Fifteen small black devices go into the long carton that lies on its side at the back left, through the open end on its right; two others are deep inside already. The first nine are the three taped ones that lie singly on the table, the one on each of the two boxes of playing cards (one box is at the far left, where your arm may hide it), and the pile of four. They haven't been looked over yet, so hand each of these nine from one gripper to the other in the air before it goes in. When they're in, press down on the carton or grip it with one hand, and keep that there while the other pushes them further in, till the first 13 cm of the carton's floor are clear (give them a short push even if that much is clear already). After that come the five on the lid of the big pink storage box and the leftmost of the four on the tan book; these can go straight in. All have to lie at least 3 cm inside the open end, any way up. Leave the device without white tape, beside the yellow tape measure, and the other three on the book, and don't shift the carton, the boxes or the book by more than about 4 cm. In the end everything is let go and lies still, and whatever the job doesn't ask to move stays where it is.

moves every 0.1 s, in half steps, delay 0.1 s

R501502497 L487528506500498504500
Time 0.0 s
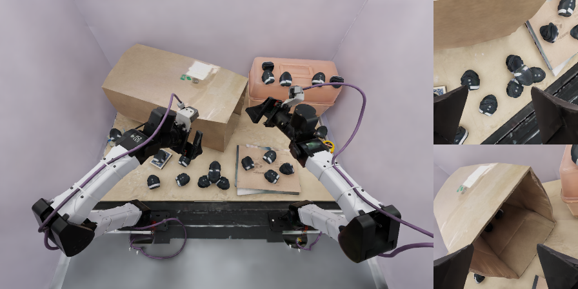C561 R538644369453518586578554531090 L477662340553569549578482441091

R502504495498498501500 L476554511502494510500
R502504495 L476552511502496510500
R502502495 L471554518507494510500
R502500495 L470546525512494507500
R503500492498498501500 L464562526513492509500
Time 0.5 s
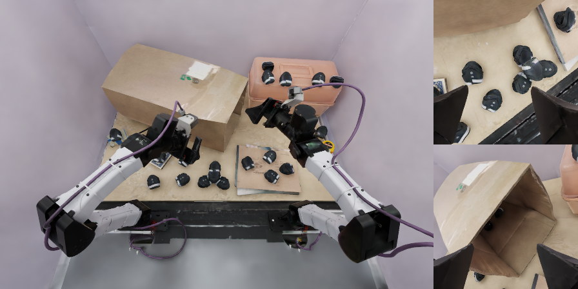C561 R538645369452519586578555531090 L473674339546575547581485443091

R503498492 L471542523512494507500
R503498492 L472536524517496508500
R503496492499498503500 L473532526519496507500
R503494492 L468542522515494508500
R505494491 L467538520512494507500
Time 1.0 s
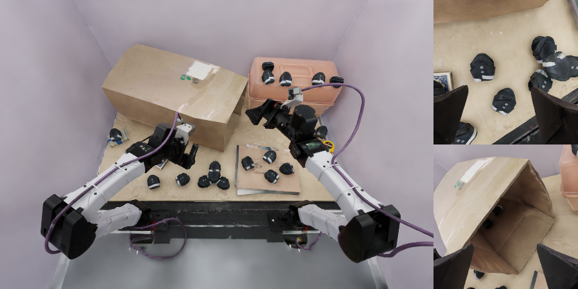C561 R538647368452521585578555531090 L466687339538579548584492446091

R503492492 L480516523515496504500
R503492492 L483512521514498502500
R502490490502498504500 L486508518514498502500
R502490490 L485510516512498501500
R503490492 L487508515510498502500
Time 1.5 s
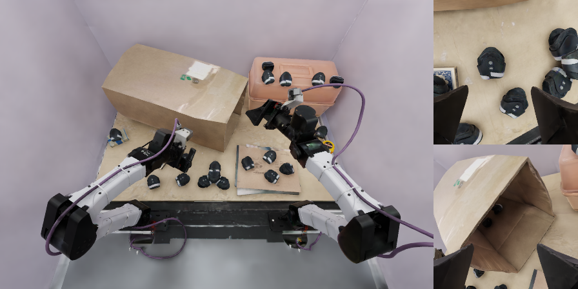C561 R538647368451521585577555531090 L462693339534579550585496447091

R502494495 L487504515512498501500
R500496496499498503500 L489504514510498502500
R500496496 L488506512510498502500
R500494496 L487506515510498502500
R501494497 L489502514509498500500
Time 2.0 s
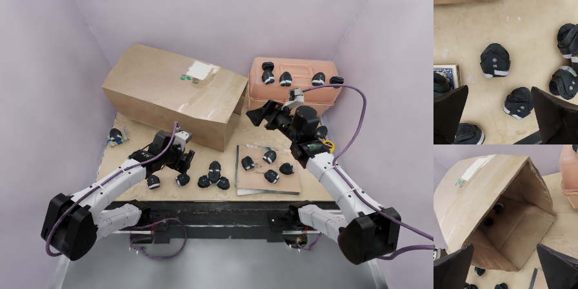C561 R538647367450521584577556531090 L461696339532580551585498448091

R501494497 L493498514509498500500
R501496497 L496492515508500498500
L498492514508500498500
L499492512508500498500
L499492512508500498500
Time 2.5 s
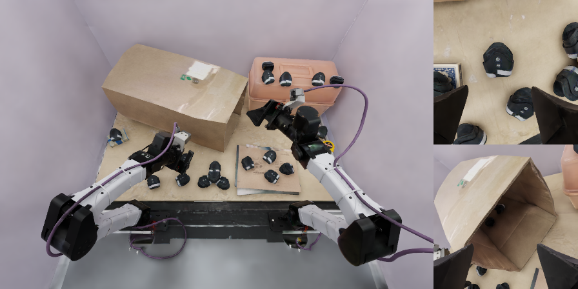C561 R539646367450520584576556532090 L460696340532579552586499448091

L500494509508500498500
L499494507
L500496504
L499498503
hold
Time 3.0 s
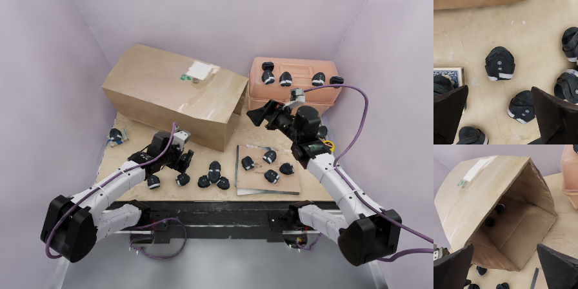C561 R539646367450520584576556532090 L460695341533577555585501448091

hold
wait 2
R499506498496498502500 L503514505501500497500
R498510496493496503500 L505528511505500496500
R497518493488494508500 L510550522508500494500
R494526487483492510500 L519564531512500492500
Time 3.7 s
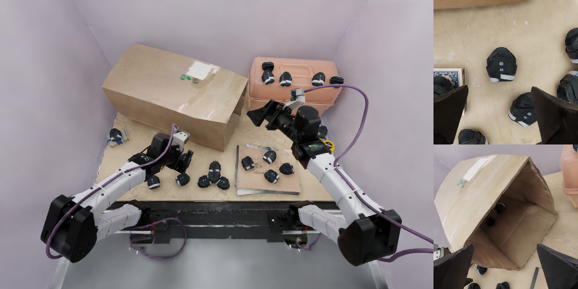C561 R539647366449521584575558531090 L459699341532576556586501449091

R491532482478490515500 L522564538512502492500
R490536478473490517500 L528552544514502491500
R489538476470488521500 L528532546514502491500
R488538475468488522500 L528524544514500491500
R487538473469488523500 L522514534510500493460
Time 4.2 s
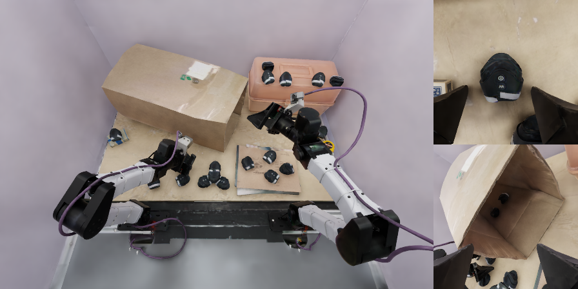C561 R539652363443527578568569526090 L462711346534574558586501449091

R485540472466488522500 L514514520505502496460
R486538471466486522500 L507514506500502500460
R486536471466488522500 L502516499496500502460
R488534470466488522500 L500516496496500502460
R487534468465488523500 L499516494495500503460
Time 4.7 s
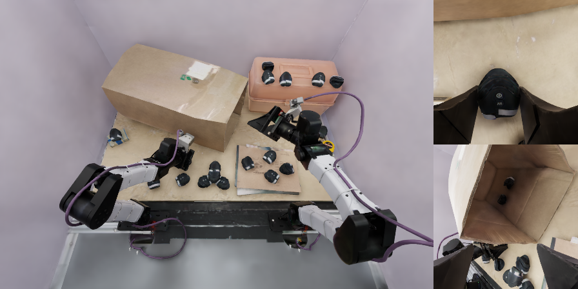C561 R538657358436532570557580516090 L464711350536570561586500449055

R488532470465488523500 L498516492495500503490
R490530469465488523500 L498516492495500503490
R489530468465490523500 L495498485495500503490
R489528468463490524500 L492482479493500503490
R489524468465490523500 L500454476498500501490
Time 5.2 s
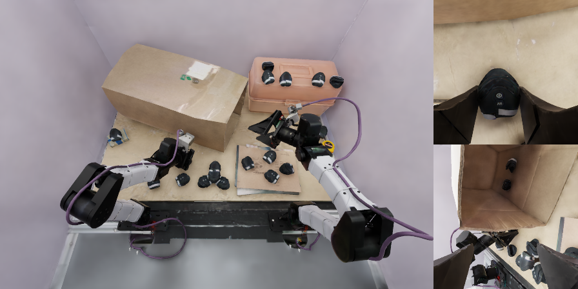C561 R537662353429535561545589503090 L464711350536570561586501449055

R492520468465490523500 L510426480504502498490
R493516475474492519500 L518424491509502496490
R493516475474492519500 L541420503515500491490
R493516475472492520500 L559424508520498486490
R494512478475492516500 L557434508519498484490
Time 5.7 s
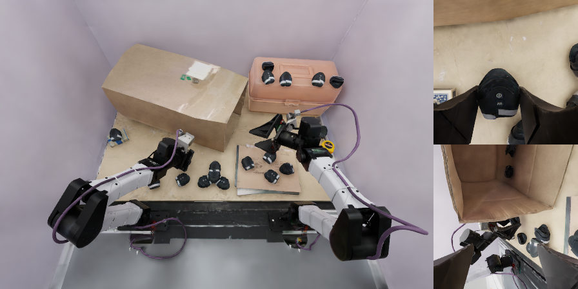C561 R537664349423535554535593490090 L466703346537569563585503447055

R494512478475492516500 L570428511526496476490
R493512477473492517500 L579422518535492470490
R494514478475492516500 L583422521536492468490
R495514476473492517500 L588424509538492462490
R497512475471492518500 L583430503534490460490
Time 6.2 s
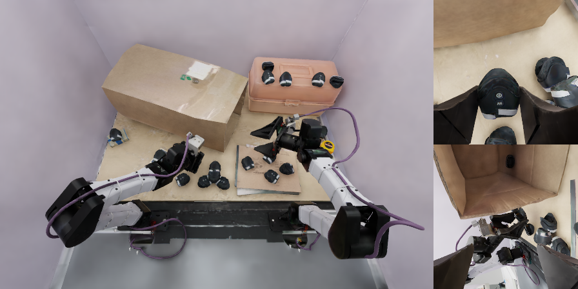C561 R537665346420534549527594480090 L480696344545556570583504444055

R498510477473492517500 L571440500530490461490
R497508475473492517500 L579432498529490458490
R496508473472492520500 L579422503531488452490
R494508474473492517500 L572422503527488454490
R495508476472492520500 L576416502526490452490
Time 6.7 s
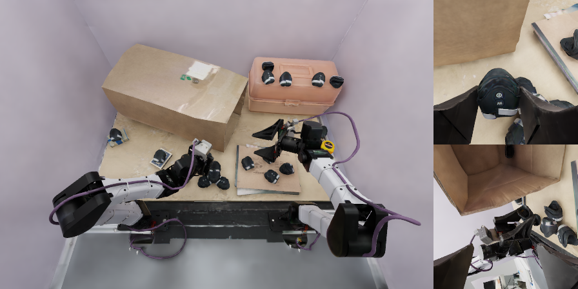C561 R537666343416532544519593469090 L493692341551538577583499445055

R495504476472492520500 L576408506524488449490
R498506477474492519500 L573408510523490450490
R498504477474492519500 L582400510521490446490
R498502477472492520500 L589386515521490441490
R498502477473492517500 L590380517521490441490
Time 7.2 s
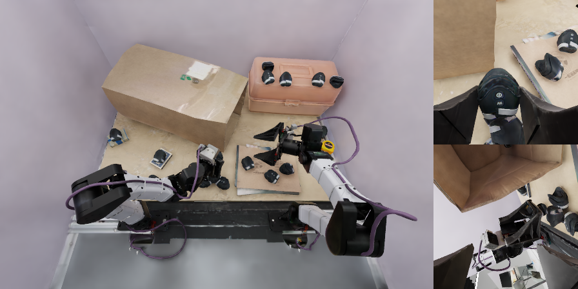C561 R538666340412529539512590459090 L504686340554522582584491447055

R499502478475492516500 L583386512519492442490
R498502481478494515500 L570398511515492448490
R497502484480494514500 L560406509513494452490
R497504484482494513500 L552414507511496457490
R498502486485494511500 L544422504510496460490
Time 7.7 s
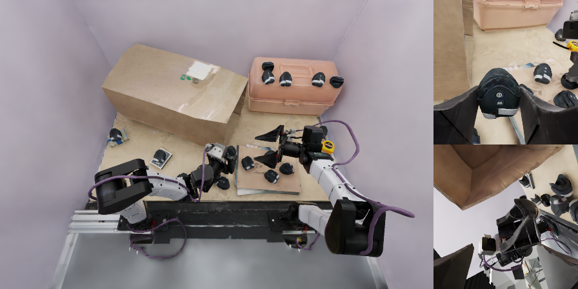C561 R538665338410527535506587451090 L516678342553505584583479449055

R497502488486494509500 L538430502508498465490
R498500490488494508500 L536434501507498468490
R498500490488494508500 L533438500505500469490
R498500490486494509500 L535438499506500471490
R498500490486494509500 L534442497504500471490
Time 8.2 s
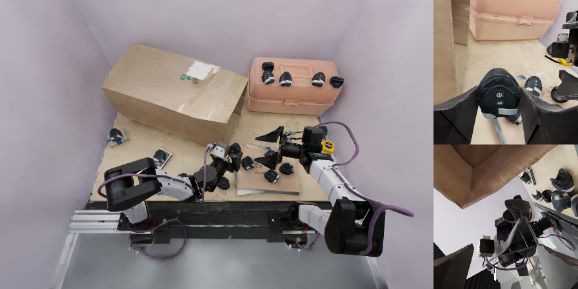C561 R538665337409526534505585448090 L520674342552498585582474449055

R498500492488496508500 L534446497505500473490
R499498494492496506500 L527448496504502476490
R499498494494498505500 L522452499503502479490
R499500494494498505500 L517454499503502479490
R498500496495498504500 L517454499502502481490
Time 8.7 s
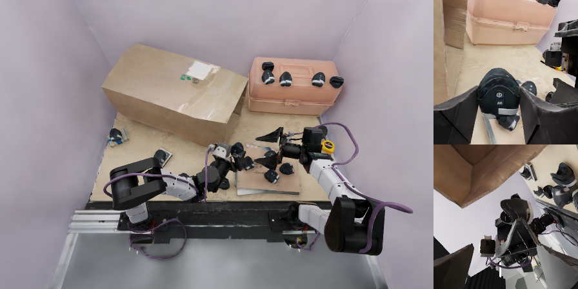C561 R538665336408524532503583445090 L522673342551495586582472450055

L517456499502502481490
L516458497502502481490
L516462497501502484490
L509474496501502488490
L504486498
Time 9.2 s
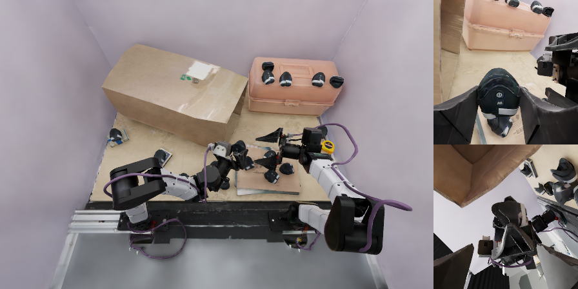C561 R538665336408524531502582443090 L524668342551491585579466449055

L500492500
L500496500
hold
hold
hold
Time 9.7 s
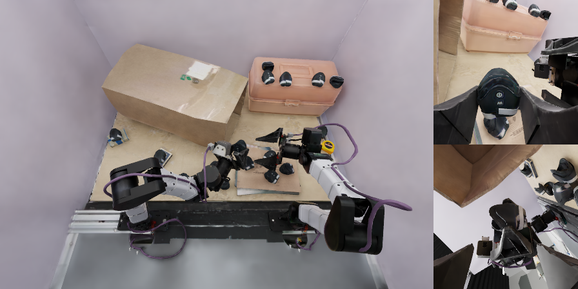C561 R538665336408524531502582443090 L524668342551490585579465449055

R481510507
R462520513
R446524521499500498500
R443518529
R454508537505508496500
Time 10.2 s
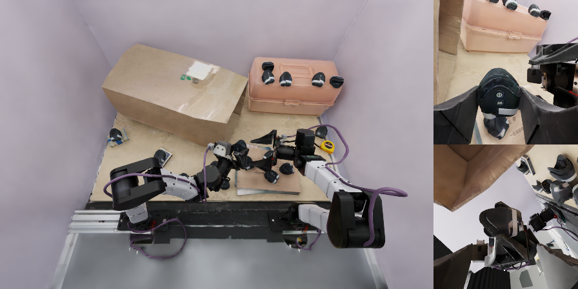C561 R531669336406524526504580441090 L524668342551490585579465449054

R464504537507510497500
R472504533505512497500
R474504530505510497500
R479504525505510497500
R480502523505508497500
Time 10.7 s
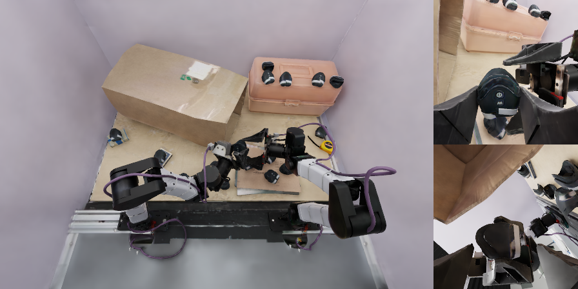C561 R525671339407524527504581441090 L524668342551490586579465449054

R482502522505508497500
R481502520505508496500
R481502520505508496500
R486500518505508497500
R492498517505506497500
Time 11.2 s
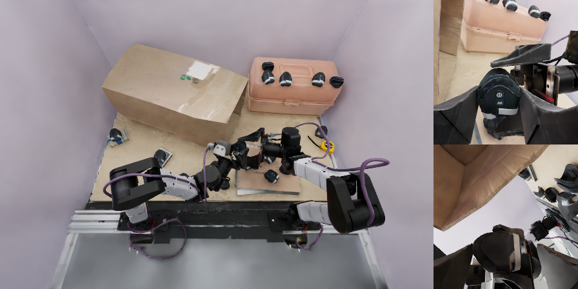C561 R522672340407524528504581441090 L524667342551490586579465449054

R497498517505506497500
R498498514504506498500
R498496514504506498500
R497496512505506497500
R496496511505504497500
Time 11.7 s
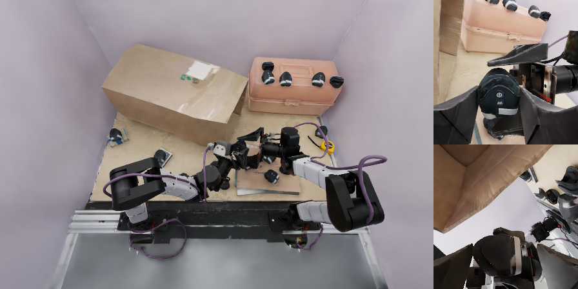C561 R522672341407525529503581442090 L524667342551490586579465449054

R497496508
R498494505
R500494504
R499494503
R499494503
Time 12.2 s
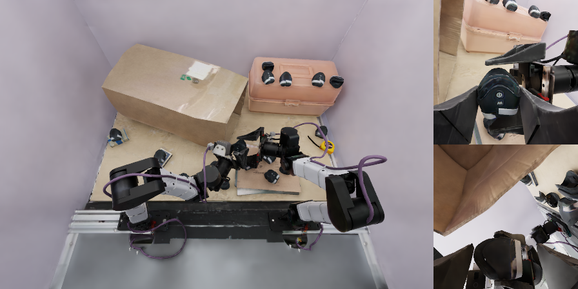C561 R521673342408525531503581442090 L524667342551490586579465449054

R499492503
R499494503
R499494503
hold
hold
hold
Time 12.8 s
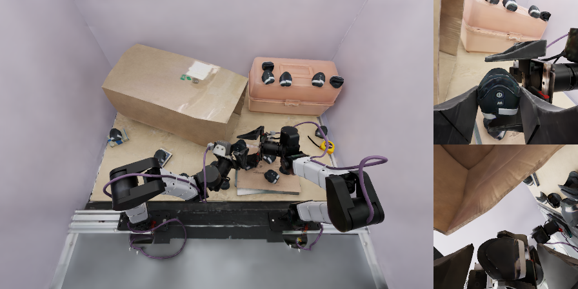C561 R521672342408525531503582443090 L524667342551490586579465449054

hold
R499502498500500500460
R499502498500500500460
R499502498500500500460
R500504496498498501460
R500504496498498501460
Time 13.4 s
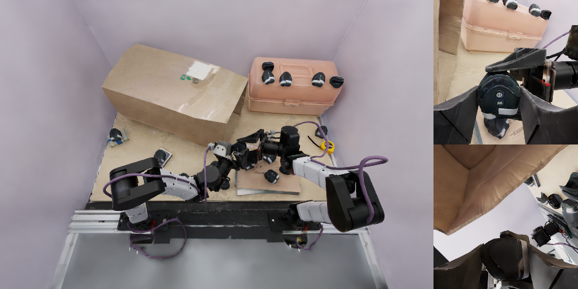C561 R521671343408525531503582443059 L524668342551491586579465449055

R500504496498498501460
R500502496
R500502496
R500502496 L499498498502500499521
R500502496 L499498498502500499521
R500502496 L500498500502500499520
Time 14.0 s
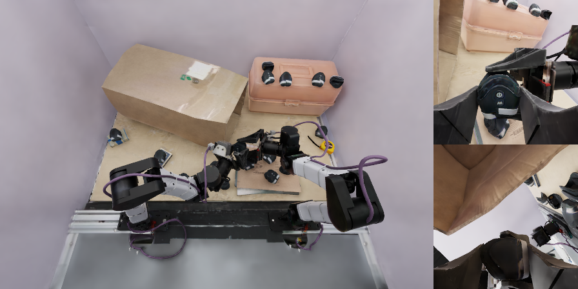C561 R521671343408524531503582443059 L524668342551490586579465449072

R501502497
hold
L500504500
L500506500
R501506502505502497490 L491508485
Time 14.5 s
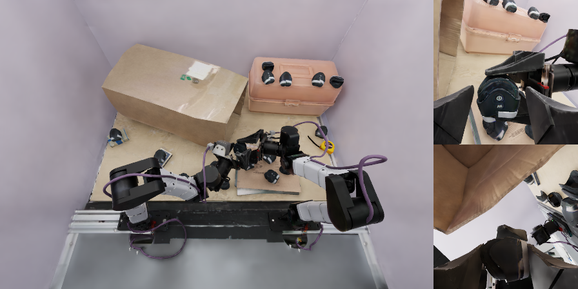C561 R521671342408524530503582443059 L524667342551489586578464449074

R503508505511500495490 L482510471
R504512514526498490490 L465514448499502507500
R505518520538496487490 L451518433499504512500
R507518528550496483490 L447516439500506520500
R507512534558496482490 L451518452502508528500
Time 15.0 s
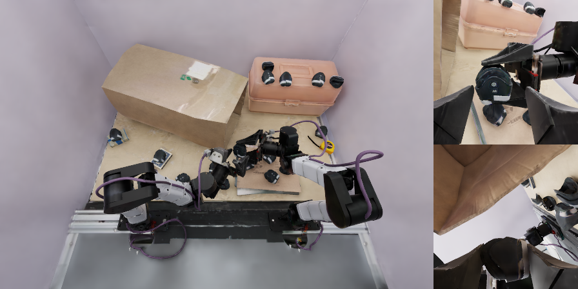C561 R521675342408526529509587451059 L520666333554489583577466446074

R511506541564496481490 L458532476503512543500
R514502549568498479490 L463548487500516557500
R515500555569498478490 L463566491498522567500
R515502555569498478490 L460580495497526572500
R516504557569498478490 L449598495491528575500
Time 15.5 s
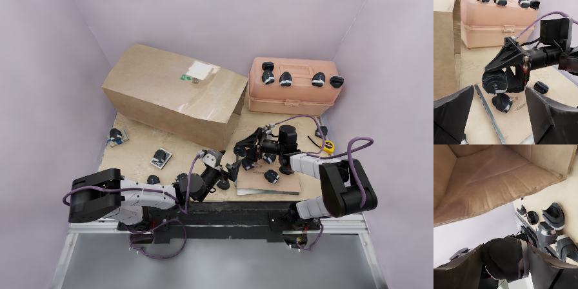C561 R522679346409526532521596481059 L513662330561496579577481439074

R517506559569498478490 L442608490488530577500
R517506560569500477490 L431616486481530577500
R518502562569500477490 L423620483478530575500
R519502564569500477490 L414624481472526571516
R520504566569500477490 L407622477470524567516
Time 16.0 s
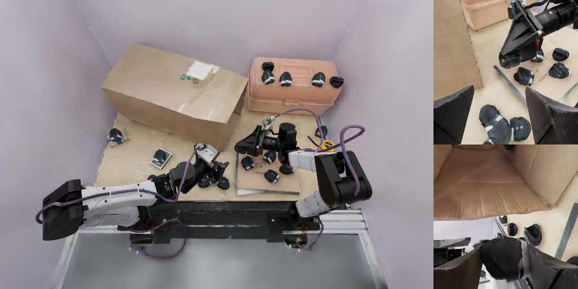C561 R524684352410526535532594513059 L501669332568520571572503430078

R517498554553502482490 L431604475474520552511
R517498554553502482490 L429596472472518549500
R518496558557502480490 L425592471469516546500
R519494555548504484490 L436578477471510538500
R521498559551504481490 L431568475471508536500
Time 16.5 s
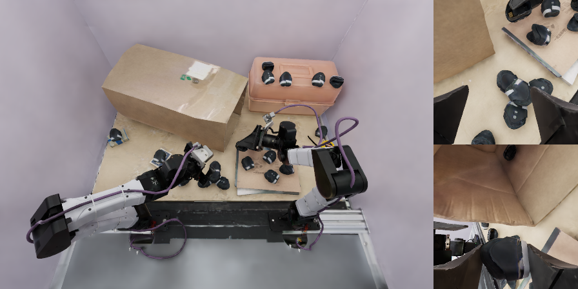C561 R526687357411525538540584537059 L488680331564545562565510425090

R522498560554502479490 L429564472470508534500
R524500566561502475490 L418558472467506533500
R526502569563502475490 L414552472466504531500
R528502569564502472490 L419548463464504530500
R529500570566502471490 L422548457464504530500
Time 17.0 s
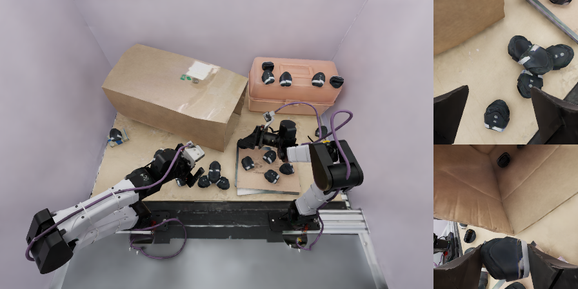C561 R529691363413525542547566558059 L475687329556562555564510424090

R530498572566502471490 L425546454463504529500
R531498571564502472490 L429542454464504526500
R526494561551504478490 L448532460471504518500
R525492559551504478490 L461528463474504515500
R525490559550504479490 L470522465476504511500
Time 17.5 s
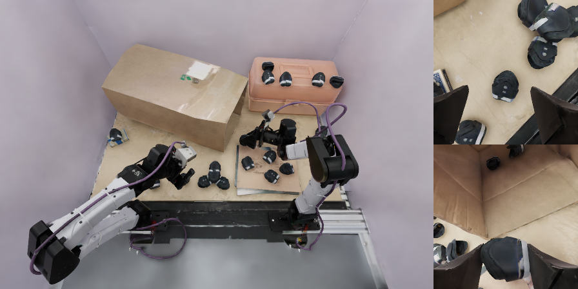C561 R532694369414524546552541575059 L464692325547575546564507423090

R525490557546504480490 L476518472480502509500
R525490557542504482490 L479514474484502508500
R522486551539504484490 L484514475485502505500
R521486550537506485490 L484512476485502505500
R522486547535506486490 L484510481485500505500
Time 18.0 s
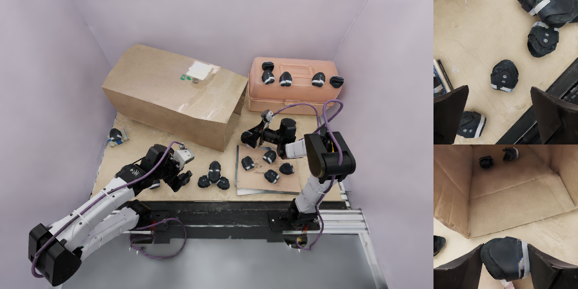C561 R534696374415523548552521582059 L461693323546579542563505422090

R520486543530506488490 L487510482486500504500
R523486544529506486490 L486510480485500505500
R521486545529506486490 L483514477485500505500
R520484542524508491490 L485512478485500505500
R517486536519508493490 L489512481486500504500
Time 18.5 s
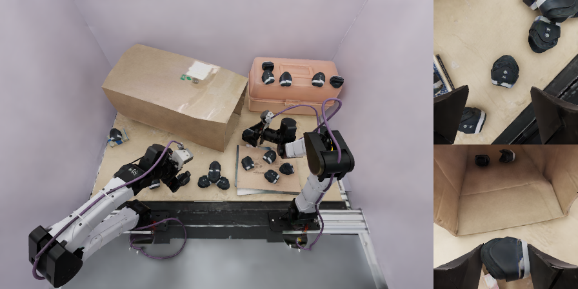C561 R535696376416522550552508585059 L459693322544580540563504423090

R516486530514508496490 L493510481488502503500
R515484528512508497490 L495508485488502503500
R515484528510508498490 L495508485490500502500
R514484529510508498490 L495508485490500502500
R512484525508508498490 L494508487490500502500
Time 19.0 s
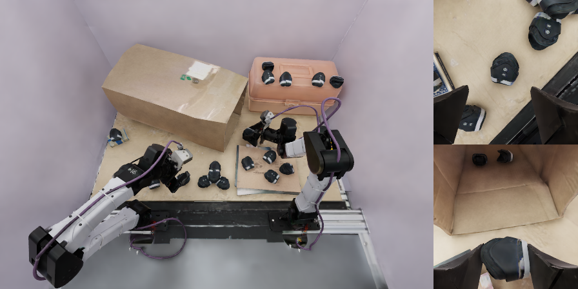C561 R536696378417522551553504584059 L459693322544581539563503422090

R508490516506506499490 L495506489492500502500
R503496507 L497504495
hold
hold
hold
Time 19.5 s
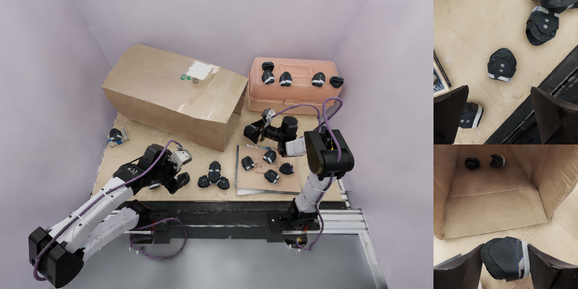C561 R537694381419520554556501583059 L458694320544582536563501422090

hold
R487506510497500499490
R475508523496502497490
R456514543496506495490
R438518551492508493490
R432524552488508493490
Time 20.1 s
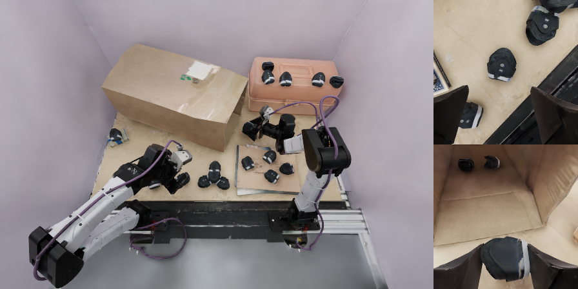C561 R533695387420521556557498582059 L458694320544582536563501422090

R432528552486510493490
R436530552486512493490
R435532550484512494490
R429530547485510496490
R426524544485510496490
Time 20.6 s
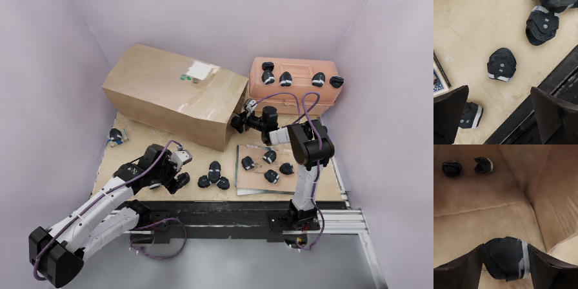C561 R520698399423525559560497580059 L458694320544582536563501422090

R425522542486510498490
R423520539486510498490
R420520536488508499490
R419520534488508499490
R418520532488506499490
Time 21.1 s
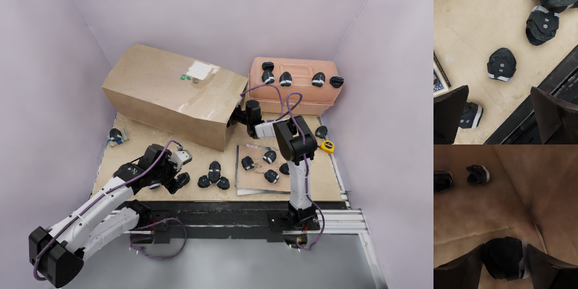C561 R504700409425527561563497578059 L458694320544582536563501422090

R416518533488506499490
R418516532489506501490
R419518534489506501490
R418522532488506499490
R423522530488506499490
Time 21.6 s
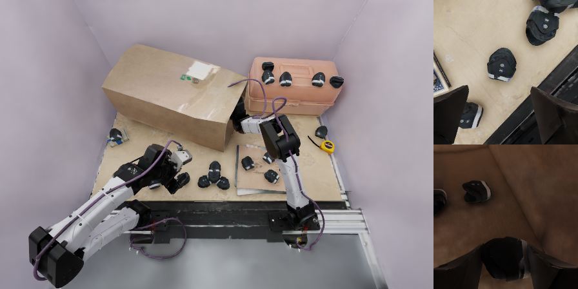C561 R490701417427527562564497577059 L458694320544582536563501422090

R425526529488506499490
R431526526488506499490
R439528525488504499490
R449530519488504499490
R459528512488502499490
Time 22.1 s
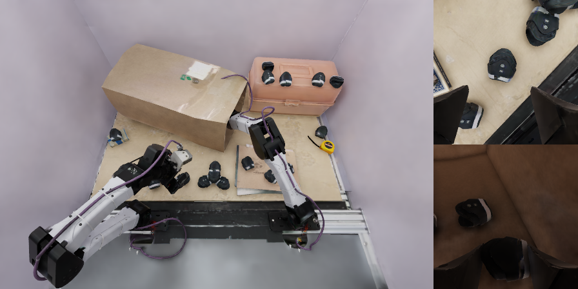C561 R476704426428527564566498575059 L458694320544582536563501422090

R467524509488502499490
R469520504488502499490
R471518500490500498490
R473520495490500498490
R472520493490500498490
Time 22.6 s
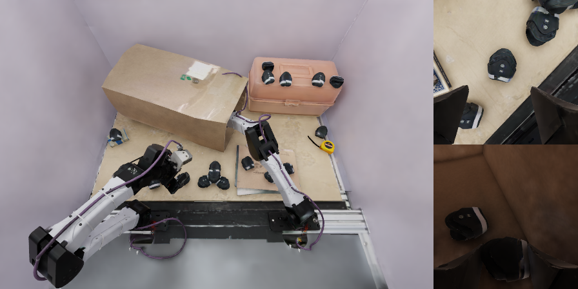C561 R472705430429527565567498574059 L458694320544582536563501422090

R472520493490500498490
R472522493490500498490
R475522490490498498490
R481522487488498499517
R485522483488498499517
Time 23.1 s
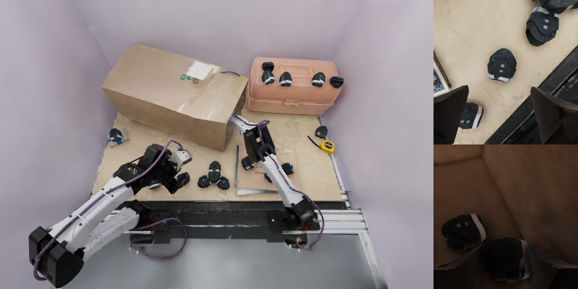C561 R470705433429527565567498574059 L458694320544582536563501422090

R486522480490498498516
R487520482490500498500
R489518485490500498500
R491518485490500498500
R490514487493498499500
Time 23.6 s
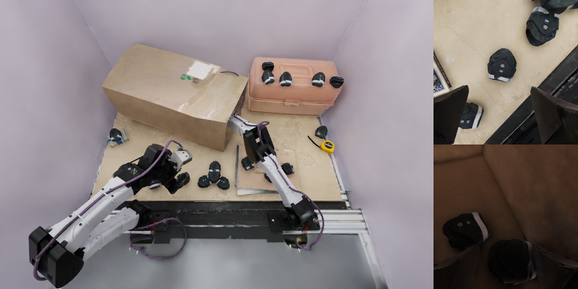C561 R469707431429529564567500574074 L458694320544582536563501422090

R492508493
R496504495
hold
hold
hold
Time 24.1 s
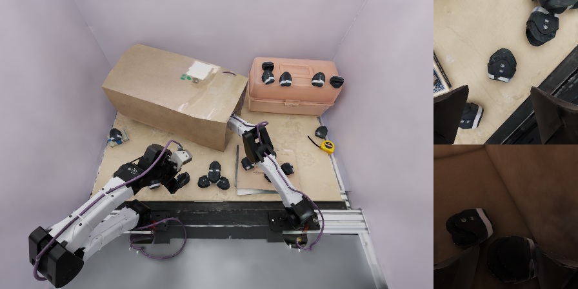C561 R468708430429531563567501574074 L458694320544582536563501422090

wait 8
R513492490 L503516501
R526486479 L506534504
R548480462 L510550506
R567470451 L514556511
R575466449 L518550516
R583462456 L523542520506498495500
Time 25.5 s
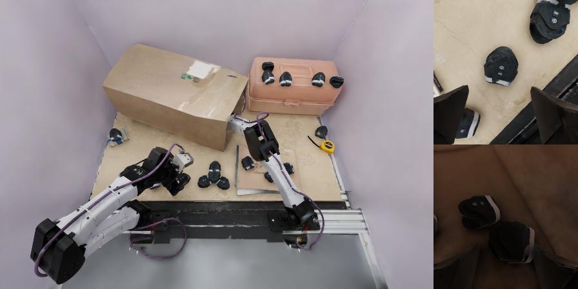C561 R474709421428532561565501576074 L458703320542584534563500422090

R591458464 L524536522506500495500
R596454464506500504500 L525532521506500495500
R572454479506500504500 L522518518506498493500
R570452480509500505500 L520514515506498493500
R572454475511498504500 L520512515506498493500
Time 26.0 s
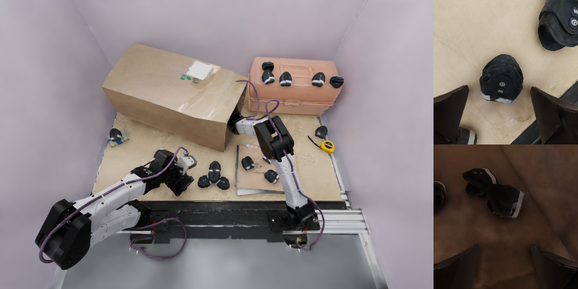C561 R488708415428534561566503575074 L460711322542584534562501422090

R583452461511496504500 L519518511505498496500
R569450472510498502500 L516516506
R573448477512498503500 L512514501501498497460
R573450472514498502500 L505518496497496499460
R584454458513496500500 L499520494496496502460
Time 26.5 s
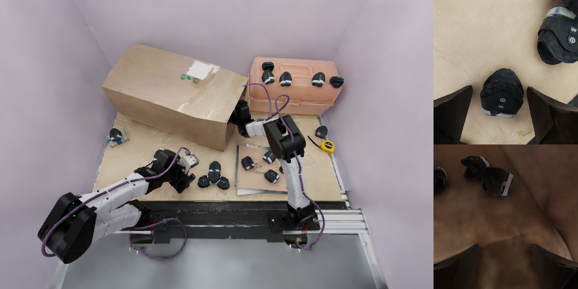C561 R501708407427535559565506576074 L464712325546581537562501421055

R569446472516496501500 L495520489495496504460
R571448473516496501500 L496516491495498504460
R570448469516496501500 L494516492495496504460
R578454454515494499500 L496516491497496504490
R564450467516496501500 L496516491497496504490
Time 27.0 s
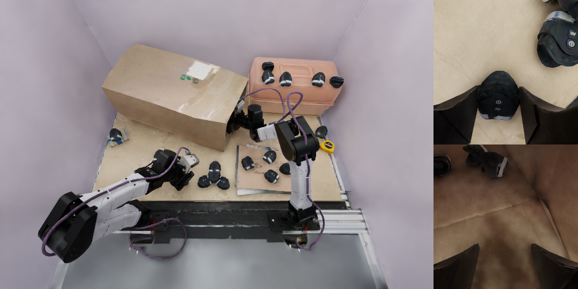C561 R515706399427535559565508576074 L464712325546581537562501422055

R564446467516496501500 L493516490495496504490
R564448461516494501500 L493516490495498504490
R573454448513494500500 L493516490495498504490
R577450444507496506500 L495516489495498504490
R573446439502498510500 L495516489
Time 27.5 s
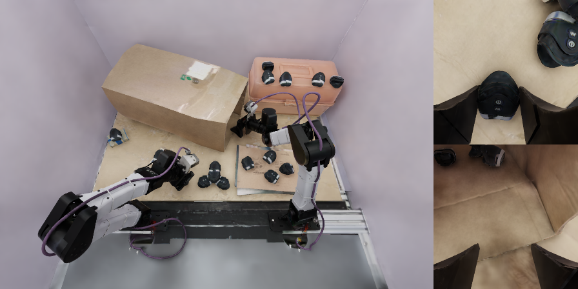C561 R528702392426533559565509576074 L464712325546581537562501422055

R546454452503496507500 L495516489
R529456449493498514500 L490496487495498504490
R517462448482500522500 L486476484495498504490
R514466436469502528500 L493450486501496502490
R514464436462504531500 L502424490504496500490
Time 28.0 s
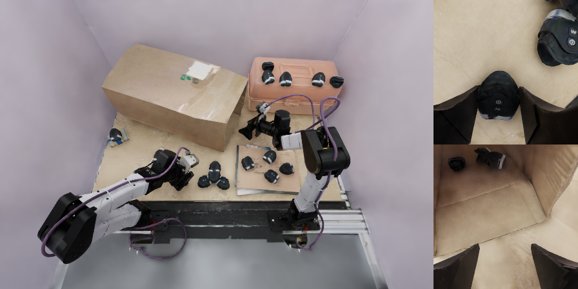C561 R534695385424530558564519575074 L462711324544582537563501422055

R511470448467504524500 L512424501507496497490
R508474446465504525500 L532426511513492490490
R506480442461504525500 L545440516514488487490
R507484444465504523500 L544450514514488487490
R508480446465504523500 L561442531521484479490
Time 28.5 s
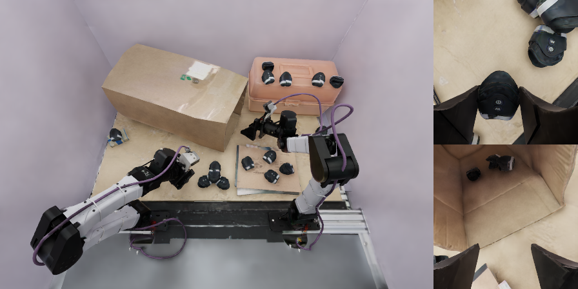C561 R535690378421528554561542567074 L467701325546578542562505422055

R508478446465504523500 L573436547527480472490
R508482447466504522500 L579436551528480469490
R508480443465504523500 L589430553529478464490
R508480441461504525500 L595424557530476460490
R508482446464504522500 L586422552528476460490
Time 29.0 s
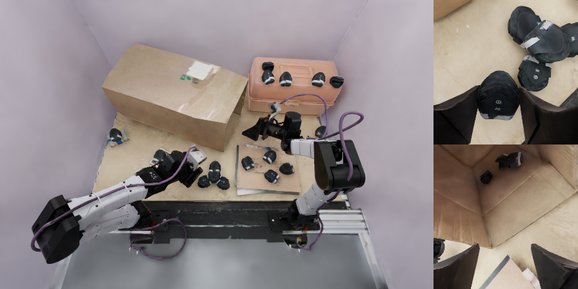C561 R535686372419527551556561556074 L478698329550568554568508427055

R507480444462504522500 L591418552529476458490
R507480439459504526500 L594412553529474453490
R507486444464504522500 L584418547524478458490
R507484444460504523500 L588412545524478453490
R506480442458504524500 L590406546525478450490
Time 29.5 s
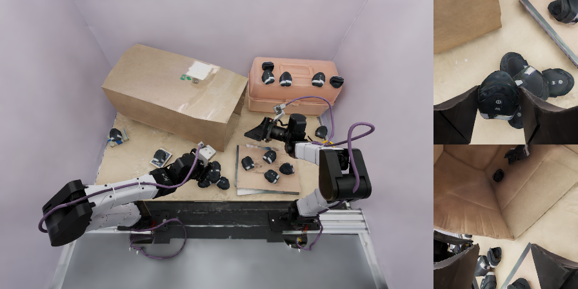C561 R536681365417526549548578541074 L490693334553554565575506434055

R507486448464502522500 L578414538522482457490
R507484444460504523500 L583410536521482455490
R506484442456504525500 L583406536522482452490
R506482433449504528500 L593400533522482448490
R505476431447504529500 L595402528524484447490
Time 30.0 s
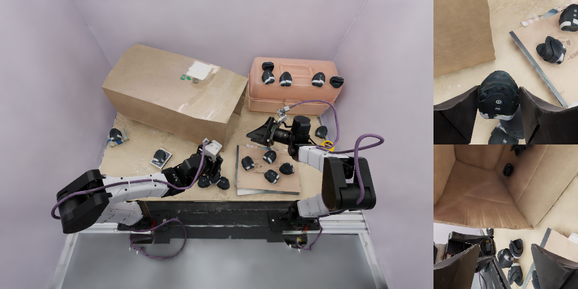C561 R536676358414524546537591521074 L503686339556538573580500439055

R505476431444504531516 L590398526521484446490
R505480431442504532516 L584396524521484446490
R506484433442504532511 L579396522519486447490
R507486435442504532500 L573402519518488449490
R505492449456502523500 L552416513513490458490
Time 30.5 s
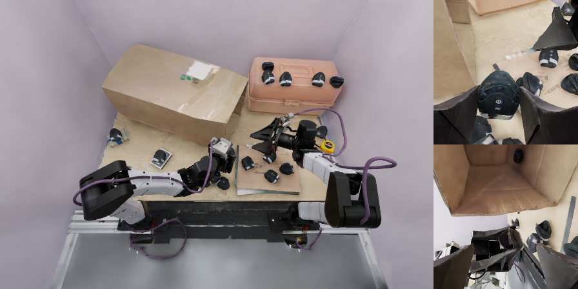C561 R537670349412521542520598493089 L516679342557520580582490443055

R506492451456502523500 L544424508512492464490
R505494454457500522500 L536430505509494467490
R505498455458502520500 L533436504508496470490
R504498456462500518500 L529446502505496473490
R504500461466500516500 L526450499504496476490
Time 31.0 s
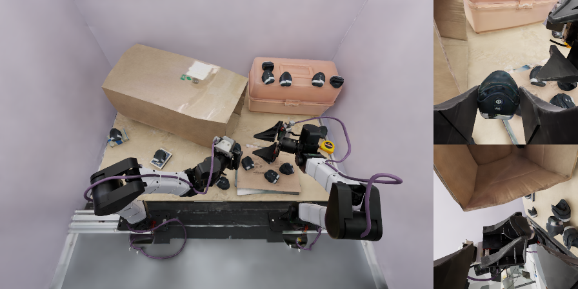C561 R537667344410519539508596472089 L520674344556511582582485445055

R504502463467500515500 L528450498504498476490
R504504463467502515500 L526452499503498479490
R504506467473500513500 L523456498503498479490
R504506467475500512500 L525454497503498479490
R503506470475500512500 L527454496502498477490
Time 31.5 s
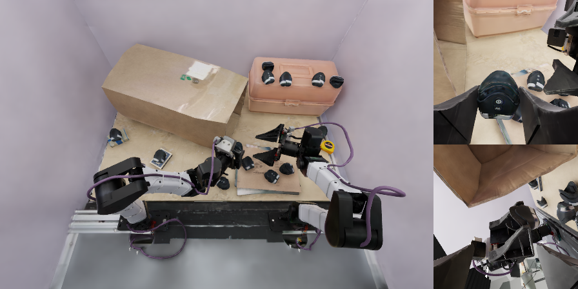C561 R538665340409517537501592460089 L521673344556508583582484446055

R504508471478500510500 L525456497503500479490
R504510476483500506500 L523456498501500479490
R504512480488500503500 L519460498502500481490
R503514483490500502500 L519460498502500481490
R501512484495500503500 L518462496501500484490
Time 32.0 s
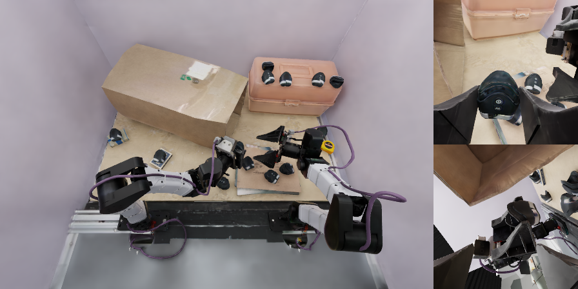C561 R538665339408517536498588453089 L523672344556506583582482446055

R502510486 L518464496501500484490
R502510486 L516468497502500486490
R503504492 L510478498502500490490
R500502496 L502490499
hold
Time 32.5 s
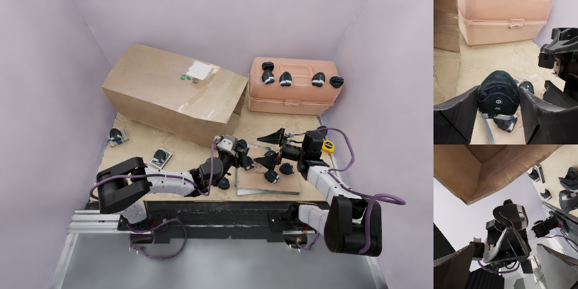C561 R538666337408517536497587452089 L525667344556501583581477446055

hold
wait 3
R486506507500498500500
R472510511503494501500
R455516521503494501500
R446520530
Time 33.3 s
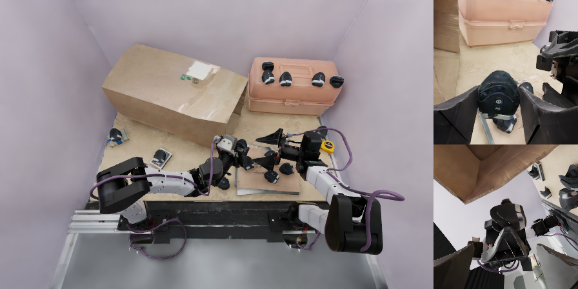C561 R535667337407516532498587450089 L525667344556501583581477446055

R459512530
R465504534508508498500
R470500534508510498500
R467502533506508499500
R469504532504508500500
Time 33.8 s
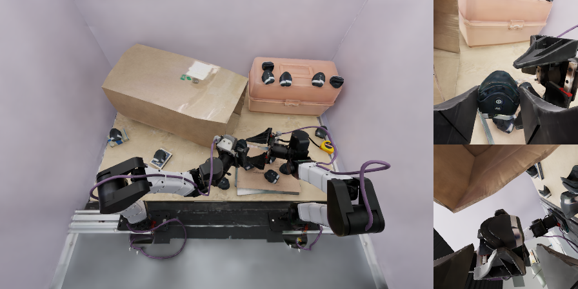C561 R527670339406516529499587450089 L525667344556501583581477446055

R481498529504510500500
R484496527506510499500
R484494527506508499500
R482496526506506499500
R480498527504506498500
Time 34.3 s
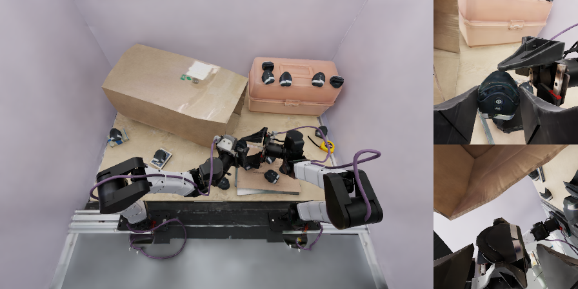C561 R523671340406516530499586450089 L525667344556501583581477446055

R481496529506508499500
R484490527508508498500
R489488527509508500500
R493486528509506500500
R495486527509506500500
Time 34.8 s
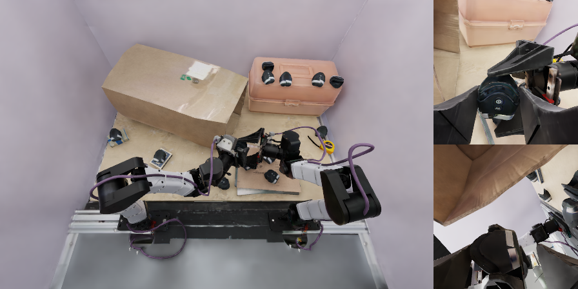C561 R521672341406517531499586449089 L525667344556501583581477446055

R494486525508506498500
R494484525509506500500
R494486520507504501500
R497492512
R499498507
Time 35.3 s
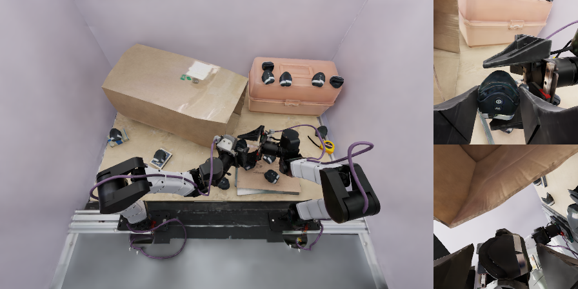C561 R521671344407516533498587452089 L525667344556501583581477446055

hold
hold
hold
hold
hold
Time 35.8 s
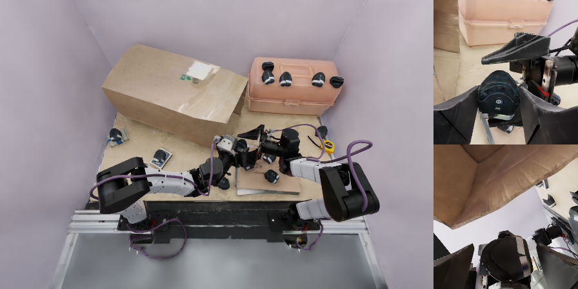C561 R521670344407515534497588452089 L525667344556501583581477446055

R501502497499500498460
R501500497500500500460
R499500498500500500460
R502500499500500500460 L500504500
R502500499500500500460 L500504500
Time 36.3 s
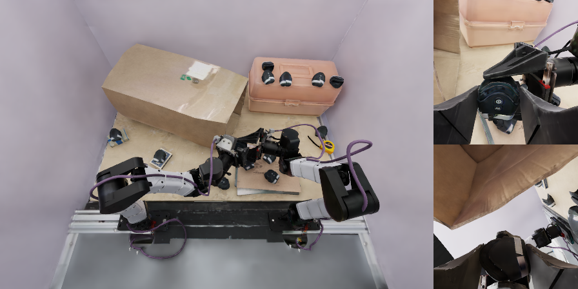C561 R521670344407516533498588452059 L525667344556501583581476446055

R500500500500500500460 L500504500
R500500500 L500504500
L500504500
R500498500 L500504500498500501520
R500500500 L500504500498500501520
R500500500 L500504500498500501520
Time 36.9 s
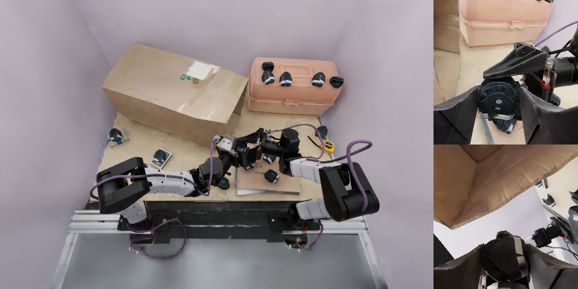C561 R521670344407516533498588452059 L525667344556502583581477446072

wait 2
L500496500
L500496500
R501502502507498497490 L492496488
R500506504513498494490 L484496476
R501512511526494485490 L461498459498498501500
R502520519537490480490 L439494451498496501500
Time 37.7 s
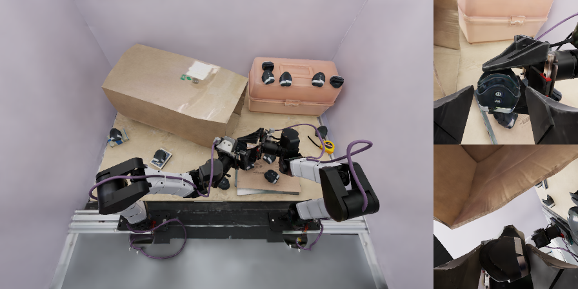C561 R521670344407515533499590456059 L524669340557504582581478445074

R504530522544488477490 L417496470494488505500
R505538520547484473490 L405506492489484510500
R507534510536486478490 L427516506488484512500
R506528508535486481490 L425534520484482518500
R508526507534486484490 L421548533480480523500
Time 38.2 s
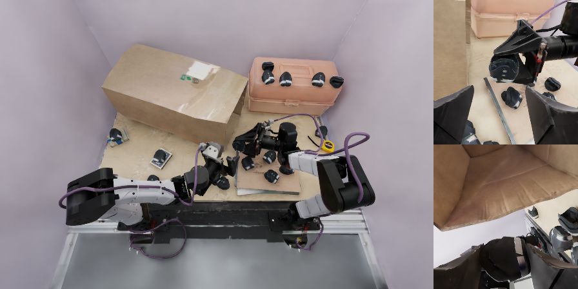C561 R520673349407519532513597479059 L511666335554507584583478448074

R509528509534486482490 L411554540479478525500
R510528511534486482490 L403550534476478525500
R510528511534486484490 L405550525474482525500
R510528511534484484490 L403556519473482526500
R511534515540482481490 L401558511472484524500
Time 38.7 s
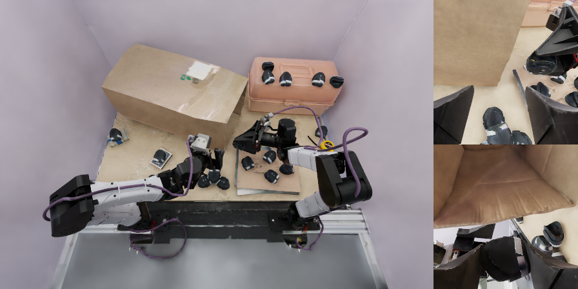C561 R521677352407522531522597499059 L494670343540522589591483463074

R513534518545480479490 L402560504469484523500
R515534522551478478490 L405560496468484522500
R515536522551478478490 L405560492467482520500
R517538521552476480490 L407558486469482519500
R517538521552476480490 L407554482470482516500
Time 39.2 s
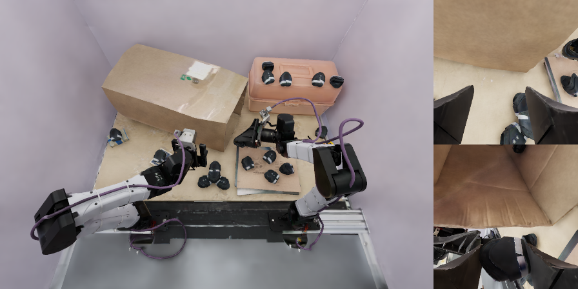C561 R523681358407525529533590529059 L477677344527539588596487476074

R517536523554474479490 L411552476470482516500
R517534523555474481490 L412552473469482515500
R518532525555474481490 L417552469469482515515
R519534522553474482490 L418550466469482515515
R520536524552474484490 L422546462470484512511
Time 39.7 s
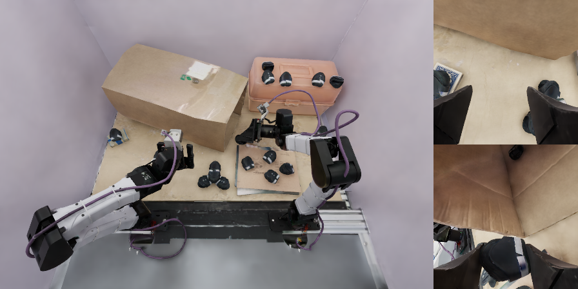C561 R525686364408528526538571560059 L463681340515552584599491488089

R518534525552472484490 L426544460472484511500
R518532525553472486490 L428542459474482510500
R518530525553472486490 L431542457474482510500
R517526523554472488490 L435542456473482508500
R517526523554472488490 L436542453473482508500
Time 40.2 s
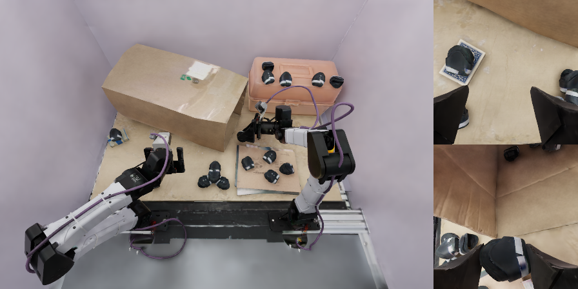C561 R528691372407529524535543583059 L451685334505562578600493499089

R516526524552472489490 L439540451473484508500
R514526524552472489490 L442538452473484508500
R497526521547472491490 L445536453475484507500
R481526520541472494490 L447534452475484507500
R452526516530474497490 L454532453477486507500
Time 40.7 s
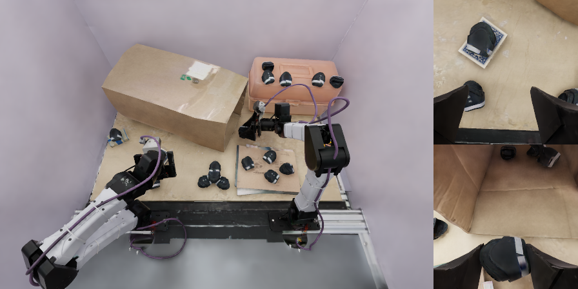C561 R529694379407530522527515595059 L442688328498569572600495508089

R429526514522474499490 L459530455478486506500
R427520504513476500490 L467526463483490506500
R423514510510480502490 L471524467485490505500
R426510517505486502490 L470522470485490505500
R418512523505488502490 L470522470485488505500
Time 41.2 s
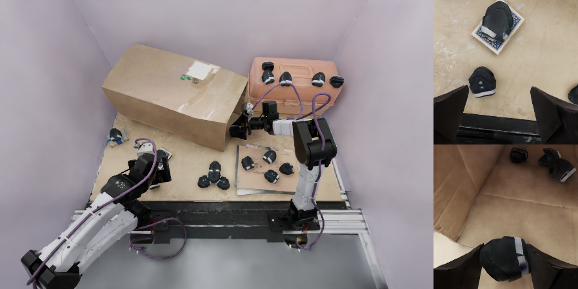C561 R516698383405529512514502599059 L437690322493575566599497514089

R436512515501492502490 L475520474486490504500
R435514513498492501490 L477518475486492504500
R436512519496492500490 L478518477488492503500
R422510528496492500490 L477518475488492503500
R436512515493492499490 L481516478488492503500
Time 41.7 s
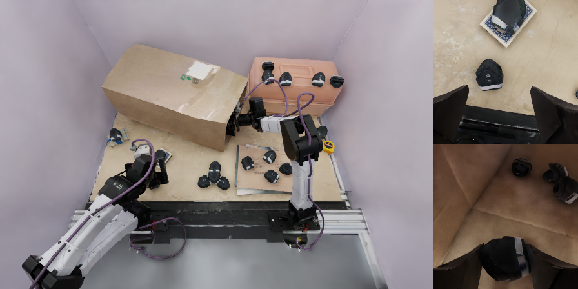C561 R501698388404528508507497600059 L434692320491577563598498518089

R435520507490492498490 L482516480489494505500
R435522508488492497490 L485516483491494504500
R425522520488492497490 L485514483491494504500
R442522508487494495490 L487512486493494503500
R440526504487492495490 L487512486493494503500
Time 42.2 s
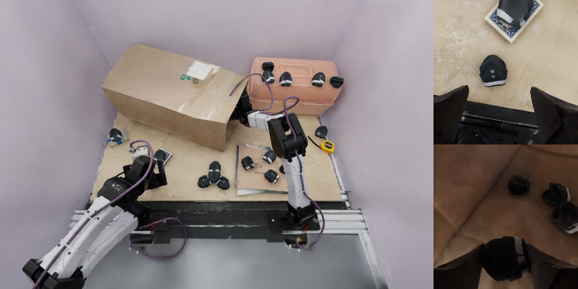C561 R486698393404527502501496600059 L433692318489579560598499519089

R438526505486492493490 L485512487493494503500
R424526516487492495490 L484512485492494502500
R446528503487494495490 L485512487492494502500
R445536495484494494490 L487512486491496504500
R446538494483494492490 L489512485491496504500
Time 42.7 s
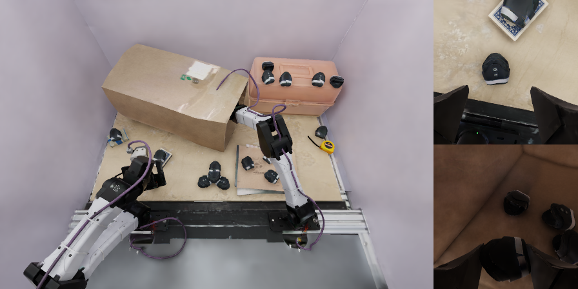C561 R473699396404527497496497600059 L432693317489580560598498522089

R441534506488496494490 L489512485491498504500
R443538496488496493490 L489512485491496504500
R453542485486498493490 L490512487493496503500
R465538486486498493490 L490510487494496505500
R474534488487500495490 L489510490494496505500
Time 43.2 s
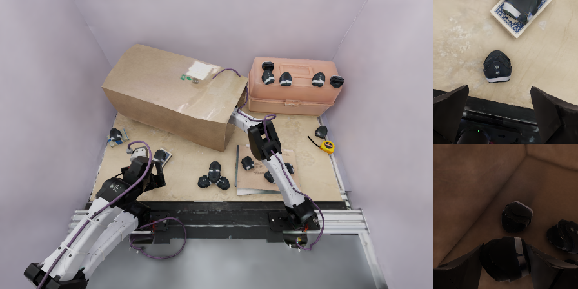C561 R462702397404527494493497600059 L431693316488580558598499522089

R480528494488500494490 L489510490494496505500
R486526493488500494490 L489510490495496504500
R485524492491500495490 L489510490495496504500
R486526489491500495490 L489510490495496504500
R483526488491500495490 L489506492495496504500
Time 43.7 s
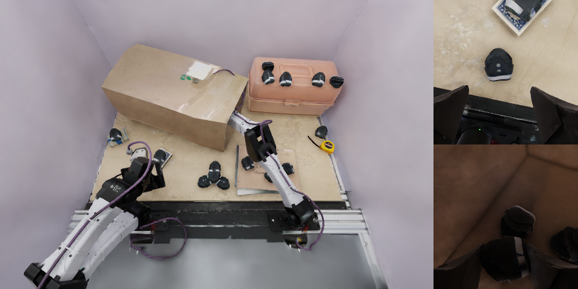C561 R458703398404528494493498600059 L431694315487582556598500522089

R482524491491500495490 L491502495
R489522490491500495517 L492502497
R496522491491500495517 L493500499
R502522490491500495516 L494500501
R503522492491500495500 L494500501
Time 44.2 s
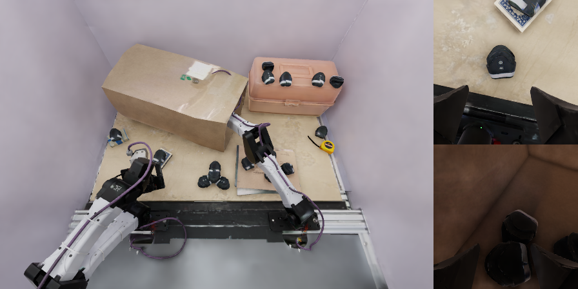C561 R455703397404528494493498600074 L430695314487582555597501522089

R503522492491500495500 L495500503
R503522492491500495500
R503520492491500495500
R501518493494500496500
R500510496
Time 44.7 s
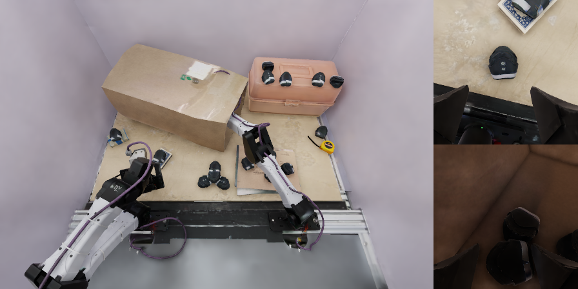C561 R456706397405529493493502600074 L429694314485582555597501524089

hold
hold
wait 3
R516492501 L501516506
R532488503 L501532511
R559482499 L500546520
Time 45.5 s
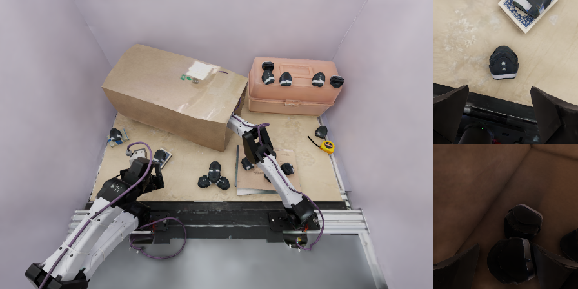C561 R456708396405530493494503600074 L429697314484583554597503525089

R584466496501502502500 L505550529503504496500
R598460496 L509542533506506495500
R608458500502506504500 L514538535507508492500
R606458499507506506500 L518532538509510491500
R601452490512504507500 L518532538509510491500
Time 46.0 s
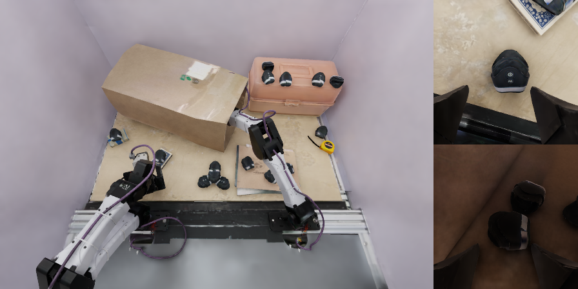C561 R471707393405532495497509600074 L427708316481584551596505527089

R599452484514506507500 L516526534510508493500
R596450483515506508500 L516520534510508493500
R595448482518506509500 L515514533510508493500
R570446489518502509500 L514512524507508492500
R569446487520502510500 L512514512502508495460
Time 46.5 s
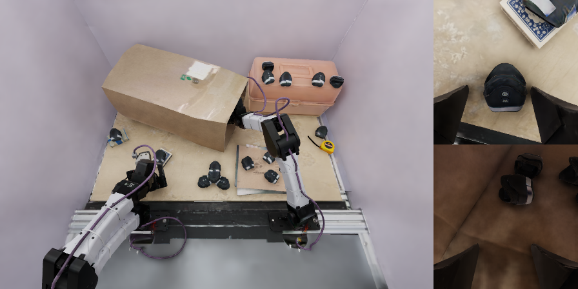C561 R489708389406534501505511599074 L427712321482582555596502527089

R572446484520502510500 L511516504500508496460
R588452472518504509500 L508518498496508497460
R500500500500500500500 L500500500500500500460
R500500500500500500500 L500500500500500500460
R485502501 L501500497500500500460
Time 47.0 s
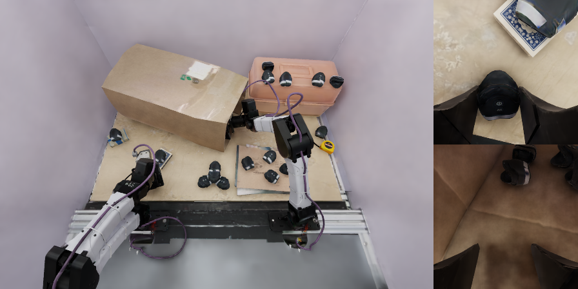C561 R497705389405532506509508599074 L428712322484581557596500527054

R503512479
R525498488504498503500
R536482492510498506500
R533480491510496506500
R527472496512496507500
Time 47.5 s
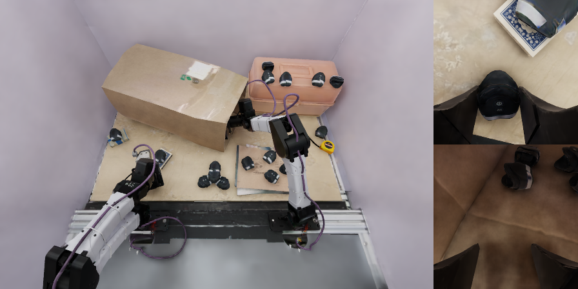C561 R497708386406533504508511599074 L428712322484581557596500527054

R518462500515496508500
R512462497515494508500
R509464496514494507500
R509464496512496507500
R510466498512496506500
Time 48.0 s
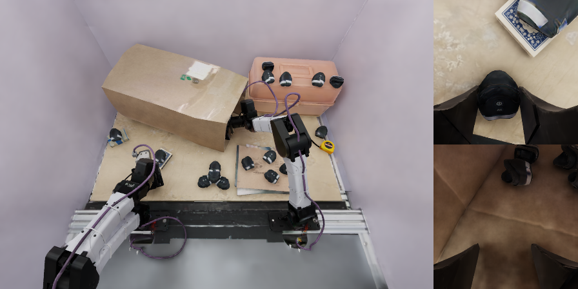C561 R498707386405532504507508599074 L428712322484580557596500527054

R506474499509498505500
R503486501
hold
R501510497
R501510497
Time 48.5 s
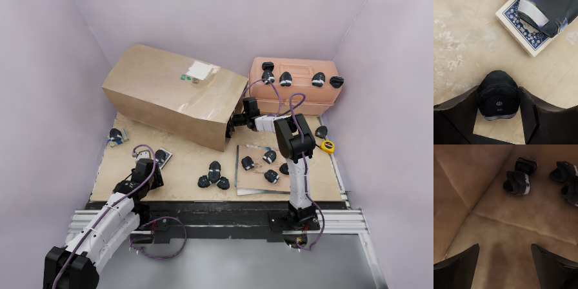C561 R499702386404529504505503600074 L428712322484580557596500527054

R499510498
R499508498
R499508498
R499508498
R499508498
R500508500
R500508500
R517504499 L502480495
R535500499 L504462489
R563496492 L515440495502504499490
R583486489500504500500 L526422508508506498490
R586474486 L529418519513506498490
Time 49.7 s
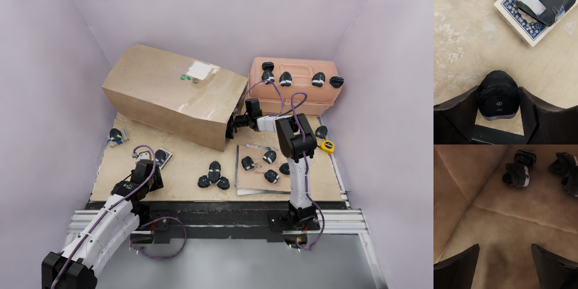C561 R506705386405531506508506599074 L430708320486582556597500523054

R585462482505506502500 L539430530519508498490
R579456480506508504500 L547440540522510496490
R574464474504510505500 L553446546524510495490
R569466474500516504500 L563450559530510493490
R564468476497518504500 L576448572537512489490
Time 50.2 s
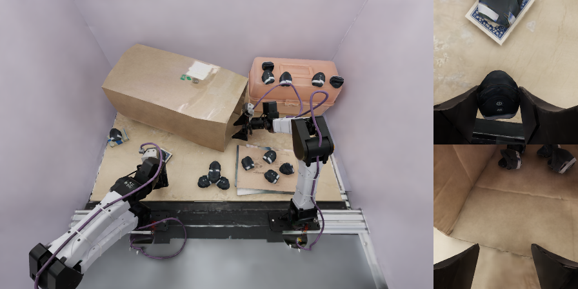C561 R523702382406531514517507598074 L438702321493579561599500511054

R549468481497518504500 L575448575538510487490
R538462487491518504500 L585446577541510483490
R529464486483518506500 L589444577542508482490
R523470487480516505500 L587446572541508483490
R516472483471516505500 L593444567542508480490
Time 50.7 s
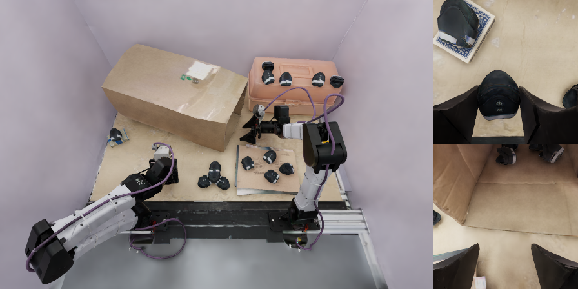C561 R531698377407531521527515595074 L452700328504570571600496498054

R510474480465516505500 L596438567543506478490
R508480479465514505500 L584438562540504477490
R507482472458514504500 L589436558539504475490
R508482470453516504500 L594432558541504474490
R508484474460514504500 L581434550537502476490
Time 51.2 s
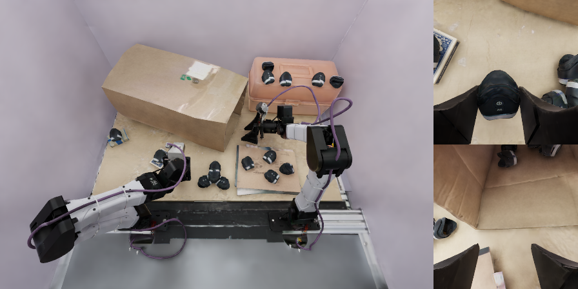C561 R532695374407531521531533589074 L465698334513560579599492489054

R508480470455514503500 L588430547536502474490
R509478467452516505500 L593422547537500471490
R509484472458514504500 L580424544534498473490
R508480470455516503500 L590418541534500469490
R506478466451516503500 L594410544537498465490
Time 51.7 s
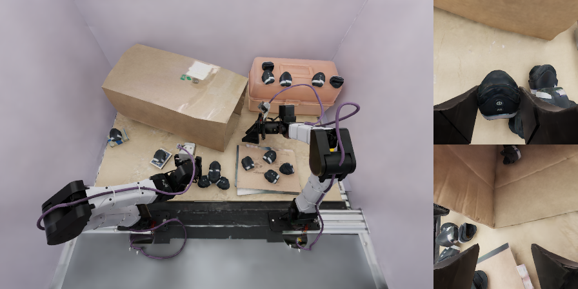C561 R532691369408533520535552578074 L478696336521550584598488483054

R507474459443518505500 L604406542538498462490
R508470456441520506500 L608404537537500461490
R507470455438520505500 L603402535536498459490
R505470454436520506500 L598398534533498458490
R505472454435520504500 L594400531531498459490
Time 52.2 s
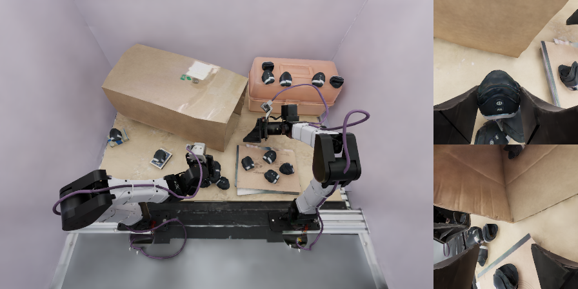C561 R533686362408535517539574555074 L493690339529535589595477478054

R505472455435520504500 L590402526529498458490
R507470455435522504500 L584406524527496459490
R505470455435522504500 L580410520525496459490
R505468455435522504500 L575414518523496460490
R504468456435522504500 L569416516522498463490
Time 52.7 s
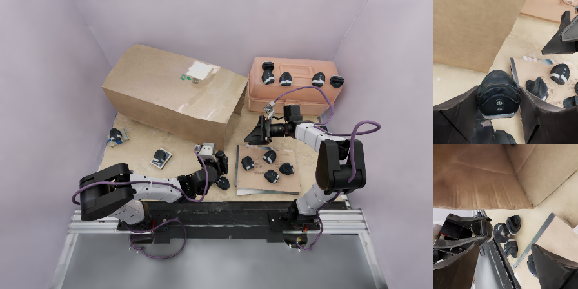C561 R533680355408537514540589523074 L507684340535522591590466474054

R504470456434522505516 L564418514521498464490
R504470456434522505516 L560420514519498465490
R504470456433522503511 L550426512518498467490
R504470456435522502500 L541432512516496473490
R505470458435522502500 L532438511513496476490
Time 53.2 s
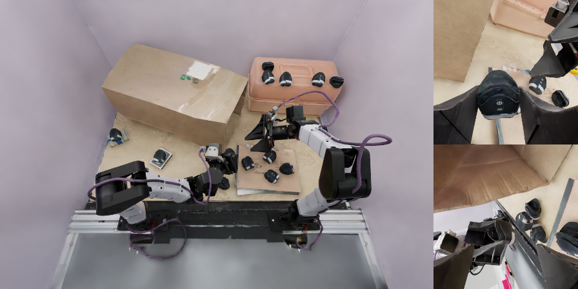C561 R533674348409539511537592488089 L515679340537512592586457471054

R504474461439520502500 L529442511512498479490
R505482469448516502500 L525446510511498481490
R503486474454514502500 L522450509510498484490
R504488476460514499500 L522454509510498484490
R502486477462512500500 L519452508508498485490
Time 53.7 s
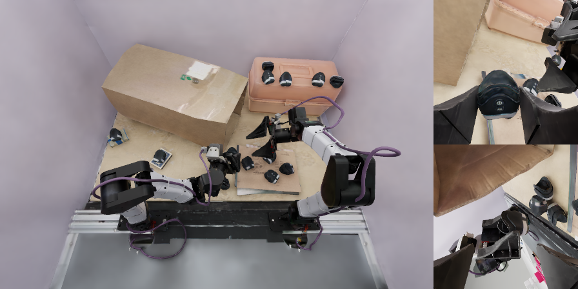C561 R533670343409540509534586461089 L517677340537509592584454471054

R503484479467512500500 L519454508508498485490
R503490483471510500500 L519456508508498485490
R504492485471510500500 L522454509508500485490
R503492483471510498500 L524454509508500485490
R504494485477508498500 L522456509508500485490
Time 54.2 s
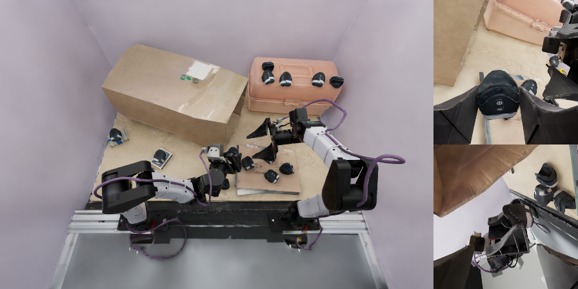C561 R533667340409540507531580449089 L518677340537508592583453471054

R504496489481506498500 L519456508508500485490
R504500494488504499500 L517458508509500487490
R505502496490504498500 L517458508507500488490
R503502496490504498500 L517460508507500488490
R503502496490504498500 L514466507506500490490
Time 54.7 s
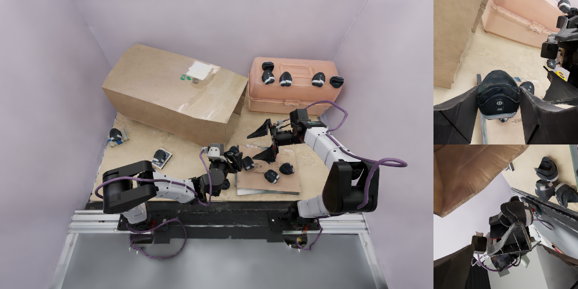C561 R533666339409540507530578445089 L519674340537505593582451470054

R503502496493502499500 L509476505506500493490
L504490503
hold
hold
hold
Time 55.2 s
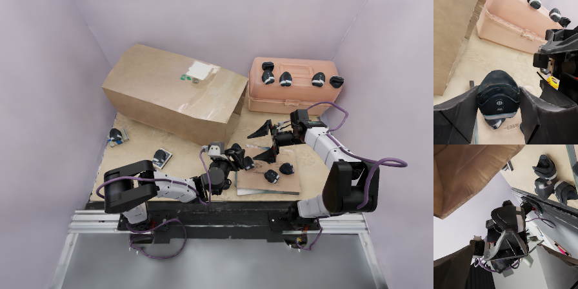C561 R534667339409541507530576442089 L520671341538502593580449468054

hold
hold
R479512499
R461522496501498502500
R445530500
R440524508505498502500
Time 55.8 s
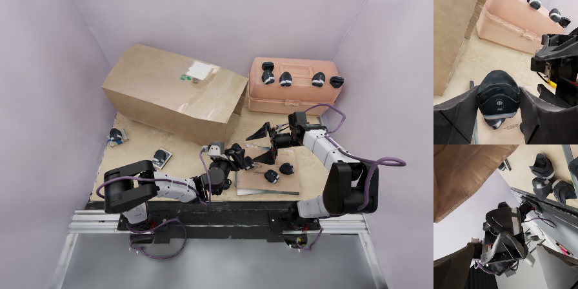C561 R530670336409541504531573439089 L520671341538502593580449468054

R446516521510502502500
R456508525511504504500
R463506524510504502500
R468502522510504502500
R471502518508502503500
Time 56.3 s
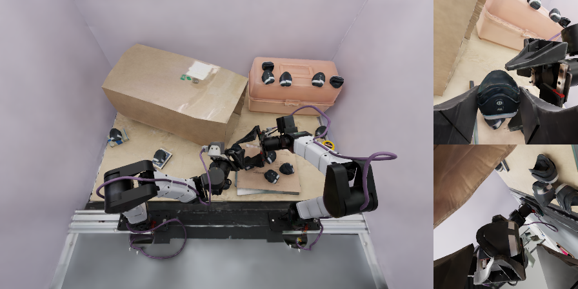C561 R522674338409541505530574440089 L520671341538502593580449468054

R474506515507502501500
R476506514505500502500
R475508512
R476510511
R480512509
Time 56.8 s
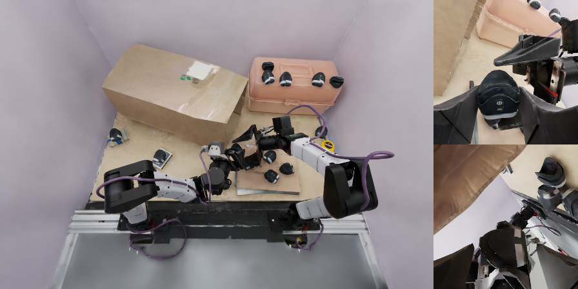C561 R519674338409540506529575441089 L520671341538502593580449468054

R486512509
R491510509
R491508509
R492508506
R492510506
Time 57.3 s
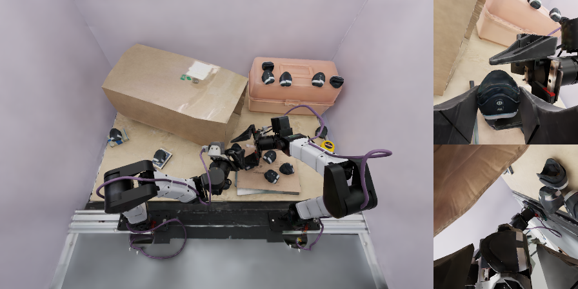C561 R518674339409540507529575441089 L520671341538502593580450469054

R494508505
R495504504
hold
hold
hold
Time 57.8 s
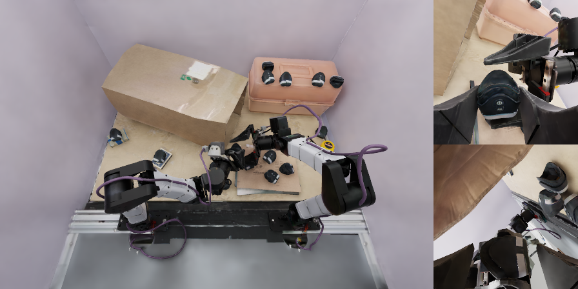C561 R517675340409540506529576442089 L520671341538502593580450469054

hold
hold
R499500498500500500460
R499500498500500500460
R500500500500500500460
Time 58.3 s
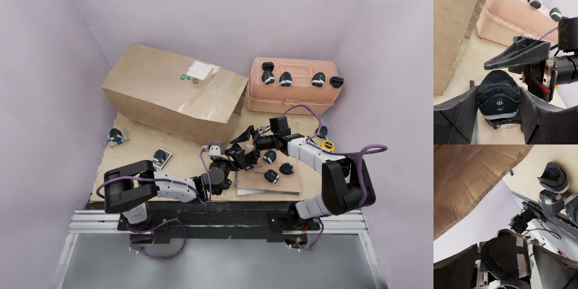C561 R517675340409540506529576442059 L520672341538502593580450469054

R500500500500500500460
R500500500500500500460
R500500500500500500460
hold
hold
L500500500500500500521
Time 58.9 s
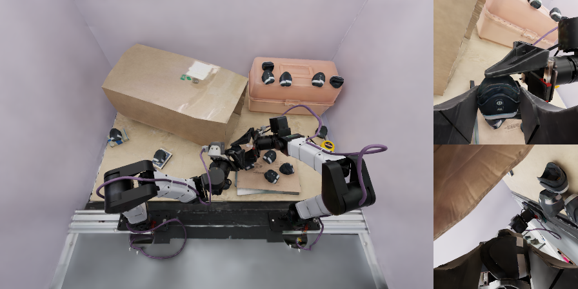C561 R517675340409540506529576442059 L520672341538502593580450469054

L500500500500500500521
L500498500500500500520
hold
hold
hold
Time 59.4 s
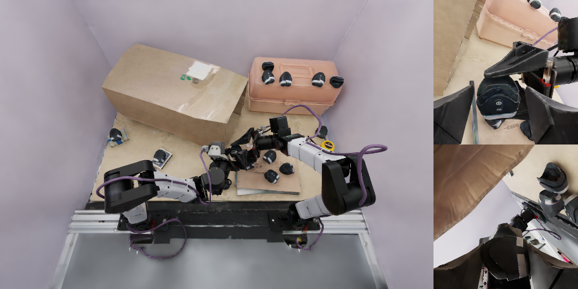C561 R517675340409540507529576442059 L520671341538502593580450468074

hold
R502502504506498499490 L492500484
R502504508513498498490 L487500468
R504512518530494497490 L471502452500500504500
R507516528545490497490 L450504442500498509500
R510520535557488495490 L427508466498498519500
R512520541564486494490 L416514495498496528500
R512516543564488494490 L411528527494498538500
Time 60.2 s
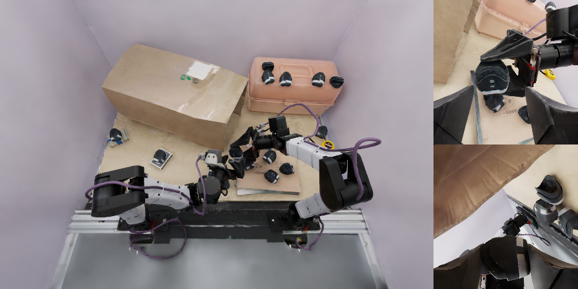C561 R517679342409541508534584458059 L515670332540503592581451467074

R515512546562488495490 L409544547493498545500
R514508544557490495490 L421556548490502549500
R512504545556492496490 L423564539486506551500
R512502545556492496490 L424568531485510552500
R511502548555492494490 L419566529481510549500
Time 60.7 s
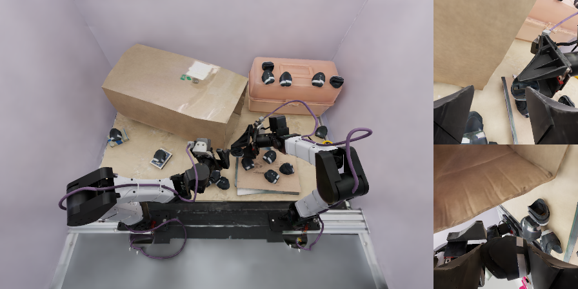C561 R519683346409540513538591480059 L502672342534513593589465472074

R516506552558492492490 L416562524479508545500
R517508559565490492490 L417562517478508543500
R519506564571490491490 L420560509477508540500
R519504568575488489490 L420558509476508538500
R518502571576488488490 L420554504475506536516
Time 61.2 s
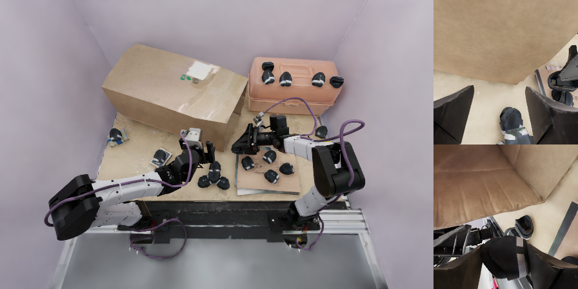C561 R521688352410540518542590510059 L485678350529532590595483475074

R520500575576488488490 L421550502475506532516
R521500577578490487490 L425540500476506529511
R523500577577490486490 L427532499476506525500
R523496577577490486490 L430526498477506522500
R523496577576490484490 L432518497476506520500
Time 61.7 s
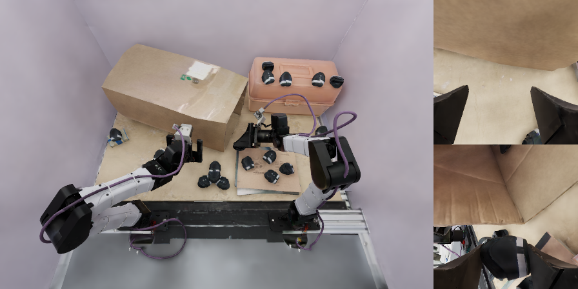C561 R524693359411538525546578543059 L470686352521549584597494479090

R524494579578490483490 L436516495478506519500
R525494581578490483490 L438514494477506517500
R528492582577492481490 L440514491478506515500
R529490584577492481490 L443512487479506512500
R528488582577492479490 L445510486481506511500
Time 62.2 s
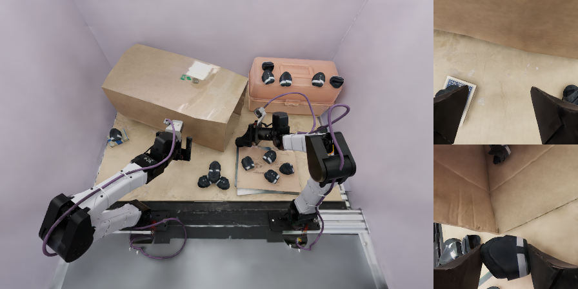C561 R527697368413536532548554569059 L457688352515562577598500481090

R529484584578492479490 L447506485480506509500
R526484583577492479490 L448506485480504509500
R521484583574494478490 L451504485481504507500
R498486585565494483490 L454504482481506507500
R477488586559494483490 L456504481482506504500
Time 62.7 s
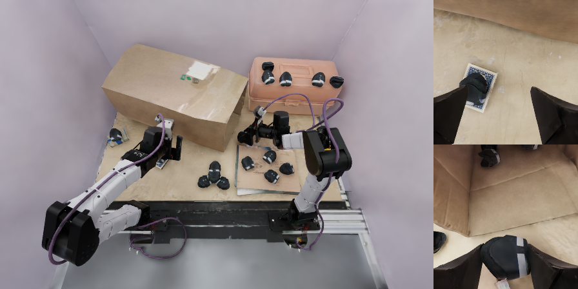C561 R530700377414534539547524585059 L446689350510572569598502483090

R450486586548496489490 L461502483485506505500
R430486577538496491490 L468502484486506504500
R425482571529496495490 L476502487488506503500
R427480570523498498490 L480502490490506502500
R427480570520502500490 L481502492490506502500
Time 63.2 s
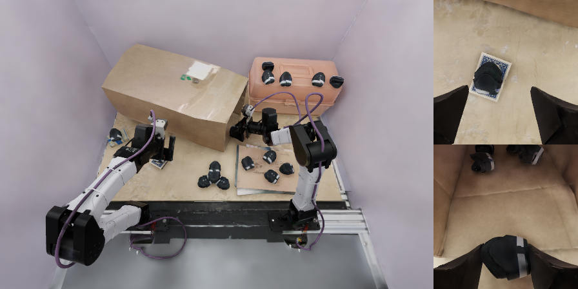C561 R517703386414532538543509590059 L439689348509577563598503483090

R423482567517502499490 L482504491490504502500
R442482554513504500490 L488504493492504502500
R439480553512504501490 L490504494494504501500
R439482553507504501490 L491502495496504500500
R424482560507504501490 L491502495496504500500
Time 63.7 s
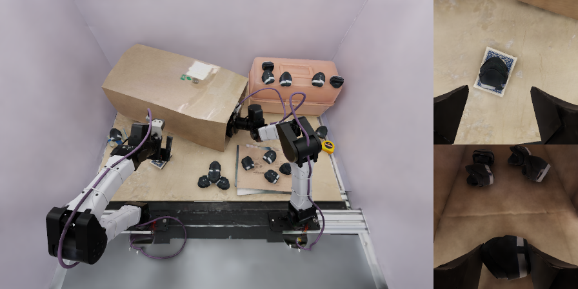C561 R504704394413531539542503591059 L437690347508580560598503482090

R438484547505504502490 L492500497
R438490542 L494502496
R437494545501504502490 L494500496496504500500
R425492557 L492500497
R444490544 L495500498
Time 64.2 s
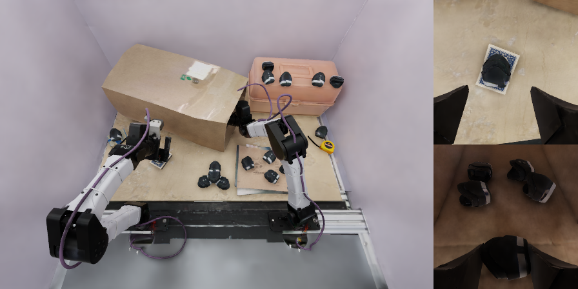C561 R490705401412530538540502592059 L436690346509581558598503482090

R443494538 L495502498496502497500
R444496540 L494502496
R437494550503504501490 L492502497495502498500
R455494537 L495500498
R464502526 L497500499
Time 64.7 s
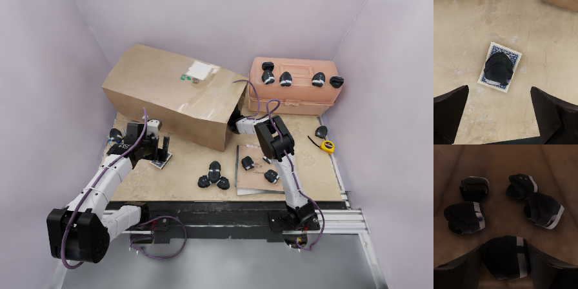C561 R477705406412529537540501592059 L434690346509582557598502483090

R471506523 L496502497
R465510525 L496502497
R466512521 L496502497
R472514515
R476516511496504495490
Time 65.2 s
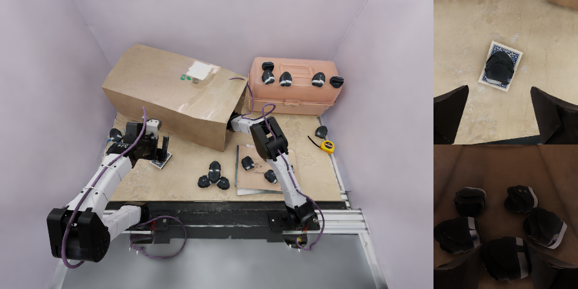C561 R472705410412528538539501592059 L434690346509582556598501482090

R477518508496504495490 L496502497
R477518508496504495490 L495502498497502499500
R479520508494502496490 L495502498
R481520507494502496490 L496500497
R486520504494502496517
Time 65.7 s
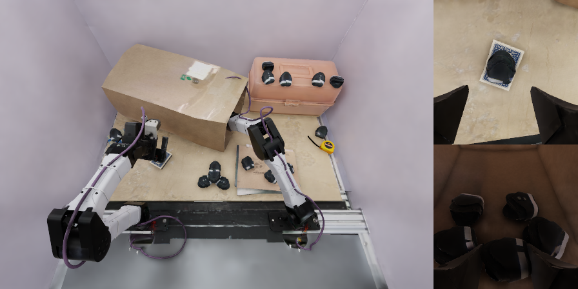C561 R469705412412527538540500592059 L433690346509583556598501482090

R491520500494502496517
R495522498494502496516
R496512500
R495498504
R496496506
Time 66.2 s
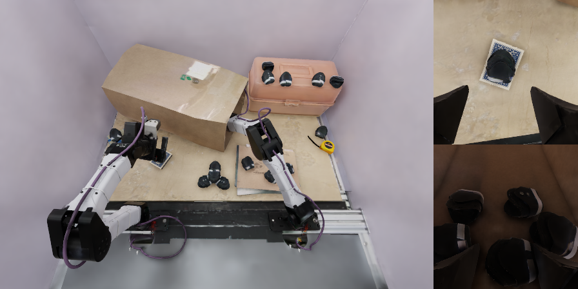C561 R468708411412530538540502592074 L433690345510583555598501481090

R496496506
R496496506
R498496505
R500496504
R502496504
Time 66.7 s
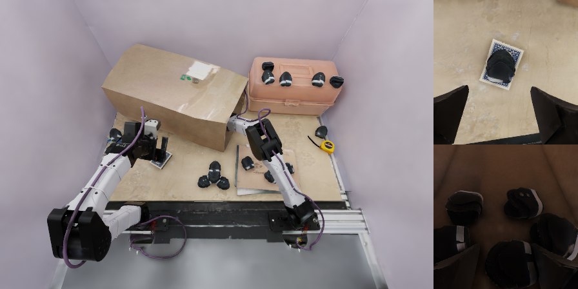C561 R468708411413531538541502591074 L433690345510583555598501481090

R501496502
R501496502
R501496502
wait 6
R515492495
R532486487
R558480477
R580474464
R589470463
R594464465502500499500
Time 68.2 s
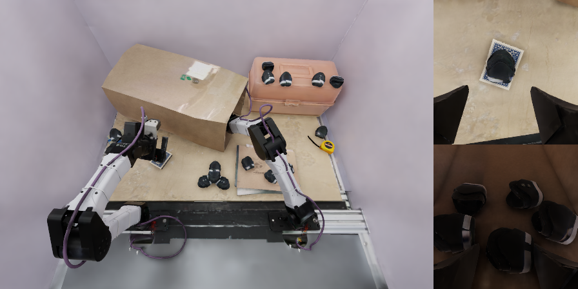C561 R475709406413531539542504591074 L433690345510583555598501481090

R595460466
R593456463507498501500
R568458475507496501500
R566456476510496502500
R567452473512496503500
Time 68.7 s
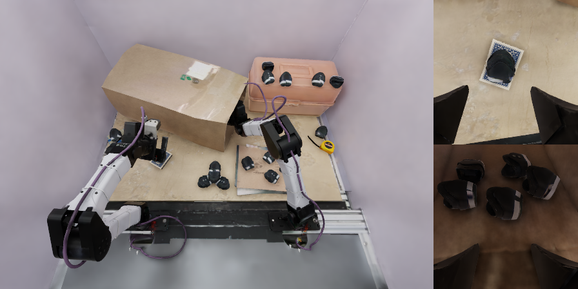C561 R491708402415534541545507589074 L433690345510583555598501481090

R581454460512496503500
R566450471513494505500
R569450477515496504500
R569452472515494504500
R580456458512494503500
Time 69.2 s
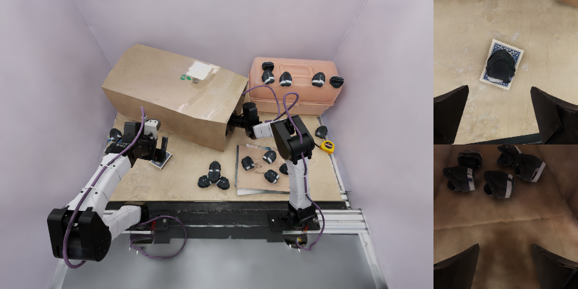C561 R505707396416534542547507588074 L433690345510583555598501481090

R562454468512494503500
R565450469515494504500
R565452465515494504500
R579460452512494503500
R560460463512494501500
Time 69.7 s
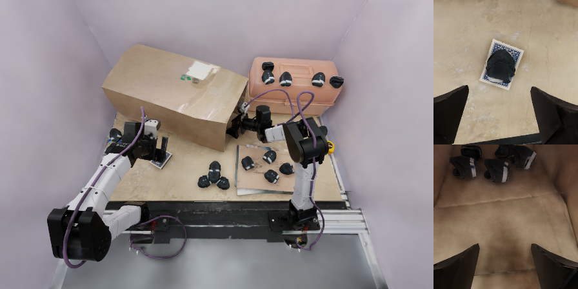C561 R519704390416533544549507587074 L433690345510583555598501481090

R560452463509494505516
R556450454505494506516
R557456442499494507511
R557450433492496511500
R552446427482498513500
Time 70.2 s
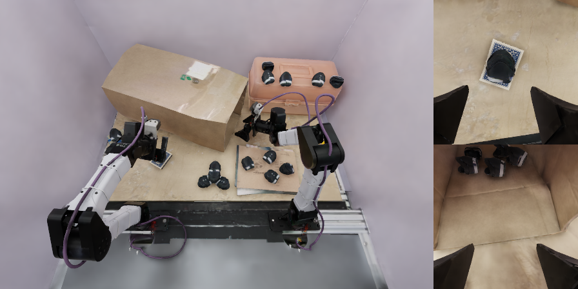C561 R531697386417530547551507586089 L433690345510583555598501481090

R536456426480496514500
R523452418471498518500 L500518504
R517454410462498522500 L502536508
R513466414461498521500 L502540508
R512464417461498521500 L502554510
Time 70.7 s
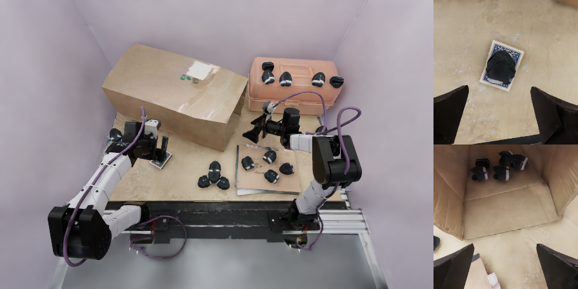C561 R537686376416527546552521583089 L433692346510583555598501481090

R510472422463498520500 L502556513
R510482422461498521500 L502554514
R508484428466498518500 L502548514
R505490440474498515500 L502532513
R502494448476496511500 L503530512
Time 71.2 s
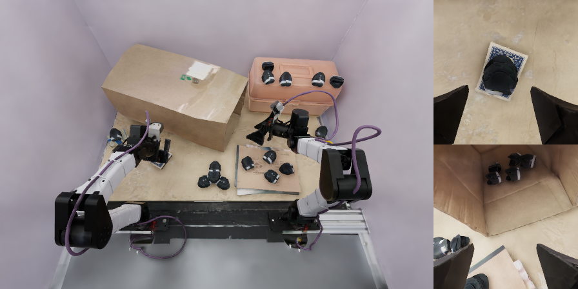C561 R539680368414526544551537577089 L433700348510584554598500481090

R501496455480496509500 L502530508
R503498459482496509500 L503534505
R503496459485498509500 L502534504
R503496459486496509500 L502530504
R503498459488496508500 L502530504
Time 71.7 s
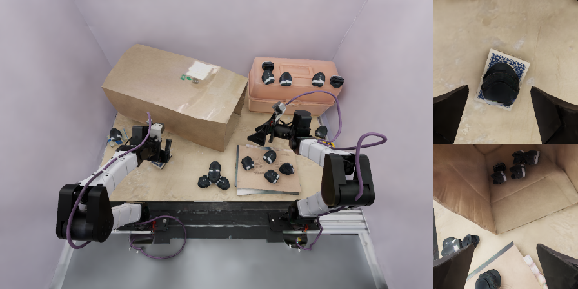C561 R539679365414526543551544574089 L434703350510583555598500481090

R501496464490496507500 L503528501
R502500466489496505500 L501524497
R501502469491496504500 L502518495
R502504471491496504500 L501516493
R501504473493496503500 L501516493
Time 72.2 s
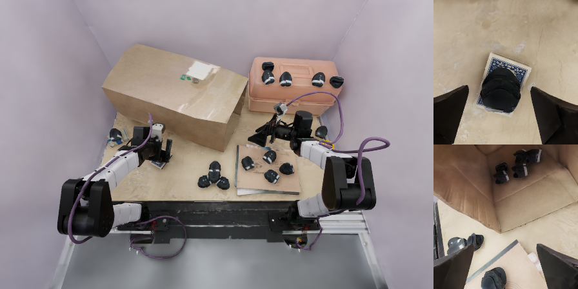C561 R539678364414526543550546573089 L434705351510583555598501481090

R501504473493496503500 L500516491
R501502478495496504500 L500514491
R499502485 L501506497
R498502492
hold
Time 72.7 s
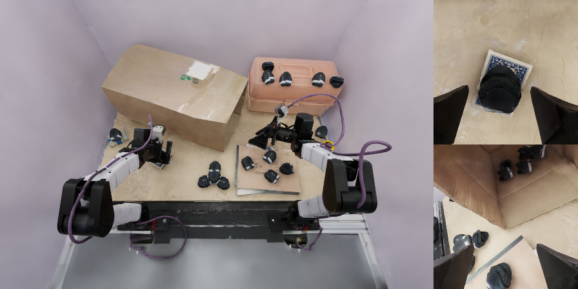C561 R540679360412526541548550572089 L434706350510583555598501481090

hold
hold
hold
hold
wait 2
L501502497498500501460
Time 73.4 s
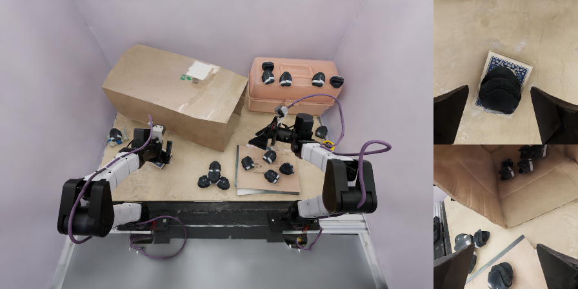C561 R539679360412525541548550572089 L434706351510583556598501481090

L501502497498500501460
L501502497498500501460
L499500498498500501460
L499500498500500500460
L499500498500500500460
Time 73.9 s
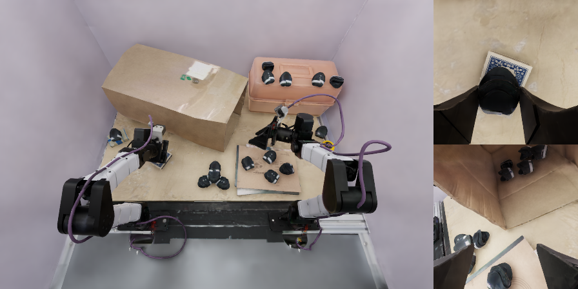C561 R539679360412525541548549573089 L434707351510583555598501481055

R500500496494502501500 L499482494
R498498492489502505500 L498464490
R498494481476504511500 L508438489503504501490
R495490471466506516500 L519412498509506500490
R492484464458506520500 L543406517520512500490
R490482460454506524500 L561418526526516499490
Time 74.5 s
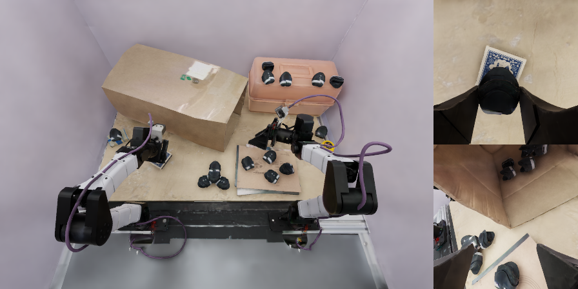C561 R539678358412525541547559565089 L436698350512581557597502478055

R490486460453506522500 L577448528528518498490
R491490462453506522500 L583466531531518496490
R492490468458504520500 L579468540534514493490
R493490470460504519500 L581474535537510489490
R493490472462504518500 L583478530536510487490
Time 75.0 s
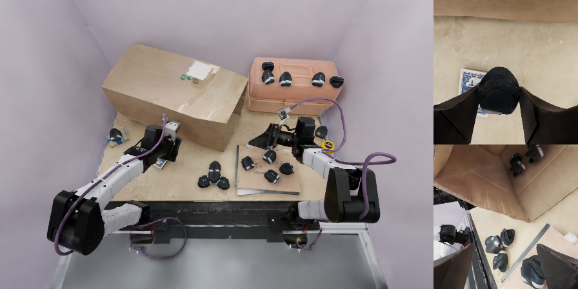C561 R537675352411523539541578548089 L452694352522573565593506463055

R495490471462504518500 L586482523535510486490
R495488471464504517500 L590478517536510483490
R495488471464504517500 L592474512536508478490
R496488473462504518500 L594470507537508476490
R496488473462504518500 L594464502536506472490
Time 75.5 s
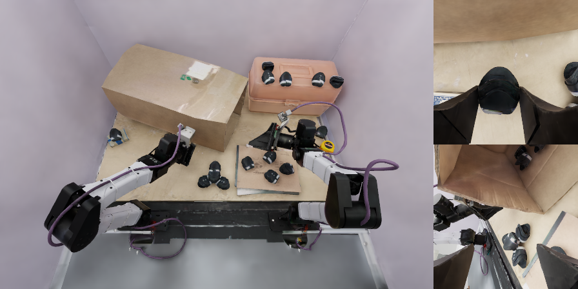C561 R536673348410522537534589531089 L469695350534561571587508451055

R497488475459504517500 L591458501536504470490
R497488475461504516500 L590452498536502468490
R497488475461504516500 L590444498534500464490
R497492475459504517500 L590436498534498460490
R498492477461504516500 L584432500531496459490
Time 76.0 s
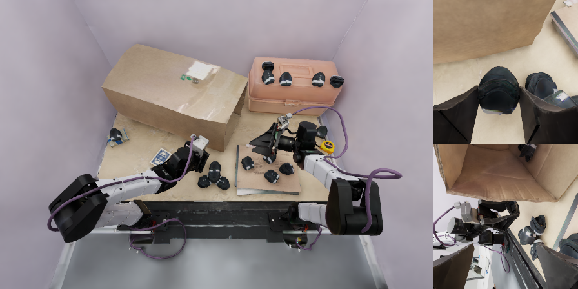C561 R535671344409521536527596512089 L487693345547546576583506445055

R498492477459504517500 L580426502531494457490
R498490477459504517500 L580420504530492455490
R499490478461504516500 L576418506529492453490
R499490478461504516500 L577410508528490451490
R500490480459504517500 L579400509528490447490
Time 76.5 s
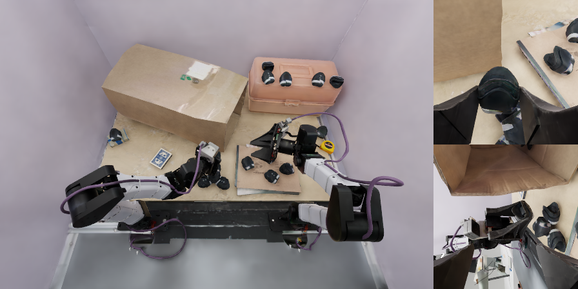C561 R535669341408520534518598492089 L501689341554528579582500443055

R500492480461504516500 L577394512526490448490
R500492482463502515500 L575388513524490447490
R499494485468502513500 L562394515520490449490
R500494487472502511500 L552404511517490452490
R501496488476502509500 L544418508513492458490
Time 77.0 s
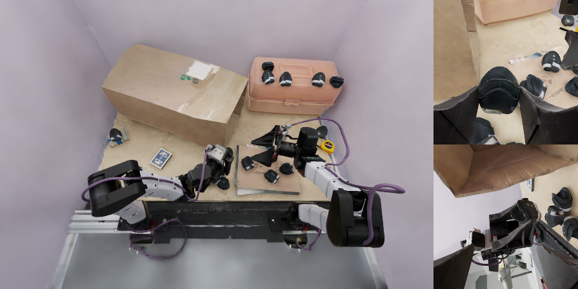C561 R534668338407518533510596475089 L513680341556509583583491445055

R502496490479502508500 L537426507512494464490
R501498493481500507500 L530430508511494468490
R501500493483500506500 L526436508511496471490
R501502493483500506500 L525442506509496472490
R500502491483500506500 L524446504508496474490
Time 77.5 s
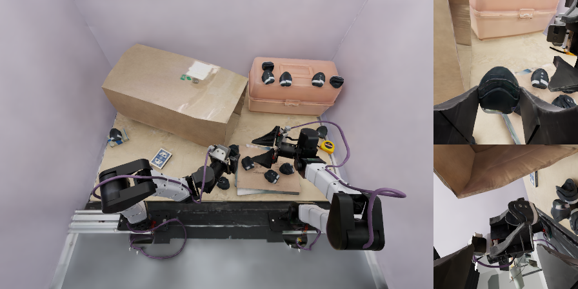C561 R534667337407518532507594468089 L517675341554501584583485446055

R500502491485500505500 L526446503508498474490
R501500493486500504500 L523448502507498477490
R502500495490500502500 L520452504506498480490
R502502495492500502500 L515456504505498482490
R502502495492500502500 L512460506506500484490
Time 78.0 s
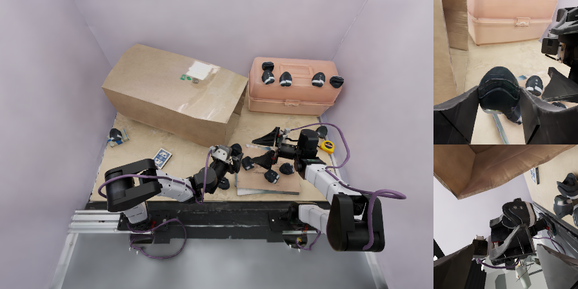C561 R534666336407517532505593463089 L520673341553496585583482447055

R503502496492500502500 L509464505504500485490
R501504497494500501500 L511466504504500485490
L509468505505500487490
L509470505503500488490
L505478502502500490490
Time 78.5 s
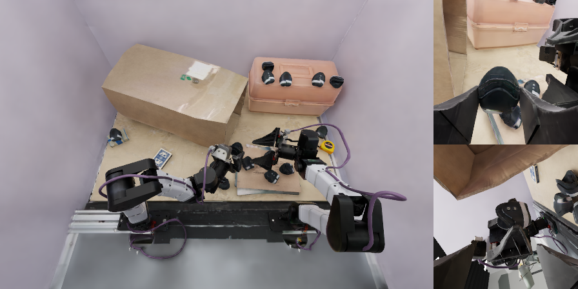C561 R534667336407518532504592460089 L521670341553492585582479447055

L503488501
L500496500
hold
hold
hold
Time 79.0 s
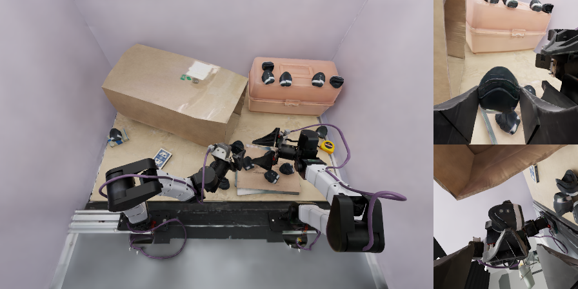C561 R534667336407518532504592460089 L521668341553490584581477447055

hold
R480504509
R459510517
R444514526
R443514534
R453506540506508499500
R463500539509510500500
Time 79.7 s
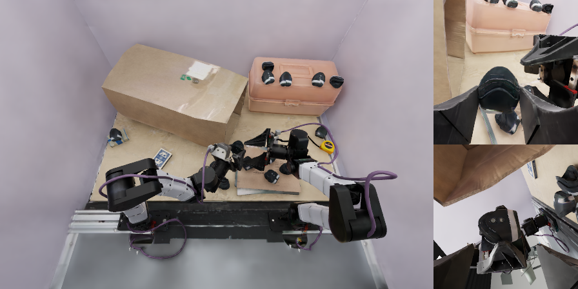C561 R526670337405519527506590457089 L521668341553490584581477447055

R469496537511510499500
R473492532511510499500
R477490531511510499500
R479490530511508499500
R480490532509508500500
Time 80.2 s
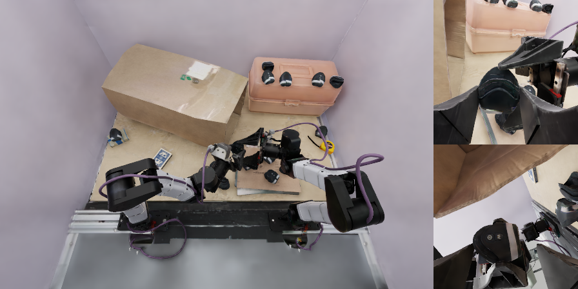C561 R521672339406520528506590456089 L521668341553490584581477447055

R479488530512508501500
R480484532512508501500
R483480530513508500500
R489480527512506501500
R493478528512506501500
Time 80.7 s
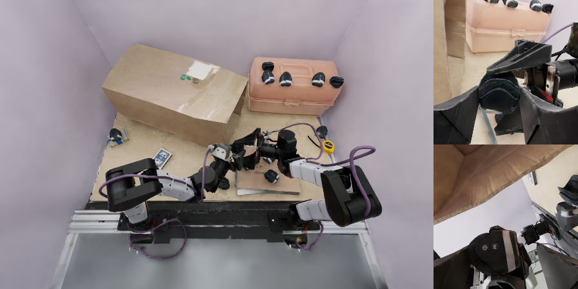C561 R518673339406520528506589456089 L521668341552490585581477447055

R492478526512506501500
R492478526512506501500
R494478525512506501500
R494480520512504501500
R498488514507502501500
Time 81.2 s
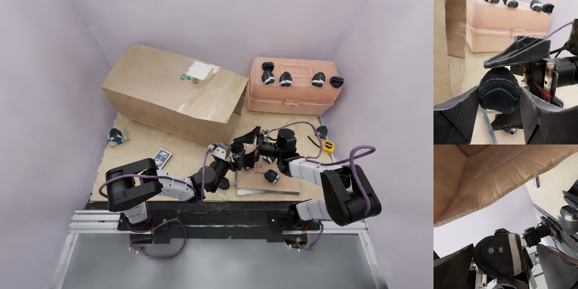C561 R518671342407519531505591459089 L521668341552490585581477447055

R498496505
hold
hold
hold
R499500498500500500460
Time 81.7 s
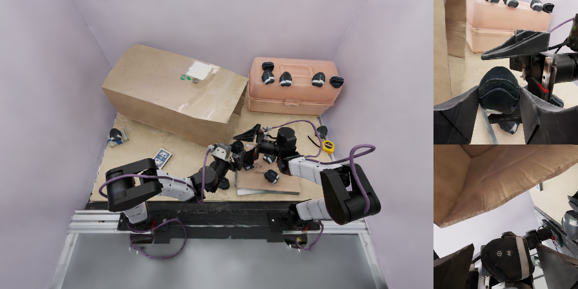C561 R518671343407518531505592460089 L521668341552491585582477447055

R499500498500500500460
R500500500500500500460
R502500499500500500460
R502500499500500500460
R502500499500500500460
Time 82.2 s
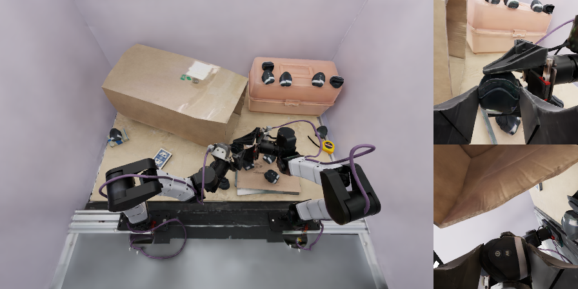C561 R517671343407518531505592460059 L521668342552490585582476447055

hold
hold
L500502500499500503521
L500502500499500503521
L500502500501500502520
hold
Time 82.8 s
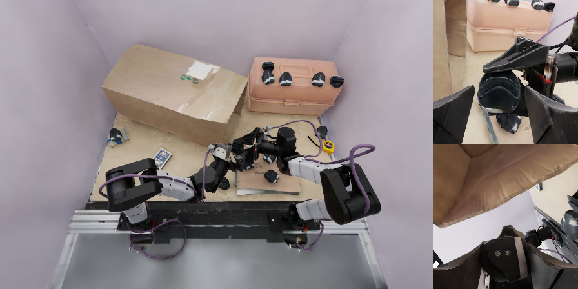C561 R517671343407518531505592460059 L521669341552491585582477447073

L500494500
L500494500
L500494500
R501502502505500497490 L491496486
R503506505513500494490 L483498473
R506516517525500488490 L458504458501498502500
R511524528540498481490 L432508450500496504500
R513530538546498476490 L411502476499490507500
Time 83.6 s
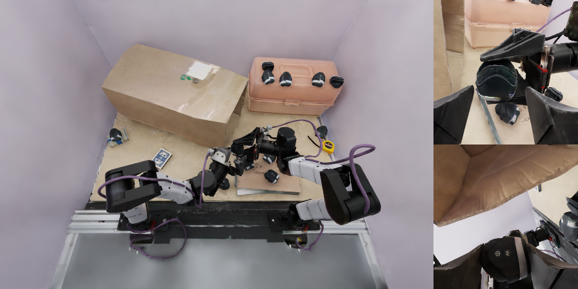C561 R518672343407519532508594466059 L518672336554494584581479446074

R514532544550500474490 L403500501499486512500
R512526534541500479490 L424506516499486512500
R512528530536500478490 L425526533497484521500
R513528532534500479490 L425542542493484528500
R513528536536500478490 L416550551491484533500
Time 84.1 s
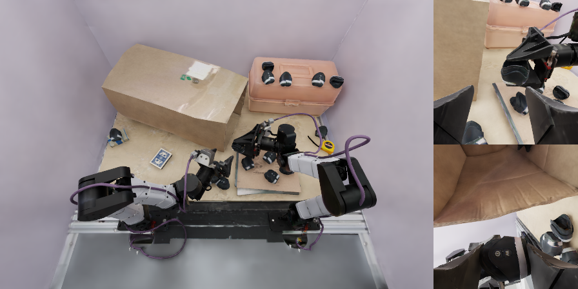C561 R520675349409521536518598490059 L504669338547495588586480453074

R509524529527500483490 L436540537492490526500
R511524528527500483490 L439540531490492525500
R512522530529500482490 L437550530489492527500
R514526535531500481490 L421554539485488529500
R513522532525500484490 L435546531487490524500
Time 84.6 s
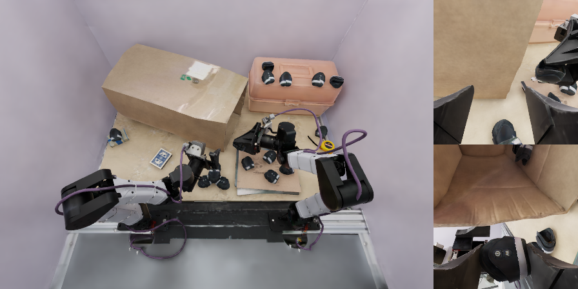C561 R521678353410522538527596506059 L490672347537502593592487463074

R513524532526500481490 L437546525486490522500
R512522534528500480490 L434550524484488523500
R513524538532500478490 L418552532482482524500
R513524532525500482490 L431544523485486520500
R515526531526500481490 L432542521484486518500
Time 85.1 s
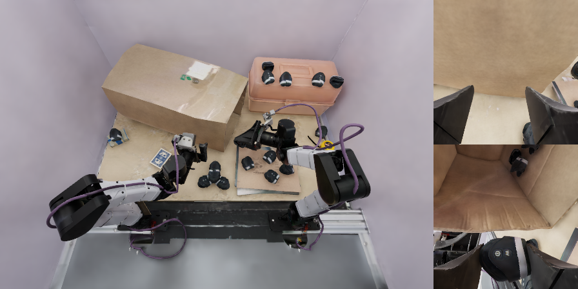C561 R523681357412524541535591521059 L477676354525511596597493475074

R514526535528498480490 L430542520482486517500
R514526540532498478490 L415542527482480517500
R516526543535498477490 L410540529479478517500
R518528542537500476490 L411536527480478514500
R518526542535500477490 L417530526479478512500
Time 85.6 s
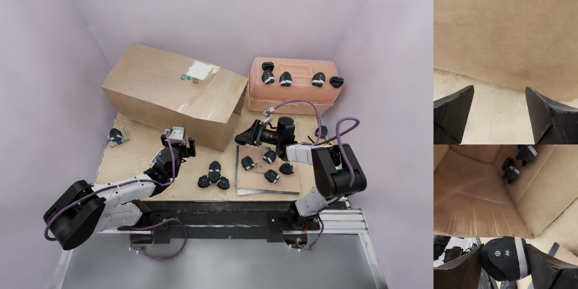C561 R525684362414526544543583536059 L462681360511522597599500489074

R519524544537500476490 L419520525482478509500
R519520549541498474490 L420512527482478509500
R518518547539498475490 L423510525483478506500
R519518549541498474490 L421510524483478506500
R520520548540498472490 L420512522482478504500
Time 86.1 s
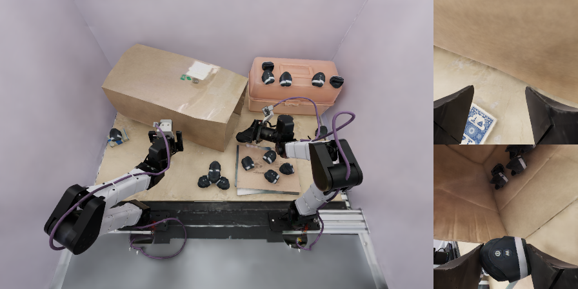C561 R527688368416527547552569551059 L446684365494531595600504505074

R519520544537498476490 L426514517482480504500
R520518548541498474490 L422516517479480503500
R521520550542498471490 L422518517479478503500
R518516547539498475490 L432518515481482502500
R519514549540498472490 L428518512480482500506
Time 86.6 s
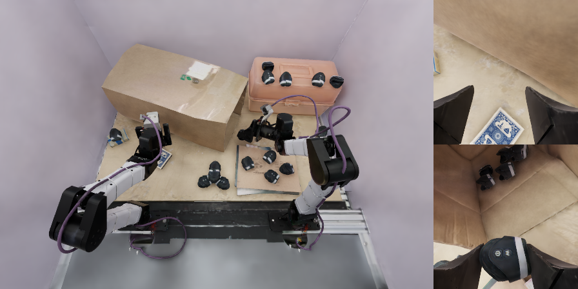C561 R529691375419529551558550564059 L430685369478539590598506521074

R519514551544498471490 L424518512478482499506
R519512544538498473490 L434512511482484500505
R519514549540498472490 L432512510481482498500
R520516552544498471490 L431516508478484495500
R518512547535498477490 L443514505482486495500
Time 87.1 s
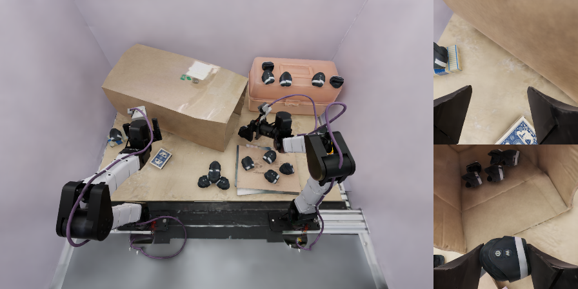C561 R531694381421530554562528574059 L417686371468547582594507532080

R505514553535500475490 L435514507482486495500
R492512559533500476490 L435518504481486493500
R469514570532500478490 L424518507481484492500
R447518571525498482490 L421516506480484490500
R448518558518498487490 L445514500482490491500
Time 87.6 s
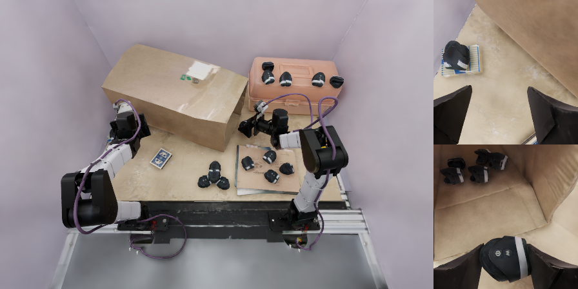C561 R529697390424530558563509577059 L402687374461555574590507543080

R442514556514502491490 L457514498485492492500
R442512554510504493490 L461516496487494491500
R430512562509506496490 L455516499487492491500
R446510545507504497490 L464512499488494493500
R447512543503506496490 L467510500490494494500
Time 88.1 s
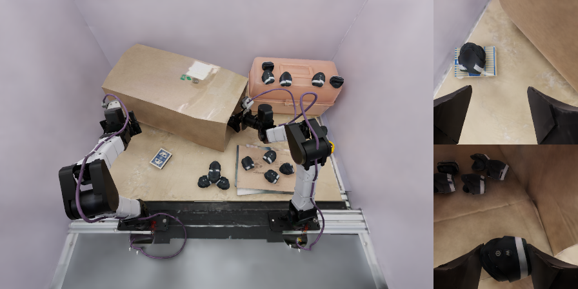C561 R518699399425529559562503578059 L394688374459561568588506548080

R445514543501508497490 L468510497489496492500
R432512557499508498490 L459512497489494492500
R443518538496506497490 L465512497490494494500
R443526534492506497490 L470512497490494494500
R446530535492508497490 L470512497490496494500
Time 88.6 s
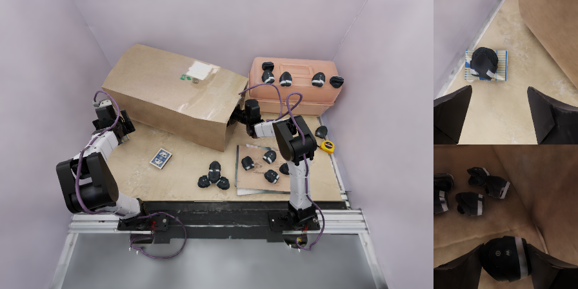C561 R505699407425528560563499578059 L387689374459565564586504552080

R436528548493510499490 L462510498489494492500
R426534548493508499490 L463510497490494494500
R430538544492508497490 L473510495490496494500
R439538540492508497490 L484510494493498494500
R454538535492508497490 L486510493493498494500
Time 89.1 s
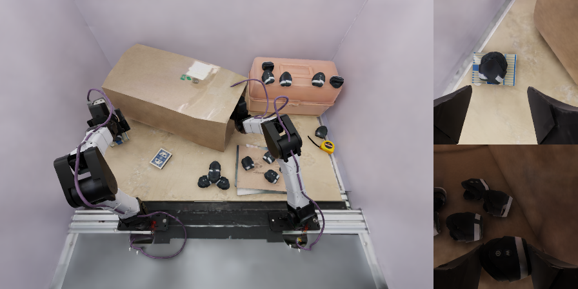C561 R491701417426527562564499577059 L382689375459568560584503555080

R465536530492506497490 L485508496494498496500
R472532524494506496490 L485508496494498496500
R476530520494504496490 L488508497494500496500
R478526515495504498490 L489506496
R480524509495502498490 L489506496
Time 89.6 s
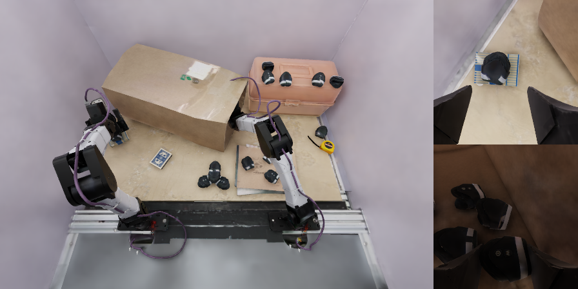C561 R486704422428528563566499575059 L380690374459570559583502555080

R482522509495502498490 L488506497496498497500
R482520509495502498490 L485508496
R480518509 L483508497495498498500
R481520507 L485506496495498498500
R484520503495502498517 L488504499
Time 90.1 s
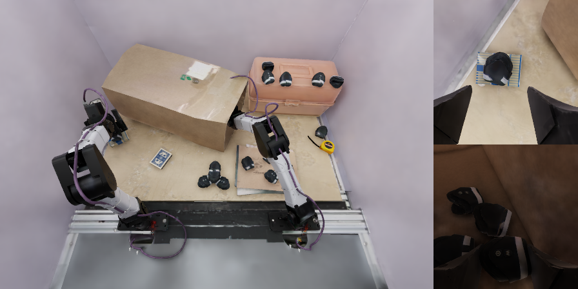C561 R484705425428528563566500575059 L379690374459570558583501556080

R489520501495502498517 L492504497
R493518499495502498516 L494506496
R494520496 L494506496
R494522496 L494506496
R494520496 L494506496
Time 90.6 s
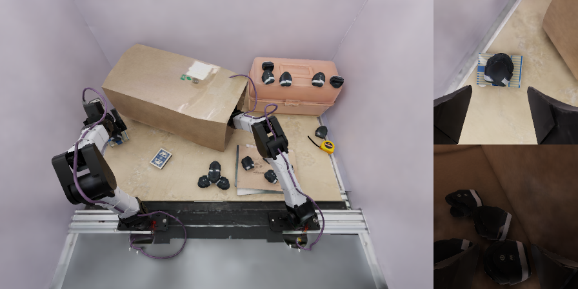C561 R483705425428529564566500575074 L378690374459571558583502556080

R495520494 L496504497
R497518493
R496514491
R496514491
R496514491
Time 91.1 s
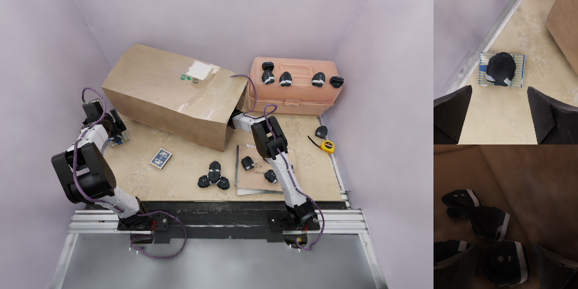C561 R483706426430529565568500574074 L378691374460572557583502556080

R496514491
R496512491
R496512491
R497512493
R497512493
R497512493
R497512493
R497512493
R497512493
R497512493
R497510493
R497510495
R497510495
R497510495
R497510495
R497510495
R497510495
R497510495
R497510495
R497510495
R497510495
R497508495
R508502485
R520494477
R542486458
R561468447
R572448455
R588442465
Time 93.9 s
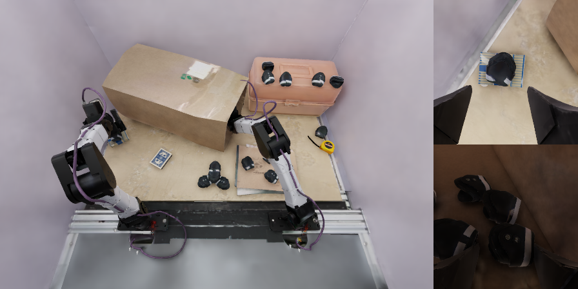C561 R486709416427532561564501577075 L378691374460572557583502556080

R600438477506506504500
R611432483507508506500
R623430493510510506500
R631428500512512506500
R636426502514514507500
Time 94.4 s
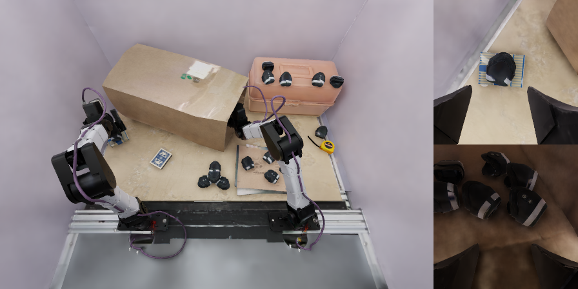C561 R494708403423535554558504581075 L378691374460572557583502556080

R613428520516516506500
R612426522518518505515
R615422519521518503515
R630422509521520503511
R618422526523522502500
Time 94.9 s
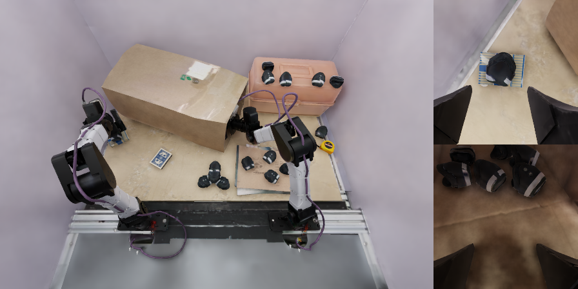C561 R508708392420536549555509583089 L378691374460572557583502556080

R589422544525522501500
R586418537526520503500
R601416521525520501500
R621412509525520501500
R625402503522518505500 L495514504
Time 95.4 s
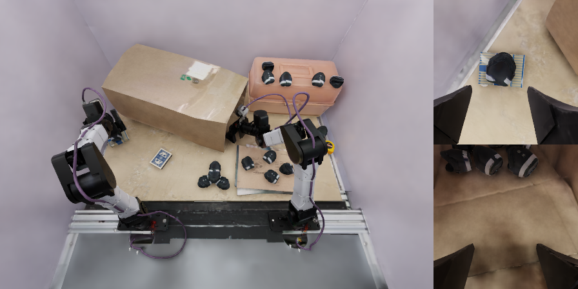C561 R519708387422538549557512581089 L378691374460572557583502556080

R615394496521514508500 L489528510
R593384500524508509500 L488536512
R573374501523506511500 L484546514
R562374504523504511500 L484544514
R557382504520504510500 L484542512
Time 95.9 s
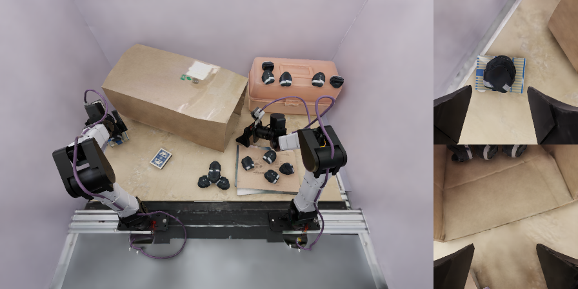C561 R532703379421539547558522579089 L376696376460572556583502556080

R554390508519506511500 L486540509
R549402515521506508500 L488530503
R543412517521508508500 L490528502
R539416521522508505500 L491528500
R541414525524510504500 L493532499
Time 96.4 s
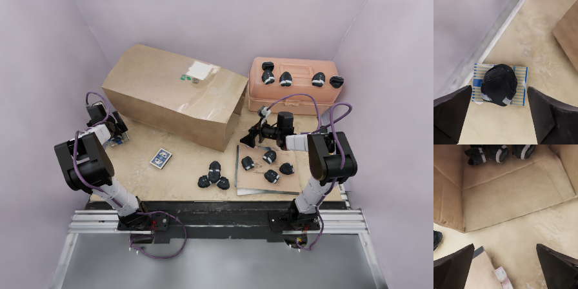C561 R534698374418538542554530579089 L374701379460571557582502557080

R540412528527512505500 L495532498
R541410531529512504500 L494530496
R541410531529512504500 L492530497
R540416532528512502500 L494526496
R539418537529512502500 L495522494
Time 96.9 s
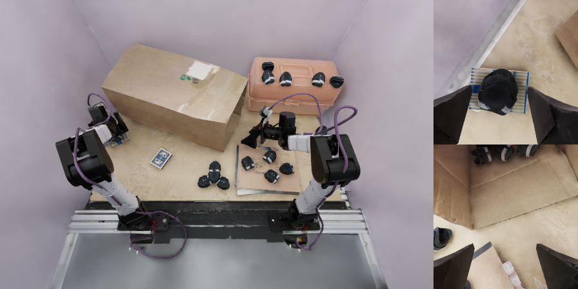C561 R535696371417538540553534578089 L374704381460571557583502556080

R537420540531512501500 L497516493
R538422542534512502500 L498512492
R537420545534514502500 L498512490
R537420546536514501500 L499512489
R531424543533512500500 L499514489
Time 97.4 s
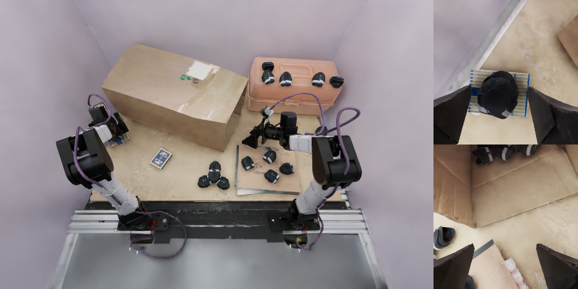C561 R537694372417537542554534577089 L373705381459571558583502556080

R519438535530508499500 L502512490
R507460525522504499500 L502508495
R504480518513502498500 L501504497
R504492514506502499500
R502496510
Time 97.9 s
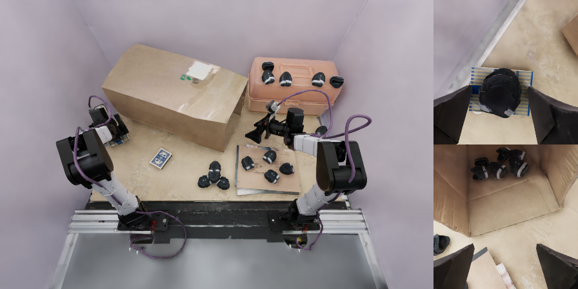C561 R539687375418531548556525579089 L373706380460572557583502556080

R502498508
R501500506
R502500504
hold
hold
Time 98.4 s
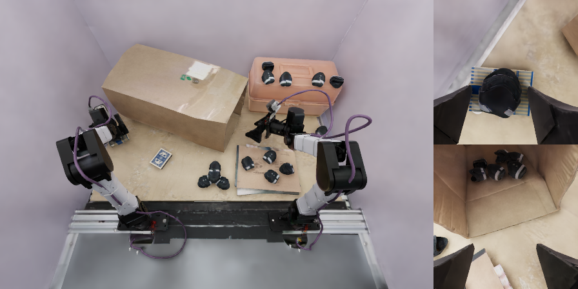C561 R540686376418530549556524579089 L373706380460572557583502556080

hold
R500504500
R500504500
R500504500
R499506498
R501506497
R501506497
R499506498 L500500500501500497460
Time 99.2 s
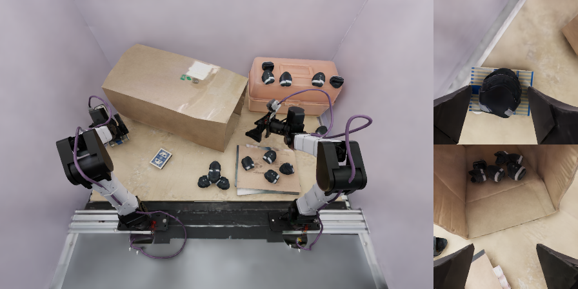C561 R540685377418530549557523579089 L373706380460572557583502556080

R499506498 L500500500501500497460
R499506498 L500500500499500498460
R499506498 L499500498500500500460
R499506498 L500500500500500500460
R499504498 L500500500500500500460
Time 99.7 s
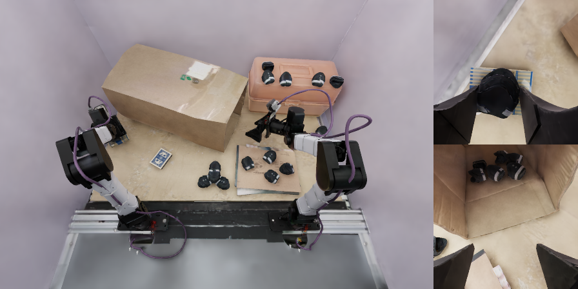C561 R540686377418530549557524579089 L373706380461572557583501556056

R499502494494502501500 L504480494
R500502491488502503500 L508462489
R499502483479504508500 L528446485500500504490
R499498478471504509500 L550430479499500507490
R497492475466506512500 L574436483501502515490
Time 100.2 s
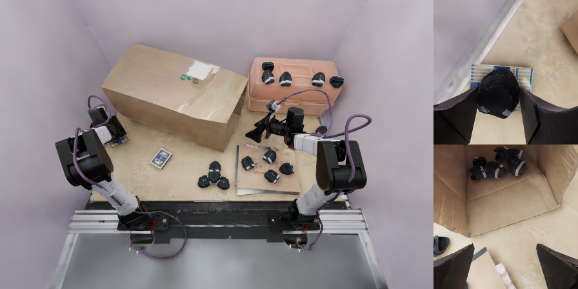C561 R540687375419533548557529577089 L374705378461573556583502556056

R498488472462506513500 L592450490503502521490
R498482477470506512500 L577472490503500516490
R498478477473506513500 L570484489506498517490
R498474477476506514500 L563480492513496518490
R498470477476504514500 L571474495519496522490
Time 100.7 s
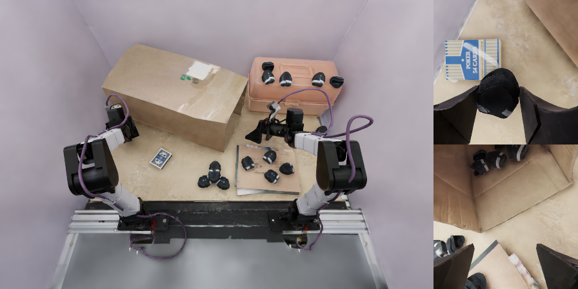C561 R540690371419539544558549564089 L392703374458572556586512549056

R496468482485502511500 L553462508521496517490
R495466480485502511500 L552452511527498514490
R494466478484502512500 L551448505530498512490
R493466475479502512500 L569450492530500512490
R495466480484500512500 L561452498527502510490
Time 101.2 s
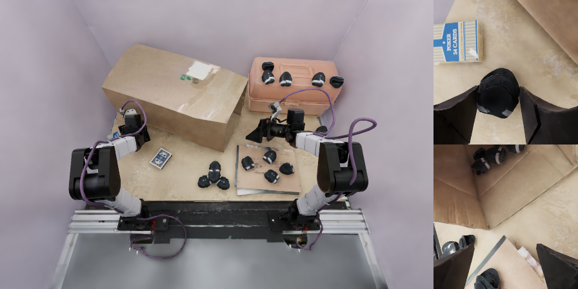C561 R540689368419541542559560554089 L406703371456565562588517544056

R494466478484500512500 L557446500529502506490
R493466477482502513500 L554446492533502504490
R492464473478502515500 L568448481533504504490
R492464477484500512500 L559450490529504502490
R492462479484500512500 L557446491532504498490
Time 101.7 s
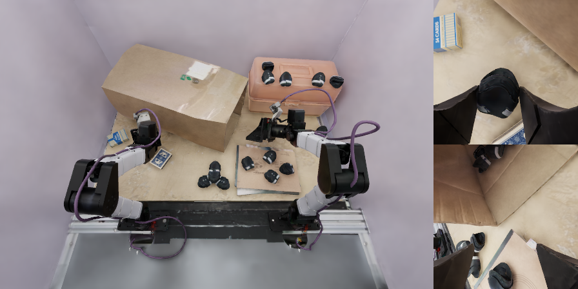C561 R540688366419544539558569543089 L421699367462557573592516536056

R493462477482502513500 L555448485533504495490
R493462472478502515500 L568450470535508495490
R493462477484502514500 L558452482531506494490
R493462477484502514500 L556450482532506492490
R493462475482502513500 L556452478532508487490
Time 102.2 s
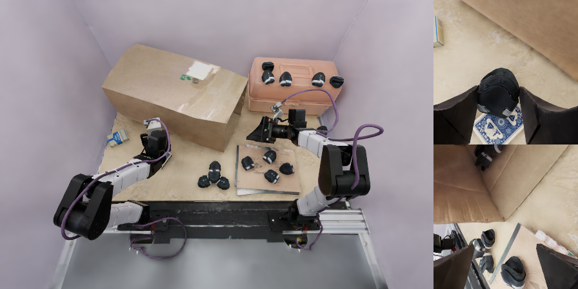C561 R540687363419546536557576531089 L432695362470548582595510529056

R493460472478502515500 L566454467533512486490
R493458470475504516500 L576450464535516481490
R492456468473504517500 L575446467536514478490
R492458468475504516500 L565450469534512478490
R492456468473504517500 L567450468532514474490
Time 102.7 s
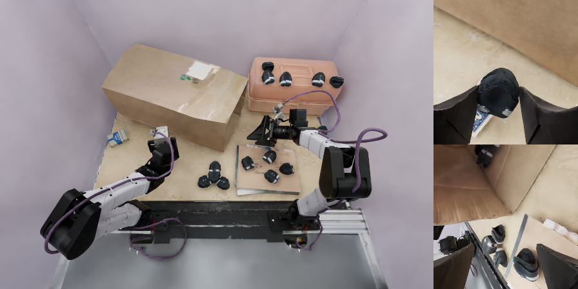C561 R539685359418547532554583515089 L446691354486537592599500515056

R492456468473504517500 L569448468530514470490
R493456470475504516500 L564448472528512471490
R492456468472504515500 L567446473526514470490
R492456468472506515500 L567444473525514468490
R493456470474504515500 L565446474522512467490
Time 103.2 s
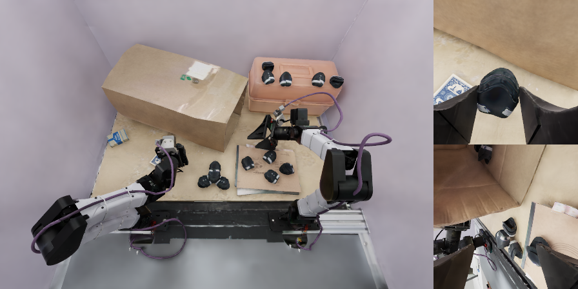C561 R539682356417549528550587497089 L460685348504526596599488499056

R492456468475506516500 L571440477521512466490
R493454470473506517500 L573438481521512464490
R493456470473506517500 L576438482519512465490
R493456470472506515500 L582436486519510465490
R493454470472506515500 L586430490516510464490
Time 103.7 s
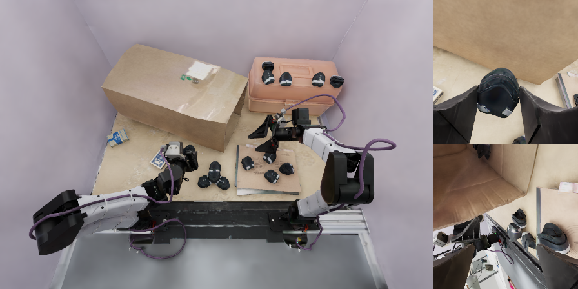C561 R539680352416549524545587479089 L474681342520517597596476485056

R492454468472506515500 L591420497517508461490
R493458475481504516500 L570418502515504462490
R493458475481504516500 L573422505513502463490
R494458474480504514500 L578430505512502465490
R493456472476504516500 L596432506512504465490
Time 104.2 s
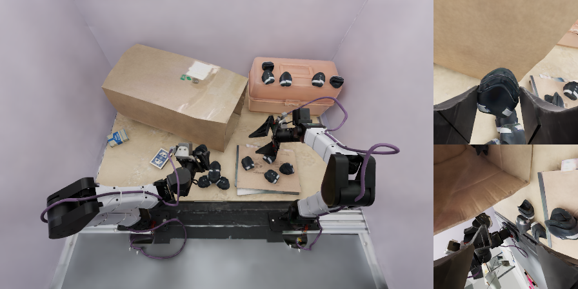C561 R539677349416550521541584464089 L487675342527510596592467478056

R493458477482504513500 L577440504511504468490
R493458475480504514500 L576442506511502468490
R492456473478504515500 L579444507511502466490
R493454472476506516500 L599448509511504466490
R493456477483504515500 L577454504509504472490
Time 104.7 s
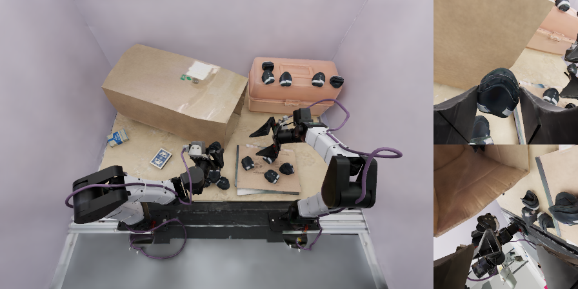C561 R538674347415550518537579452089 L503673343531504595588461473056

R493458477482504513500 L571458504509502472490
R494460478484504512500 L566462504507500472490
R494460478484504512500 L571466506508500474490
R494462478486504513500 L566472504507502477490
R493462481488502512500 L554470501505502478490
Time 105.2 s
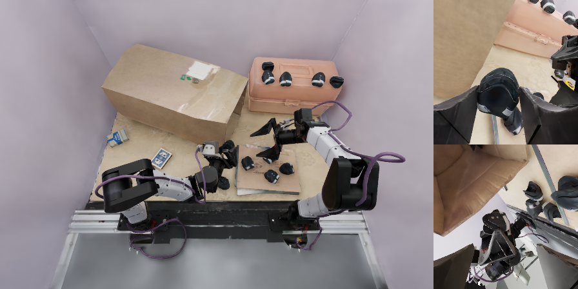C561 R538672345415550516533574442089 L514674345532500595585456471056

R492466484493502512500 L539464499506500480490
R493466486493500512500 L537466498504500480490
R493468486494500512500 L533470495505500482490
R495468485494500512500 L534474497503502483490
R495468485494500512500 L531476496504502485490
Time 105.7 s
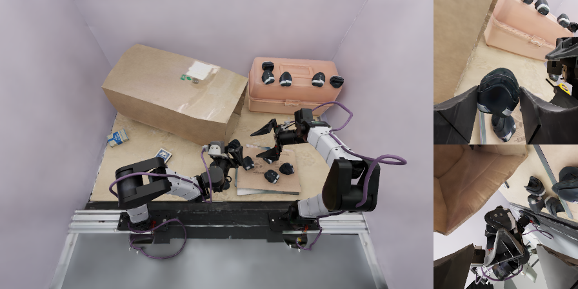C561 R538671344414550514531572438089 L519674346532498595583453471056

R495468485494500512500 L531476496504502485490
R493468486494500512500 L533474495504502485490
R494468487496500511500 L531474494504502485490
R495468489498500510500 L524472495502502486490
R495470489501500511500 L517470494502502486490
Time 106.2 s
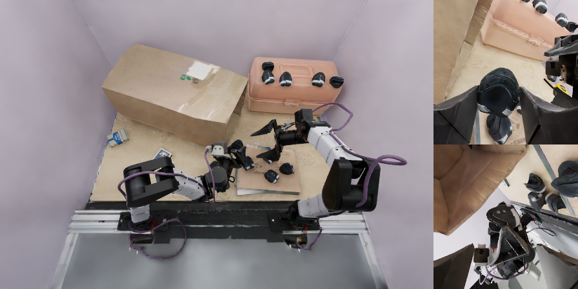C561 R538671344414549514530570435089 L522676346533497595582452470056

R495470489501500511500 L515470495503500488490
R496474491502500508500 L515470495503500488490
R497484493 L515470495503500488490
R498496496 L514474493502502490490
R499500498 L509486496501502493490
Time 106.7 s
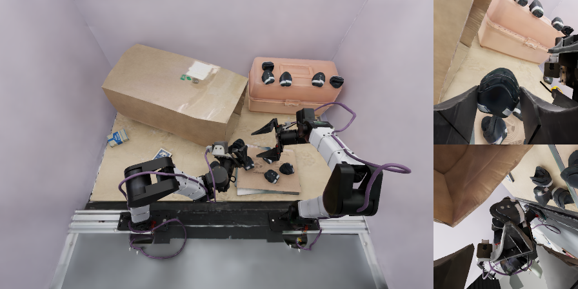C561 R538666342412546514527572436089 L524673346532494594580449469056

L504494498
L500496500
R500504500
R500504500
R500504500
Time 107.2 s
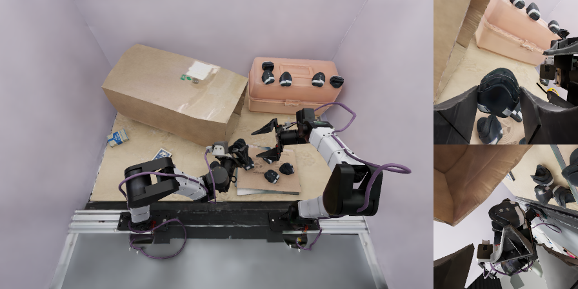C561 R538666342412545514527572436089 L524672346532494594579448469056

R500504500
R500504500
R500504500
R500504500
R481516502
R461526507
R446536512
R442538514
R453534522505504496500
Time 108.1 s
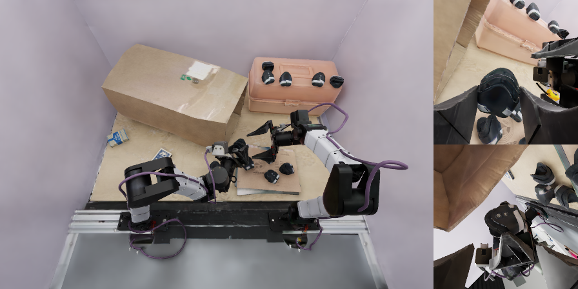C561 R531670341411545511527570434089 L524672346532494594579447469056

R465530525506506495500
R472528524505506496500
R474530521505506496500
R477530517503504496500
R479532517502504495500
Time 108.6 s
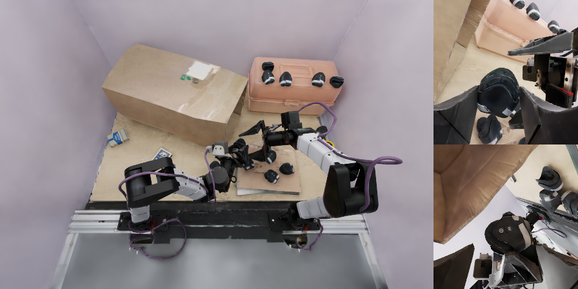C561 R525671344411544513526572435089 L524672346532494594579447469056

R481532516502504495500
R482532513502504495500
R483532510500504496500
R487528510
R492526511
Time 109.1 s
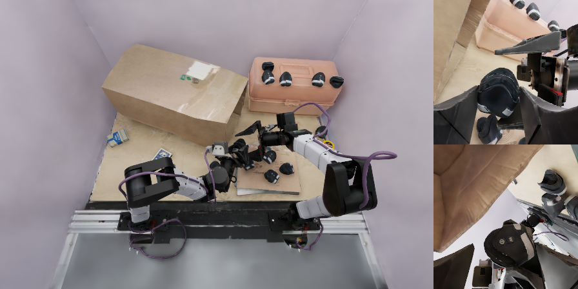C561 R522673345411544513526571435089 L524672346532494594579447469056

R495524509502502495500
R496524506502502495500
R498524505502502495500
R498524505502502495500
R497522504
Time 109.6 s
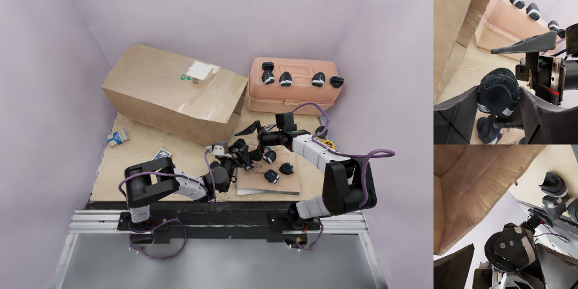C561 R522674345412545514526572435089 L524672346532494594579447469056

R499514503
R499506503
hold
hold
hold
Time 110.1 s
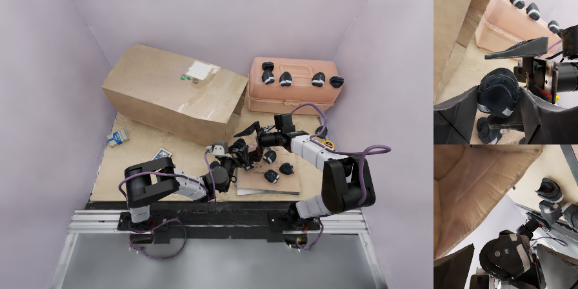C561 R522676346413546515527572435089 L524672346532494594579447469056

hold
R499500498498500501460
R499500498498500501460
R501500497498500501460
R499498498500498500460
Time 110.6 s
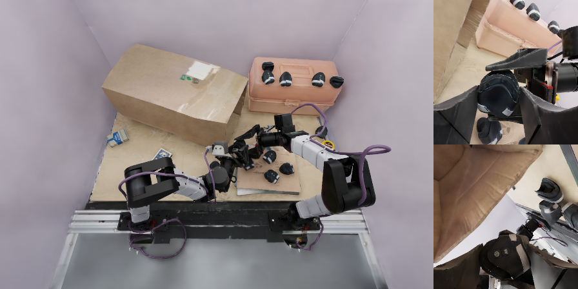C561 R522676346413546515527571435062 L524672346532494595579447470056

R499498498500498500460
R499498498500498500460
hold
hold
L500500500500500500519
L500500500500500500519
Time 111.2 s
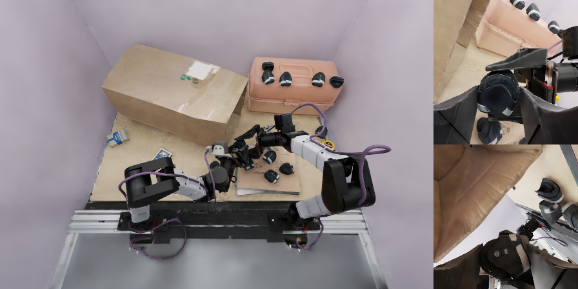C561 R522676346413546515527571435062 L524672346532494595579447470056

L500500500500500500519
R500496500
R499492503
R499492503
R499492503 L500504500
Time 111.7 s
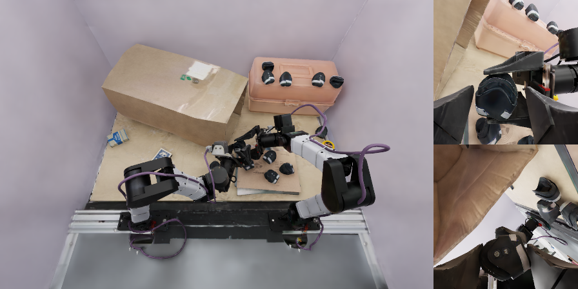C561 R522677345413547514527570434062 L524671346532493594579447469074

R501494506510498502490 L495506485
R500496509516494501490 L488506470
R502500514530488499490 L479510446498500505500
R503504521544482499490 L469508429497498508500
R506508526553480499490 L464504433492496515500
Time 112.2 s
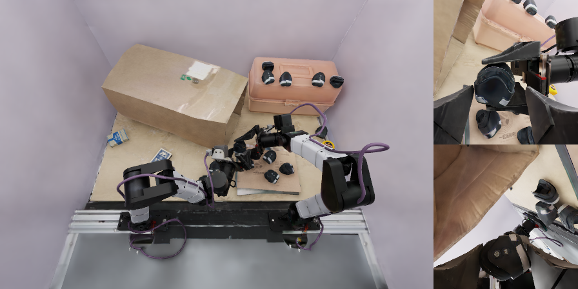C561 R522678346413547514531574441062 L524673339536495593579448467074

R507508530559478499490 L463508445488496521500
R508508532562476500490 L460522468481496535500
R510506535565476498490 L459544479476496547500
R511508537565476498490 L456566486469498557500
R511508537567476497490 L455576484465500561500
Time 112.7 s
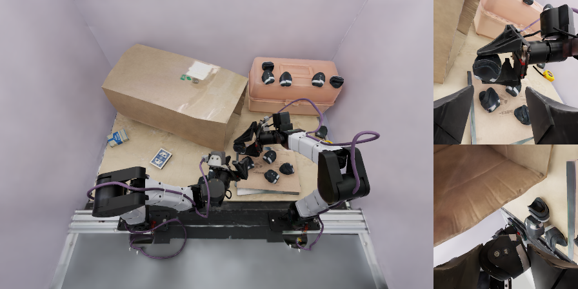C561 R522682349412545515539587471062 L519670330538507592584455469074

R511510537567476497490 L460572486467498553500
R512510539567478497490 L464568484471500547500
R512510541567478497490 L463564487475498541515
R513510542567478497490 L464558488477498535515
R514508544567478497490 L464542490478496528511
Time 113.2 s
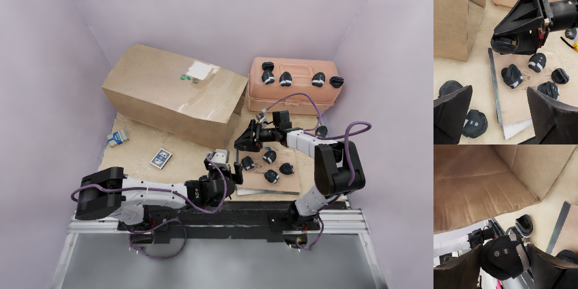C561 R524686354411543517544590506062 L514679327535531588592472473089

R514508544567478497490 L468530493481494525500
R514508544567478497490 L467526496482494522500
R515508546569480496490 L468526497483492521500
R516510548569480496490 L465526497483492521500
R516508548569480496490 L465522497483492519500
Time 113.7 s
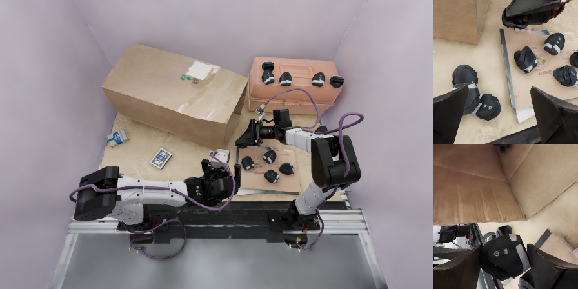C561 R525690360410539519544580541062 L510683324531545584595481476089

R516508548568480494490 L468520497484490518500
R515506550568480494490 L466520498484490518500
R515506550568480494490 L468520497486490518500
R515506550568482494490 L468522497487490519500
R517506550568482494490 L466522498487490519500
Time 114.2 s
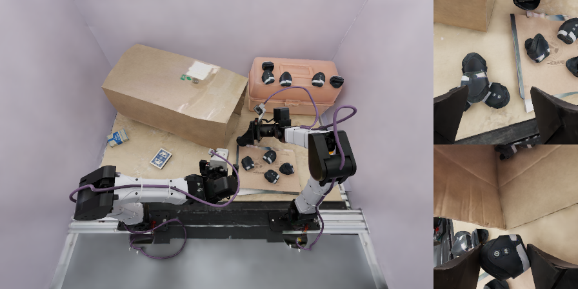C561 R527693366409536521540559570062 L506686322525555579597486479089

R517504550570482494490 L469520499487490519500
R517502550570482494490 L469522499488490521500
R517502550570482494490 L469522499490490520500
R508500549565482493490 L469524499490490520500
R497502550563484492490 L468524502490490520500
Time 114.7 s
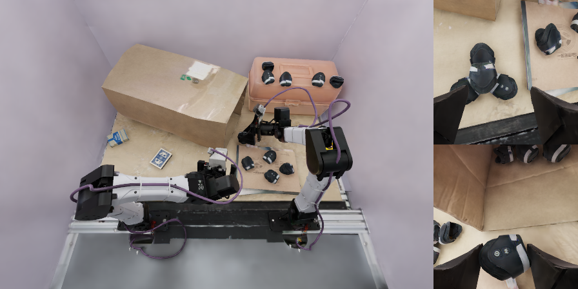C561 R529697373409533523533528590062 L502687320520563575598491482089

R470504549553484495490 L470522503492490519500
R447506547545484497490 L472520502492490519500
R422506541533484500490 L477518502494490516500
R411504537524486500490 L480516505496492515500
R413502536518492500490 L481514507497492512500
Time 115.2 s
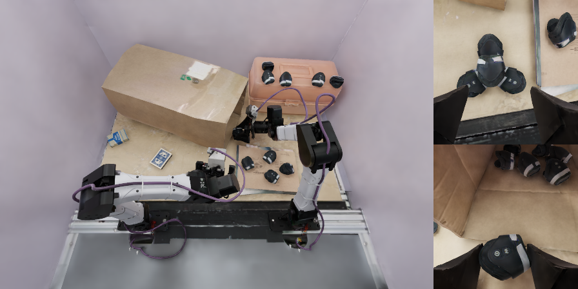C561 R519700379406530518521508597062 L500689319515568572599495485089

R418500541513496498490 L484512508499492512500
R418502541509498500490 L485510509501492511500
R417504539504498500490 L486510509501492511500
R440504533 L487510510501494511500
R441504530500500500490 L487510510501494511500
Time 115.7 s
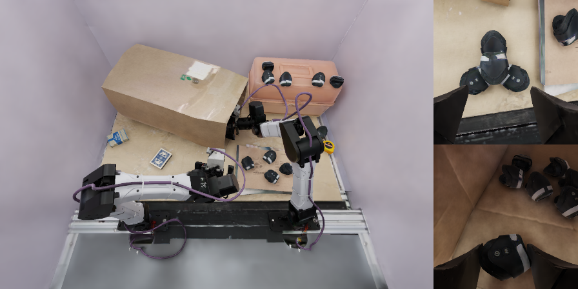C561 R503701383405529512513502599062 L499689318513569571599496486089

R438502532497500499490 L487508510501494511500
R422504537497498499490 L487508510501494511500
R441508521 L489508510502494510500
R441518515492500497490 L487508510502494510500
R444524513490502498490 L488508508502494510500
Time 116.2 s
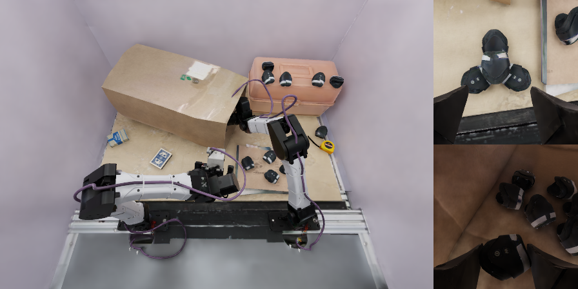C561 R488701387404528506506499600062 L498690318511571570599498486089

R439520525492504497490 L488504508502494508500
R457518516492504497490 L492498506503496505500
R463516511492506497490 L494496505
R470514512495508498490 L494496505
R470514516495508498490 L495496504
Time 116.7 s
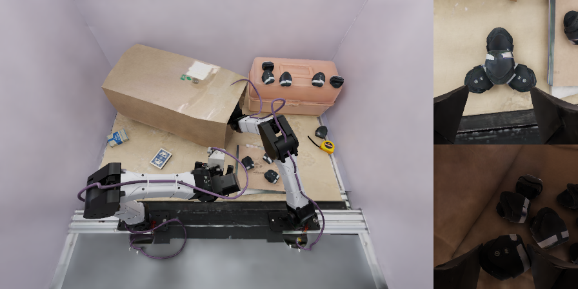C561 R478704389404528504504500600062 L497691318507572569599502488089

R469514515495508498490 L497496504
R473512513495508498490 L497498504
R482508513495508498490
R484506514497508499490
R485508511495508498490
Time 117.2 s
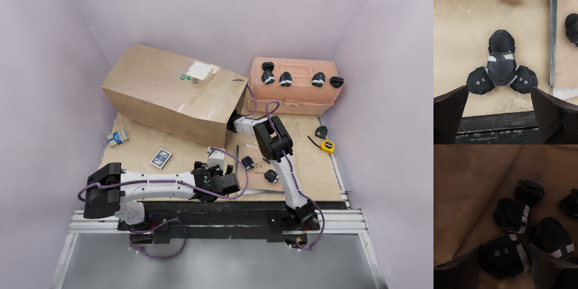C561 R473705390404528504504500600062 L496691319506571571599502489089

R483508510495508498490 L499500498498500501500
R482510509495508498490
R488510508495508498514
R494510507495508498514
R496510506495508498513
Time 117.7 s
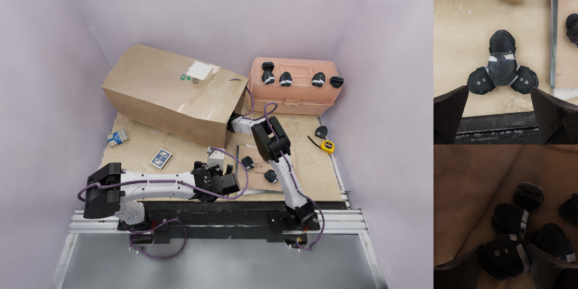C561 R470705390404528504504500600073 L496691319506571571599503489089

R499510507495508498500
R500508509495508498500
R500508509496508500500
R502506508497506499500
R501504506
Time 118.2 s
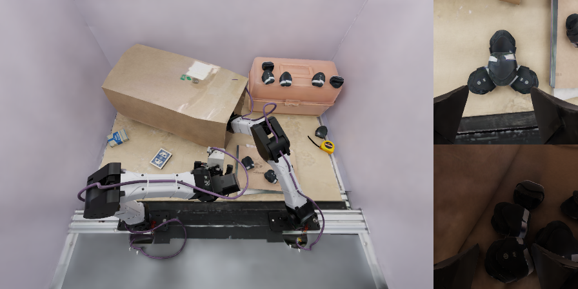C561 R470707390405530505506503600075 L496690319506571571599503489089

R501498506
R500496504
R499496503
R499496503
R499496503
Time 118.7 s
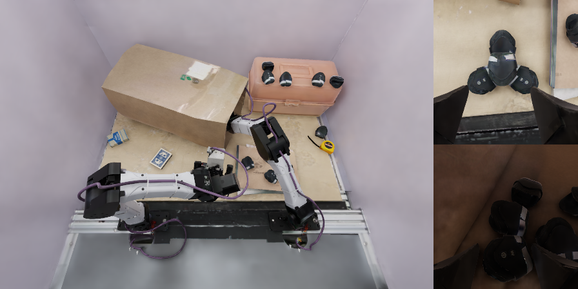C561 R470707391405530506507503600075 L496690319506571571599503489089

hold
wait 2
R515494499
R532488498
R559482494
R584476485500502500500
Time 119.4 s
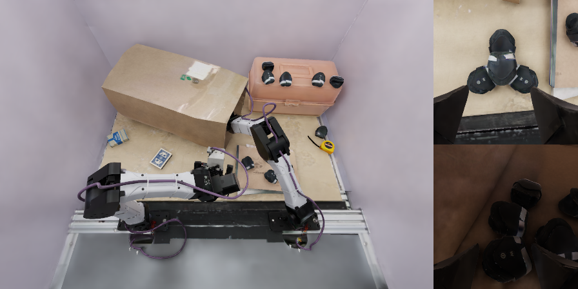C561 R471708391405530506508503600075 L496691319506571570599503489089

R597462485
R604460482503504501500
R601456479505504502500
R596456470506502504500
R594452469509502505500
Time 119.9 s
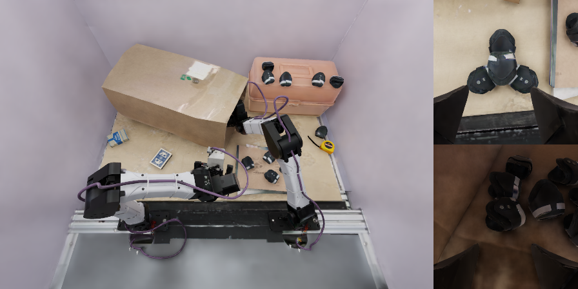C561 R490707389406532512515507599075 L496691319506571570599503489089

R592450470510504506500
R594454469509504505500
R567460473509502505500
R568462475509500505500
R572464470509502505500
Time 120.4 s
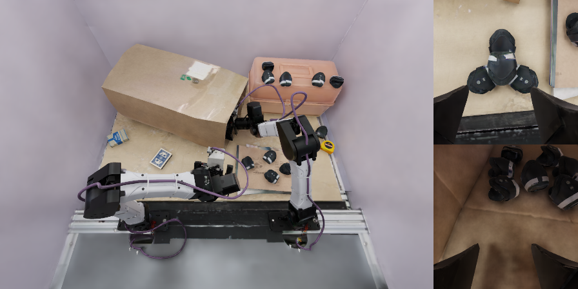C561 R506704387407531519522505597075 L496691319506571570599503489089

R589468463506502504500
R572466470506502504500
R571460473506502504500
R571464464502502504500
R572472455
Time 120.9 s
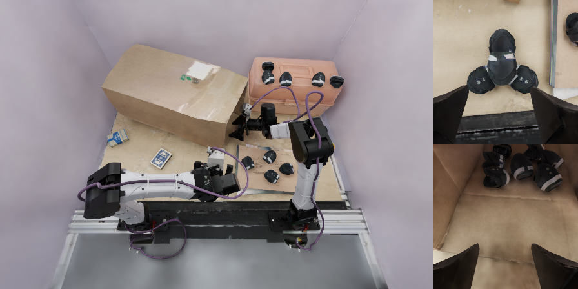C561 R519701384408530525528504596075 L496691319506571570599503489089

R574470454488504503500
R573470452480506505500
R555470443465510505500
R539470437457510507500
R522470434446512508500
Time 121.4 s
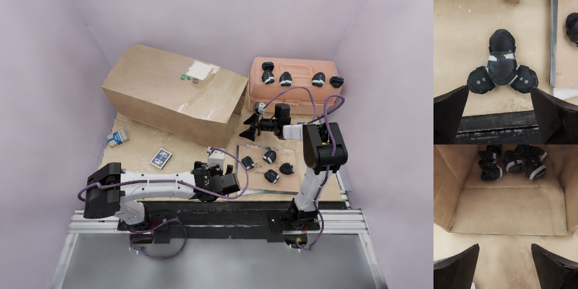C561 R532695382410532531536510593075 L496691319506571570599503489089

R516474431440514508500
R517476432434518509500
R520476435434522509500
R522474439435526507500
R520470440435526507500
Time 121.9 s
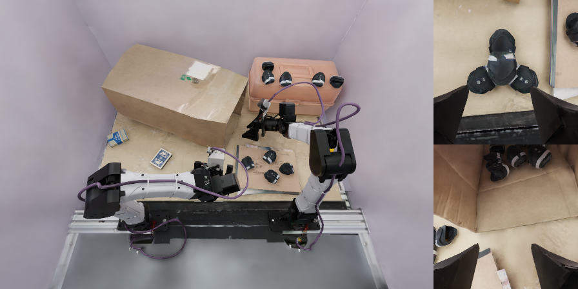C561 R534691375412537529543539582075 L496691319506571570599503489089

R520468440435526507515
R520468440435526507515
R520468440436528506511
R519462442439528507500
R517456443441530506500 L502518513
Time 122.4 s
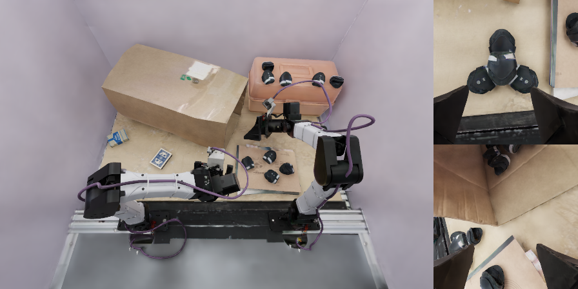C561 R537686367415544528552564557089 L496691319506571570599503489089

R517456443442530508500 L504534522
R516460446445528506500 L506550531
R515464451452524505500 L504560527
R511470457458520504500 L503556521
R509474463467516505500 L507544514500506500500
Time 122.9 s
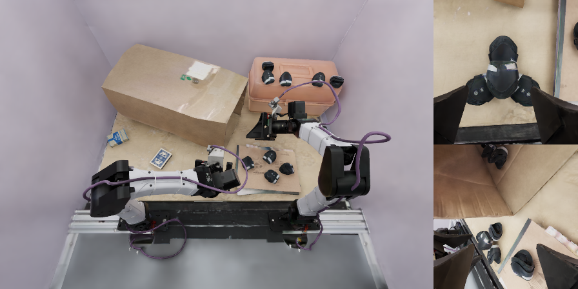C561 R538681361418550528557577530089 L496697324503571570600503492089

R509478467475512503500 L508536512499506498500
R510480473481510502500 L504532509500506500500
R509480476486508502500 L501532506500506500500
R508480479487508502500 L498530505499506503500
R506480480490506502500 L498530505499506503500
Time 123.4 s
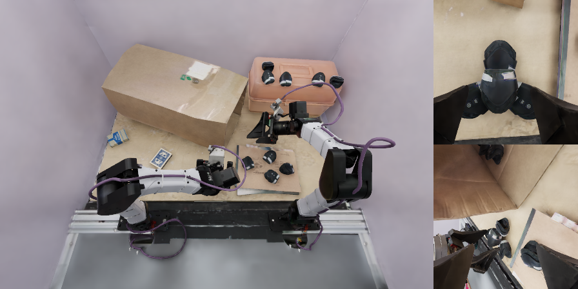C561 R539680358419552526557580518089 L498702326505571570600501492089

R507478481490506502500 L498530505499506503500
R507480481492504502500 L495528503499506503500
R508482483492504502500 L493522499499506503500
R506482484496504502500 L495516498499506503500
R506482484 L496514495499506503500
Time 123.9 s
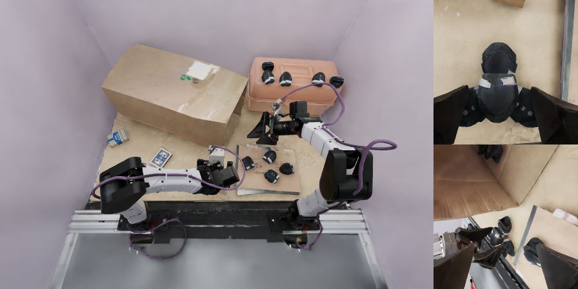C561 R539679358419553526557581515089 L498704328505571570600500492089

R507484486 L494514496500506504500
R507486486 L493514494500506504500
R505490487 L494512496
R500498487 L496506497
R499504489494500501500 L496504497
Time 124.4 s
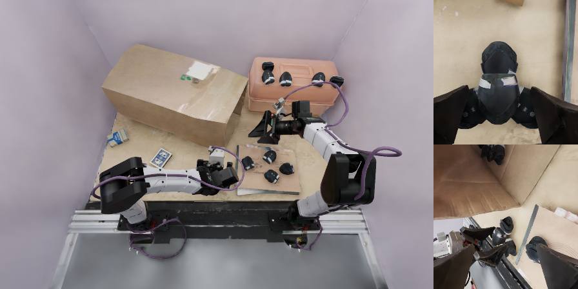C561 R540676357419552528557580515089 L498705328506571570599501490089

R498506492 L496504497
R499506494 L496504495
R498506496 L496504495
R498506496 L494504496
R499504498 L494504496
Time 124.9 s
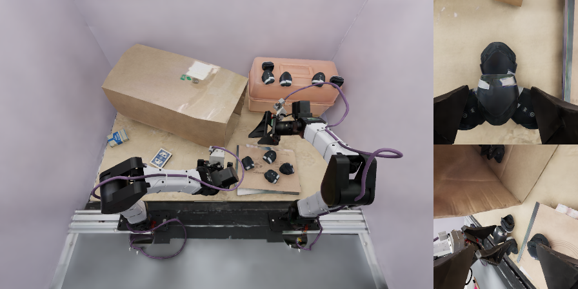C561 R540676356419553527557581513089 L498705328507571571599501489089

R499504498 L494504496
L494502496
L494502496
L496502495499500503460
L494502496499500503460
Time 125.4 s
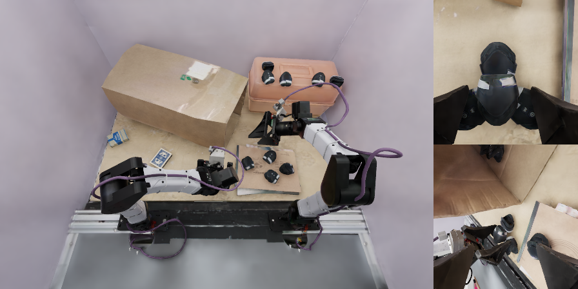C561 R540677356419553527557581513089 L498705328507571570599501489078

L496502497499500503460
L504498498499498498460
L504498498499498498460
L504498500498498496460
R500500496495502503500 L504478494
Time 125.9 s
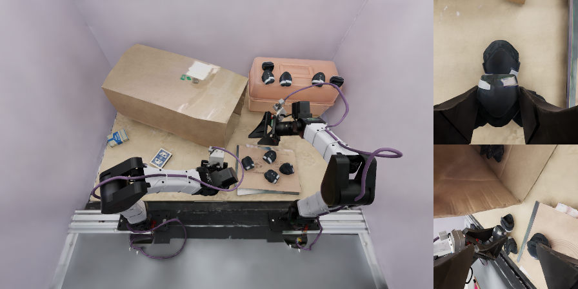C561 R540677356419553527557581513089 L497706328506571570599503489055

R501498493488504503500 L503460488
R501494484474510506500 L515434484503500492490
R503488479461516507500 L530408488508498485490
R505482473452520507500 L560396505518496467490
R505478473449522509500 L576396521524492458490
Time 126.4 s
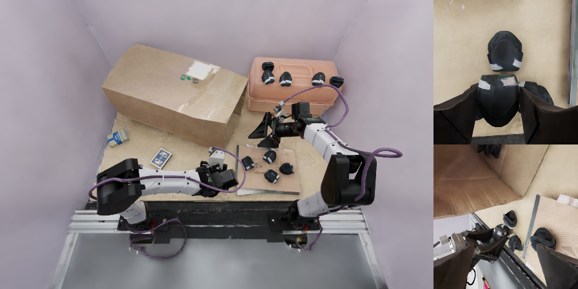C561 R540677353420555523556583498089 L497700324506572569599504488054

R506470475448524507500 L585412540532490450490
R506464480448526507500 L598420553537486443490
R506460480448526507500 L607416562542484434490
R506460480448526507500 L608416564543482431490
R507460477449526504500 L597418560542482434490
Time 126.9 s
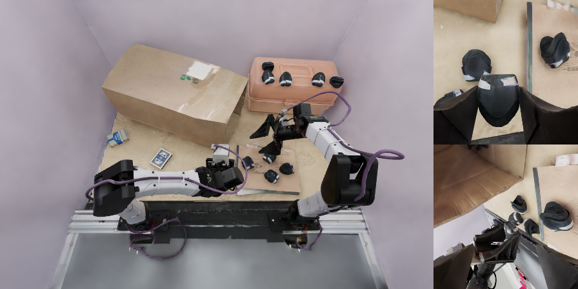C561 R540675347420557516549579464089 L510692328520560577598482490054

R505458478449526504500 L586420555538480436490
R505458478448528502500 L575418551538480436490
R507458477448528502500 L568410550536480436490
R507458477448528502500 L557408546536478436490
R509458476449528500500 L551406542535478437490
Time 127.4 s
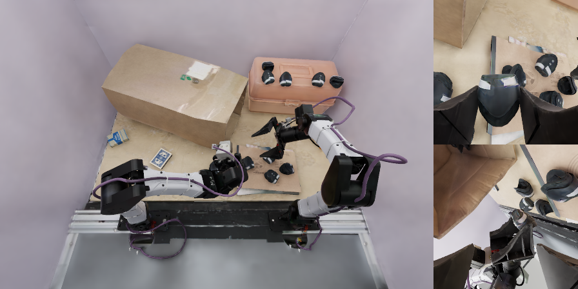C561 R541671343419558509539564434089 L522686335528541587589456491054

R506464484462520498500 L535418532527482450490
R506464484464520499500 L526420527524482453490
R507466486466518498500 L521422526523484456490
R507468486468518497500 L517428523522484458490
R508466483463520497500 L515430522522484458490
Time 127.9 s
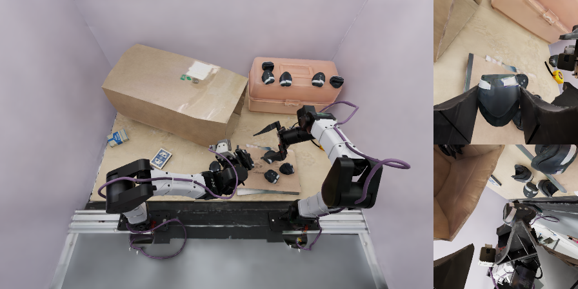C561 R541667340419559504530547417089 L527678339530525592579439491054

R507464481459522497500 L512428521522482457490
R507464481461520496500 L509428520520484458490
R508468483465518497500 L506432517517484461490
R506474488476512496500 L502444513512488470490
R505480491485508496500 L498454510511490477490
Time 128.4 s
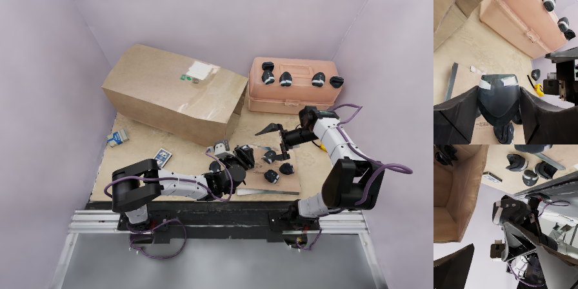C561 R542664338419559500521529407089 L529673341528514595569428491054

R504482494494504496500 L498462505509492482490
R505482496 L498468505507492486490
R505482497 L498470505506494488490
R505484497 L497472504506494488490
R504486498 L499472503506496488490
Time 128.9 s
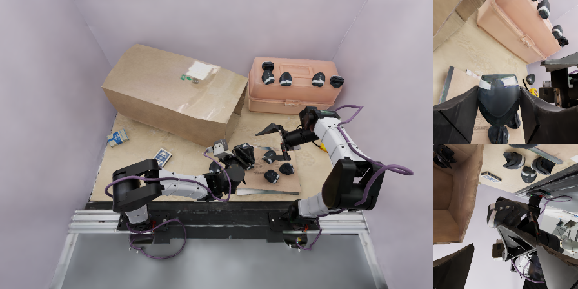C561 R542663337419559500520527406089 L528671342526512596567426491054

R503492496 L501476502504496489490
L501484502503498492490
L501490502
L503494501
hold
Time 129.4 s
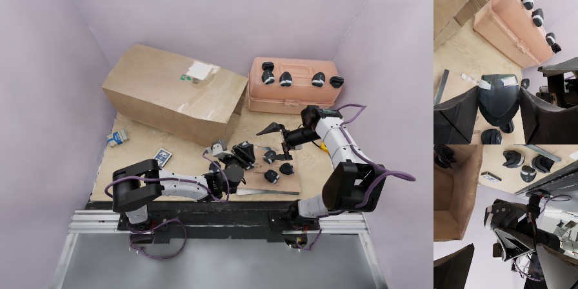C561 R542661337420560500520526405089 L528668342525509596563423491054

hold
hold
R487510506
R476518509
R459532511
R449544509
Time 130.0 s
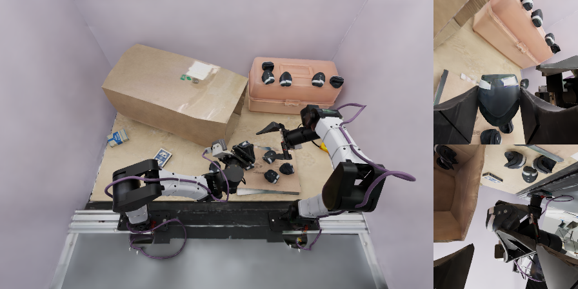C561 R540662338420560501519526405089 L528668342525508596563423491054

R458540504
R463536506
R468532508
R466534503
R468532502
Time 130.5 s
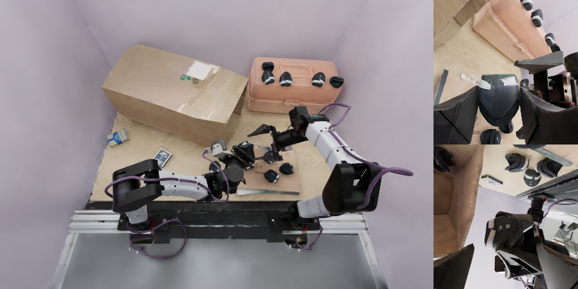C561 R533668338420560500520525405089 L528668342525508596563423491054

R478526501
R483524501
R482522500
R480524496
R478526495
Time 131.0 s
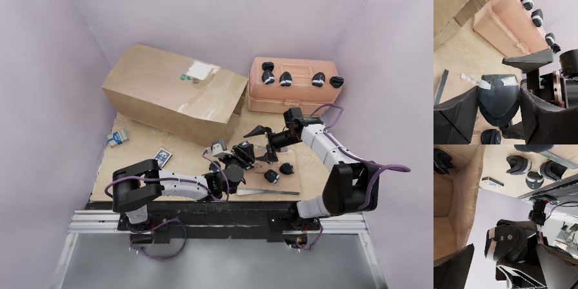C561 R530670339420560500519525405089 L528668342525509596563423491054

R480526496
R485522496
R489518496
R493516494
R492516493
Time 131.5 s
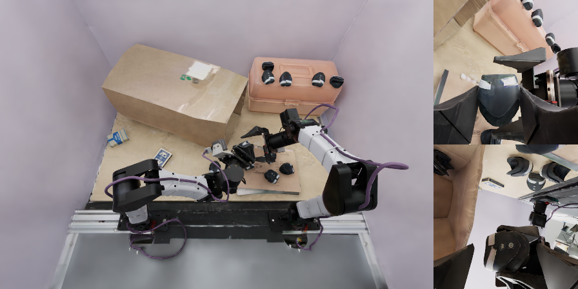C561 R528672339420560501518526405089 L528668342525509596563423491054

R494512492
R496506497
hold
hold
hold
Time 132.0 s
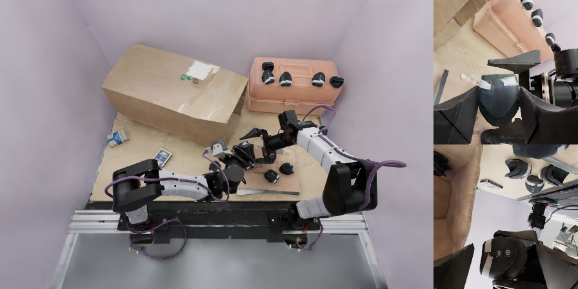C561 R528673339420560500519526405089 L528668342525509596563423491054

hold
hold
R501500497499500498460
R501500497499500498460
R501500497499500498460
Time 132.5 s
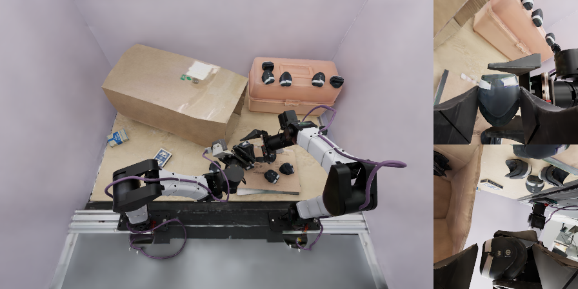C561 R528673339420561501519526405067 L529668342525509596563423490054

R500500496497498499460
R500500496497498499460
R500500496497498499460
hold
hold
L500498500500500500521
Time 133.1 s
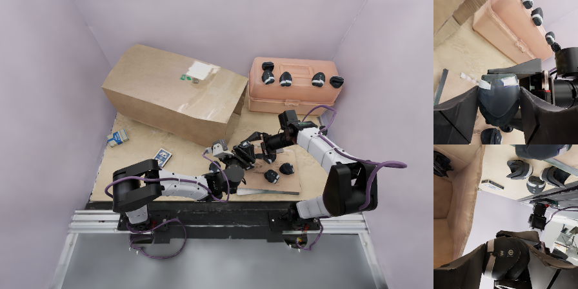C561 R528673339421561501519527405056 L529668342525509596563423490054

L500498500500500500521
L500498500500500500520
R498498505
R497496512505500502490
R498494514507502501490
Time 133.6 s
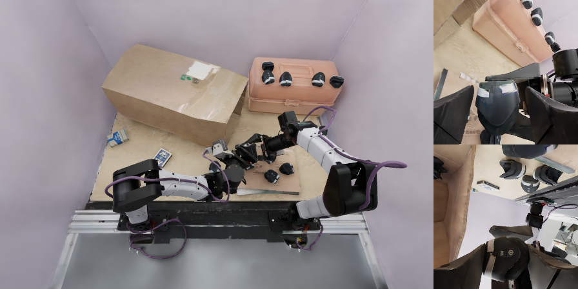C561 R528674337421562498520523405056 L529668342525509596563423490074

R498496514505502502490
R499500516512498501490 L495498485
R498502519517496503490 L491498471
R499510525529488502490 L478498449500500504500
R498518529540484501490 L462498429499500507500
R498524534549478501490 L441504435497500517500
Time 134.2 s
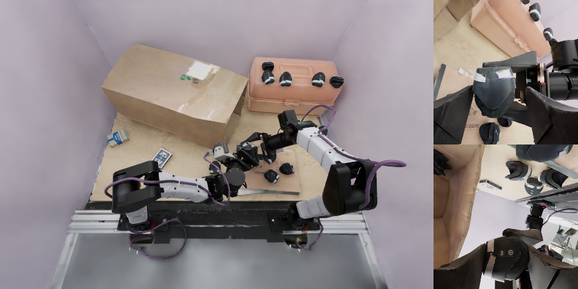C561 R528674340421561501523532408056 L530668335529509595564424488074

R499524536554478501490 L430508451495498522500
R501528535555476500490 L422522479494500534500
R503530534557476500490 L419540496490502545500
R503534534557476500490 L419556503487508552500
R505536533556476498490 L425564505483512557500
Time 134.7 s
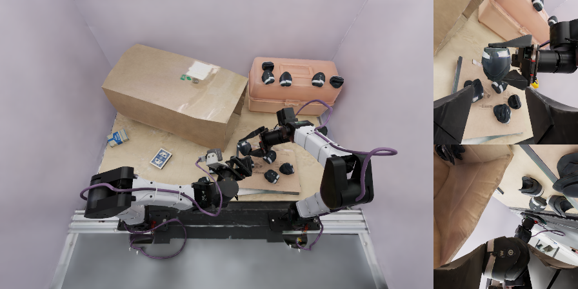C561 R527677345420559508534556424056 L521667329530515594572432487074

R506538532556476498490 L435566504482512551500
R507540530557476495490 L446564499482510546500
R507540530557478495490 L456560496484510541500
R507540530557478495490 L461550496486510535500
R509538533557478495490 L466536498487508528500
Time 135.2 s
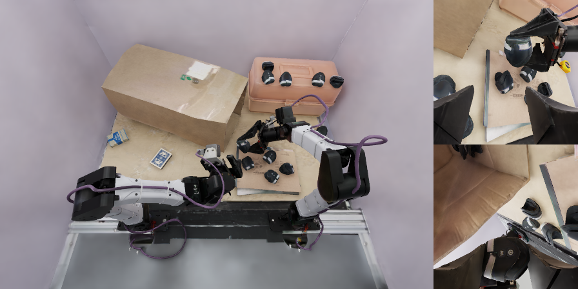C561 R527682352419556516545577455056 L512676329531533589587453487074

R510538535558478492490 L469526499488506526500
R509538533558478492490 L471520500490506525516
R512536534560480492490 L474518501490506525516
R512536534560480492490 L473518504491506524511
R513536536559482490490 L473518504491506524500
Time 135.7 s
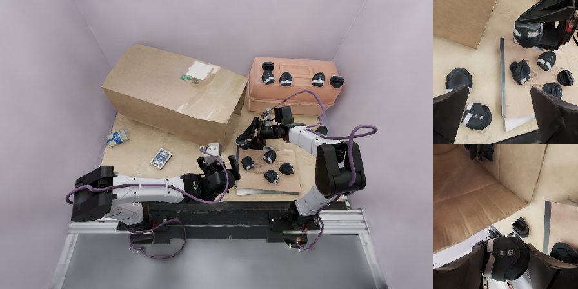C561 R527686358418553523552585488056 L509681329529544585592464487090

R514534540561482489490 L473520504491506522500
R516534539561482489490 L476520505491504522500
R516532539561482489490 L476520505492504521500
R517532541561484489490 L478522504492504521500
R517528541560484487490 L476526505491504524500
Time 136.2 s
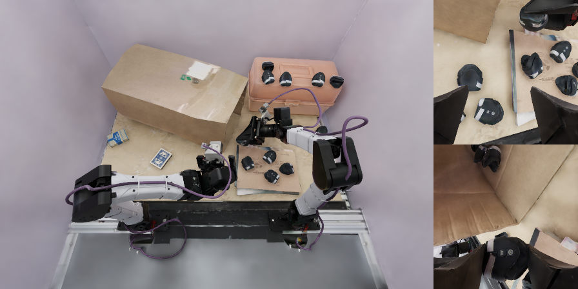C561 R528691364418549530556580522056 L506684329527552581595473485090

R517526541562484486490 L477528507491504524500
R517522541562486486490 L477528507491504524500
R519522540562486486490 L476530505491504524500
R519522540562488486490 L476528505491504524500
R520520542563488484490 L476528505492504521500
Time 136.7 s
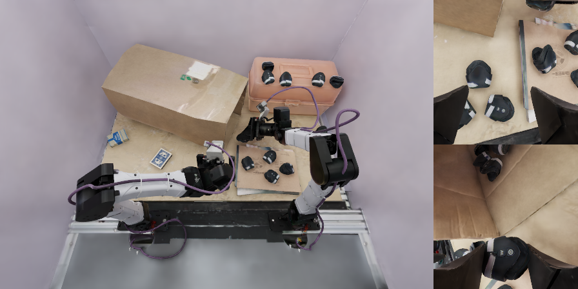C561 R529694371418543536557564552056 L504688329524559577597482484090

R520518542563488484490 L477526507492502521500
R520514542563488484490 L476526505493502519500
R521512541563490484490 L478524506493502519500
R522510538563490484490 L478522504493502519500
R518508538562490482490 L478522506493502519500
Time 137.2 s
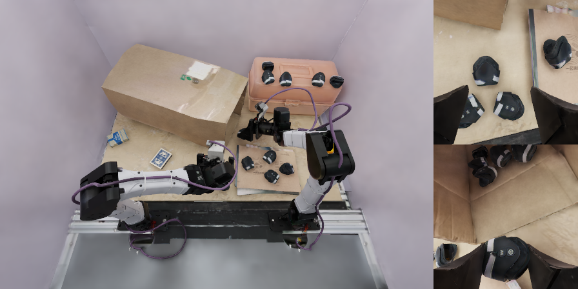C561 R530696377417537542555538574056 L502691329520565574598489483090

R513506538562492482490 L478520506493502519500
R495508542555492485490 L478520506495502518500
R478512543549494486490 L478518506496502515500
R455514545537496489490 L480514505497500512500
R430506549530496493490 L483512506499500512500
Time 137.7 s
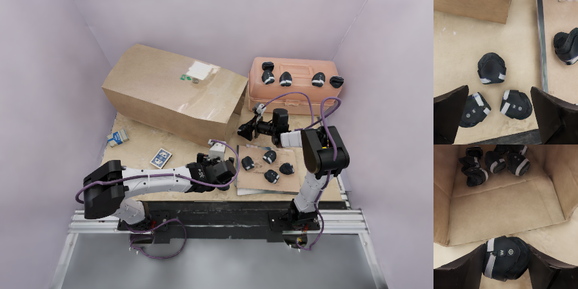C561 R529699383418533546553514584056 L500694329517568571598495481090

R430492553527498496490 L485510505498500510500
R432488557522502499490 L486508507498500510500
R434492553518504500490 L486506507500500509500
R428498554513506500490 L486506507500498509500
R446496541510506502490 L487508506499498507500
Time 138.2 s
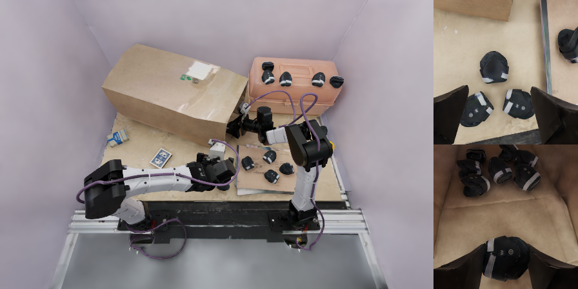C561 R512702390416532545548504588056 L499695329516570570598497480090

R445496539508506503490 L487508506499498507500
R442496541506508504490 L489506505
R430498549504508505490 L491504504
R418506546502506504490 L491504504
R424512540500506504490 L491504504499500507500
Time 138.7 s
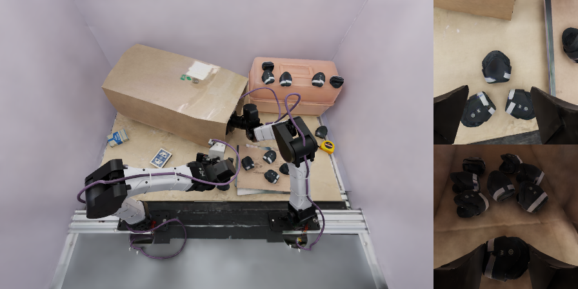C561 R498703397416530545547500588056 L498695329515570570598499481090

R438514538499508503490 L491506504499500507500
R454516535496510502490 L493504503
R464514532496510502490 L496502500
R472508529497508504490 L497500499
R478508524499508503490
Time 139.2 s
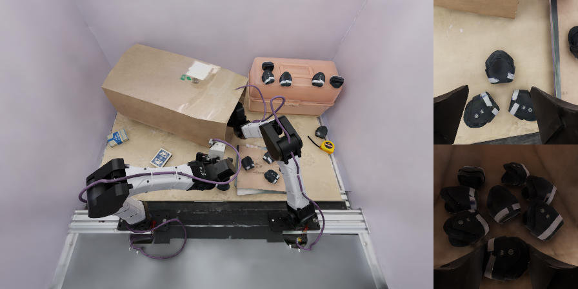C561 R487706402416530545547500588056 L497696330512571569598502481090

R483506519499506503490 L498500501
R486504518499506503490
R485506516497506504490
R485506516497506504490
R484508514497506504490
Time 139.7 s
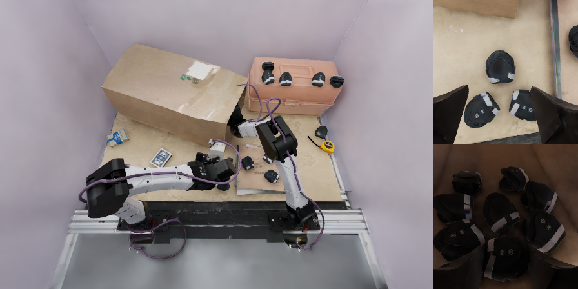C561 R483706405416530546548500588056 L497696330512571569598502481090

R486508513496506502490 L498502501
R493508508496506502520
R496510506496504502520
R500510504496504502519
R499508503
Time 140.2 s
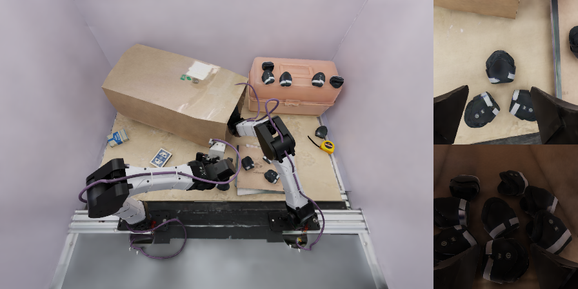C561 R482706406417530547549499587074 L497696330512571569598502481090

R501510502
R501508502
R500508500
R500508500
R501502502
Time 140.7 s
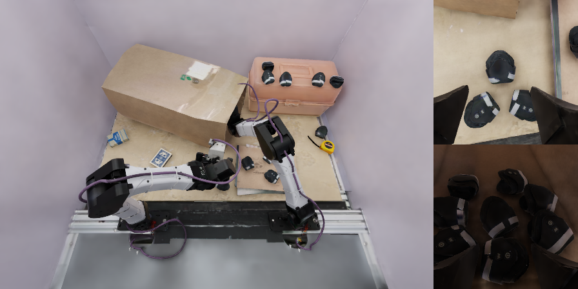C561 R482708406417530547550501587074 L497696330512571569598502481090

hold
R498494501
R498492501
R498494501
R498494501
R498492501
R498494501
R498494501
R500494500
R500496500
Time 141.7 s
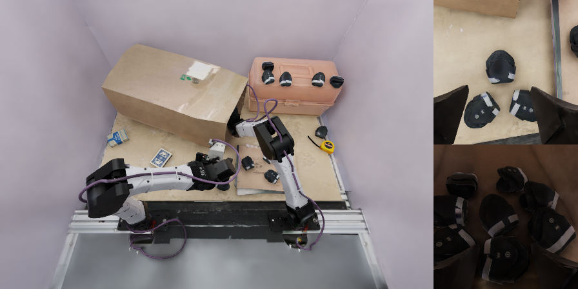C561 R482708406417530547550502587074 L497696330512571569598502481090

hold
hold
hold
R516492492 L502512508
R532486483 L501524515498500501500
R557480471 L504538522
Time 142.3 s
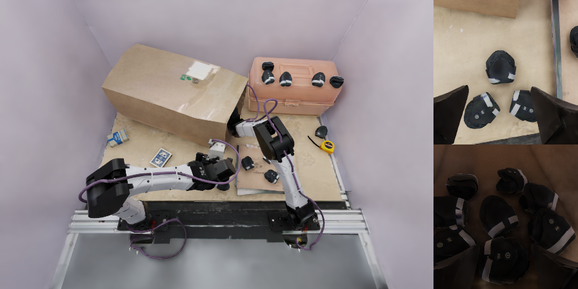C561 R482709406417530547550501587074 L497697331512571570598502481090

R578468463 L507548525
R588462461 L512556521
R596458468 L513554518
R596456470 L517546516
R593454467508498503500 L517544516
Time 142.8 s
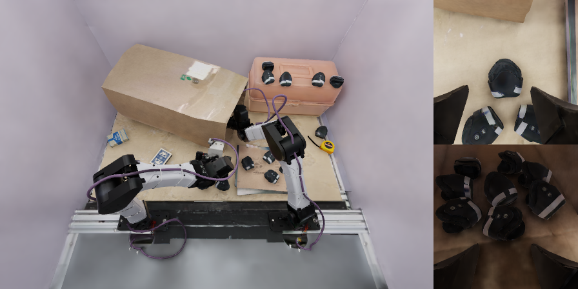C561 R497708398418533548552505585074 L496704335510571570598503482090

R566456476510496502500 L516534510
R564456476510496502500 L512532507
R568458475510494502500 L512530506
R585466464507496501500 L510532506
R574466474509496500500 L509532505
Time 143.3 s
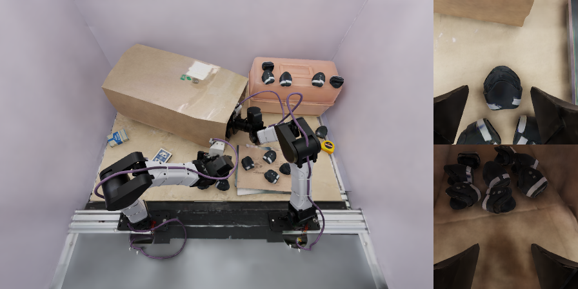C561 R510704392419532548553505585074 L497708338512571570598502482090

R574464474509496500500 L507528501496504502460
R571466469507494501500 L509522500496504502460
R581470457503494501500 L506520499496504502460
R585468455495496503500 L504520498496502502460
R584470454486498504500 L504520498496502502460
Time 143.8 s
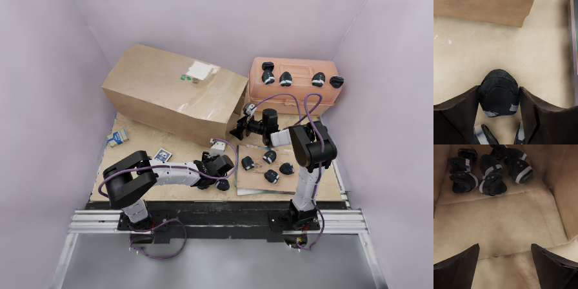C561 R526700388419530551555505584074 L498710339512570570598502481055

R562476449473498508500 L504520498496500502460
R544484444459496511500 L504520498
R527490441447496514500 L504520498
R520492440437498516500 L504520498
R517480443434502520500 L502502490
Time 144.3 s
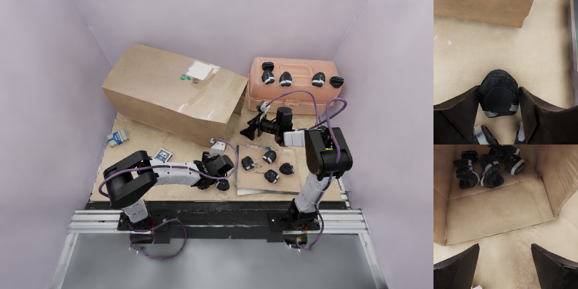C561 R535696382419535547556522580074 L498710339512570570598502481055

R516466446435504522500 L500484487
R516458444437504521500 L509456482499502498490
R517456441438504523500 L517428479504502494490
R512464450451502519500 L517426481504502494490
R512464446449502519500 L540410492514502482490
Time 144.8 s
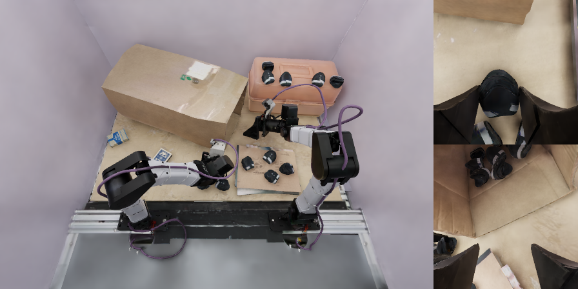C561 R537691376417540539556551566074 L498707337512571569598503479055

R511460444445504519500 L554406506522502476490
R513450439440504522500 L567408515530500470490
R514442436439506525500 L583402527537500465490
R511452444452504520500 L573410528533498467490
R509454440450504521500 L576406530534498464490
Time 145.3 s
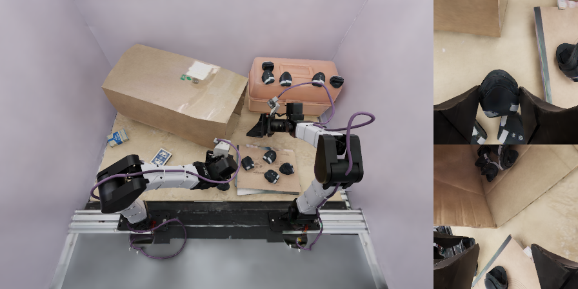C561 R540687369415543531553571545074 L507698338522561576597494477055

R509454438449504522500 L575408529536498463490
R510446436443506525500 L579402527539498462490
R510442431439508526500 L579402522538498460490
R509440430438508527500 L571404520537496461490
R506440429436508528500 L563406517535494461490
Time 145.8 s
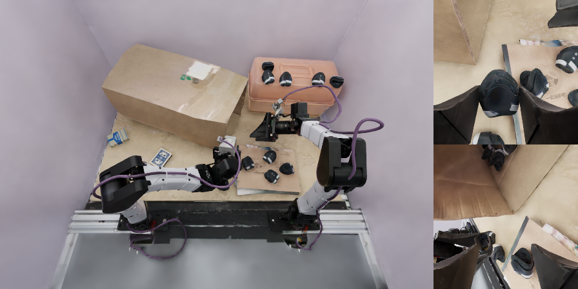C561 R542683361413544524548585520074 L518688341532542585595481474055

R505440431436508528500 L556406511533492462490
R503438432436510528500 L550410507531492463490
R504436434436510528516 L542412505527492463490
R503434437436512528516 L537414503525492464490
R503434441434512529511 L531420501522494467490
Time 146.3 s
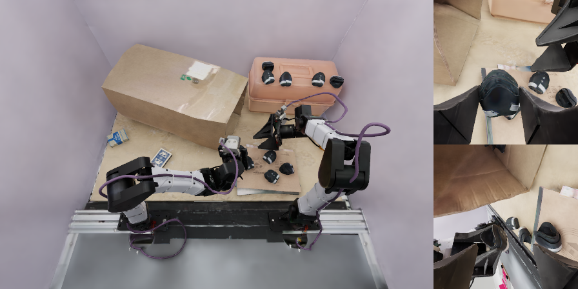C561 R543678352410542515540591487089 L525677343534522591591469473055

R501434442434512529500 L530426497521494470490
R501432446434514529500 L524440495515496475490
R499434452439514529500 L519450493511496481490
R499438461450512526500 L514458493508498485490
R500440467456510523500 L514464493507500488490
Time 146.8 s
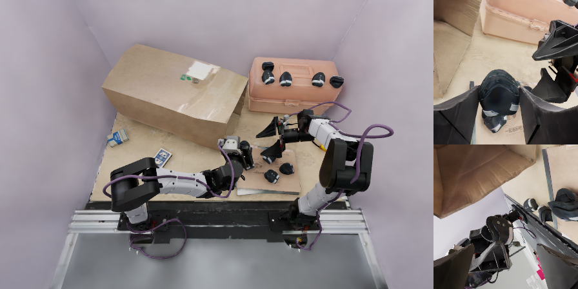C561 R543673346408538509530585456089 L527671344533511594588462473055

R499442470459510521500 L514468493506500488490
R501444473461510521500 L514472491505500491490
R501444475464510522500 L514474491505500491490
R501444478464510522500 L515474489505502491490
R501444479466512521500 L516472488505502491490
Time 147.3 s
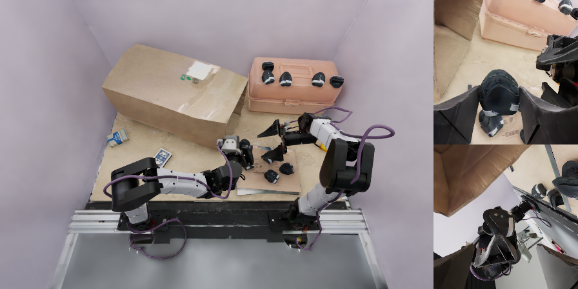C561 R543670342406535506525577442089 L528669344532508594587459474055

R501450484471510518500 L515474489503502492490
R501454488479508517500 L515478489504502494490
R500458491484508517500 L514480491502502495490
R500460491487506515500 L514480491502502495490
R501460493489506514500 L514480491502502495490
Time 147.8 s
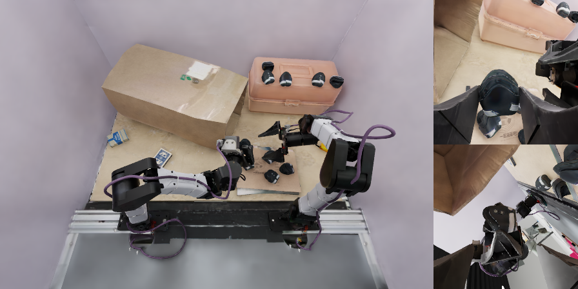C561 R543668341406533505522573435089 L528668344532507594587459473055

R501462493489506514500 L514480491502502495490
R501466493490506511500 L511482495
R499474494493504508500 L506488499
R499482494494502505500 L501494502
R498492496
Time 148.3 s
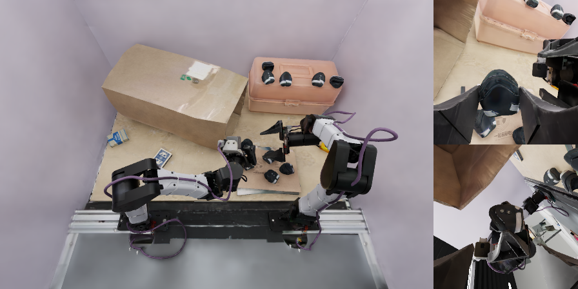C561 R544664340404528506516572433089 L530666343533506594586457472055

hold
R500504500
R500506500
R500506500
R500506500
R500506500
R500506500
R500506500
R500506500
R500504500
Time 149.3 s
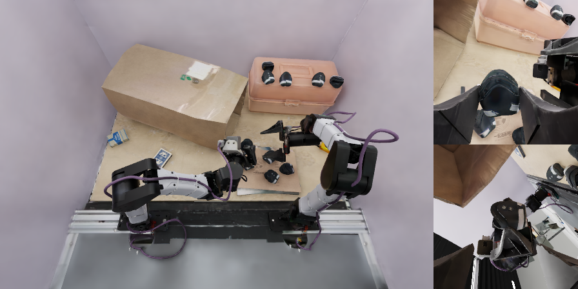C561 R543663340404527506515571431089 L530666343533505594586457472055

R487514502
R475522503
R453530504
R440530504
R451518508
R458510515
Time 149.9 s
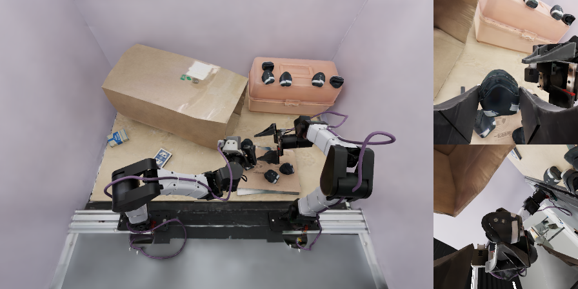C561 R536668339404528504517570430089 L530666343533505594586457472055

R465508519
R461510512
R462508509
R476506509
R480506509
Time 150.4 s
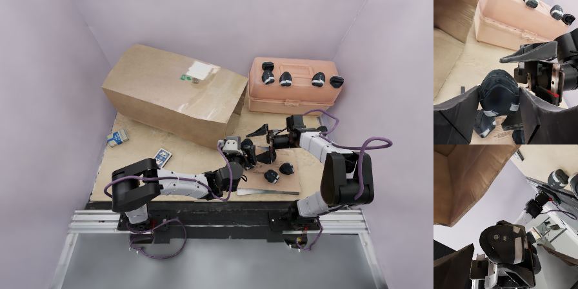C561 R530669341404527505516569430089 L530666343533505594586457472055

R482508509
R479512503
R478512501
R478512501505500496500
R481510502505500496500
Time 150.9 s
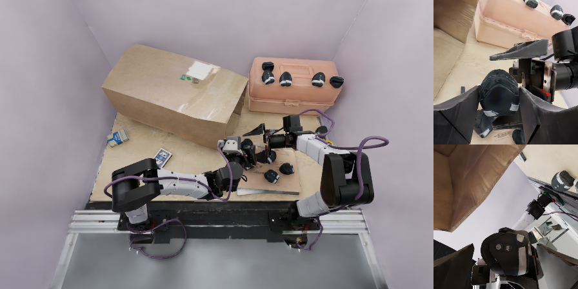C561 R527670342404526505515569429089 L530666343533505594586457472055

R487508502505502496500
R492510502505502496500
R496512500505502496500
R496510500505502496500
R496510497505502496500
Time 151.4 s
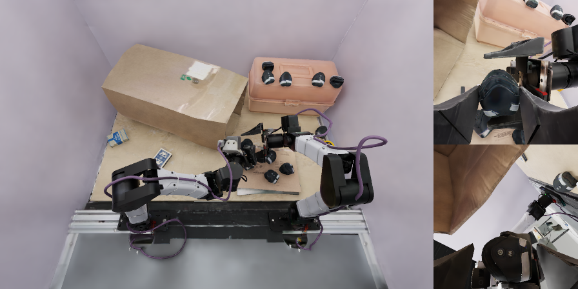C561 R526670342404526505515570430089 L530666343533505594586457472055

R496508497
R497504499
hold
hold
hold
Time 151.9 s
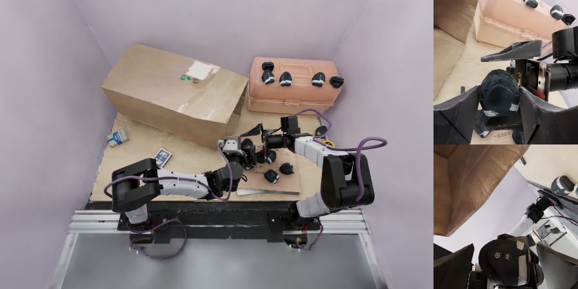C561 R526671342404528507516571431089 L530666343533505594586457472055

hold
hold
hold
R500500500500498500460
R500500500500498500460
R500500500500498500460
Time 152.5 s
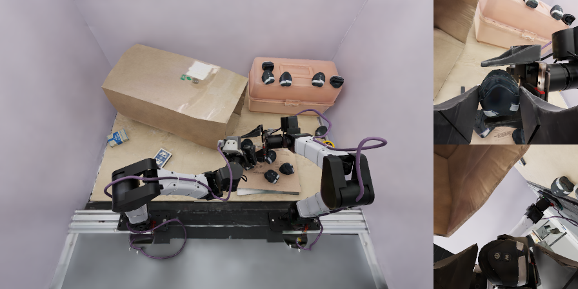C561 R526671342404528507516571431059 L530666343533506594586457472055

R500500500498498501460
R500500500500500500460
R500500500500500500460
hold
hold
L500498500500500500521
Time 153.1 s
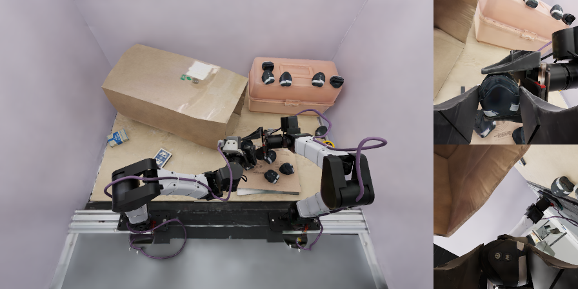C561 R526671342404528507516571431059 L530666343533506594586457472055

L500500500500500500521
L500500500500500500520
hold
hold
hold
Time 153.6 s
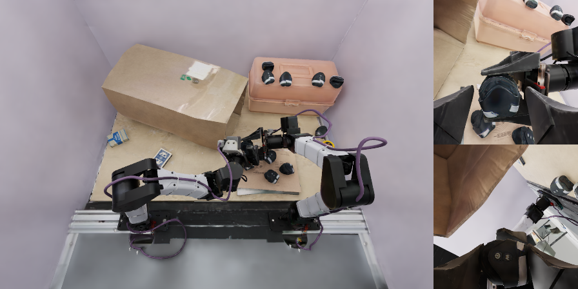C561 R526671342404528506516570430059 L530666343533505594586457472075

hold
R500502504508498498490 L495500485
R500506509514498498490 L489500468
R501516517530496493490 L478498444500502504500
R501526526542496491490 L467498425501504506500
R501534535554496488490 L464494433502510513500
R500534542562496486490 L465498448500512520500
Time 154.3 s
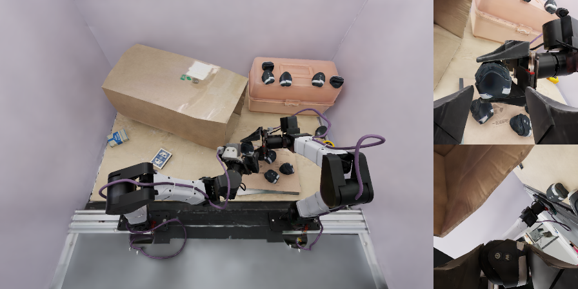C561 R526674343405529507519576438059 L529665334537505593585457468075

R502534546566494484490 L474508473502520532500
R502534546567494484490 L482522486503528543500
R503534549567494482490 L489534490502536550500
R502530552569494483490 L490542494501540553500
R504528556569494483490 L489546492499544554500
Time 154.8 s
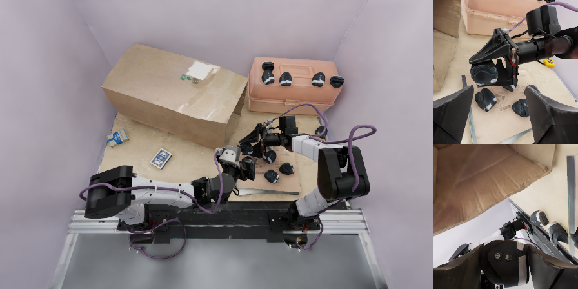C561 R526681348407534515529591470059 L526662329550510586584470454075

R505528557571496482490 L491546486499546554500
R507526561570496480490 L491548482499548554500
R506524564570496480490 L491546480500548551500
R508524563569496478490 L491540480500548547500
R507524565569496478490 L491532482498548543500
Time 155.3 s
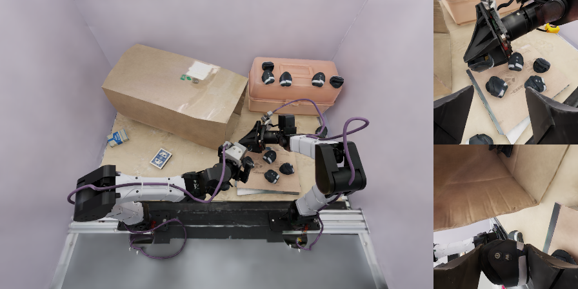C561 R527687355410537523539592503059 L525668328565526571575492434075

R507520567571496477490 L491524482499548540500
R508518569571496477490 L493516481499546536500
R511516570571496477490 L491514480498546534500
R512512572570496476490 L489516481498546534500
R513510574570496476490 L486518484498544534500
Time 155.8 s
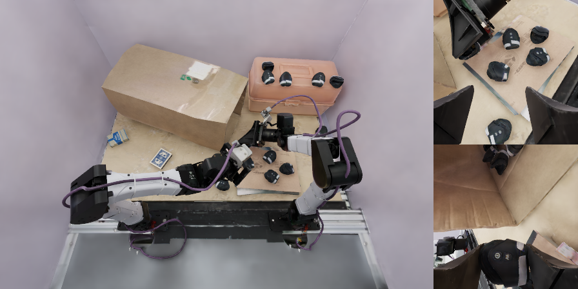C561 R529693363414538533549580535059 L524672326574542553556506417075

R513508574570496476490 L483520484497544532500
R512504576570498476490 L481522483497544532500
R514502577569498474490 L479528483497544530500
R514496577571498473490 L477530484497542530500
R515494579571500473490 L477536484497542530500
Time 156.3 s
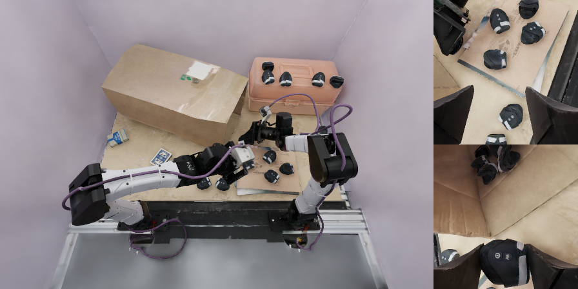C561 R531697371418538542557557560059 L521675325576555535534513407075

R517492578570500471490 L477542484495542531515
R517490578570500471490 L475548485495542531515
R513488580569502472490 L471550485492540530511
R508484582567502473490 L468548484491540528500
R485486589558506477490 L467544482490538527500
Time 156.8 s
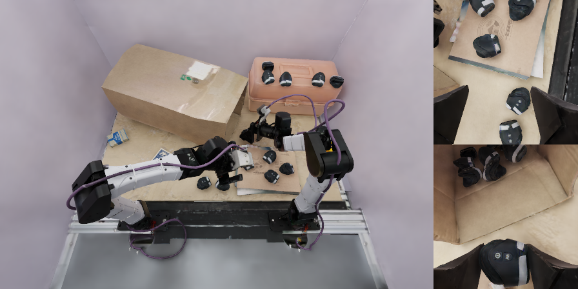C561 R533700380422535552561525575059 L517681324572567518510515402089

R467486593551508481490 L467544482490538525500
R448488595540510486490 L468540480491536522500
R440490593531512490490 L469538481490532520500
R441490590524514495490 L471534481489530519500
R442492587519514498490 L474530482487528515500
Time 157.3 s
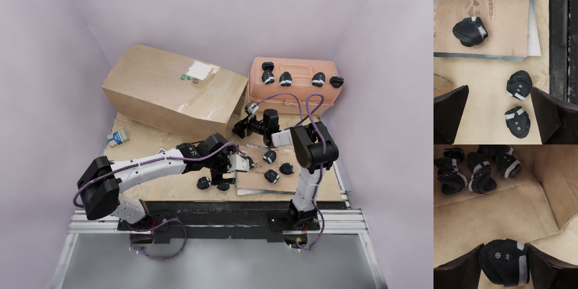C561 R522702393425533557562506578059 L512687323565576504491513401089

R443494586515514499490 L474528483487526515500
R441496585512514501490 L474528482486524513500
R460492565508514503490 L481520483487518510500
R458500562505512502490 L478522482487520510500
R459508559501512502490 L478522482487520510500
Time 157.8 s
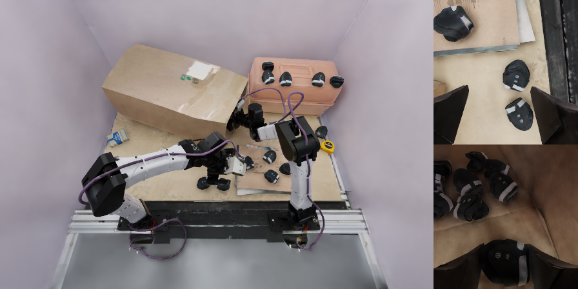C561 R511703403426531560563500577059 L509690322560580495479510403089

R454510566502510504490 L476524482485520511500
R467510547499510503490 L481520483486516509500
R474510539497508504490 L483514484486512509500
R479506536499510503490 L485510483487510506500
R477500544503510505490 L486510484487508506500
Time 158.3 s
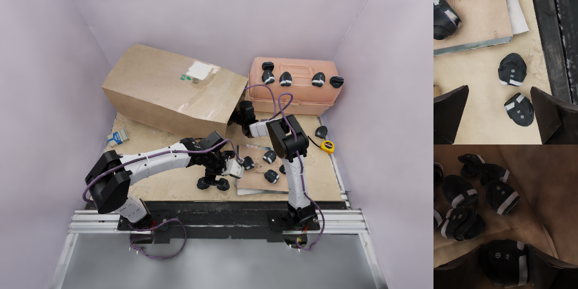C561 R502707411427532561564500577059 L507693321556582489470507405089

R479502539500508504490 L486510484487508506500
R481504531500508504490 L487512486487506506500
R486504527498508505490 L489510485486506504500
R490506525497508504490 L489510485486506504500
R489508523497508504490 L489510485486506504500
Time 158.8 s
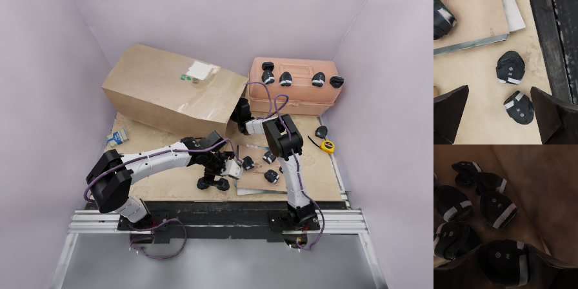C561 R499707415427530561564500577059 L506694321555582486467506406089

R487508524499508503490 L486512484487508506500
R488508521499508503490 L486510484487508506500
R492508517499508503517 L489508485486506504500
R495508513496506502517 L491506486486504504500
R499508512496506502516 L491506486486502504500
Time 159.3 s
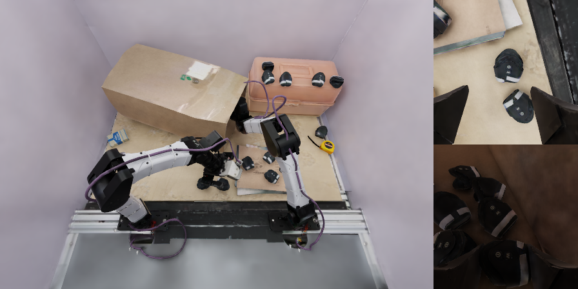C561 R497707417427530562564499576073 L505695321554583484465505407089

R502504513497506504500 L491506486488502503500
R502500513499506503500 L491506486488502503500
R502500513500508504500 L492504488490502502500
R502500513499506503500 L496504491492500502500
R502498508 L497502495
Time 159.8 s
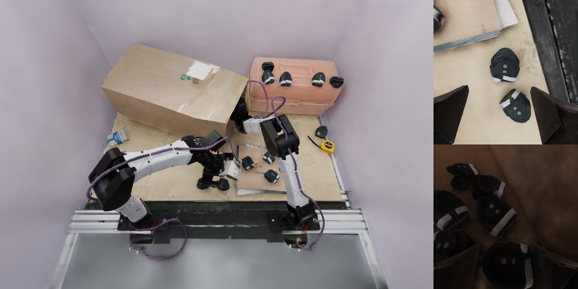C561 R496708418428531562565501576074 L504695319552583480464500407089

R501500506
hold
hold
hold
R514494491 L505514497
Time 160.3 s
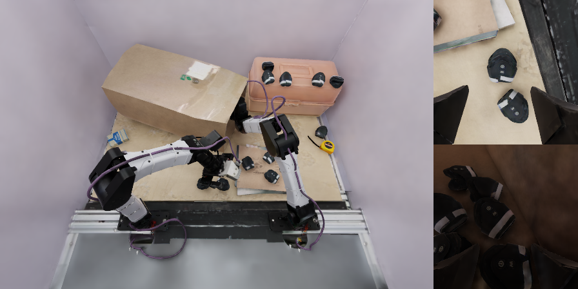C561 R496708419429531563566501575074 L504695319552582479464499407089

R526488479 L509528496
R546482461 L514544493
R566474442 L517558490
R574468436 L516562486
R582460439 L518556487
R583456441 L520548491
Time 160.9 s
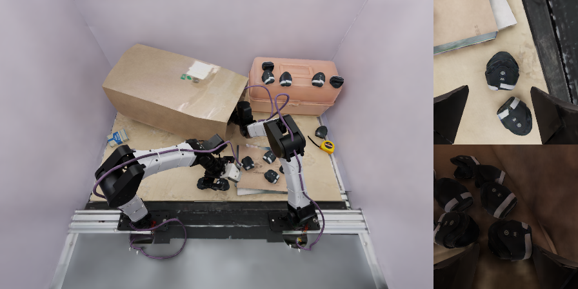C561 R505708410430532564568502574074 L506703318552583477463498407089

R580452436505496502500 L519546493
R554454455508494503500 L513536494
R551450454511492504500 L508534494
R551446454512488503500 L509530496
R566446438512488503500 L508534494
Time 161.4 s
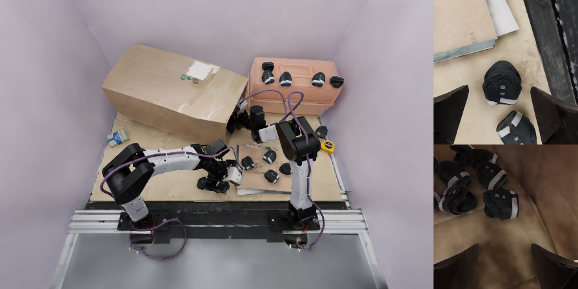C561 R517707401431535563569505572074 L509708318553582478463499407090

R555442457514488502500 L506530493
R552436456513488505500 L501528493504498503460
R550440447512486506500 L500522496504496503460
R552448438507486506500 L499520494504496505460
R557442433502490513500 L497520495504496505460
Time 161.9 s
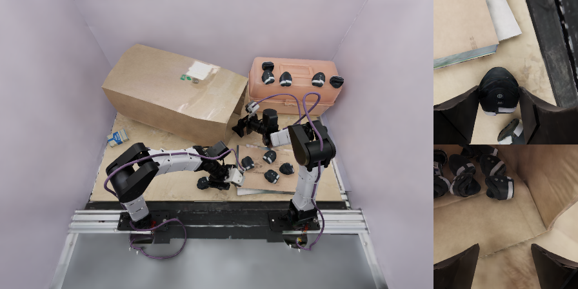C561 R529702393429533563568507573074 L510710317554581478463499407054

R554436432495492518500 L495520494504498505460
R534448440496492515500 L496520495504498505460
R522446439486496522500 L495520494504498505490
R514448431476498529500 L495520494504498505490
R515450420465502534500 L496520495
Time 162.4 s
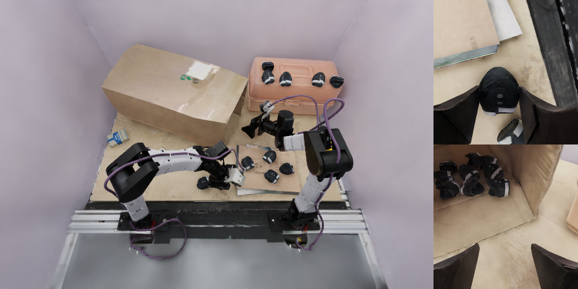C561 R537693386428528563568516571074 L510710317554582478464499407054

R519444418461506538500 L495520494
R519446418459508539500 L491500495
R515454415457506540500 L486480498
R513464414455506541500 L488452503504496500490
R511468415457506540500 L490422511505492496490
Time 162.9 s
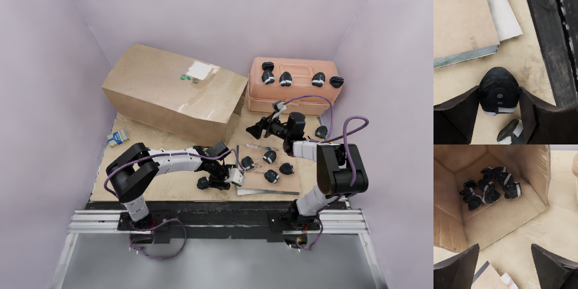C561 R542682376427524564567543560074 L509710317553582478464498407054

R506480429464502532500 L495418513506490493490
R504480429464502532500 L516406525509482482490
R506478429463502533500 L528410531509474478490
R508478419460504537500 L542418538509466472490
R507474417461504538500 L558416548509460463490
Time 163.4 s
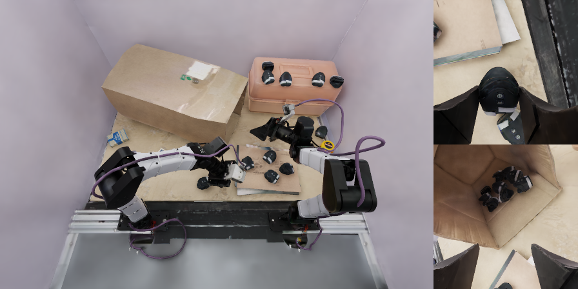C561 R544677367427522565560566545074 L511699318559579483471501404054

R505478418459504539500 L571412553512456455490
R504484419457504540500 L573412552512454450490
R503488421456504538500 L569416547511454448490
R503490421456504538500 L563420545510454447490
R502492424456502538500 L563418543511456444490
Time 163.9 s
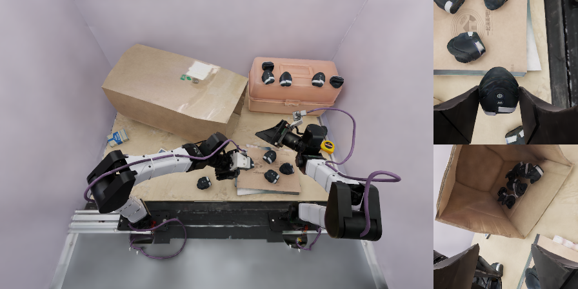C561 R546670356427519566546585527074 L521690325576564502496508400054

R501498427457502540500 L559414545512456441490
R499502428457502540500 L555408547513456439490
R499506428457502540500 L552404549512456437490
R499504432458502538516 L548402550511456435490
R499504436460502537516 L545402549510456433490
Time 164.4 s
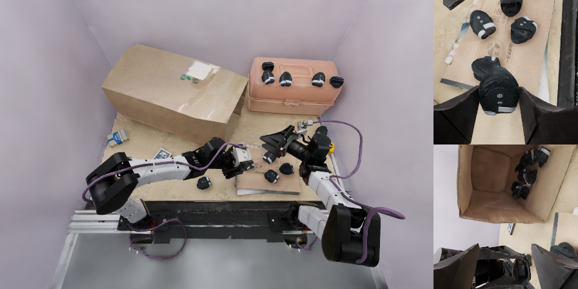C561 R547667347427516567527596507079 L528685330587544522520508402054

R498508439460500537511 L539408550510456433490
R498514439458500538500 L536418547507456435490
R498518444458500538500 L528428546503458437490
R496518449463500533500 L523428544502462439490
R495518456467498529500 L516428539502468444490
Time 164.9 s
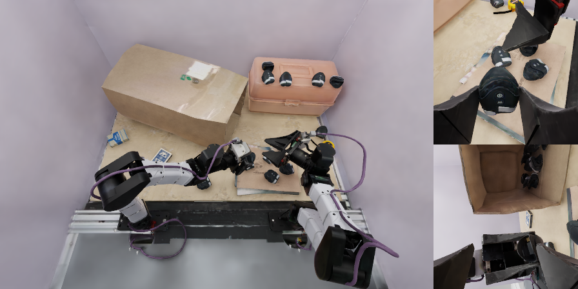C561 R548666340427513567507599488089 L535678336590518541541501409054

R495518462472498524500 L509430533504472447490
R497520466474498521500 L507436528503476450490
R498522468475498518500 L503442525502476453490
R498522468479496517500 L501446522502478457490
R497522470481496516500 L498448519501480460490
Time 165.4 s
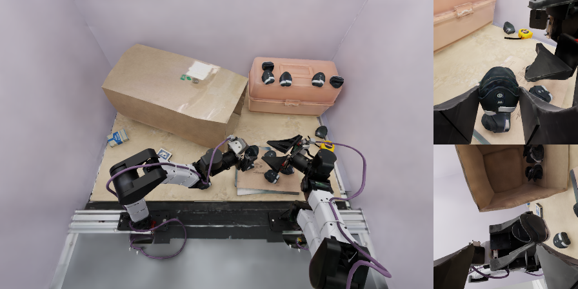C561 R548665337427512567496598478089 L538675341586501551551491414054

R497526470479496517500 L497448517501482460490
R496524473484496512500 L493452514502486466490
R496522478486496509500 L494458510501488475490
R495522480489496505500 L492458506501490479490
R496524482491496504500 L491460504503492483490
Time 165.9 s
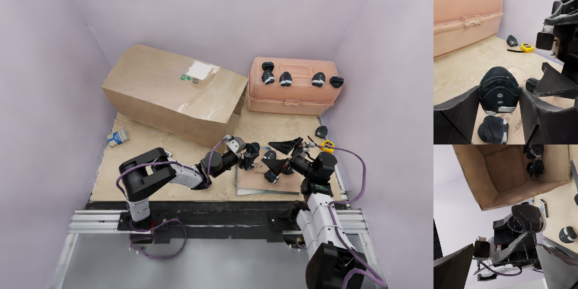C561 R548665335427512567491596473089 L538673343583493555554485417054

R496522482491496504500 L493464503503494483490
R496522482493496503500 L493464503504494485490
R496518486495496503500 L494470501503494488490
R498512490 L494480501502496490490
R498506496 L496486500
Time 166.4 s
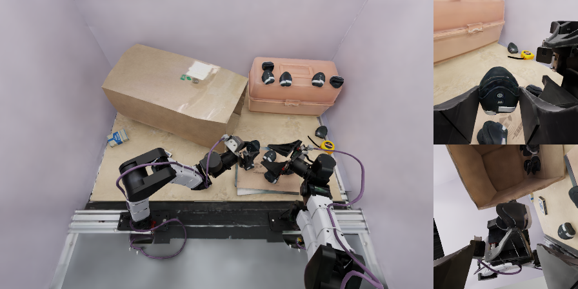C561 R547668333426513566489595470089 L538670343581487557555483418054

L496490500
L498494501
hold
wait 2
R492504511
R482510522
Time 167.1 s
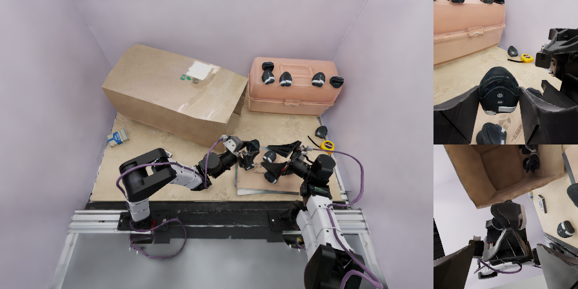C561 R547668333425513565489595470089 L537669343580486558555482419054

R470516539
R461514549
R473502546509506496500
R480488547514510498500
R484476545519512498500
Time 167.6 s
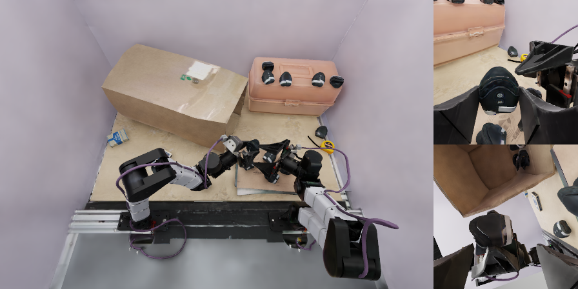C561 R541674337423517561491592463089 L537668343580485558555482419054

R478478543516508497500
R481476540514508498500
R491470537517508499500
R493468537515508499500
R491470537513508500500
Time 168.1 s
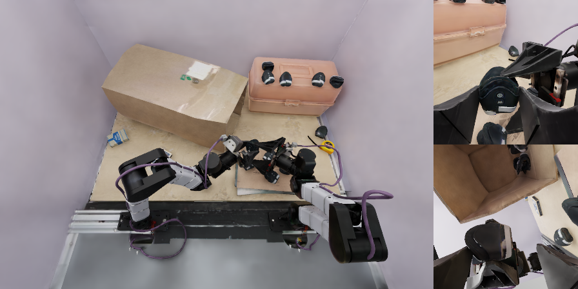C561 R537676340423517562491593464089 L537669343580486559556482419054

R488470536513508500500 L503498496
R487472537513506498500 L503498496
R487474537511506499500 L503496496
R489474534511506499500 L501496497
R494474529511506499500 L501496497
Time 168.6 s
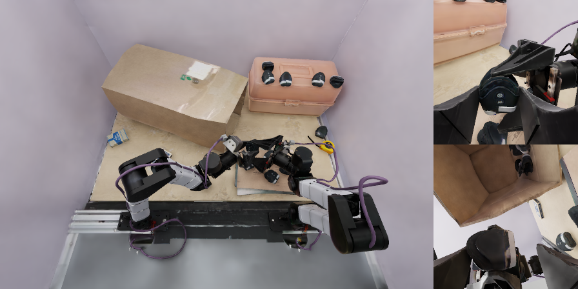C561 R534676343424517562492593465089 L537669343580487558556482419054

R499472525512506501500 L502494499
R499472522512506501500 L500494500
R499472522512504501500 L499496503
R499472521512504501500 L499496503
R498474519511504499500
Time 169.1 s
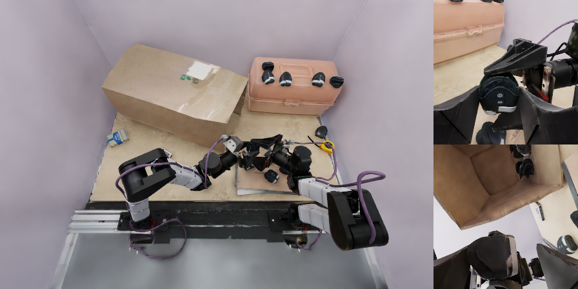C561 R535675344425516564491594466089 L537669343581486557555482418054

R499480512509502500500
R500490504
hold
hold
hold
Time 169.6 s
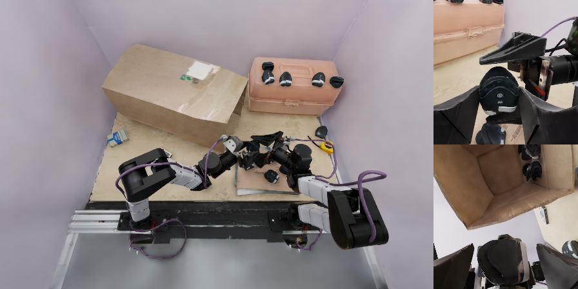C561 R534672346425513565490595470089 L537669343581486557555482418054

hold
R500502500497500499460
R500502500497500499460
R500502500498500501460
R499502498497500499460
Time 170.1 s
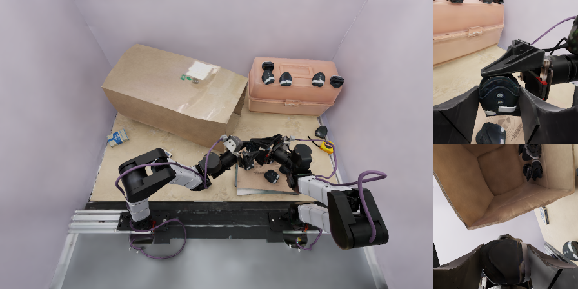C561 R534672346425513565490595470057 L537669343581486557555482418054

R499502498497500499460
R499504498497500499460
R500504500
hold
L501500502501500502522
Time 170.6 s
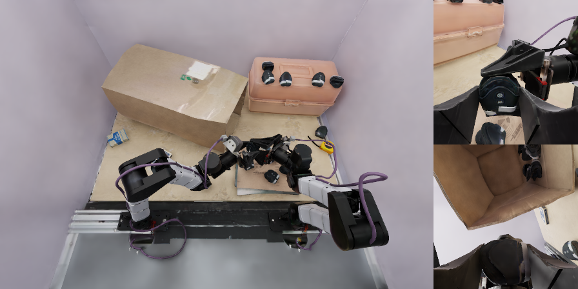C561 R534672346425513565490595470057 L537669343581486557555482418054

L500500500501500502522
L500500500501500502521
hold
R500496500
R500494500
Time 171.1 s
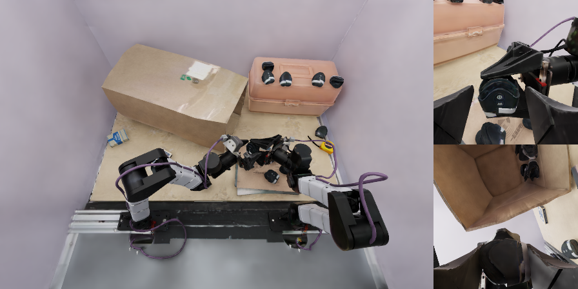C561 R534673346426515565491594468057 L537669343581486557555482418075

R500494500
R499498503509498496490 L487504491
R496500506511496490490 L474506483
R494504512522490481490 L452518469498500505500
R492510519530486470490 L434532458495500509500
R490520520536482463490 L435542460495500518500
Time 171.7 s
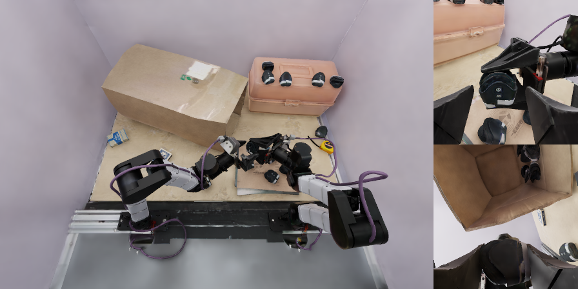C561 R534673348425515565497597474057 L532669340581488558555483419075

R491526518538480460490 L444546467493500523500
R492528515538478458490 L458556482490502536500
R492530515539476457490 L466580489485502549500
R492532517539476457490 L463600493480504560500
R495536518540474459490 L458614491476506567500
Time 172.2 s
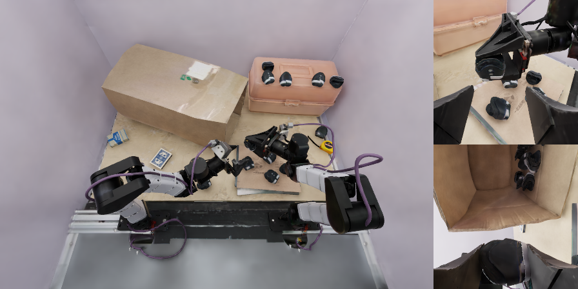C561 R532675353422518561521598498057 L524671336582499558557489419075

R497540517538474460490 L455608490475506565500
R497538517539474462490 L456596487476506558500
R497536517541472461490 L457582485478508552500
R498536519542472462490 L456574481478508548500
R500536520542472462490 L451568481479508545515
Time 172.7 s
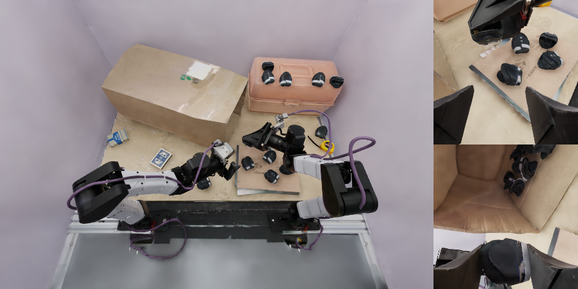C561 R531680359419522555541588525057 L516682334578529555558498418075

R500538520543472464490 L450562479478508542515
R500538520541470465490 L449556476479508539511
R501538522542470467490 L448552474479506539500
R502538523543470469490 L447550472478508537500
R504538522545470468490 L447546472479506536500
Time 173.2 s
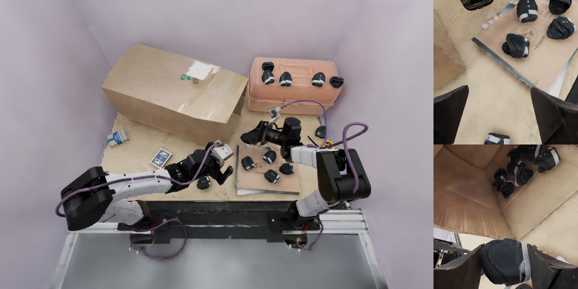C561 R531684365417525549551568552057 L509687331573548550556502417090

R504538522544470471490 L444544471479506534500
R505536524545470470490 L443542469478506533500
R505536524544468472490 L444538467480506532500
R505536524544468472490 L445534468479506530500
R505536524545468474490 L446532466479506530500
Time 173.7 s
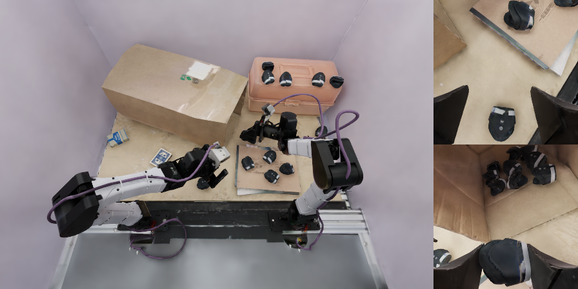C561 R531688371415527544552543574057 L501690328566561544554504416090

R505536524544468477490 L447530467478506528500
R498538523543468480490 L447528467480506527500
R489538523542468480490 L447528467479506525500
R466536521534466484490 L449526467481506525500
R442534518528464489490 L451524466481504525500
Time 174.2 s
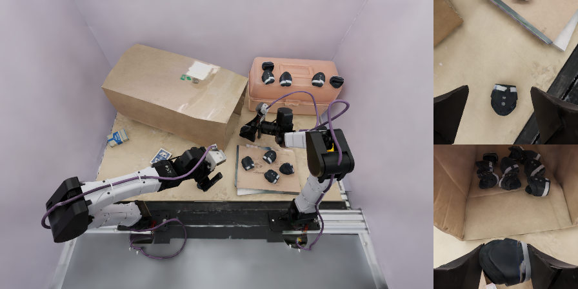C561 R531694380412529538543511590057 L492692323558572538551504414090

R418532510519464493490 L460522470483504519500
R406534498509466496490 L467520476484502517500
R411532493501472497490 L473520480484502514500
R413530494497478499490 L479518483486502513500
R416530495496484500490 L482514484487502510500
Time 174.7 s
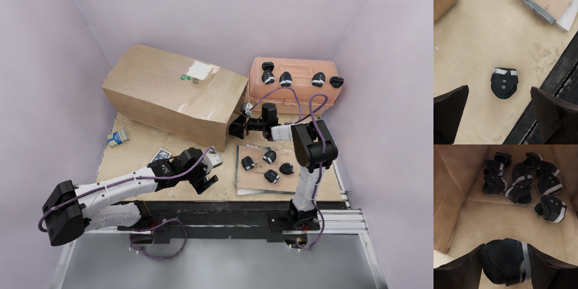C561 R514697384407528525526499597057 L487693320553578534550503413090

R414534496494488501490 L482512486489502510500
R413536499493494499490 L482512486489502510500
R418532503494498501490 L485512487490502507500
R427528506 L485512487490502507500
R440524508 L486512489490500507500
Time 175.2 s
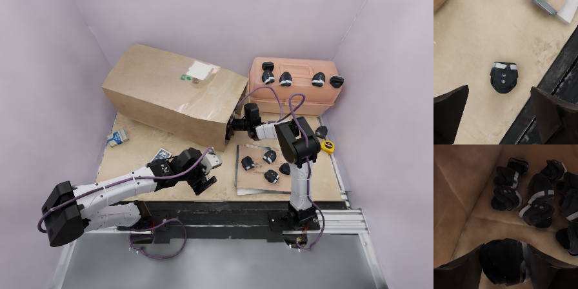C561 R496702384406529518519500598057 L486693319552579532549503413090

R452524511496504500490 L486512489490500507500
R463520511496504500490 L488514488488500508500
R470520507 L488514488490500507500
R476518505 L489512490490500507500
R479518503 L490512489490500507500
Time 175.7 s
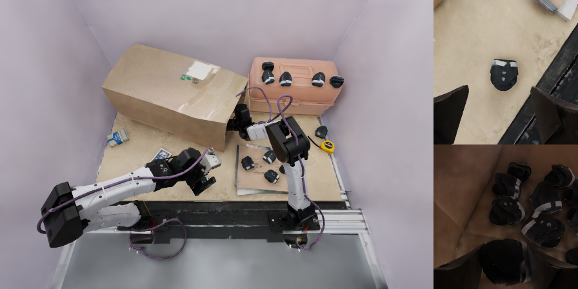C561 R489704386406530519520499598057 L485693319551580532549503413090

R481518502 L490512489490500507500
R480516500 L489512490490500507500
R480514500 L489510492492500506500
R480514500 L491510491492500506500
R486512498496500502518 L495510494494502505500
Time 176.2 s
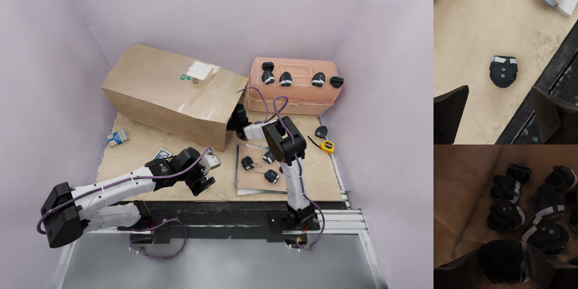C561 R485705387407530520521499598057 L484693318550582530549502413090

R492514497495500503518 L497508495495502504500
R496514495495500503518 L497508495
R498514496 L496510497
R500516496 L498508496
R500516496 L499508498
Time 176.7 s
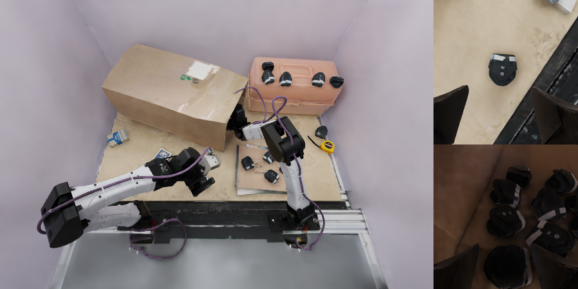C561 R484705387406529520521499598074 L483694318549583528548502412090

R500516496
R500514496
R500506496
hold
R499496498
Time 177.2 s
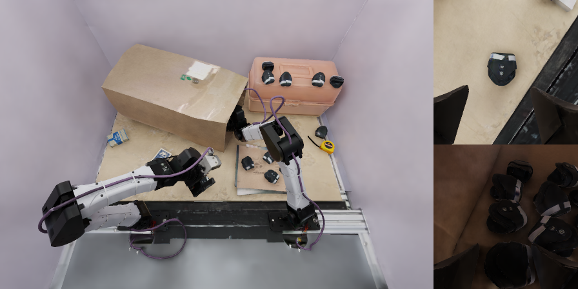C561 R484707387406529520521502598074 L483694317548583528548501412090

R499496498
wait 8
R515492495 L504514503
R532486492 L508530503
R559480490 L512546506
R582470486 L514558507
R594458493 L513560505501498497500
R599458495506502499500 L517554508
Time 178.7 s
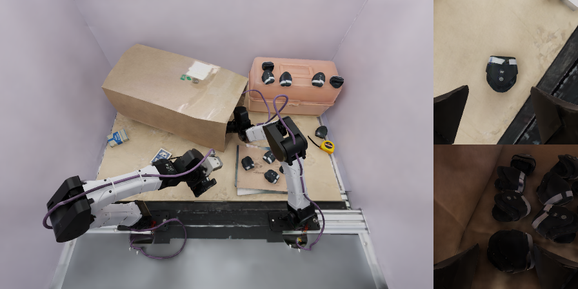C561 R493706384406529519521504598075 L484701318547584526548501412090

R596464488 L519546508504498494500
R597474481501500497500 L519544508504498494500
R570486480 L514532507502498495500
R572488479499502498500 L511528504
R576490478499504498500 L510526502
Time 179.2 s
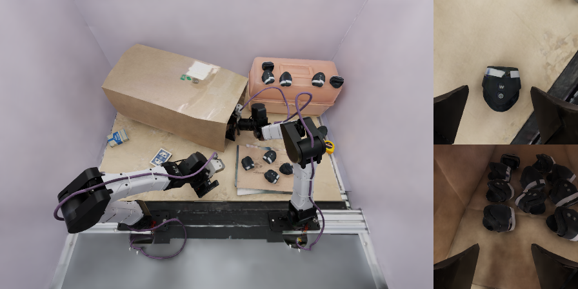C561 R509700385407528523525502597075 L487708320548584527548501412090

R591490473499508498500 L509530500
R573486481499506498500 L504528498
R575482480497510499500 L503524496501498497460
R573482472492512502500 L501518497501498497460
R568488466489512501500 L500518496502500499460
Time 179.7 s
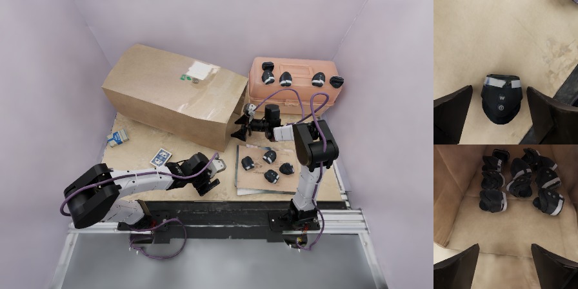C561 R522698382408528528530503595075 L489710321549583527548501412054

R567482464482516504500 L497518495500498500460
R563476464475518507500 L497516495500498500460
R548476453459518512500 L497518493500498500460
R538474449450518515500 L495518494
R527474445442518518500 L496518495
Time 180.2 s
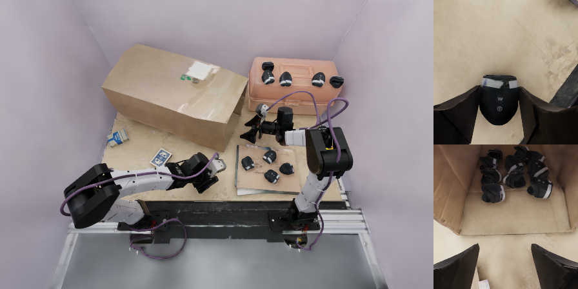C561 R533692378411528536540514590075 L489710321549583527548501412054

R523478441439518520500 L496516495
R522480439435518522500 L492498493
R522480439435520522500 L489478490
R520480440435520522500 L494450496503496496490
R520482440435520522500 L501422502507494492490
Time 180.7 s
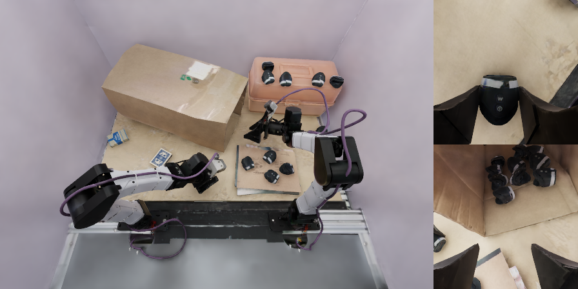C561 R536686371412528537546544577075 L488710320549583527548501412054

R515490453449514518500 L505428506507494492490
R515492453449514518500 L525430521511490486490
R514492449447514518500 L536440529514486482490
R512494455454512515500 L532456525511486486490
R512488455457514516500 L552452535516484477490
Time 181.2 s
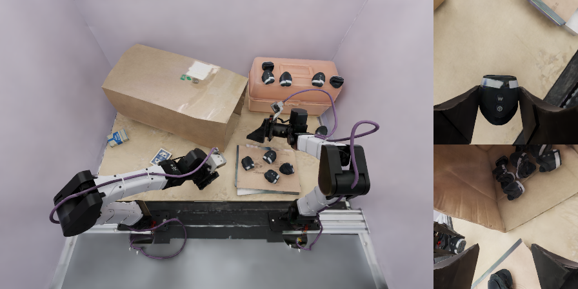C561 R538682365412529538547566559075 L492699323553578534551502414054

R513488456455514517500 L569452547519480471490
R513494456457512516500 L572454550520480468490
R513490456453514518500 L582446556522478463490
R511488453451514519500 L588434560526476457490
R510492455455512517500 L578434552523480460490
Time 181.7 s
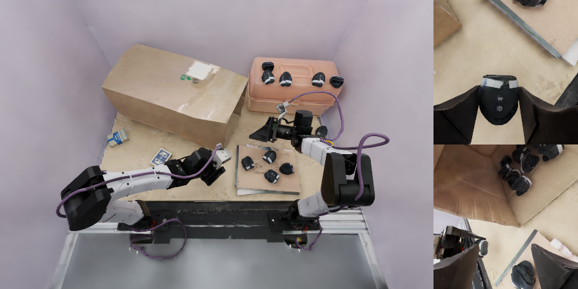C561 R539678360412529539544579542075 L501697330559568544558504418054

R510490455453514518500 L580428553523478454490
R512490455448516520500 L581420555523476450490
R511490448442518523500 L587414554525476444490
R513486448439520526500 L588410551524476442490
R511484448438520527500 L582402548523476441490
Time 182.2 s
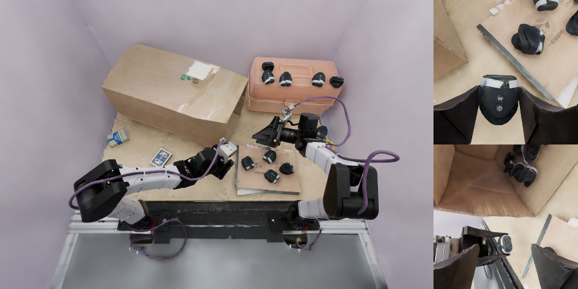C561 R541673354413528541538591518075 L513692337565550556565500424054

R509486449436520528500 L577398546522474439490
R510488451436520528500 L570394540521476437490
R508490452436520528500 L565396535518476436490
R509492454436520528516 L557396531517478437490
R507492455437520530516 L552396526516478435490
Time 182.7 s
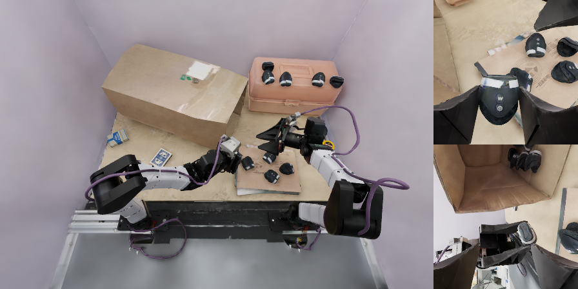C561 R543668347414528543525596487079 L524684342569527567572489431054

R508494456435520531511 L544396523514480436490
R508496456437520530500 L540398519512482437490
R507502468449514524500 L527412514509486449490
R505506469451514523500 L522414509508488452490
R504508471453512522500 L519420507507488455490
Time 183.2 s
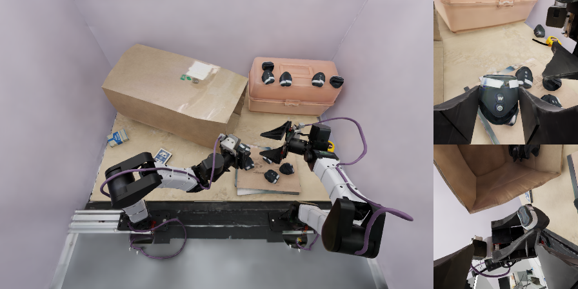C561 R544664342415527545509592461089 L529676345567507574573476436054

R506508471453512522500 L518428505506490457490
R507504472455512521500 L517436503504492461490
R507506472455514521500 L512438503504492463490
R505508473455514521500 L512438501503492463490
R505510473457512520500 L511440499503494465490
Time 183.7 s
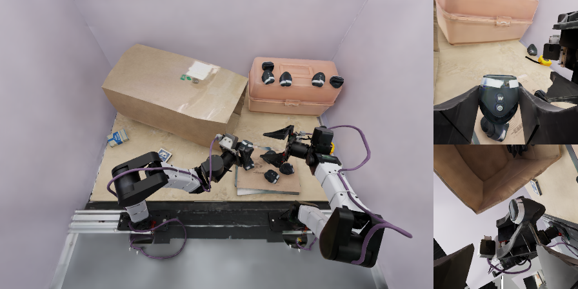C561 R544662339415527546496583444089 L531671346564496577571467438054

R505510478460510519500 L510444498502494466490
R503516483467508515500 L508450498502496472490
R502518486475504512500 L508456498502496477490
R500518487480502509500 L505462497502498481490
R502516490486502507500 L505464497501498484490
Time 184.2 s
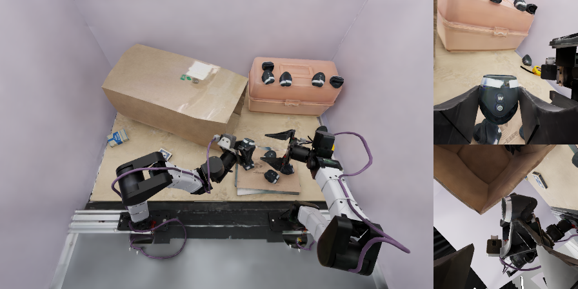C561 R545662338416527546489576436089 L532668346562490578570462440054

R502516490485502505500 L507468497499500485490
R502516490486502504500 L505470497500500487490
R502512490488500503500 L505472496501500488490
R501510493493500503500 L503480496500500491490
R500506496 L501488497
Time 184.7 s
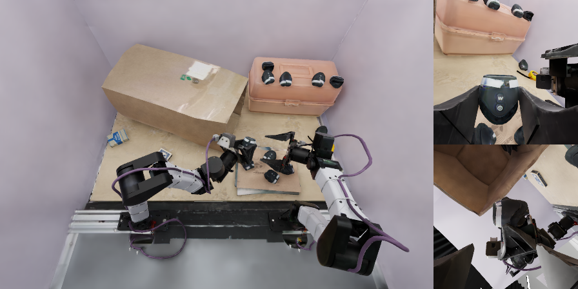C561 R545663337415528545487572432089 L533665346561487578568458440054

L500492500
L498494501
hold
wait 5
R489506510
R477514517
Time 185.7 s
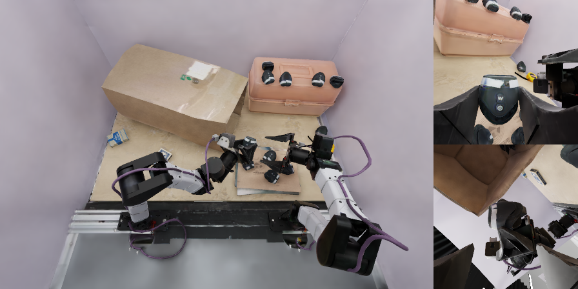C561 R545664336415528545486571431089 L533665346561486578567457440054

R460524528
R452528538
R466520540502508495500
R472510544505512496500 L500506500
R478506542506514495500 L500506500
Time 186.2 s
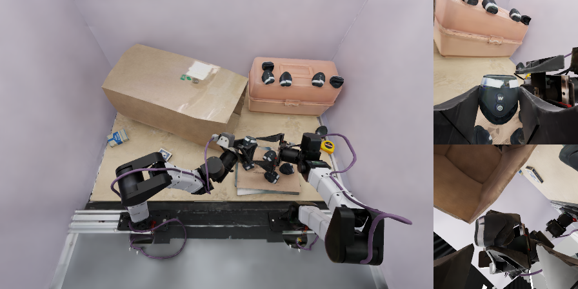C561 R537668339413528541488569429089 L533664346561485578567457440054

R474510539505510496500 L500504500
R477512535505510496500 L500506500
R486508531505510496500 L500506500
R488504526505510497500 L500506500
R489504523505508497500 L500504500
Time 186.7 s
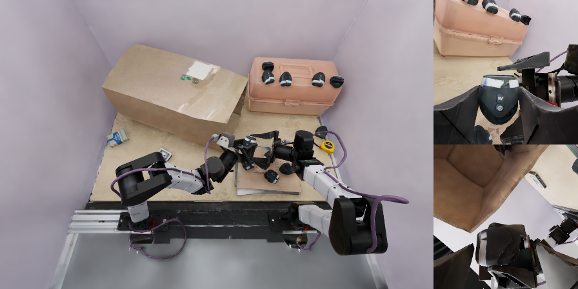C561 R533669342414528542488570429089 L533664346561485578567457440054

R486508522503508496500 L500504500
R486510522503508496500 L500504500
R484508523505508496500
R490506520505508497500
R492504517505508497500
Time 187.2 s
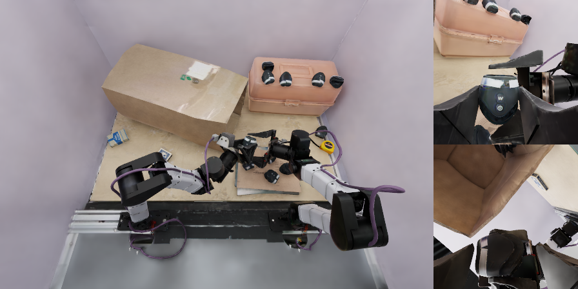C561 R530671344414528543488570429089 L533664346561486578567457440054

R498502514505508497500
R499502512503506496500
R499502512503506496500
R499502512503506496500
R498502510503504496500
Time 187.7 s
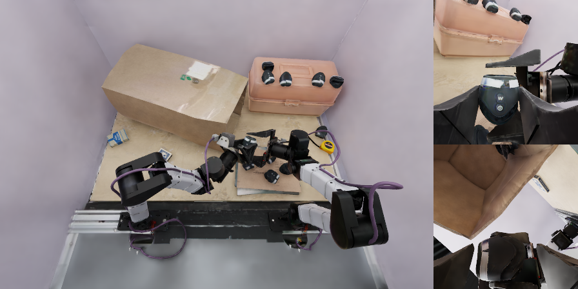C561 R530671345415528544487570430089 L533664346561486578567457440054

R499502507
R501500506
hold
hold
R500496500
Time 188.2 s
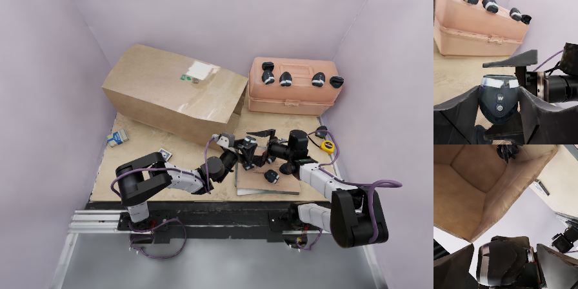C561 R530671346416529546487571430089 L533664346561486578567457440054

R500496500
R500496500
R500496500
R500496500
R500496500
R500496500
R500496500501500502460
R500496500501500502460
R500496500501500502460
R497500495498498501460
R497500495498498501460
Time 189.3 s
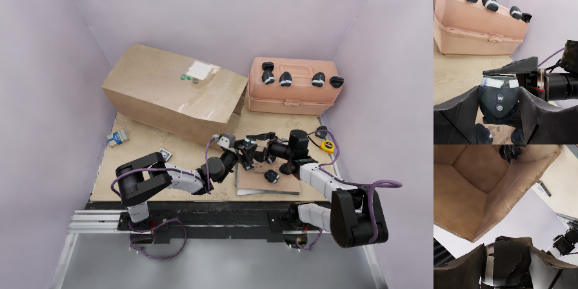C561 R530671347417529547486571431058 L533665345561486578567457440054

R497500495498498501460
R497500495
R497500495
R497500495 L500498500502500499522
R498500496 L500498500502500499522
R498500496 L500498500502498499521
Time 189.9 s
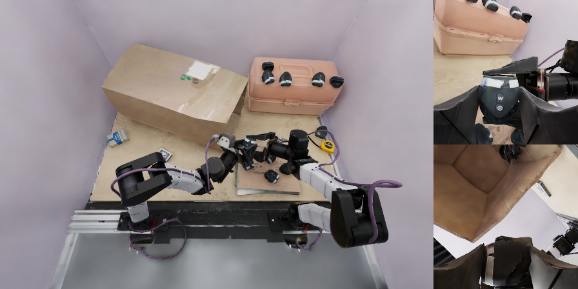C561 R530671346416529546487571431058 L533664345561486578567457440073

hold
hold
L502504499
L502506499
R501502506507500497490 L492508488
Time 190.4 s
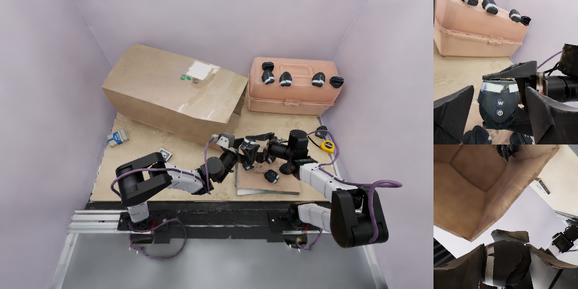C561 R530671346416529545487571430058 L533663345560485578567457440075

R500502509514498493490 L482510475
R500506513528494485490 L469508462
R499510521541490479490 L461500450500500504500
R498510528552486473490 L469462466503498505500
R497508532557484471490 L481432487505496506500
R497504532560486472490 L494426516504494514500
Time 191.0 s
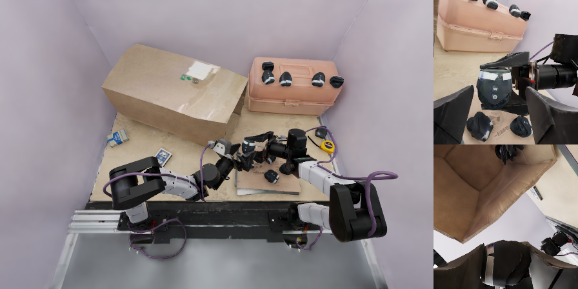C561 R529674347416531544498580441058 L528661339560485578568458439075

R499502531556486474490 L508432532501494522500
R500504529552488475490 L517438541500496524500
R501504530549488477490 L507446548498496529500
R502504532549490477490 L499450549497496532500
R502506532547490478490 L495446546496498533500
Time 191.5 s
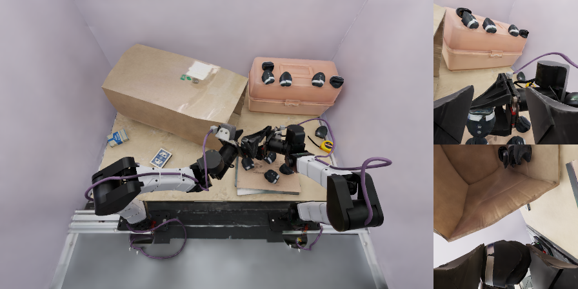C561 R529676350416531544513591462058 L530644347557486581573464442075

R502502528539492484490 L496464529495502527500
R504504531542492482490 L487466528494502529500
R503504534545492479490 L480468532493502532500
R504504536543492480490 L478466533494500529500
R505506538549490477490 L465456539492500530500
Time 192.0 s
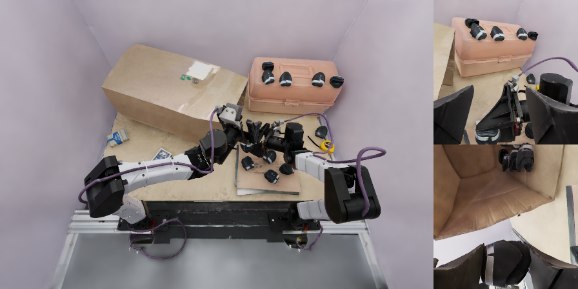C561 R529678352416531544524595480058 L529633355556494583579472445075

R504510542552490475490 L455460541489500534500
R505508538545492479490 L460472532490500531500
R506510541549490477490 L451480536487500533500
R506510546554488474490 L445492537482500537500
R506508541547492478490 L456500528484502532500
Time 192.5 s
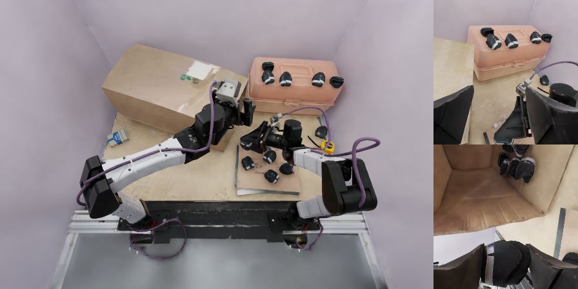C561 R529681356416531544536593502058 L521624364553505585584481449075

R507510543549490477490 L450506535481500531500
R508512545552490475490 L451528536478500537500
R510516553560488472490 L442538545474498539460
R510518555563486470490 L432542552471496538460
R511518557564486467490 L429556547469498537460
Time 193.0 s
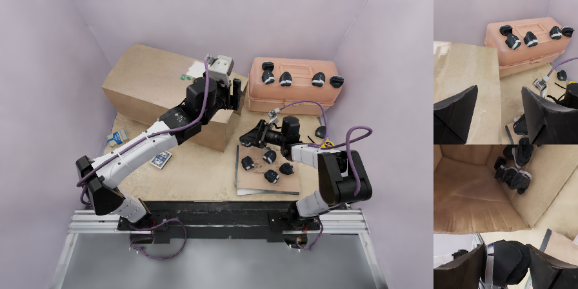C561 R529685361416531545546585527058 L510619374547517587589489455036

R512516558566486467490 L431560541466500536473
R513516560566486467490 L432558534467500533477
R513518560566486467490 L432554530466500531489
R514520562566488467490 L431550522466500527500
R515520564566488467490 L431546517467500524500
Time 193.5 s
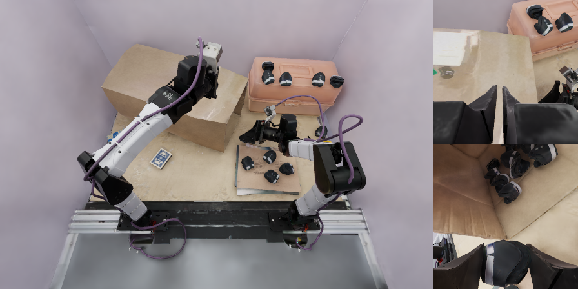C561 R530689368416531545554564555058 L497624384538536585592497460009

R515518564566488467490 L428542512468500522500
R514516567566488467490 L431538508469500519500
R515514568566488467490 L433534503470502516500
R515514568566488467490 L436532499472502515500
R503516567562488468490 L438532494473502513500
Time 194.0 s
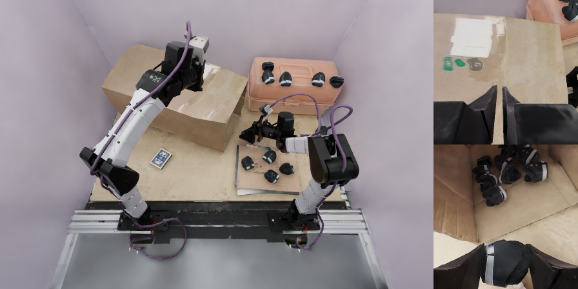C561 R532694376417531546555534576058 L483626389532550581593501463009

R490516569559488470490 L441528492475502512500
R464518570549490477490 L449528491476502511500
R442518569540492481490 L454524491476502509500
R449512557531496485490 L466524489479502508500
R446510554524500491490 L476524487481502507500
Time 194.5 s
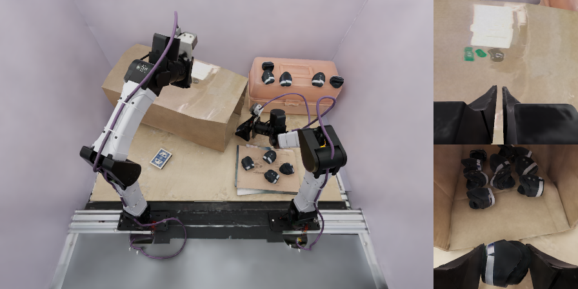C561 R524699384416531545549510586058 L474626390528557577594502465009

R444510555519504493490 L482524484485502505500
R432514561515504495490 L484520485486502504500
R449512546512504497490 L487516491488502503500
R451514545510506498490 L485514492489502501500
R452514547508508498490 L486512493489502501500
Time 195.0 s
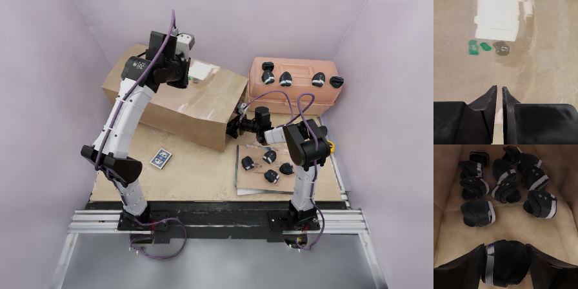C561 R512702389415531543547505588058 L472627389527561575593502465009

R444516555509508500490 L485516492489502501500
R455514541507508501490 L489514492490500502500
R465514534505508502490 L491514491490502502500
R475508536505510502490 L491512491490502502500
R474504543507510501490 L489512492492502502500
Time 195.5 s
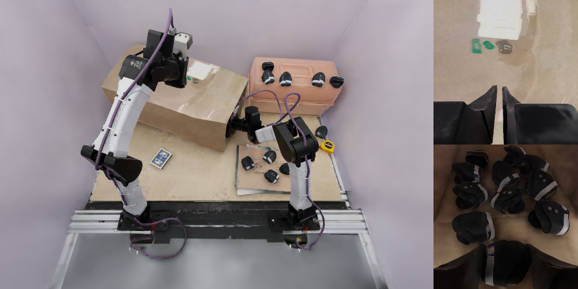C561 R503705394416532544547503588058 L470627389527562574593502464009

R471504538507508501490 L490514494491500500500
R475506532505506502490 L490516494491500500500
R482510526503506501490 L492516493491500500500
R482510524503506501490 L491516491489500501500
R484510523503506501490 L491514491489500501500
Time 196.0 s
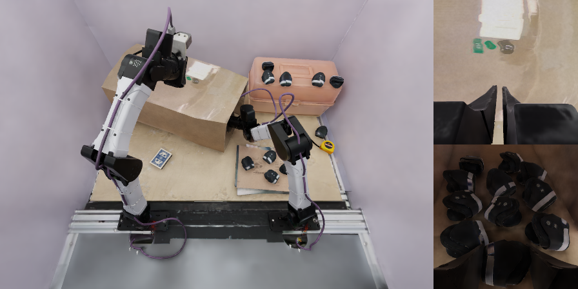C561 R499706398416530545548502588058 L470627389526562574594502465009

R482508522503506501490 L489514492489500501500
R483508521503506501490 L489514492489500501500
R488508517500506500517 L489516492491500500500
R493508514500506500517 L492516493492502502500
R497508512500506500517 L494514492492502502500
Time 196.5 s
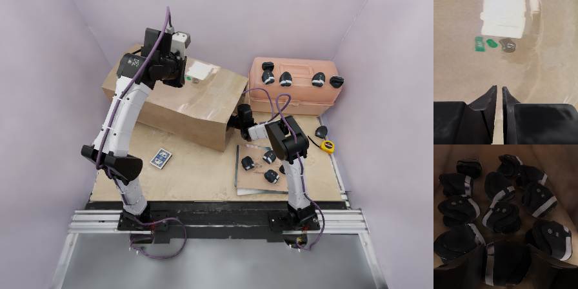C561 R496706399416529546548501588072 L468627389526563573594502465009

R499510512 L496514491492502502500
R499510512 L496514491491502500500
R499510512 L497514493493500499500
R500510509 L496510495
R501510506 L499508498
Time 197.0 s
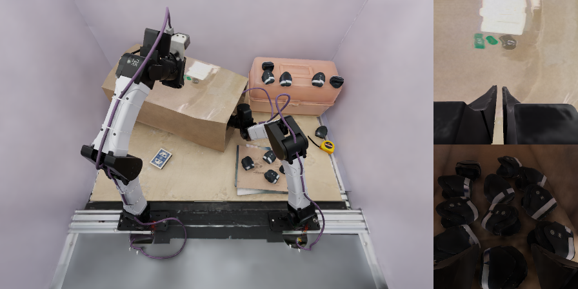C561 R496707400417530547549501587074 L468628389526564572593501464009

R503504505 L501508497
R502502504 L502506499
R502502504 L500506500
R504504503 L500504500
R503504501
R503502501
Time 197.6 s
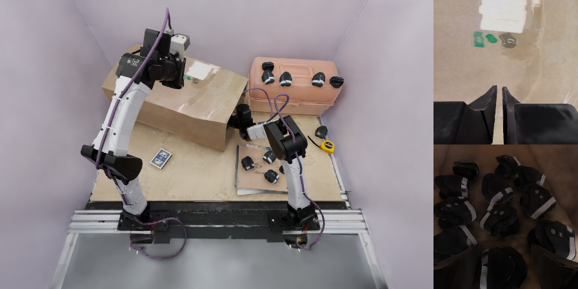C561 R495707400417529547550501587074 L468629388526565571593501464009

R503502501
R503502501
R503504501
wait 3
R524494489 L500510500
R543486478 L500520500
R567478464 L501524502
R586468453 L501502502510500498500
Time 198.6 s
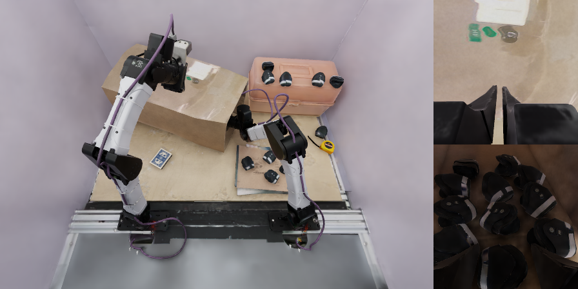C561 R497708399417530547550501587074 L468636388525570567593501464009

R592446456 L501480502517500494500
R590438457506498504500 L501472502521500492500
R582438454510494506500 L500476504519500493500
R575436449512490507500 L501482506517500494500
R549440459514488507500 L502478510517500494500
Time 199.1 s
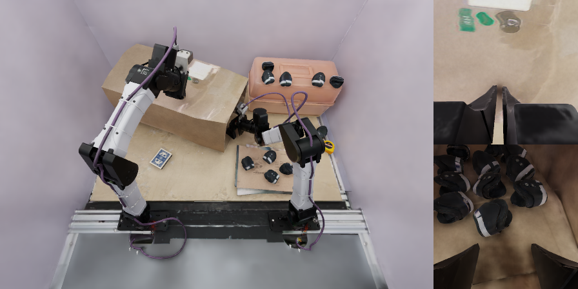C561 R518706392421533552556506582074 L468643387525571566593501464009

R548436462519490508500 L502480508515500495500
R546436461519490508500 L502482508515500495500
R552440456519490508500 L502488508514500496500
R550438461519492508500 L502492508512500497500
R535440470521490508500 L502494508510500498500
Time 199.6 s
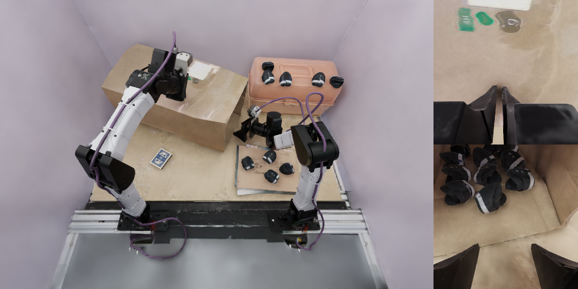C561 R530702388422530554558507581074 L468644387526568569593501464009

R521446470519488507500 L502500508508500498500
R515452471519488507500 L502502508506500499500
R514456469516490506500 L501506506
R515456471516490506500 L501508506
R512454474515490504500 L500512504
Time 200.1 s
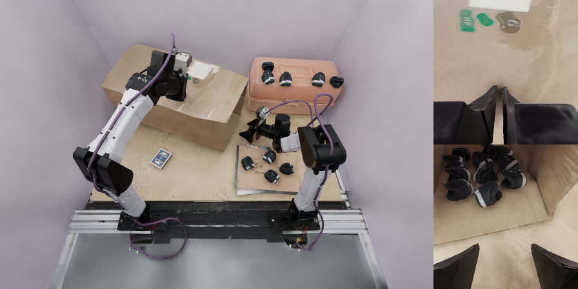C561 R535700385421527556559506581074 L468644388526566571593501464009

R510454475515490504500 L500514504
R510458475513490505500 L500516504
R510460473513490505500 L500518504
R504464476512490503500 L499518503
R498464477512490503500 L499520503
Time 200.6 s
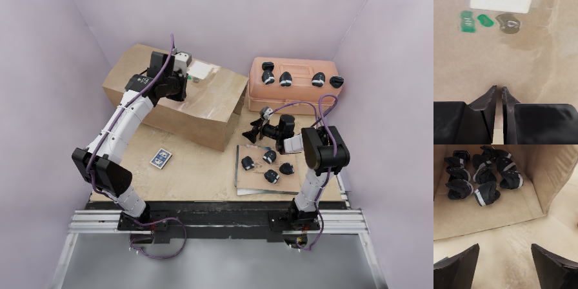C561 R538699384421525556559505580074 L468643388527564572593501464009

R494464478512490503500 L500520500
R494464478512490503500 L498520501
R494466478510490502500 L498520501
R495466480510490502500 L498520501
R495468485510492502500 L498520501
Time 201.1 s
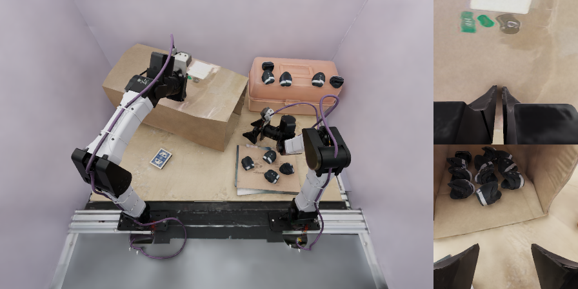C561 R538697383420523556558504582074 L468643388527563572593501464009

R498482490507494501500 L499520498495500503500
R499500494 L499520498495500503500
R501508497 L499520498495500503500
R503506501 L499520498493500503500
R501506502 L499520498493500503500
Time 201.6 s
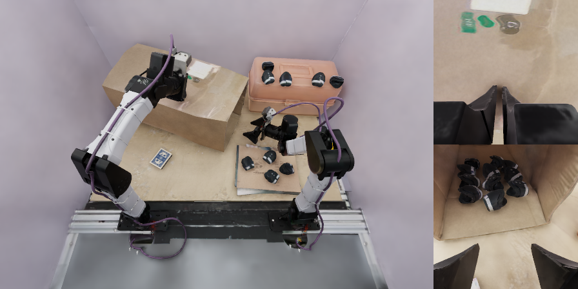C561 R537693382418520554555501583074 L468643388527563573593501464009

R501506502 L499520498493500503500
R501506502 L499520498493500503500
R501506502 L499520498493500503500
R501506502 L499520498493500503500
R501506502 L499520498493500503500
R501506502 L497520499493500503500
R487516506497500499460 L499520498493500503500
R473526513496498497460 L499520498493500503500
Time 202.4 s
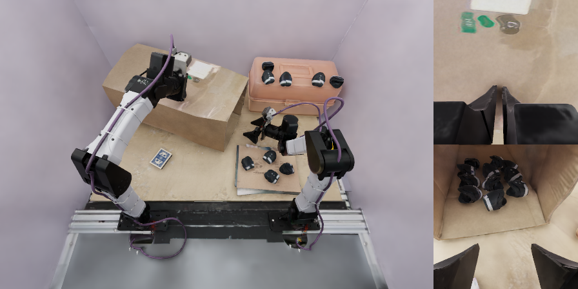C561 R537694382418520554555501583063 L468643388527563573593501464009

R451540523496496495460 L499520498493500503500
R434544533497494495481 L499520498493500503500
R429534542502494495486 L499520498493500503500
R428532545503496496500 L499520498493500503500
R430530549505498496500 L499520498493500503500
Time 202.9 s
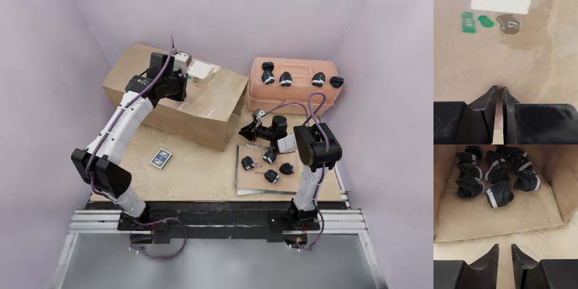C561 R527704384416525549551504586018 L468643388527563573593501464009

R439522544 L499520498493500503500
R432516543504500498500 L499520498493500503500
R427510543 L499520498493500503500
R416502551 L499520498493500503500
R407506546 L497520499493500503500
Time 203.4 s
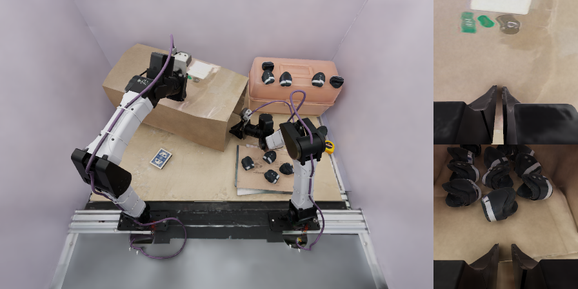C561 R515709391416525547549500587018 L468643388527563573593501464009

R407506542 L499520498493500503500
R408508539493504499500 L499520498493500503500
R408510539491506500500 L499520498495500503500
R408512539488506499500 L499518498495500503500
R407512537488506499500 L499518498495500503500
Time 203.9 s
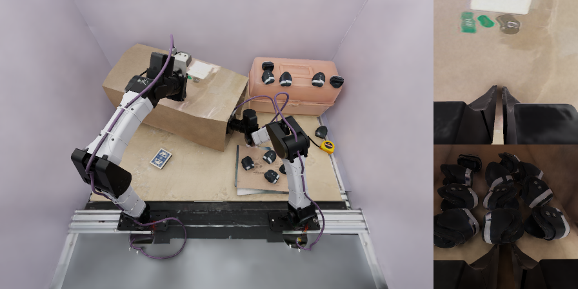C561 R498708399415524548549497587018 L468643388527563573593501464009

R406512535488504499500 L499518498495500503500
R421516524488504499500 L499518498495500503500
R438514518488504499500 L499518498495500503500
R478514499486504498500 L499518498495500503500
R510510489487504500500 L499518498495500503500
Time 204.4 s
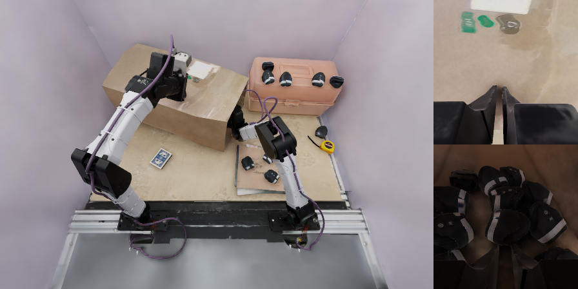C561 R485708405416524548549497587018 L468643388527563573593501464009

R542500476488504499500 L499518498495500503500
R567494464488504499500 L499518498495500503500
R573490459488502497500 L499518498495500503500
R582484463488500499500 L499518498495500503500
R581474466493500499500 L499518498495500503500
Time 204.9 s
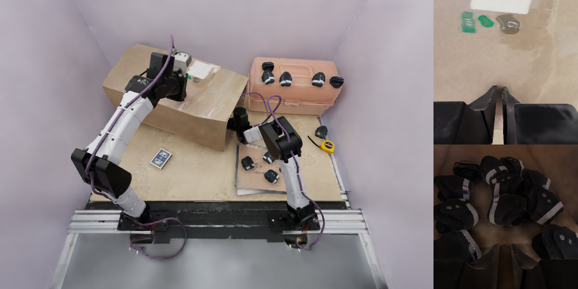C561 R495709400417526549551500586018 L468643388527563573593501464009

R574470465 L499518498495500503500
R573464463 L499518498495500503500
R571456464500496500500 L499518498495500503500
R567454464502494499500 L500518500495500503500
R562448468504494500500 L499518498495500503500
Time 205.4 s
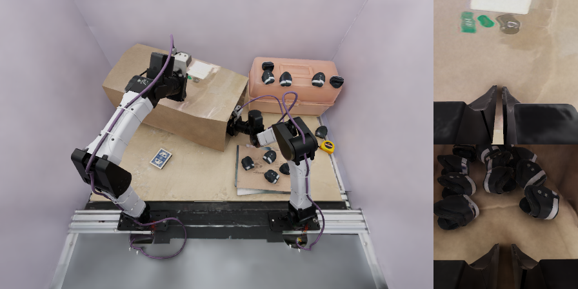C561 R512708393419530549553503585018 L468643388527563573593501464009

R554450470505492502500 L499518498495500503500
R545460470503492501500 L500518500495502503500
R537468471501492502500 L500518500495502503500
R528470476500494500500 L499518498495500503500
R520472477500494500500 L499518498495500503500
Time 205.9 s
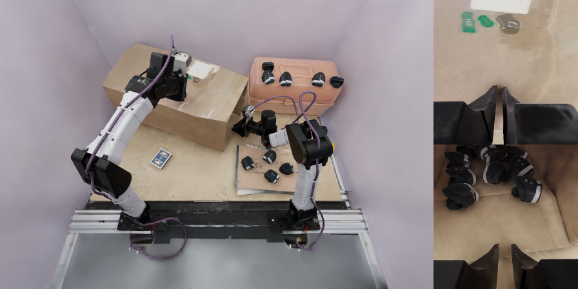C561 R522704389418530549552502585018 L468643388527563573593501464009

R517472481503494501500 L499518498495500503500
R514474482503494501500 L499518498495500503500
R515476484 L499518498495500503500
R513474485 L499518498495500503500
R513472485 L499518498495500503500
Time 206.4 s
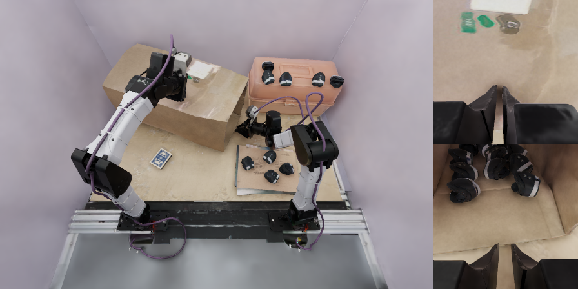C561 R526703387418530549552502586018 L468643388527563573593501464009

R511474486 L499518498495500503500
R506478488 L499518498495500503500
R500480491 L499518498495500503500
R498480490 L499518498495500503500
R496480491 L499518498495500503500
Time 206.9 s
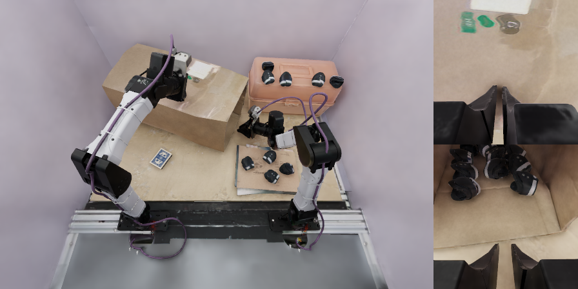C561 R528702387418530549551501586018 L468643388527563573593501464009

R497480493 L499518498495500503500
R497482495 L500518500495500503500
R497488495 L499518498495500503500
R498498496 L499518498495500503500
L499518498495500503500
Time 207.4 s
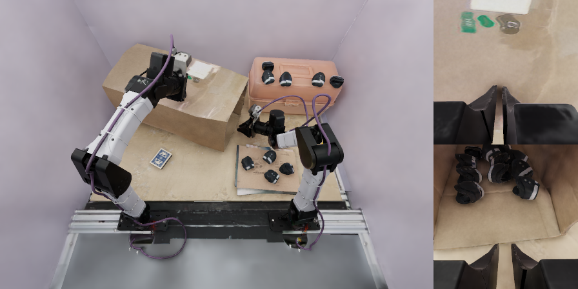C561 R527699386417529548550501587018 L468643388527563573593501464009

R500504500 L499518498495502503500
L499518498495502503500
L499518498495500503500
L499518498495500503500
R496506515500502500500 L499518498495500503500
R491512528500506500500 L499518498495500503500
R484520556501510502500 L499518498495500503500
R478528584501516502500 L499518498495500503500
R476528591502518504500 L499518498495500503500
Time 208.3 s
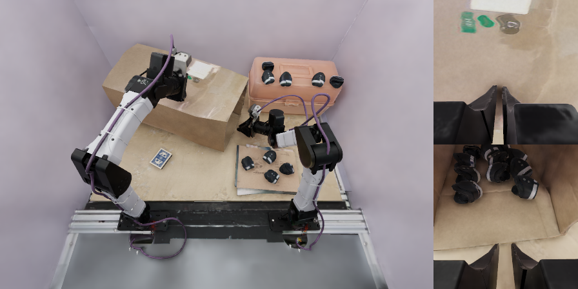C561 R527701390418529549552501586018 L468643388527563573593501464009

R470526591502518504500 L499518498495500503500
R467522593504520505500 L499518498495500503500
R468516588504518505500 L499518498495500503500
R459522581504516505500 L499518498495500503500
R451524574503516505500 L499518498495500503500
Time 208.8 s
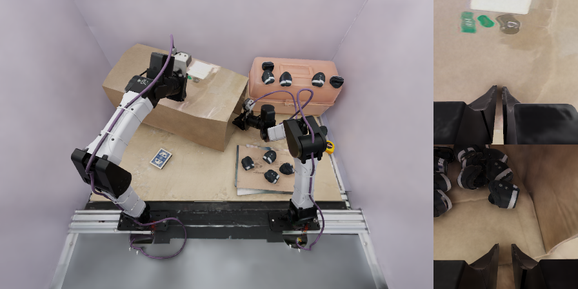C561 R522707403421529555557501582018 L468643388527563573593501464009

R435520568503512505500 L499518498495500503500
R424520558502510504500 L499518498495500503500
R417514550500510504500 L499518498495500503500
R414520543496508502500 L499518498495500503500
R417520544495510503500 L499518498495502503500
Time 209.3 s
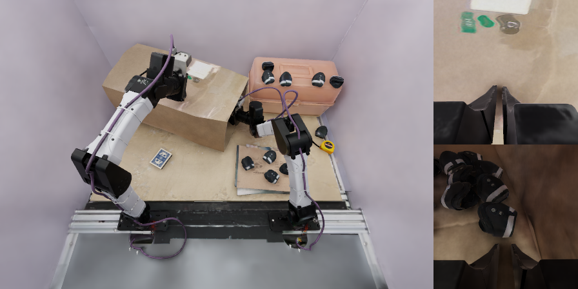C561 R508708413422525557558499581018 L468643388527563573593501464009

R418518547494510501500 L499518498495502503500
R418522546494510501500 L499518498495500503500
R416520542494508501500 L499518498495500503500
R414522538492508502500 L499518498495500503500
R415526536491508500500 L499518498495500503500
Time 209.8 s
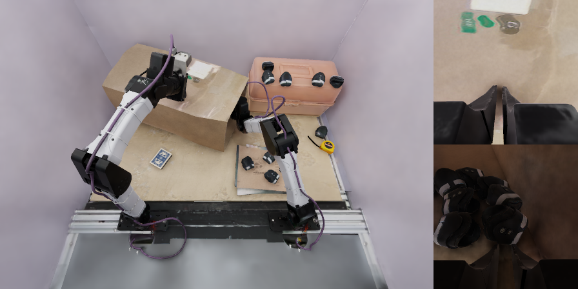C561 R492707420422524557559498581018 L468643388527563573593501464009

R432530530491508500500 L499518498495500503500
R449528524491508500500 L499520498495500503500
R486518509494508501500 L499518498495500503500
R513508500495510503500 L499520498493500503500
R541502479496506502500 L499518498493500503500
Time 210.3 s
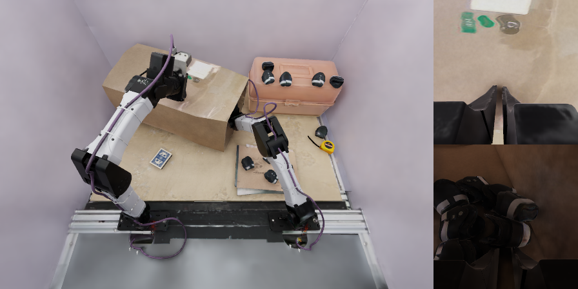C561 R484709423422526557559499581018 L468643388527563573593501464009

R562498462495506503500 L499518498495500503500
R568494452494504501500 L499518498495500503500
R573492452495500503500 L499518498493500503500
R569488450499498503500 L499518498493500503500
R566484442501494502500 L499520498493500503500
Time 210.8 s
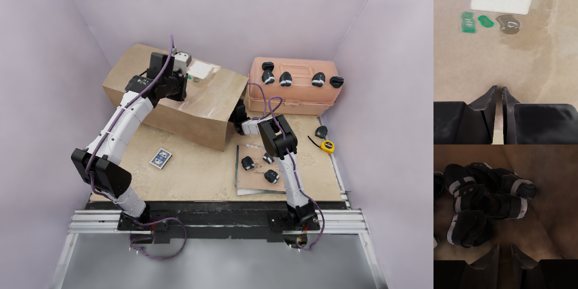C561 R495709413422528556559501581018 L468643388527563573593501464009

R545484459 L501518497495502503500
R539482455504490503500 L501518497495502503500
R539480451506488504500 L499520498493500503500
R537478443506486504500 L499518498493500503500
R530476437506476504500 L499518498495500503500
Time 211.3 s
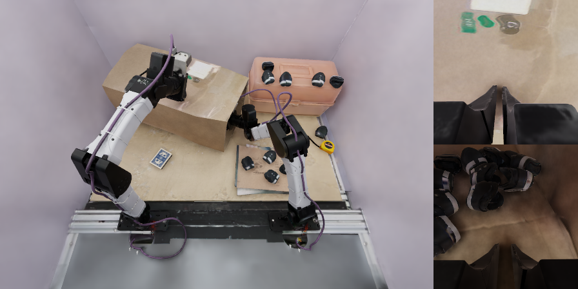C561 R505709401419530551554504584018 L468643388527563573593501464009

R516476435509466505500 L499518498495500503500
R499478428509454505500 L499520498493500503500
R488478424509446505500 L499520498493500503500
R482482420509442505500 L499518498493500503500
R484488415506440504500 L499518498495500503500
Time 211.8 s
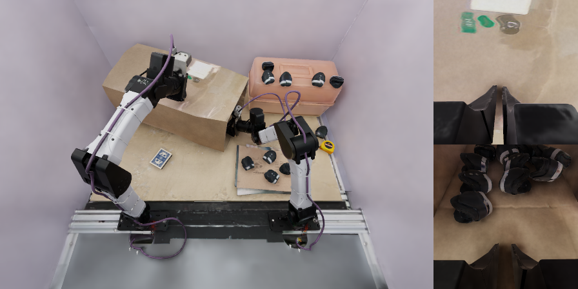C561 R507708388409528530533504594018 L468643388527563573593501464009

R479496423504446503500 L499518498495500503500
R473500433504452503500 L499520498493500503500
R456502463504464503500 L499520498493502503500
R438502490504474503500 L499518498495502503500
R418504510501484502500 L501518497495500503500
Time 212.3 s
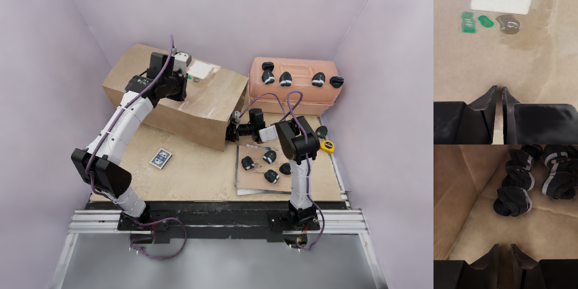C561 R503707379404526508509501600018 L468643388527563573593501464009

R409518519498490501500 L499518498495500503500
R409528523493496499500 L499518498495500503500
R412528533490500498500 L499518498493500503500
R409524536489504496500 L499518498495500503500
R403524533488504494500 L499518498495500503500
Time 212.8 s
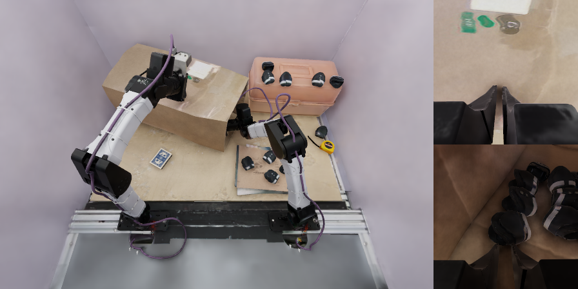C561 R487706385403523503502497600018 L468643388527563573593501464009

R403526528488504494500 L499518498495500503500
R405528529487504495500 L499518498495500503500
R425530524487506495500 L499518498495500503500
R439532516486506493500 L499518498495500503500
R481528498486506493500 L499518498495500503500
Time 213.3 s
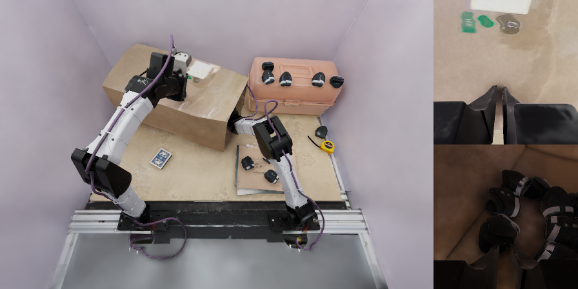C561 R472705391403523503502497600018 L468643388527563573593501464009

R512520488488504494500 L499518498495500503500
R545516479488508494500 L499518498495500503500
R572510475488514494500 L499518498495500503500
R590504471488518494500 L500518500495502503500
R568496490495516498500 L500518500495500503500
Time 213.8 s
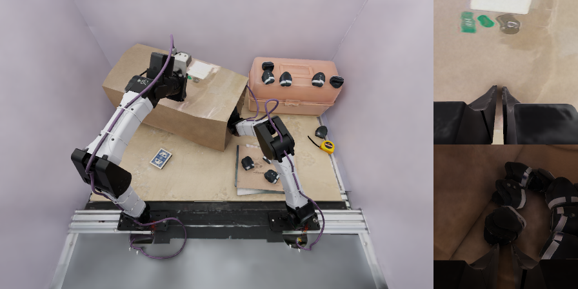C561 R479708386404527505506502600018 L468643388527563572593501464009

R567484502498520501500 L500518500495500503500
R567478506501524502500 L500518500
R580474500502528499500 L500518500
R565468507503524501500 L500518500
R567464515505526502500 L500518500
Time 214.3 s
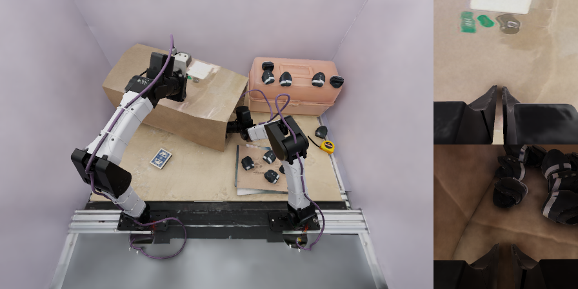C561 R494707383405529515517505598018 L468643388527563572593501464009

R570468513505528502500 L500518500
R582472505504532500500 L500518500
R567468510505528502500 L500518500
R566464518507528501500 L500518500
R563466517507528501500 L500518500
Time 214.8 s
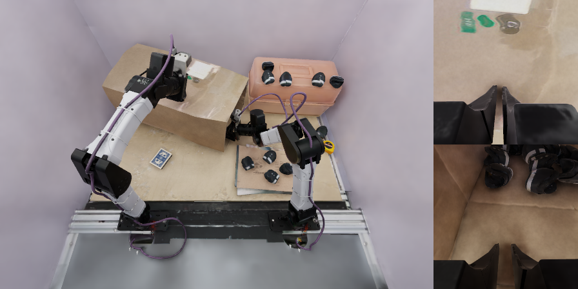C561 R508704381409530528531504595018 L468643388527563572593501464009

R566474509504528500500 L500518500
R561474511505526502500 L500518500
R549474515505522502500 L500518500
R538478515505518502500 L500518500
R532480511505516502500 L500518500
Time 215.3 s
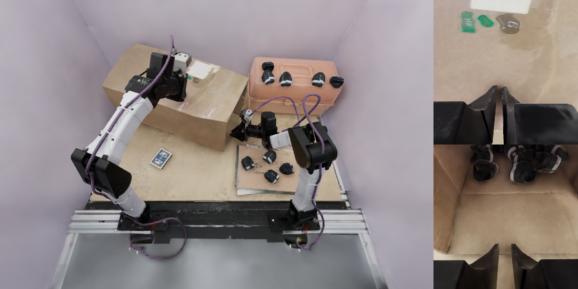C561 R519702380413531539541503591018 L468643388527563572593501464009

R527482511505514502500 L500518500
R523482511504514503500 L500518500
R522482514504514503500 L500518500
R522482514503514501500 L500518500
R524482513503514501500 L500518500
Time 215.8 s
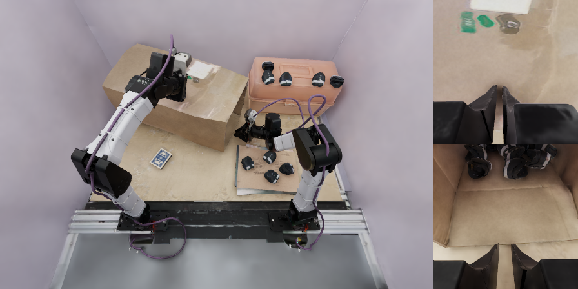C561 R523701380415531543546503589018 L468643388527563572593501464009

R519484513503512501500 L500518500
R512488512503510501500 L500518500
R507492510503508501500 L500518500
R504492509501506502500 L500518500
R504492509501506502500 L500518500
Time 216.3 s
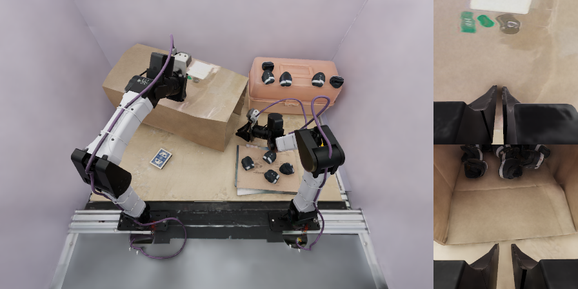C561 R525701380416531545548502588018 L468643388527563572593501464009

R503490512503506501500 L500518500
R503490512503506501500 L500518500
R502490510 L500518500
R502492508 L500518500
R500494504 L500518500
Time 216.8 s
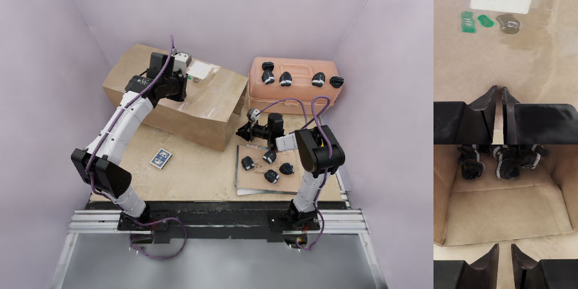C561 R526700381417530547550502587018 L468643388527563572593501464009

L500518500
L500518500
L500518500
L500518500
R503486512498502501500 L499500494
R506472522496504502500 L497482488
R514440540492508502500 L483446473
R520412557487512500500 L470410461498496501500
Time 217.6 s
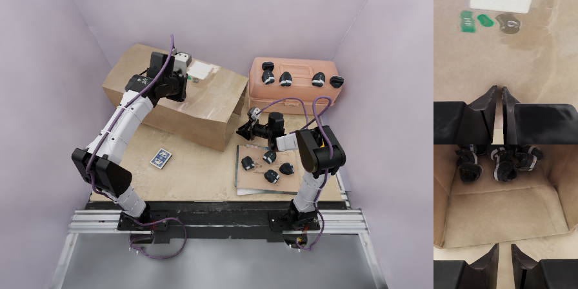C561 R526697383418530548551503586018 L468644387526566570593501464009

R530394559484516499500 L443390449504490498540
R537394551479518497500 L419374441511484495540
R541422531472518493540 L403396440514480493540
R542444520472518491540 L399408437516478492540
R541460512471518489540 L407410438522476490538
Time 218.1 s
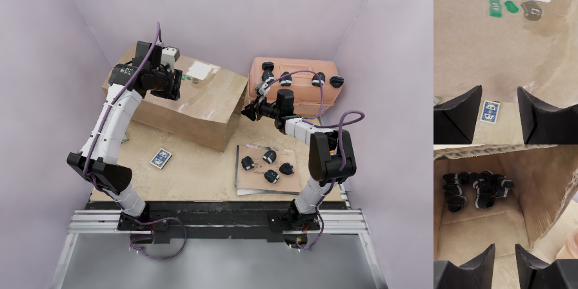C561 R532674396423529556559502580043 L456636382519571568596501472059

R529484502474512492534 L438424452523484492522
R533478504480512490529 L440436457521484492500
R537470507484512490515 L437444461522482494500
R544452514487514486500 L420444458523476493500
R536456512492512488500 L437436465525480493500
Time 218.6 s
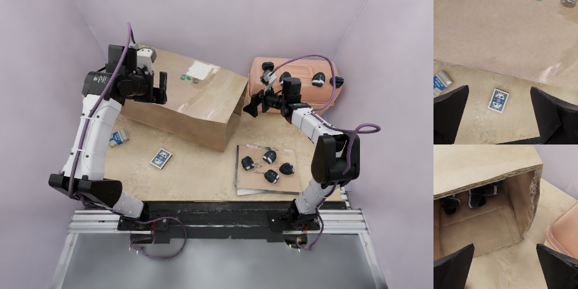C561 R539665399430539560568508573089 L439634373509570571599501486089

R539458513495512485500 L440426466532480494500
R544464513494512483500 L436426468535478495500
R552458522493514481500 L424434465536474496500
R542468520495510485500 L440430475534480497500
R543482526492510484500 L441426477538480500500
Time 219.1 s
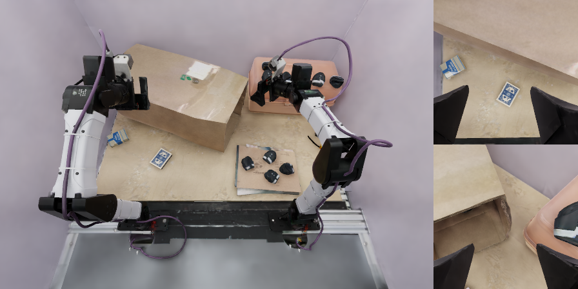C561 R547651404439541568575501566089 L425632366498567575600500502089

R543502531487512482500 L437426479538478502500
R549500543488514479500 L422434470538472502500
R540514534487510482500 L441430477537480503500
R539522535486510484500 L448426478538482506500
R533528533486508484500 L455426484538484506500
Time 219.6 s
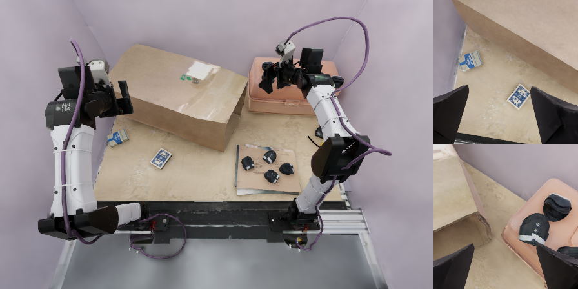C561 R554643409448545572580496560089 L412630361486561578599501517089

R532524540487508486500 L452434483537484507500
R532524536489508485500 L455432484535484508500
R527526529488506488500 L465430486533488509500
R520530519489504490500 L476430491531494510500
R516532519489502492500 L481432492531494510500
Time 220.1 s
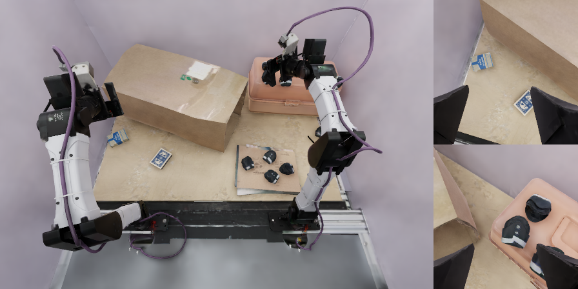C561 R559640416454548575583492556089 L403630358476557579596501528089

R514536520489502492500 L483436492528496509500
R514534524492502493500 L485436492529496511500
R514532524492502493500 L485434492529496511500
R514532524492502493500 L487434491529496511500
R514530524492502493500 L487432491527496511500
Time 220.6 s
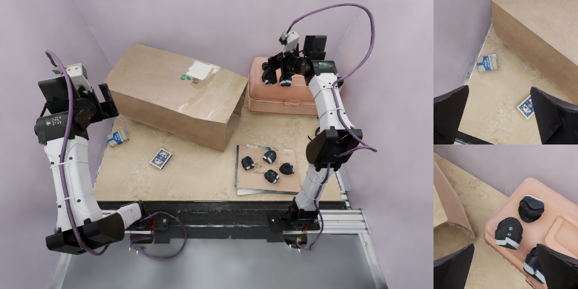C561 R561640418457550575584491554089 L400630356473555579595501532089

R511532519492500493500 L490434494527498511500
R508536512491500495500 L496436495525500510500
R506536508491498495500 L498438496525502510500
R504534509491498495500 L500436496525502510500
R503534507491498495500 L501436497525502510500
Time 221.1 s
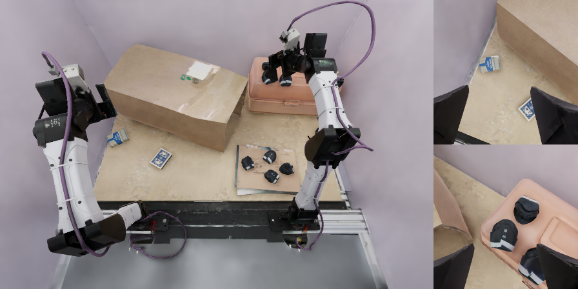C561 R562640419458550576585491553089 L399629356471554579594501534089

R502534510493498494500 L503438496525502510500
R503534507494498496500 L503442496522502509500
R502524504 L502456499517502508500
R501510502 L500478504508502503500
L499492507
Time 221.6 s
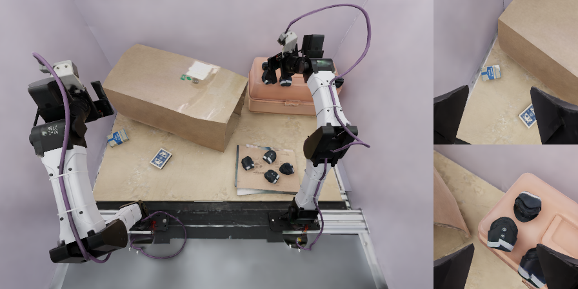C561 R562644420459553574584490554089 L399622355469543585594501534089

L500498504
hold
hold
hold
hold
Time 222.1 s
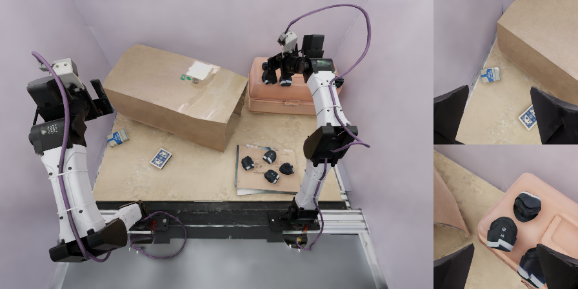C561 R562644421459553574584490554089 L399621356470543585594501533089

hold
L499504498
L499504498
L499504498
L501504497
L501504497
L501504497
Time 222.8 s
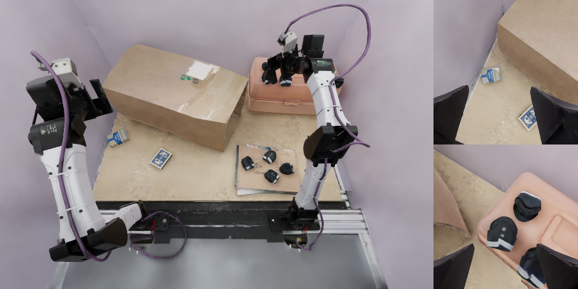C561 R562644420459553574584490554089 L399621356470543585594501533089

L501504497
L501504497
R493514508
R488530517
R484540523
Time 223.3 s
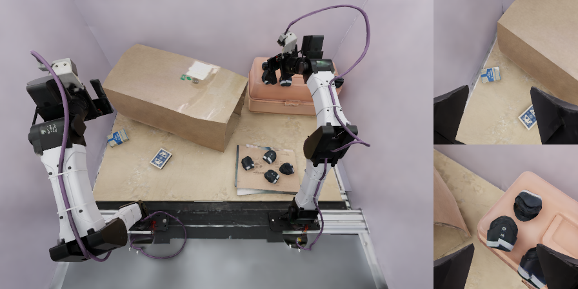C561 R562647421459554573584491554089 L399621356470543585594501533089

R482536528
R483530530
R482528528
R480524523
R481524520
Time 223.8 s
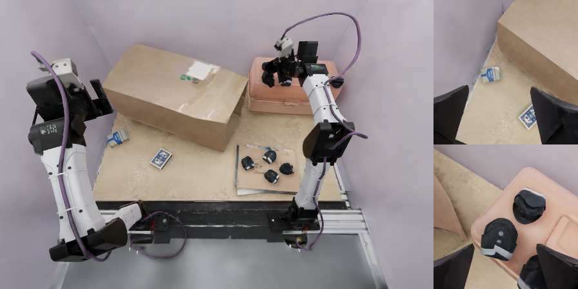C561 R561652425459553574584490554089 L399621356470544585594501533089

R484526517
R485528516
R484530514
R484532514494502501500
R486530509494504501500
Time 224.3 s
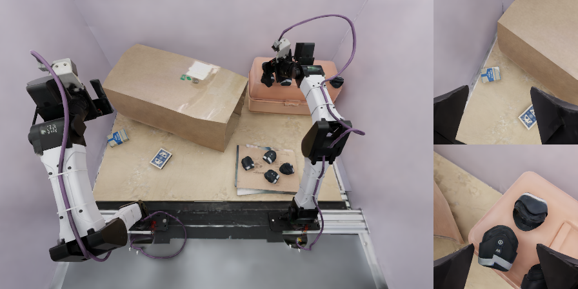C561 R560654427458551575583489554089 L399621356470544585594501533089

R487528506494504501500
R492524502492504502500
R494524501492504502500
R493524499492504502500
R493524499492504502500
R493524499492502502500
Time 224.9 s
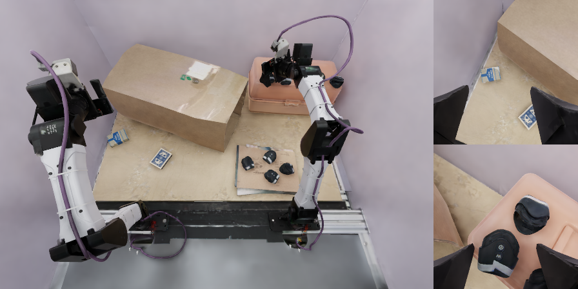C561 R559654428459551575584489554089 L399621355470543585594501533089

R495522498491502500500
R498520496493502499500
R502516495493502499500
R506514495494502501500
R506514495494502501500
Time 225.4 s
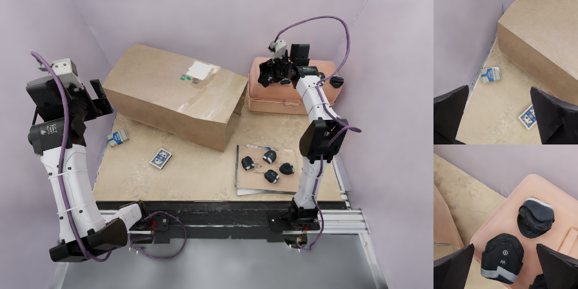C561 R558655429458551575583489554089 L399621355470543585594501533089

R504514494494502501500
R501512493494500501500
R501512493494500501500
R502512495494500501500
R500510496
R500510496
R500510496
R500510496
R500510496
R500510496
R500508496
R501510497
R501508497
R501508497
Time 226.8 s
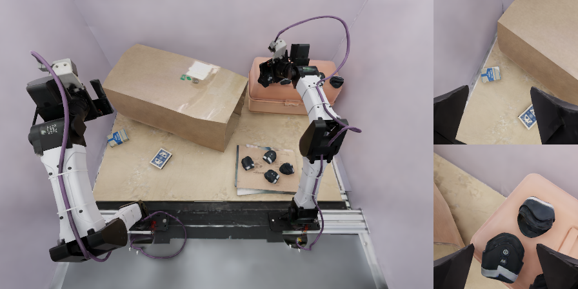C561 R558655428458551575584489554089 L399621355470544585594501533089

R501508497
R501508497
R501508497
R501508497
R501508497497500499460
R501508497497500499460
R502506499497500499460
R505494506505500496460
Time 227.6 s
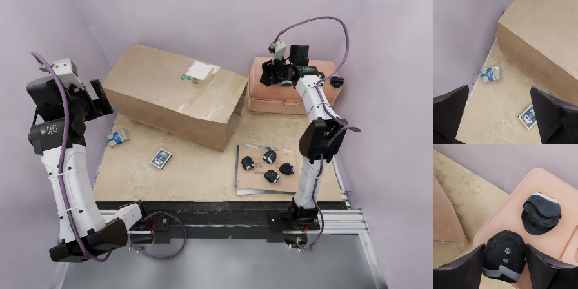C561 R557657427457553573584494554056 L399621355470544585594501533089

R504494505506498495460
R504494505506498495460
R508480498506498495490
R510466493506498495490
R512442474506498495490
R515418457506496495490
R505418436509490500490
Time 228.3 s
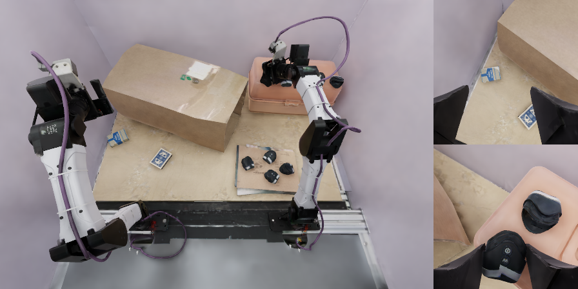C561 R558657426458555572584495554056 L399621355470544585594501533089

R491416420512486503490
R468430418520480510490
R444442423525474515490
R433450443531472519490
R426448469541470521490
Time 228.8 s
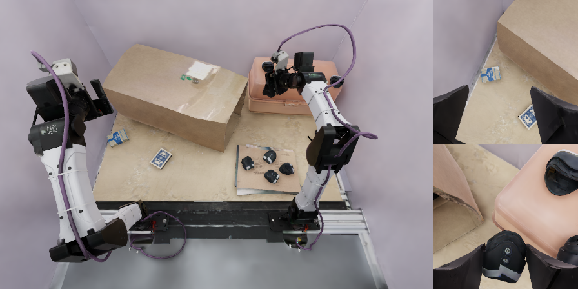C561 R558666407454565561581504558056 L399621355470544585594501533089

R415422489558468524490
R406398498568464528490
R423366514569470525490
R441346530568478521490
R459336539564484518490
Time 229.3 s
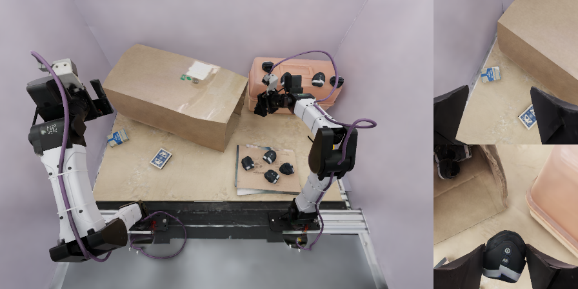C561 R549678400443561555574510566056 L399621355470544585594501533089

R465344534559488517490
R466352527553488515490
R469358523551488514490
R458390513550484516490
R450436506548482517490
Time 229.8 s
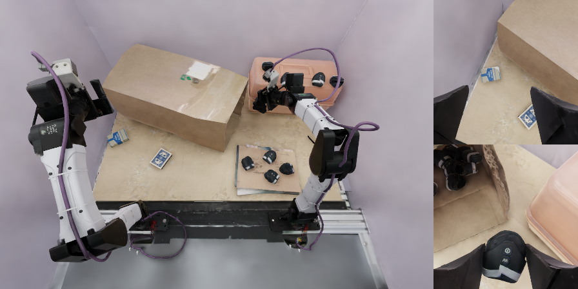C561 R546669401438551559571505570056 L399621355470544585594501533089

R446490499539480517490
R455532499532484516490
R465540505529488515490
R470538512531490514490
R476542516530494512490
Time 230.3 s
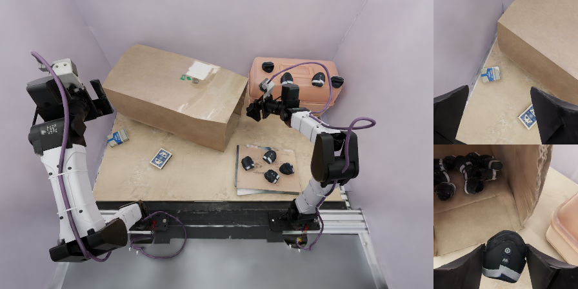C561 R539679395429542556564506577056 L399621355470544585594501533089

R479550517527496511490
R482554513525498510490
R471550518525502510490
R458544524526506508490
R463522529525506506490
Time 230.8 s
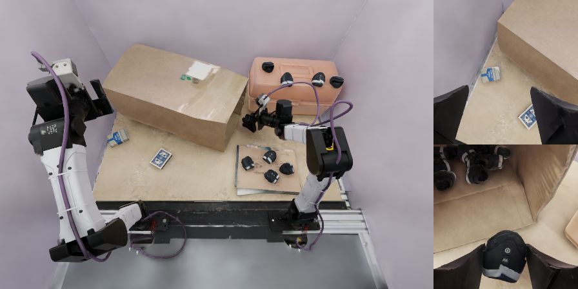C561 R534695391425537555562509578056 L399621355470544585594501533089

R451508541524510504490
R446498554524514504490
R446496559523514502490
R435490568521514503490
R433474583523516502490
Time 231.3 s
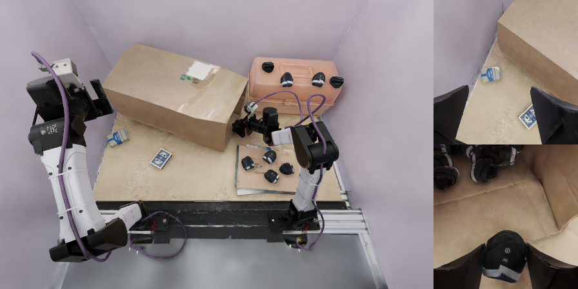C561 R522704391425538554561509578056 L399621355470544585594501533089

R429462593526516503490
R425464595524516504490
R428472591520514504490
R436480590517514503490
R439486586514514502490
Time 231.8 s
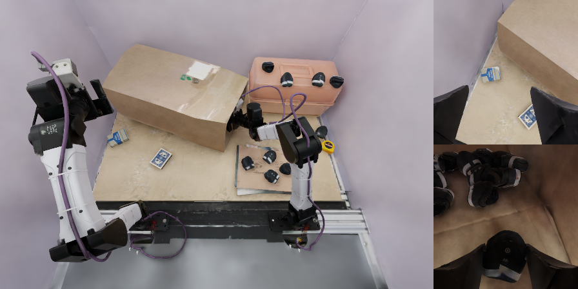C561 R507702403426534558563505578056 L399621355470544585594501533089

R444492582512512503490
R449494575512512503490
R458496566510512502490
R466496560510510502490
R473492555512510503490
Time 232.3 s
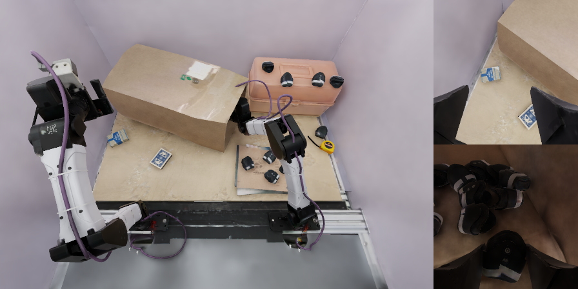C561 R496705411427534559564504577056 L399621355470544585594501533089

R477490550512510503490
R482488546512510503490
R485486543512508503490
R485480543513508505490
R485480543513508505490
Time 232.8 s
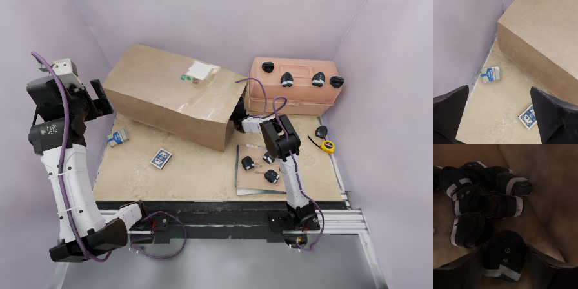C561 R493706415427535559564505577056 L399621355470544585594501533089

R483480543513508505490
R485482538515508504490
R489482534515508504520
R492480530513508505520
R495478531515508504519
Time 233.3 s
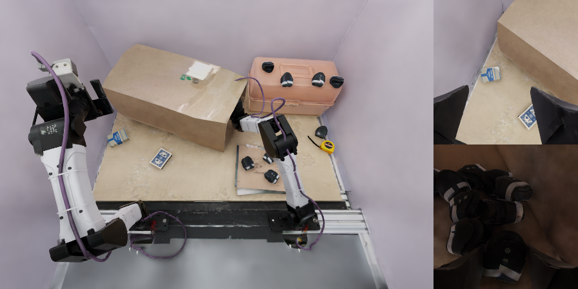C561 R492707416428535559565504576073 L399621355470544585594501533089

R495478531515508504500
R497482526513506505500
R498484519511504504500
R497486512508502503500
R497486508505502502500
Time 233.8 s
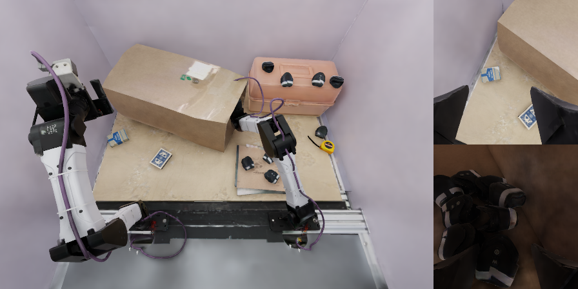C561 R491706420429532563567502575074 L399621355470544585594501533089

R498488505
R498494501
hold
hold
hold
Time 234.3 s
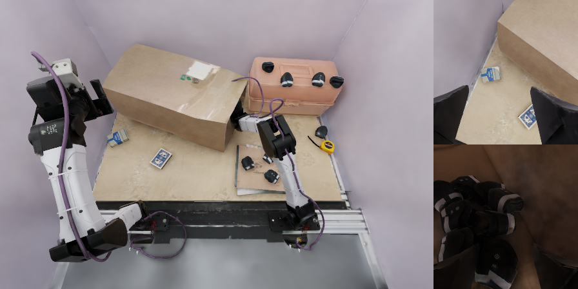C561 R491704420429530564567501574074 L399621355470544585594501533089

R514494487
R525490477
R547484460
R569474445
R575454443
R579446447506498504500
R581444451511496504500
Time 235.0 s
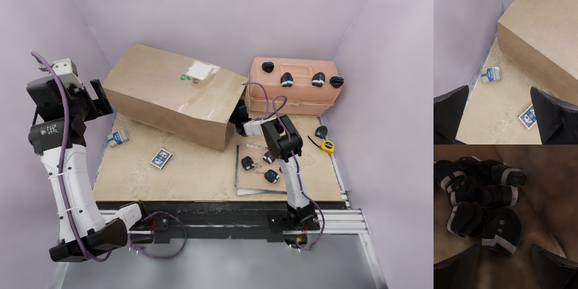C561 R500706411430534563568503573074 L399621355470544585594501533089

R584452447511496504500
R558460459508494503500
R559462461510494502500
R563464459509492500500
R578470445506490499500
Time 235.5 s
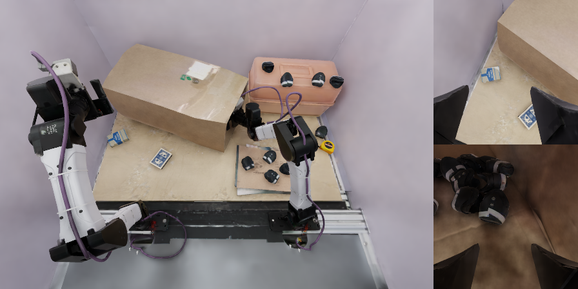C561 R512703403430532564568504573074 L399621355470544585594501533089

R567468459508492498500
R570462465509492500500
R569462463509490500500
R578468454504490500500
R591448464501494497500
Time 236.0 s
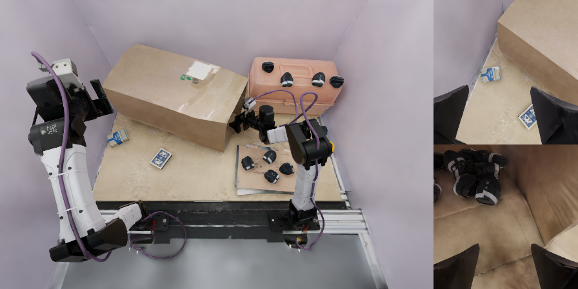C561 R526700398430531564568504573074 L399621355470544585594501533089

R599432471498500496500
R592408479490510494500
R584400480483518492500
R576398484476528491500
R582394495473538490500
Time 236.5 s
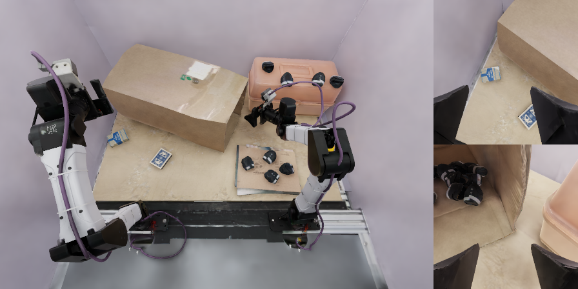C561 R543680400436531571575503566074 L399621355470544585594501533089

R588402494469546490516
R600414491465552492516
R604428491463556493511
R605440493466558494500
R605448501471560494500
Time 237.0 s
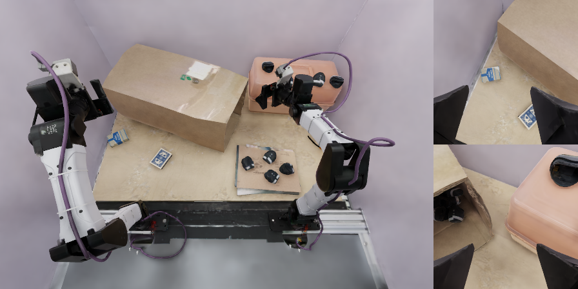C561 R557657405459539582590503543089 L399621355470544585594501533089

R606450510477560493500
R606456523482560495500
R607468536486562493500
R585504526483548497500
R565526511483536497500
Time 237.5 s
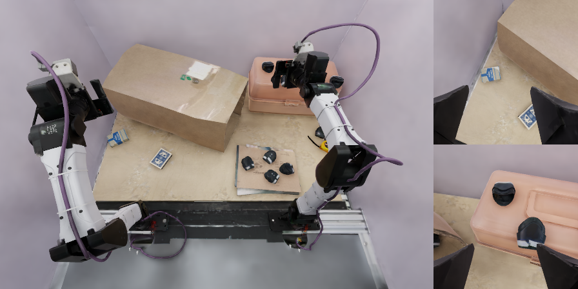C561 R572641413489540591599501512089 L399621355470544585594501533089

R547532498484524499500
R539518497488518499500
R534508502493516499500
R529508500493514499500
R524514495493510499500
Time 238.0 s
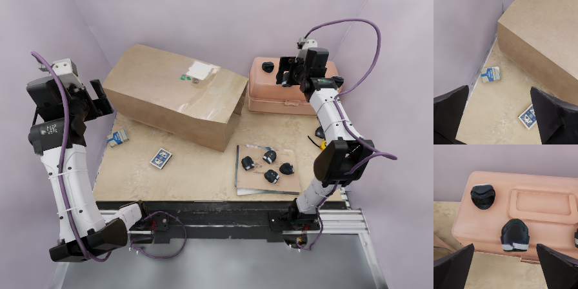C561 R577642414497543590600500503089 L399621355470544585594501533089

R521516492493508499500
R518518491491506500500
R516518492491504500500
R516518492492504502500
R514514493494504501500
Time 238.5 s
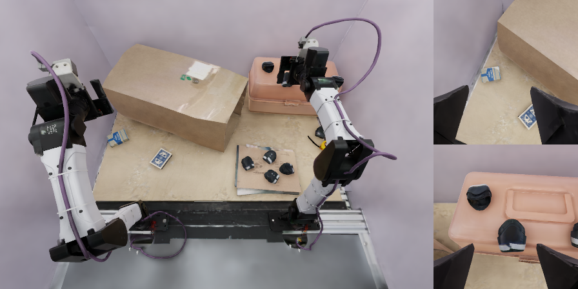C561 R578643414500545590600500500089 L399621355470544585594501533089

R509510496
R504508498
R499504498
hold
hold
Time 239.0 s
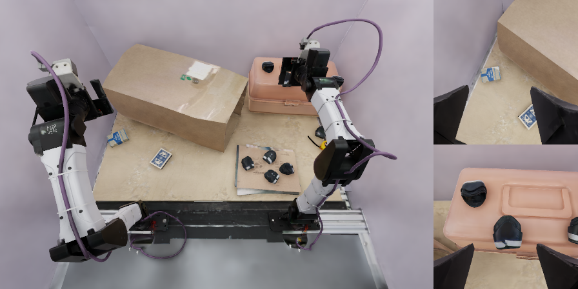C561 R579644413501546589600500499089 L399621355470544585594501533089

hold
R502518513
R505534524
R505546535
R507548539
R505540535
R504528527
R502520523506498499500
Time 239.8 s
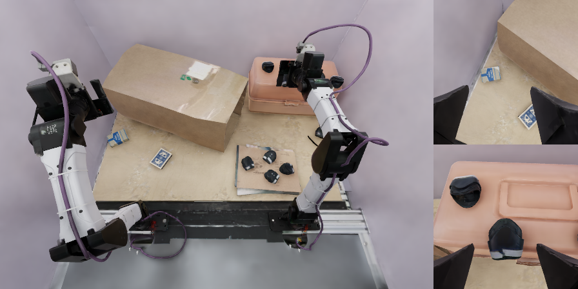C561 R580652419502548588600500498089 L399621355470544585594501533089

R500520520
R500522518
R500524518
R499524516
R501524515
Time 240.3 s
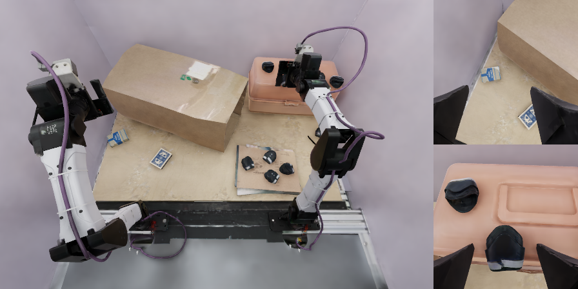C561 R581655422502547588600500498089 L399621355470544585594501533089

R500518513
R500512509
R499508507
R500506504
R499506503
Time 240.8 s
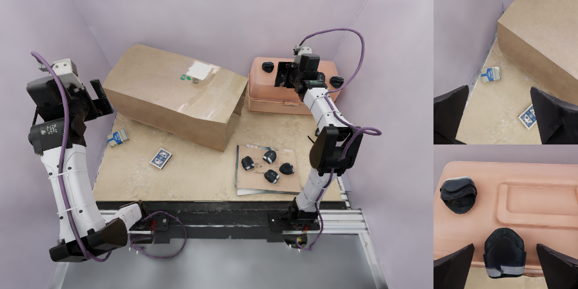C561 R581656423502547588600500498089 L399621355470544585594501533089

R499506503
R499506503
R498504501
hold
hold
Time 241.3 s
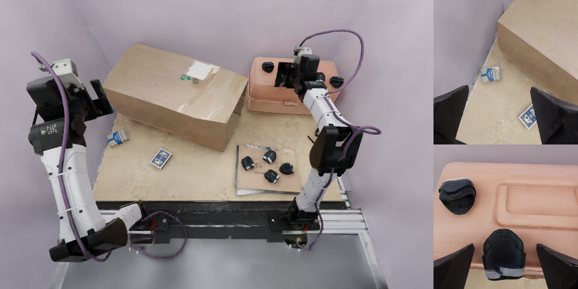C561 R581657423502546589600500498089 L399621355470544585594501533089

hold
hold
hold
R500500500500498500460
R500500500499500498460
R500500500499500498460
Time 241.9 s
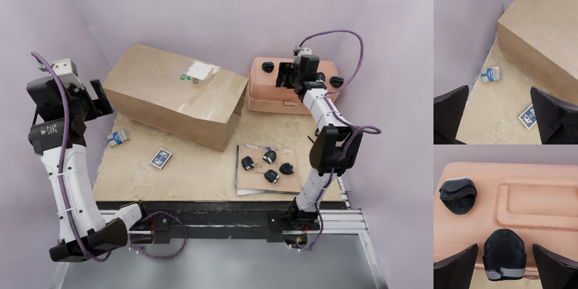C561 R581657423501546589600501498055 L399621355470544585594501533089

R502500499499500498460
R502500499499500498460
R502500499500500500460
R500486491
R500472482
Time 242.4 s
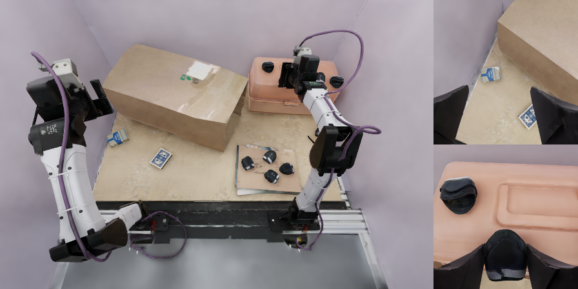C561 R581657423501546589600500499055 L399621355470544585594501533089

R495448465498498501490
R490424447498494501490
R477420433501484502490
R464414429504476503490
R446434433509464505490
R433474432506454504490
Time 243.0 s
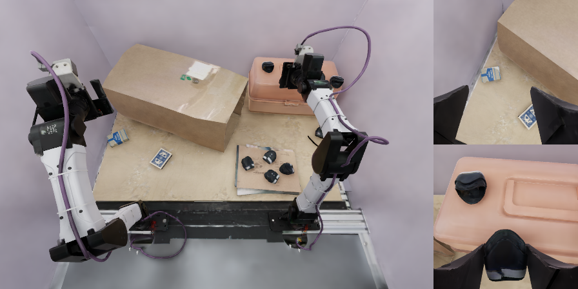C561 R577650416494547588600501507055 L399621355470544585594501533089

R424516437503448505490
R418530448504444505490
R434508467511454504490
R434496472518454505490
R433490474523454507490
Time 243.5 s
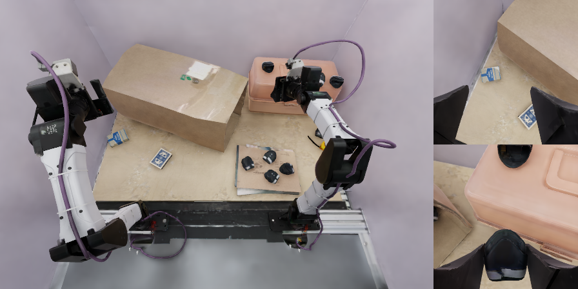C561 R567662406470552580595505532055 L399621355470544585594501533089

R440486475522458505490
R437496474520456506490
R433502476523454507490
R436506477520456506490
R433518474519456507490
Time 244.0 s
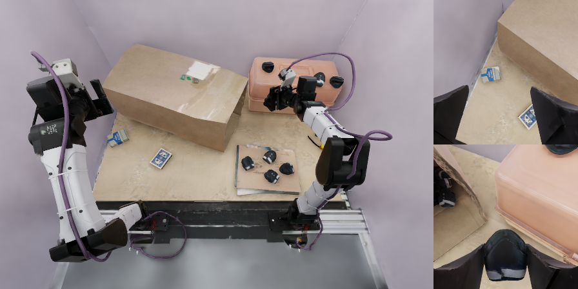C561 R559671401451548573585507552055 L399621355470544585594501533089

R429522476519454507490
R432530477517454508490
R429546472515452508490
R430552469515452508490
R433548465515454508490
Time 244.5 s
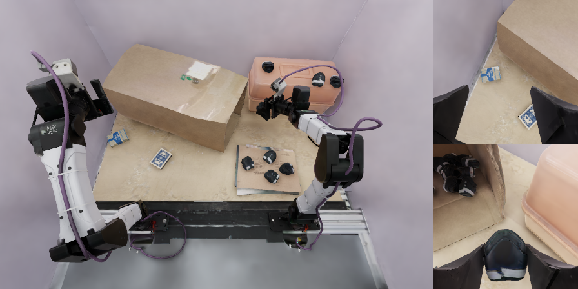C561 R551680397435542563571506570055 L399621355470544585594501533089

R429544463516452510490
R429540458516452510490
R435536460514454511490
R426534455514454511490
R417532455512454512490
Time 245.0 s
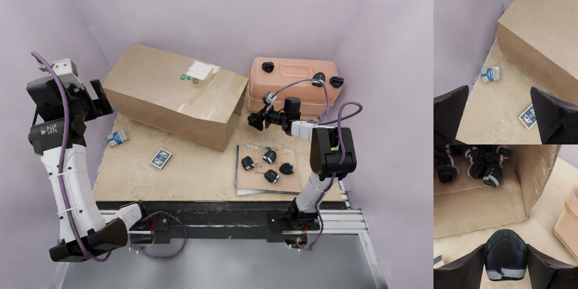C561 R541691391420536548553505585055 L399621355470544585594501533089

R420526458511458510490
R411520462509462509490
R409516466507464510490
R408514468506466508490
R402510475503470507490
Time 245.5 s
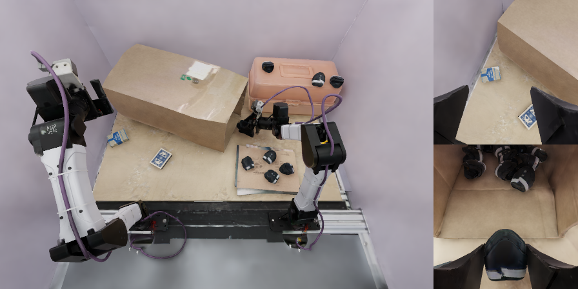C561 R527699385411532532535503594055 L399621355470544585594501533089

R401500487503476505490
R396488500505480506490
R421480506507486506490
R423484510504492505490
R423490514
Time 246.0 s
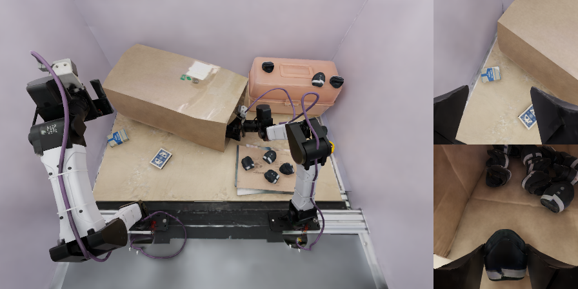C561 R512701382407530521523502597055 L399621355470544585594501533089

R407492519499498503490
R396496518
R400496518
R415496520
R431496522
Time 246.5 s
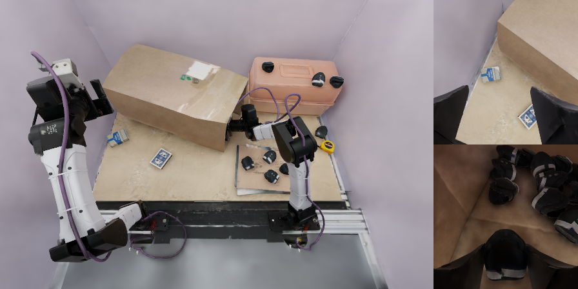C561 R494704384406530518519501598055 L399621355470544585594501533089

R441494521499504503490
R449492519
R455490517
R459488512
R465488510
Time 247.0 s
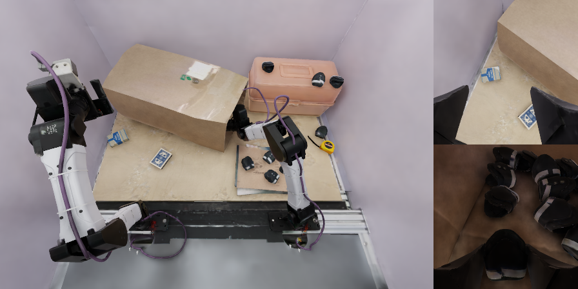C561 R487707386407531519520501598055 L399621355470544585594501533089

R467486509
R465484510
R465482510
R467482509
R472482507498500505521
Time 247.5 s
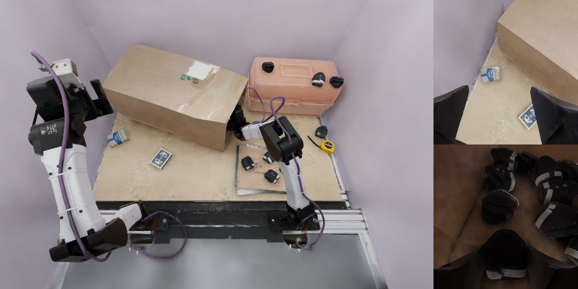C561 R483707387407531519521501598055 L399621355470544585594501533089

R478482504498500505521
R482482504498502505520
R482482504
R484484503
R483486501
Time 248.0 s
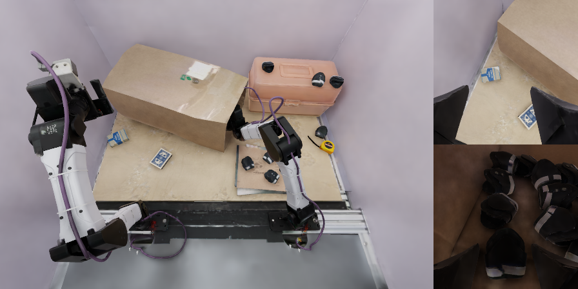C561 R483707388407530520521501598074 L399621355470544585594501533089

R485488501
R489490501
R496496502
hold
hold
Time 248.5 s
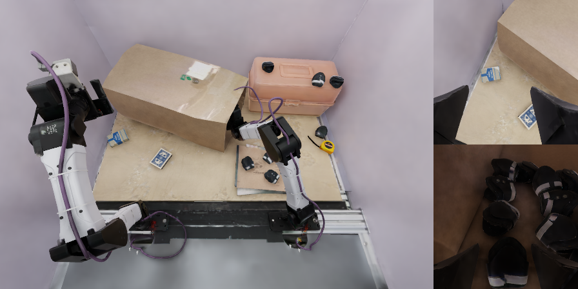C561 R480705388406529520521502598074 L399621355470544585594501533089

hold
R517496499
R533490495
R559484490
R584478480
R594464480
R596444483508494503500
R594446480510492502500
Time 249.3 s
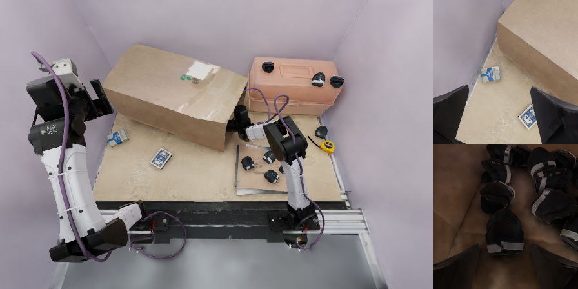C561 R493706387407530522525505597074 L399621355470544585594501533089

R594458469507492501500
R597470466504494500500
R597476466503496501500
R598476469503498501500
R570476471
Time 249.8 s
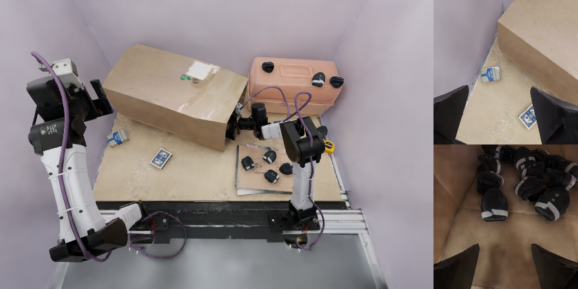C561 R511702387408529526528503596074 L399621355470544585594501533089

R569472472500498500500
R572470475500502500500
R580472473497506499500
R589454482496516497500
R591440490493522494500
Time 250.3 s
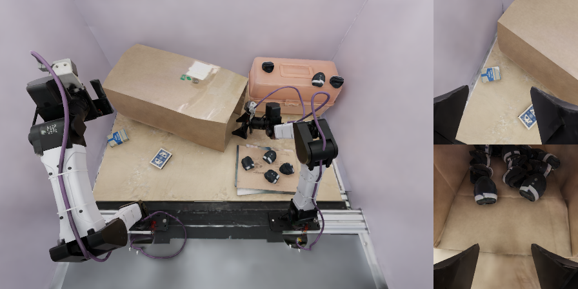C561 R526698388411530533535503593074 L399621355470544585594501533089

R573416496489528490500
R563400501484536485500
R552388511481542483500
R551376518481548483500
R553376528480554485500
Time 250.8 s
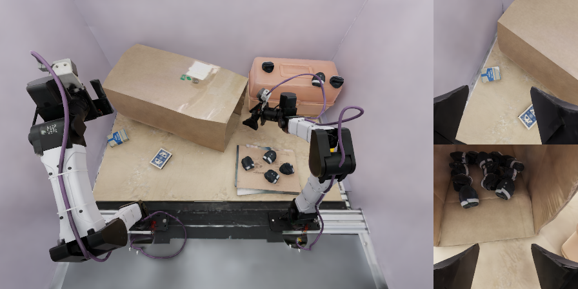C561 R537677393421536550554501584074 L399621355470544585594501533089

R557386531478556486500
R559402545481558489516
R560412556482558491516
R556436558487554495511
R551462560488548497500
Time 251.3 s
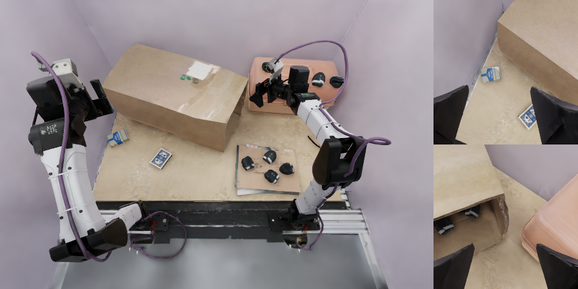C561 R546651407444540573579498562089 L399621355470544585594501533089

R546492560486544498500
R534514539484532499500
R534506544489530501500
R536494549496530500500
R543480568500534500500
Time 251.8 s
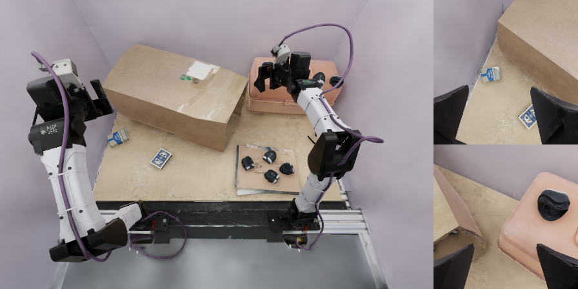C561 R553649418460543581590500544089 L399621355470544585594501533089

R535488552500526500500
R537498546498526501500
R538502539496526502500
R538496544499526503500
R537498540499524503500
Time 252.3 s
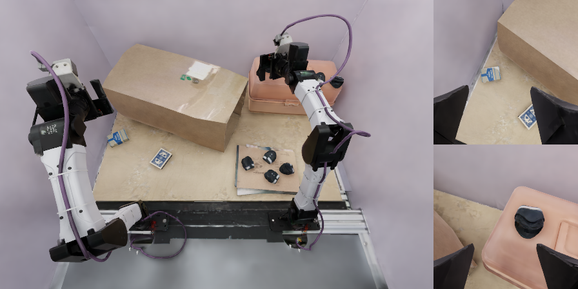C561 R557646430472539587595499531089 L399621355470544585594501533089

R532502531498520501500
R530502521498516501500
R527502516497514499500
R528502513498514501500
R528500513500514500500
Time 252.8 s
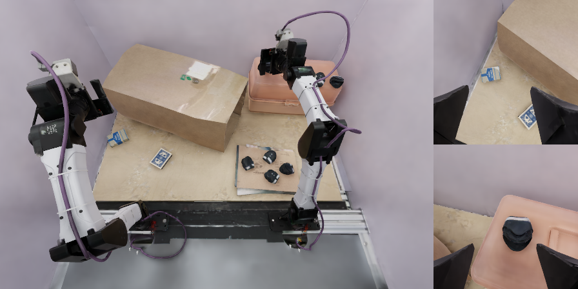C561 R559645435479538590597500523089 L399621355470544585594501533089

R527502514498512501500
R527502514500512500500
R527500514500512500500
R525502506497510499500
R521500503499508498500
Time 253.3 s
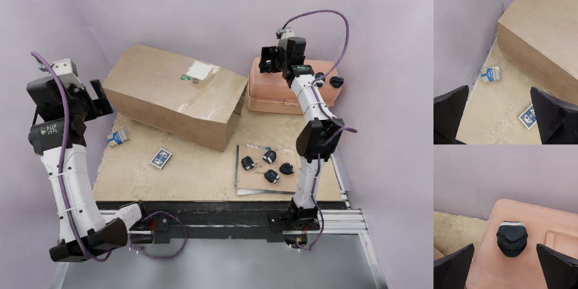C561 R561646438483538591598500519089 L399621355470544585594501533089

R520500500
R519502498
R516502497
R516502497
R516502497
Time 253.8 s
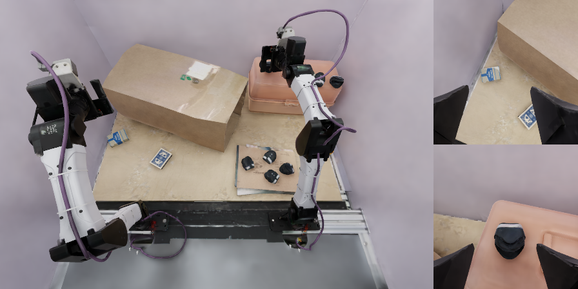C561 R562646439484538591599500517089 L399621355470544585594501533089

R512502497
R507500497
hold
R496498497
R496498497
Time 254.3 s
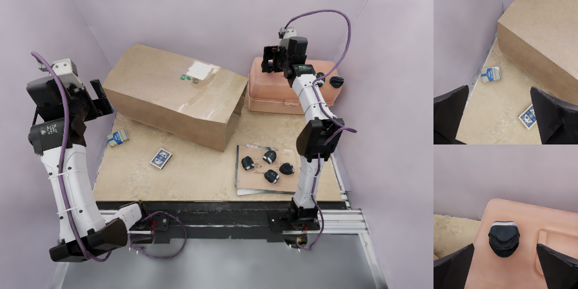C561 R564646439486539591599500516089 L399621355470544585594501533089

R497496499
R497496499
R497496499
R497496499
R497496499
R497496499
hold
R496510511
R494524520
R491536533
R493546541
R492546544
R491536537
R491518533
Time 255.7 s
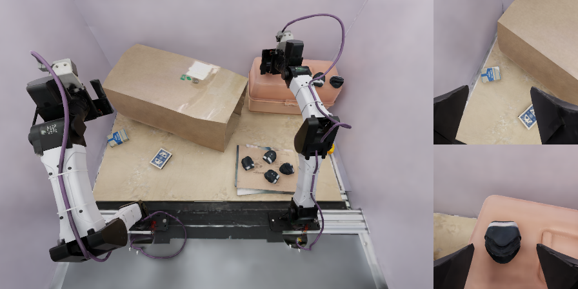C561 R564655442486542590599500515089 L399621355470544585594501533089

R492504530508500503500
R489504529510498502500
R489510529507498501500
R489516529
R489518527
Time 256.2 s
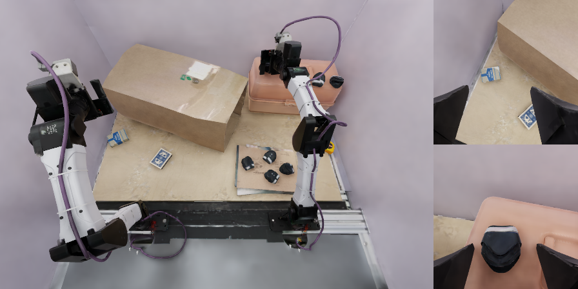C561 R564655445486540591599500515089 L399621355470544585594501533089

R490514520
R490508516
R490502516
R490502516
R489504514
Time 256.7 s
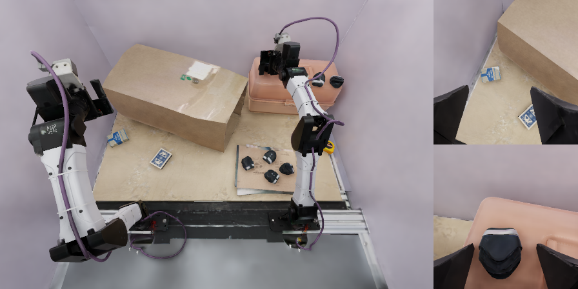C561 R564657446486540591599500515089 L399621355470544585594501533089

R491506513
R490508511
R491504509
R493502503
R496502500
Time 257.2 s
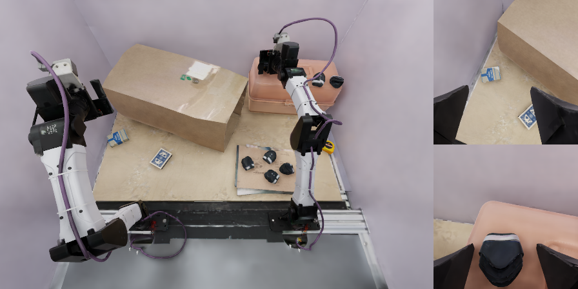C561 R562657448486538591599500516089 L399621355470544585594501533089

hold
hold
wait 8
R502502499498500501460
R502502499498500501460
R502502499498500501460
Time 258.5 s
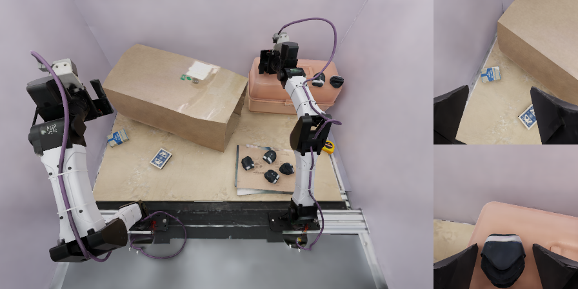C561 R562657448485538591599500516054 L399621355470544585594501533089

R502502499500502500460
R502502499500502500460
R502502499500502500460
R502488490
R504474480
R504452461500496500490
R504428438500494500490
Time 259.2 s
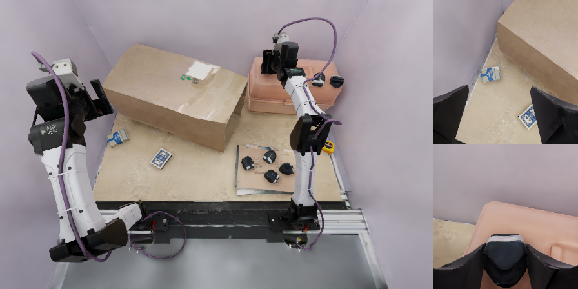C561 R562657448485538591599500516054 L399621355470544585594501533089

R497422413500484500490
R486418400504474498490
R473428396508462498490
R467442398510456498490
R468458418513458498490
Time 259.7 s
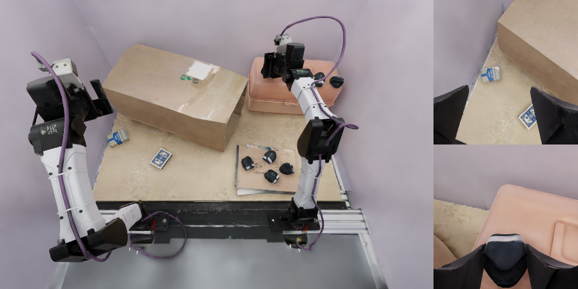C561 R559652431473544586596503528054 L399621355470544585594501533089

R461468423513458498490
R457474423513458500490
R455476419513456500490
R451478419516456501490
R448480423519454502490
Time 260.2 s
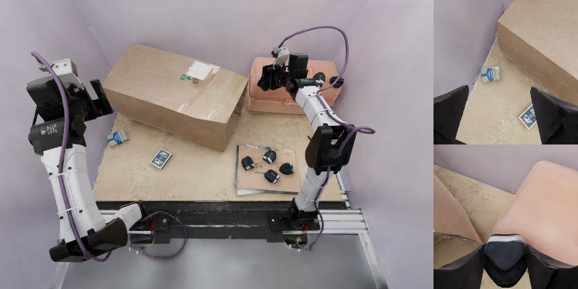C561 R552657417455546576587506548054 L399621355470544585594501533089

R449488425518456505490
R450504431518458505490
R451516439519458507490
R452526441520460506490
R461504459520468506490
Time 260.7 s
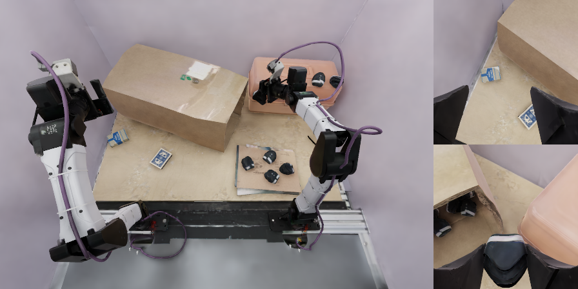C561 R546666405439544565576509565054 L399621355470544585594501533089

R463506464522470505490
R463506469527472505490
R462530462525470506490
R468524464520474506490
R469522468523476507490
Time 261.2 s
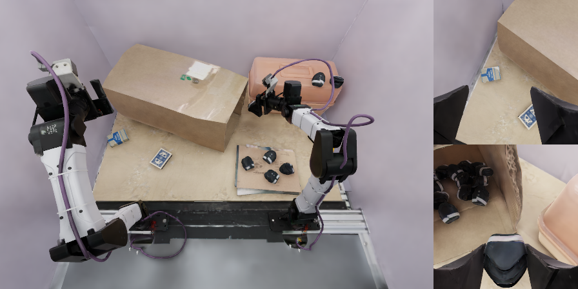C561 R541677399430541558567510573054 L399621355470544585594501533089

R471530472525476506490
R470554464522476505490
R473544471518478505490
R465548472518480505490
R456550472518480505490
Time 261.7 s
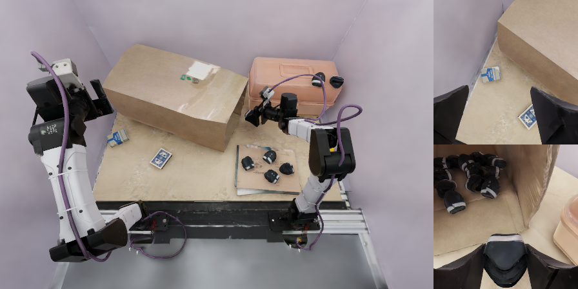C561 R538687395424535555561507579054 L399621355470544585594501533089

R452552469518480505490
R436550473515480504490
R424538480515484504490
R425524487513486505490
R419516496511490504490
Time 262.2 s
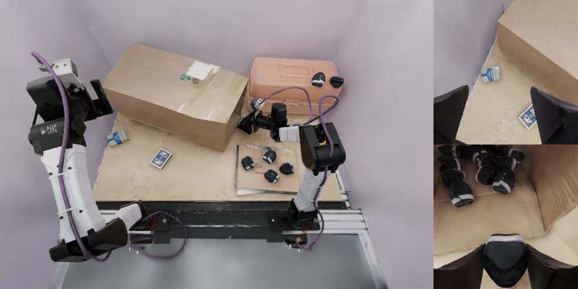C561 R526697391418531549552504585054 L399621355470544585594501533089

R421514506508496503490
R416510520505500502490
R436494524508502503490
R436488533508502503490
R435488535508504503490
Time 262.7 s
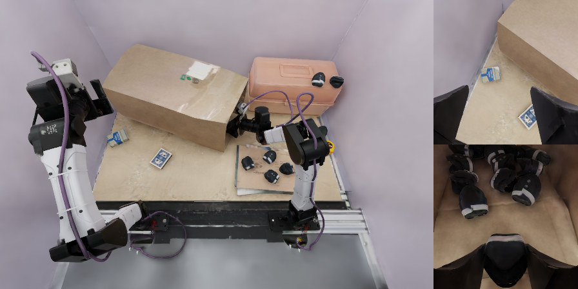C561 R512702391417532545549504587054 L399621355470544585594501533089

R420494542508504503490
R437498525
R437502525
R444502531
R437500541504504503490
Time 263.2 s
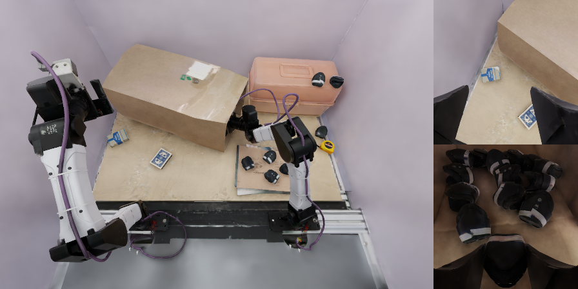C561 R500704397417531546549502587054 L399621355470544585594501533089

R453500527
R459504517
R467506515
R467506520
R467508515
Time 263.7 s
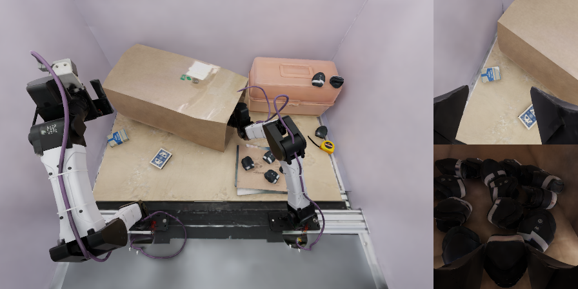C561 R491705402417529547550501587054 L399621355470544585594501533089

R471508509
R477504508
R479504508
R479504508
R477506507
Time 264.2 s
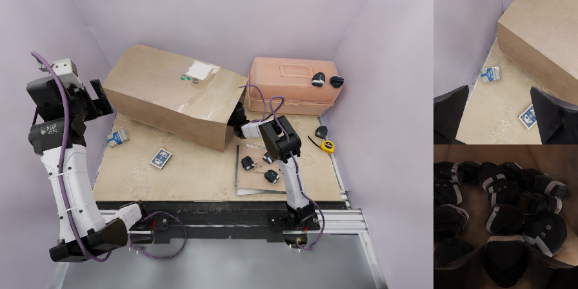C561 R488706404417529547550501587054 L399621355470544585594501533089

R476508505
R480510500499500498522
R486510498499500498522
R489510496499500498521
R494512496
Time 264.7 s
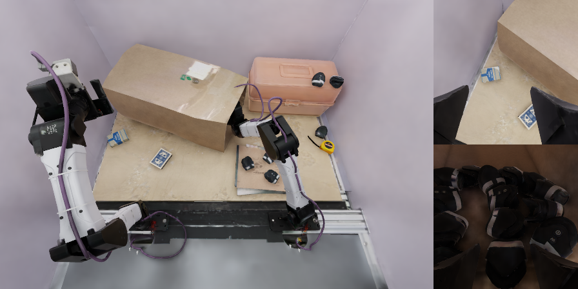C561 R485705405416528547549501587074 L399621355470544585594501533089

R496514497
R496514497
R496512497
R496512497
R498512496
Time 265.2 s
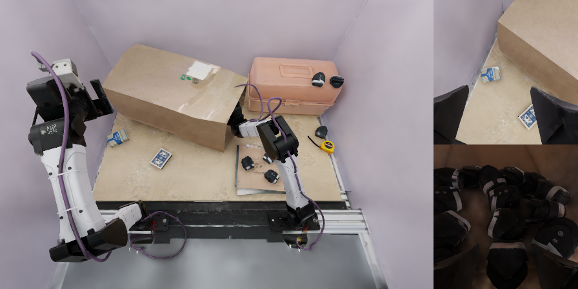C561 R485705405416528547549501587074 L399621355470544585594501533089

R498512496
R501512497
R501510497
R500510496
R499508494
R498506492
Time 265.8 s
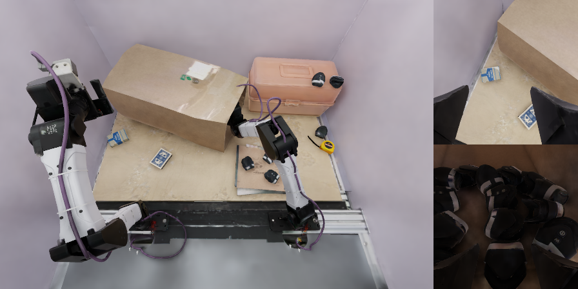C561 R485706406417528549551500586074 L399621355470544585594501533089

R498506492
R498506492
R499506494
R501506493
R499506494
R499506494
R513500485
R527494478
R553486466
R574476456
R575464453
R580438469504498505500
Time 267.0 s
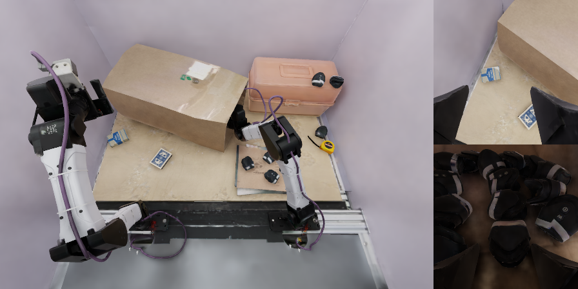C561 R491709398418533546550502587075 L399621355470544585594501533089

R594434478505500506500
R601428485508502507500
R605426493512504507500
R602422496515504508500
R600420497519502508500
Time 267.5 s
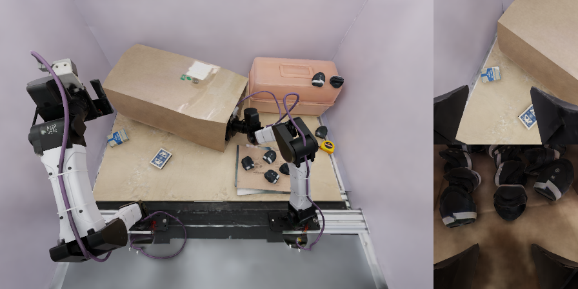C561 R508708390418537544550508586075 L399621355470544585594501533089

R571420506521500508500
R570416509523500507500
R574414512523500507500
R587416506523502507500
R598408516520508506500
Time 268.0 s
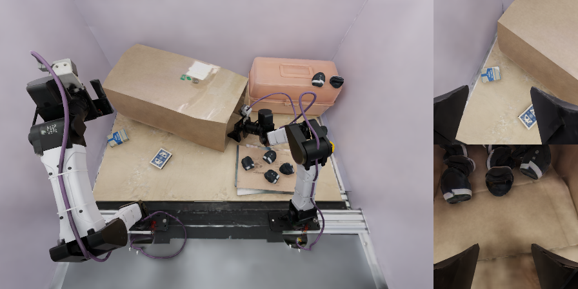C561 R522706388419537546552510585075 L399621355470544585594501533089

R601402526518512505500
R585402526517512503500
R585390531509518500500
R589380540504526498500
R596360548498536496500
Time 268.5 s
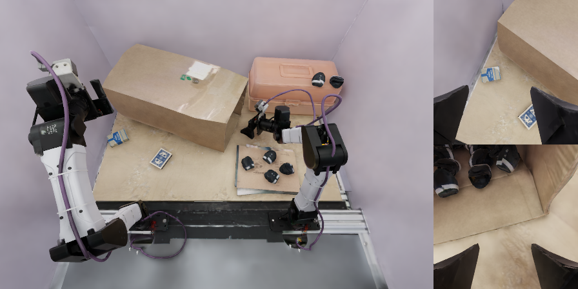C561 R538699389424539552560514578075 L399621355470544585594501533089

R576372548507530497500
R580370544502536495500
R589378533496542495500
R606368532488550494500
R591378530498542496500
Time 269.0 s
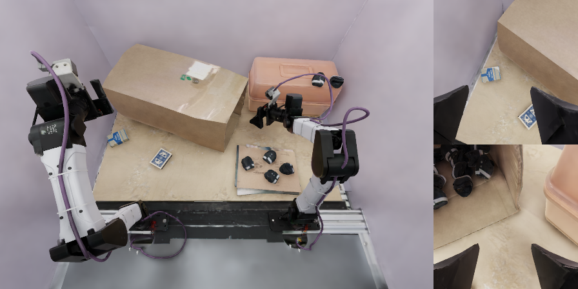C561 R550685395436548561574517565075 L399621355470544585594501533089

R595374524500544496500
R597380518497546495500
R617376522496554491500
R599384522506546493500
R602382520506548490500
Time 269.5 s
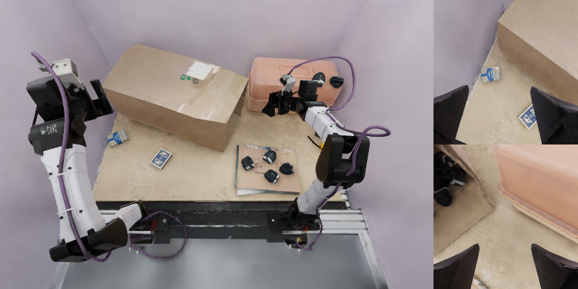C561 R565672399455557569588518543075 L399621355470544585594501533089

R598392520507546492506
R609386530510548489506
R609392535513546490505
R612410536513548490500
R609424539511548490500
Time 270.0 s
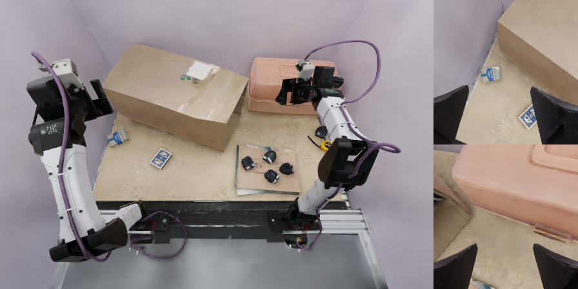C561 R579660402474560575596513523080 L399621355470544585594501533089

R606432538511546490500
R612428540513546490500
R616422540516548488500
R614418539519546489500
R608420537521544488500
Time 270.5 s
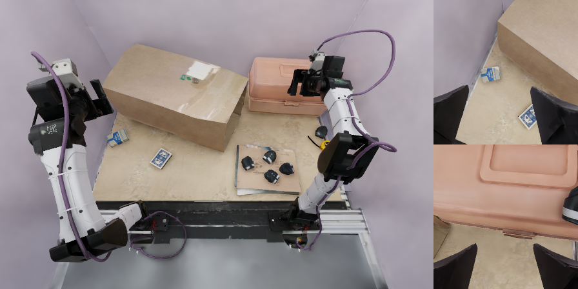C561 R594657408494563578600507502080 L399621355470544585594501533089

R601424532519540489500
R591426528520538491500
R582428523520534491500
R573432519521530492500
R565432516521524492500
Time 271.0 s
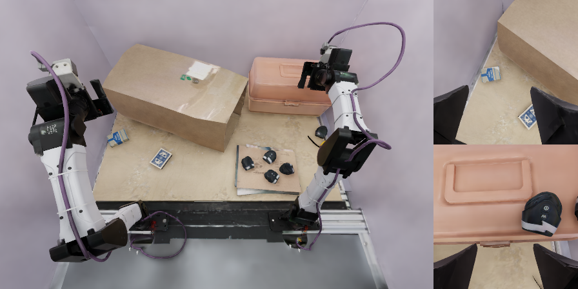C561 R604654412509563577599502487080 L399621355470544585594501533089

R560432516522522494500
R558432515522522494500
R557430513523520493500
R557430513523520493500
R557430513523520493500
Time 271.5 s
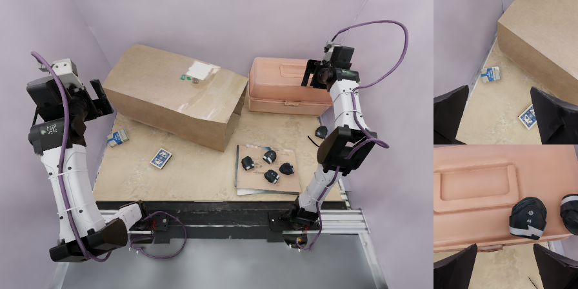C561 R607653413514562577598501482080 L399621355470544585594501533089

R555430514523520493500
R548432513522518494500
R543434511522514494500
R540434510522514496500
R539436508522512496500
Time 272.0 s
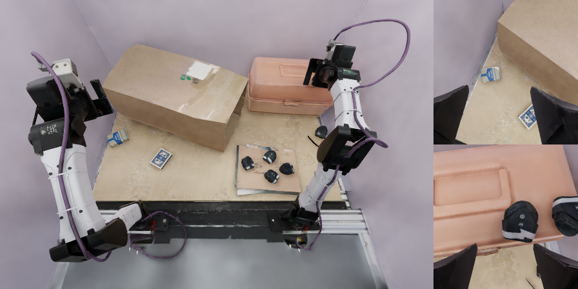C561 R610653414517562577598500478080 L399621355470544585594501533089

R539436508522512496500
R535436508522510494500
R522442509520508495500
R508456507514504498500
R497470504510500498500
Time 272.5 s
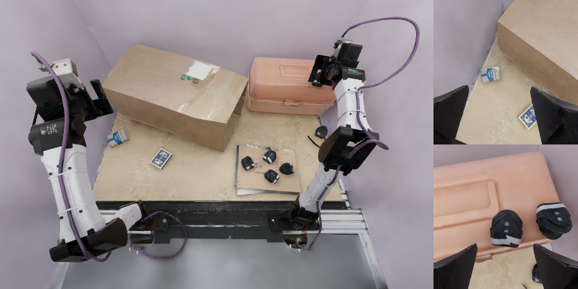C561 R615648415523556580596500473080 L399621355470544585594501533089

R495478498
R496484495
R495488494
R495494494
R496500495
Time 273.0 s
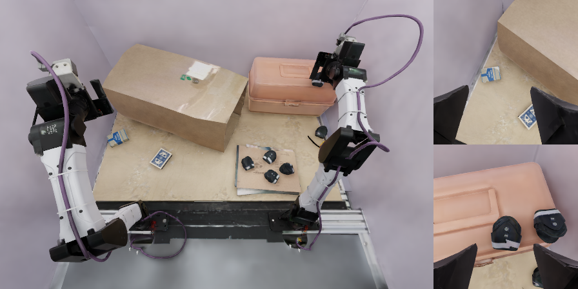C561 R615644415523553582596500472080 L399621355470544585594501533089

R497508499
R499514498
R500514500
R500514500
R500514500
R500514500
R500514500
R502530510
R507546519
R511554528
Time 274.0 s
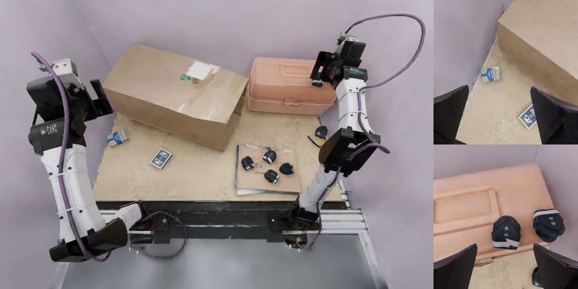C561 R615645415523553581596500472080 L399621355470544585594501533089

R512558534
R511558537496498502500
R510558535
R510554531
R508540527
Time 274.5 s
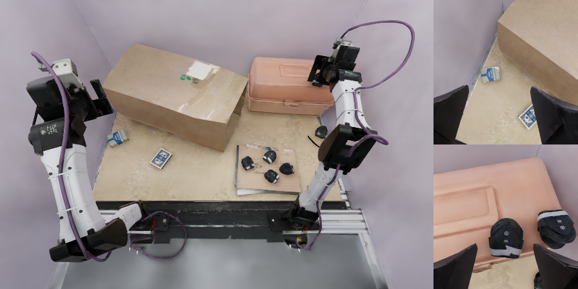C561 R616653419523555580596500472080 L399621355470544585594501533089

R508528527
R507528525
R509532524
R509534524
R508530523
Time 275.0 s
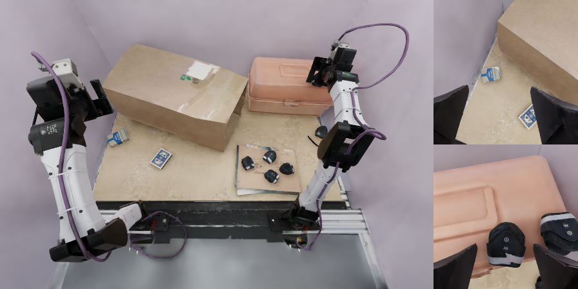C561 R617655421523554581596500472080 L399621355470544585594501533089

R507528519
R505524515
R507518514
R506518513
R506518513
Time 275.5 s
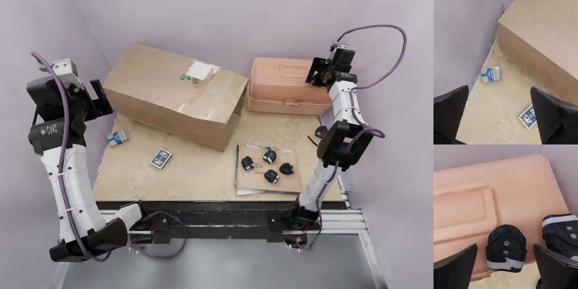C561 R617656422523554581596500472080 L399621355470544585594501533089

R505516511
R503508507
R502506504
R500506500
R500506500
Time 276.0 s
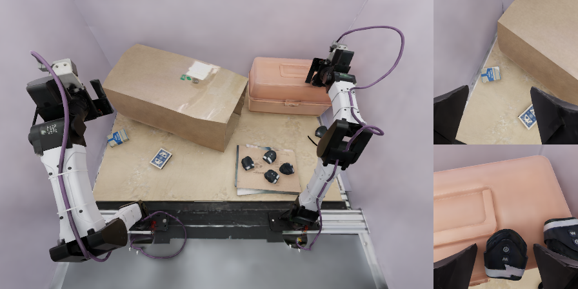C561 R618657424523554581596500473080 L399621355470544585594501533089

R499506498
R499506498
R498506496
R498504496
R498504496
R498504496
R498504496
R498504496498500501460
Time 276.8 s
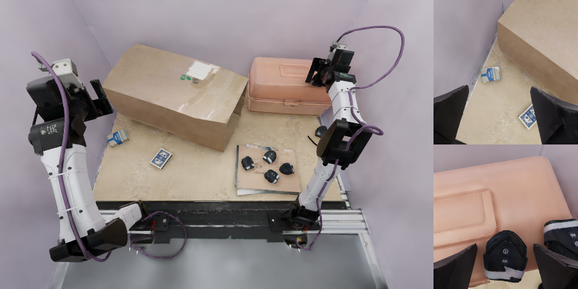C561 R618657424523554581596500473080 L399621355470544585594501533089

R498504496498500501460
R498504496498500501460
R496504497498500501460
R496504497498500501460
R498504496498500501460
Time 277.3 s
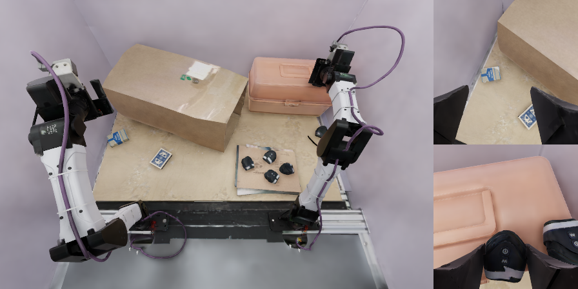C561 R618657424523554581596500473055 L399621355470544585594501533089

R495490489
R493474481
R481450469498498501490
R469424457501496502490
R442418457504488503490
R420414458509480505490
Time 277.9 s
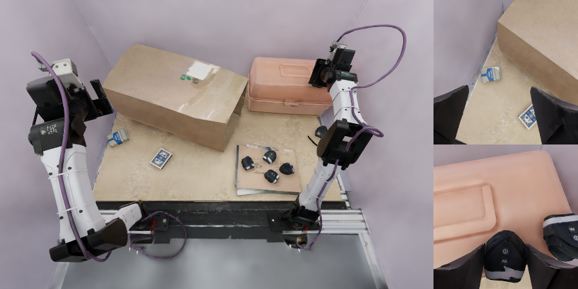C561 R616657420521559578596500474055 L399621355470544585594501533089

R428414474514482502490
R415428480519476502490
R412448482517474503490
R405466481518470505490
R401458483521466503490
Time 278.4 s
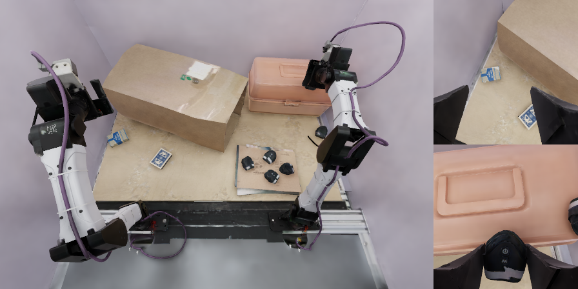C561 R602656414507562578599505486055 L399621355470544585594501533089

R398448482528464502490
R399440479529462502490
R426440488529470500490
R429442489530468499490
R427448486530466499490
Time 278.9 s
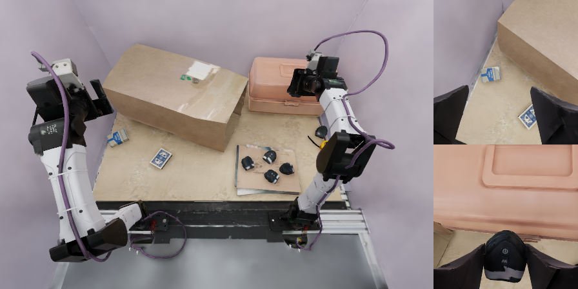C561 R586658409490561579599511505055 L399621355470544585594501533089

R417458475530462499490
R407464477532458498490
R406468483535456499490
R413472488538458500490
R416484495538460500490
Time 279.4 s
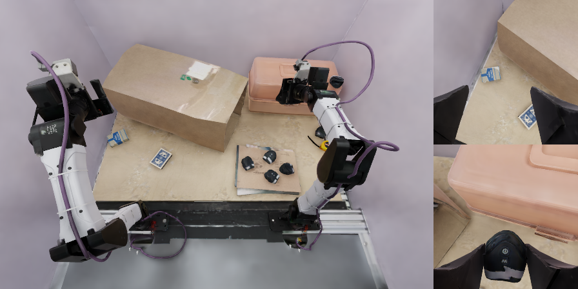C561 R572665401471559576596513526055 L399621355470544585594501533089

R420490500540462501490
R419492507541462503490
R439472511540470501490
R442472514541472503490
R441486515541472503490
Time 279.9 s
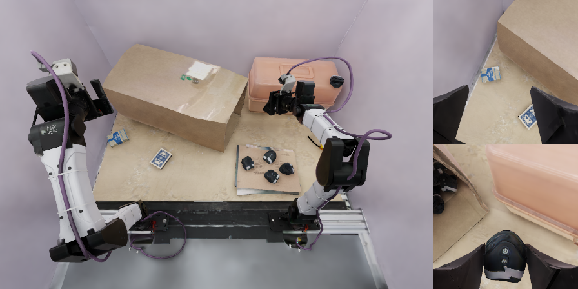C561 R560674399457553573589514543055 L399621355470544585594501533089

R433510507539470504490
R440506508534474502490
R443512509535474503490
R443516507535476503490
R438530500536474505490
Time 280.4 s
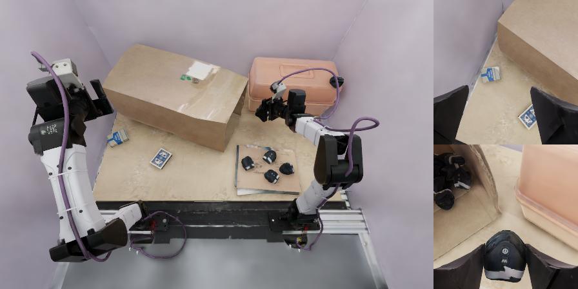C561 R552683397446546571582512555055 L399621355470544585594501533089

R445518501532478503490
R439512502533480504490
R435504504535482503490
R428510501536482505490
R418516503531486505490
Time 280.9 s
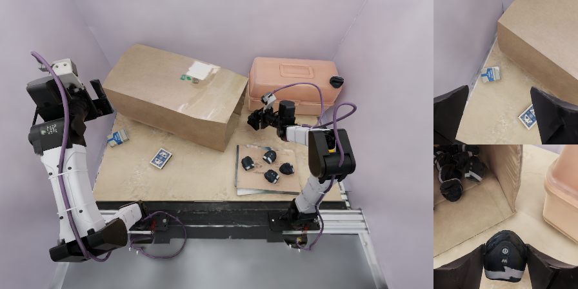C561 R541695394438540567576509565055 L399621355470544585594501533089

R413510512529492506490
R416494520529498506490
R418484537527506505490
R422478550525512506490
R424474564522516505490
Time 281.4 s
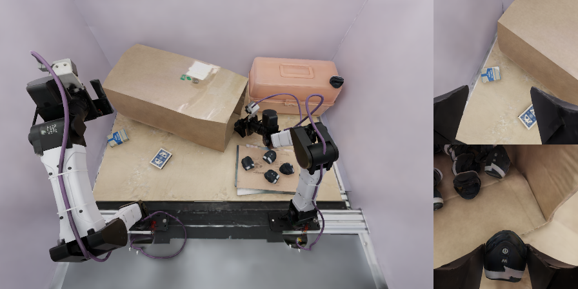C561 R525706393434539564571506570055 L399621355470544585594501533089

R425466580523516507490
R431462583521516508490
R440462579519514508490
R452468571518512509490
R459470559515508508490
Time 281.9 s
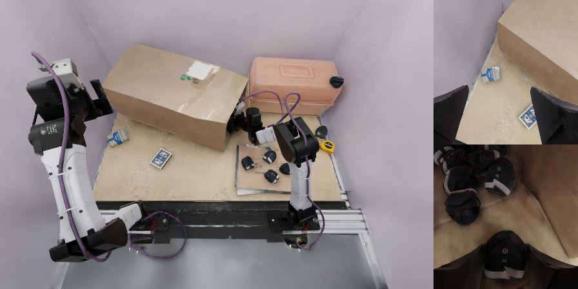C561 R513708403437537568574503567055 L399621355470544585594501533089

R467474551514508507490
R500500500500500500490
R500500500
R507502488
R506502488
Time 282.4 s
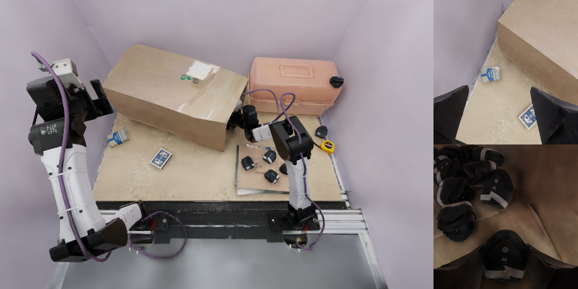C561 R511708407437535570575502566055 L399621355470544585594501533089

R503502488
R507490481501502502490
R509478476504502503490
R513468472506504504490
R515456471508506503490
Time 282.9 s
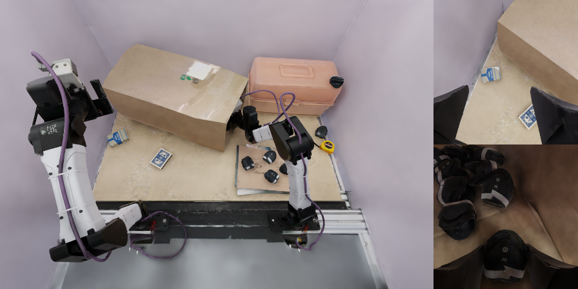C561 R511708405437534570575502567055 L399621355470544585594501533089

R511456481509506505490
R506456493509506505490
R504454505510506506490
R503454505510506506490
R503454505510506506490
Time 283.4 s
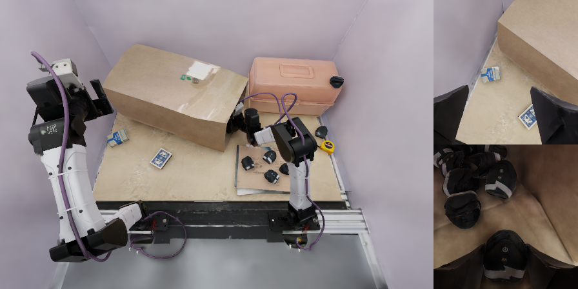C561 R513708402437535569575502566055 L399621355470544585594501533089

R503454505510506506490
R501454506512504506490
R498456510512502506490
R495464509511500504490
R496478506508500503490
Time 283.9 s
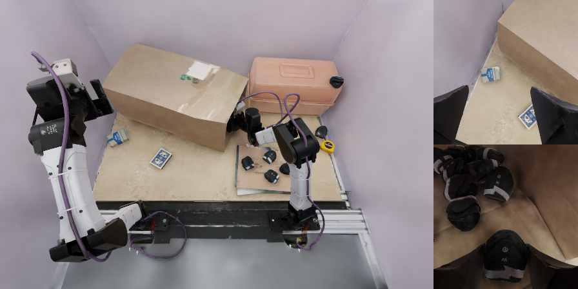C561 R513705403439533572576502565055 L399621355470544585594501533089

R497490504
R496498502
hold
hold
R499504498
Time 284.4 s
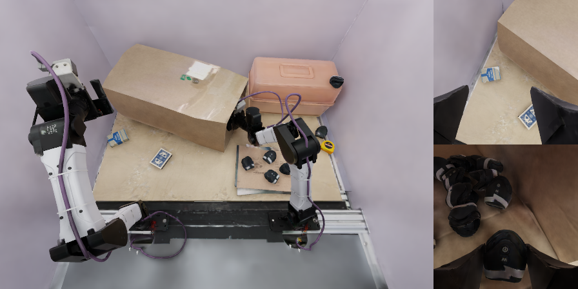C561 R513702403438530573577501564055 L399621355470544585594501533089

R499506498
R499506498
R499506498
R499504498
R499504498
R499504498
R489512514
R481518529
R471522542
R469526548
R477534540
R483534530494502496490
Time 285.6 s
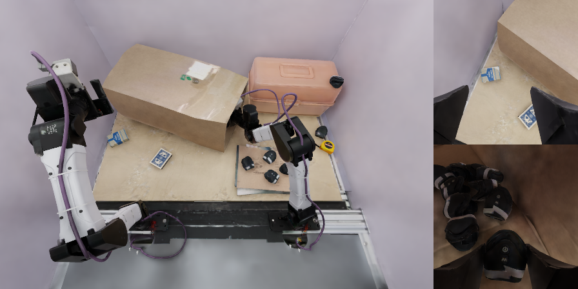C561 R509702409437528573576500565055 L399621355470544585594501533089

R491530522494502496490
R492528519494502496490
R492528519494500496490
R488528521494500496490
R488530521494500496490
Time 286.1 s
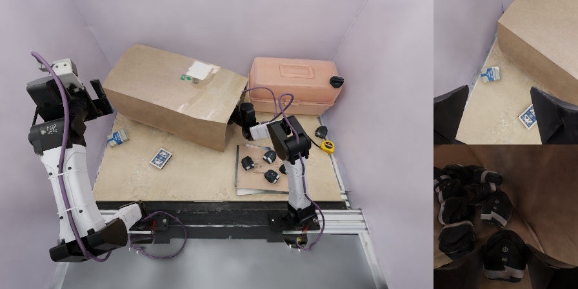C561 R507703412438528573576500565055 L399621355470544585594501533089

R487530519494502496490
R490530516494502496490
R493528512494502496520
R498526510494502496520
R500524509494502496519
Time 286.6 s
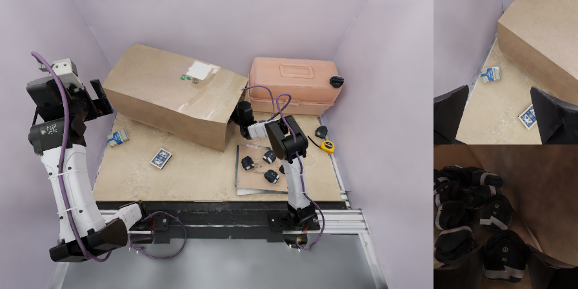C561 R505703414438528573576500565072 L399621355470544585594501533089

R500526509494502496500
R501528506494500496500
R500526504494500496500
R502522499495500498500
R503512501
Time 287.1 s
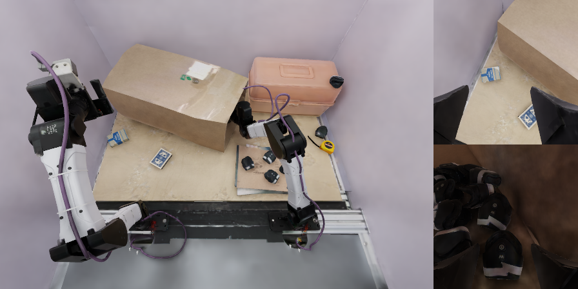C561 R505707415438531572576501565074 L399621355470544585594501533089

hold
R501494502
R501494502
R501496502
R501496502
R501496502
R501496502
R501496502
R501496502
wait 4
R510490489
R522486476
R540478454
R556468436
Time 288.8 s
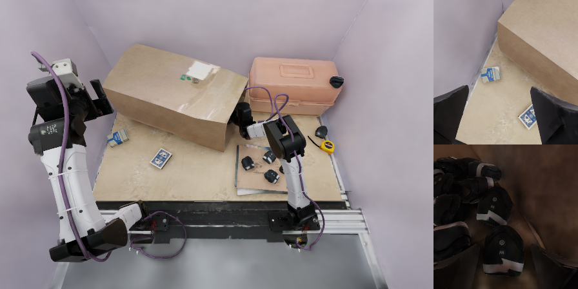C561 R506708412438531572576501565074 L399621355470544585594501533089

R565458432
R571454440503496501500
R571450444505492502500
R573452444505488502500
R577454448505488502500
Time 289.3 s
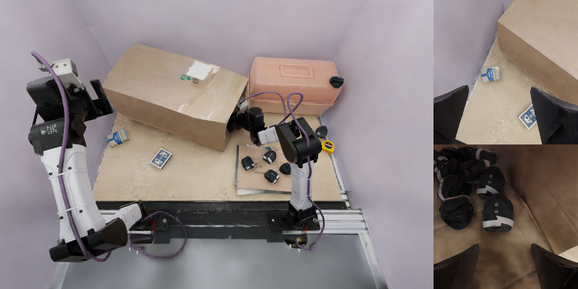C561 R519704403439533572577503564074 L399621355470544585594501533089

R577456453504486500500
R574458456504486500500
R575460462499490498500
R577464466494494496500
R574470469489498496500
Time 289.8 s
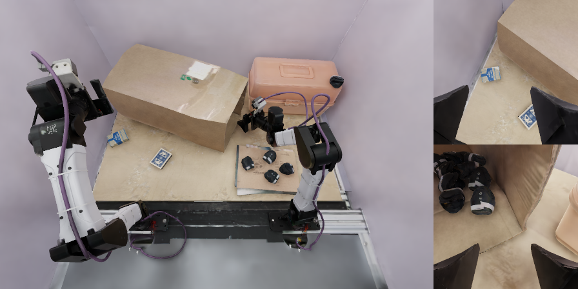C561 R537695399438530573577502564074 L399621355470544585594501533089

R583466474482510495500
R593462481476520496500
R601450485470532497500
R608434494470540497500
R610430494470546497500
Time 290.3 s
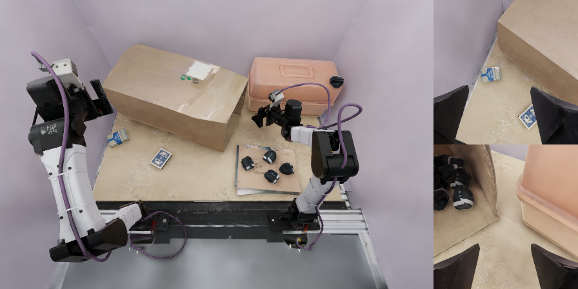C561 R556685400450538578585506552074 L399621355470544585594501533089

R609436488466548498500
R610444484465552501500
R611448483465554501500
R615446486470556501500
R617442489474558501500
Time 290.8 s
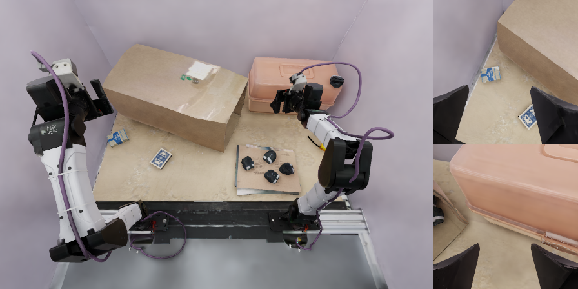C561 R577670403475548584597509523074 L399621355470544585594501533089

R609446493480552500507
R599458493482548500507
R590472495484544499505
R561498493483532501500
R564508499485530501500
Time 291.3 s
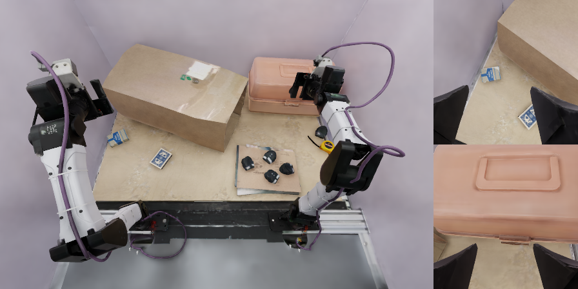C561 R595655407500549587600508496080 L399621355470544585594501533089

R569508501487530500500
R584492509489534496500
R571490504492530497500
R571488506494530496500
R574494503494530496500
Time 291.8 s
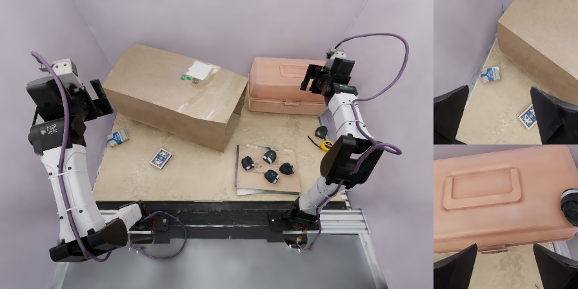C561 R607651410515550585598505480080 L399621355470544585594501533089

R587490510496534495500
R572498503496528495500
R572498502496528495500
R564498501496526495500
R566494504496526497500
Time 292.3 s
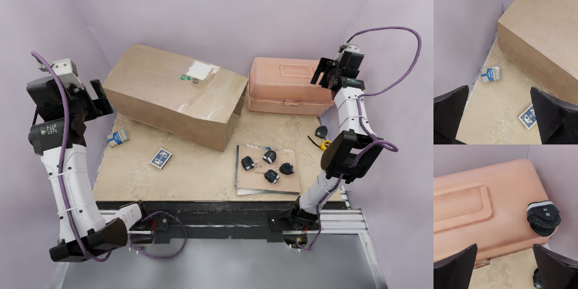C561 R619647413529548583594502466080 L399621355470544585594501533089

R563496501496524497500
R553504495495522498500
R539508493495516498500
R532510492496514500500
R528510493496512500500
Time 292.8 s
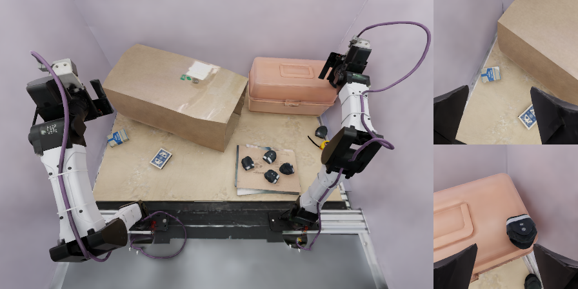C561 R628645415539546580590500457080 L399621355470544585594501533089

R530508493496512500500
R529506495496512500500
R528508493496512500500
R528508493496512500500
R523512492494510501500
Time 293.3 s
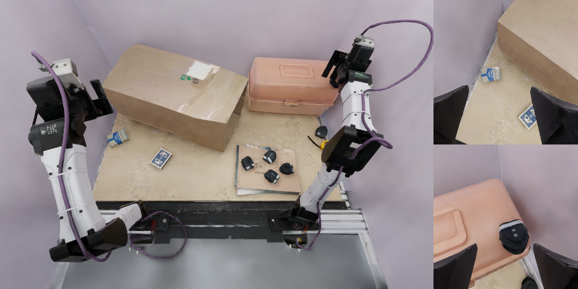C561 R632643416543544579588499453080 L399621355470544585594501533089

R518512491495508503500
R514514491495508503500
R509516491495506503500
R509516491495506503500
R507516492495506503500
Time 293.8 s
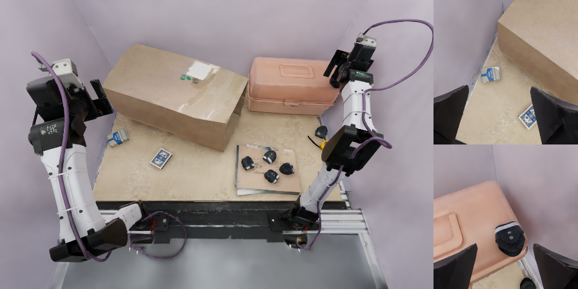C561 R633643415544544578587499451080 L399621355470544585594501533089

R507514492495504503500
R506512493
R503504496
hold
hold
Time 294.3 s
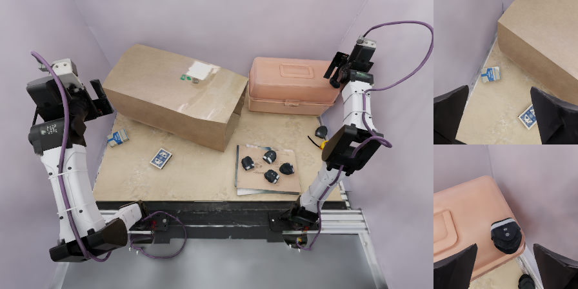C561 R634645414545547576586499449080 L399621355470544585594501533089

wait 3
R505514511
R512528521
R517538532
R521540534
R520528533505500497500
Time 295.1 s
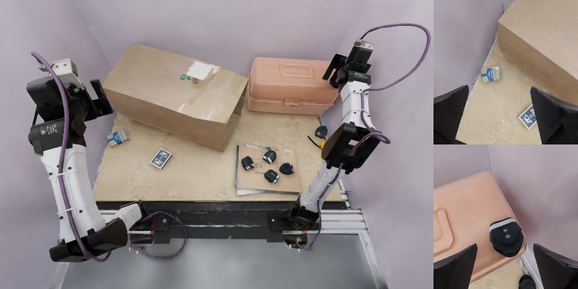C561 R636652417545550574586498449080 L399621355470544585594501533089

R515510528509500496500
R512498525511498495500
R513496523509498496500
R512500521507498497500
R511506519505498497500
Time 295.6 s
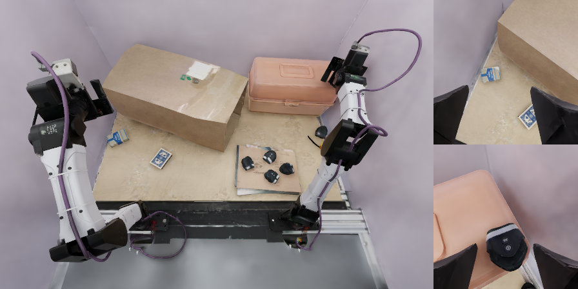C561 R637656420546549575586499449080 L399621355470544585594501533089

R511506519505498497500
R509502518505498497500
R508498516505498497500
R505498511505498497500
R504498509
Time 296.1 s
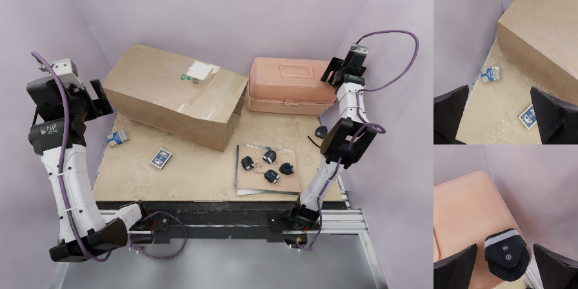C561 R639657422546548575586499448080 L399621355470544585594501533089

R505498506
R503498505
R504500505
R503500505
R502504504
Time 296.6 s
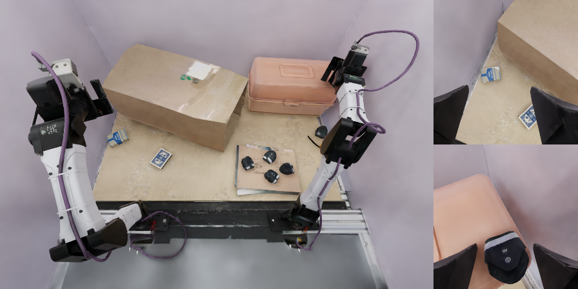C561 R639656423546546576585499448080 L399621355470544585594501533089

R498508501
R497510499
R497512499
R496512497
R499508498
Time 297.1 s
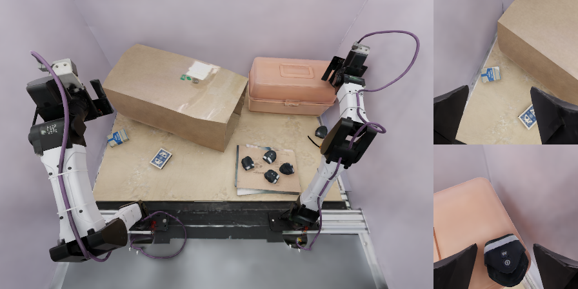C561 R639656423546545576586500448080 L399621355470544585594501533089

R499506498
hold
hold
hold
R499502498498500501460
R499502498498500501460
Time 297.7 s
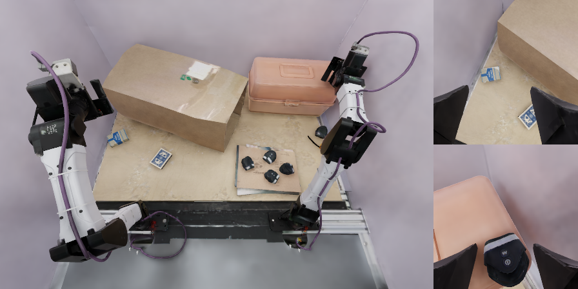C561 R639657423546546576586499449069 L399621355470544585594501533089

R499502498498500501460
R499500498498500501460
R499500498500500500460
R499500498500500500460
R494486492
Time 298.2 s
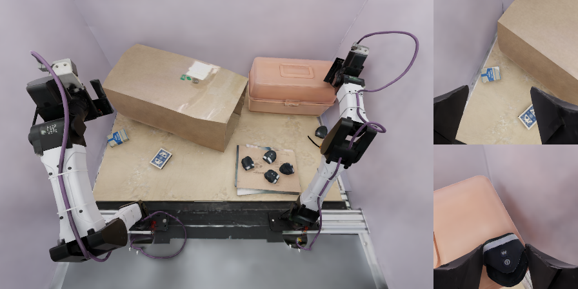C561 R639657423546546576586499449057 L399621355470544585594501533089

R491472485
R476446472498496501490
R462420456498492501490
R439410447496484502490
R424400441500476500490
R407408449506466499490
R393428456506456499490
R407452471504460500490
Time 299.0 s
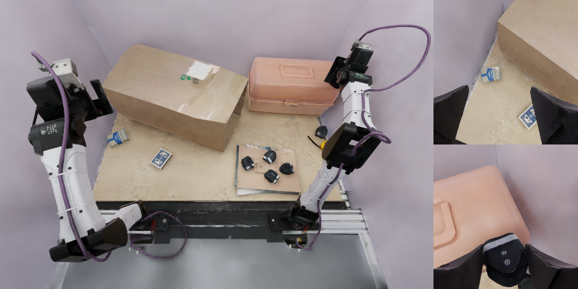C561 R630649414535551578591499459057 L399621355470544585594501533089

R407472480504458500490
R406484478504456500490
R412484477504460500490
R405468481512458501490
R401458483517456499490
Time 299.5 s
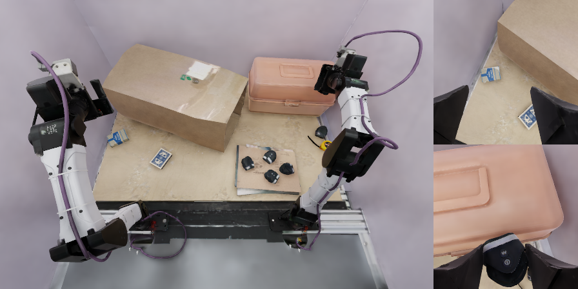C561 R616654410515557581598502481057 L399621355470544585594501533089

R409460481517458499490
R406464483520456500490
R403468486520454500490
R412472486520458500490
R405476487520456500490
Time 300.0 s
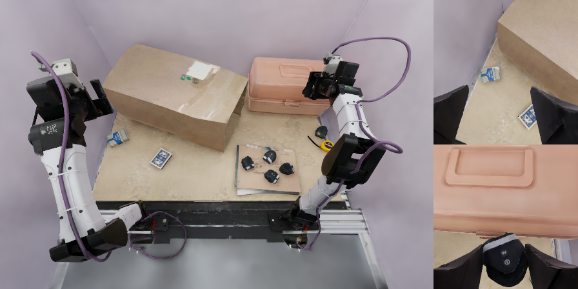C561 R601659405494558581600505504057 L399621355470544585594501533089

R403478486522454501490
R410476487521458501490
R405478487522456501490
R405480487523454502490
R411484485523456502490
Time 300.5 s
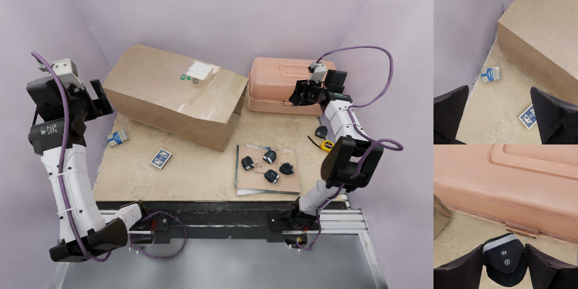C561 R587665402474556579596508526057 L399621355470544585594501533089

R408488484523454502490
R406488484524454504490
R411486485524456504490
R408488484526456503490
R408492484527454505490
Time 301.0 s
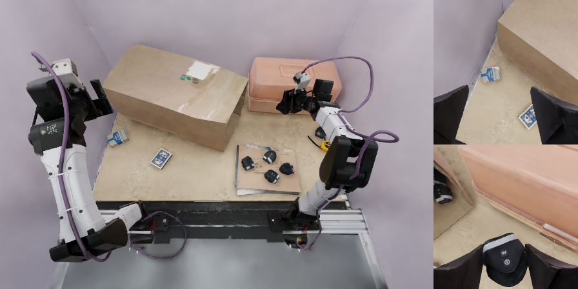C561 R573673398454553572587511548057 L399621355470544585594501533089

R414494486525456506490
R413500484525454506490
R411510485523454507490
R416520482521456508490
R415532478518454509490
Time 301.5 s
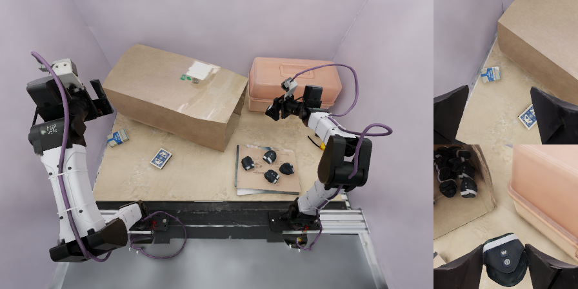C561 R560678395437546563573509567057 L399621355470544585594501533089

R416538476518454509490
R421532478518456509490
R417534473520456510490
R416534471521454512490
R422532470519456513490
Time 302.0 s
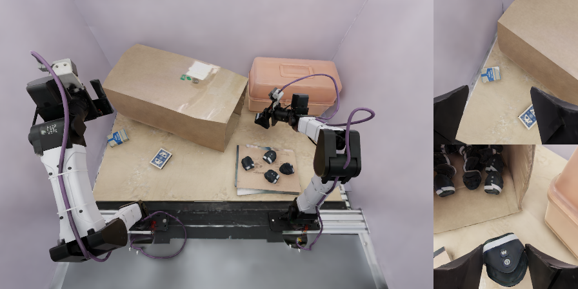C561 R547688391423540549556508582057 L399621355470544585594501533089

R417530470519456511490
R412526468519456511490
R414520468517460512490
R407518467514460511490
R406516469511462510490
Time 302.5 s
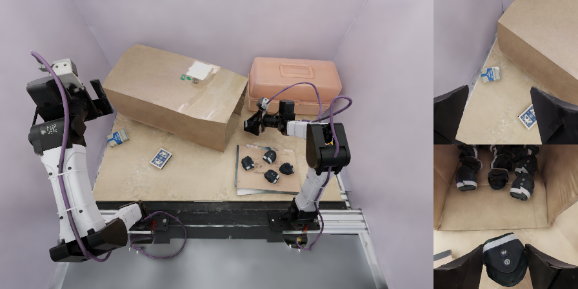C561 R534696387412534533537505593057 L399621355470544585594501533089

R405512472511464508490
R399504479511468508490
R397494489511474508490
R396486496512476507490
R395488499510482506490
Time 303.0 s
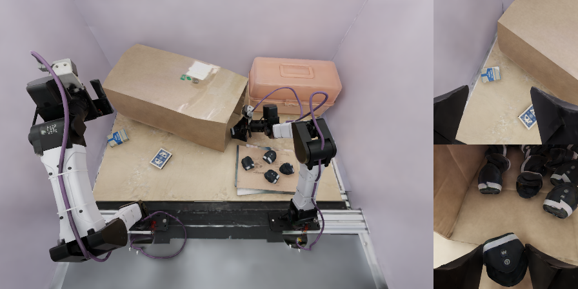C561 R517703381407532518520505598057 L399621355470544585594501533089

R402492502507488506490
R413496503504494505490
R427496510504498505490
R441492515504500505490
R449488519504502505490
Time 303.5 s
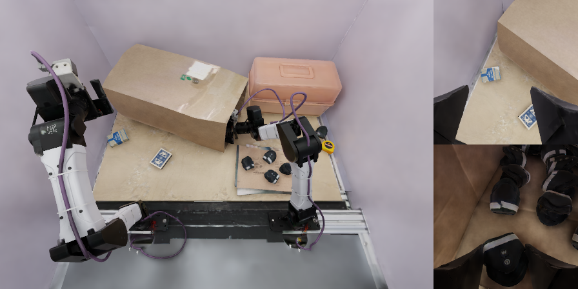C561 R502706380406531511513504599057 L399621355470544585594501533089

R455484517504502505490
R460484514504502505490
R466484512504502505490
R468484511
R466482512
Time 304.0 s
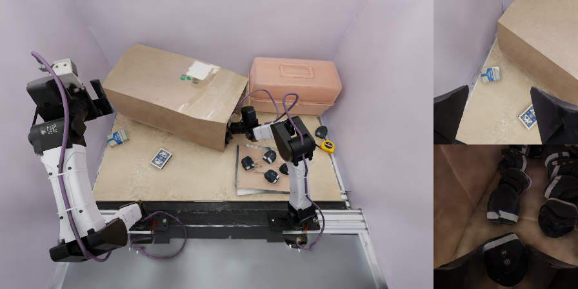C561 R497708381406531512514503599057 L399621355470544585594501533089

R464480513
R465482510
R473482508502500504519
R479482508502500504519
R483482506502500504518
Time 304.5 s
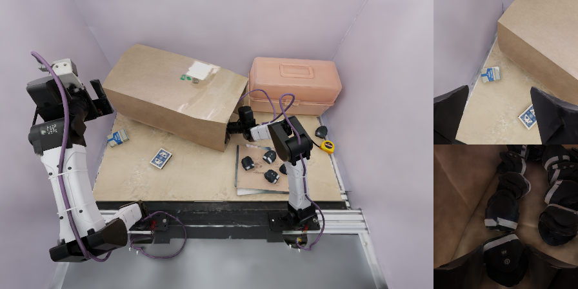C561 R494708382406531512514503599073 L399621355470544585594501533089

R483484506
R484484503
R486486504
R490490502
R496494502
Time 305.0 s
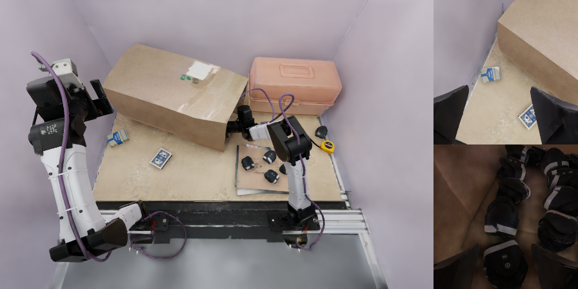C561 R492706382405530512514503599074 L399621355470544585594501533089

hold
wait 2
R517494499
R533488495
R562482495
R583474489
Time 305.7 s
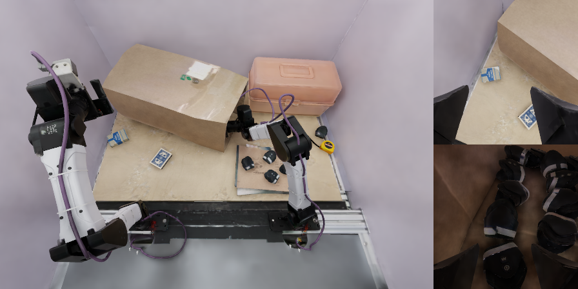C561 R493706383405530513515503599074 L399621355470544585594501533089

R597466485500500500500
R599456480503500501500
R593456472504500503500
R592464465503502501500
R592468456500508500500
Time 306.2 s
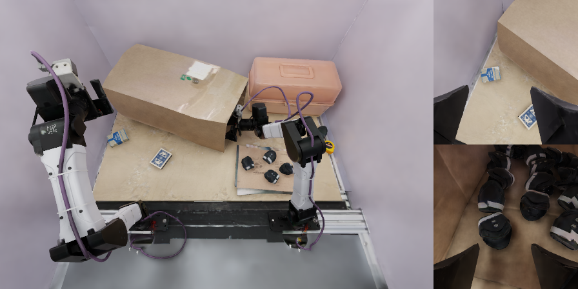C561 R512701384407530519521503598074 L399621355470544585594501533089

R591466448499512498500
R577464448499512498500
R563458437498516496516
R554458428497520493516
R546468423493522490511
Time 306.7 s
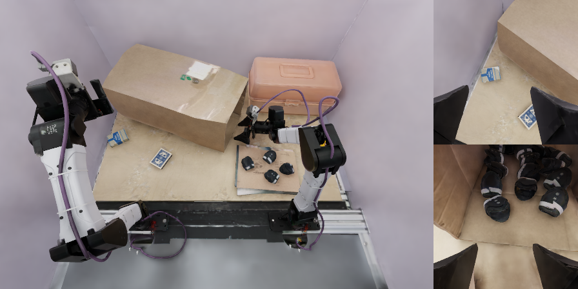C561 R525695376410531529531502595089 L399621355470544585594501533089

R538468422490526489500
R532476418487530486500
R529488407482532484500
R528498400479534483500
R531510397479534483500
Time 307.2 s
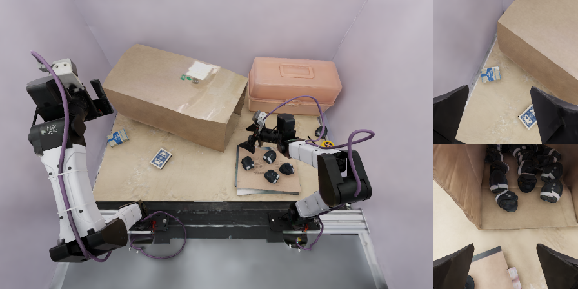C561 R530685362417537543546499589089 L399621355470544585594501533089

R537524396476536482500
R543538400476536482500
R545544412479534483500
R544550424480530485500
R541552437481526487500
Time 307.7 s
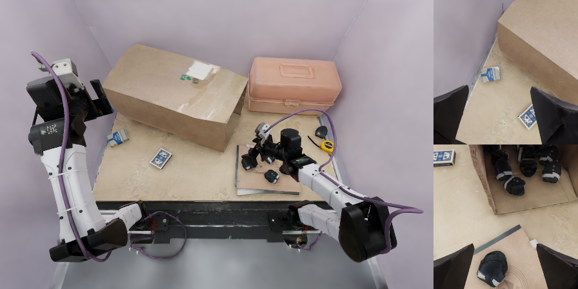C561 R534684346429544555560499580089 L399621355470544585594501533089

R536550445481522489500
R528544456482518491500
R526544461485514492500
R524542467487512491500
R524544467488512493500
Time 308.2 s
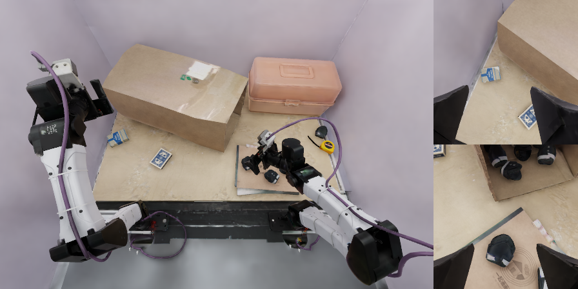C561 R538686340436548559568499574089 L399621355470544585594501533089

R522542467489510492500
R521540470490510494500
R521540470490510494500
R518538474490508494500
R516534477491504495500
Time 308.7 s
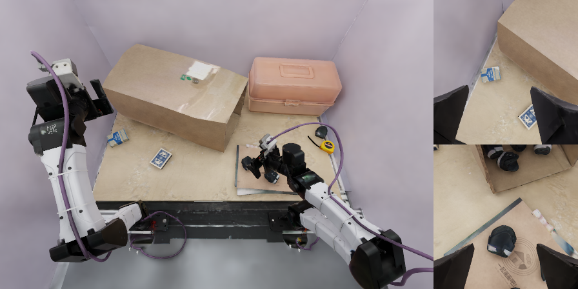C561 R540688337440550562571499570089 L399621355470544585594501533089

R514532482491504495500
R512532483491502495500
R510532484491502495500
R510530484492502497500
R509526487492502497500
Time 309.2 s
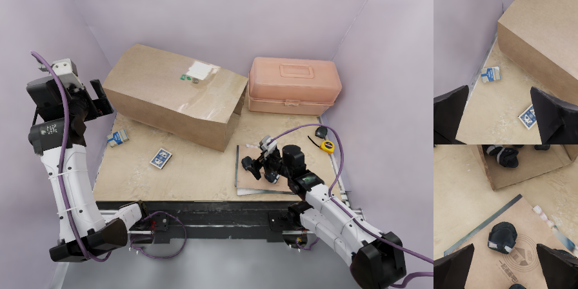C561 R541690336441552561572500570089 L399621355470544585594501533089

R506514493
R504504498
hold
hold
hold
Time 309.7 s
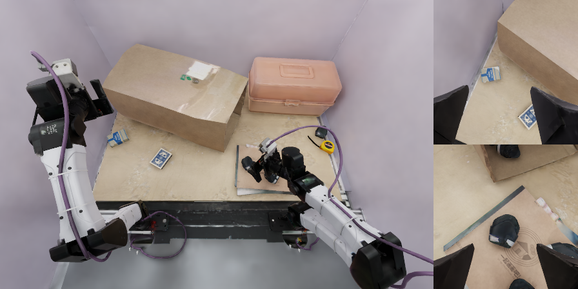C561 R541692335441554560572501570089 L399621355470544585594501533089

R491514509
R481530516
R474542524
R470540530
R470522534511500504500
R473500537517502508500
R475490536519500508500
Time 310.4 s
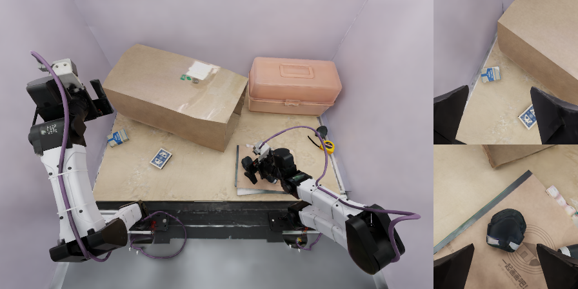C561 R538704336443559557572503569089 L399621355470544585594501533089

R477490531517500508500
R480494527513500505500
R480496523512500506500
R482498522509500505500
R483500519509500505500
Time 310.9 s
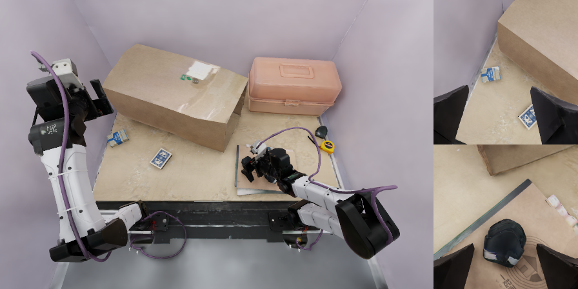C561 R536706339442557559572502569089 L399621355470544585594501533089

R484496517509498505500
R486494513508498503500
R490496507505498502500
R494496505
R493496503
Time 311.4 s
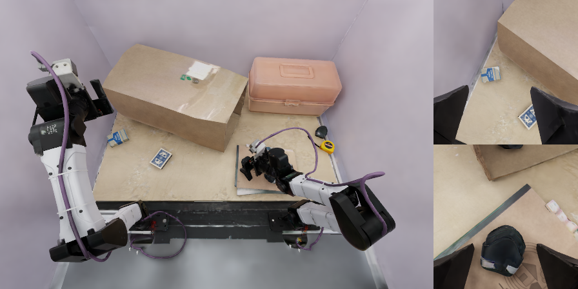C561 R535706341442555560572501569089 L399621355470544585594501533089

R493496503
R493496503
R496498502
hold
hold
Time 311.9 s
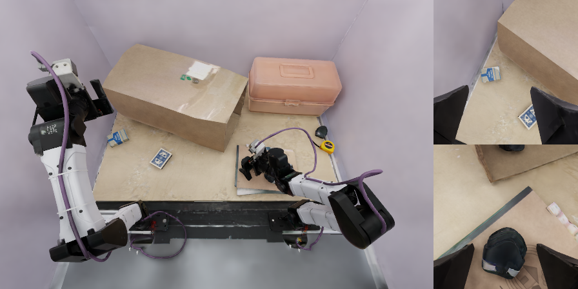C561 R534706341441554560572501569089 L399621355470544585594501533089

hold
R501498502500500500460
R500500500500500500460
R500500500500500500460
R501500502500500500460
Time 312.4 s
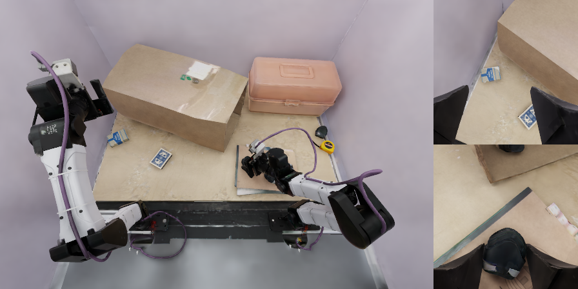C561 R534705341441553561572501569057 L399621355470544585594501533089

R500500500500500500460
R500500500500500500460
R505484496
R511470490
R516440488
R521414488501498502490
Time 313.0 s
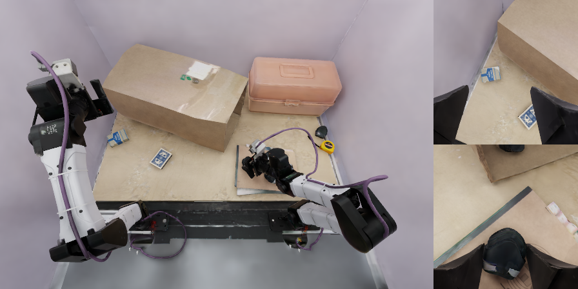C561 R535703340441552561572500569057 L399621355470544585594501533089

R512412512502494504490
R500416533501488506490
R487450552499482507490
R476470567500478509490
R470476572503476512490
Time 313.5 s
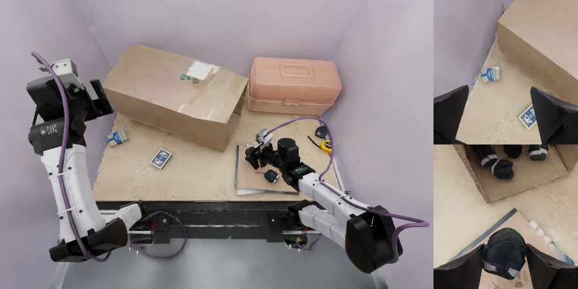C561 R537692347438551560571503570057 L399621355470544585594501533089

R468466586514476516490
R467454599525476519490
R471456607529476519490
R476458580526478517490
R478464579527478516490
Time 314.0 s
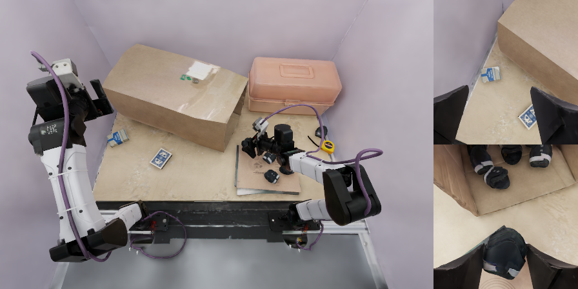C561 R534695362430547555565508576057 L399621355470544585594501533089

R478468584527478516490
R479480596527478516490
R470492596524480513490
R461492591526480512490
R457486582526480512490
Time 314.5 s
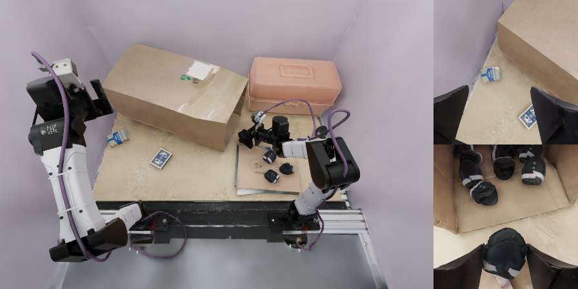C561 R530699376423538552558508581057 L399621355470544585594501533089

R445484575522482509490
R431486564519484508490
R422484555516486506490
R415490549513488505490
R421496548509494505490
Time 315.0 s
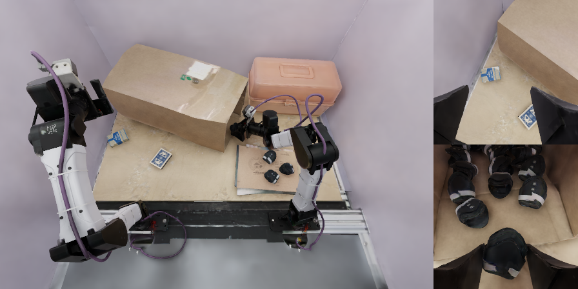C561 R519703387418533547551503586057 L399621355470544585594501533089

R431496550506498504490
R442496545504502505490
R453494540504504505490
R462490536504504505490
R467488533504502505490
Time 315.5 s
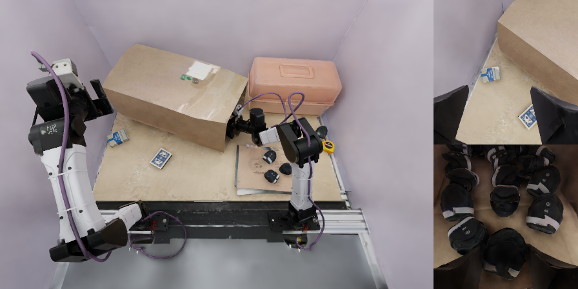C561 R508706392417532546549502587057 L399621355470544585594501533089

R472486531
R475486527
R475486523
R474488521
R474488521
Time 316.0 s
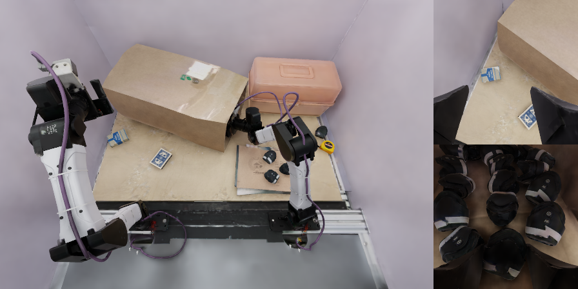C561 R505707395417531547550501587057 L399621355470544585594501533089

R475488518
R480490514501500502518
R485490509499500503518
R486490507499500503518
R486492504
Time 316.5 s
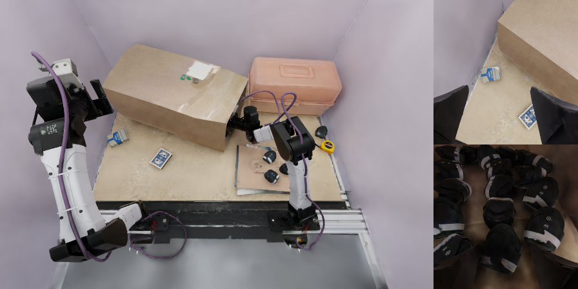C561 R503706397418530548551500586073 L399621355470544585594501533089

R486492504
R486492504
R488494503
R494498501
hold
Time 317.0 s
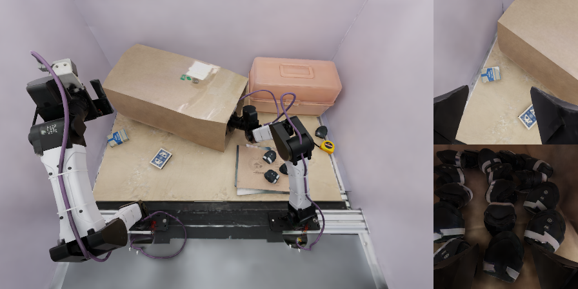C561 R502705398417529548551500586074 L399621355470544585594501533089

hold
hold
hold
R519496489
R536488478
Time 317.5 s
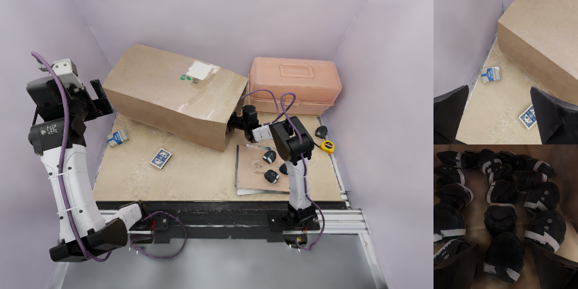C561 R502705398417529548551501586074 L399621355470544585594501533089

R562480468
R581470455
R581452462505500502500
R582438468513500505500
R581438466516500506500
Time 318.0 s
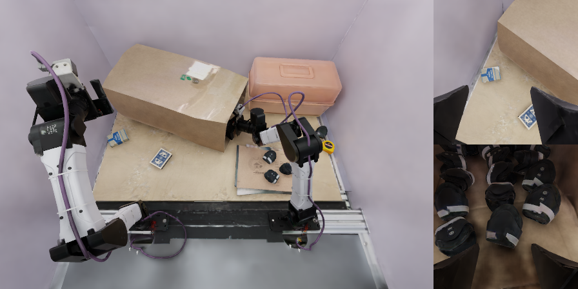C561 R512706392418532547552506585075 L399621355470544585594501533089

R576446464516498506500
R577446466518500505500
R570444471520500506500
R563446470520500506500
R554450474520500506500
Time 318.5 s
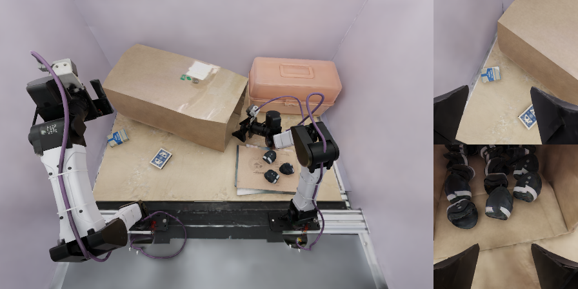C561 R527701386419529550555508583075 L399621355470544585594501533089

R539458479520500504500
R532460483519498502500
R528462485517498503500
R530464484517500503500
R528464485516500501500
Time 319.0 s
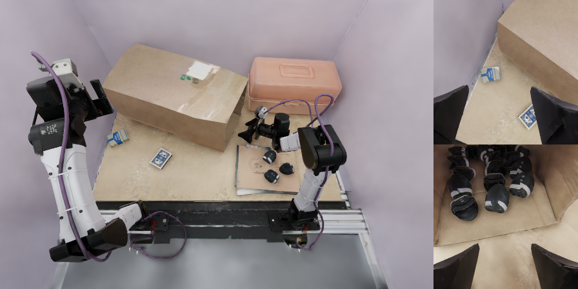C561 R533699384418526552555507583075 L399621355470544585594501533089

R525466484514500502500
R524466486514500502500
R525468484514502502500
R522472485513502500500
R516472488513500500500
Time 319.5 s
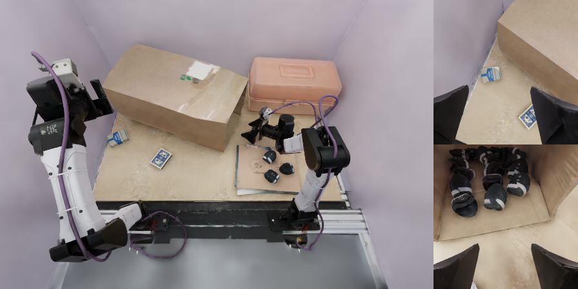C561 R536698382419524553556506583075 L399621355470544585594501533089

R511470490513500500500
R512472492512500501500
R512474492511500499500
R511474490511500499500
R508478494511500499500
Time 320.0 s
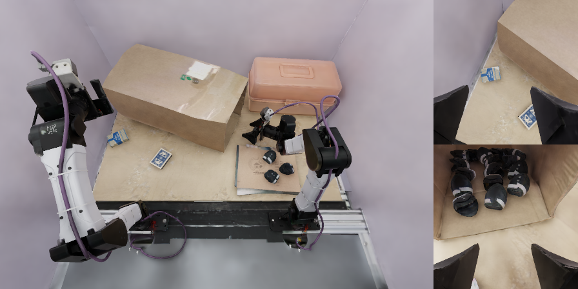C561 R537696382419522554556505583075 L399621355470544585594501533089

R503486496506500499500
hold
R502504499
R502504499
R502504499
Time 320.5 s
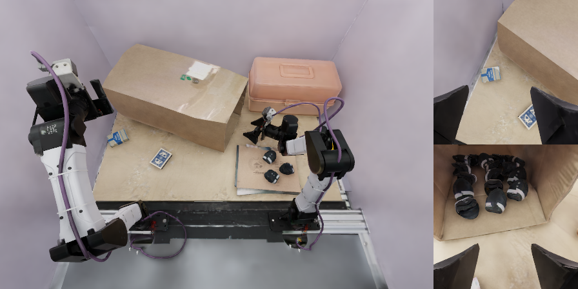C561 R538694381418520554556502583075 L399621355470544585594501533089

hold
R500504500
hold
hold
hold
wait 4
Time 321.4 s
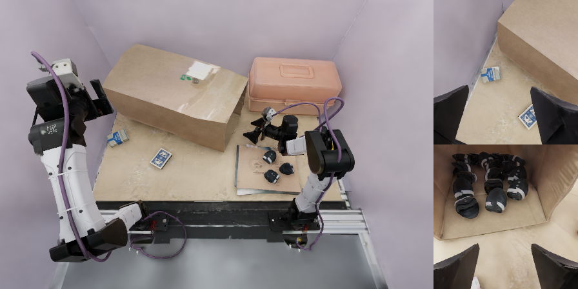C561 R538694381418521554556502583075 L399621355470544585594501533089

hold
hold
hold
hold
hold
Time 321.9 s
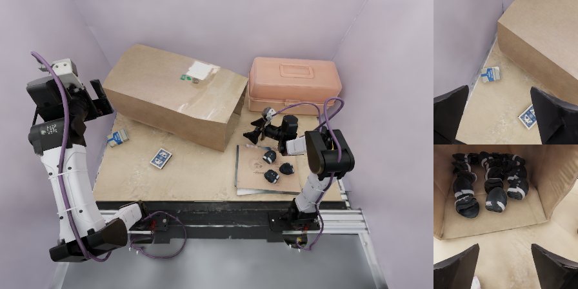C561 R538694381418521554556502583075 L399621355470544585594501533089

hold
hold
hold
hold
hold
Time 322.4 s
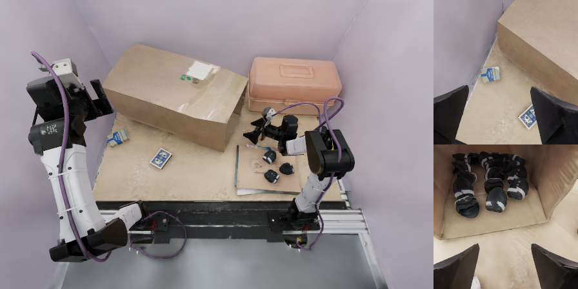C561 R538694381418521554556502583075 L399621355470544585594501533089

done
